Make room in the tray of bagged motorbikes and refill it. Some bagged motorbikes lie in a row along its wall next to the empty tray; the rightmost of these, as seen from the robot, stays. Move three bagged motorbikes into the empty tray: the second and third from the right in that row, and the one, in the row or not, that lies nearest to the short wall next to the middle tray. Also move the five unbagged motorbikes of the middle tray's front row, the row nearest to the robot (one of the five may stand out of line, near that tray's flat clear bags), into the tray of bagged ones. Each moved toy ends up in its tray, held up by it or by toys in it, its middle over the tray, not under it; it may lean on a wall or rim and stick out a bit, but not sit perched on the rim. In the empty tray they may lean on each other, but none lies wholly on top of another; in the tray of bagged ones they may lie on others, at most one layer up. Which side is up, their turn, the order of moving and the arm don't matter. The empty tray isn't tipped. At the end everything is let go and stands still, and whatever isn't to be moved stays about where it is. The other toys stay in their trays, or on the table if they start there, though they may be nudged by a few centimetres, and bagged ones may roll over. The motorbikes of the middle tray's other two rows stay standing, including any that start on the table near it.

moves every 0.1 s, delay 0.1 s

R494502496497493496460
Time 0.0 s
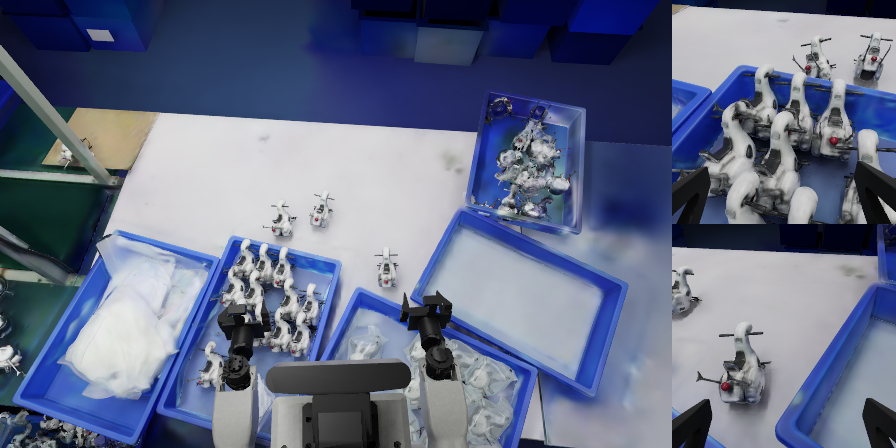C562 R555790356495534594600502505089e557783197 L433793351496537593600499505089e445783193

R487504493494486493460 L502497501
R487504491492483490470 L502497501
R489504490492483489491 L501498500
R489504491492483489500
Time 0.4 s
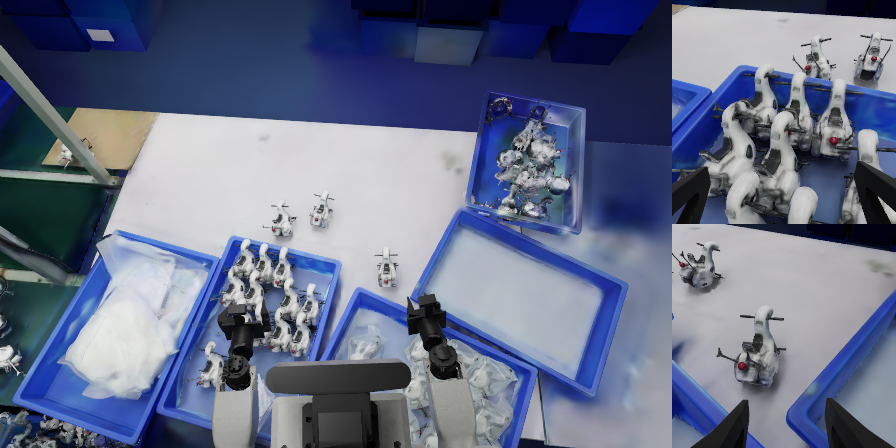C562 R551791354483542589598494521045e568783198 L433793351496537593600499505089e445783193

R487504491492482490500
R489503493493483490500
R489501494493483490500
R489502494493483490500
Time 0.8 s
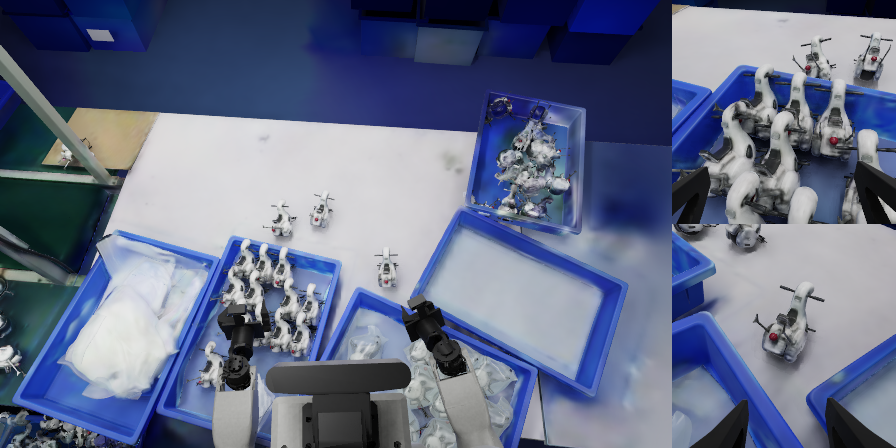C562 R546794349469555578588486545045e587779203 L433793351496537593600499505089e445783193

R490501494493483490500
R492502495493483489500
R491502495493482489500
R492501495493482489500
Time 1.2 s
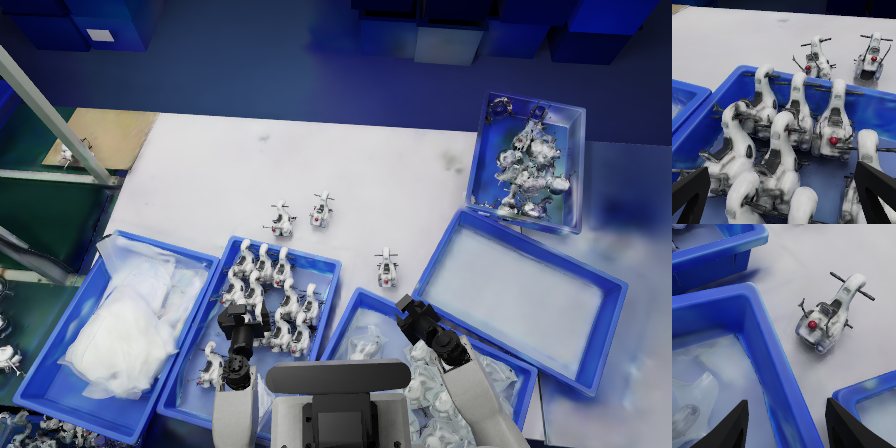C562 R541795346460567562573482566045e605775214 L433793351496537593600499505089e445783193

R494501496493483489500
R494501497493484489500
R494501498494484490500
R495501498494484490500
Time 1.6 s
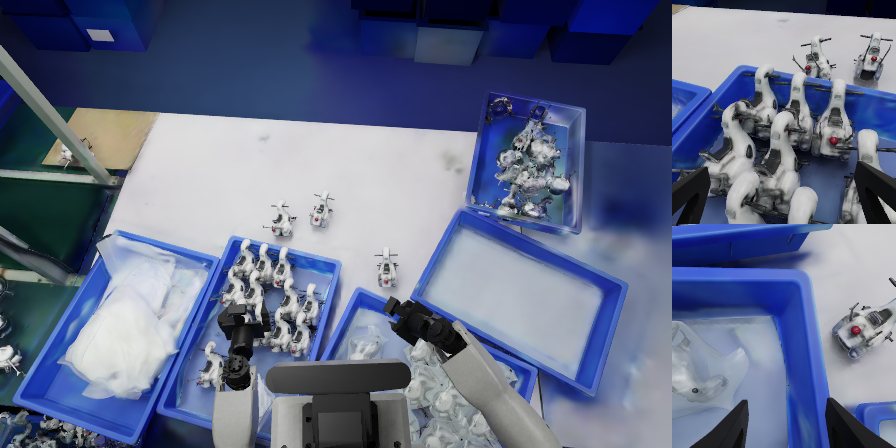C562 R535796342456578544551482584045e621767229 L433793351496537593600499505089e445783193

R496501498494484489500
R495501499494483489500
R494501499493482489500e516480552
R494501498492481488500e512481554
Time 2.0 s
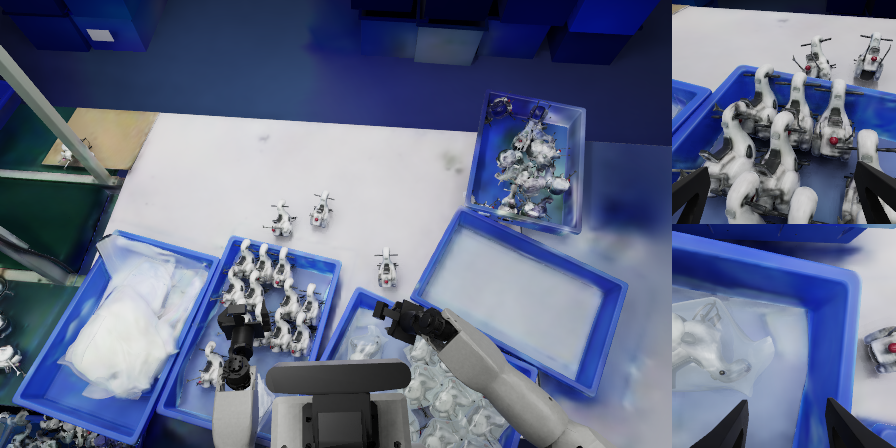C562 R532797338458586527530485594045e629761245 L433793351496537593600499505089e445783193

R493501497492480487500e508482557
R491501496491478487500e504483559
R490502495490476486500e499485562
R489502495490475485500e494487564
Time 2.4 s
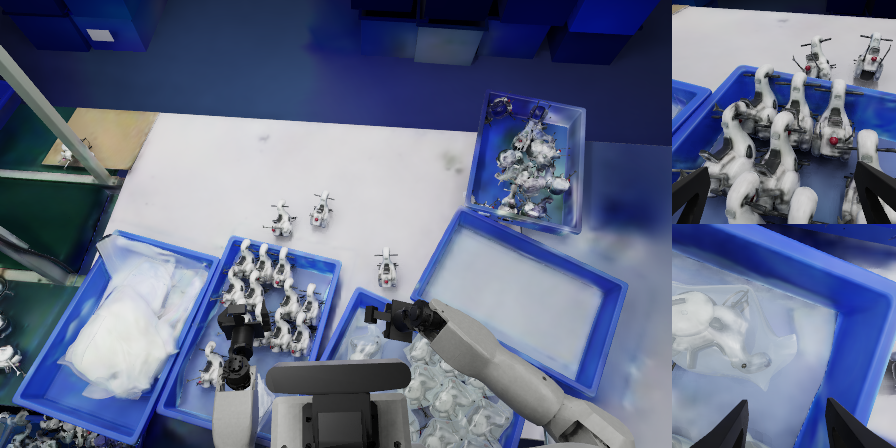C562 R529799335463592512512491599045e631757258 L433793351496537593600499505089e445783193

R488502494489474484500e489488565
R486504493489472483500e484489567
R485504494489472484500e481490567
R487503496491477486500e482491557
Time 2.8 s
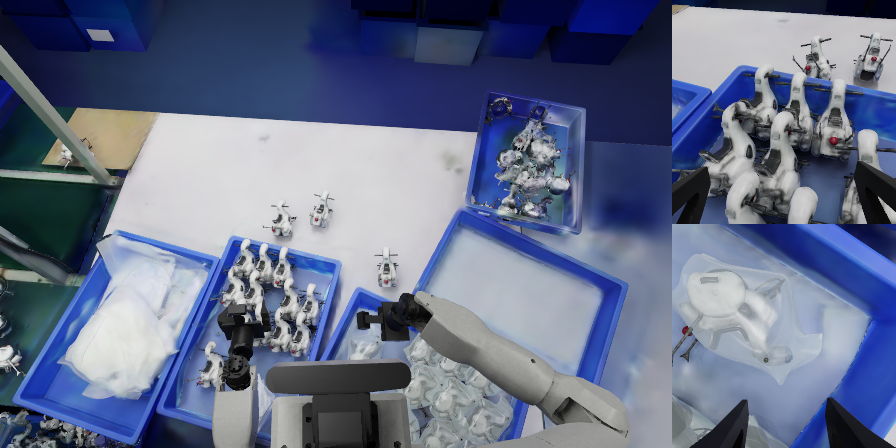C562 R527801332473596498492500600045e629754271 L433793351496537593600499505089e445783193

R489504498492480488500e483492550
R492505500494483490500e486492541
R494506503496487493500e489492532
R494504504498491496500
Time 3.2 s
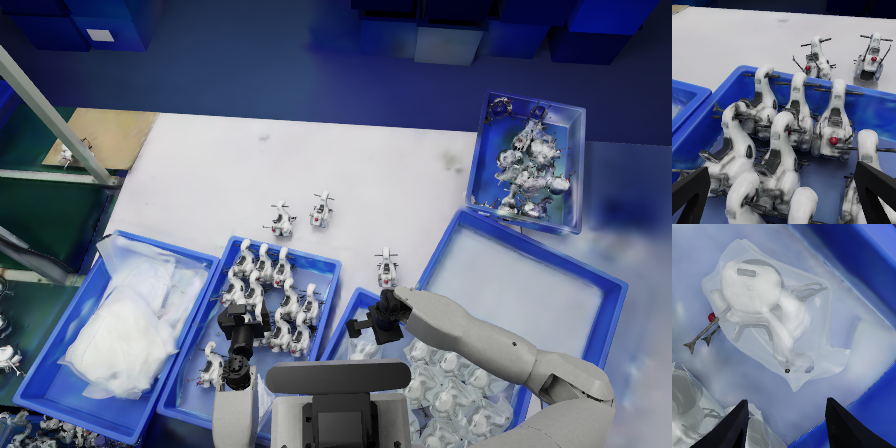C562 R524803329487598484472512595045e625752283 L433793351496537593600499505089e445783193

R496504503499494497500
R496506500499495497500
R496506499498496498500
R496502501e500491512
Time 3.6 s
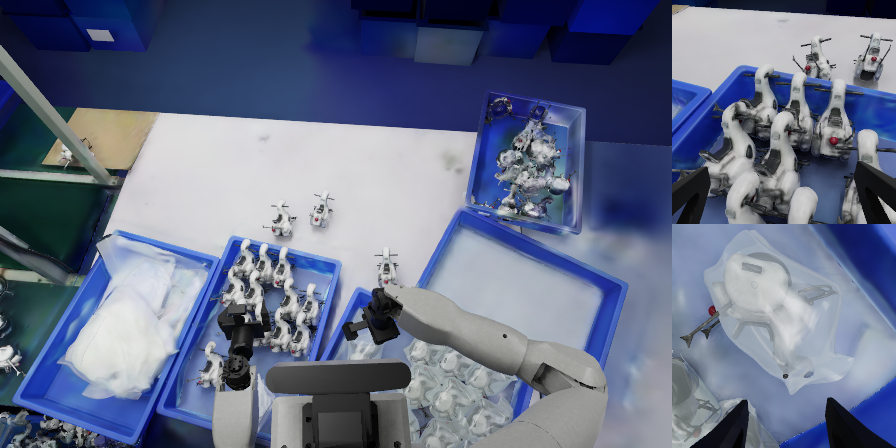C562 R523805329493598481465515592045e623751289 L433793351496537593600499505089e445783193

R498501502e502488512
R500498505
R501498506
R502500502
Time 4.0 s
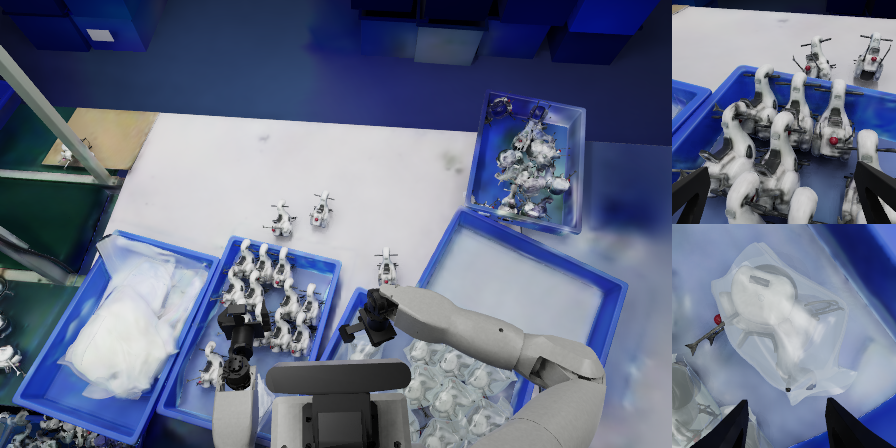C562 R521806328493598479462517591045e622749292 L433793351496537593600499505089e445783193

hold
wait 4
R499515497
R499530494
R498538489498501500500
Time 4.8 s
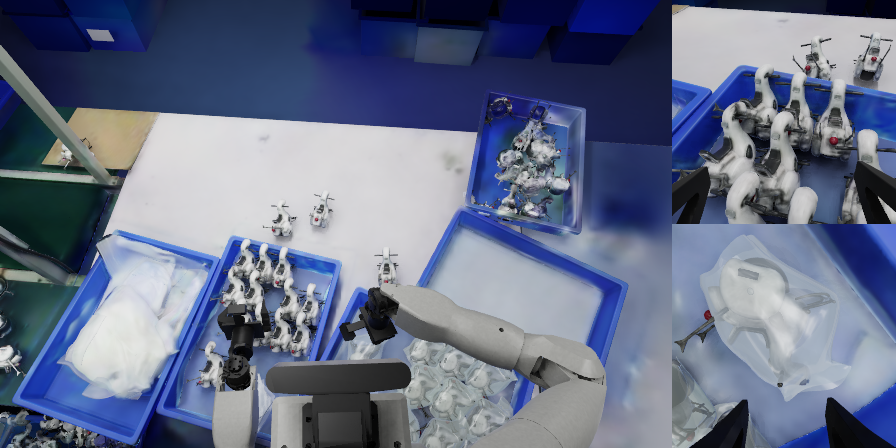C562 R522808330493598481464515592045e622749291 L433793351496537593600499505089e445783193

R497539485
R493536488
R493527492
R494520493
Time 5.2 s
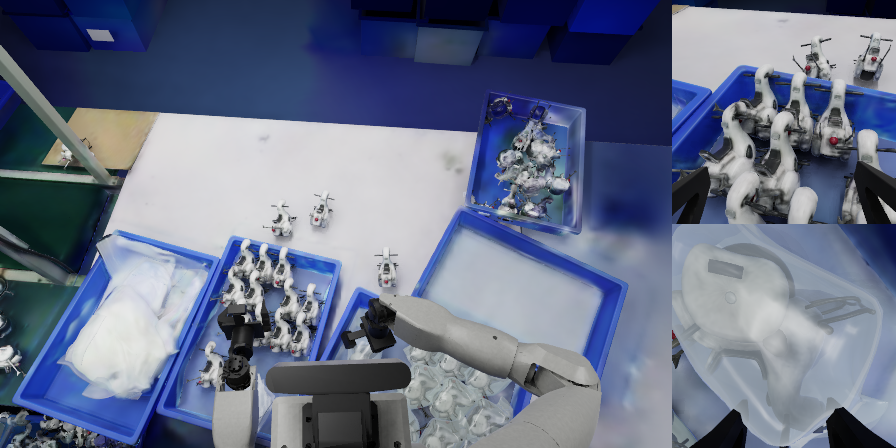C562 R523822326494598479466517592045e621754287 L433793351496537593600499505089e445783193

R496512495
R496508497
R496504498500499500460
R496502499500499500460
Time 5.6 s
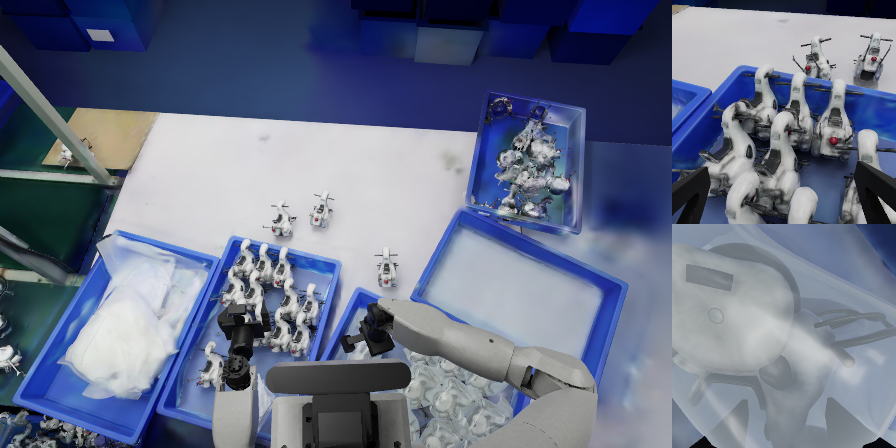C562 R522827325494598479466518592039e620756286 L433793351496537593600499505089e445783193

R496501498500499501468
R497501498500499501473
R497500499500499501473
R497500499500499501473
R497486499
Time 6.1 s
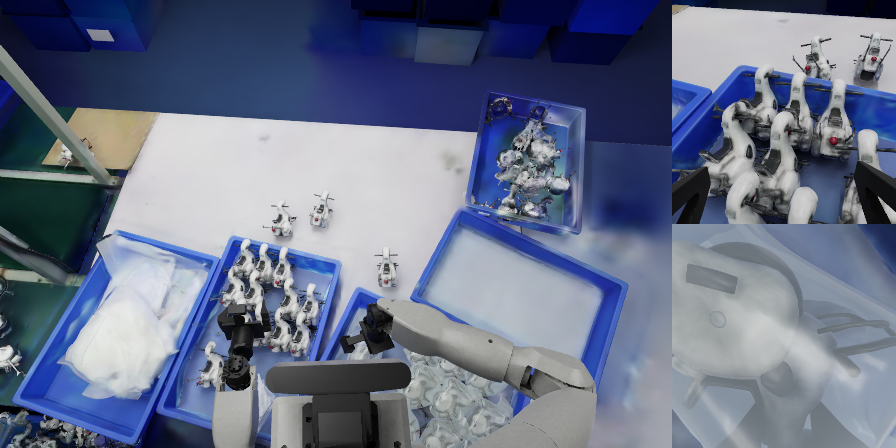C562 R522827325494598479465518592028e619756286 L433793351496537593600499505089e445783193

R498472499
R501452501
R503438505
R518437517
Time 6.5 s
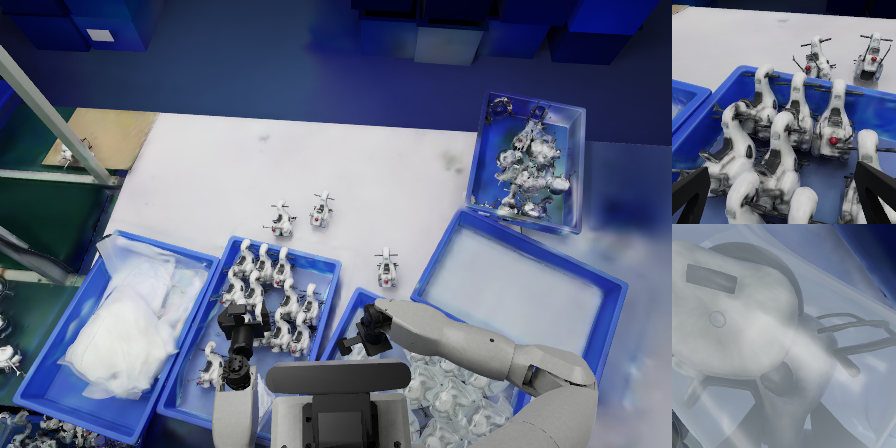C562 R520817322493597477463519591028e621753288 L433793351496537593600499505089e445783193

R528444523
R523469515
R512488507e509485504
R503498499e503493503
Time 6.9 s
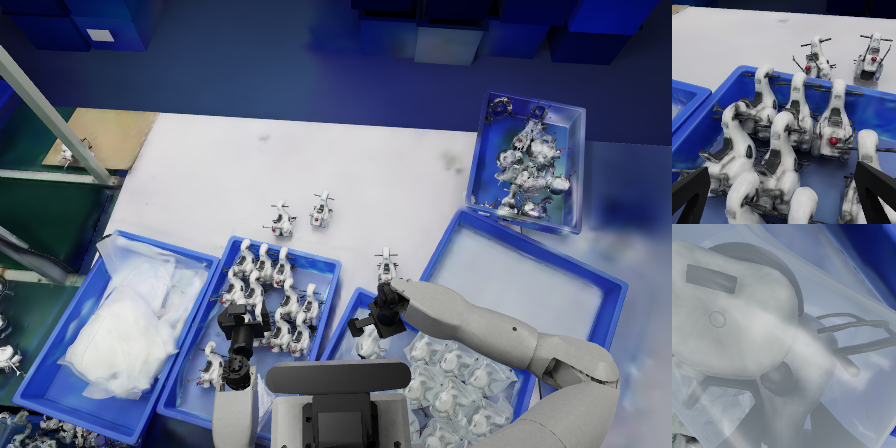C562 R527799330493598481465516592028e627744291 L433793351496537593600499505089e445783193

R500499497
R501497501
R501496502
R501498500
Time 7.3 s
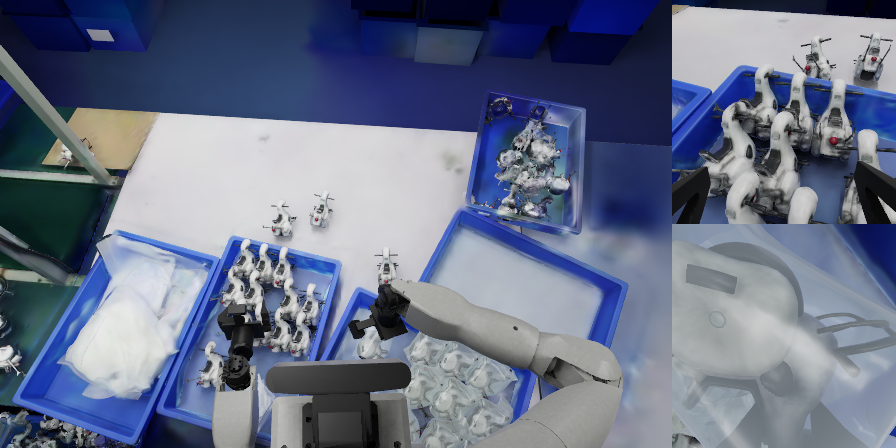C562 R528800329494598479465517592028e628743291 L433793351496537593600499505089e445783193

hold
hold
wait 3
R512500508500499500490
R524501517500498500490
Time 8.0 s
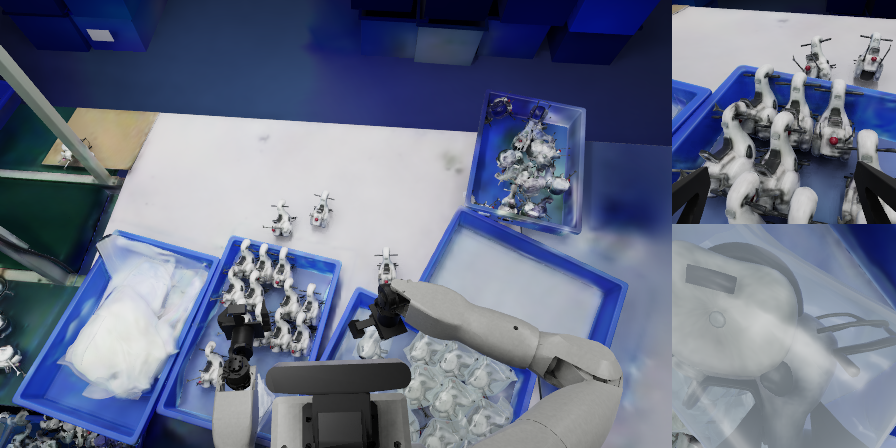C562 R527799329493598479464517592028e628742291 L433793351496537593600499505089e445783193

R533501523501497499490
R538502527e516478498
R536501525500498499490e515477499
R535499527501498499490
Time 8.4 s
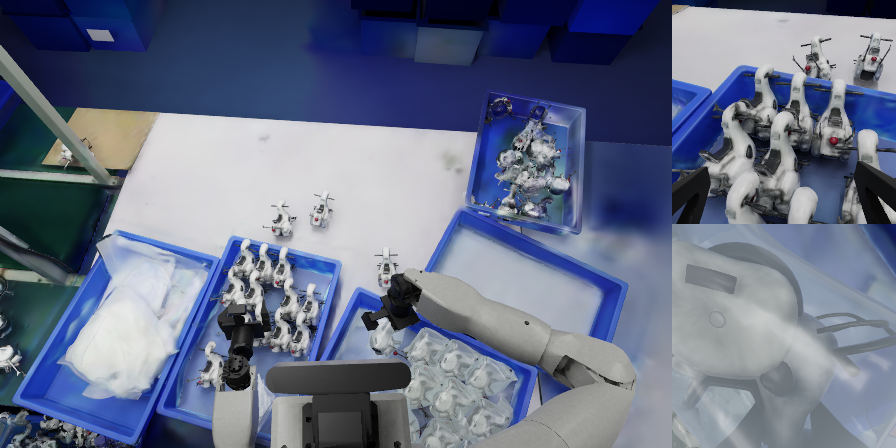C562 R537800335494597478459518590028e632738290 L433793351496537593600499505089e445783193

R535500527501498499490
R535501524501498500490
R535501524501498500490
R536501524500498499490e509484499
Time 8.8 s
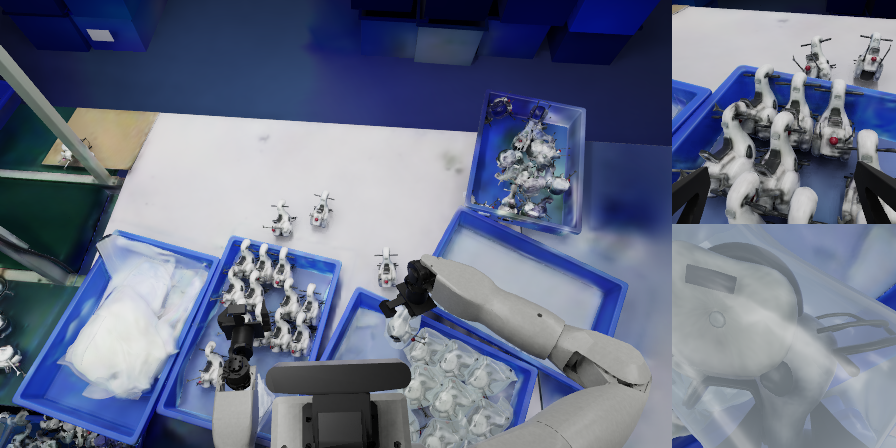C562 R550800345496597478455518588028e635732290 L433793351496537593600499505089e445783193

R535501525500498499490e508484501
R534498527502498500490
R534499525501498500490
R536501523
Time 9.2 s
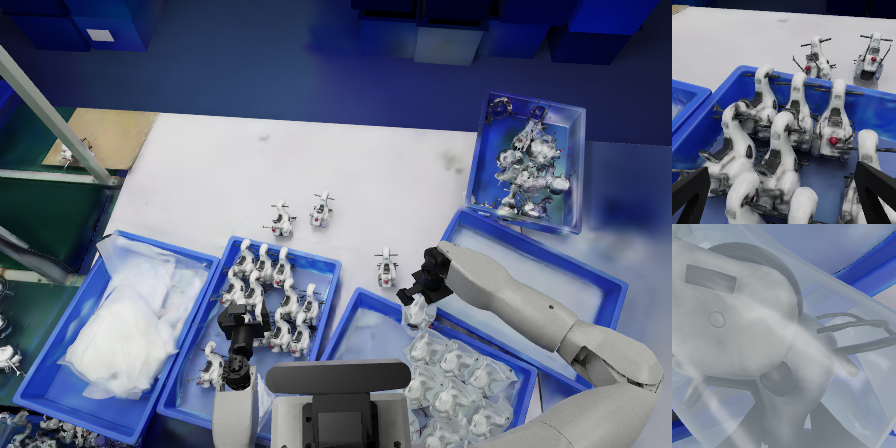C562 R560800352497597478452518586028e638728290 L433793351496537593600499505089e445783193

R535501525501499499490
R534500524501498500490
R534499524501497500490
R535500524e502490504
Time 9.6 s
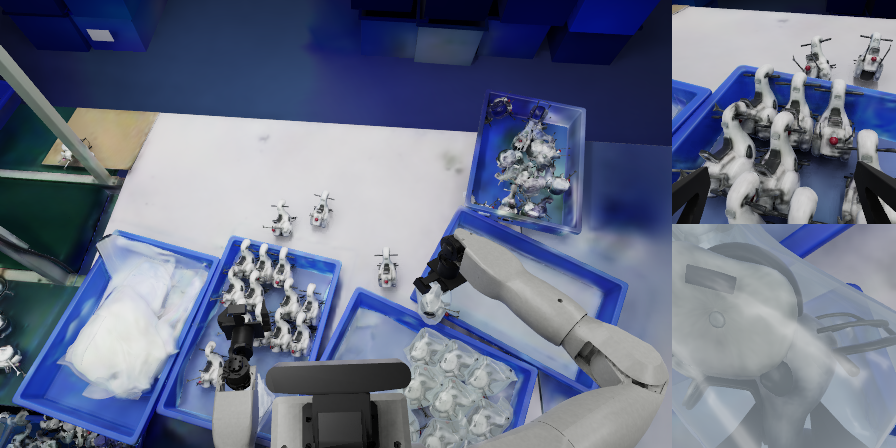C562 R573801362497598479448517584028e639726290 L433793351496537593600499505089e445783193

R535500523500498499490e501490506
R536499526501498499490
R534501525501498500490
R531509523500498500490
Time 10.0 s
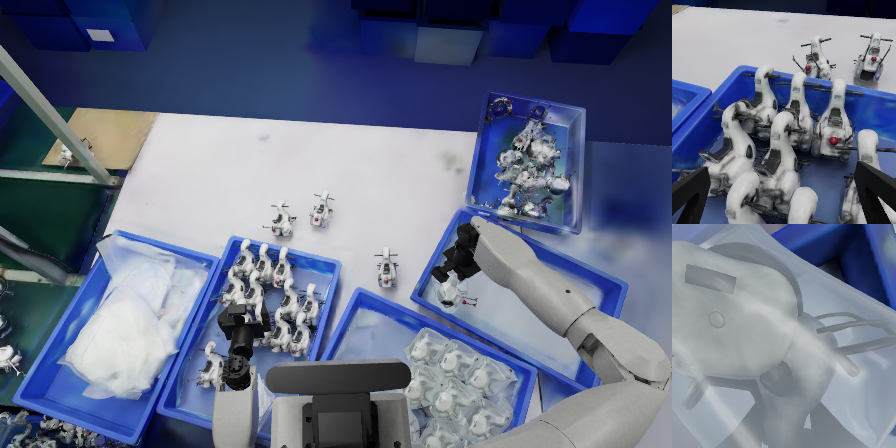C562 R587802371499597478445518582028e639723291 L433793351496537593600499505089e445783193

R528516521500498500490
R518527515500498500490
R508534509501498500490
R505536504500498500490
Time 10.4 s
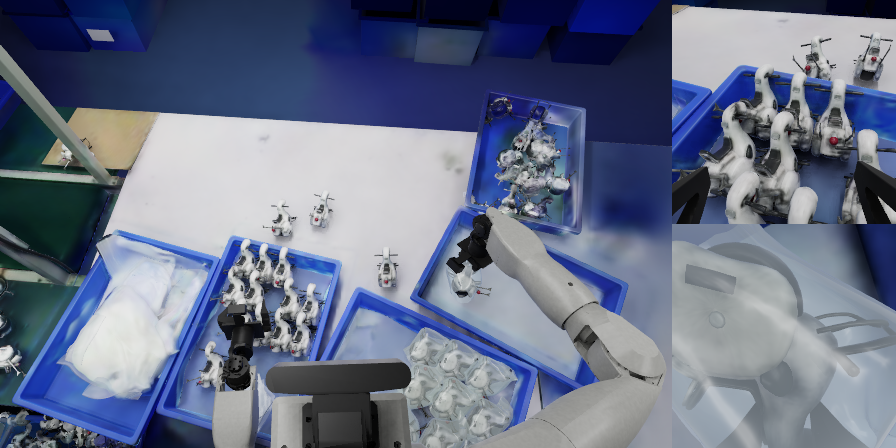C562 R597807379499598479444517581028e637725294 L433793351496537593600499505089e445783193

R503529498
R502524499
R501520500
R501519501
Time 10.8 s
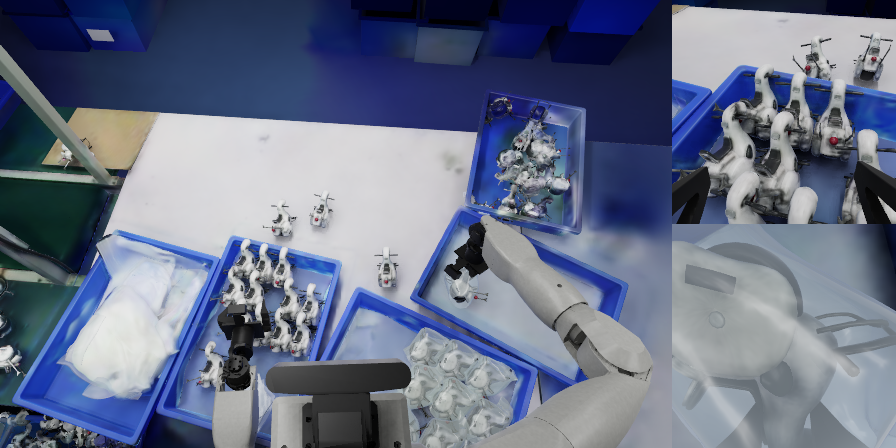C562 R598818379499597478443518580028e634728295 L433793351496537593600499505089e445783193

R499517499
R499515499
R500513499
R501511499
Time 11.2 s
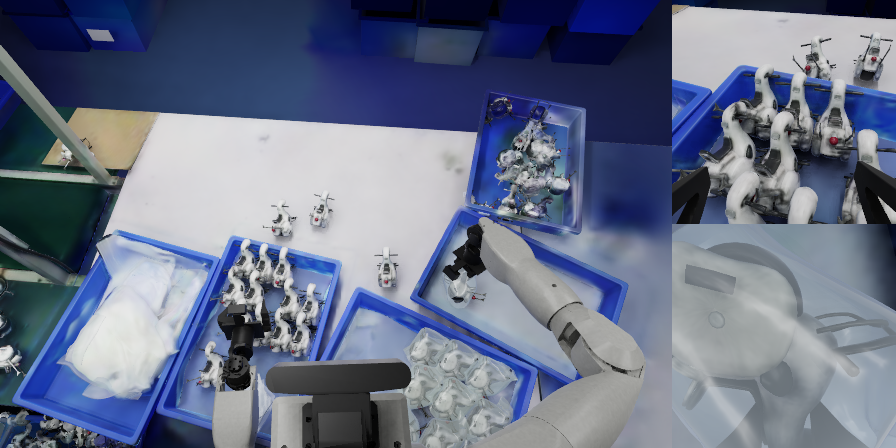C562 R598822380499598479443517580028e633730296 L433793351496537593600499505089e445783193

R500511499
R501511498
R500511499
R500508499500499500520
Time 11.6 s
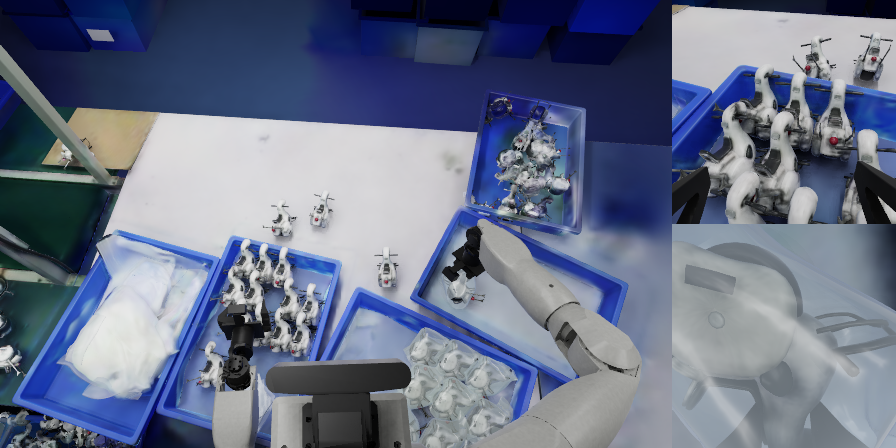C562 R598825380499598479443517580028e632731296 L433793351496537593600499505089e445783193

R500505499500499500520
R501503499500499500519
R501503499
R501503499
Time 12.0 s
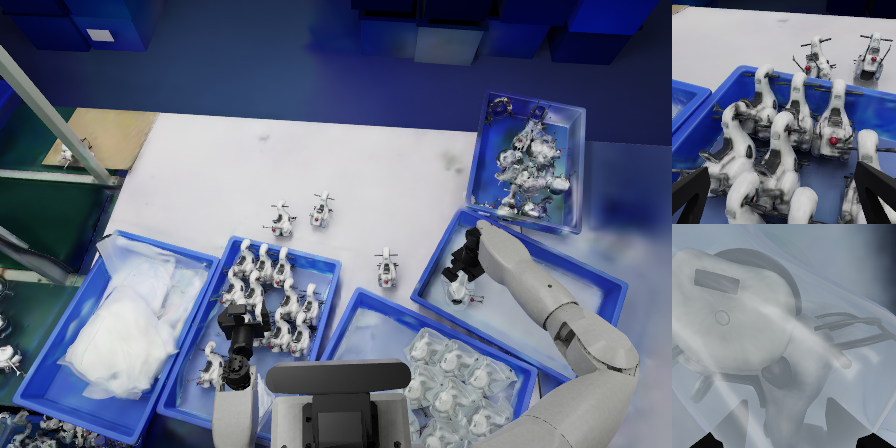C562 R598826380499598479442517580045e631732296 L433793351496537593600499505089e445783193

R501502499
R501502499
R501502499
hold
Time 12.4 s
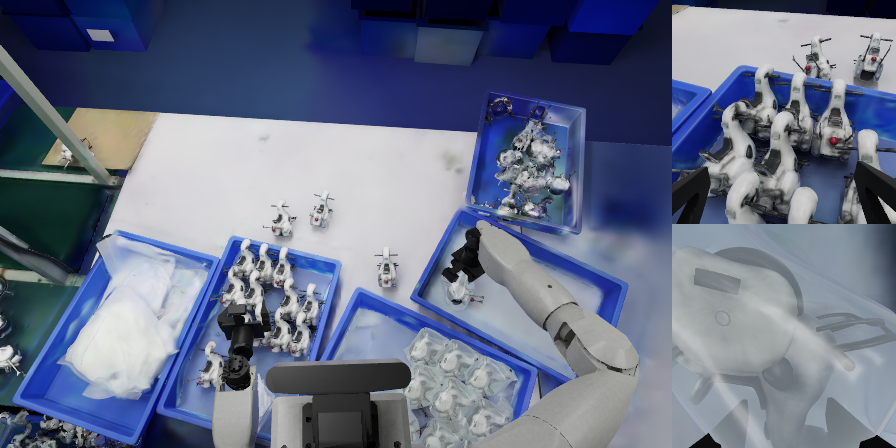C562 R598826380499598479442517580045e631732296 L433793351496537593600499505089e445783193

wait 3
R500476505
R500452510
R498445511
R500445514502500500500
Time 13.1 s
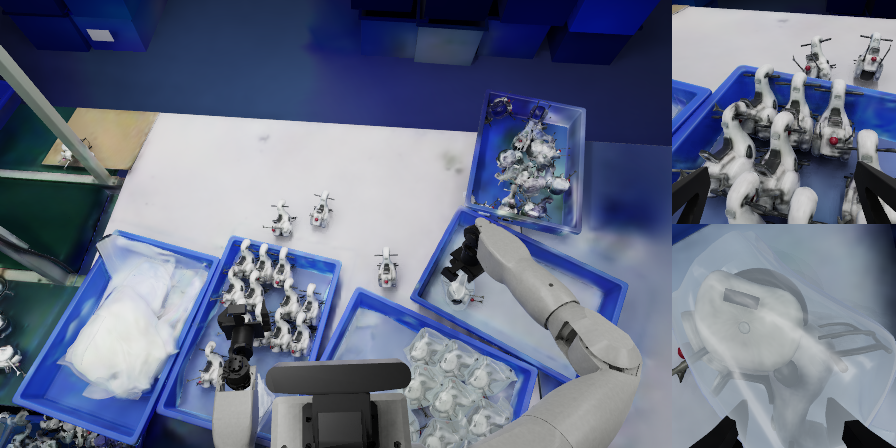C562 R596819380500597477440518578045e632730297 L433793351496537593600499505089e445783193

R497464500501499499536
R490478489500498499536
R482490477498496499523
R479493472498494499505
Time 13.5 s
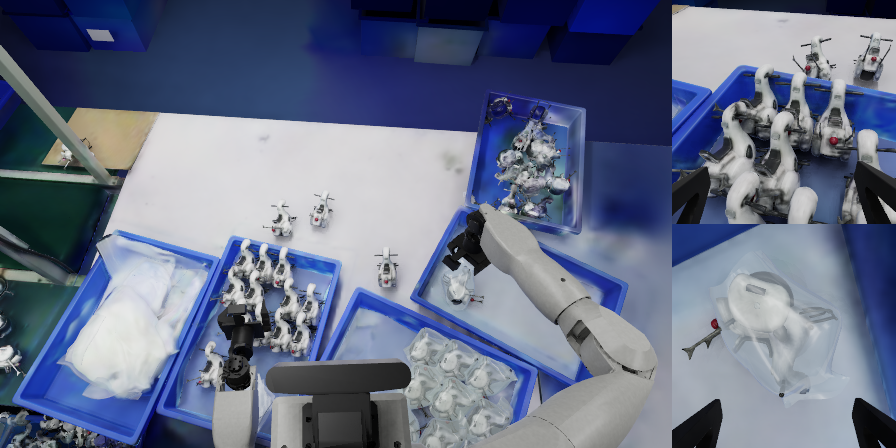C562 R593805381501598479439517577078e635725296 L433793351496537593600499505089e445783193

R478495470499494500500
R479496468498495500500
R480497468498495499500e508491492
R479497469498494499500e507491494
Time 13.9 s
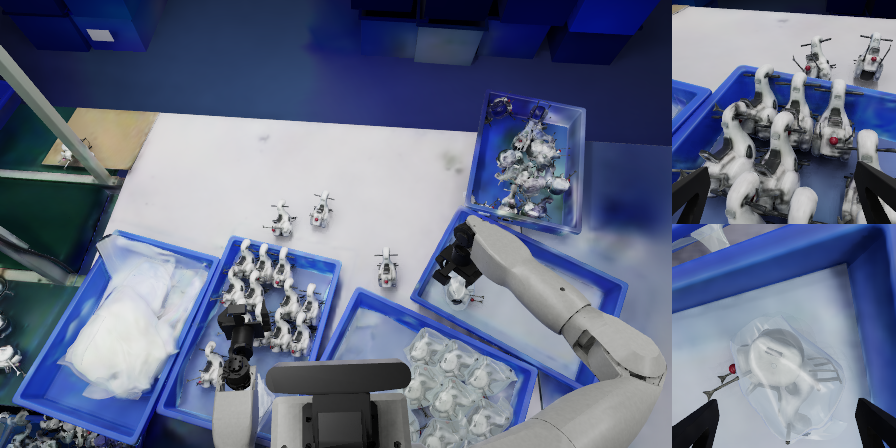C562 R584803369502597476432519571080e638724293 L433793351496537593600499505089e445783193

R478494471499494499500
R477491475500495499500
R478493474500495499500
R478496471499495499500
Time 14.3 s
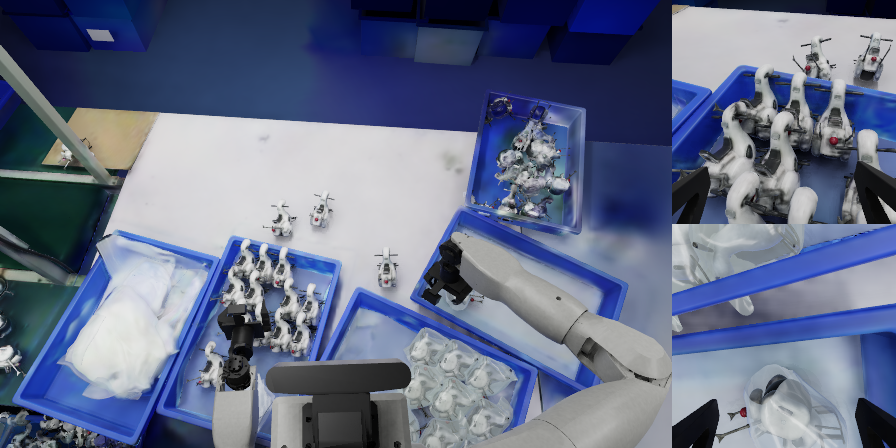C562 R574803357506597475427521565080e639722291 L433793351496537593600499505089e445783193

R478498469499495499500
R478500467498494499500
R478500468498494499500e501496502
R478500471499495500500e500495504
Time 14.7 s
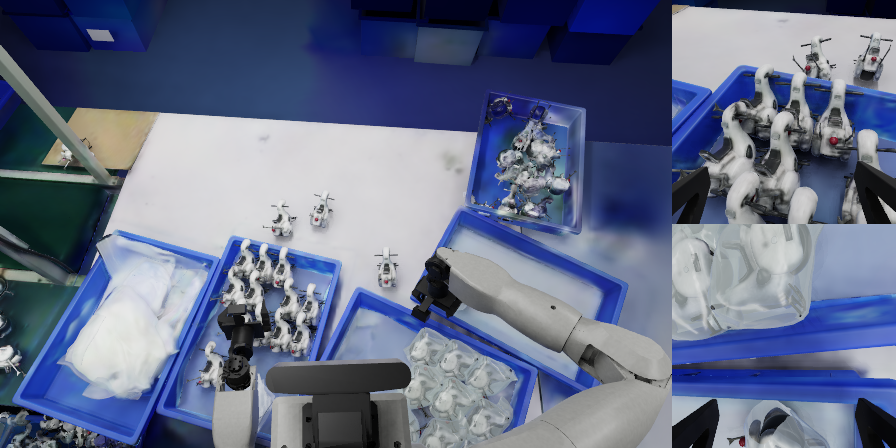C562 R566802345509596474422523558080e640723290 L433793351496537593600499505089e445783193

R480497477500496500500
R484493489501497500500
R489497489500497499500
R489500489
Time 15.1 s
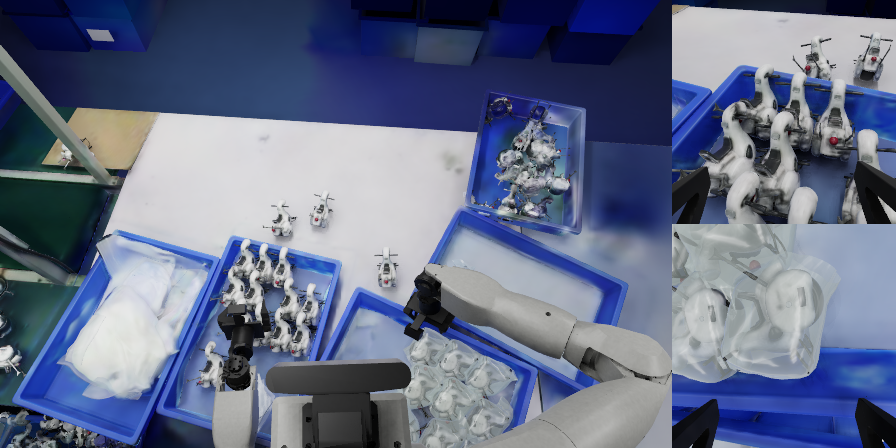C562 R560803336511596473419525554080e640722290 L433793351496537593600499505089e445783193

R490501488500498500500
R492502490e499497504
R496504492499499500500e499497504
R498504497
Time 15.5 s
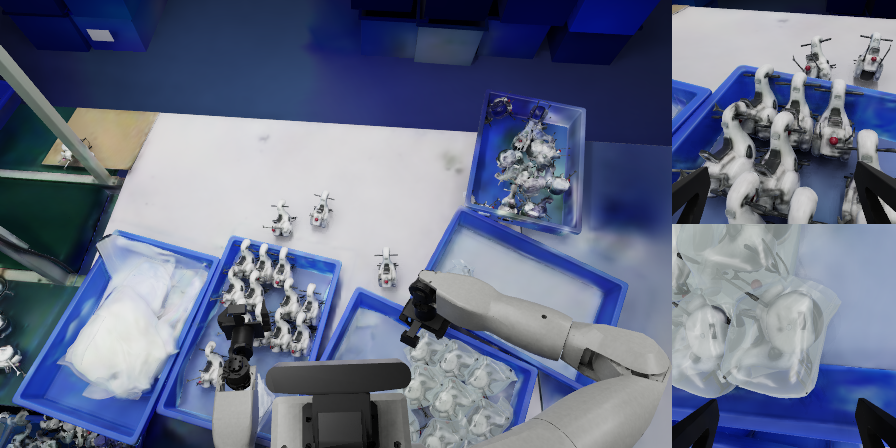C562 R558805331513595472418526551080e639723291 L433793351496537593600499505089e445783193

R498501502501499500500
R498503499
R498505497
R498504498500499500500
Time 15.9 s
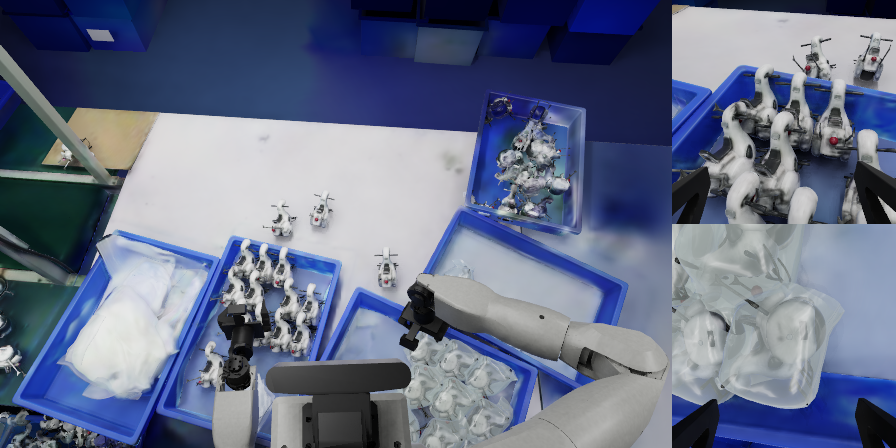C562 R557806331513595473418526550080e639723292 L433793351496537593600499505089e445783193

R499503497
R499501498
hold
hold
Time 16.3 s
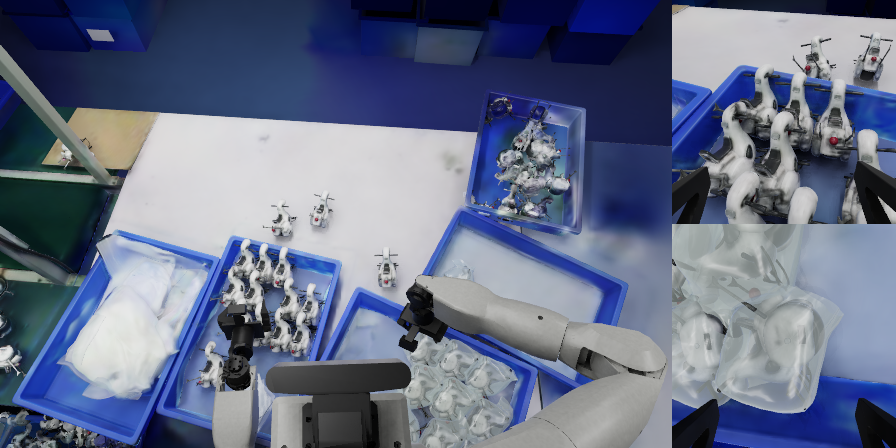C562 R557807330513595473417526550080e639723292 L433793351496537593600499505089e445783193

R500514495501499502500
R501528490502498503500
R503537484501498502500
R505538484
R505536488e497521487
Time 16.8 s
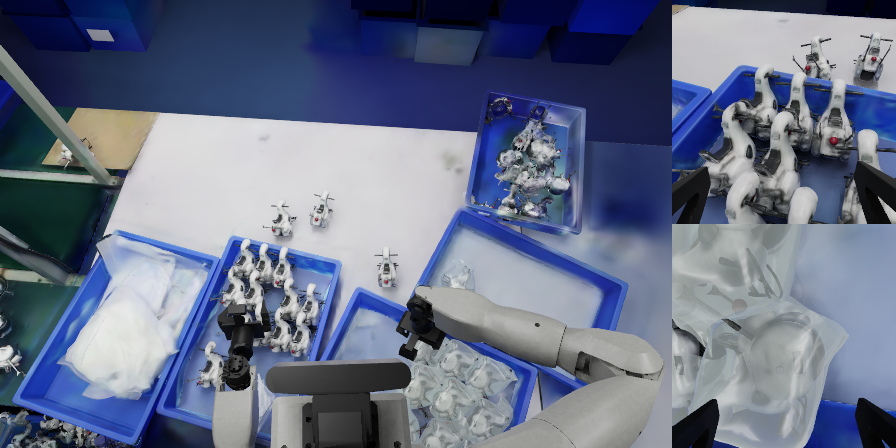C562 R557817327511596476415522548080e639726289 L433793351496537593600499505089e445783193

R503528492e497520487
R501523491e497517489
R501518490
R501510494
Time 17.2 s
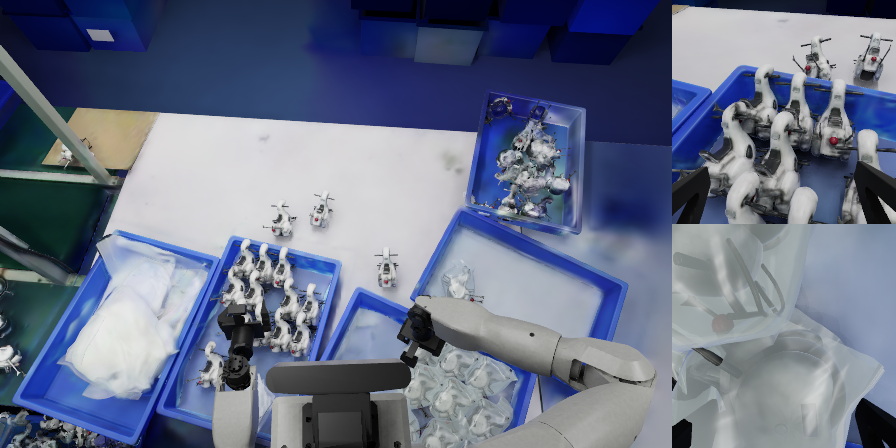C562 R558827324511596476415522549080e638732286 L433793351496537593600499505089e445783193

R500504500500500500460
R500501501500500500460
R500500502501500500460
R500500501501500500460
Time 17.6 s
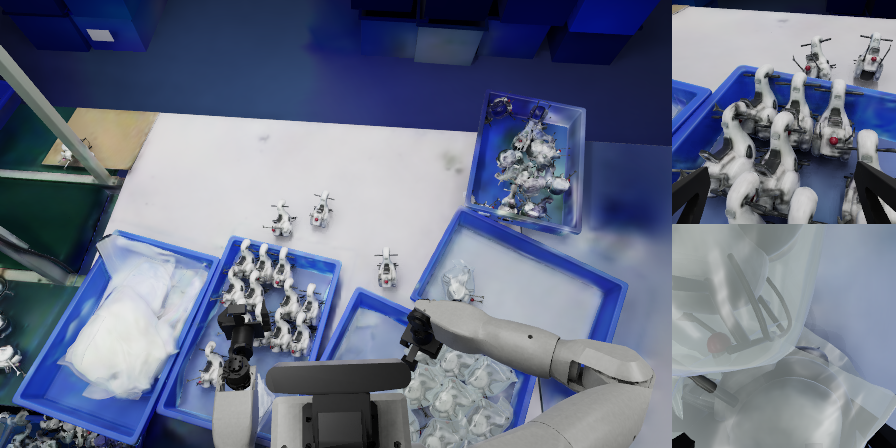C562 R558829323511596475415523548065e638733285 L433793351496537593600499505089e445783193

R500500501500500500460
R501500502500500500460
R500485501
R500471501
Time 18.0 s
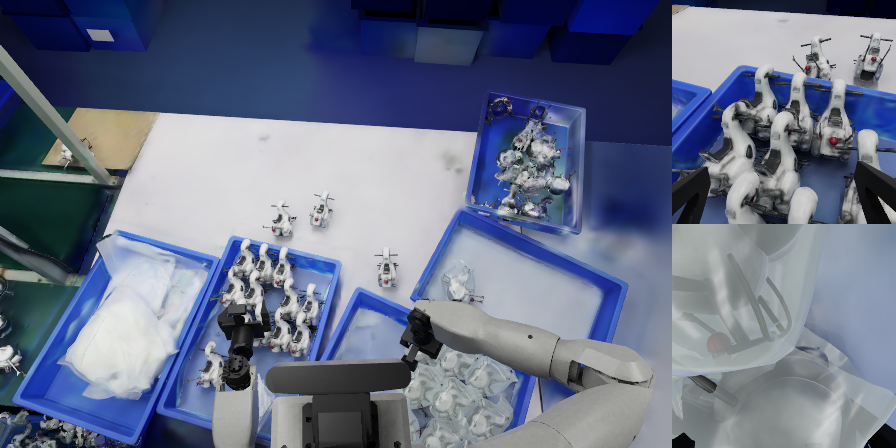C562 R558829323511596475415523548065e638732285 L433793351496537593600499505089e445783193

R501451503
R505438505
R519439509
R529446513
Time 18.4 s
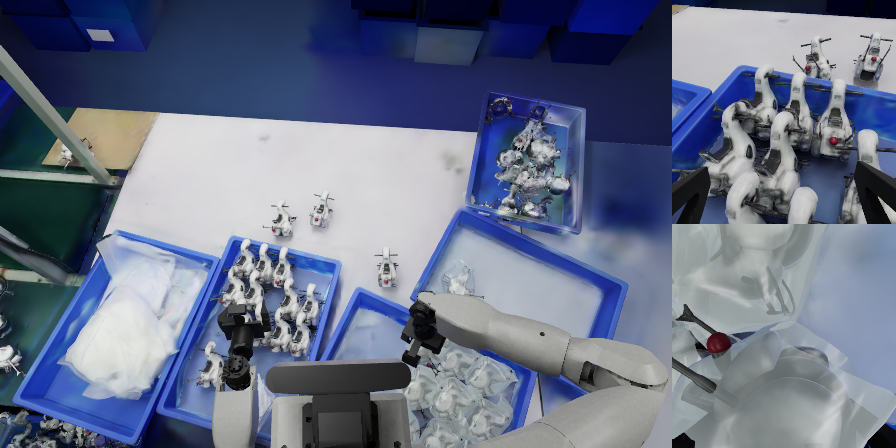C562 R558811323510596475414521547065e641726284 L433793351496537593600499505089e445783193

R524469508
R513488503
R502498499
R497501496
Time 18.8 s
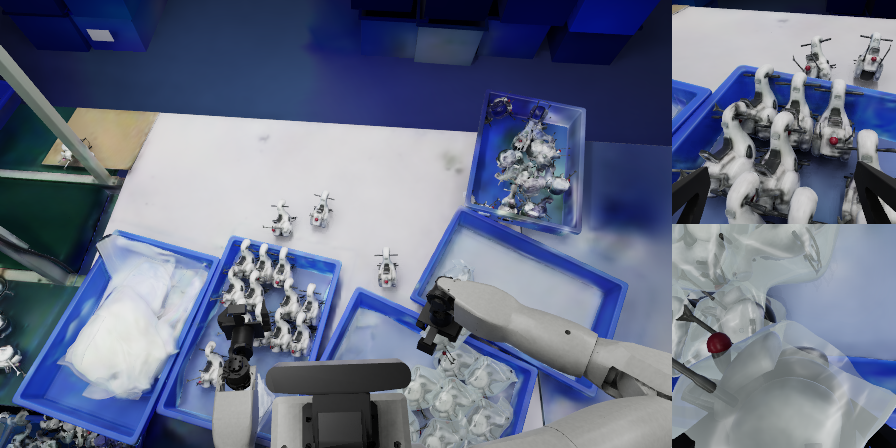C562 R566800328511597477416521549065e646719281 L433793351496537593600499505089e445783193

R498500498
R499499498
hold
hold
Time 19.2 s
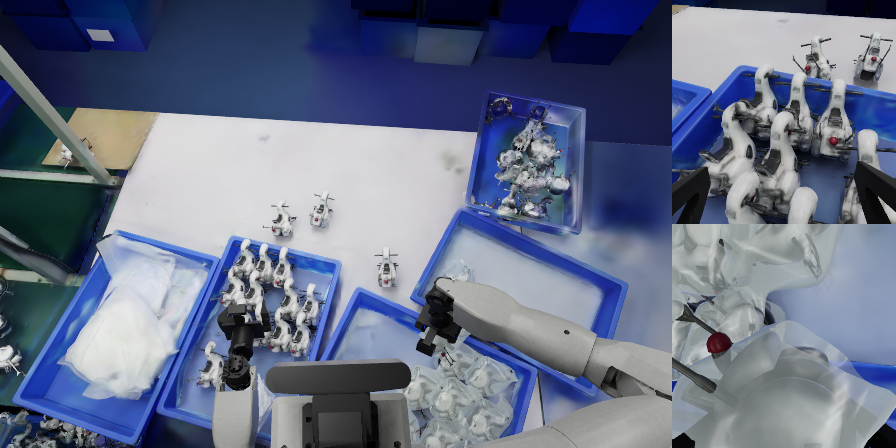C562 R565800327511597476415521549065e646719281 L433793351496537593600499505089e445783193

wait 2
R514501506
R528501512500501500490
R535501516
R542501517501504499490
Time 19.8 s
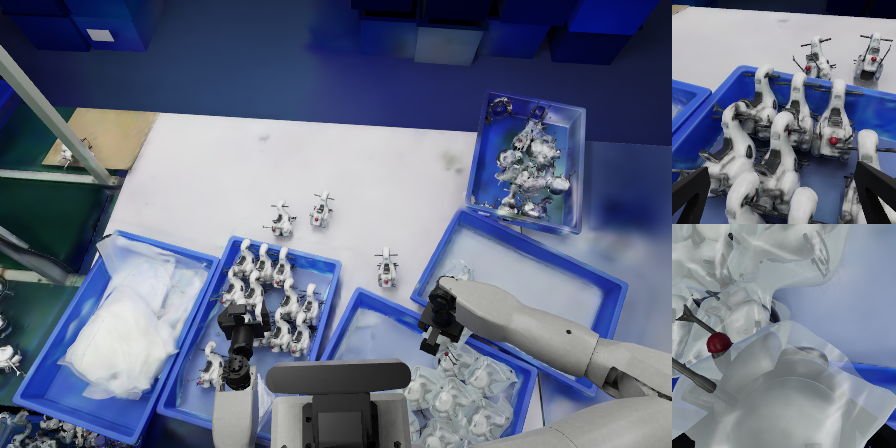C562 R569801328511596475414522546065e647718280 L433793351496537593600499505089e445783193

R540499519501503500490
R537499520
R538500520501502499490
R537500519501503499490
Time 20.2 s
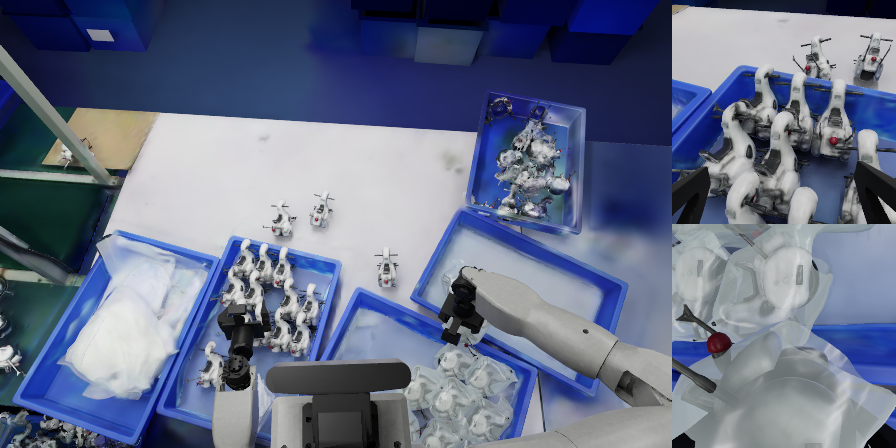C562 R584802334510596474415522548065e650714275 L433793351496537593600499505089e445783193

R537499518501503500490
R538498519501503500490
R539498519501503499490
R538499519
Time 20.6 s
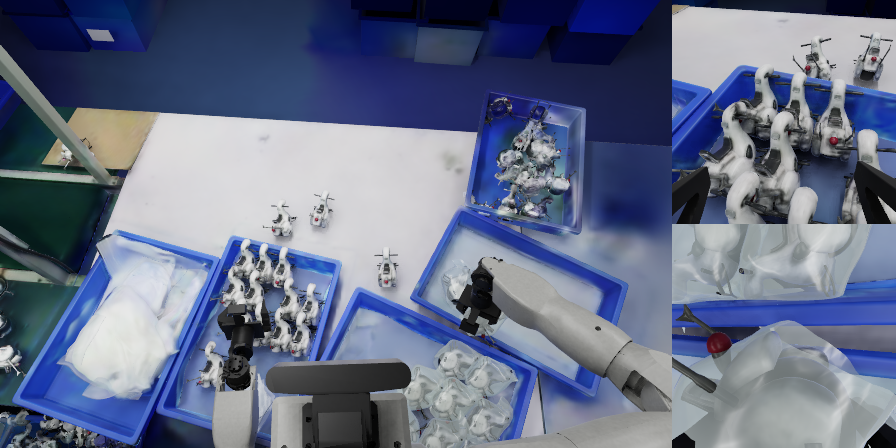C562 R597802341510596474416522550065e651712273 L433793351496537593600499505089e445783193

R537499519
R537500519501502500490
R537500518501503500490
R536505517501503500490
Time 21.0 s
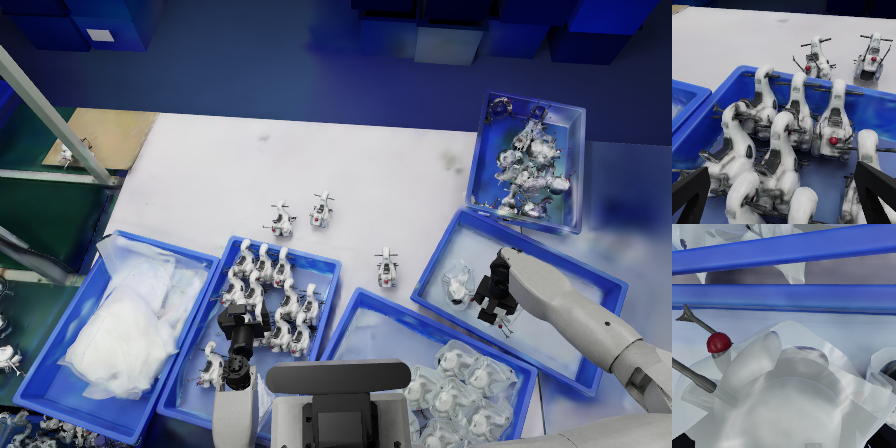C562 R610803347510596474417523551065e652711272 L433793351496537593600499505089e445783193

R535511517
R527522514
R520530510501502499490
R506535505
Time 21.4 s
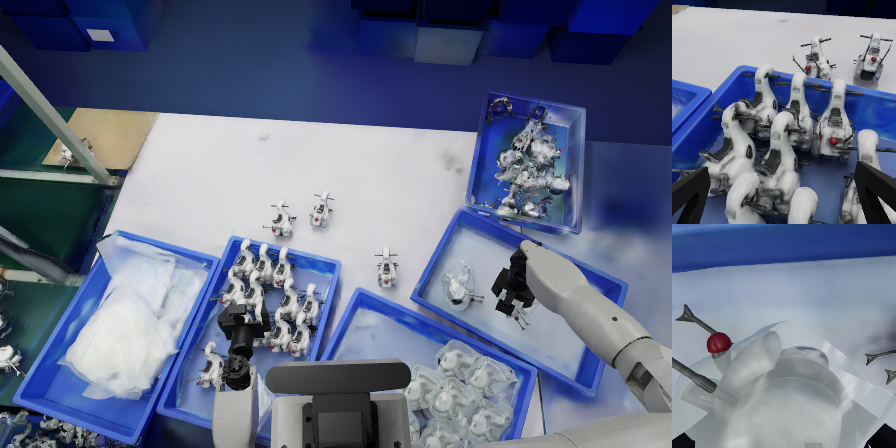C562 R624807354509596475419522555065e651712273 L433793351496537593600499505089e445783193

R499534500
R498528499
R500521501
R502516502
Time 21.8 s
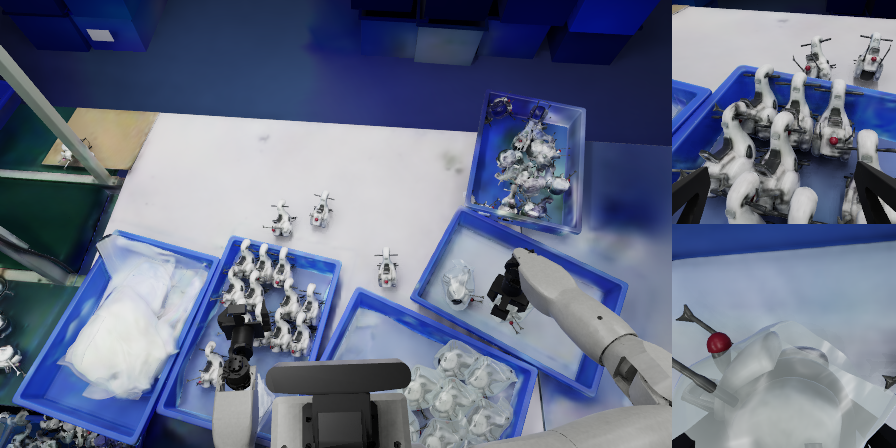C562 R623820353509596474419522555065e649716276 L433793351496537593600499505089e445783193

R502510502
R501509502
R501509501
R501509501
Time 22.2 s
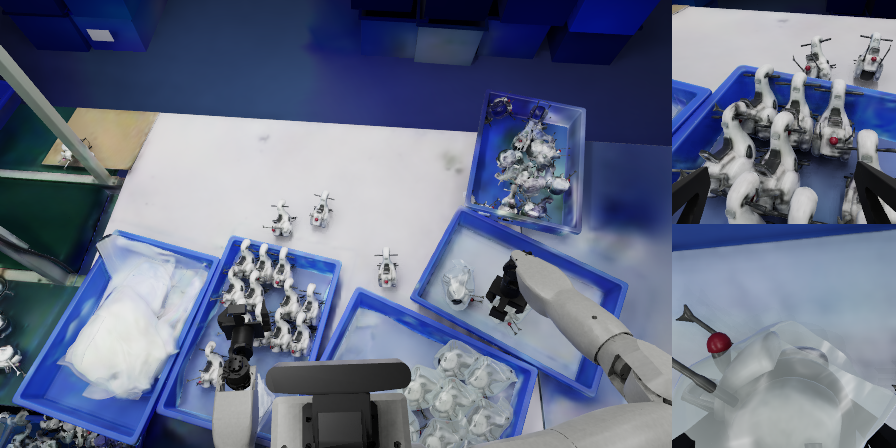C562 R624823354509596475419521555065e648718277 L433793351496537593600499505089e445783193

R500508501
R501508501
R501509501
R501507501
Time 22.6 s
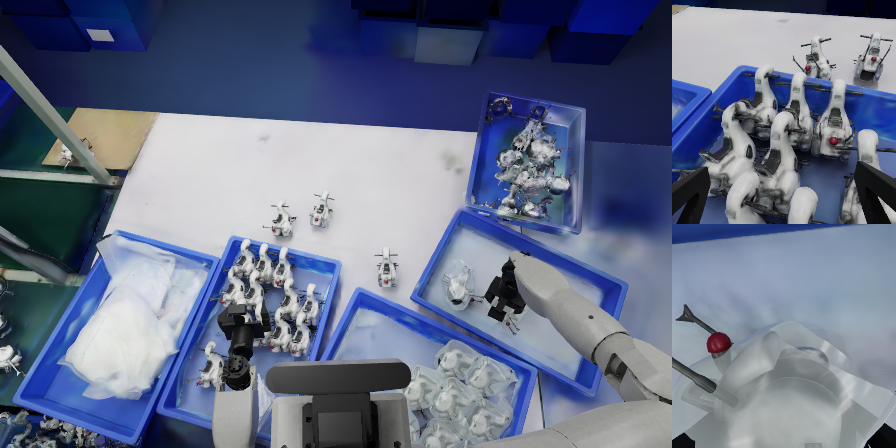C562 R624826354508596475419521555065e647719278 L433793351496537593600499505089e445783193

R501503501500500500518
R500501501500500500518
R501500501500500500517
R502500501
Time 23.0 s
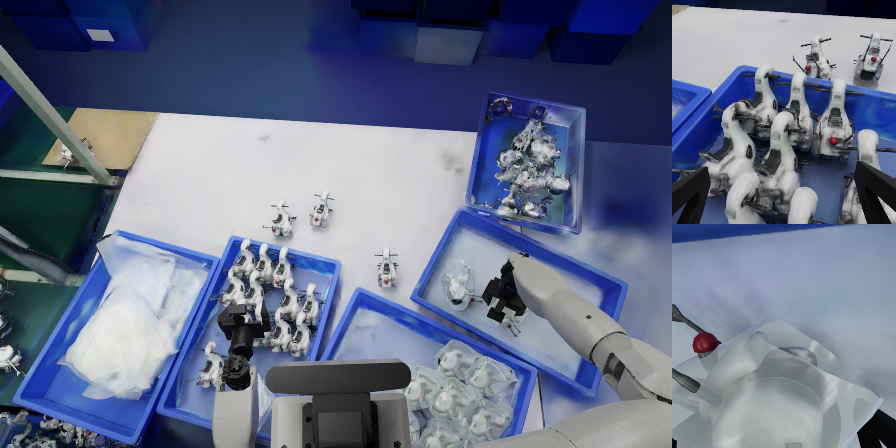C562 R624827354508596475419521555079e647720278 L433793351496537593600499505089e445783193

R501500502
hold
hold
hold
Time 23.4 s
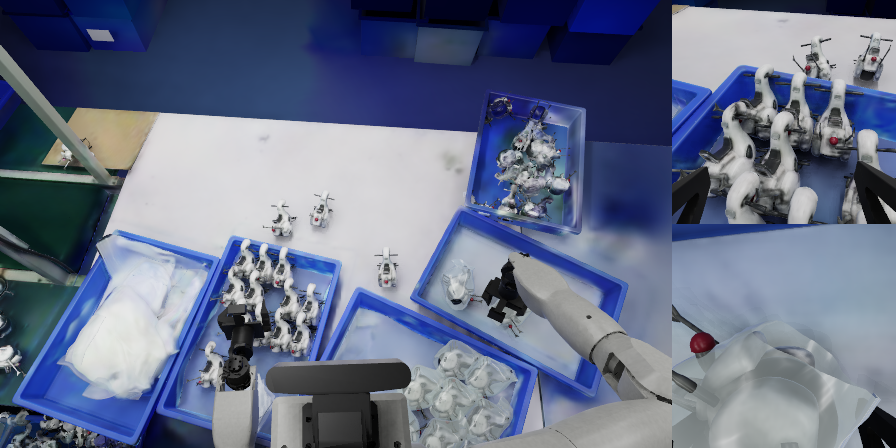C562 R624828354509596475419522555080e647720278 L433793351496537593600499505089e445783193

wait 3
R498476506
R496453512
R492443515
R494444516503501500500
R490462499
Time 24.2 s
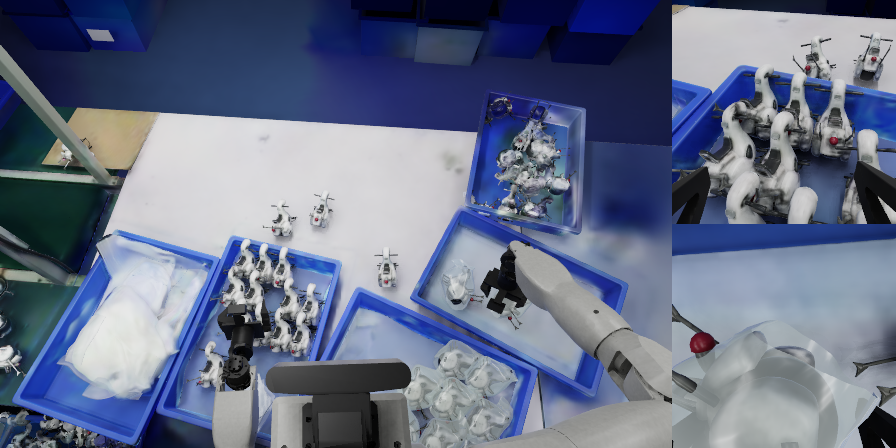C562 R620813358508596474418521554080e648716278 L433793351496537593600499505089e445783193

R481476487
R474486478
R473489476
R474491475
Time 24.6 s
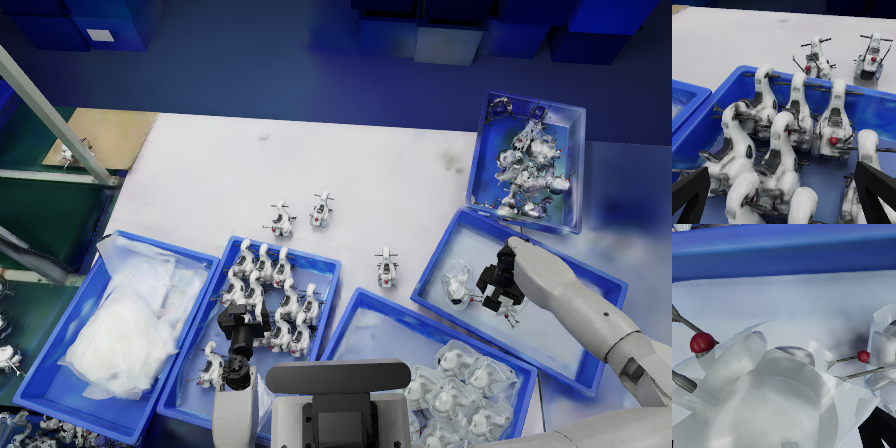C562 R613804355508597475419520554080e650712276 L433793351496537593600499505089e445783193

R474493474
R473495473
R473496473
R473497474
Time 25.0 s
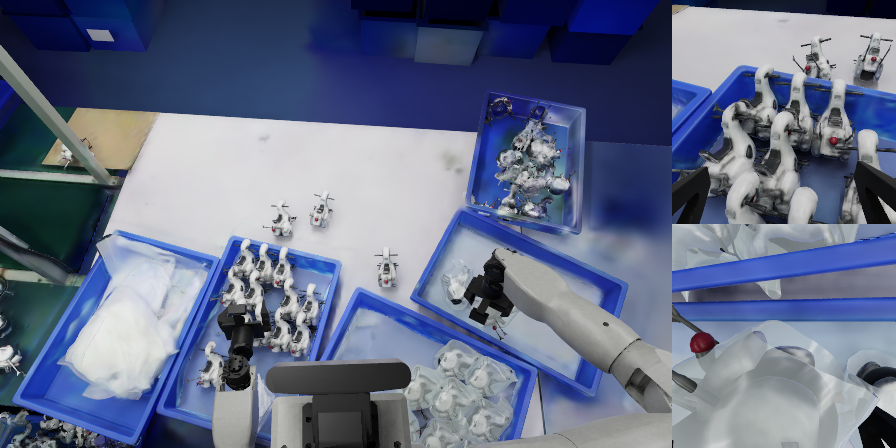C562 R601801345508597476419520555080e652711272 L433793351496537593600499505089e445783193

R473498474
R473499474
R472501473
R473502473
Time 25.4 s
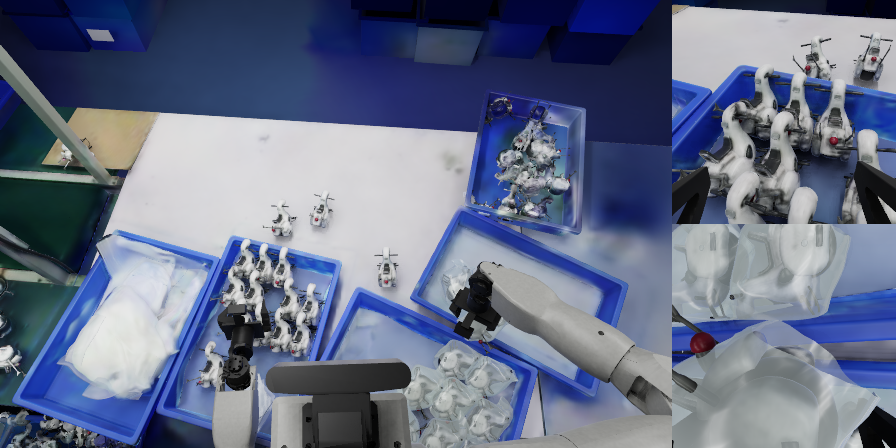C562 R590800336507597476419520555080e652711271 L433793351496537593600499505089e445783193

R474503475
R482502483
R486503487
R487505488
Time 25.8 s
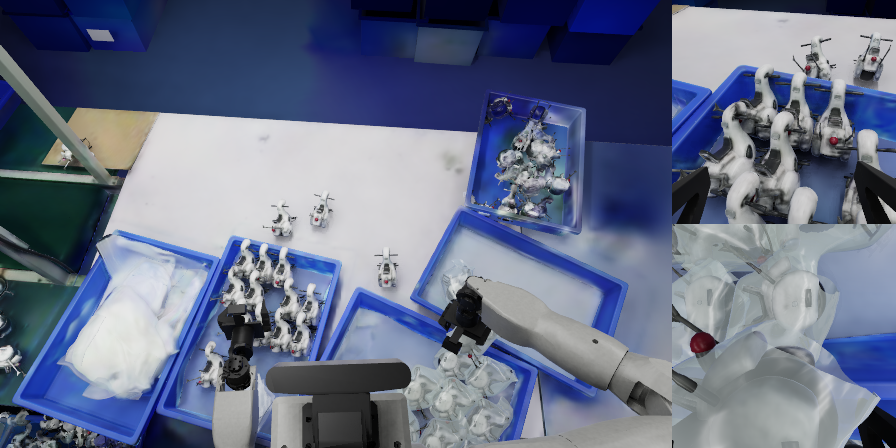C562 R582801327508596475419521555080e652712270 L433793351496537593600499505089e445783193

R486505487
R487505488
R492503492
R496505495
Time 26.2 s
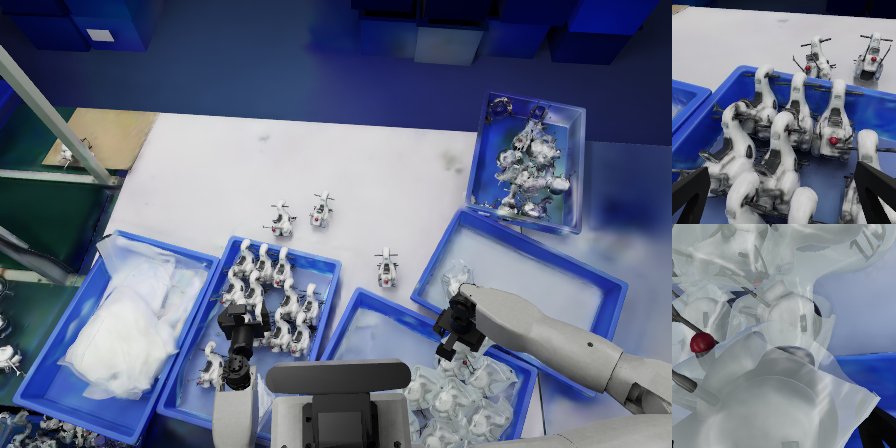C562 R579803323508596475419522555080e651713271 L433793351496537593600499505089e445783193

R497506496
R498507495
R498508495
R498508496
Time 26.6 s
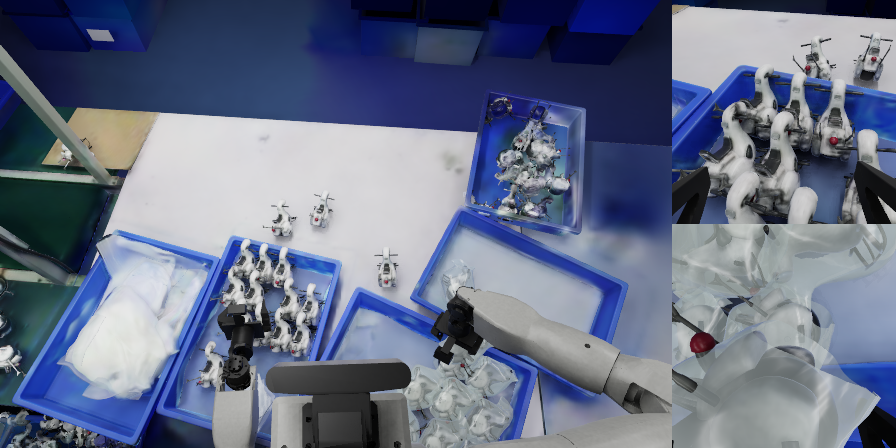C562 R578805322508596475419521555080e651714271 L433793351496537593600499505089e445783193

R498506496
R499503497
hold
hold
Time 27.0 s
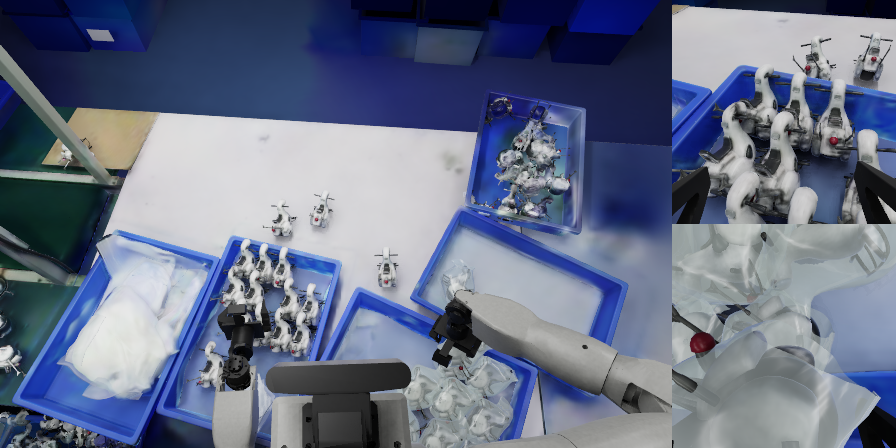C562 R577806321508596475419521555080e651714271 L433793351496537593600499505089e445783193

hold
R513485510501503500480
R526470520501505500480
R534474527501506500489
R540484532502506498500
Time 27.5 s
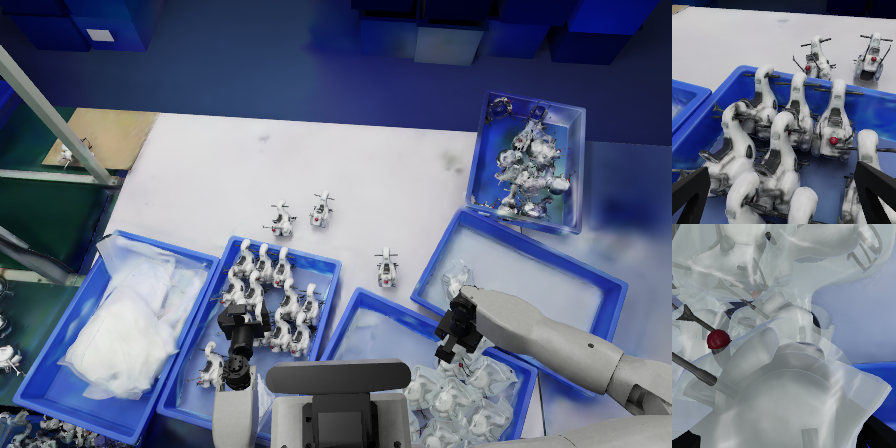C562 R580801324506596474420520557064e652712270 L433793351496537593600499505089e445783193

R535496525500505499500
R530499521499505500500
R530500523500505500500
R531500525500504500500
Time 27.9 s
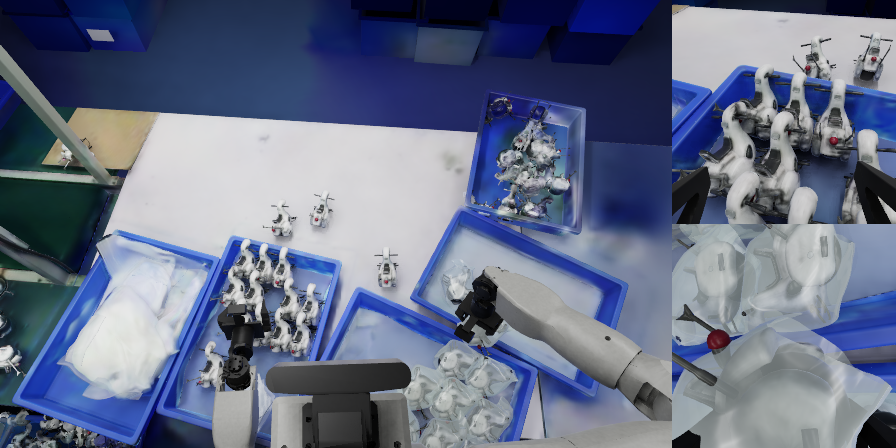C562 R594800334506596474425521563064e653709268 L433793351496537593600499505089e445783193

R531499527500504500500
R530499526501505500500
R528499526501504500500
R528502525500504500500
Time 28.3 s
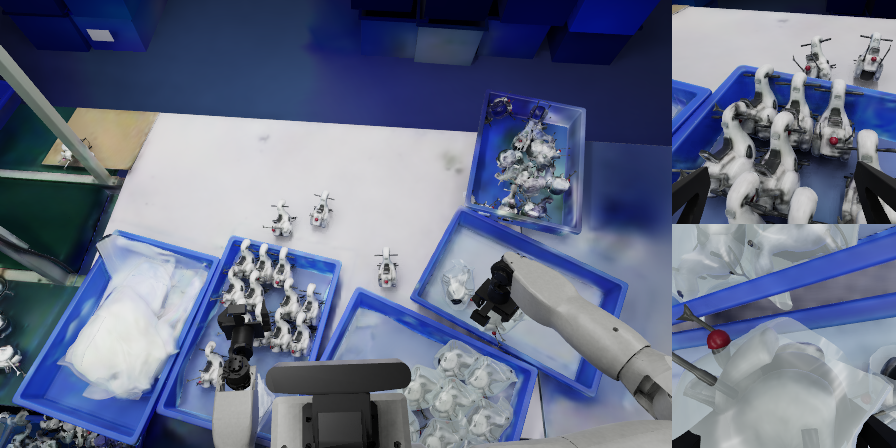C562 R606800343505596474430522568064e653709269 L433793351496537593600499505089e445783193

R528504527500504500500
R527505526501504501500
R522513522501504501500
R519521519500504500500
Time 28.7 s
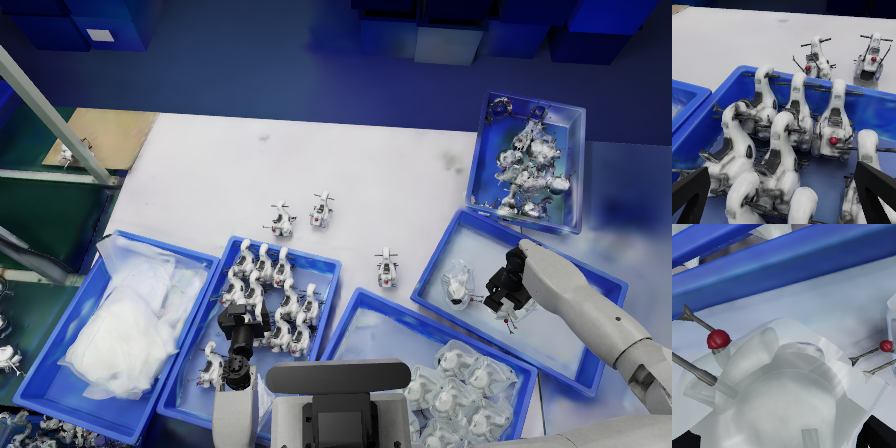C562 R618803352504596473434522571064e651711272 L433793351496537593600499505089e445783193

R510532512
R502538506
R500541500
R499536498499500501500e491521506
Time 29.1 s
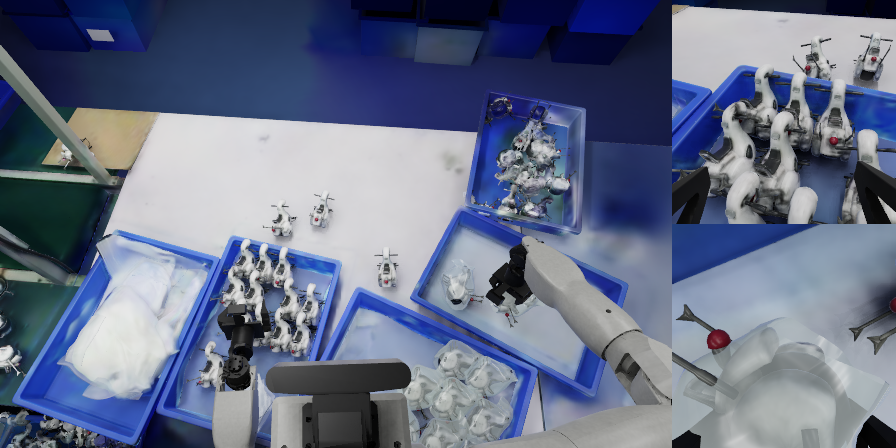C562 R622814358502597474436521574064e649715277 L433793351496537593600499505089e445783193

R499531500e491520504
R499527498
R499524498
R498513499499500500526
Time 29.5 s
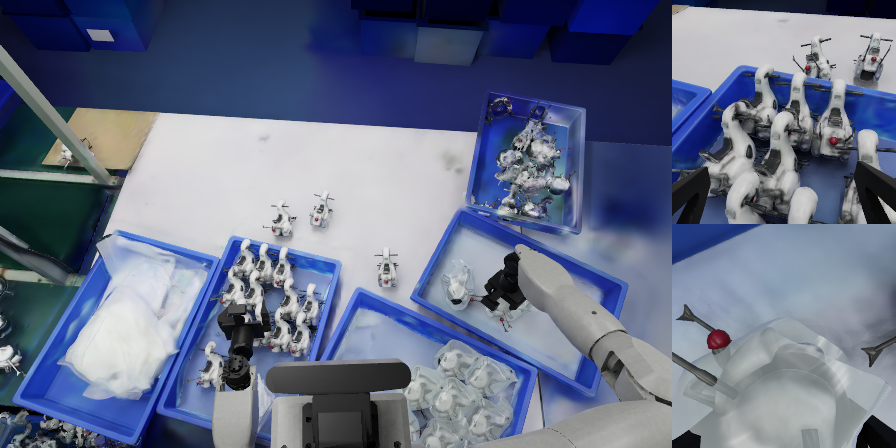C562 R622825358502597474437521574064e646721279 L433793351496537593600499505089e445783193

R498504500500500500526
R499500500500500500517
hold
hold
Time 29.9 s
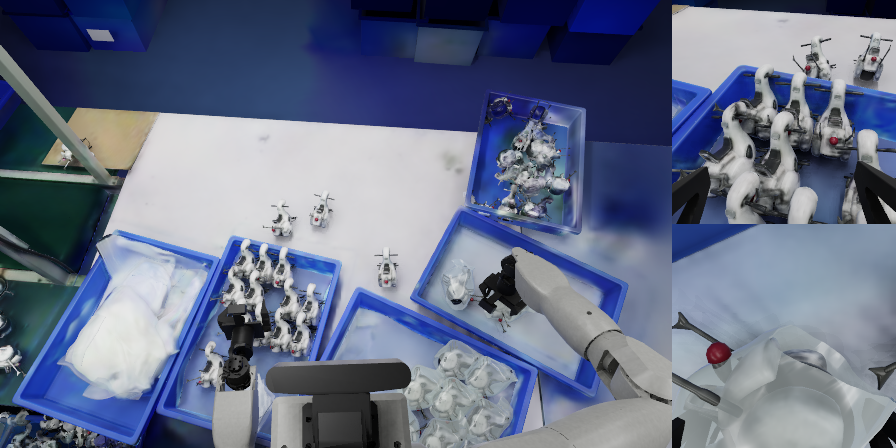C562 R622828357502596473436522574088e645723279 L433793351496537593600499505089e445783193

hold
hold
R499499500496500507500
R498498499491500514500
R499498500489500517500
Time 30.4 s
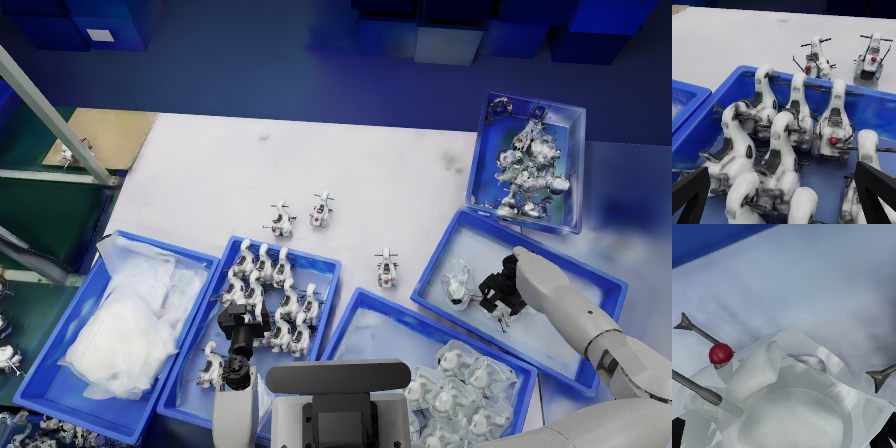C562 R621828356496595470435520573088e644724280 L433793351496537593600499505089e445783193

R497498501490500517500
R494498503492500515500
R495498504494500513500
R499496501497500507500
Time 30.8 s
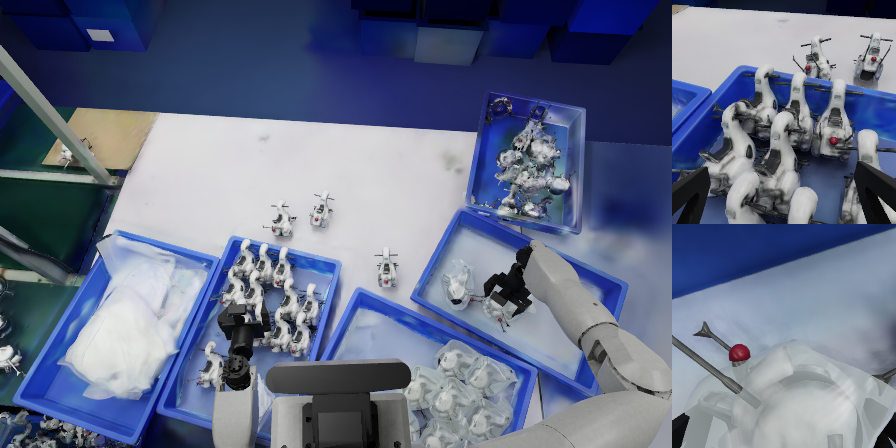C562 R621827355476587456431516570088e642726284 L433793351496537593600499505089e445783193

R502495497
R503480497504500493500
R504465499508500487500
R507470500507500490500
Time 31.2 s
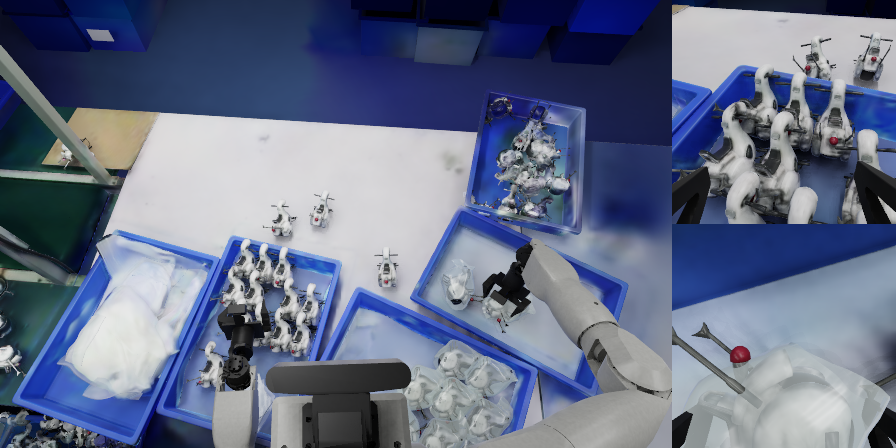C562 R619824354478587456430517570088e642726284 L433793351496537593600499505089e445783193

R507483503504500497500
R505497500
R499502498
R498502499
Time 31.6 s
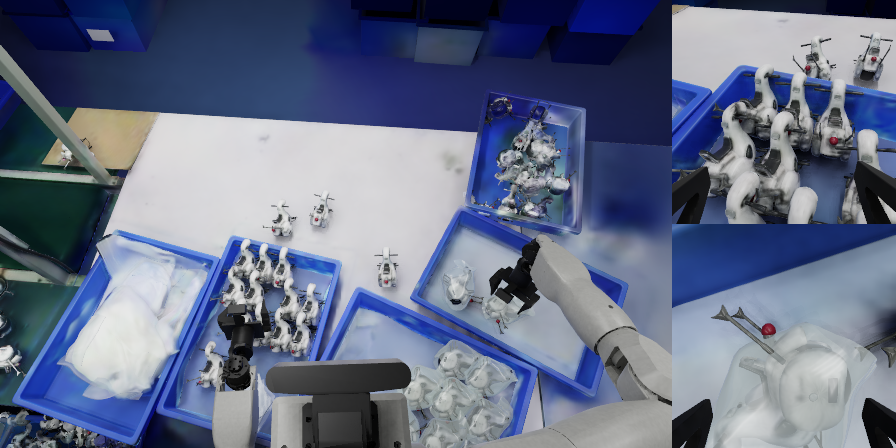C562 R623816355483591462432517572088e646720279 L433793351496537593600499505089e445783193

R498501500
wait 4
R493478495502497498493
R486455490504494496493
R479454486505493496495
R486462487506496496500
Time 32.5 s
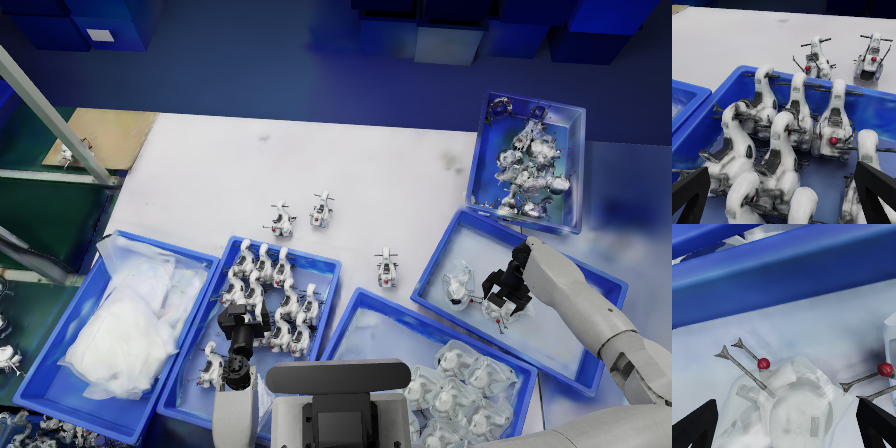C562 R614809352486592462427517567082e648717276 L433793351496537593600499505089e445783193

R483481482504497496500
R475492477502496497500
R472498476502496497500
R470499476502496498500
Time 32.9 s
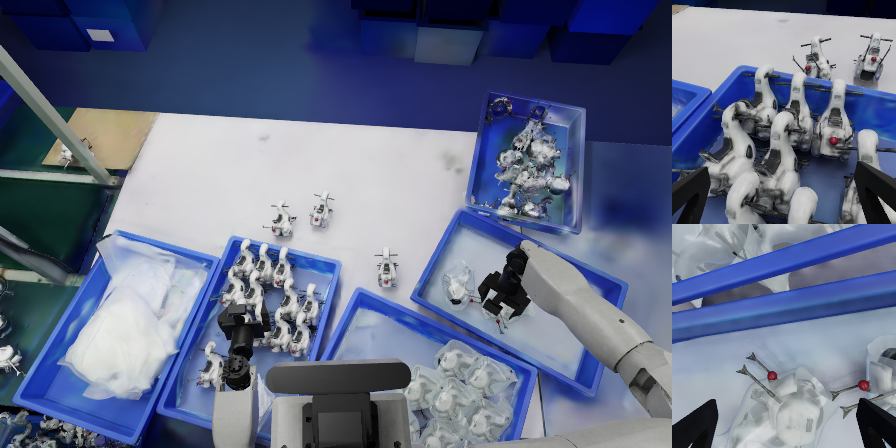C562 R608801345493594468425517564082e652711270 L433793351496537593600499505089e445783193

R471499476502497498500
R473499477502497498500
R474500477502497498500
R473500477503497498500
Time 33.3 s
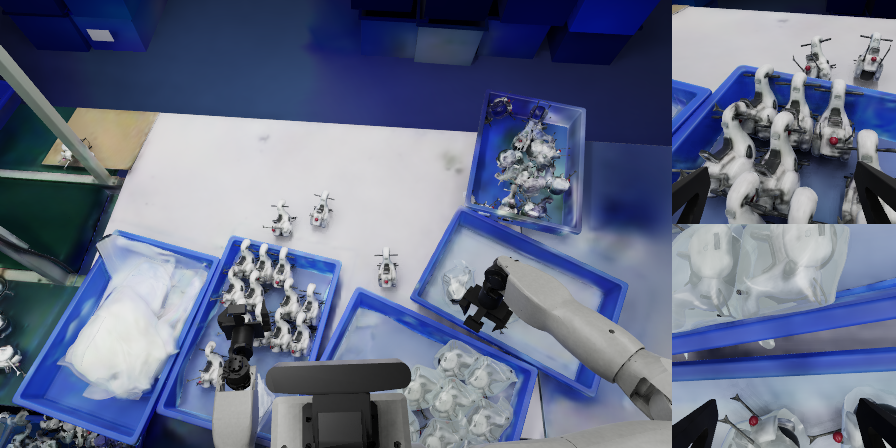C562 R595801337497595470422516561082e653711268 L433793351496537593600499505089e445783193

R472500477503497497500
R474501477502497497500
R477501480501497498500
R481502484501497499500
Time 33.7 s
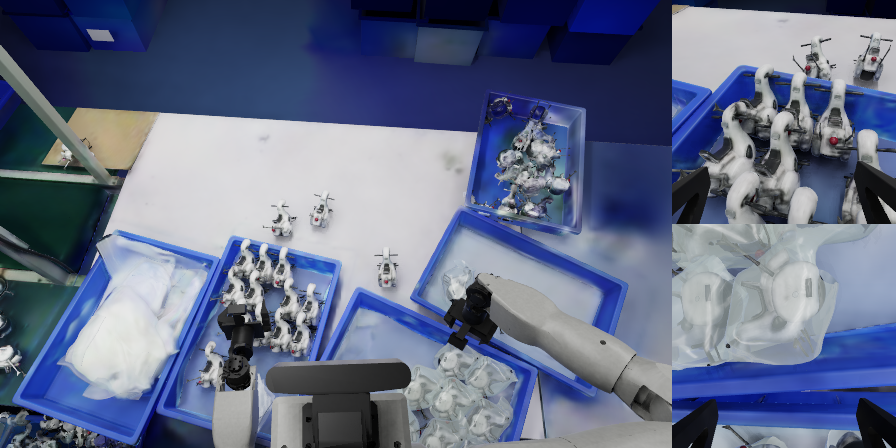C562 R585801328501596474420517558082e653711267 L433793351496537593600499505089e445783193

R486501488
R488501491501499499500
R492501494
R494503496501499499500
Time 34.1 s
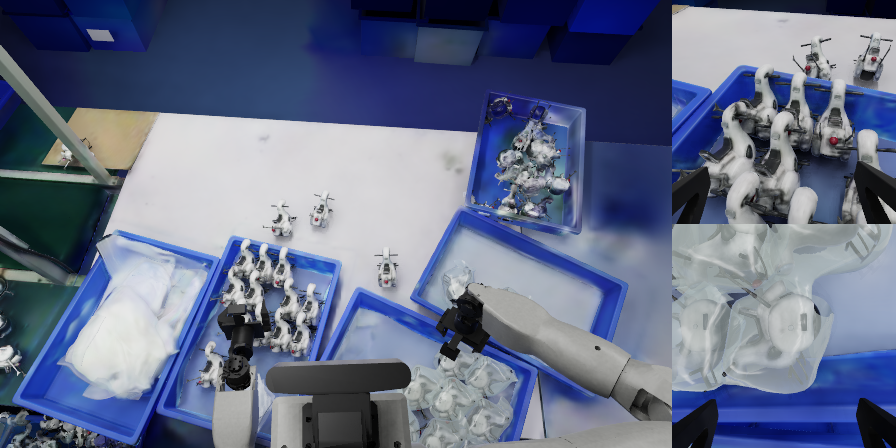C562 R580802323503597475419517557082e653712267 L433793351496537593600499505089e445783193

R497505496
R497507496
R498507496500499499500
R498505497
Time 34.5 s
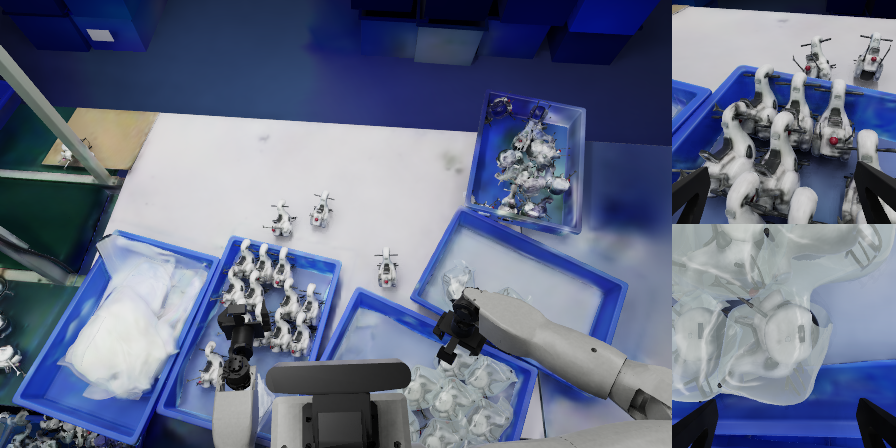C562 R578804321504597476419518556082e652713267 L433793351496537593600499505089e445783193

R498505498
R500505499
R500504499
R501501500
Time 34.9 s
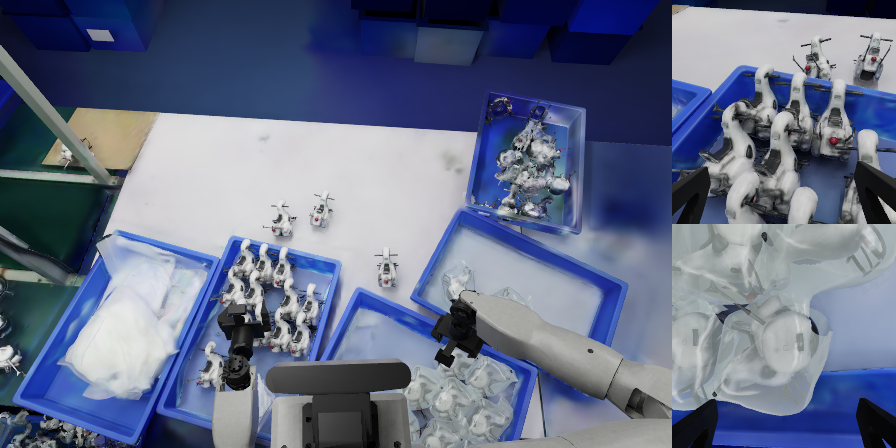C562 R577806320505597476418518555082e652714268 L433793351496537593600499505089e445783193

hold
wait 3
R501514498501500498500
R502529494501500496500
R500539489499500495500
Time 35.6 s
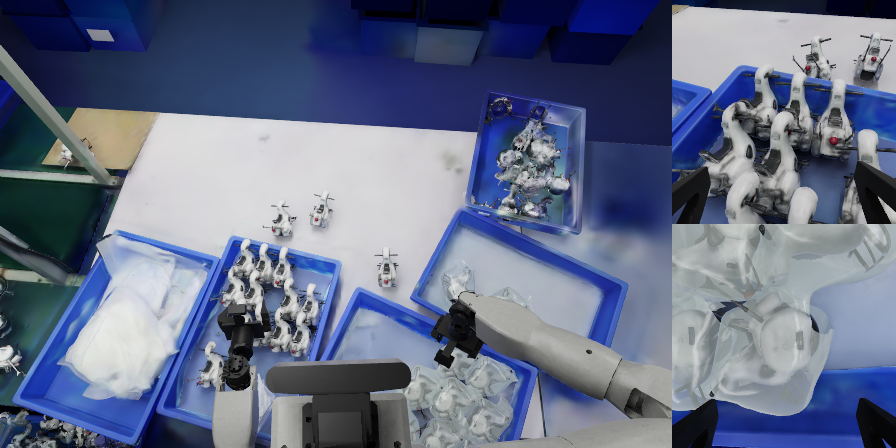C562 R578809321506597477419518555082e651715268 L433793351496537593600499505089e445783193

R500539487498500497500
R500536492
R502527493
R503520494
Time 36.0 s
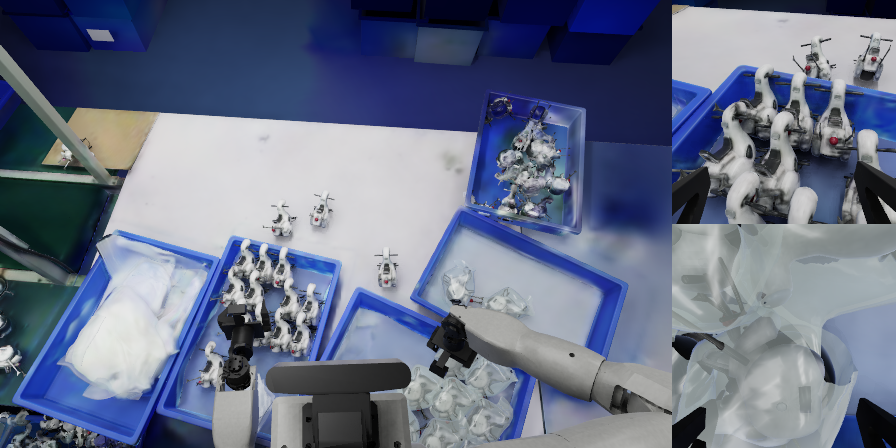C562 R578823317510597477419521555082e649721270 L433793351496537593600499505089e445783193

R501513496
R501509498
R501504499500500500460
R501502500500500500460
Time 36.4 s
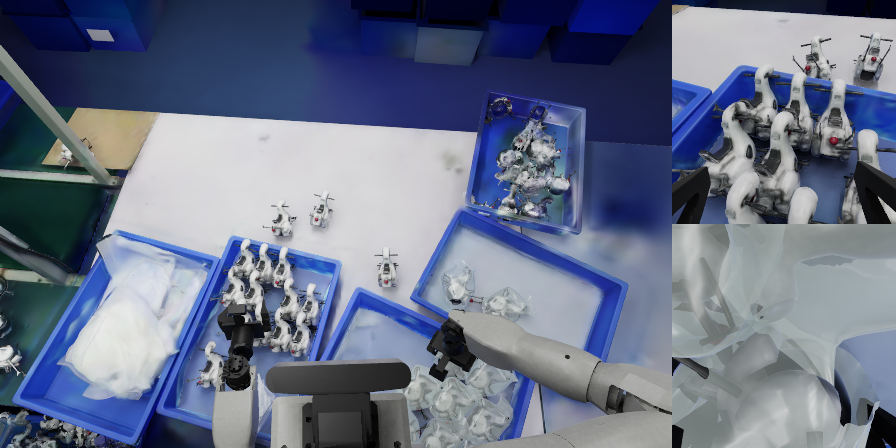C562 R579827316510597476419522555075e648723270 L433793351496537593600499505089e445783193

R500501500500500500460
R501501502501500500460
R501501502501500500460
R501501502500500500460
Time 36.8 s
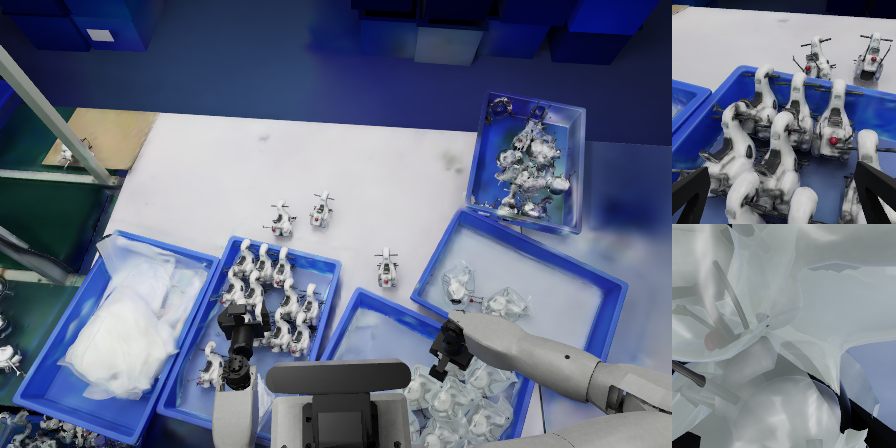C562 R578828315510597476420522555063e649723270 L433793351496537593600499505089e445783193

R501487502
R501472501
R502452499
R504437502
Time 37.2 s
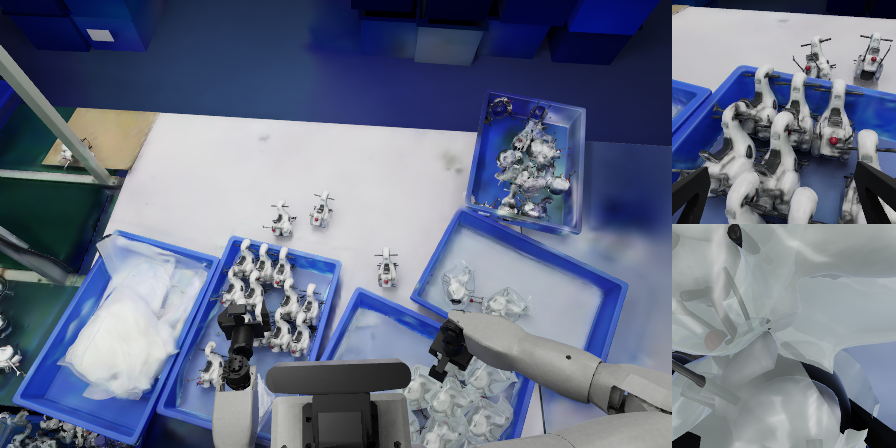C562 R577823314509596475419522554063e649721269 L433793351496537593600499505089e445783193

R519438507
R531445507e514467474
R525467503
R513489497
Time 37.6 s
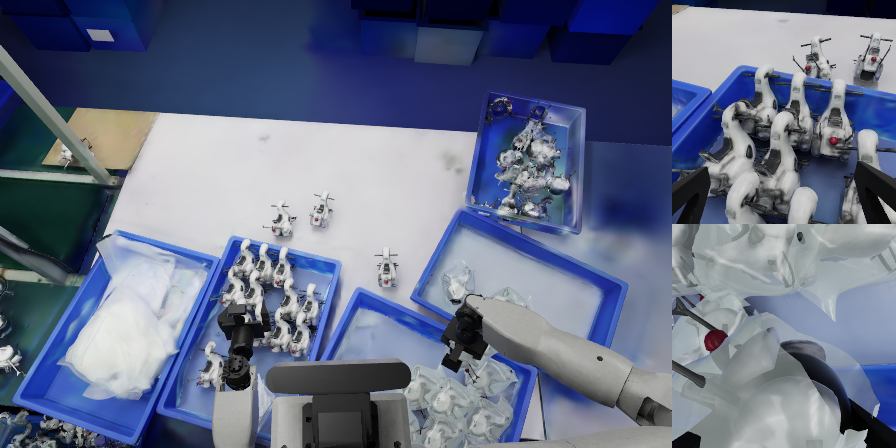C562 R584800319509597479419520556063e654711263 L433793351496537593600499505089e445783193

R501504488497500499490
R496501494
R497498498
R498497499
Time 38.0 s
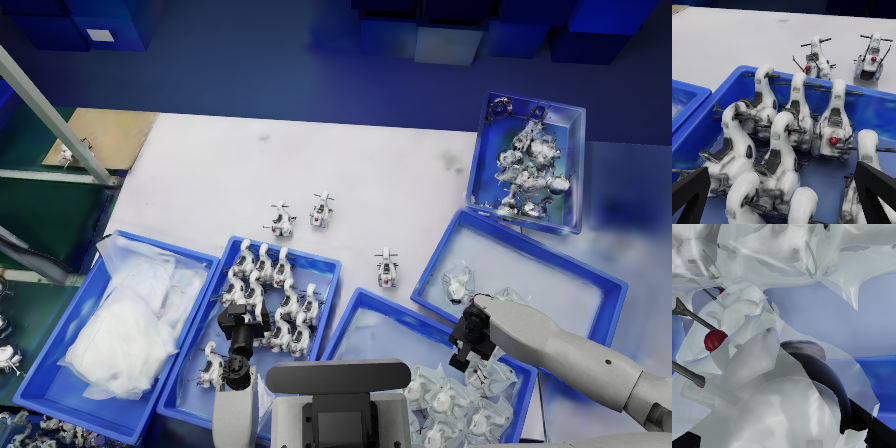C562 R587800317510597477420522556063e655709261 L433793351496537593600499505089e445783193

R499498498
R499499498
hold
hold
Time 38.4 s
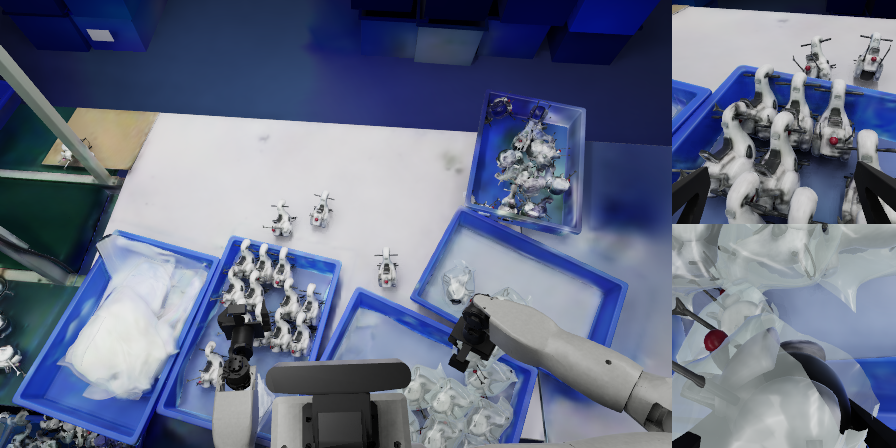C562 R586800317510597476420522555063e655708261 L433793351496537593600499505089e445783193

hold
R515500504500502500490
R529501508500504500490
R538501512500506500490
R545500513500507499490
R542500512501506499490
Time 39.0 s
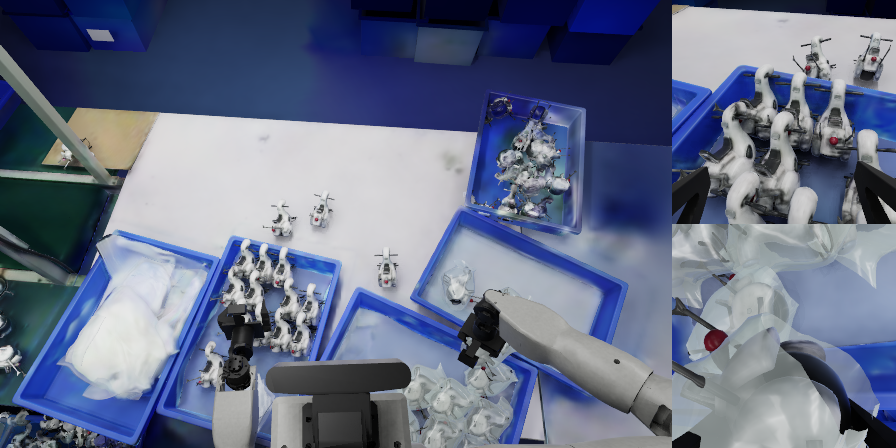C562 R595801319508596475422522559063e656706258 L433793351496537593600499505089e445783193

R539500512501505500490
R539500511500505500490
R540500512500506499490
R540500512501506499490
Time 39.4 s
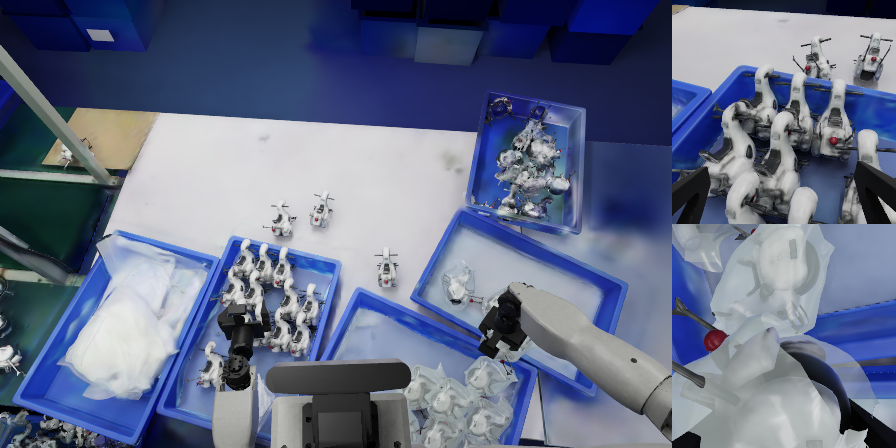C562 R609801324507596474427522564063e657702255 L433793351496537593600499505089e445783193

R539500512501506500490
R540499511500506500490
R541499512500506500490
R540500512501505500490
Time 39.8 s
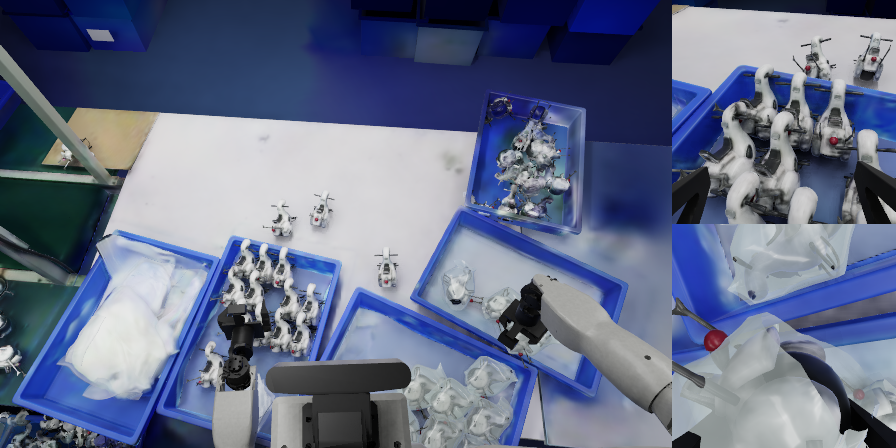C562 R623802328505596473432523570063e658700253 L433793351496537593600499505089e445783193

R540500512501505499490
R539500511500506499490
R538502512500506500490
R538505513501506500490
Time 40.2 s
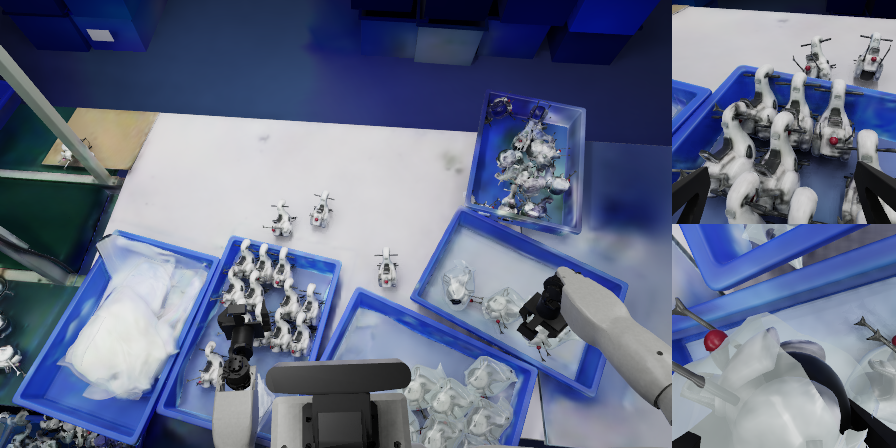C562 R638802332503596473437523575063e658700253 L433793351496537593600499505089e445783193

R538507512501505500490
R530516511500505500490
R523526510500504501490
R511535506500503501490
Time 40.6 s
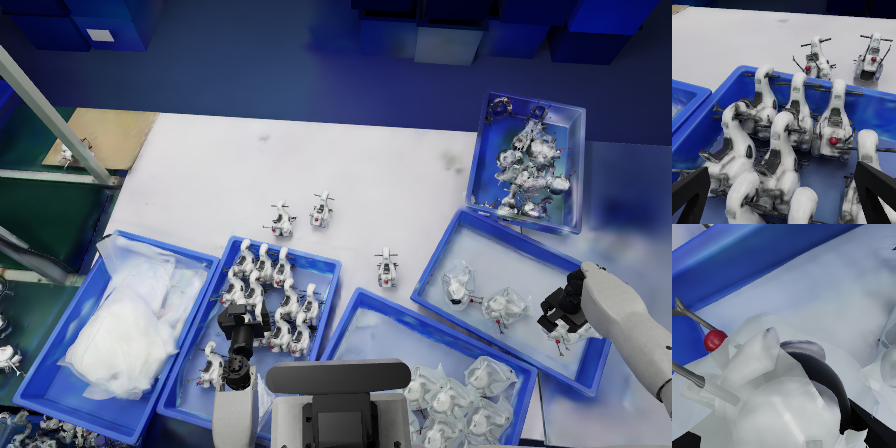C562 R652805337502597474444523580063e657702255 L433793351496537593600499505089e445783193

R504536501
R501534497
R500527499499501500490e495519505
R501516500e497514502
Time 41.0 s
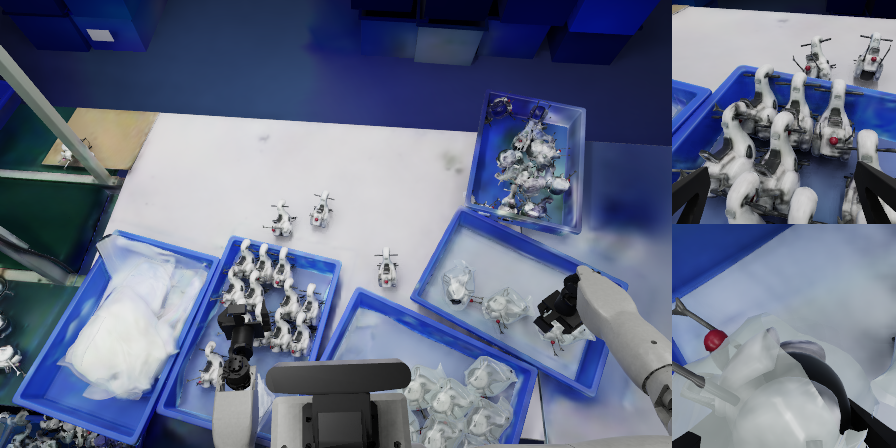C562 R654817338500597474446522581063e655708259 L433793351496537593600499505089e445783193

R501515499e497512501
R502520492
R502519492
R499514497
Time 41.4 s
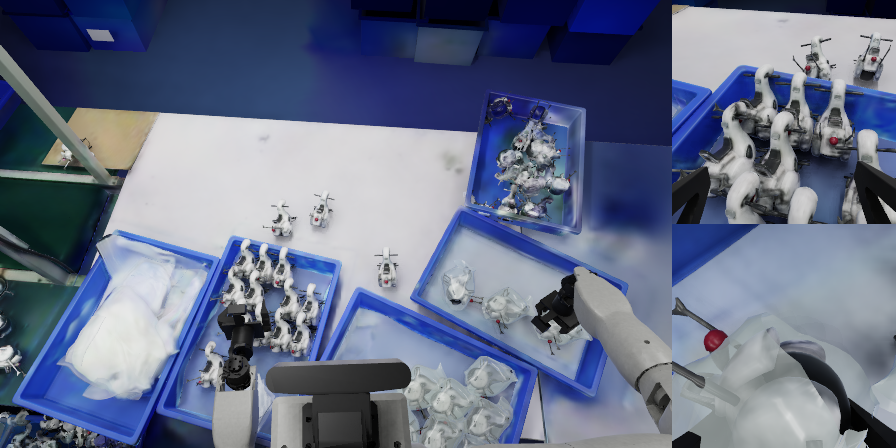C562 R654821339500597474447522582063e654711260 L433793351496537593600499505089e445783193

R500511500
R501509500
R502509499
R501510499
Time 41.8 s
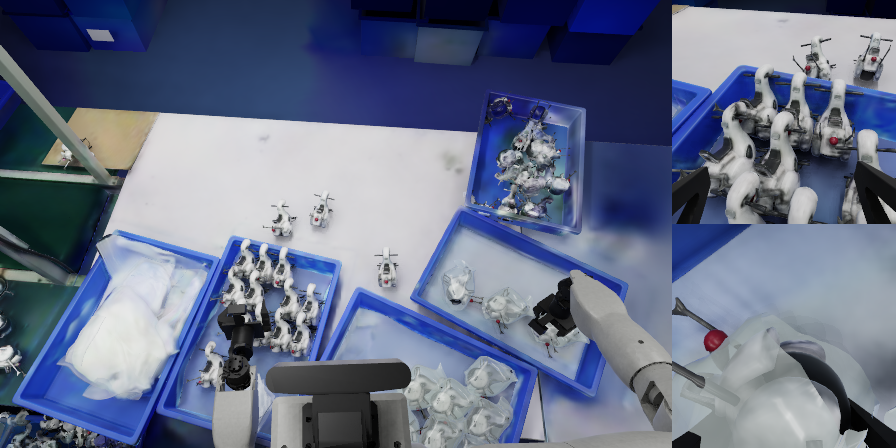C562 R654825338500597474447522582063e654714261 L433793351496537593600499505089e445783193

R501507499
R500504499500499500520
R500502499500499500520
R501502498500499500518
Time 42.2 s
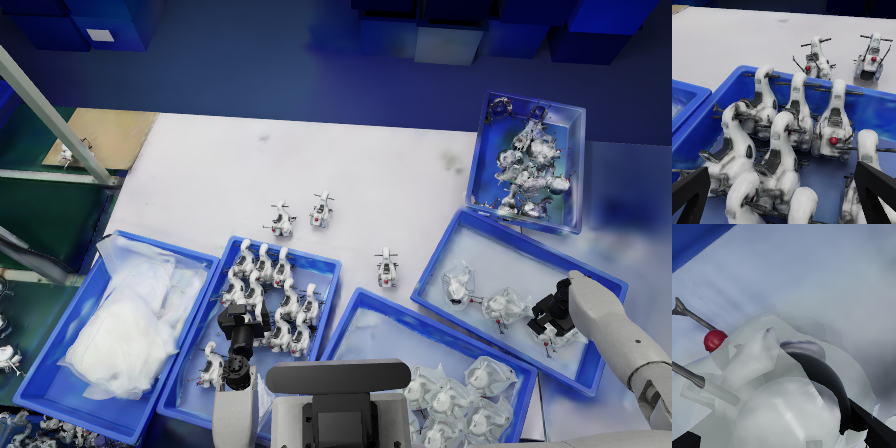C562 R654827339500597474447522582071e653715262 L433793351496537593600499505089e445783193

R501502498
R501501498
hold
hold
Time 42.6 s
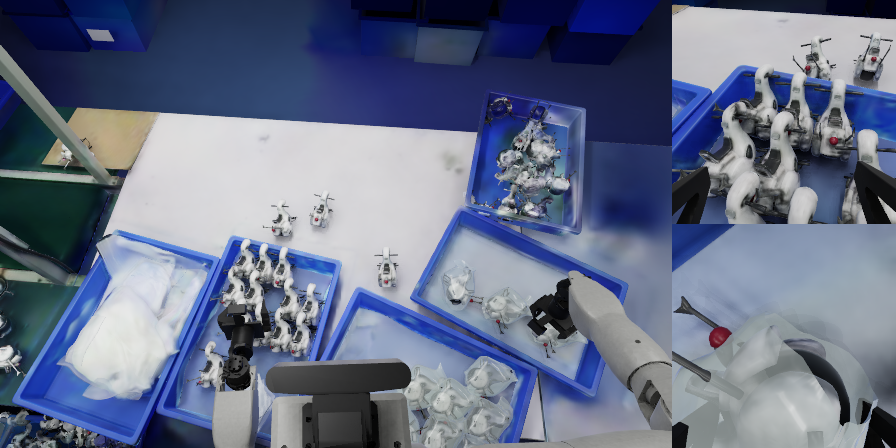C562 R654827339500597474446522582080e653714262 L433793351496537593600499505089e445783193

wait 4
R500476505
R500453510
R500437515
R507429521503501499500
R506448513
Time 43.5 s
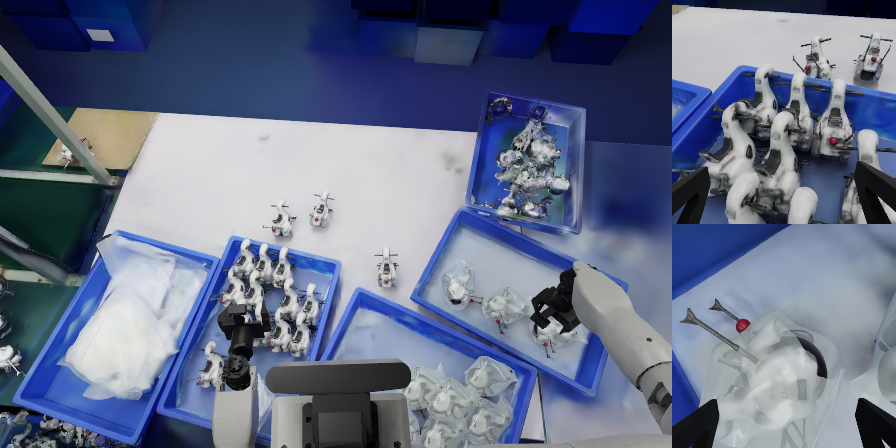C562 R653812342500596473445522581080e655709260 L433793351496537593600499505089e445783193

R502467507
R500487502
R497497501
R497499501
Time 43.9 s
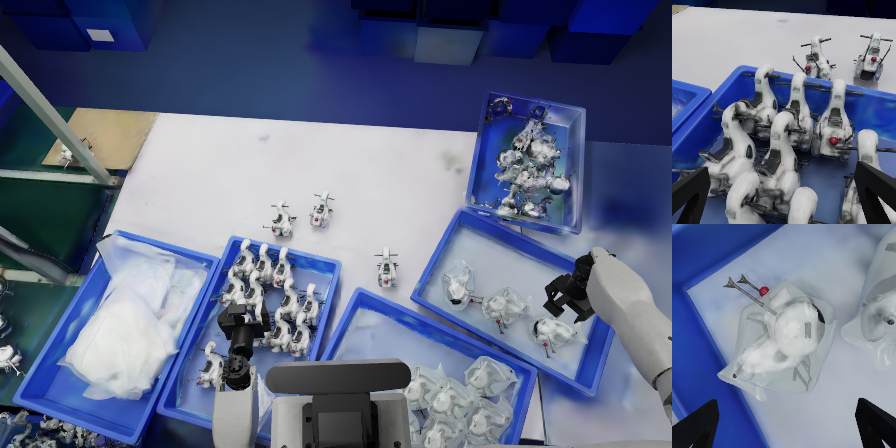C562 R656799344501597475447522582080e656704258 L433793351496537593600499505089e445783193

R497499501
R497499501
R498499501
hold
hold
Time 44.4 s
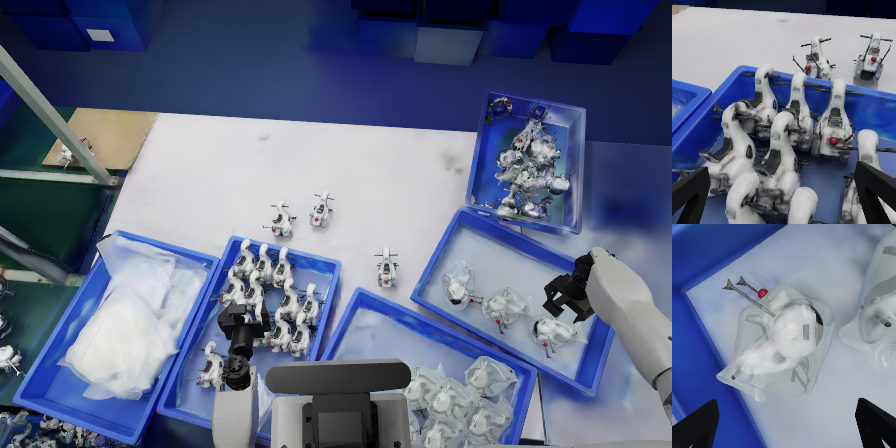C562 R655799344501597475447522582080e656704258 L433793351496537593600499505089e444783193

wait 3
L490503490495503499460
L480505479491506497460
L470505473489506497466
L470507471488506498486
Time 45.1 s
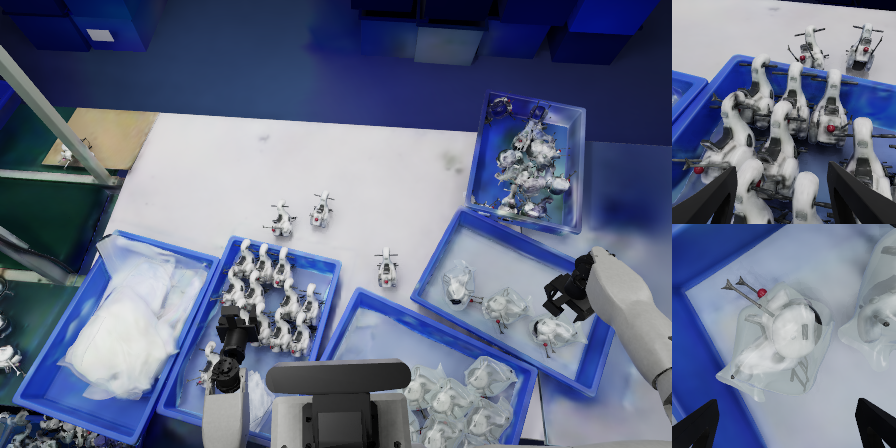C562 R655799344501597475447522582080e656704258 L429793347502543590600495500049e440781191

L477507471487508497500
L477505473488508497500
L473506473488507498500
L474507473488507497500
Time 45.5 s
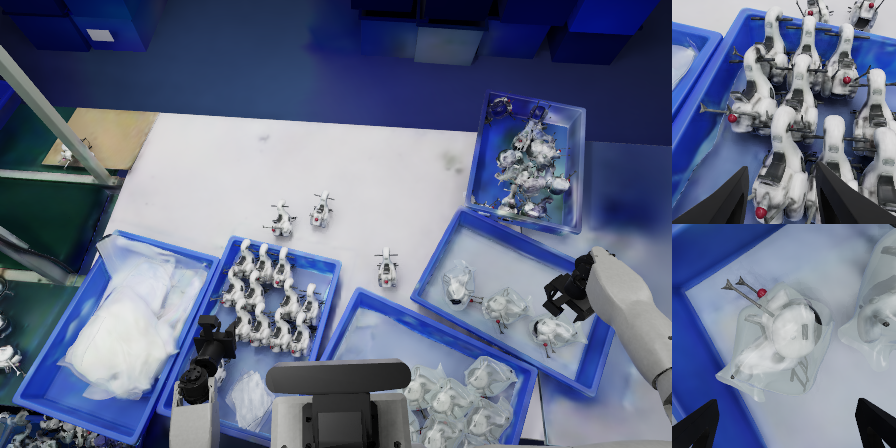C562 R655799344501597475447522582080e656704258 L419796336513557581599489492041e427777185

L476506473489507497500e454478487
L475506473489507497500e450474487
L474508471487508498500
L473509472487507498500
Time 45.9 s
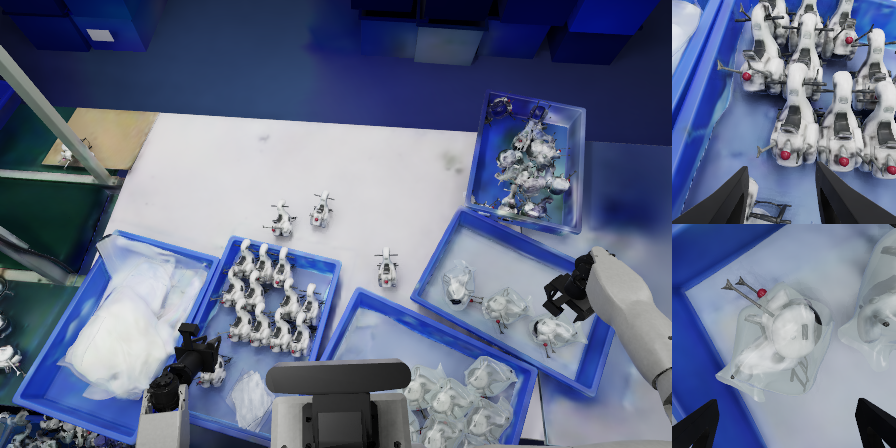C562 R655799344501597475447522582080e656704258 L410796326524567570597481484041e411769180

L476508475489506498500
L481507478491506498500e464473493
L484506482492505499500e468475495
L489505488494503499500
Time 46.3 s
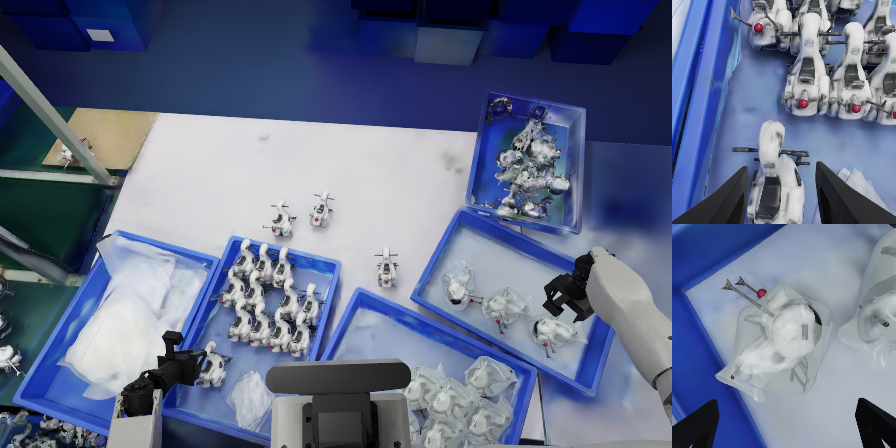C562 R655799344501597475446522582080e656704258 L401798317532575558595476479041e398760177

L491505491495502499500
L494506491495502498500
L494505493496502499500e483487500
L495506496497502500500e483488502
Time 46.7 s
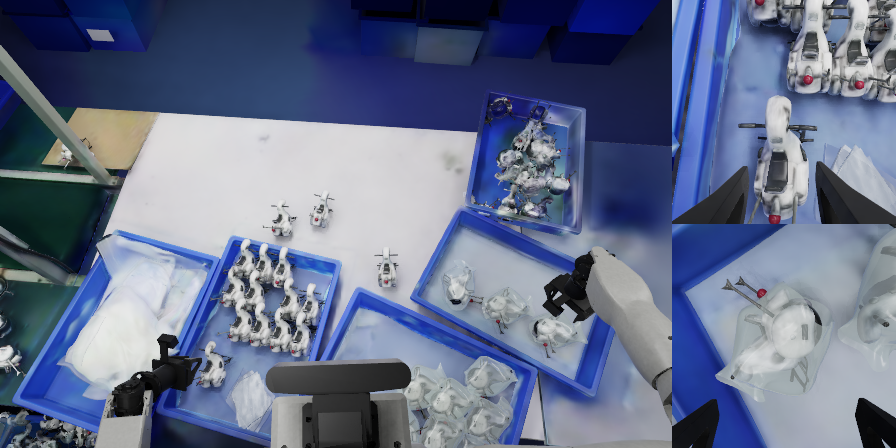C562 R655799344501597475446522582080e656704258 L399800313536577552593472477041e392755177

L497508497496502500500
L497506499
L500506501
L502507502499501499500
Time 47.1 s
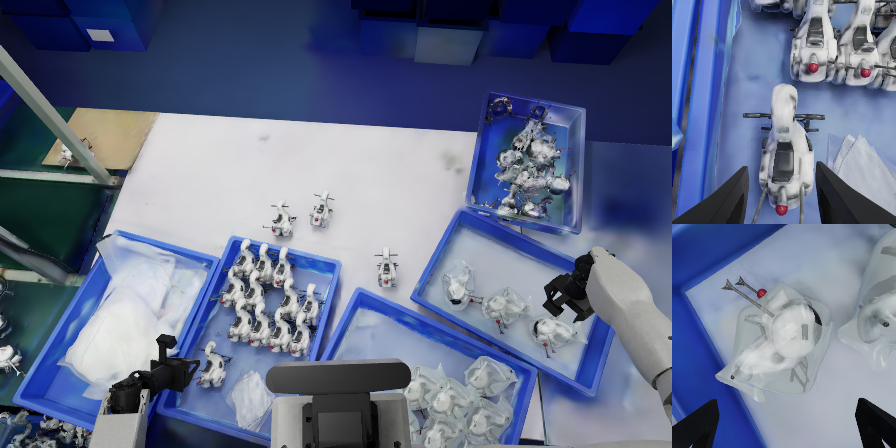C562 R655799344501597475446522582080e656704258 L397802312537579549593471476041e387752178

L503508502e490496506
L500504502e490495505
L499501502
hold
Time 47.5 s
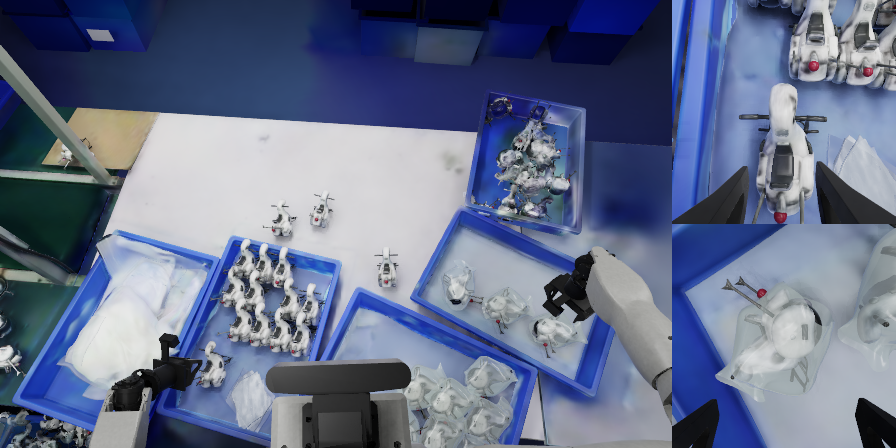C562 R655799344501597475446522582080e656704258 L398804313538579548592470476041e385752179

hold
hold
L506513505499502500500
L512525510499503500500
L514532513499503501500
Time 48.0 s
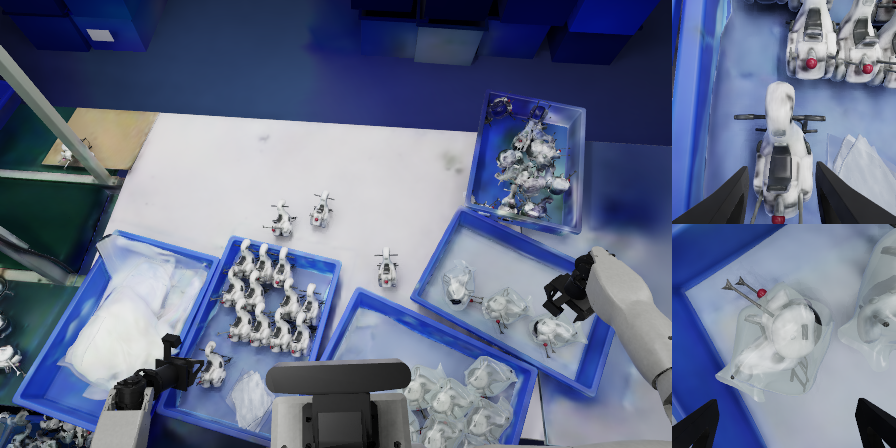C562 R655799344501597475446522582080e656704258 L401808313540580546592469475041e384752180

L506520516
L503513514e491502514
L503510510e489498511
L504509507
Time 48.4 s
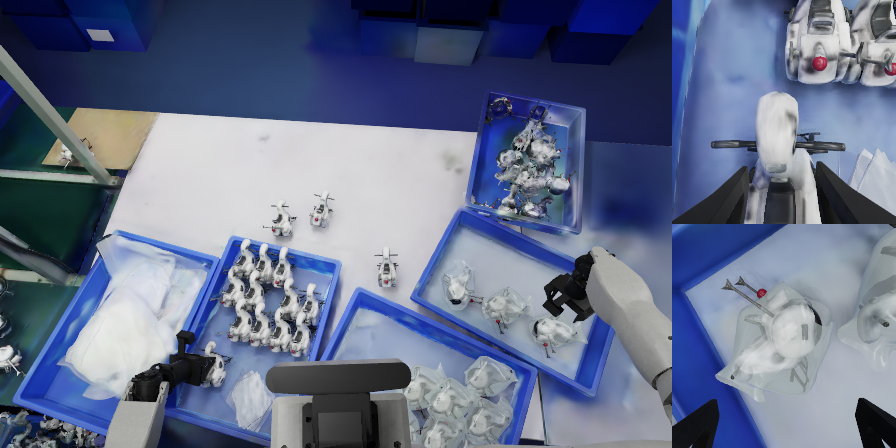C562 R655799344501597475446522582080e656704258 L404816317539580545592470474041e383755185

L501504505501500500460
L499501504501500500460
L499501501500500500473
L498502500500500501475
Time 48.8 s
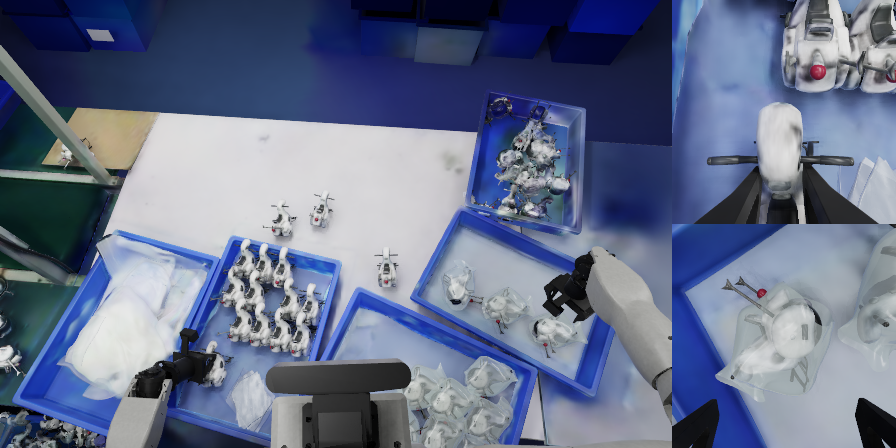C562 R655799344501597475446522582080e656704258 L405817319540579546591470472025e381755188

L498502500500500501476
L498502500499500501476
L498488500
L498473500
L500452500e487484496
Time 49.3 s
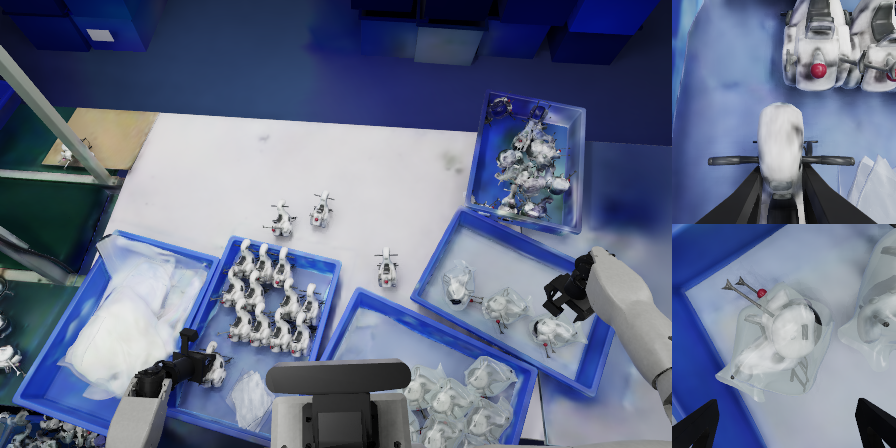C562 R655799344501597475446522582080e656704258 L404816319539581544592470473024e380754188

L506437502e482479497
L519438500
L526442503
L526459501e464463514
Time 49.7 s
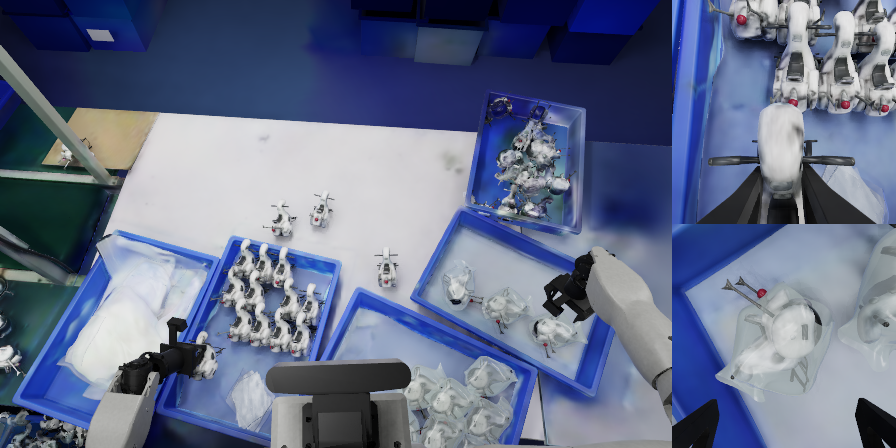C562 R655799344501597475446522582080e656704258 L405795321537580547593471476024e373747188

L520471500e476474511
L509487500
L504496499
L502499499
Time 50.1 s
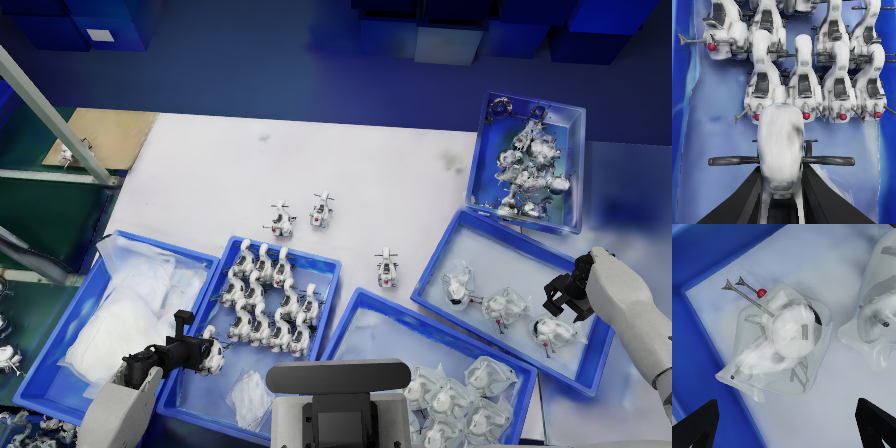C562 R655799344501597475446522582080e656704258 L412785322539580545592471472024e364738192

L502498499
L502498499
L502498500
hold
L516499503500501499490
L530500506501503500490
L540499508501505499490e483496529
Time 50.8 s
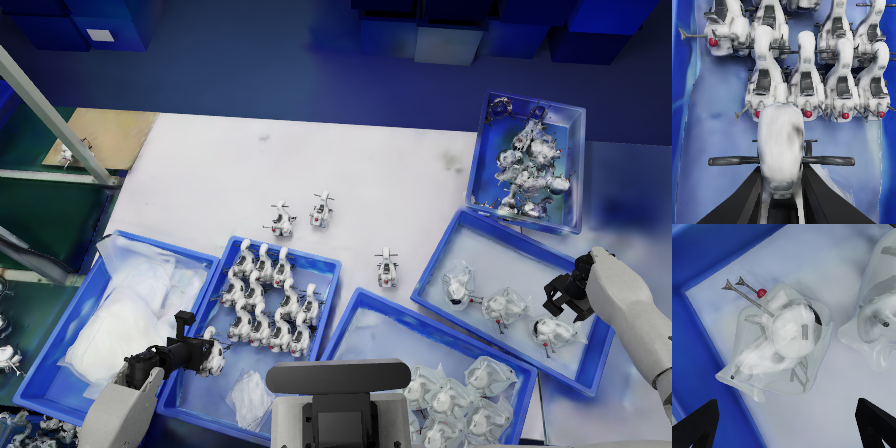C562 R655799344501597475446522582080e656704258 L414787321538581544592471474024e363738193

L540492512502506499490e477489537
L536494513501506502490e475488543
L538495511501507501490
L538492512502506500490
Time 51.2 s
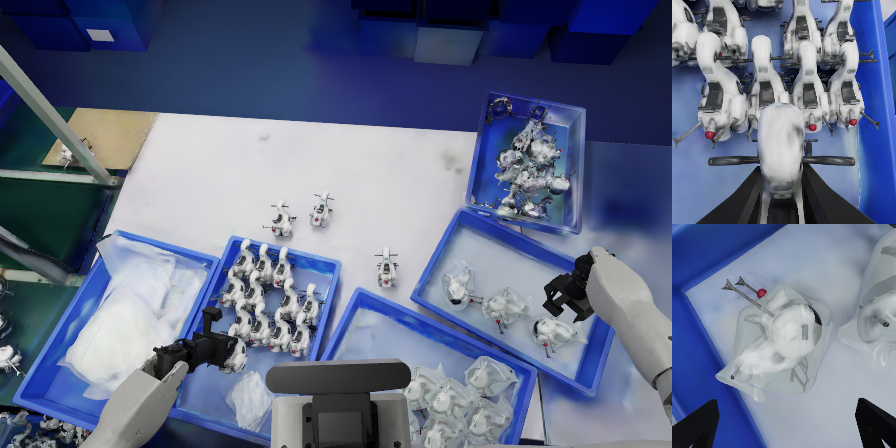C562 R655799344501597475446522582080e656704258 L429788324542581541590470467024e357737205

L537493513502505500490e486496545
L538494513502505500490e487496549
L540494514502506501490e491502551
L541493517503506502490e502516548
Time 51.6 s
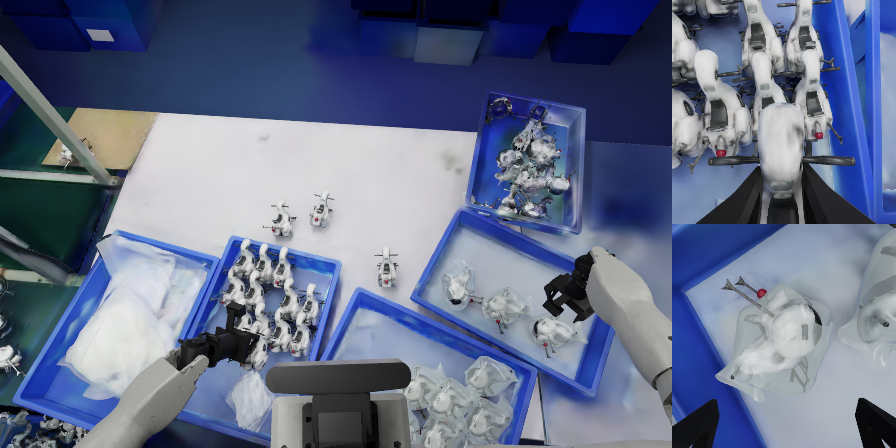C562 R655799344501597475446522582080e656704258 L442788326545581538587469462024e354739218

L548494516502506500490e511527547
L555496515501507500490e518535549
L560495517502508500490e524542553
L564494519502508500490e529545556
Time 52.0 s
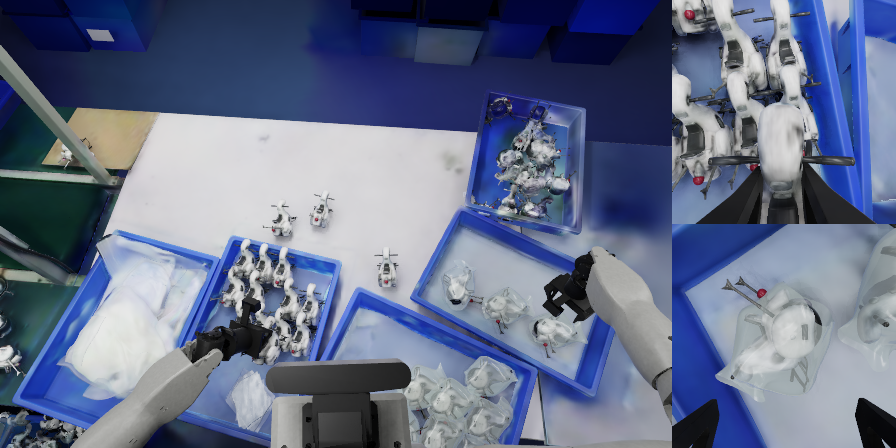C562 R655799344501597475446522582080e656704258 L451788329546581537586471458024e355743227

L569494519502509500490e534547560
L572494520502510501490e538547564
L575493520502510501490e539543569
L578493521502511500490e540539574
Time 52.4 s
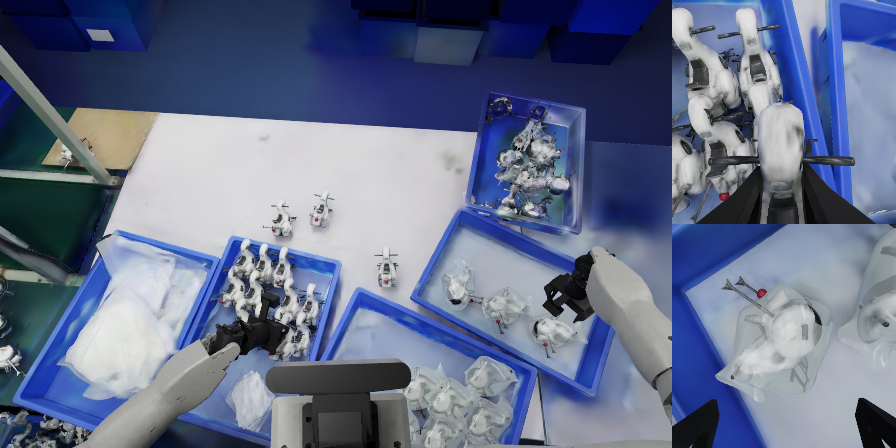C562 R655799344501597475446522582080e656704258 L462788331547581535584471455024e360751236

L580493521502511500490e542535578
L581493521502511501490e543531579
L567492518502509501490e532518572
L569492518502510501490e535517572
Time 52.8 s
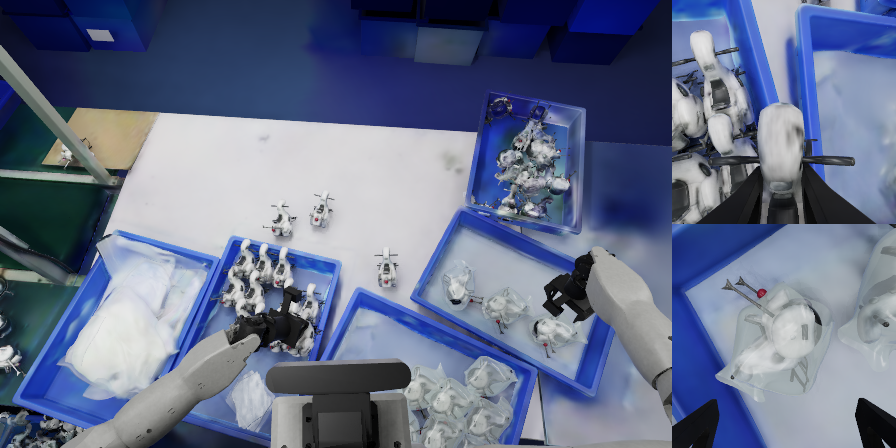C562 R655799344501597475446522582080e656704258 L476788334549581532581470450024e367758248

L569492518502510501490e538515571
L569493519502510501490e541514570
L570493518502510501490e543513568
L569493518502509500490e544510566
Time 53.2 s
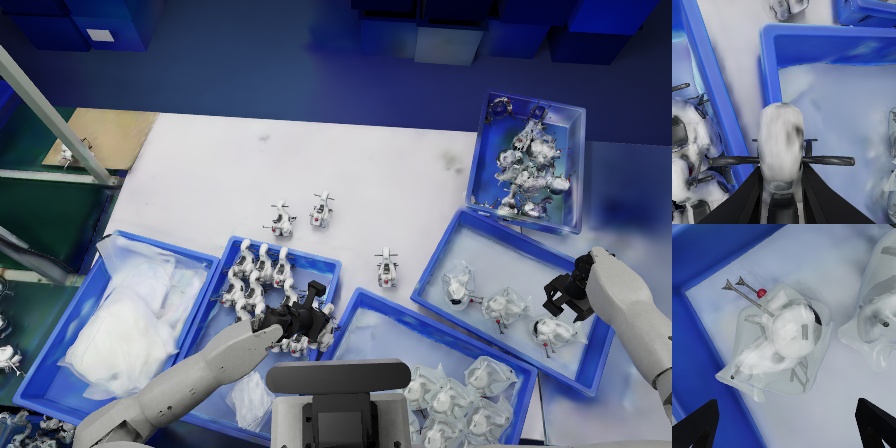C562 R655799344501597475446522582080e656704258 L490788338551582528578471445024e374762263

L566493517502509500490e543507562
L561496517502508500490e542504556
L556499516502507500490e539501550
L550500515502506500490e535498543
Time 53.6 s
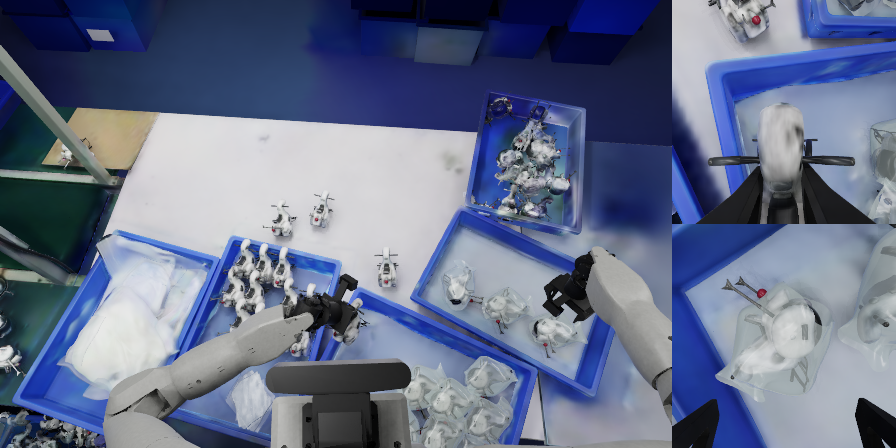C562 R655799344501597475446522582080e656704258 L510789342552582523572471437024e386765280

L537509512501505500490
L527519510501504500490
L514531507501503500490e504492515
L505538502e496487514
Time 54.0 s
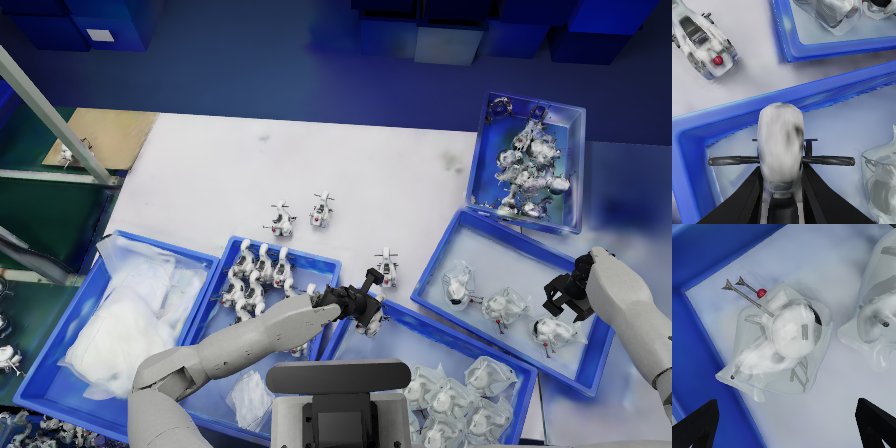C562 R655799344501597475446522582080e656704258 L524792346555581521568472432024e396765291

L499534500500502501490
L496516513503500501490
L499513508e497487514
L501516501e496485516
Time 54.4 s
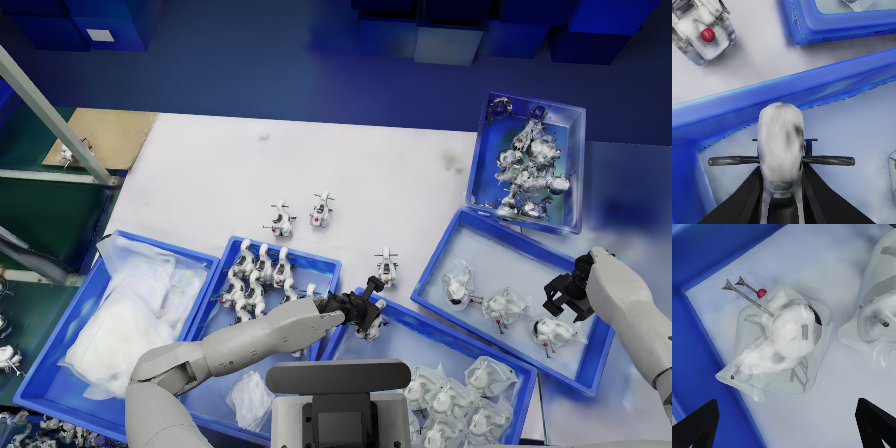C562 R655799344501597475446522582080e656704258 L524807346554582520567473431024e395763294

L500513501
L499506509
L498507506
L499508502e498489512
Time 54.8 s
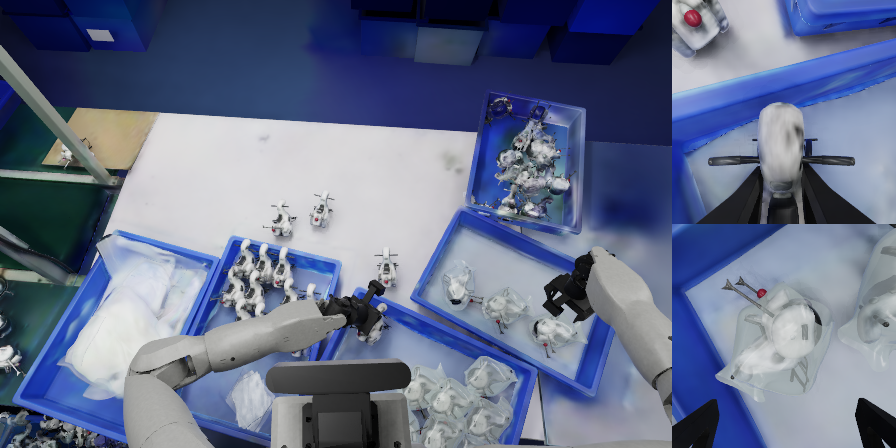C562 R655799344501597475446522582080e656704258 L525812346554582519566472430024e394760297

L500508500e498487514
L500505503
L500501509
L499504505
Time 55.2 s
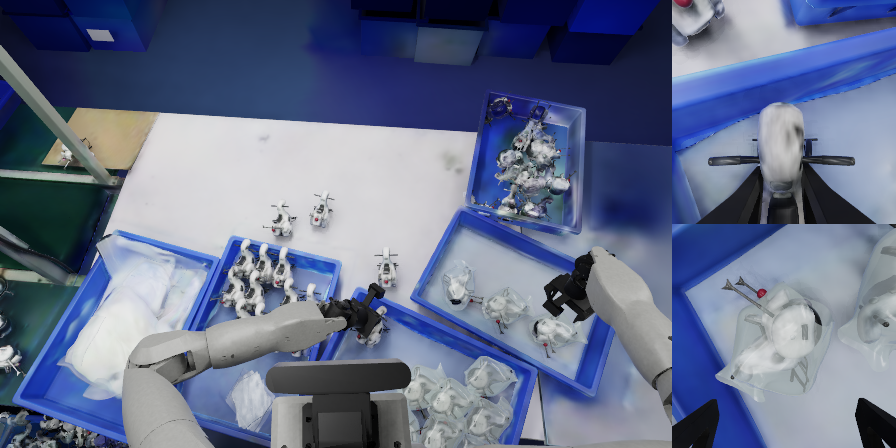C562 R655799344501597475446522582080e656704258 L525816345554582519566472430024e394757300

L500502501500501500519e499494506
L500500500500501500519e499493506
L500498502501500500517
L500497504
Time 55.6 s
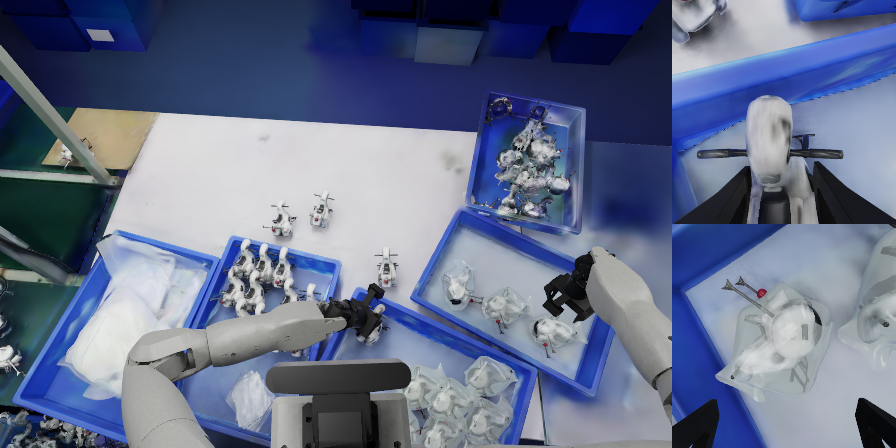C562 R655799344501597475446522582080e656704258 L525817345554582518566472430039e394756301

hold
hold
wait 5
L493485500
L487469500
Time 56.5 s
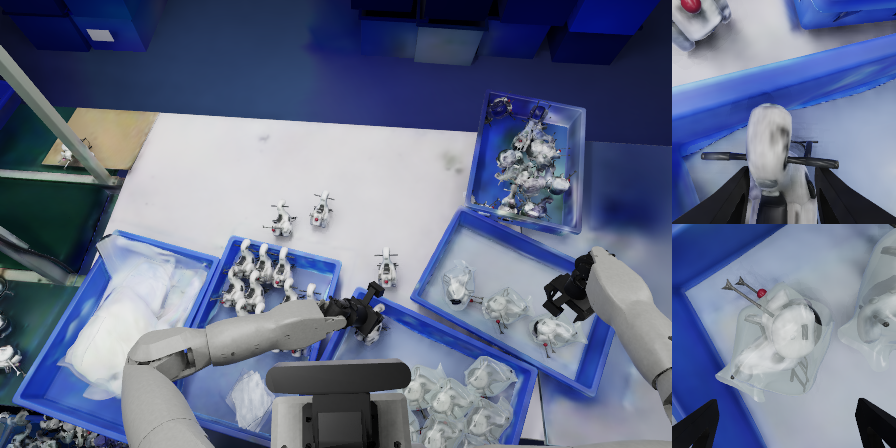C562 R655799344501597475446522582080e656704258 L525816346554582519566472430040e393755301

L482461503
L482462509
L475476507500498500500e477477502
L468487503500496500500e472477495
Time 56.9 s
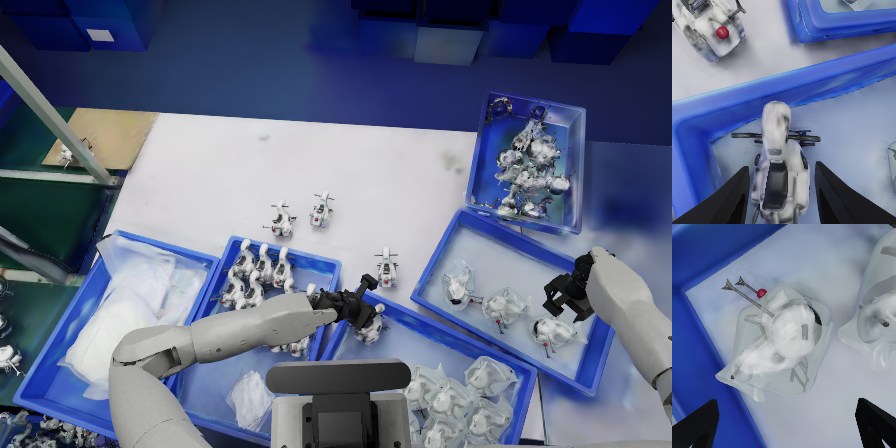C562 R655799344501597475446522582080e656704258 L519802347555581519566472430040e387750301

L460495501500495500500
L458498500500495500500
L458501498499495500500
L459502496499495500500
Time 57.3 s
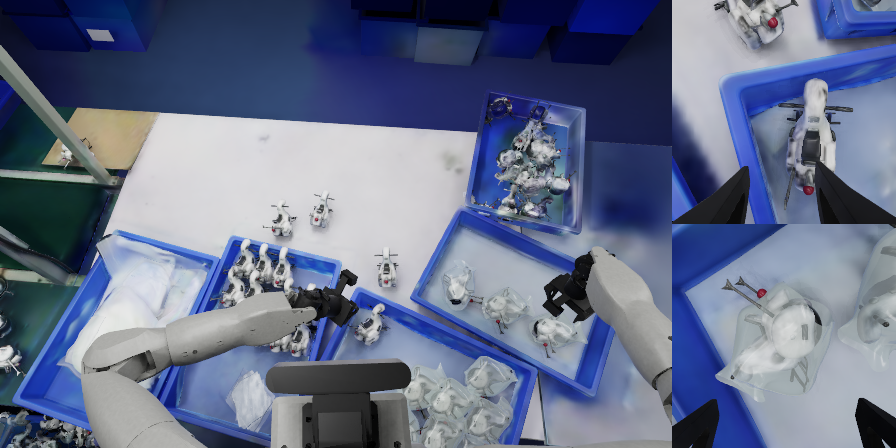C562 R655799344501597475446522582080e656704258 L505799349554581524570472434040e375742297

L459501497500494500500
L459501497500495500500
L459502496500495500500
L459502497500495500500
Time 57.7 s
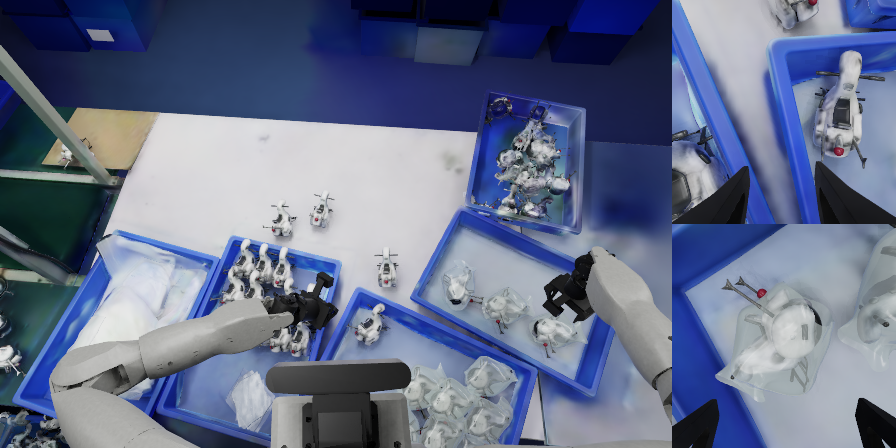C562 R655799344501597475446522582080e656704258 L490799347553581527574472439040e365736288

L460501498500495500500
L460501497499495500500
L459501497500495500500
L459502497500495500500
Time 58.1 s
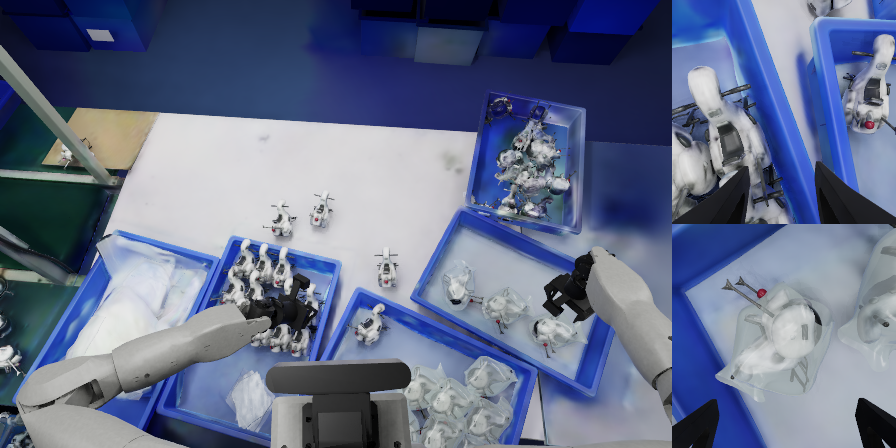C562 R655799344501597475446522582080e656704258 L476799347552580530578471444040e356730278

L459503497500495500500
L459502497499495500500
L460502497499495500500e484485471
L460502497500495500500e486484471
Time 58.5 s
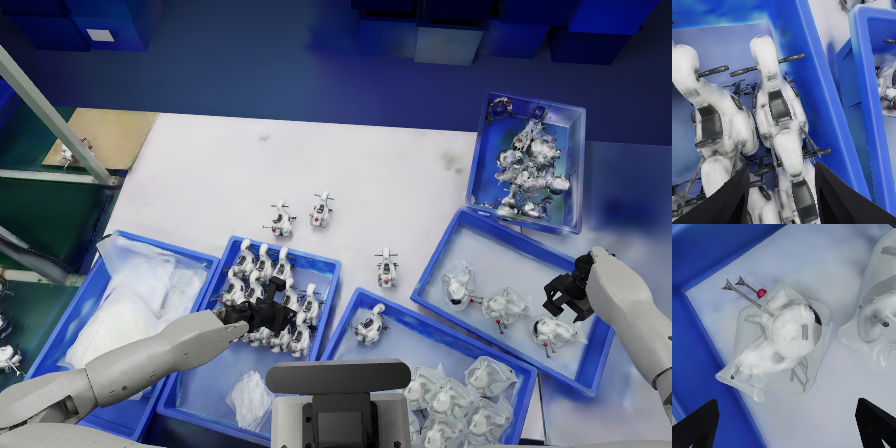C562 R655799344501597475446522582080e656704258 L461799346550580534581470450040e349722268

L460505494500495500500
L459508491498495501500
L458505494499495501500
L459503497500495500500
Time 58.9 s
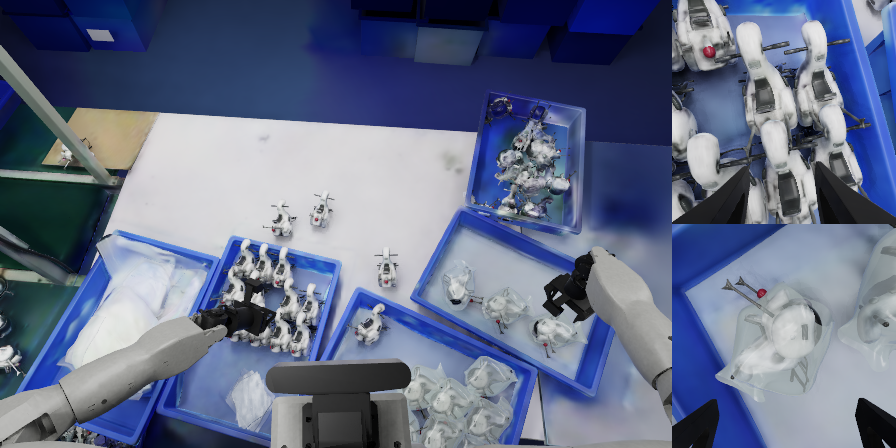C562 R655799344501597475446522582080e656704258 L447799345549579537584469455040e344715258

L459503497499496500500
L457505497499495500500
L457505497500495501500
L460505495499495501500
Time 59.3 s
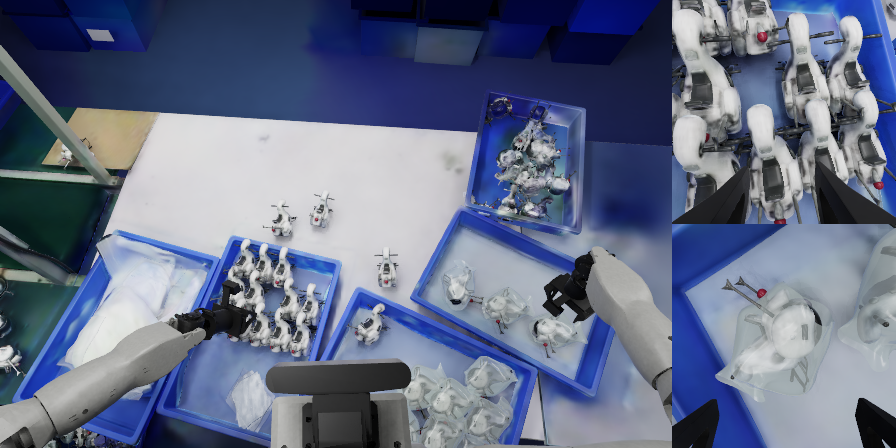C562 R655799344501597475446522582081e656704258 L433799345548578540586468459040e341708251

L473504495499497501500
L479504498499497500500
L481505498
L482506498499498500500
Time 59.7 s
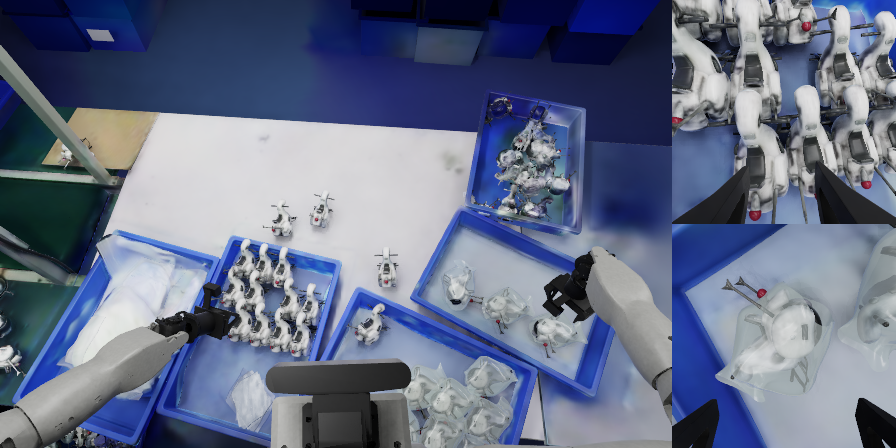C562 R655799344501597475446522582081e656704258 L422799344546578542588469463040e340703246

L484505497499498500500
L487504497500498500500
L491506499500498500500
L495509499
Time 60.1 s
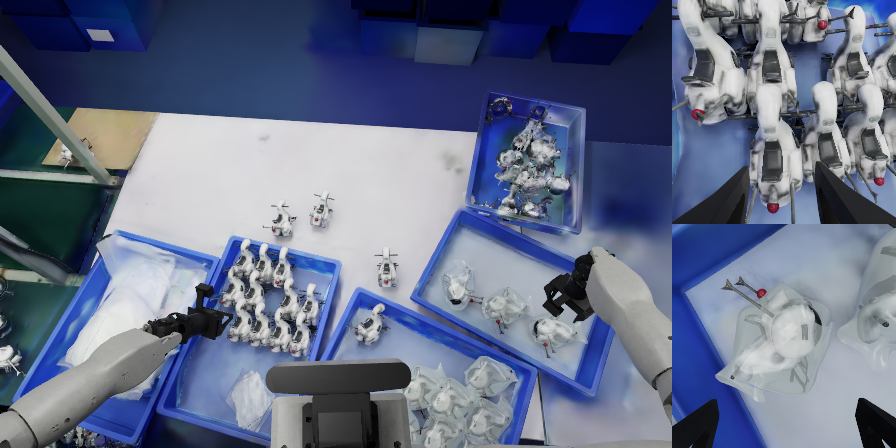C562 R655799344501597475446522582081e656704258 L417800344545578543588468465040e339701244

L498508499
L500507500499499500500
L503508501
L503509501499499500500
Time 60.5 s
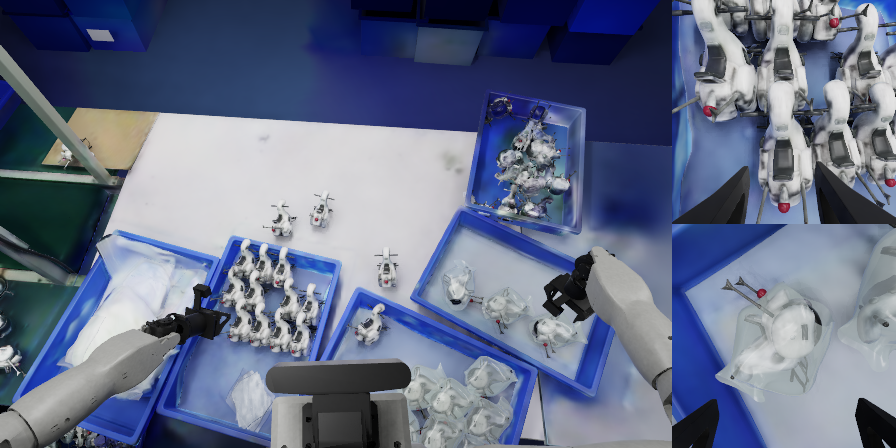C562 R655799344501597475446522582081e656704258 L415802345544578544589469466040e340702244

L502507499
L501504498
L500503498
L500503498
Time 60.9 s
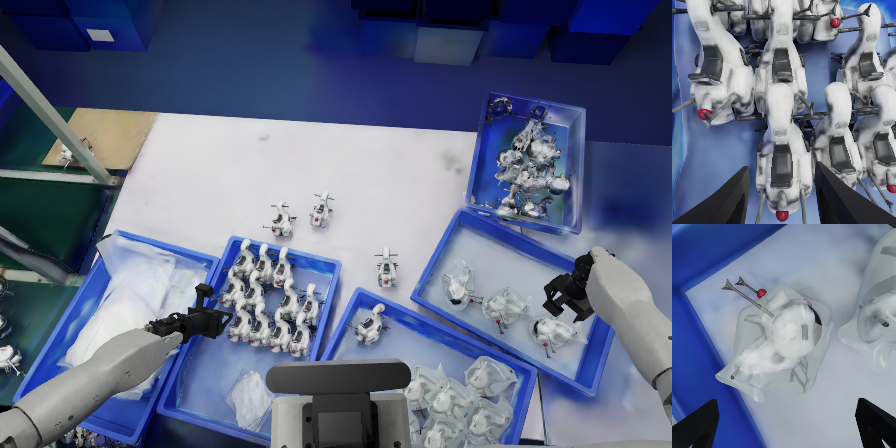C562 R655799344501597475446522582081e656704258 L416803345544578544589468467040e340703245

L500503498
L500503497
L500502498
hold
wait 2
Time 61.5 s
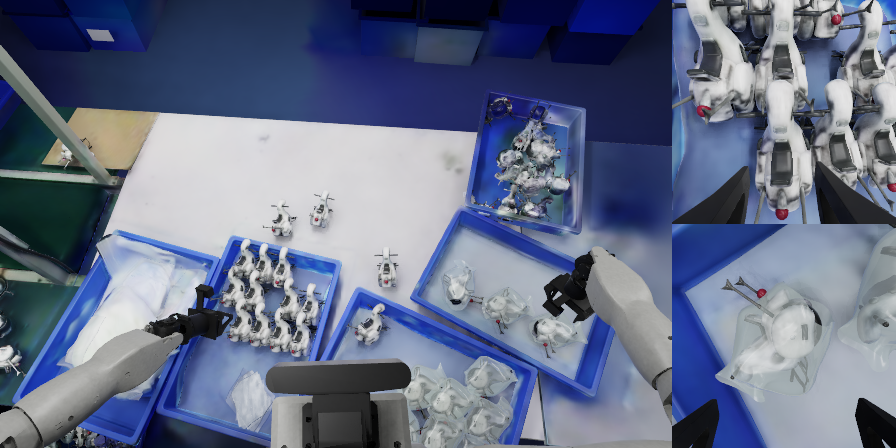C562 R655799344501597475446522582081e656704258 L416804345544578544589468467040e340704246

L506512506
L512524512501500499500
L518531515
L517525510
L513517509
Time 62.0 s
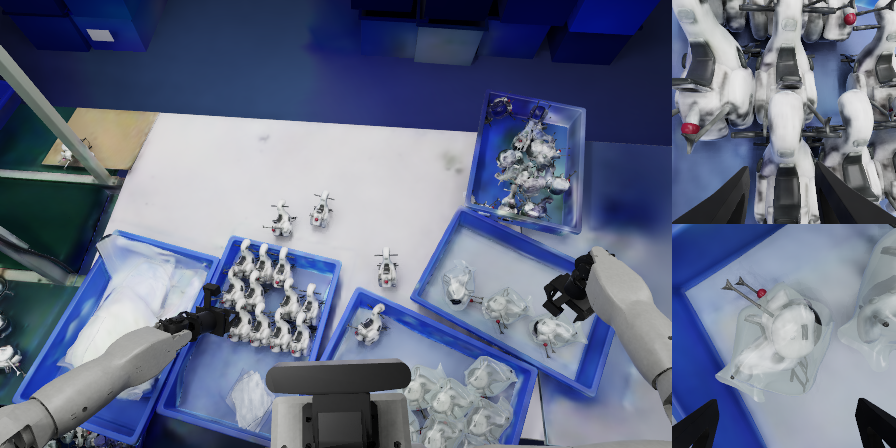C562 R655799344501597475446522582081e656704258 L420812349545578544589467468040e342710251

L509511508
L504510507
L502506503500500501460
L501502501500500500460
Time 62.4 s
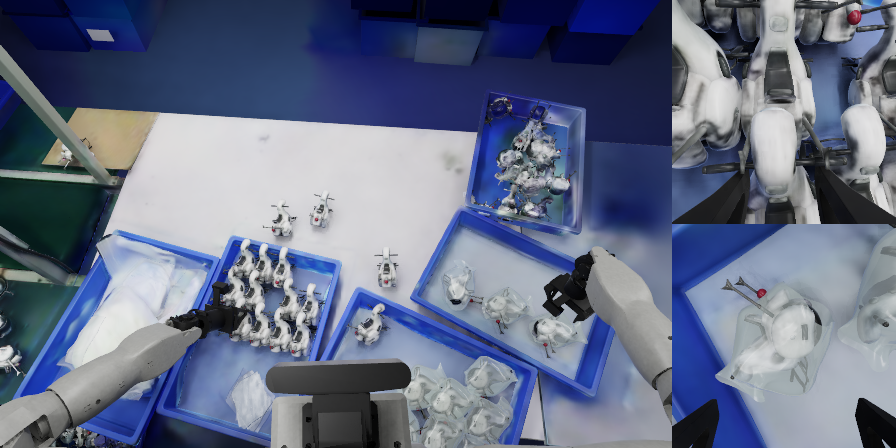C562 R655799344501597475446522582081e656704258 L424817352546577544588467467040e344715255

L500500500500501500473
L500500500500501500476
L499500500501500500476
L499500500501500501476
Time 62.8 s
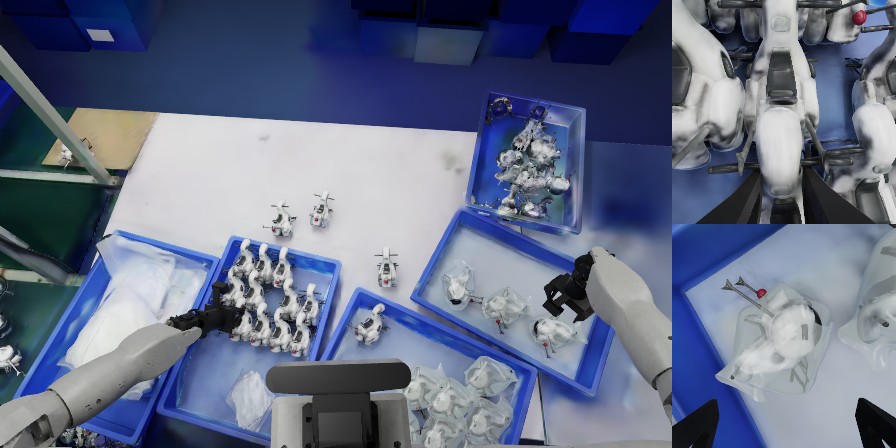C562 R655799344501597475446522582081e656704258 L423817352545578544589467468024e344716255

L495496496503500508490
L492491493506500516490
L485480481505500515490
L483470469503501508490
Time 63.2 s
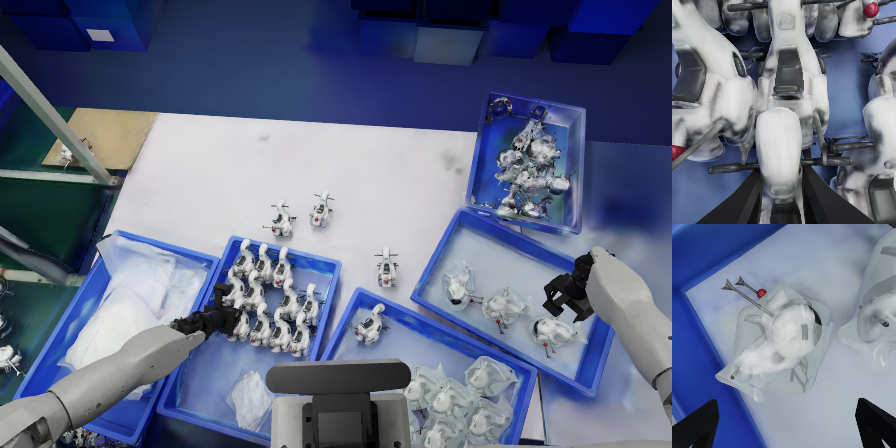C562 R655799344501597475446522582081e656704258 L421816350534581548592481467024e343713253

L483455475502500504490
L485446486502499503490
L493437495
L498431502
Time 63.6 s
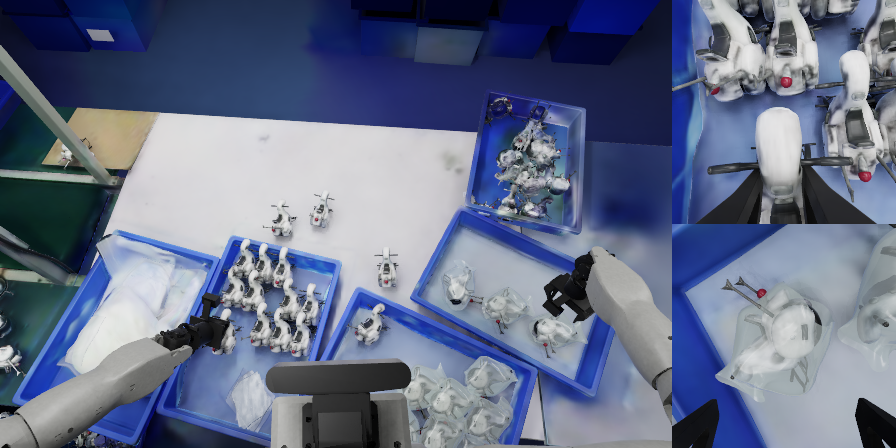C562 R655799344501597475446522582081e656704258 L415801339529583548593487466024e339701243

L499453504
L499478503
L501495500
hold
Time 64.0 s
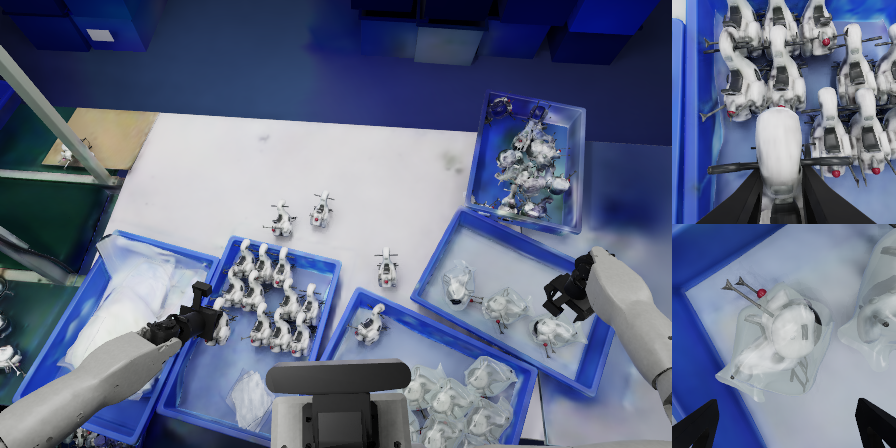C562 R655799344501597475446522582081e656704258 L415785341529581550593488466024e338693238

hold
hold
L516499499500502500490
L531500498499504499490
L543500497499505498490
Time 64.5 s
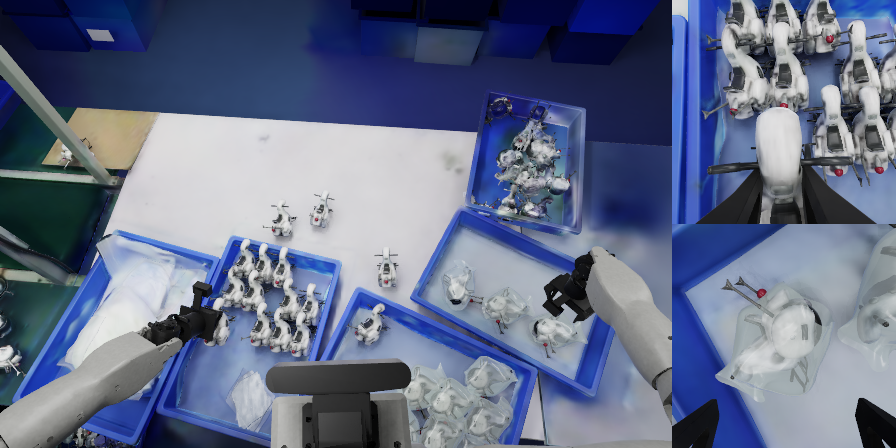C562 R655799344501597475446522582081e656704258 L416785341527582550594490466024e339694239

L548499497499505497490
L544498498500505498490
L542498498500505498490
L542498498500505498490
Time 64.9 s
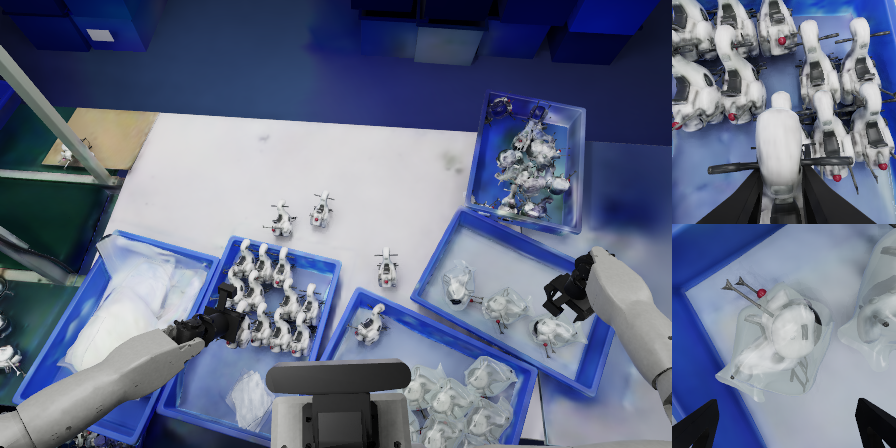C562 R655799344501597475446522582081e656704258 L432786340532583546591487461024e340702247

L543498498499505498490
L543497499499505498490
L544496499500505498490
L544496499500505498490
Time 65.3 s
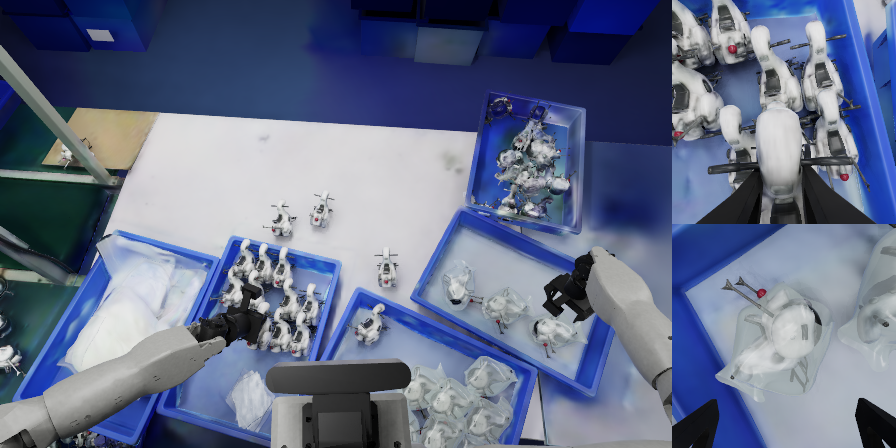C562 R655799344501597475446522582081e656704258 L447787339535583543589485456024e343711256

L544497498500506498490
L544497498500506498490e517533522
L543497498500505498490e518533521
L543499497499504498490
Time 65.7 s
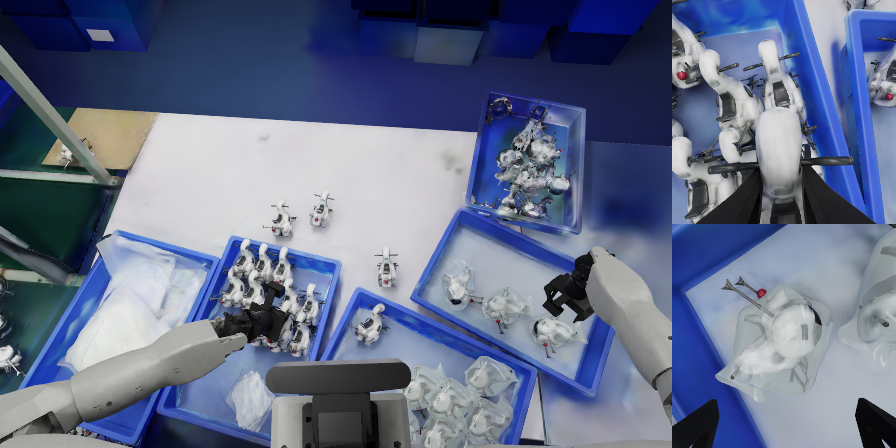C562 R655799344501597475446522582081e656704258 L462785341539582542586485450024e348721265

L546505490497506497490
L544500495498505497490
L541499498499505498490
L541499498499505499490
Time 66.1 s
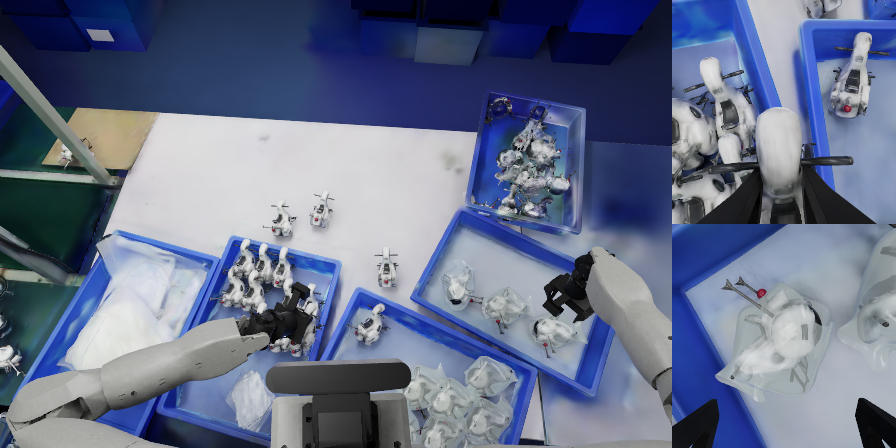C562 R655799344501597475446522582081e656704258 L478786338543582537582481446024e356732274

L542498498500505498490
L543497498500504498490
L542498498500504498490
L542498498499505498490
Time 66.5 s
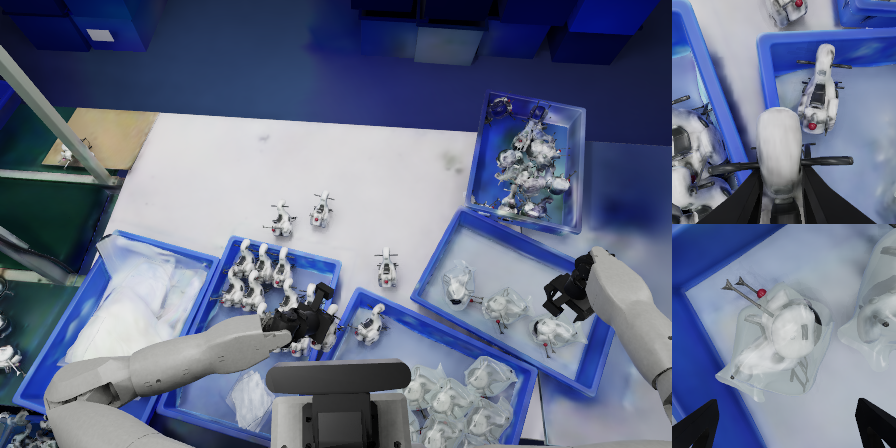C562 R655799344501597475446522582081e656704258 L493787337546582533579480442024e365741283

L542498498499505498490e529511530
L541497499500505499490e530507531
L541495501501505499490
L542493503501504498490
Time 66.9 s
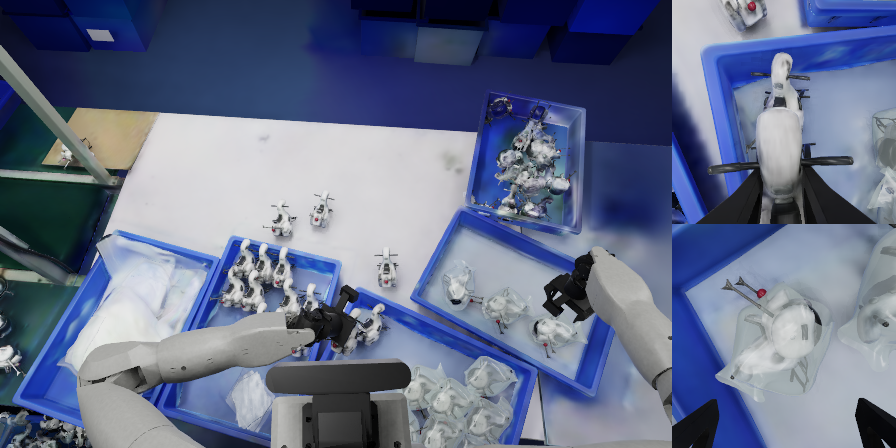C562 R655799344501597475446522582081e656704258 L508788335549582528574477437024e376746293

L542497499499504498490
L542498497499505498490e532500529
L541498497499505498490e532495531
L540496502500504499490
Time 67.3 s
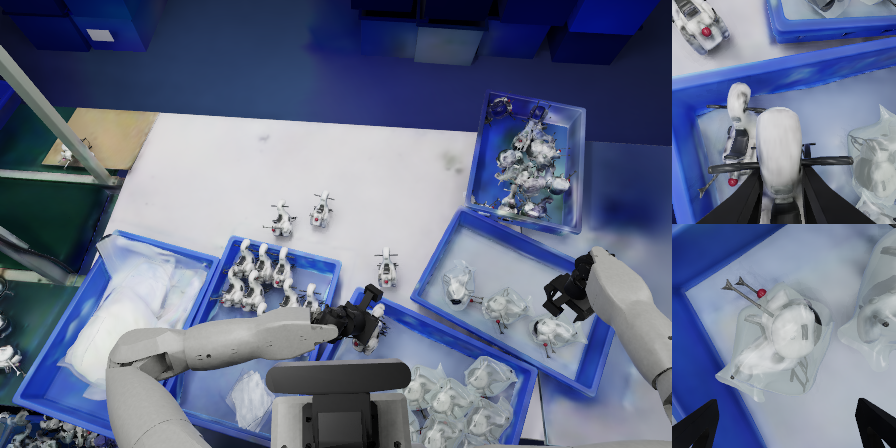C562 R655799344501597475446522582081e656704258 L523789334551582524570476433024e388750302

L542495505501504498490
L542500499500505498490
L537511497500505498490e530498519
L532519497500505499490e526497516
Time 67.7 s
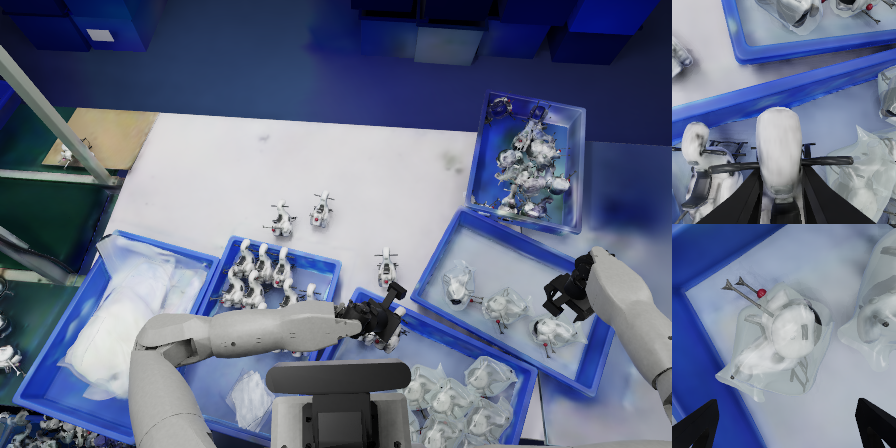C562 R655799344501597475446522582081e656704258 L538789335554581521566474430024e400751311

L520526502501503499490
L512528507501501499490
L506533501499501499490
L501526499
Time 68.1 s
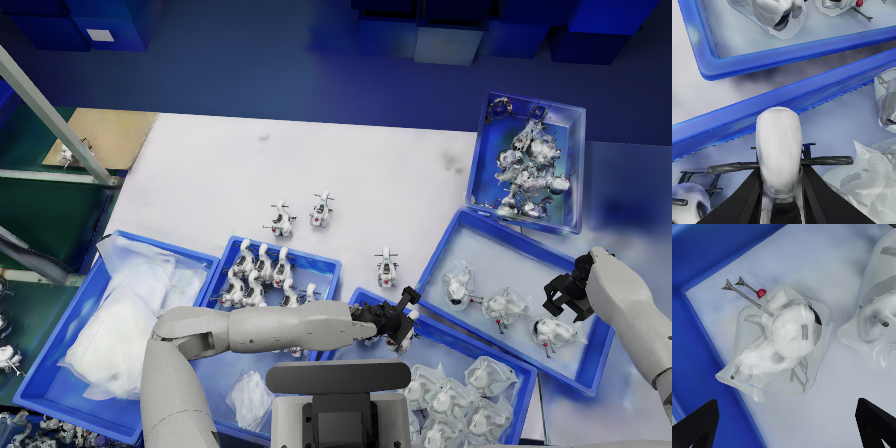C562 R655799344501597475446522582081e656704258 L546796336557580519562474426024e407751314

L501520498
L501516501501501499490
L502517500e502513489
L501515501e502513488
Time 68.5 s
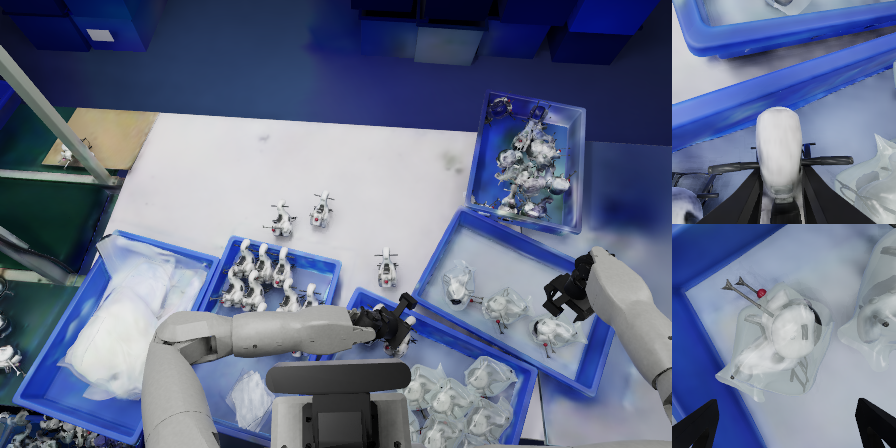C562 R655799344501597475446522582081e656704258 L545808335556581517561473426024e407754312

L501513499
L501512495
L502508499
L502506500
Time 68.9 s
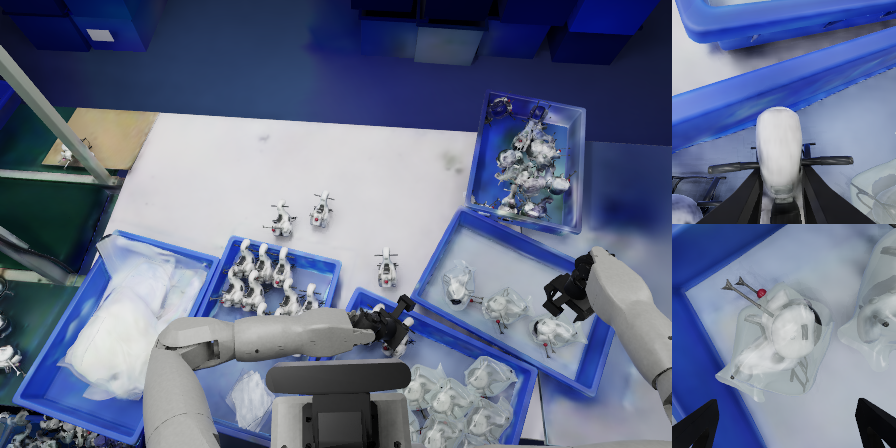C562 R655799344501597475446522582081e656704258 L544813335556581517561474426024e408757309

L502506501
L501505501e501507493
L501505500e501508492
L502503498499500499519
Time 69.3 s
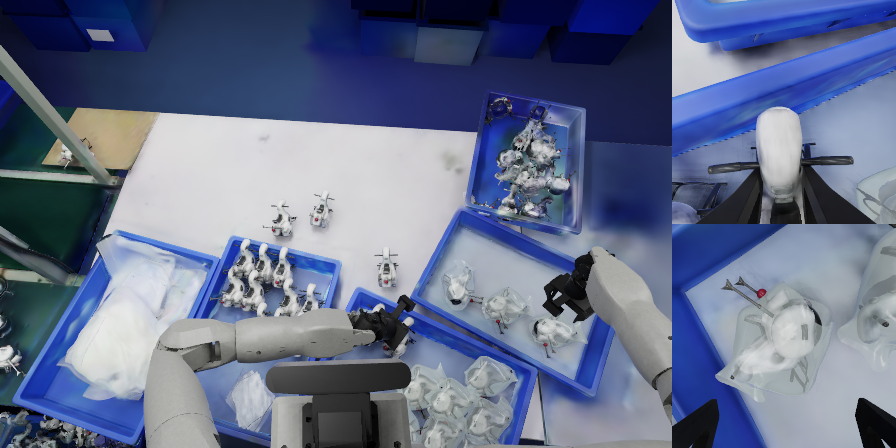C562 R655799344501597475446522582081e656704258 L545815336556581518562474426024e408758308

L502501498499501499519
L501499501500500500517
L501498502
L501499501
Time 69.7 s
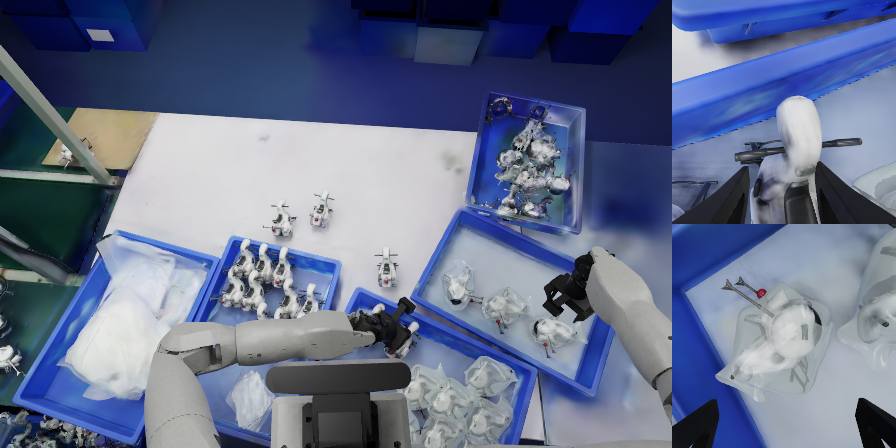C562 R655799344501597475446522582081e656704258 L545816335557581516561472426040e408759307

L501499501
hold
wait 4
L493484501
L486468501
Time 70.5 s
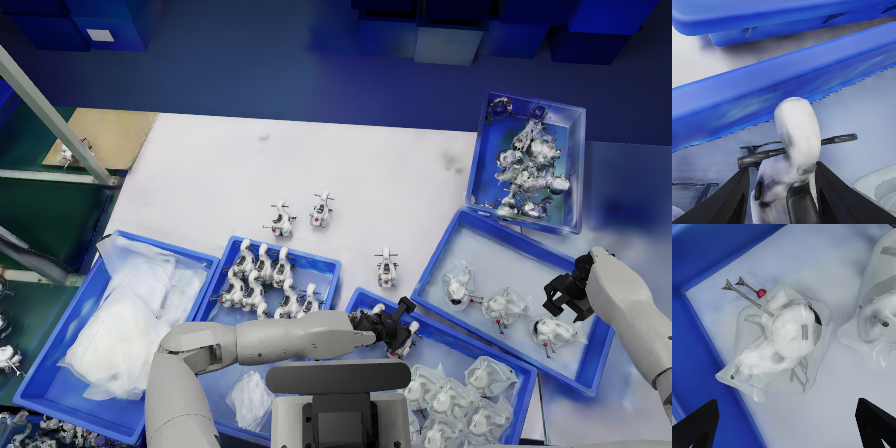C562 R655799344501597475446522582081e656704258 L545816335556581517561473426040e408759307

L484460502
L481464508
L475476508501497500500
L468487505501495501500
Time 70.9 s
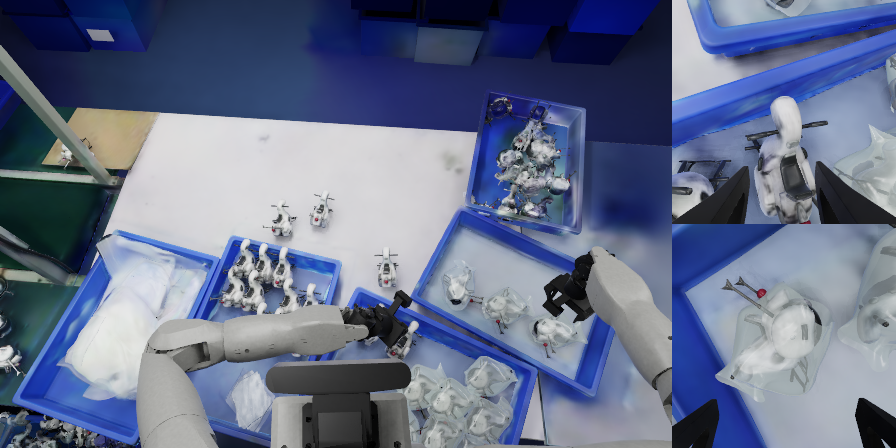C562 R655799344501597475446522582081e656704258 L540802336557580517561472426040e402755307

L461496502500495501500e465485491
L459500500499495501500e464484489
L458503500500494501500
L459500502501493501500
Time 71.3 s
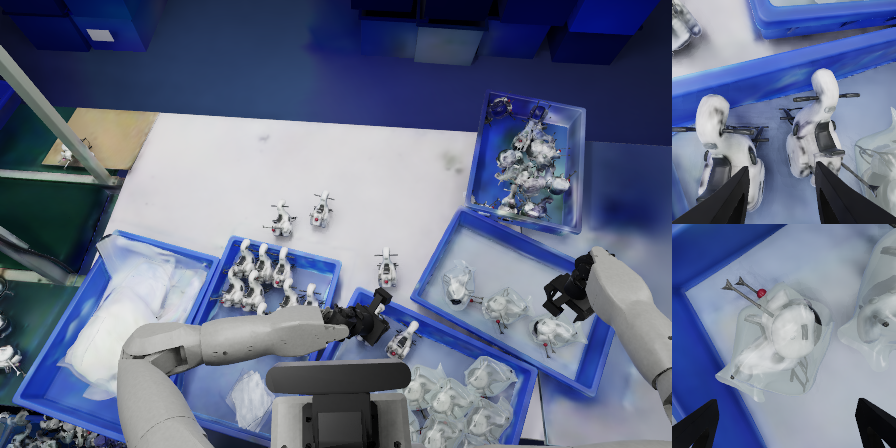C562 R655799344501597475446522582081e656704258 L526801336555581521567473430040e391751304

L459500501500494501500
L460500501500494501500
L459502500500494501500
L459502499500494501500
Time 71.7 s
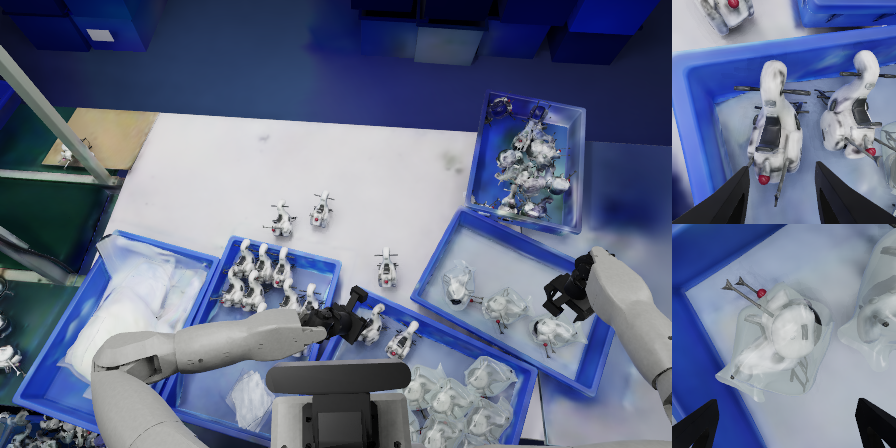C562 R655799344501597475446522582081e656704258 L511800338552581526572475436040e379746297

L459501499500494501500
L459501500500494501500
L459501500501494501500e472489470
L460501500501494501500e474489469
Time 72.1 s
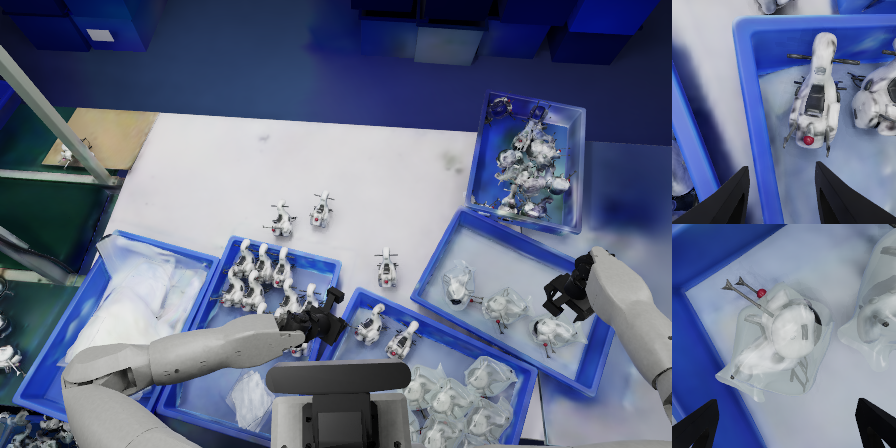C562 R655799344501597475446522582081e656704258 L496800338549582531578476442040e368740288

L460503497500494500500
L460504495499494500500
L459502498500494501500
L458501500500494502500
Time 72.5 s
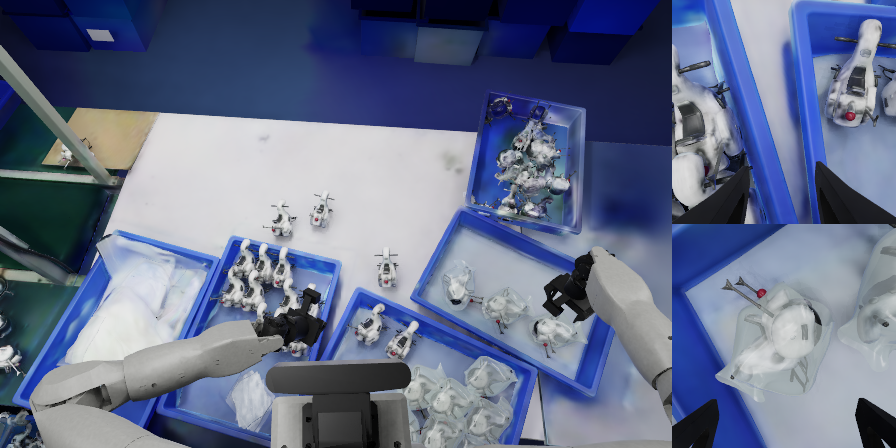C562 R655799344501597475446522582081e656704258 L482800338546582535582476448040e359735278

L459500500500494501500
L460500500500494501500
L459501499500494501500
L460501499500494501500e483482471
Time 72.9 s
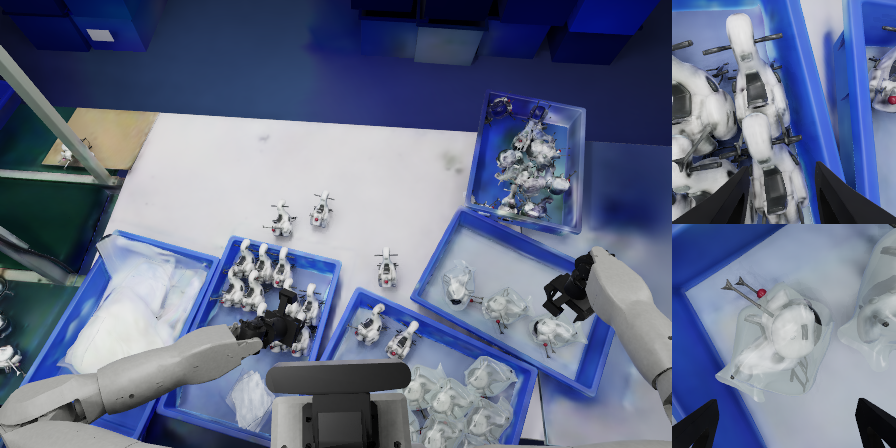C562 R655799344501597475446522582081e656704258 L467800338542582539586477455040e351727269

L459500499500494501500e485481471
L459503496500494501500
L459505494499494501500
L460502498500494502500
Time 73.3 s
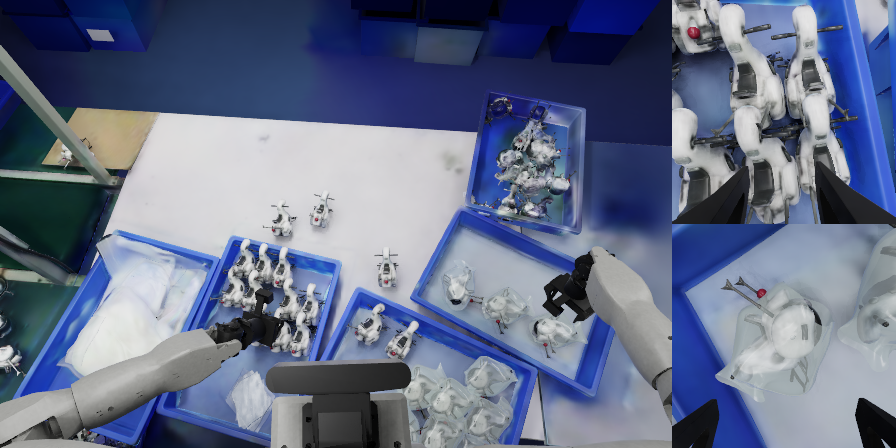C562 R655799344501597475446522582081e656704258 L452800339539582543590478462040e346720259

L475501498500496501500
L479501498500497501500
L478501498500497500500
L478501498500496500500
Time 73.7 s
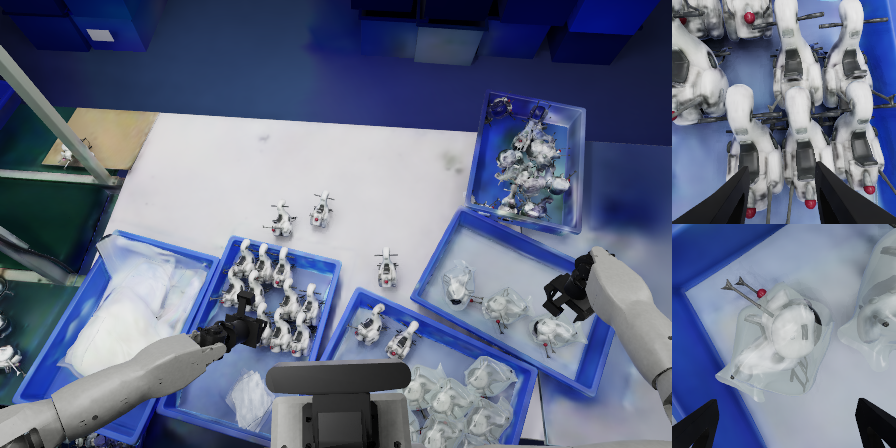C562 R655799344501597475446522582081e656704258 L442800338535582545592479466040e343713253

L481502498500497501500
L486503499499498501500
L488504501499497500500
L492504500
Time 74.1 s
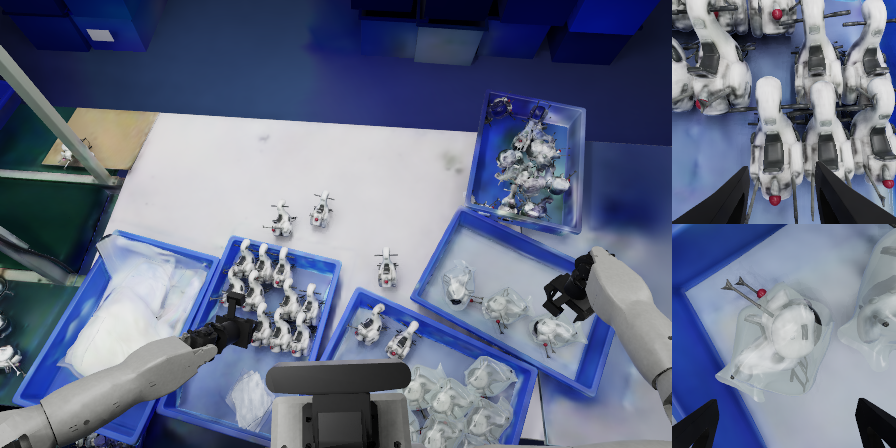C562 R655799344501597475446522582081e656704258 L435800339533582546593480470040e341710250

L495506500
L498507501500499500500
L498508503500498501500
L499506500
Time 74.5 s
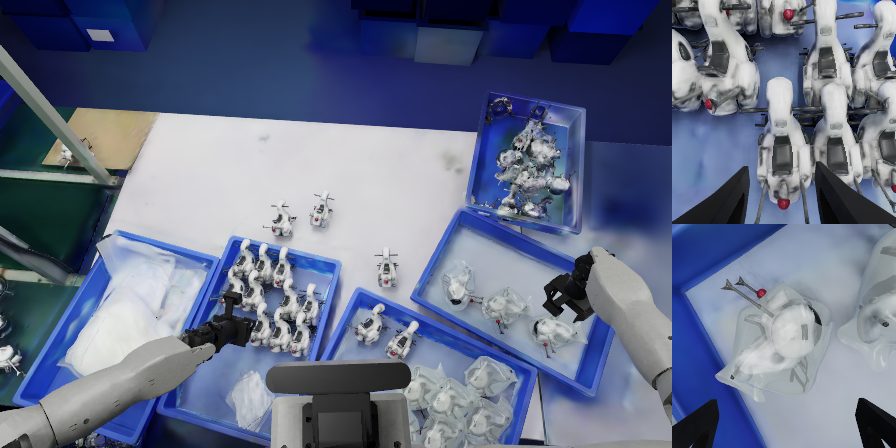C562 R655799344501597475446522582081e656704258 L433801340532582547594479472040e342710250

L502506500
L502507500500499500500
L501506500
L501504498
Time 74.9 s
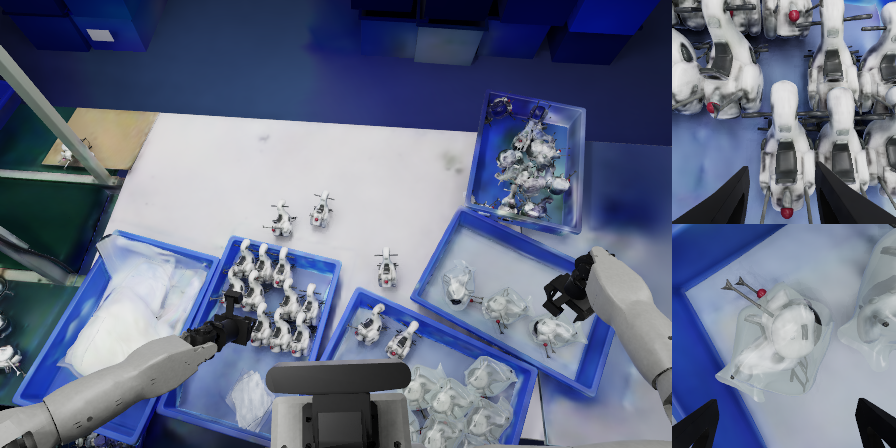C562 R655799344501597475446522582081e656704258 L433803341531582548594480473040e342711251

L500503497
L500502498
L500501498
hold
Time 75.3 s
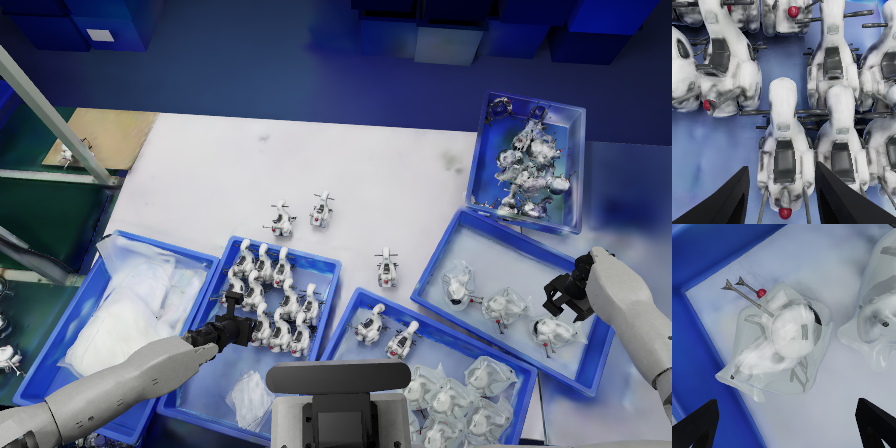C562 R655799344501597475446522582081e656704258 L434804340531582547594479473040e342712251

hold
L505512507499500498500
L510524515498500497500
L513532519498500497500
L514524513
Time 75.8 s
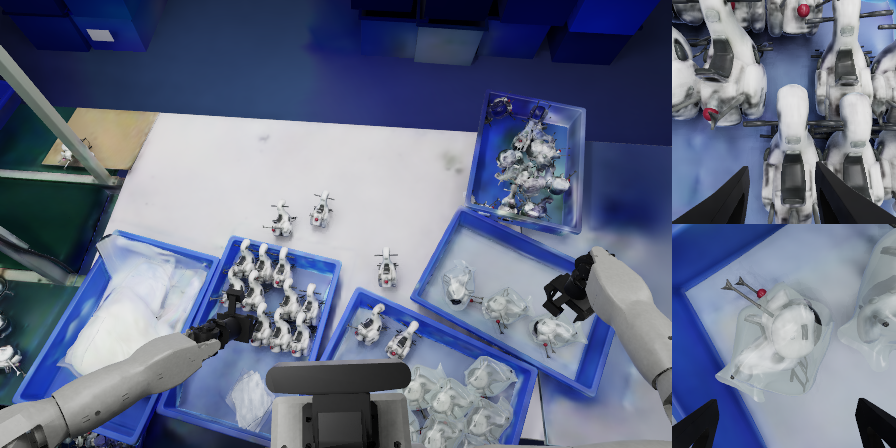C562 R655799344501597475446522582081e656704258 L434810344532582547594478474040e344716254

L511517509
L508512507
L506510506
L502507504500500500460
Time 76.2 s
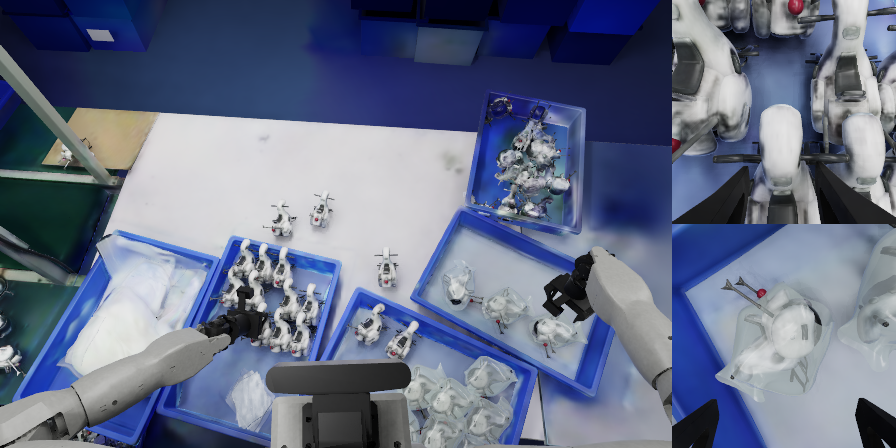C562 R655799344501597475446522582081e656704258 L438816348534582546594476474040e347723259

L501503501500500499460
L501500500500500500472
L500501500500500500477
L501500500500500500477
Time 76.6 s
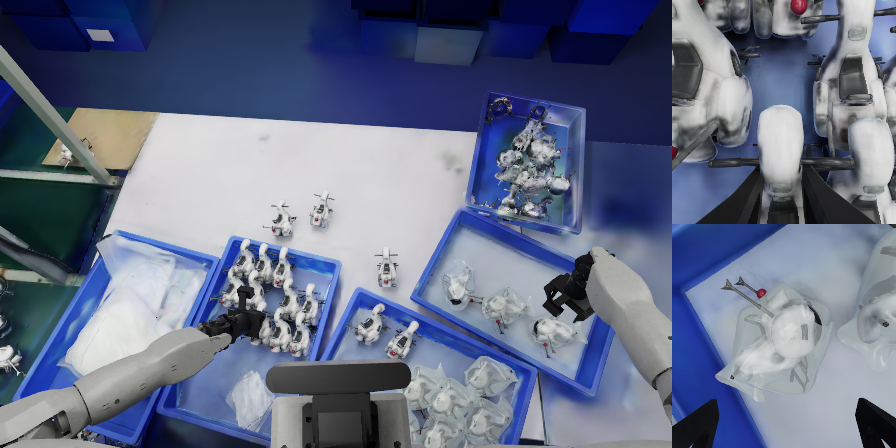C562 R655799344501597475446522582081e656704258 L439817348534582546593476474024e347723259

L500500500500500500477
L496496496502500508490
L492491492505500516490
L487480480504501515490
L490470468502502507490
L487455474502500504490
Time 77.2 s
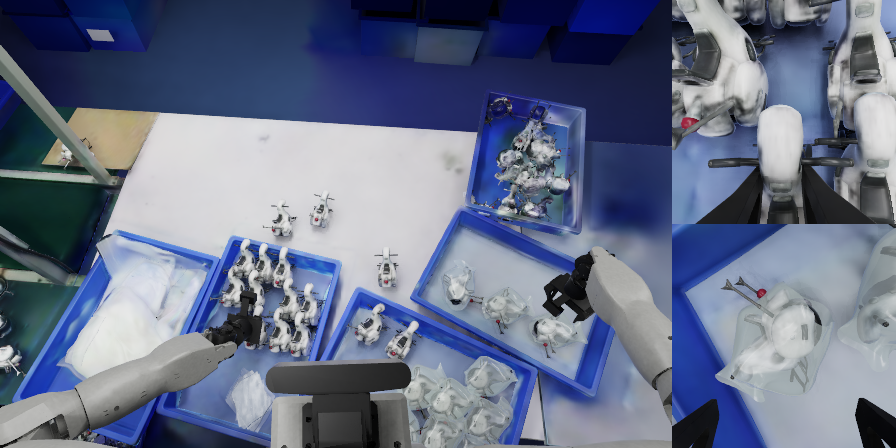C562 R655799344501597475446522582081e656704258 L437813343521584549596492473024e346721258

L484446486502499504490
L493437496
L498431502
L499453504
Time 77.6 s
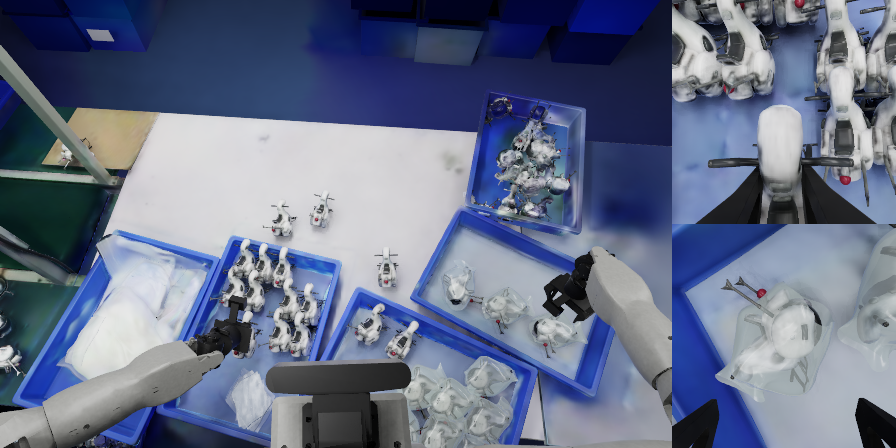C562 R655799344501597475446522582081e656704258 L432794336518585549596496473024e341709250

L499478502
L499496500
hold
hold
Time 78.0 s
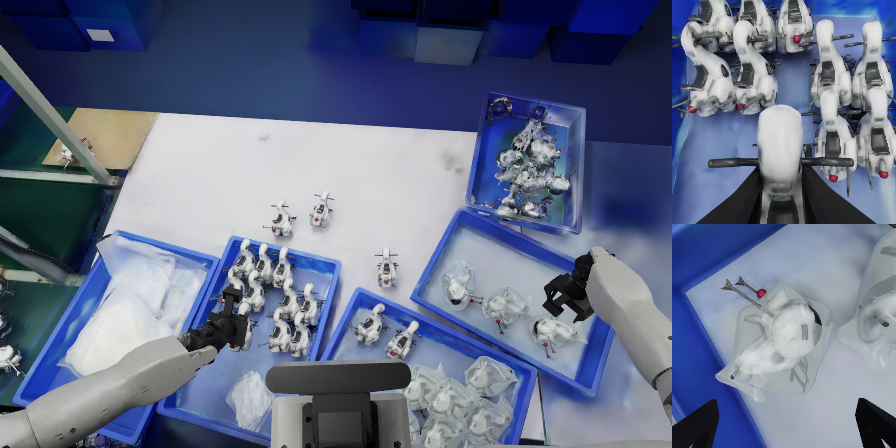C562 R655799344501597475446522582081e656704258 L432784337518584551596497473024e340705248

hold
L515499496499502499490
L530500492498504498490
L540500490498506496490
L544499488499507495490
L541500489499507496490
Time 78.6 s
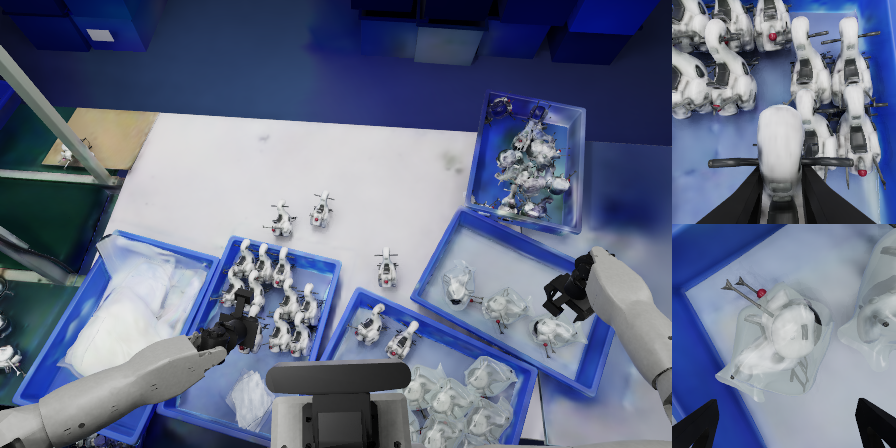C562 R655799344501597475446522582081e656704258 L441785335521585549595494469024e342710253

L540501489499506497490
L541500489499506497490
L542499488498507496490
L541499488498507496490
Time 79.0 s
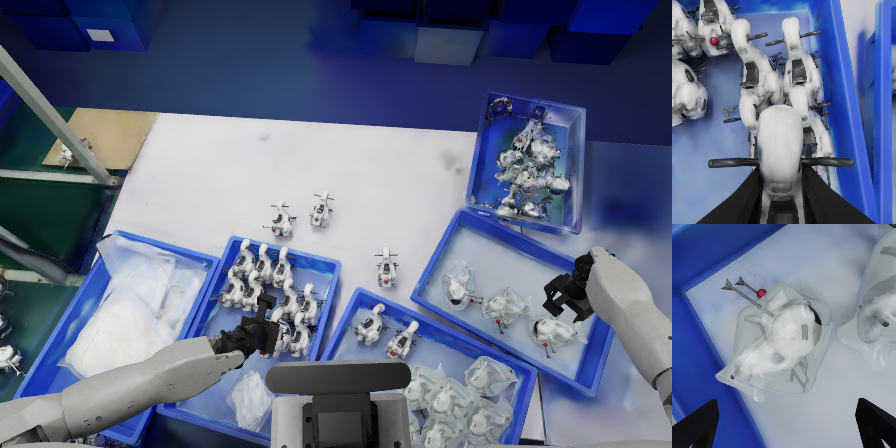C562 R655799344501597475446522582081e656704258 L456785332528584546592490461024e345718260

L540500489499506497490
L541500489499506496490e517530517
L542499488498506496490e519530516
L540500487498506496490
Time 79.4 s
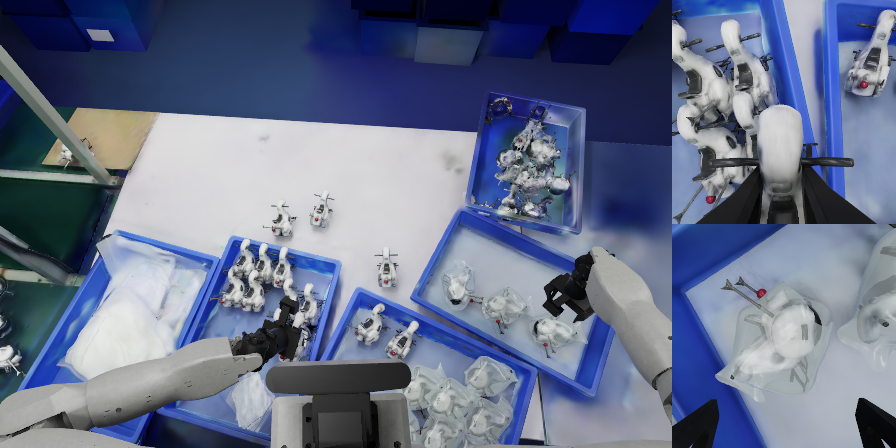C562 R655799344501597475446522582081e656704258 L471786328535584542588486455024e351728267

L540501487498507496490
L539500489499506496490
L540500490499506497490
L540500490499506497490
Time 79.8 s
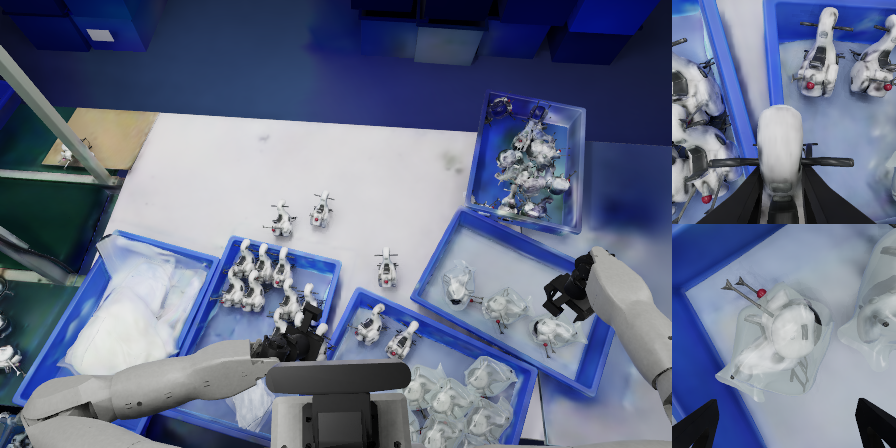C562 R655799344501597475446522582081e656704258 L486786323543583536583480448024e359738274

L540500490499506497490
L538505490499506496490
L537511490498506496490
L529521493499505497490
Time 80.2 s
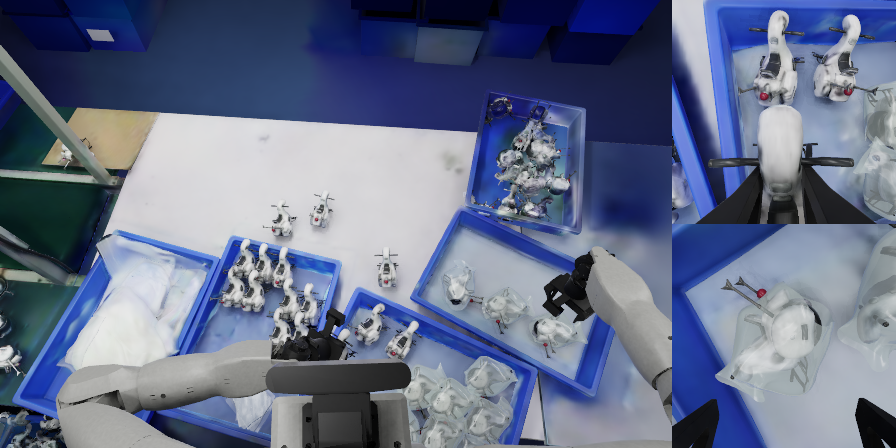C562 R655799344501597475446522582081e656704258 L500788320548582531578476442024e368747280

L523528495499504498490
L512535496499503499490
L505535498
L500532501500501499490
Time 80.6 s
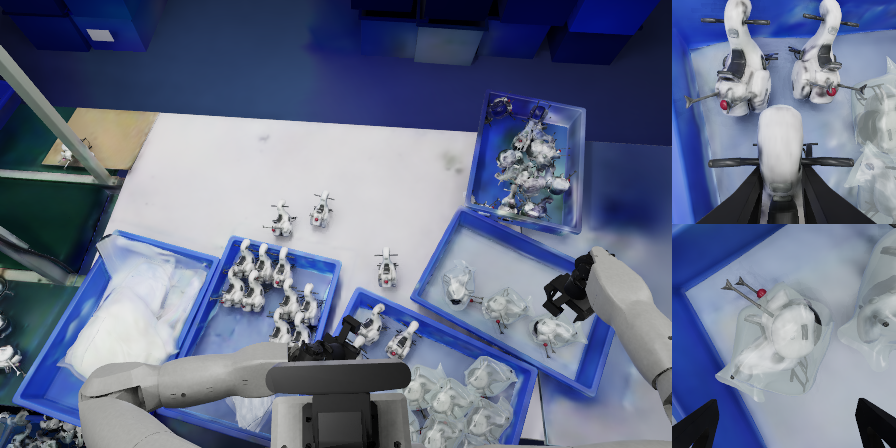C562 R655799344501597475446522582081e656704258 L508799318552581527574474438024e374753282

L501524500
L500519500
L500515501
L501513500e502507492
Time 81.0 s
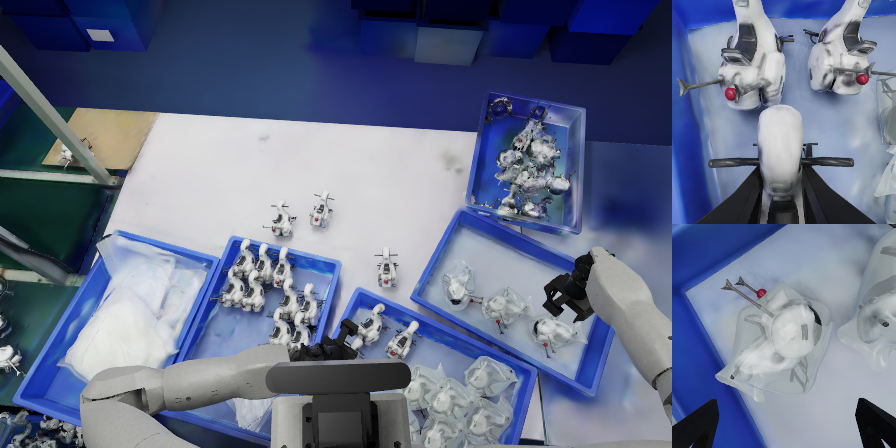C562 R655799344501597475446522582081e656704258 L507809319552581527574474438024e374754280

L501511500e503507492
L502509498
L501508499
L501507501
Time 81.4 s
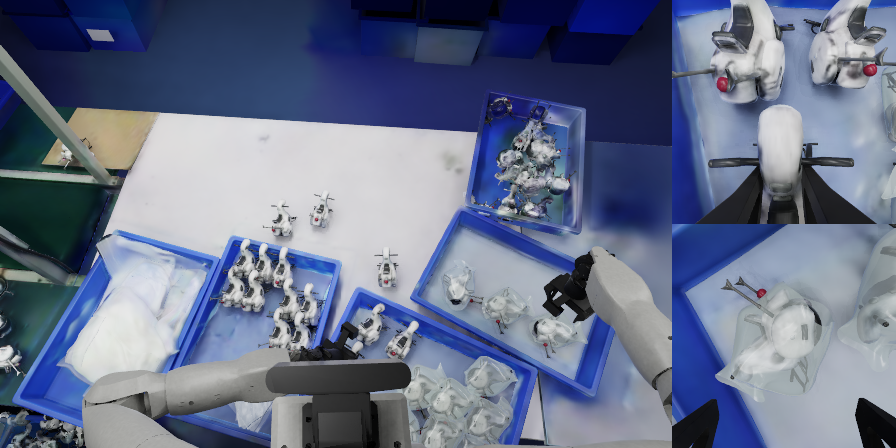C562 R655799344501597475446522582081e656704258 L508813318553581527573473438024e374756277

L501507501
L501507500
L501504499500501499519
L501501499500500500519
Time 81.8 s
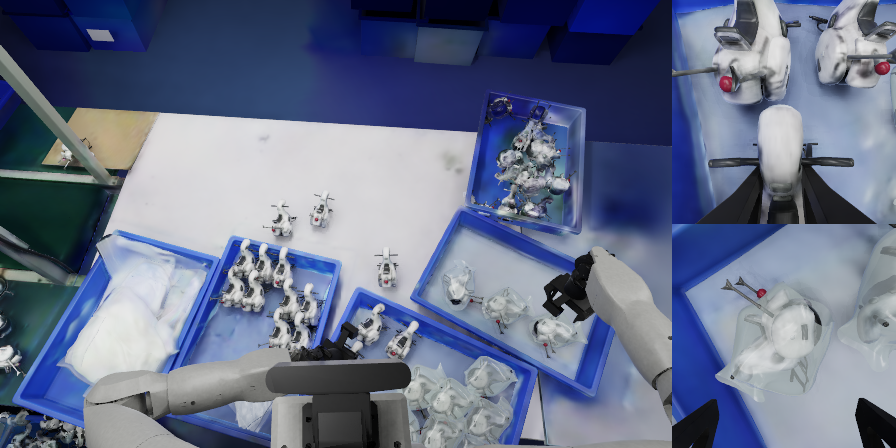C562 R655799344501597475446522582081e656704258 L508815318553581527573473437024e375757277

L501499501500500500517
hold
hold
hold
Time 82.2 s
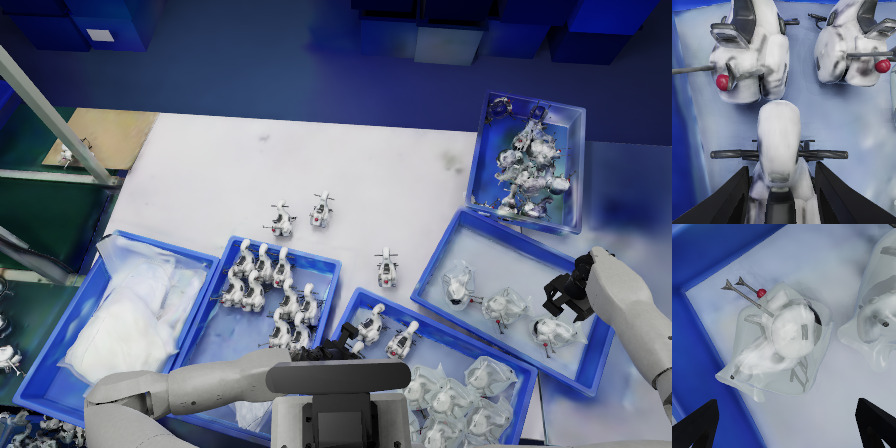C562 R655799344501597475446522582081e656704258 L508816318553581527573473437040e375757277

hold
hold
hold
hold
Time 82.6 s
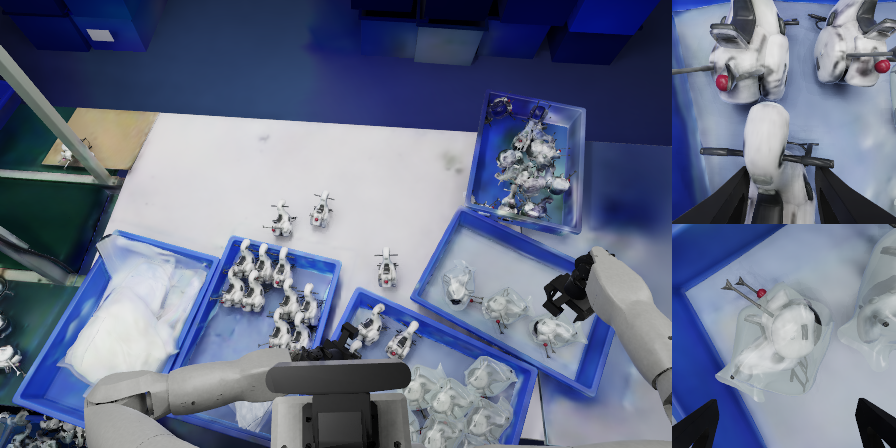C562 R655799344501597475446522582081e656704258 L508816318553581527573473437040e374756277

hold
L493485499
L486469498
L482459501500499499500
L477462510
L470475513501495500500
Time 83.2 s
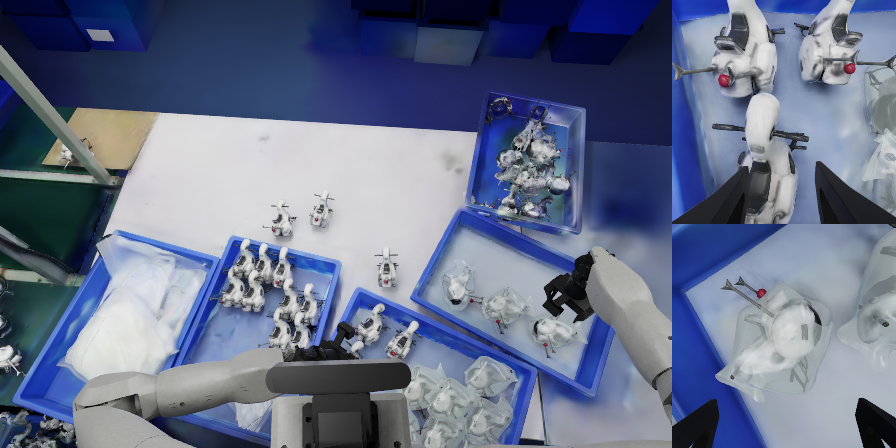C562 R655799344501597475446522582081e656704258 L505805316555580525572470437040e370752276

L464487513501493500500e475480480
L460494511500492500500e474479475
L459500506499492500500
L460503504499493500500
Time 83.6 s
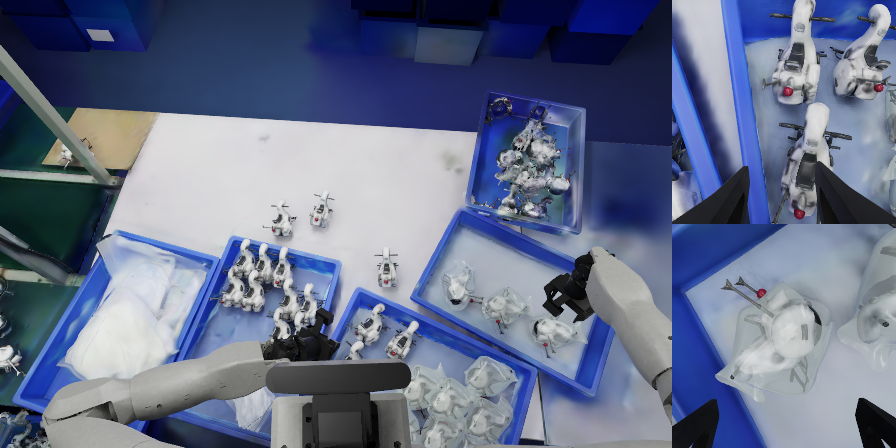C562 R655799344501597475446522582081e656704258 L491798324552579532578472444040e361744271

L460501507499493500500
L459500510500492500500
L459501510500492500500
L460502508500492500500
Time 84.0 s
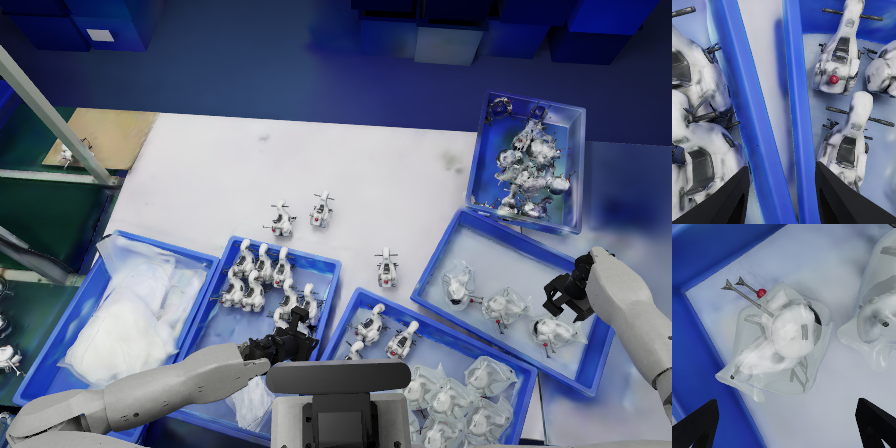C562 R655799344501597475446522582081e656704258 L477799326550579537582471452040e353734263

L459503508499492500500
L459503509499492500500
L460504509500492500500
L459505510500492500500e488478480
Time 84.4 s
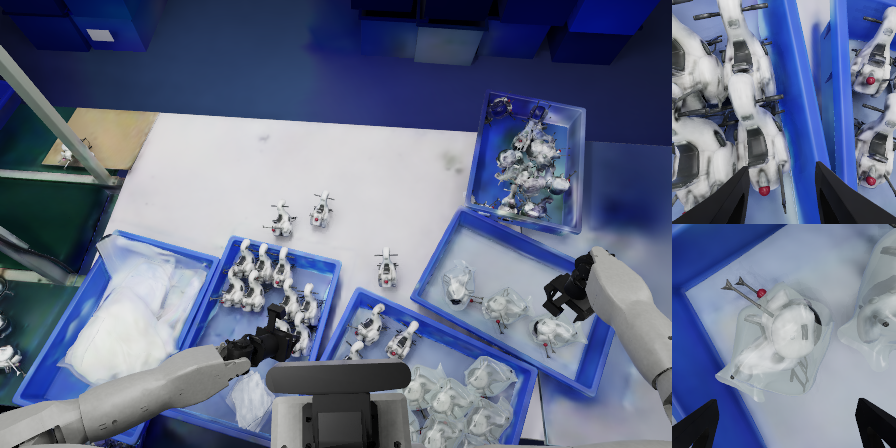C562 R655799344501597475446522582081e656704258 L463798329547578541586469460040e347725256

L463506508500493500500
L467508504499494500500
L474508500498496500500
L484504501
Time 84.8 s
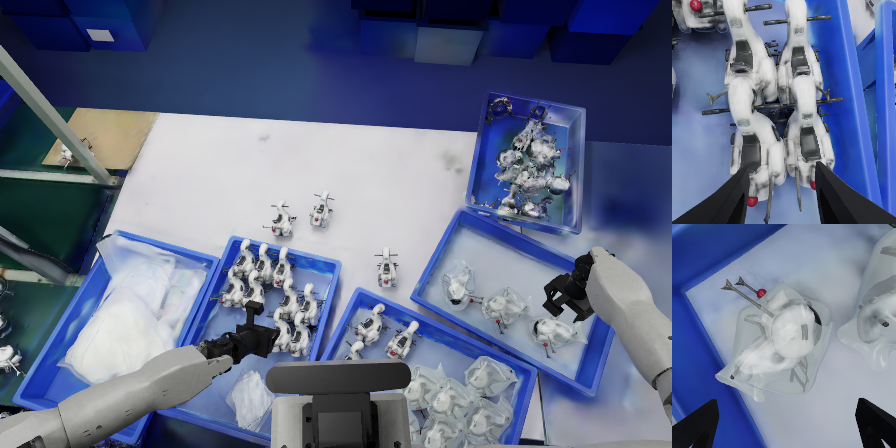C562 R655799344501597475446522582081e656704258 L451800332544577545589468467040e344718250

L487504503500497500500
L489505504
L489506503499497500500
L494506503
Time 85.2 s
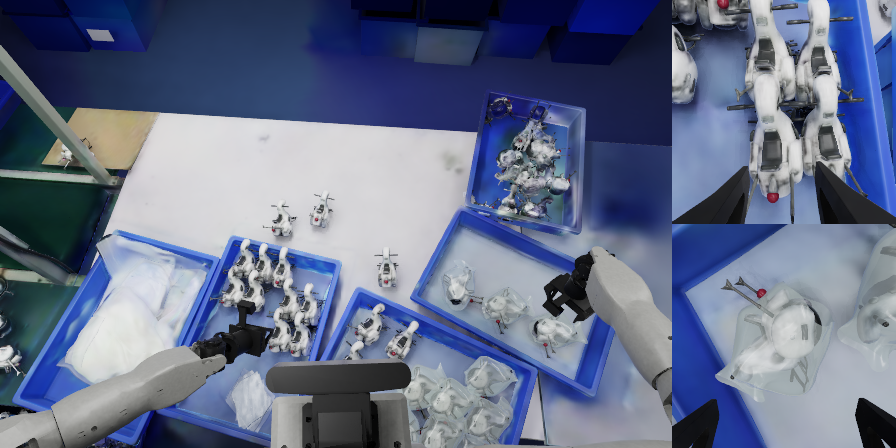C562 R655799344501597475446522582081e656704258 L446801333543577546590468470040e343715249

L497507503
L498507504500498500500
L498507504
L501506502
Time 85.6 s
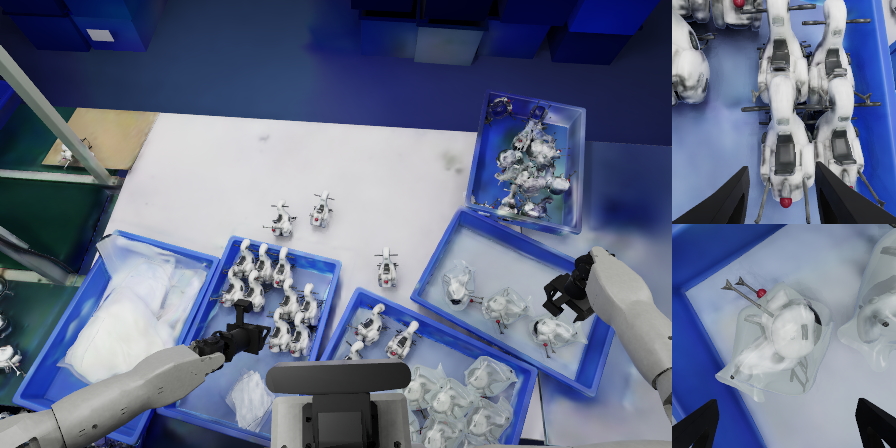C562 R655799344501597475446522582081e656704258 L444803335542578547591468472040e343715249

L502506502
L501504502
L500503500
L499502499
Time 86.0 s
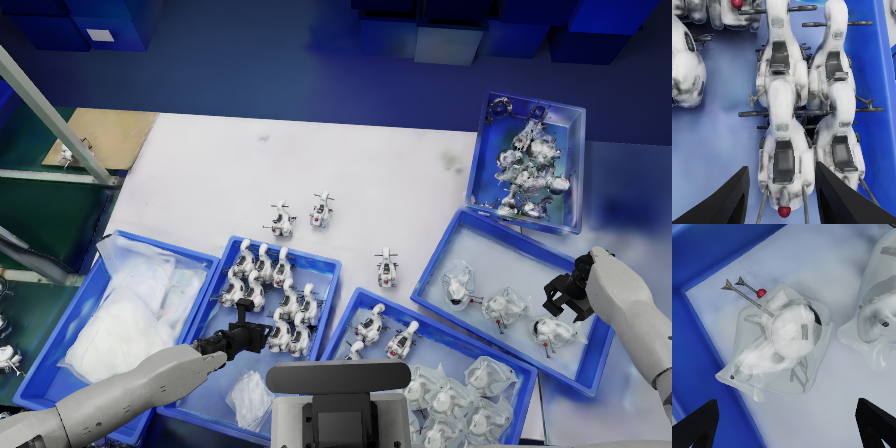C562 R655799344501597475446522582081e656704258 L445804336542577547590467473040e344717250

L498502499
L498502499
L498502499
L499502499
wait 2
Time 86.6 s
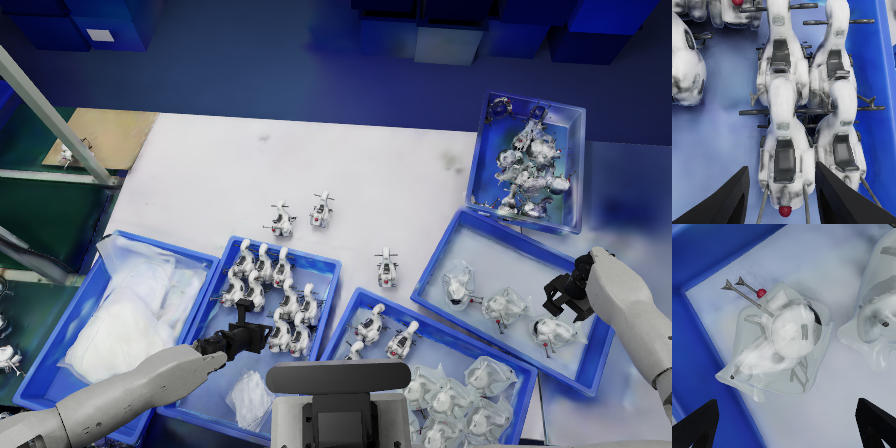C562 R655799344501597475446522582081e656704258 L445805336542577547590467473040e344718250

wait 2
L506511507
L513523514501499500500
L519529519
L520522513
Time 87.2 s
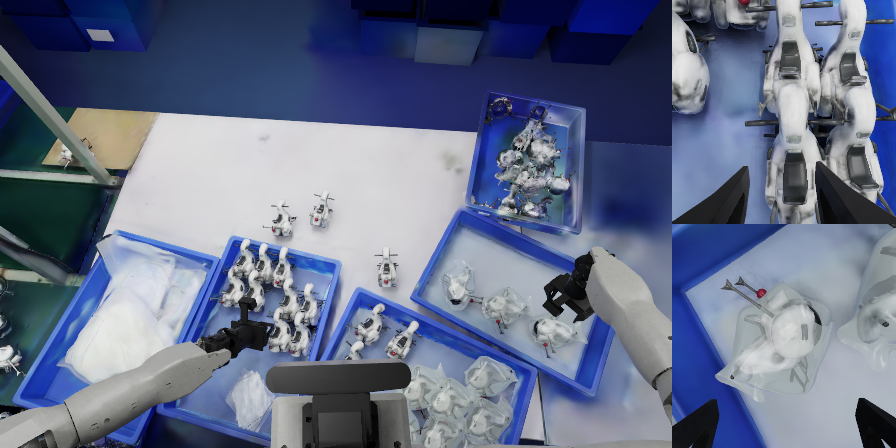C562 R655799344501597475446522582081e656704258 L446810339541578548591468474040e346723252

L514515510
L509511508
L505510508
L504506505500500500460
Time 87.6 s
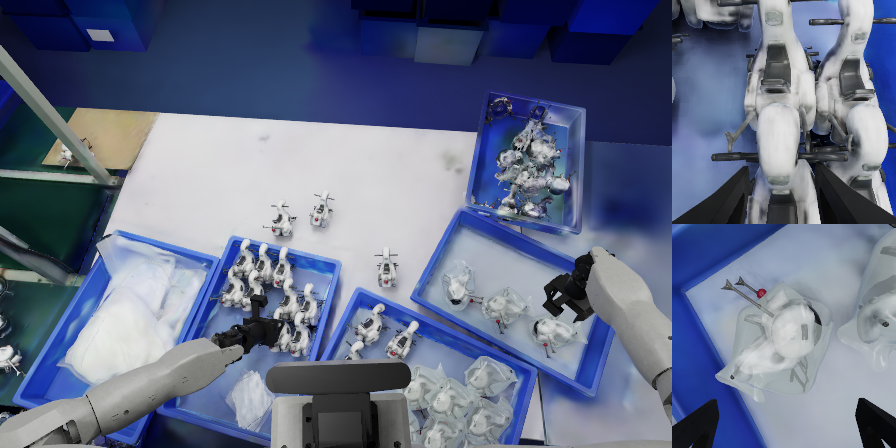C562 R655799344501597475446522582081e656704258 L452817343542577548591467474040e350731256

L503501502500501500460
L501500500500501500473
L499501501500500500476
L499501500500500501477
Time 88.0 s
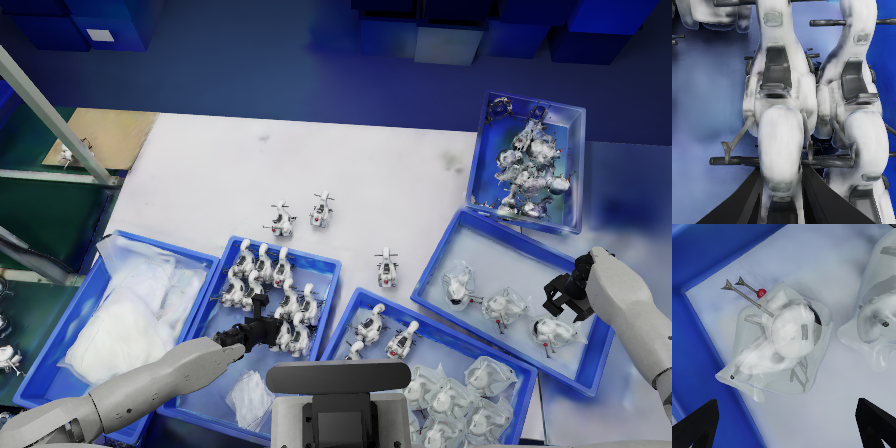C562 R655799344501597475446522582081e656704258 L453817344543577548590467473024e350732257

L498501501500500501477
L494496497503500508490
L490492493505500516490
L487482479504500515490
L488471468502501508490
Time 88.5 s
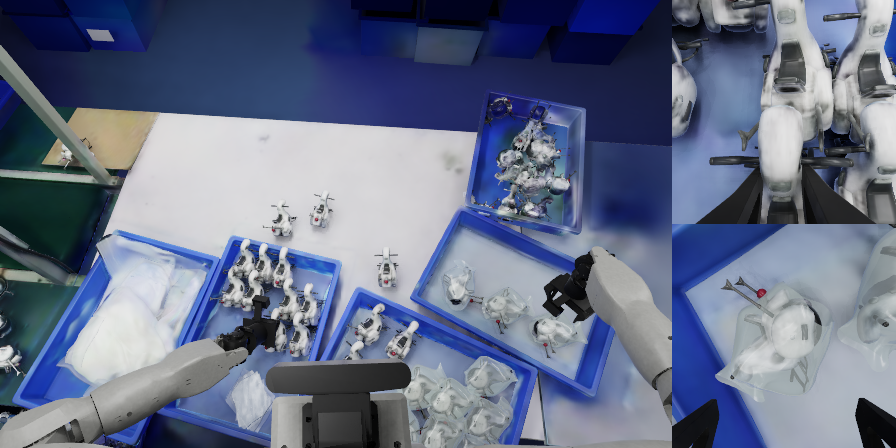C562 R655799344501597475446522582081e656704258 L449816342531580551594481473024e350731256

L488454473502501504490
L491444484502500503490
L497437495e488469488
L501432500
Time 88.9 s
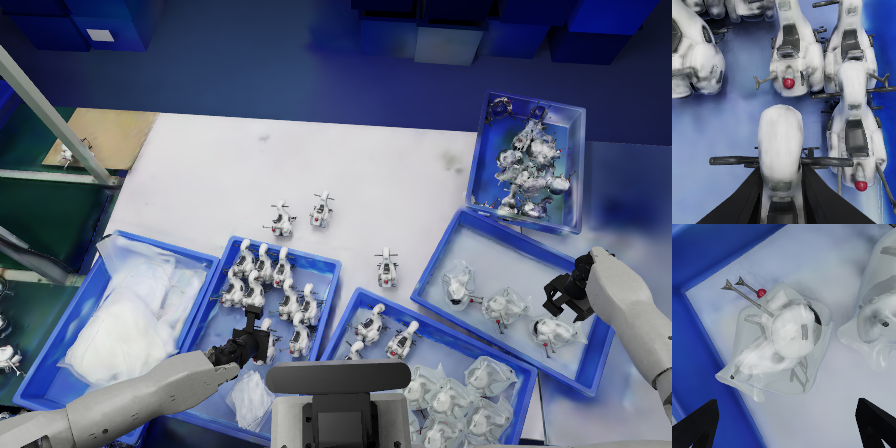C562 R655799344501597475446522582081e656704258 L445801332525582551595488473024e344720251

L501456500
L503485493
L502495499
L503497500
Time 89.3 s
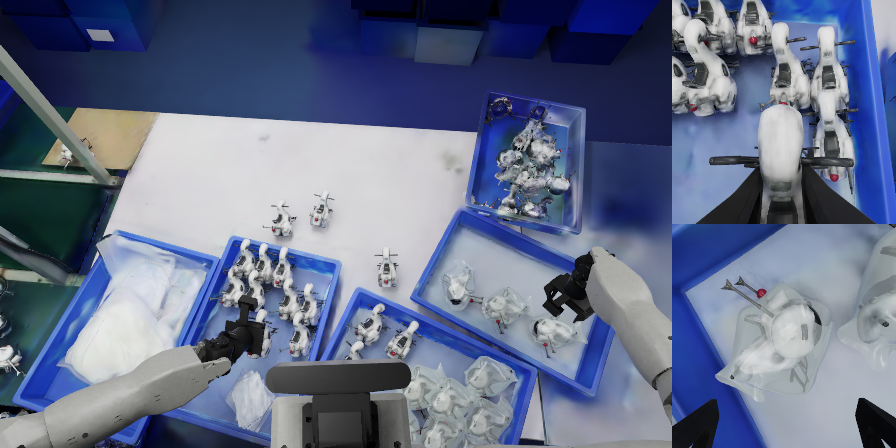C562 R655799344501597475446522582081e656704258 L445785333525581553595489472024e342713249

L503498499
L502498499
L503497500
L502498500
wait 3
L515500496499502499490
L529501491499505498490
L540500487498507497490
L542499485498507497490
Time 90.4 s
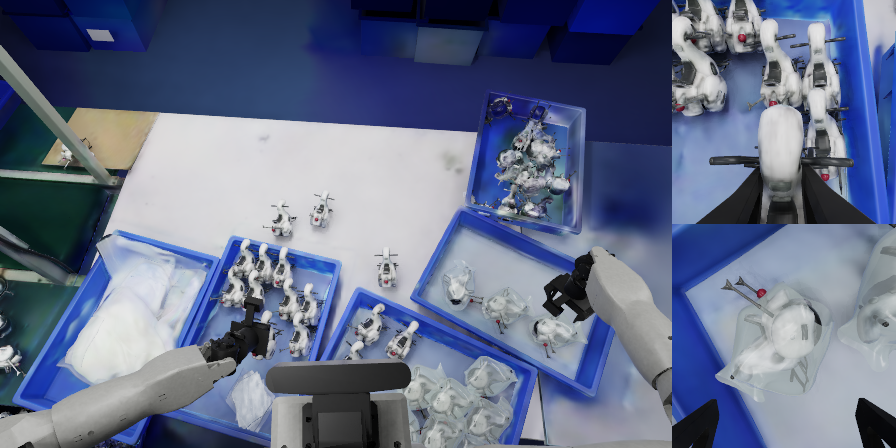C562 R655799344501597475446522582081e656704258 L450786331527582551595488470024e344717251

L540499488499506498490
L540500488499506498490
L541499487499506498490
L541498488500506498490
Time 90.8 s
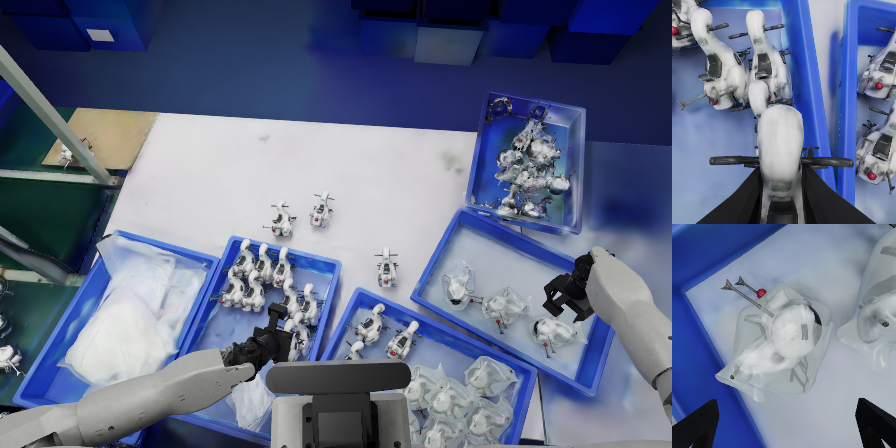C562 R655799344501597475446522582081e656704258 L465787326533582546592485463024e349729257

L540497489500507497490
L540498489499507497490
L539498490499506498490e525534513
L540498490499506498490e527535513
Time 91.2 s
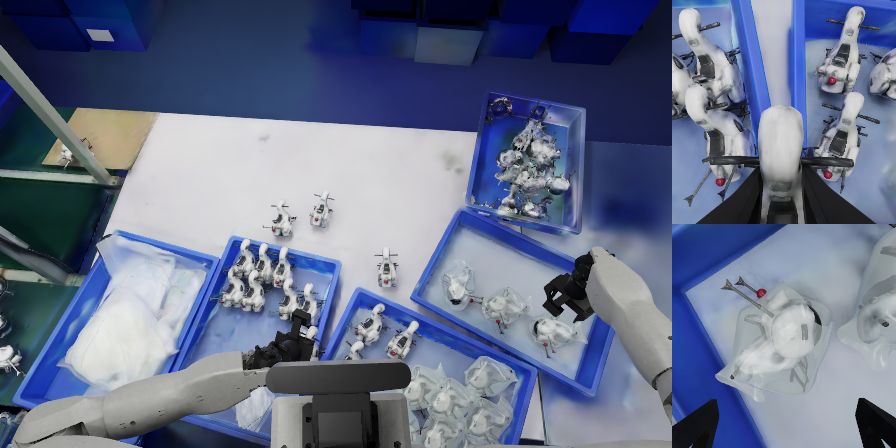C562 R655799344501597475446522582081e656704258 L479787322538582542588482455024e357741263

L541499487499506497490
L539501486498506498490
L538501487498506498490
L539499489499506498490
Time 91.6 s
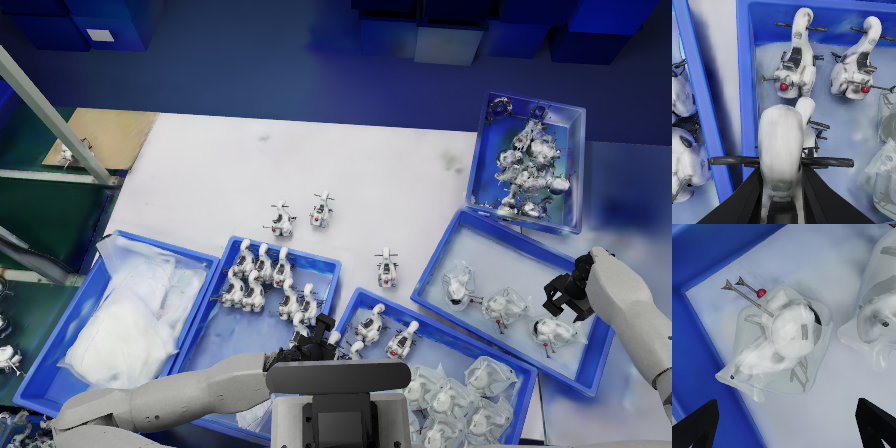C562 R655799344501597475446522582081e656704258 L494786318543582538584480449024e367752269

L539499488499506498490
L538497491500506498490
L539495497501505498490e523475571
L543498495501506499490e531467583
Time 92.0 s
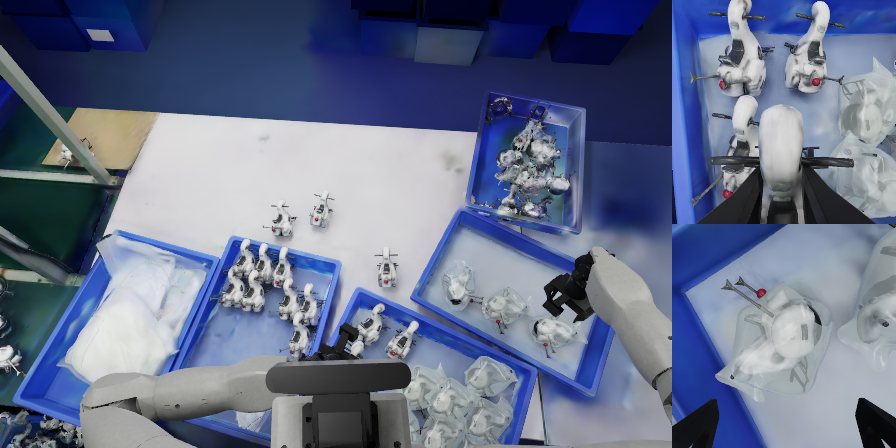C562 R655799344501597475446522582081e656704258 L508788311549581531578475443024e375755279

L548501491500507499490e540470582
L551511489500508499490e544486565
L554519489500509498490e547501549
L542530492500508499490e536512523
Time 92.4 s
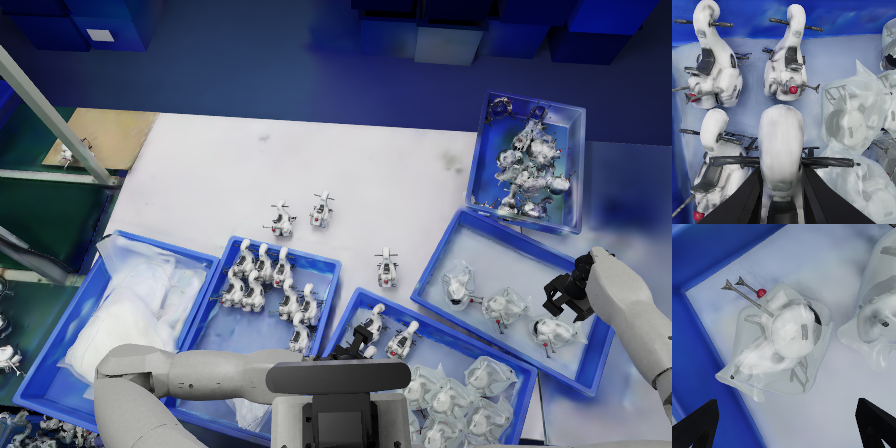C562 R655799344501597475446522582081e656704258 L517790309551581528575474439024e381752293

L526535496500506499490e521519498
L510537496499503499490
L500528496
L499521499e500516480
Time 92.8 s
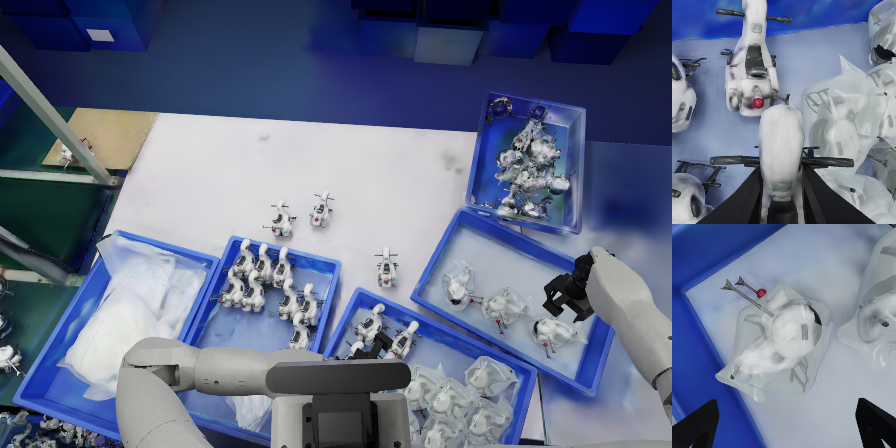C562 R655799344501597475446522582081e656704258 L528802307554581524570473434024e390757296

L500518501e500518477
L500519502
L498524492
L499516496
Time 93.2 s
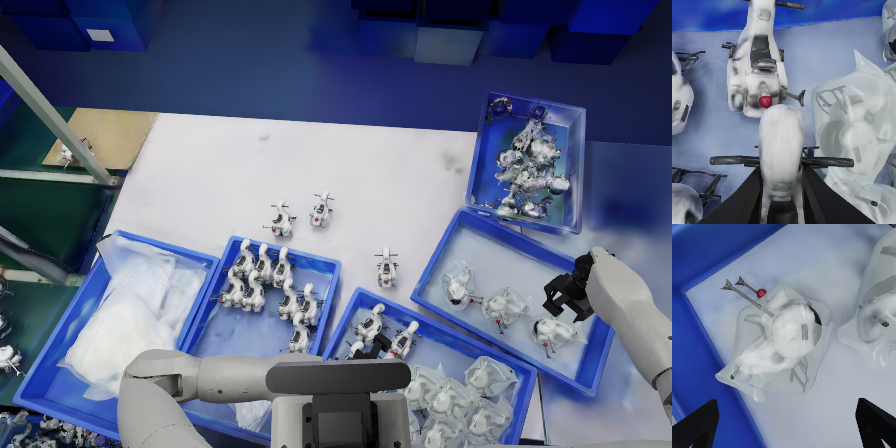C562 R655799344501597475446522582081e656704258 L528809308554580525570473434024e390761290

L500510501501501500490e500511483
L500507502e500512481
L499509499
L499512490497501500490
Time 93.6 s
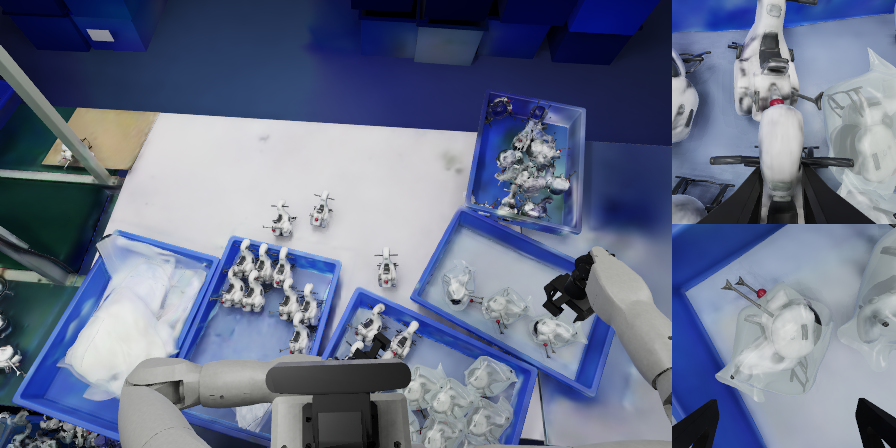C562 R655799344501597475446522582081e656704258 L528812310555579526570474433024e390764286

L499509498
L499507502e501506490
L499504501500500500519e501506490
L499502500500499500519
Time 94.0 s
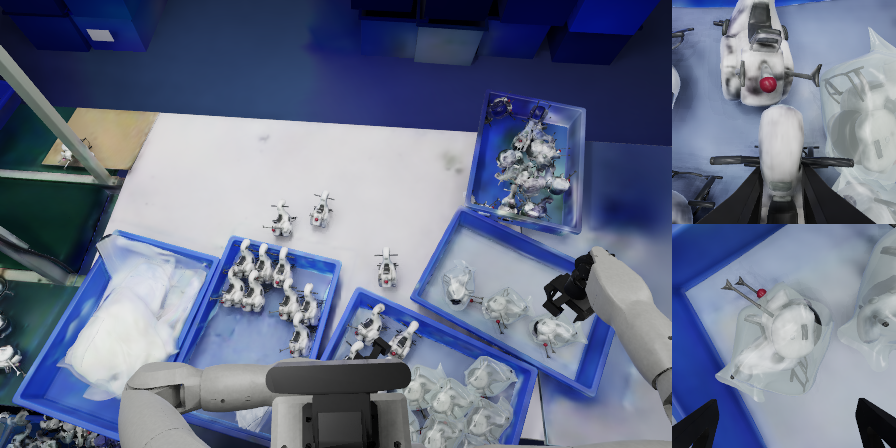C562 R655799344501597475446522582081e656704258 L528815309555580524569473433024e390766284

L500503495499500501517
L500502497
L500501498
L499501499
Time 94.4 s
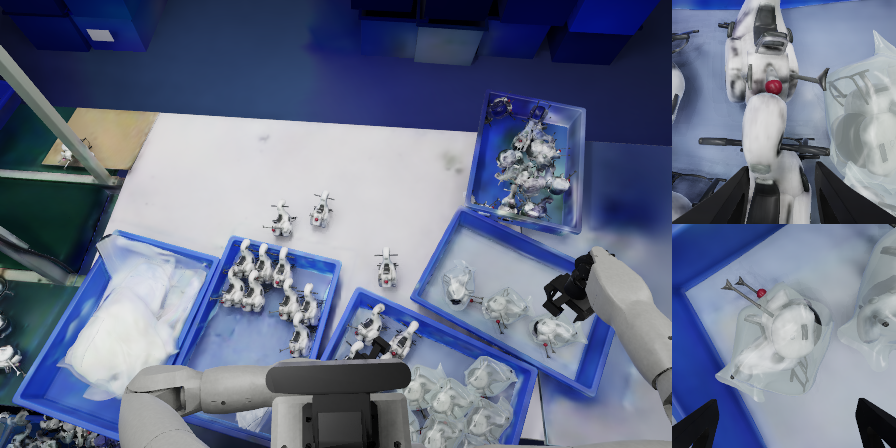C562 R655799344501597475446522582081e656704258 L528815309555580524570473433040e390766283

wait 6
L493485499
L486469498
L482460503500499499500
L481461512e482489496
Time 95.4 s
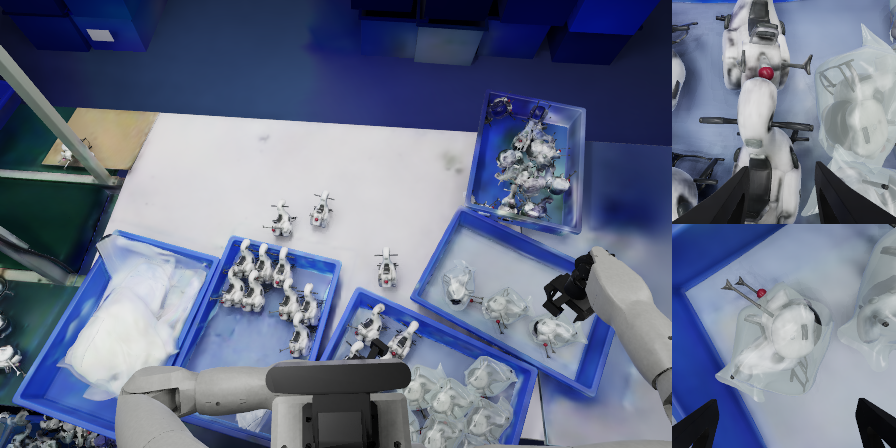C562 R655799344501597475446522582081e656704258 L525809305554581522569471434040e388765282

L474474517501495499500e477488490
L467486517501492499500
L462497511499492500500
L461499511499492500500
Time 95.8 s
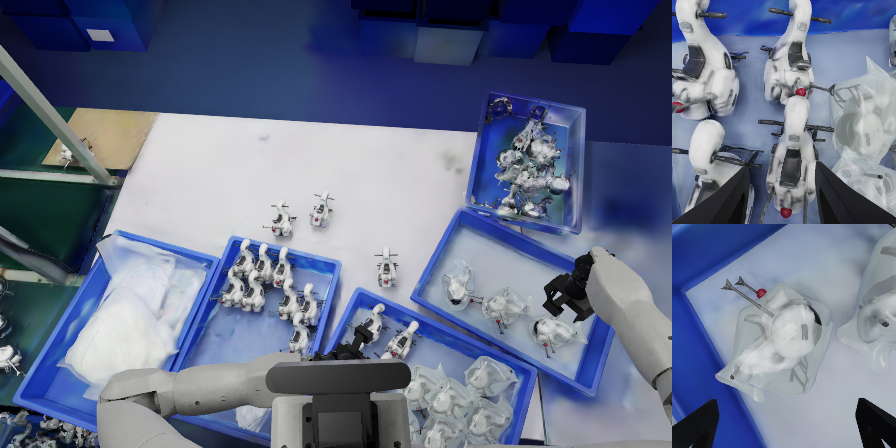C562 R655799344501597475446522582081e656704258 L515800312553580528574472438040e379759279

L462497515501491499500
L462498515501491499500
L461501513500492500500
L461500514500492500500
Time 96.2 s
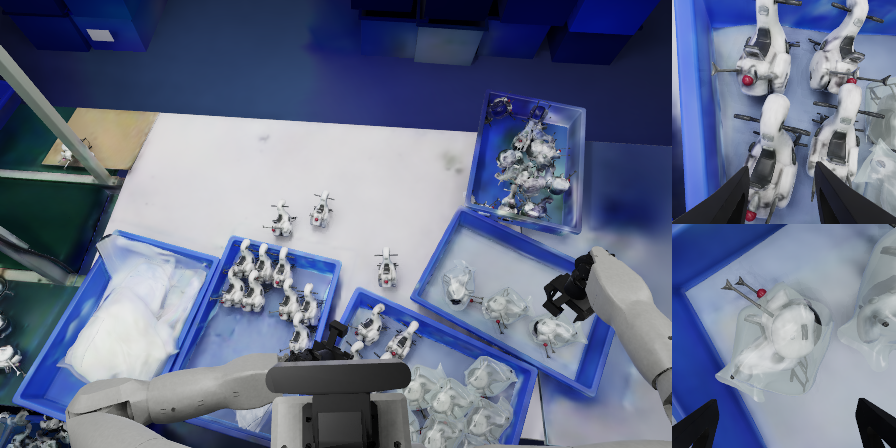C562 R655799344501597475446522582081e656704258 L500800316551580533580471447040e368752272

L461499515500491499500e476480477
L462500514500491499500e477480476
L461503511499491500500
L462504509499492500500
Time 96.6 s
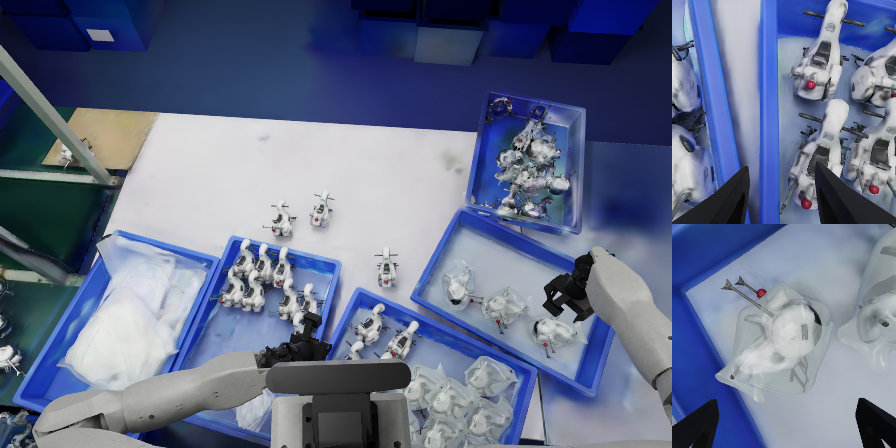C562 R655799344501597475446522582081e656704258 L486799322547579539585470457040e359744264

L462501513500492499500
L461500515501492499500
L463502513500492500500
L476502509500495501500
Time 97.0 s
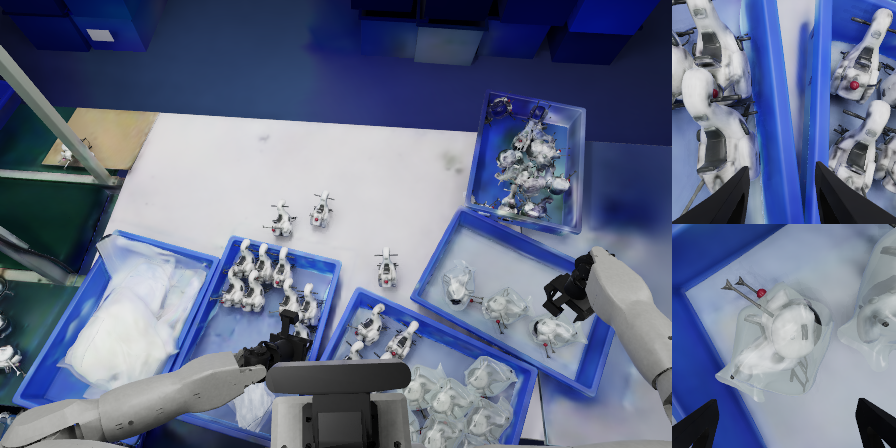C562 R655799344501597475446522582081e656704258 L472800326545578543588468466040e352735258

L481503509500496500500
L485502509500496499500
L483502509500496499500
L483502509501496500500
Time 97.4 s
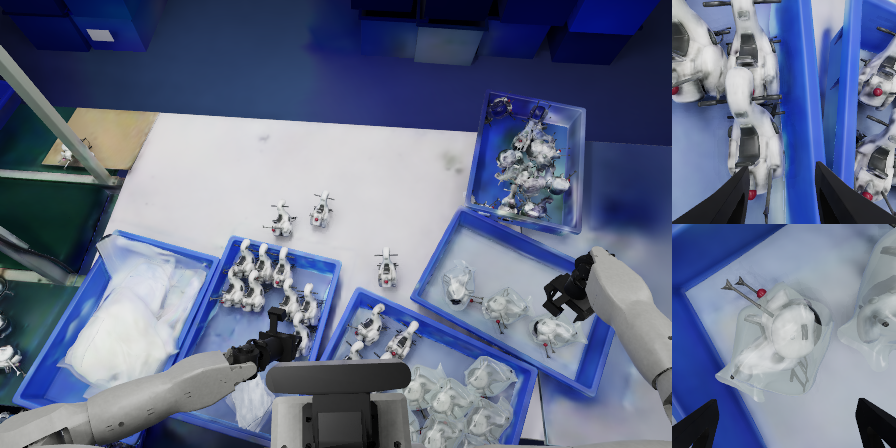C562 R655799344501597475446522582081e656704258 L466801328543579544590467471040e349730256

L487501507501497500500
L494502506
L498504506500498500500
L498506507
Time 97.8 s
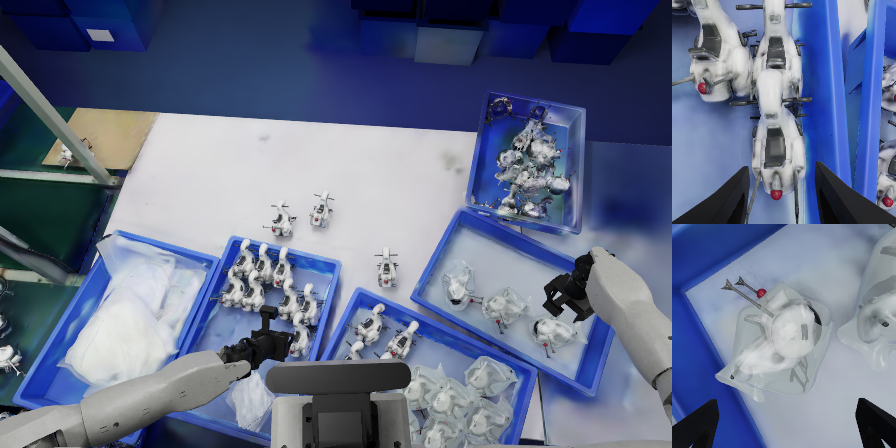C562 R655799344501597475446522582081e656704258 L461802330541579546591468474040e348728254

L501503506
L501504506501498499500
L502504506
L502503504
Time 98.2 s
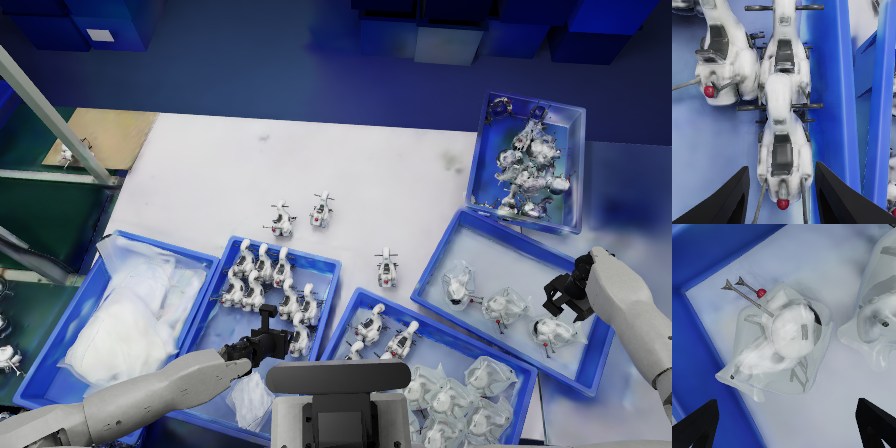C562 R655799344501597475446522582081e656704258 L460804331540579547591468476040e348729255

L502501502
L500500502
L500499502
L500499502
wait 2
L505511509
L511523517502499500500
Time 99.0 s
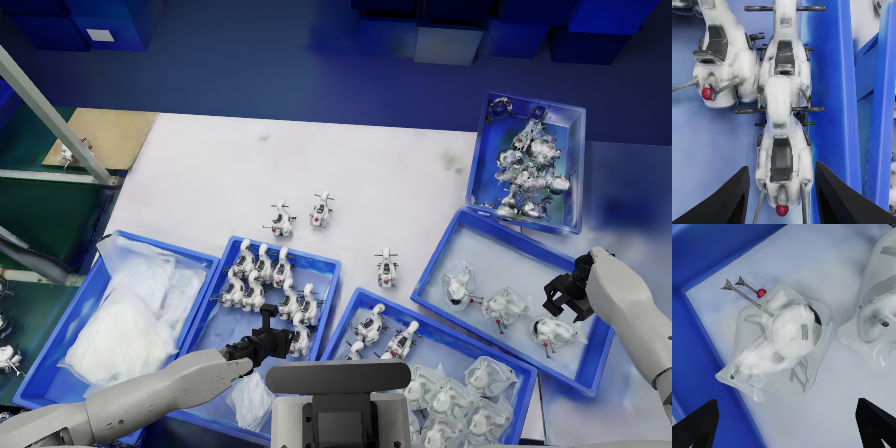C562 R655799344501597475446522582081e656704258 L461805332540578547592468476040e350731256

L515530520502498499500
L515523513
L511517507
L508512506
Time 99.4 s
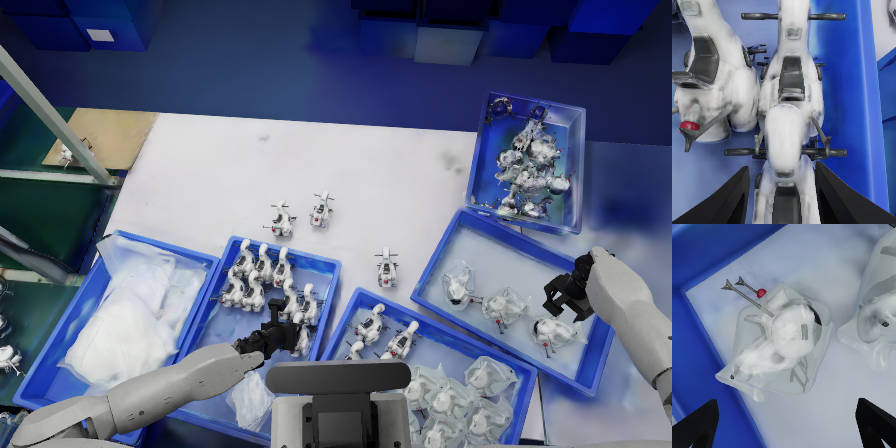C562 R655799344501597475446522582081e656704258 L465814339539577550592468478040e354739259

L506510506
L503507503500500501460
L502503500500500500460
L501500499500501500473
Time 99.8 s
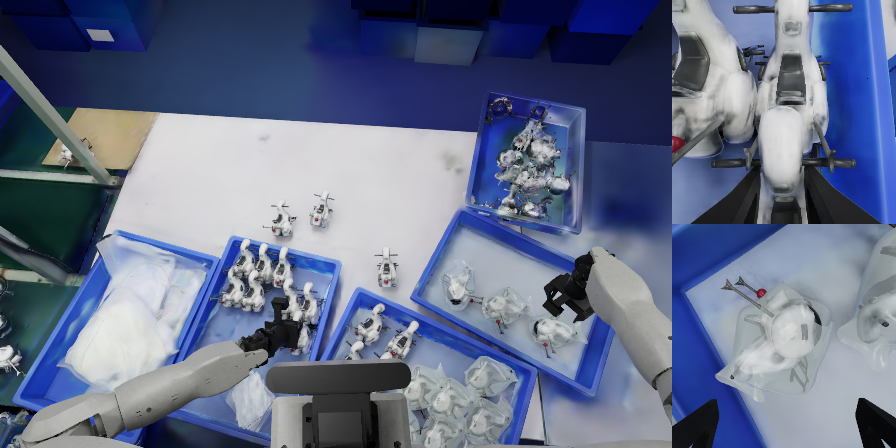C562 R655799344501597475446522582081e656704258 L467817341540577550592467477026e357742261

L499501499500501501476
L499500500500500501476
L500500499500500500476
L496495495502500508490
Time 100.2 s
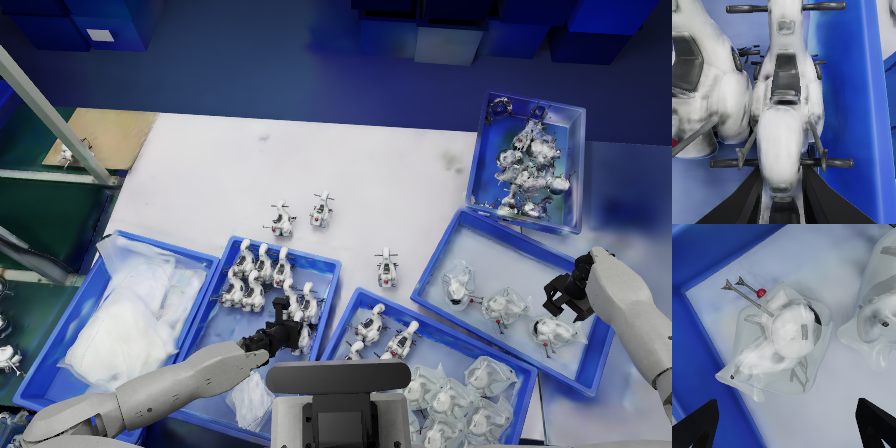C562 R655799344501597475446522582081e656704258 L467817341540577550592467477024e357742261

L492491492504500516490
L488482478503502515490
L488472468502503508490
L491454474502504504490e482476483
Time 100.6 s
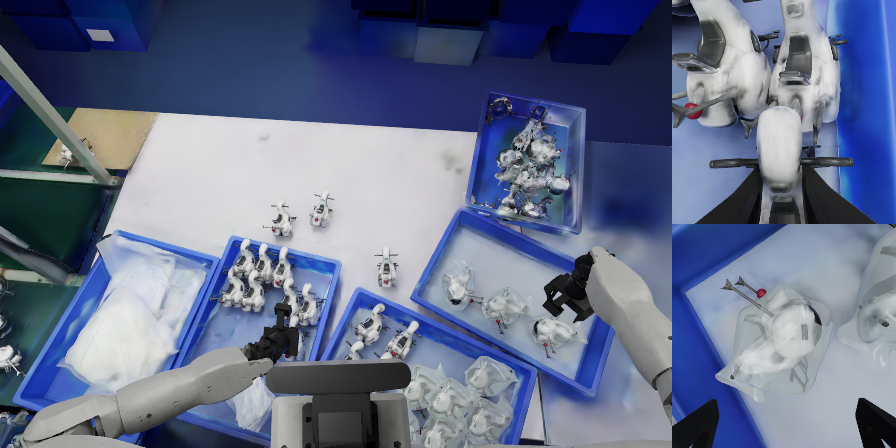C562 R655799344501597475446522582081e656704258 L464814335527581552596484476024e356741260

L487447486502504504490e483474486
L495440494501504501490
L499440492499505500490
L500458499500504500490
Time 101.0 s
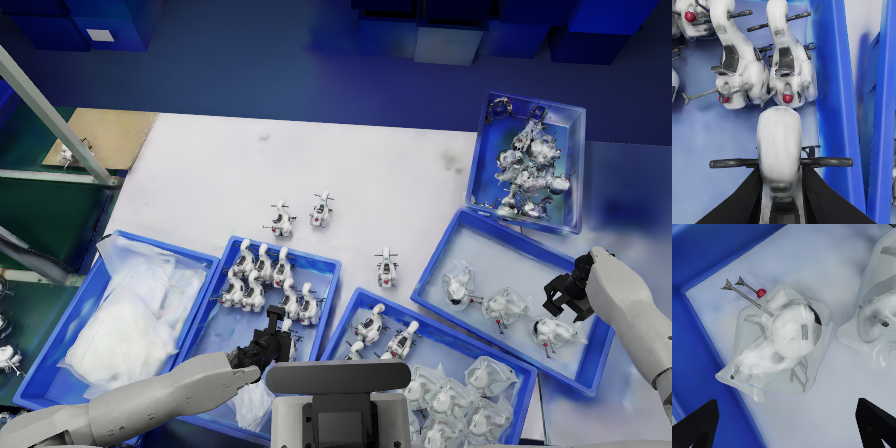C562 R655799344501597475446522582081e656704258 L461794328527582550595487470024e350732256

L499476507503501500490
L498495503
hold
hold
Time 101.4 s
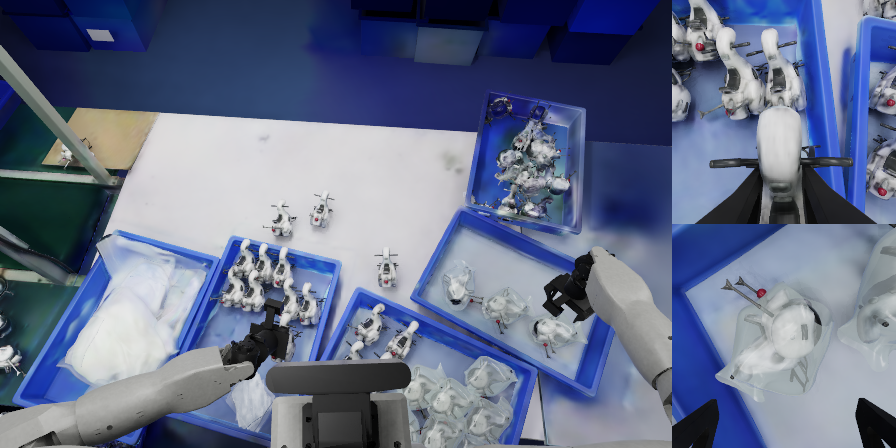C562 R655799344501597475446522582081e656704258 L461784330528581552594488468024e348727257

hold
L516501497499505500490
L531501495499509500490
L542500495499511498490
L543497498500511498490
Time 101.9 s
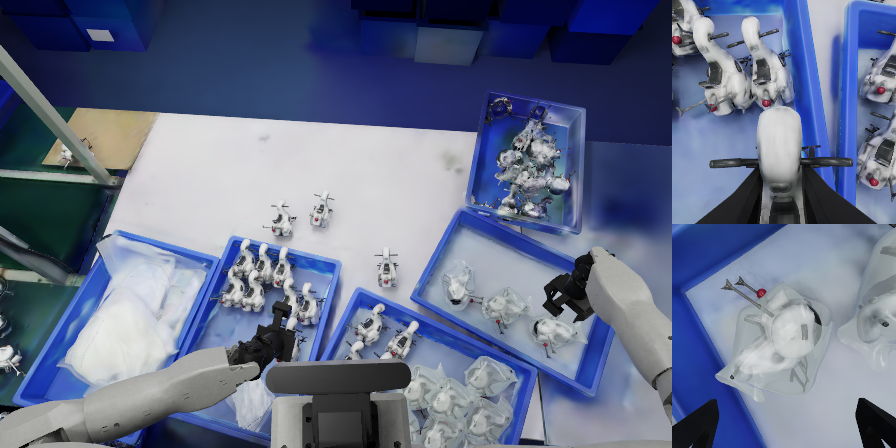C562 R655799344501597475446522582081e656704258 L467786327531583547592488462024e351732260

L540496500500511499490
L540497500500512499490
L541497498500512499490
L541497498500512499490
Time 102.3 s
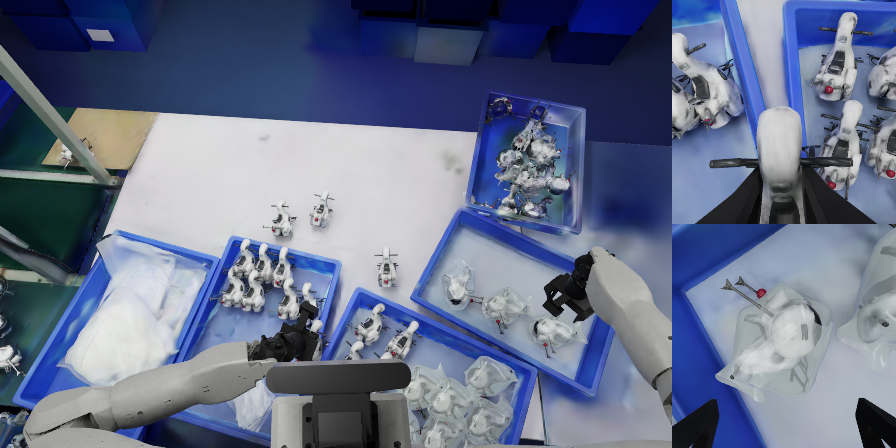C562 R655799344501597475446522582081e656704258 L482786326539583540584486448024e359742268

L541497499500511499490
L541497499500512499490
L541497498500512499490e526507536
L541496498500512498490e525501540
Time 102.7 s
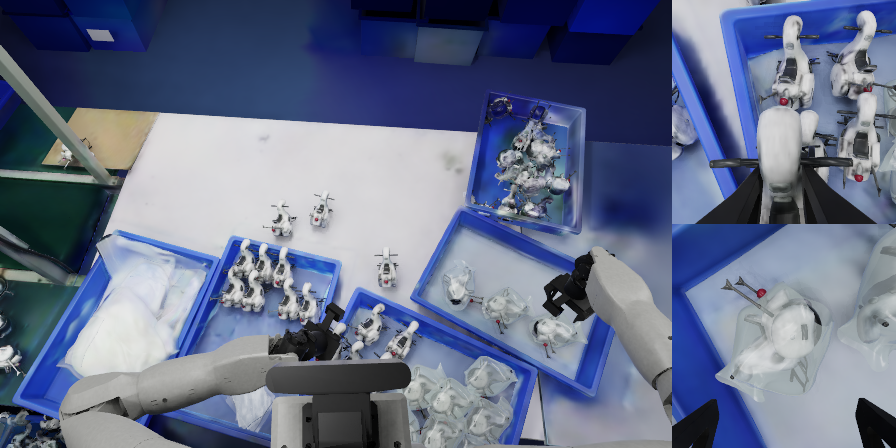C562 R655799344501597475446522582081e656704258 L497787324545583532575485435024e369750278

L541495501500512498490
L541493505501512499490
L541495500500512499490e531497540
L542497495499513499490e530491542
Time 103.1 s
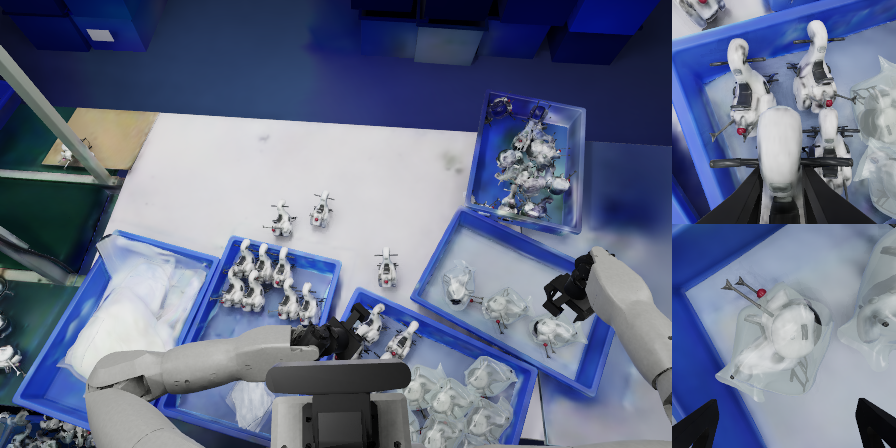C562 R655799344501597475446522582081e656704258 L512787323550583523563483424024e379751291

L542496499500513499490e532488543
L542492505501512499490
L541493503501512499490
L541496497500513499490e535487536
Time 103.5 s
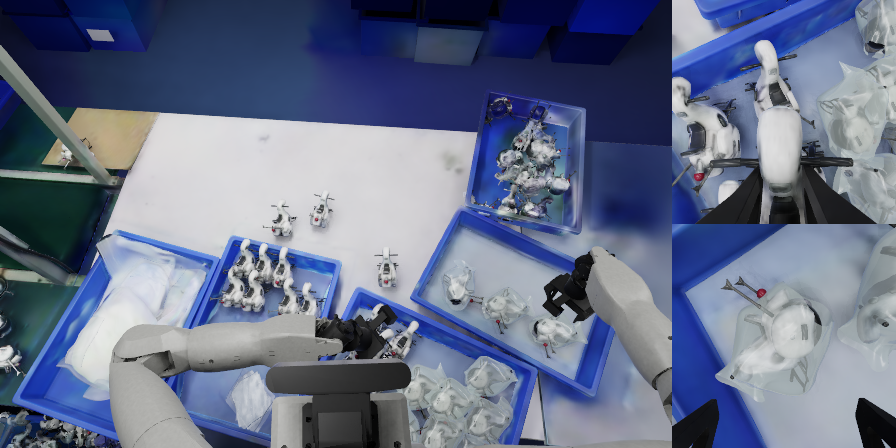C562 R655799344501597475446522582081e656704258 L527787322554583513549481415024e390749305

L540498495499513499490e535480539
L541497499500513499490e538477539
L543491507502511498490
L542493503501511499490
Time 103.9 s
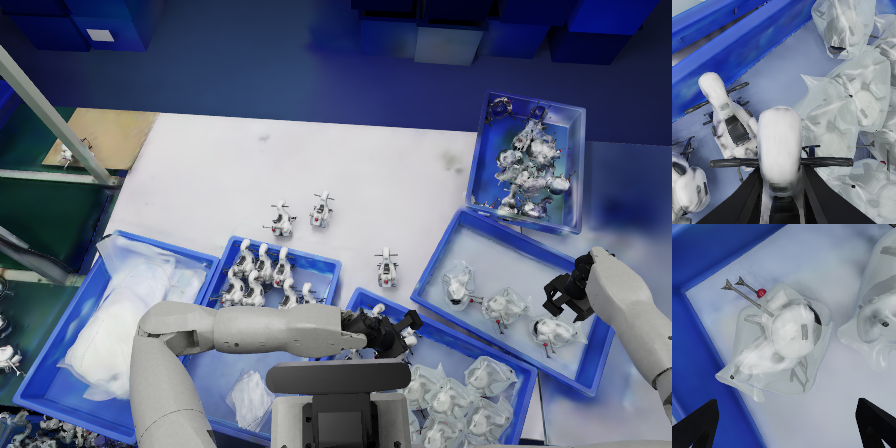C562 R655799344501597475446522582081e656704258 L542788319556583500533478408024e403744317

L540497496499512500490e542478530
L540499494499513500490e543473531
L541497497500513499490e544472528
L545490505502511498490
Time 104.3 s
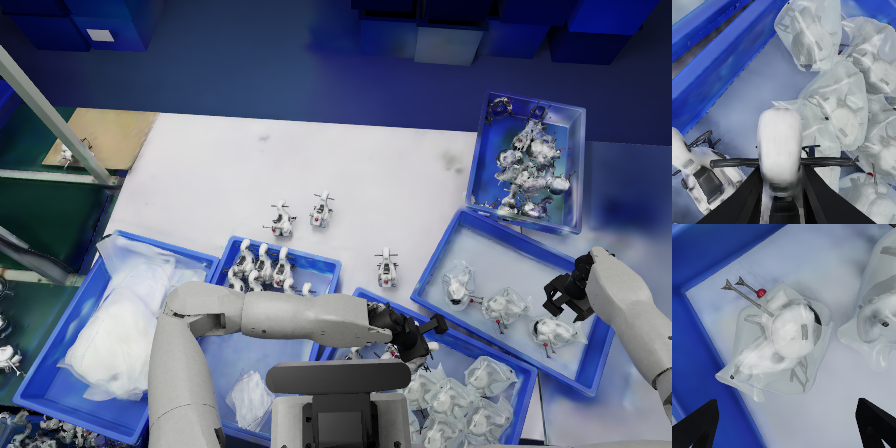C562 R655799344501597475446522582081e656704258 L556789316555583487517474405024e418738327

L543494501502511498490
L539499495500512500490
L539502495500512500490e546480513
L539503496500512500490e547480511
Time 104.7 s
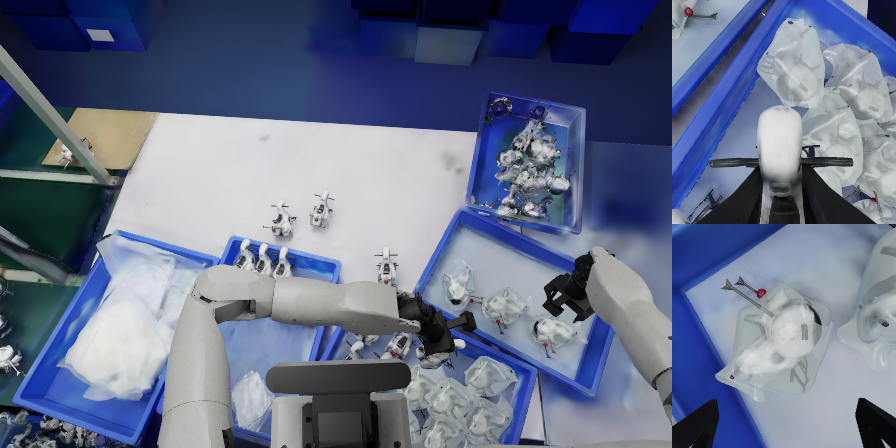C562 R655799344501597475446522582081e656704258 L571788316554582479502474403024e434731334

L537509500501511499490
L534515501500510498490
L520529499500509499490
L511535499500507500490e518519490
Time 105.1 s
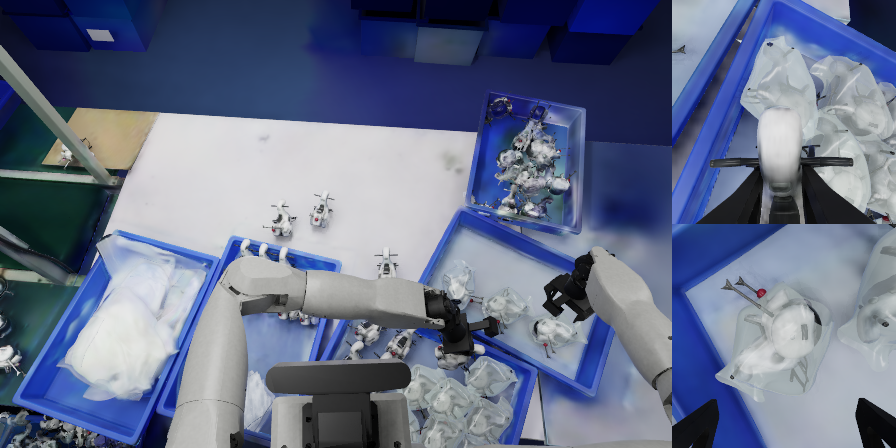C562 R655799344501597475446522582081e656704258 L584793315551581471487474404024e450728336

L507533501500505500490e511527487
L504523500
L501520498499502500490
L502517499e501521489
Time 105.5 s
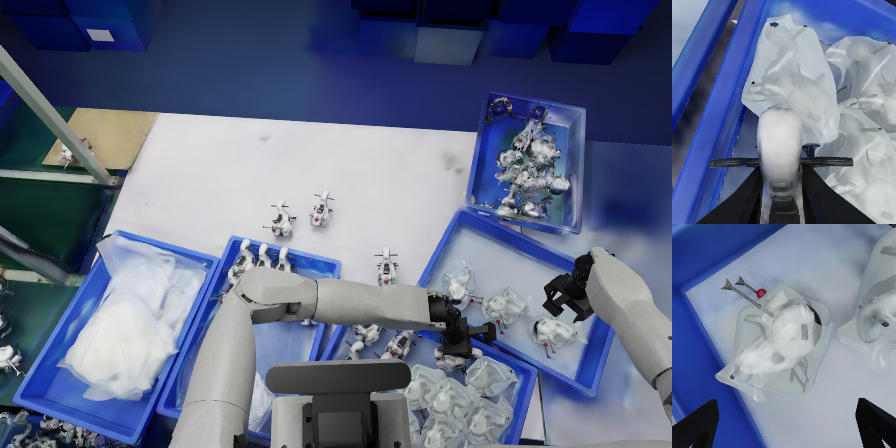C562 R655799344501597475446522582081e656704258 L585806315548581467481473406024e454735333

L504514500e501526486
L503515500499500499490
L497518493497501501490
L500512499e500517490
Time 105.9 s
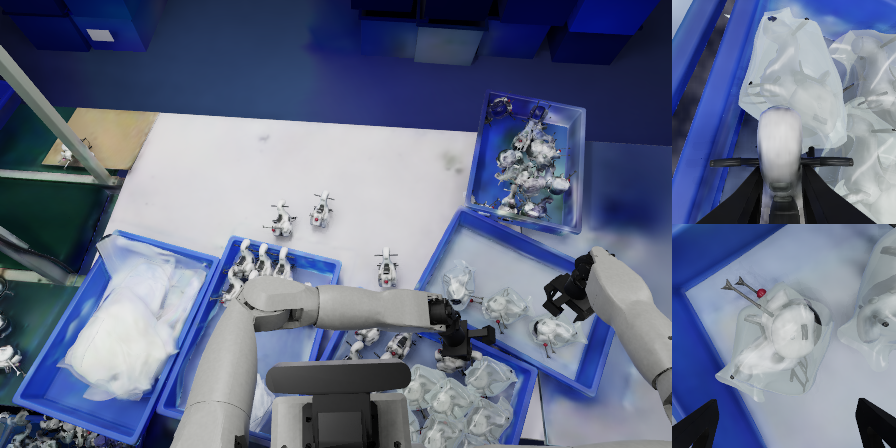C562 R655799344501597475446522582081e656704258 L586811315548581466479473406024e455741329

L502505503e499519488
L503504502
L499509496499501500490
L499509498
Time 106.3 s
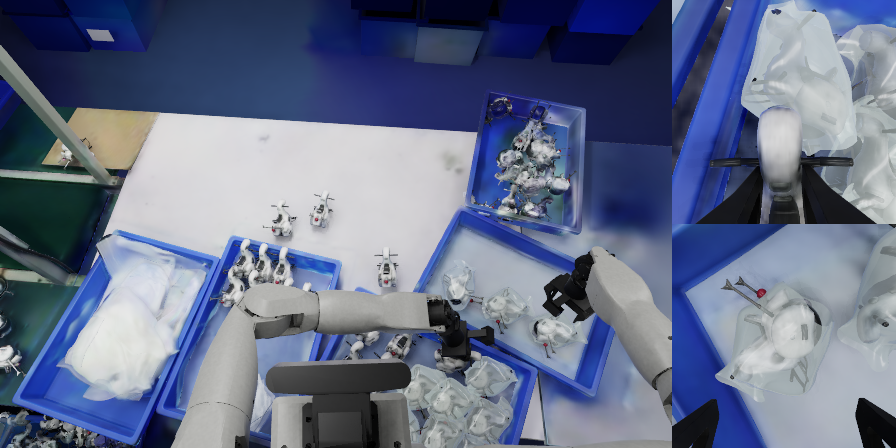C562 R655799344501597475446522582081e656704258 L587814315548581466478474406024e455745326

L501505501e499513491
L502501502500500500519e499513491
L501501498499499500519
L498503496498500500517
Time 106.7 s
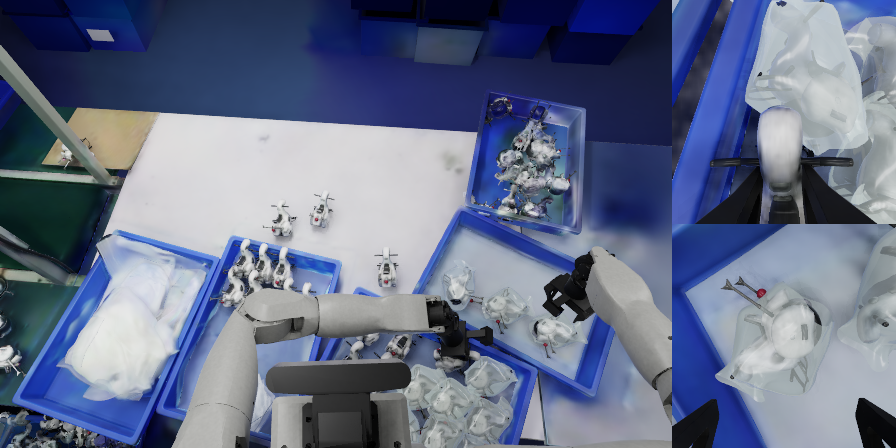C562 R655799344501597475446522582081e656704258 L587816316548581467478475406031e455749324

hold
hold
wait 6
L496485505
L491469510
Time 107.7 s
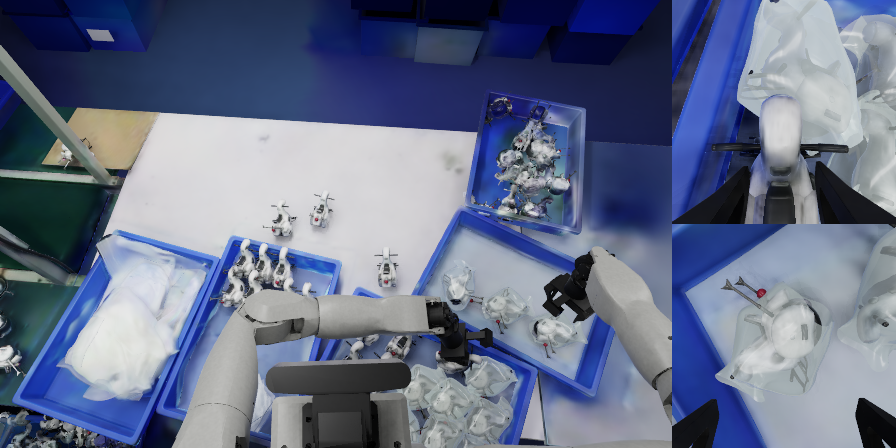C562 R655799344501597475446522582081e656704258 L587816315548581465477473406040e454748324

L493451514
L499439518
L502454514
L501475506
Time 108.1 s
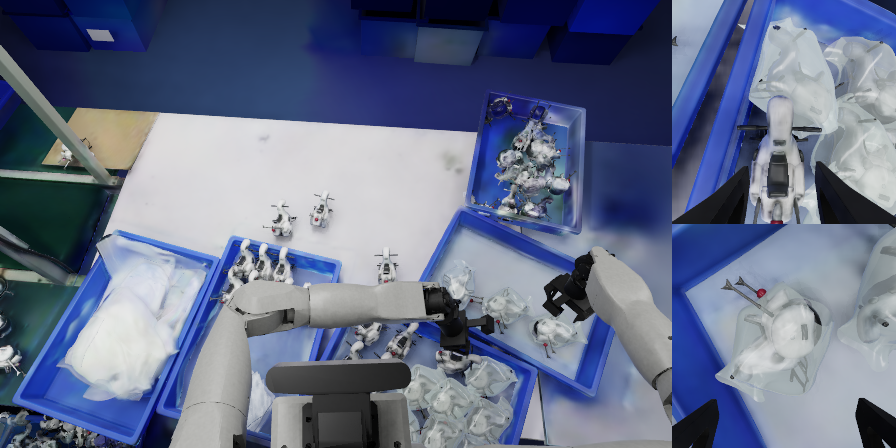C562 R655799344501597475446522582081e656704258 L585799321549580466479473406040e451743328

L499493500
L498501496
L499501497
L499501498
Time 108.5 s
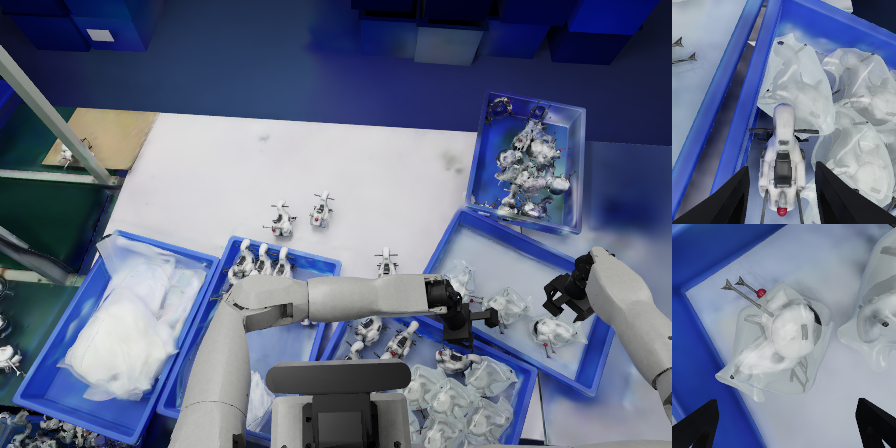C562 R655799344501597475446522582081e656704258 L585794322549581467478474406040e451740330

L499501498
L500501498
hold
hold
hold
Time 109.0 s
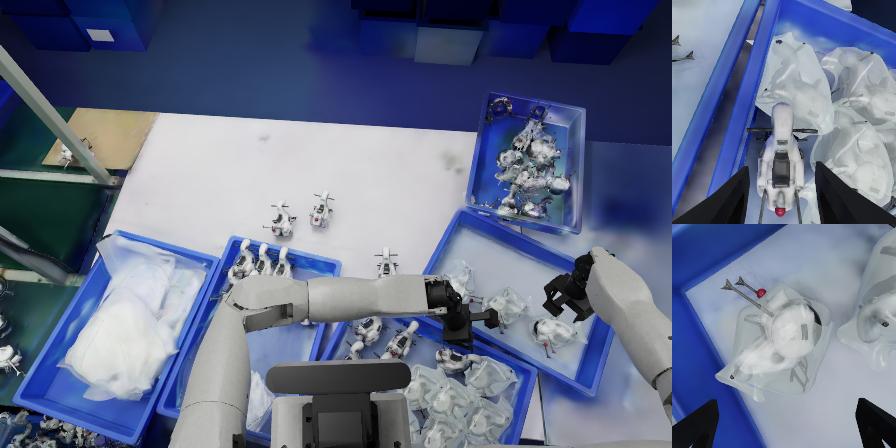C562 R655799344501597475446522582081e656704258 L585794322548581466478474406040e451740330

hold
hold
hold
hold
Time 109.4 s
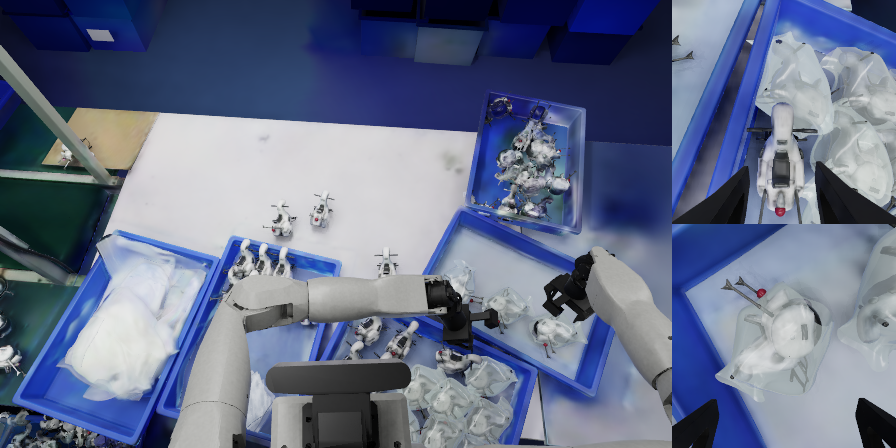C562 R655799344501597475446522582081e656704258 L585794322548581466478474406040e451740330

hold
hold
hold
hold
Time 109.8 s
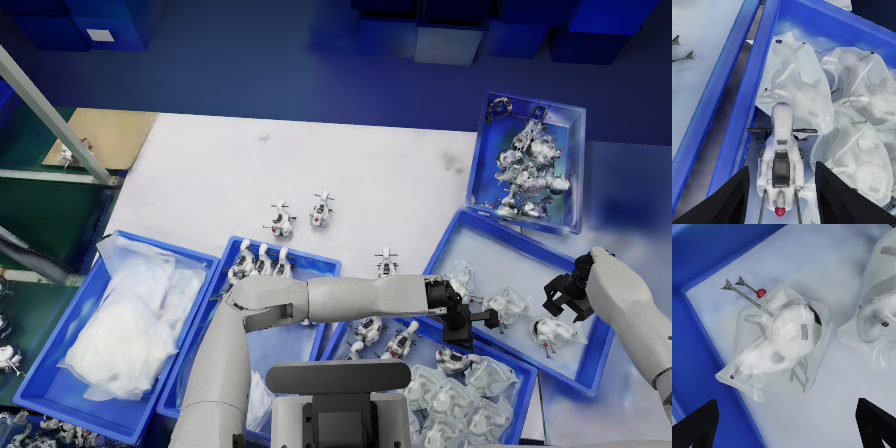C562 R655799344501597475446522582081e656704258 L585794322548581466478474406040e451740330

hold
hold
hold
hold
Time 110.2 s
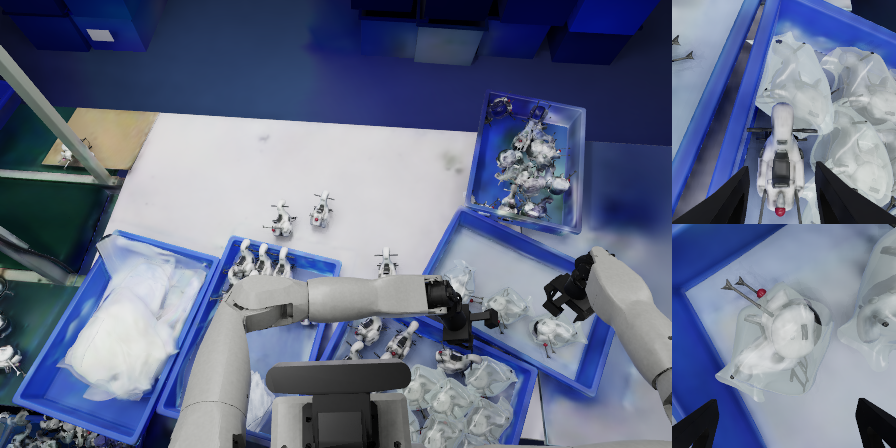C562 R655799344501597475446522582081e656704258 L585794322548581466478474406040e451740330

done
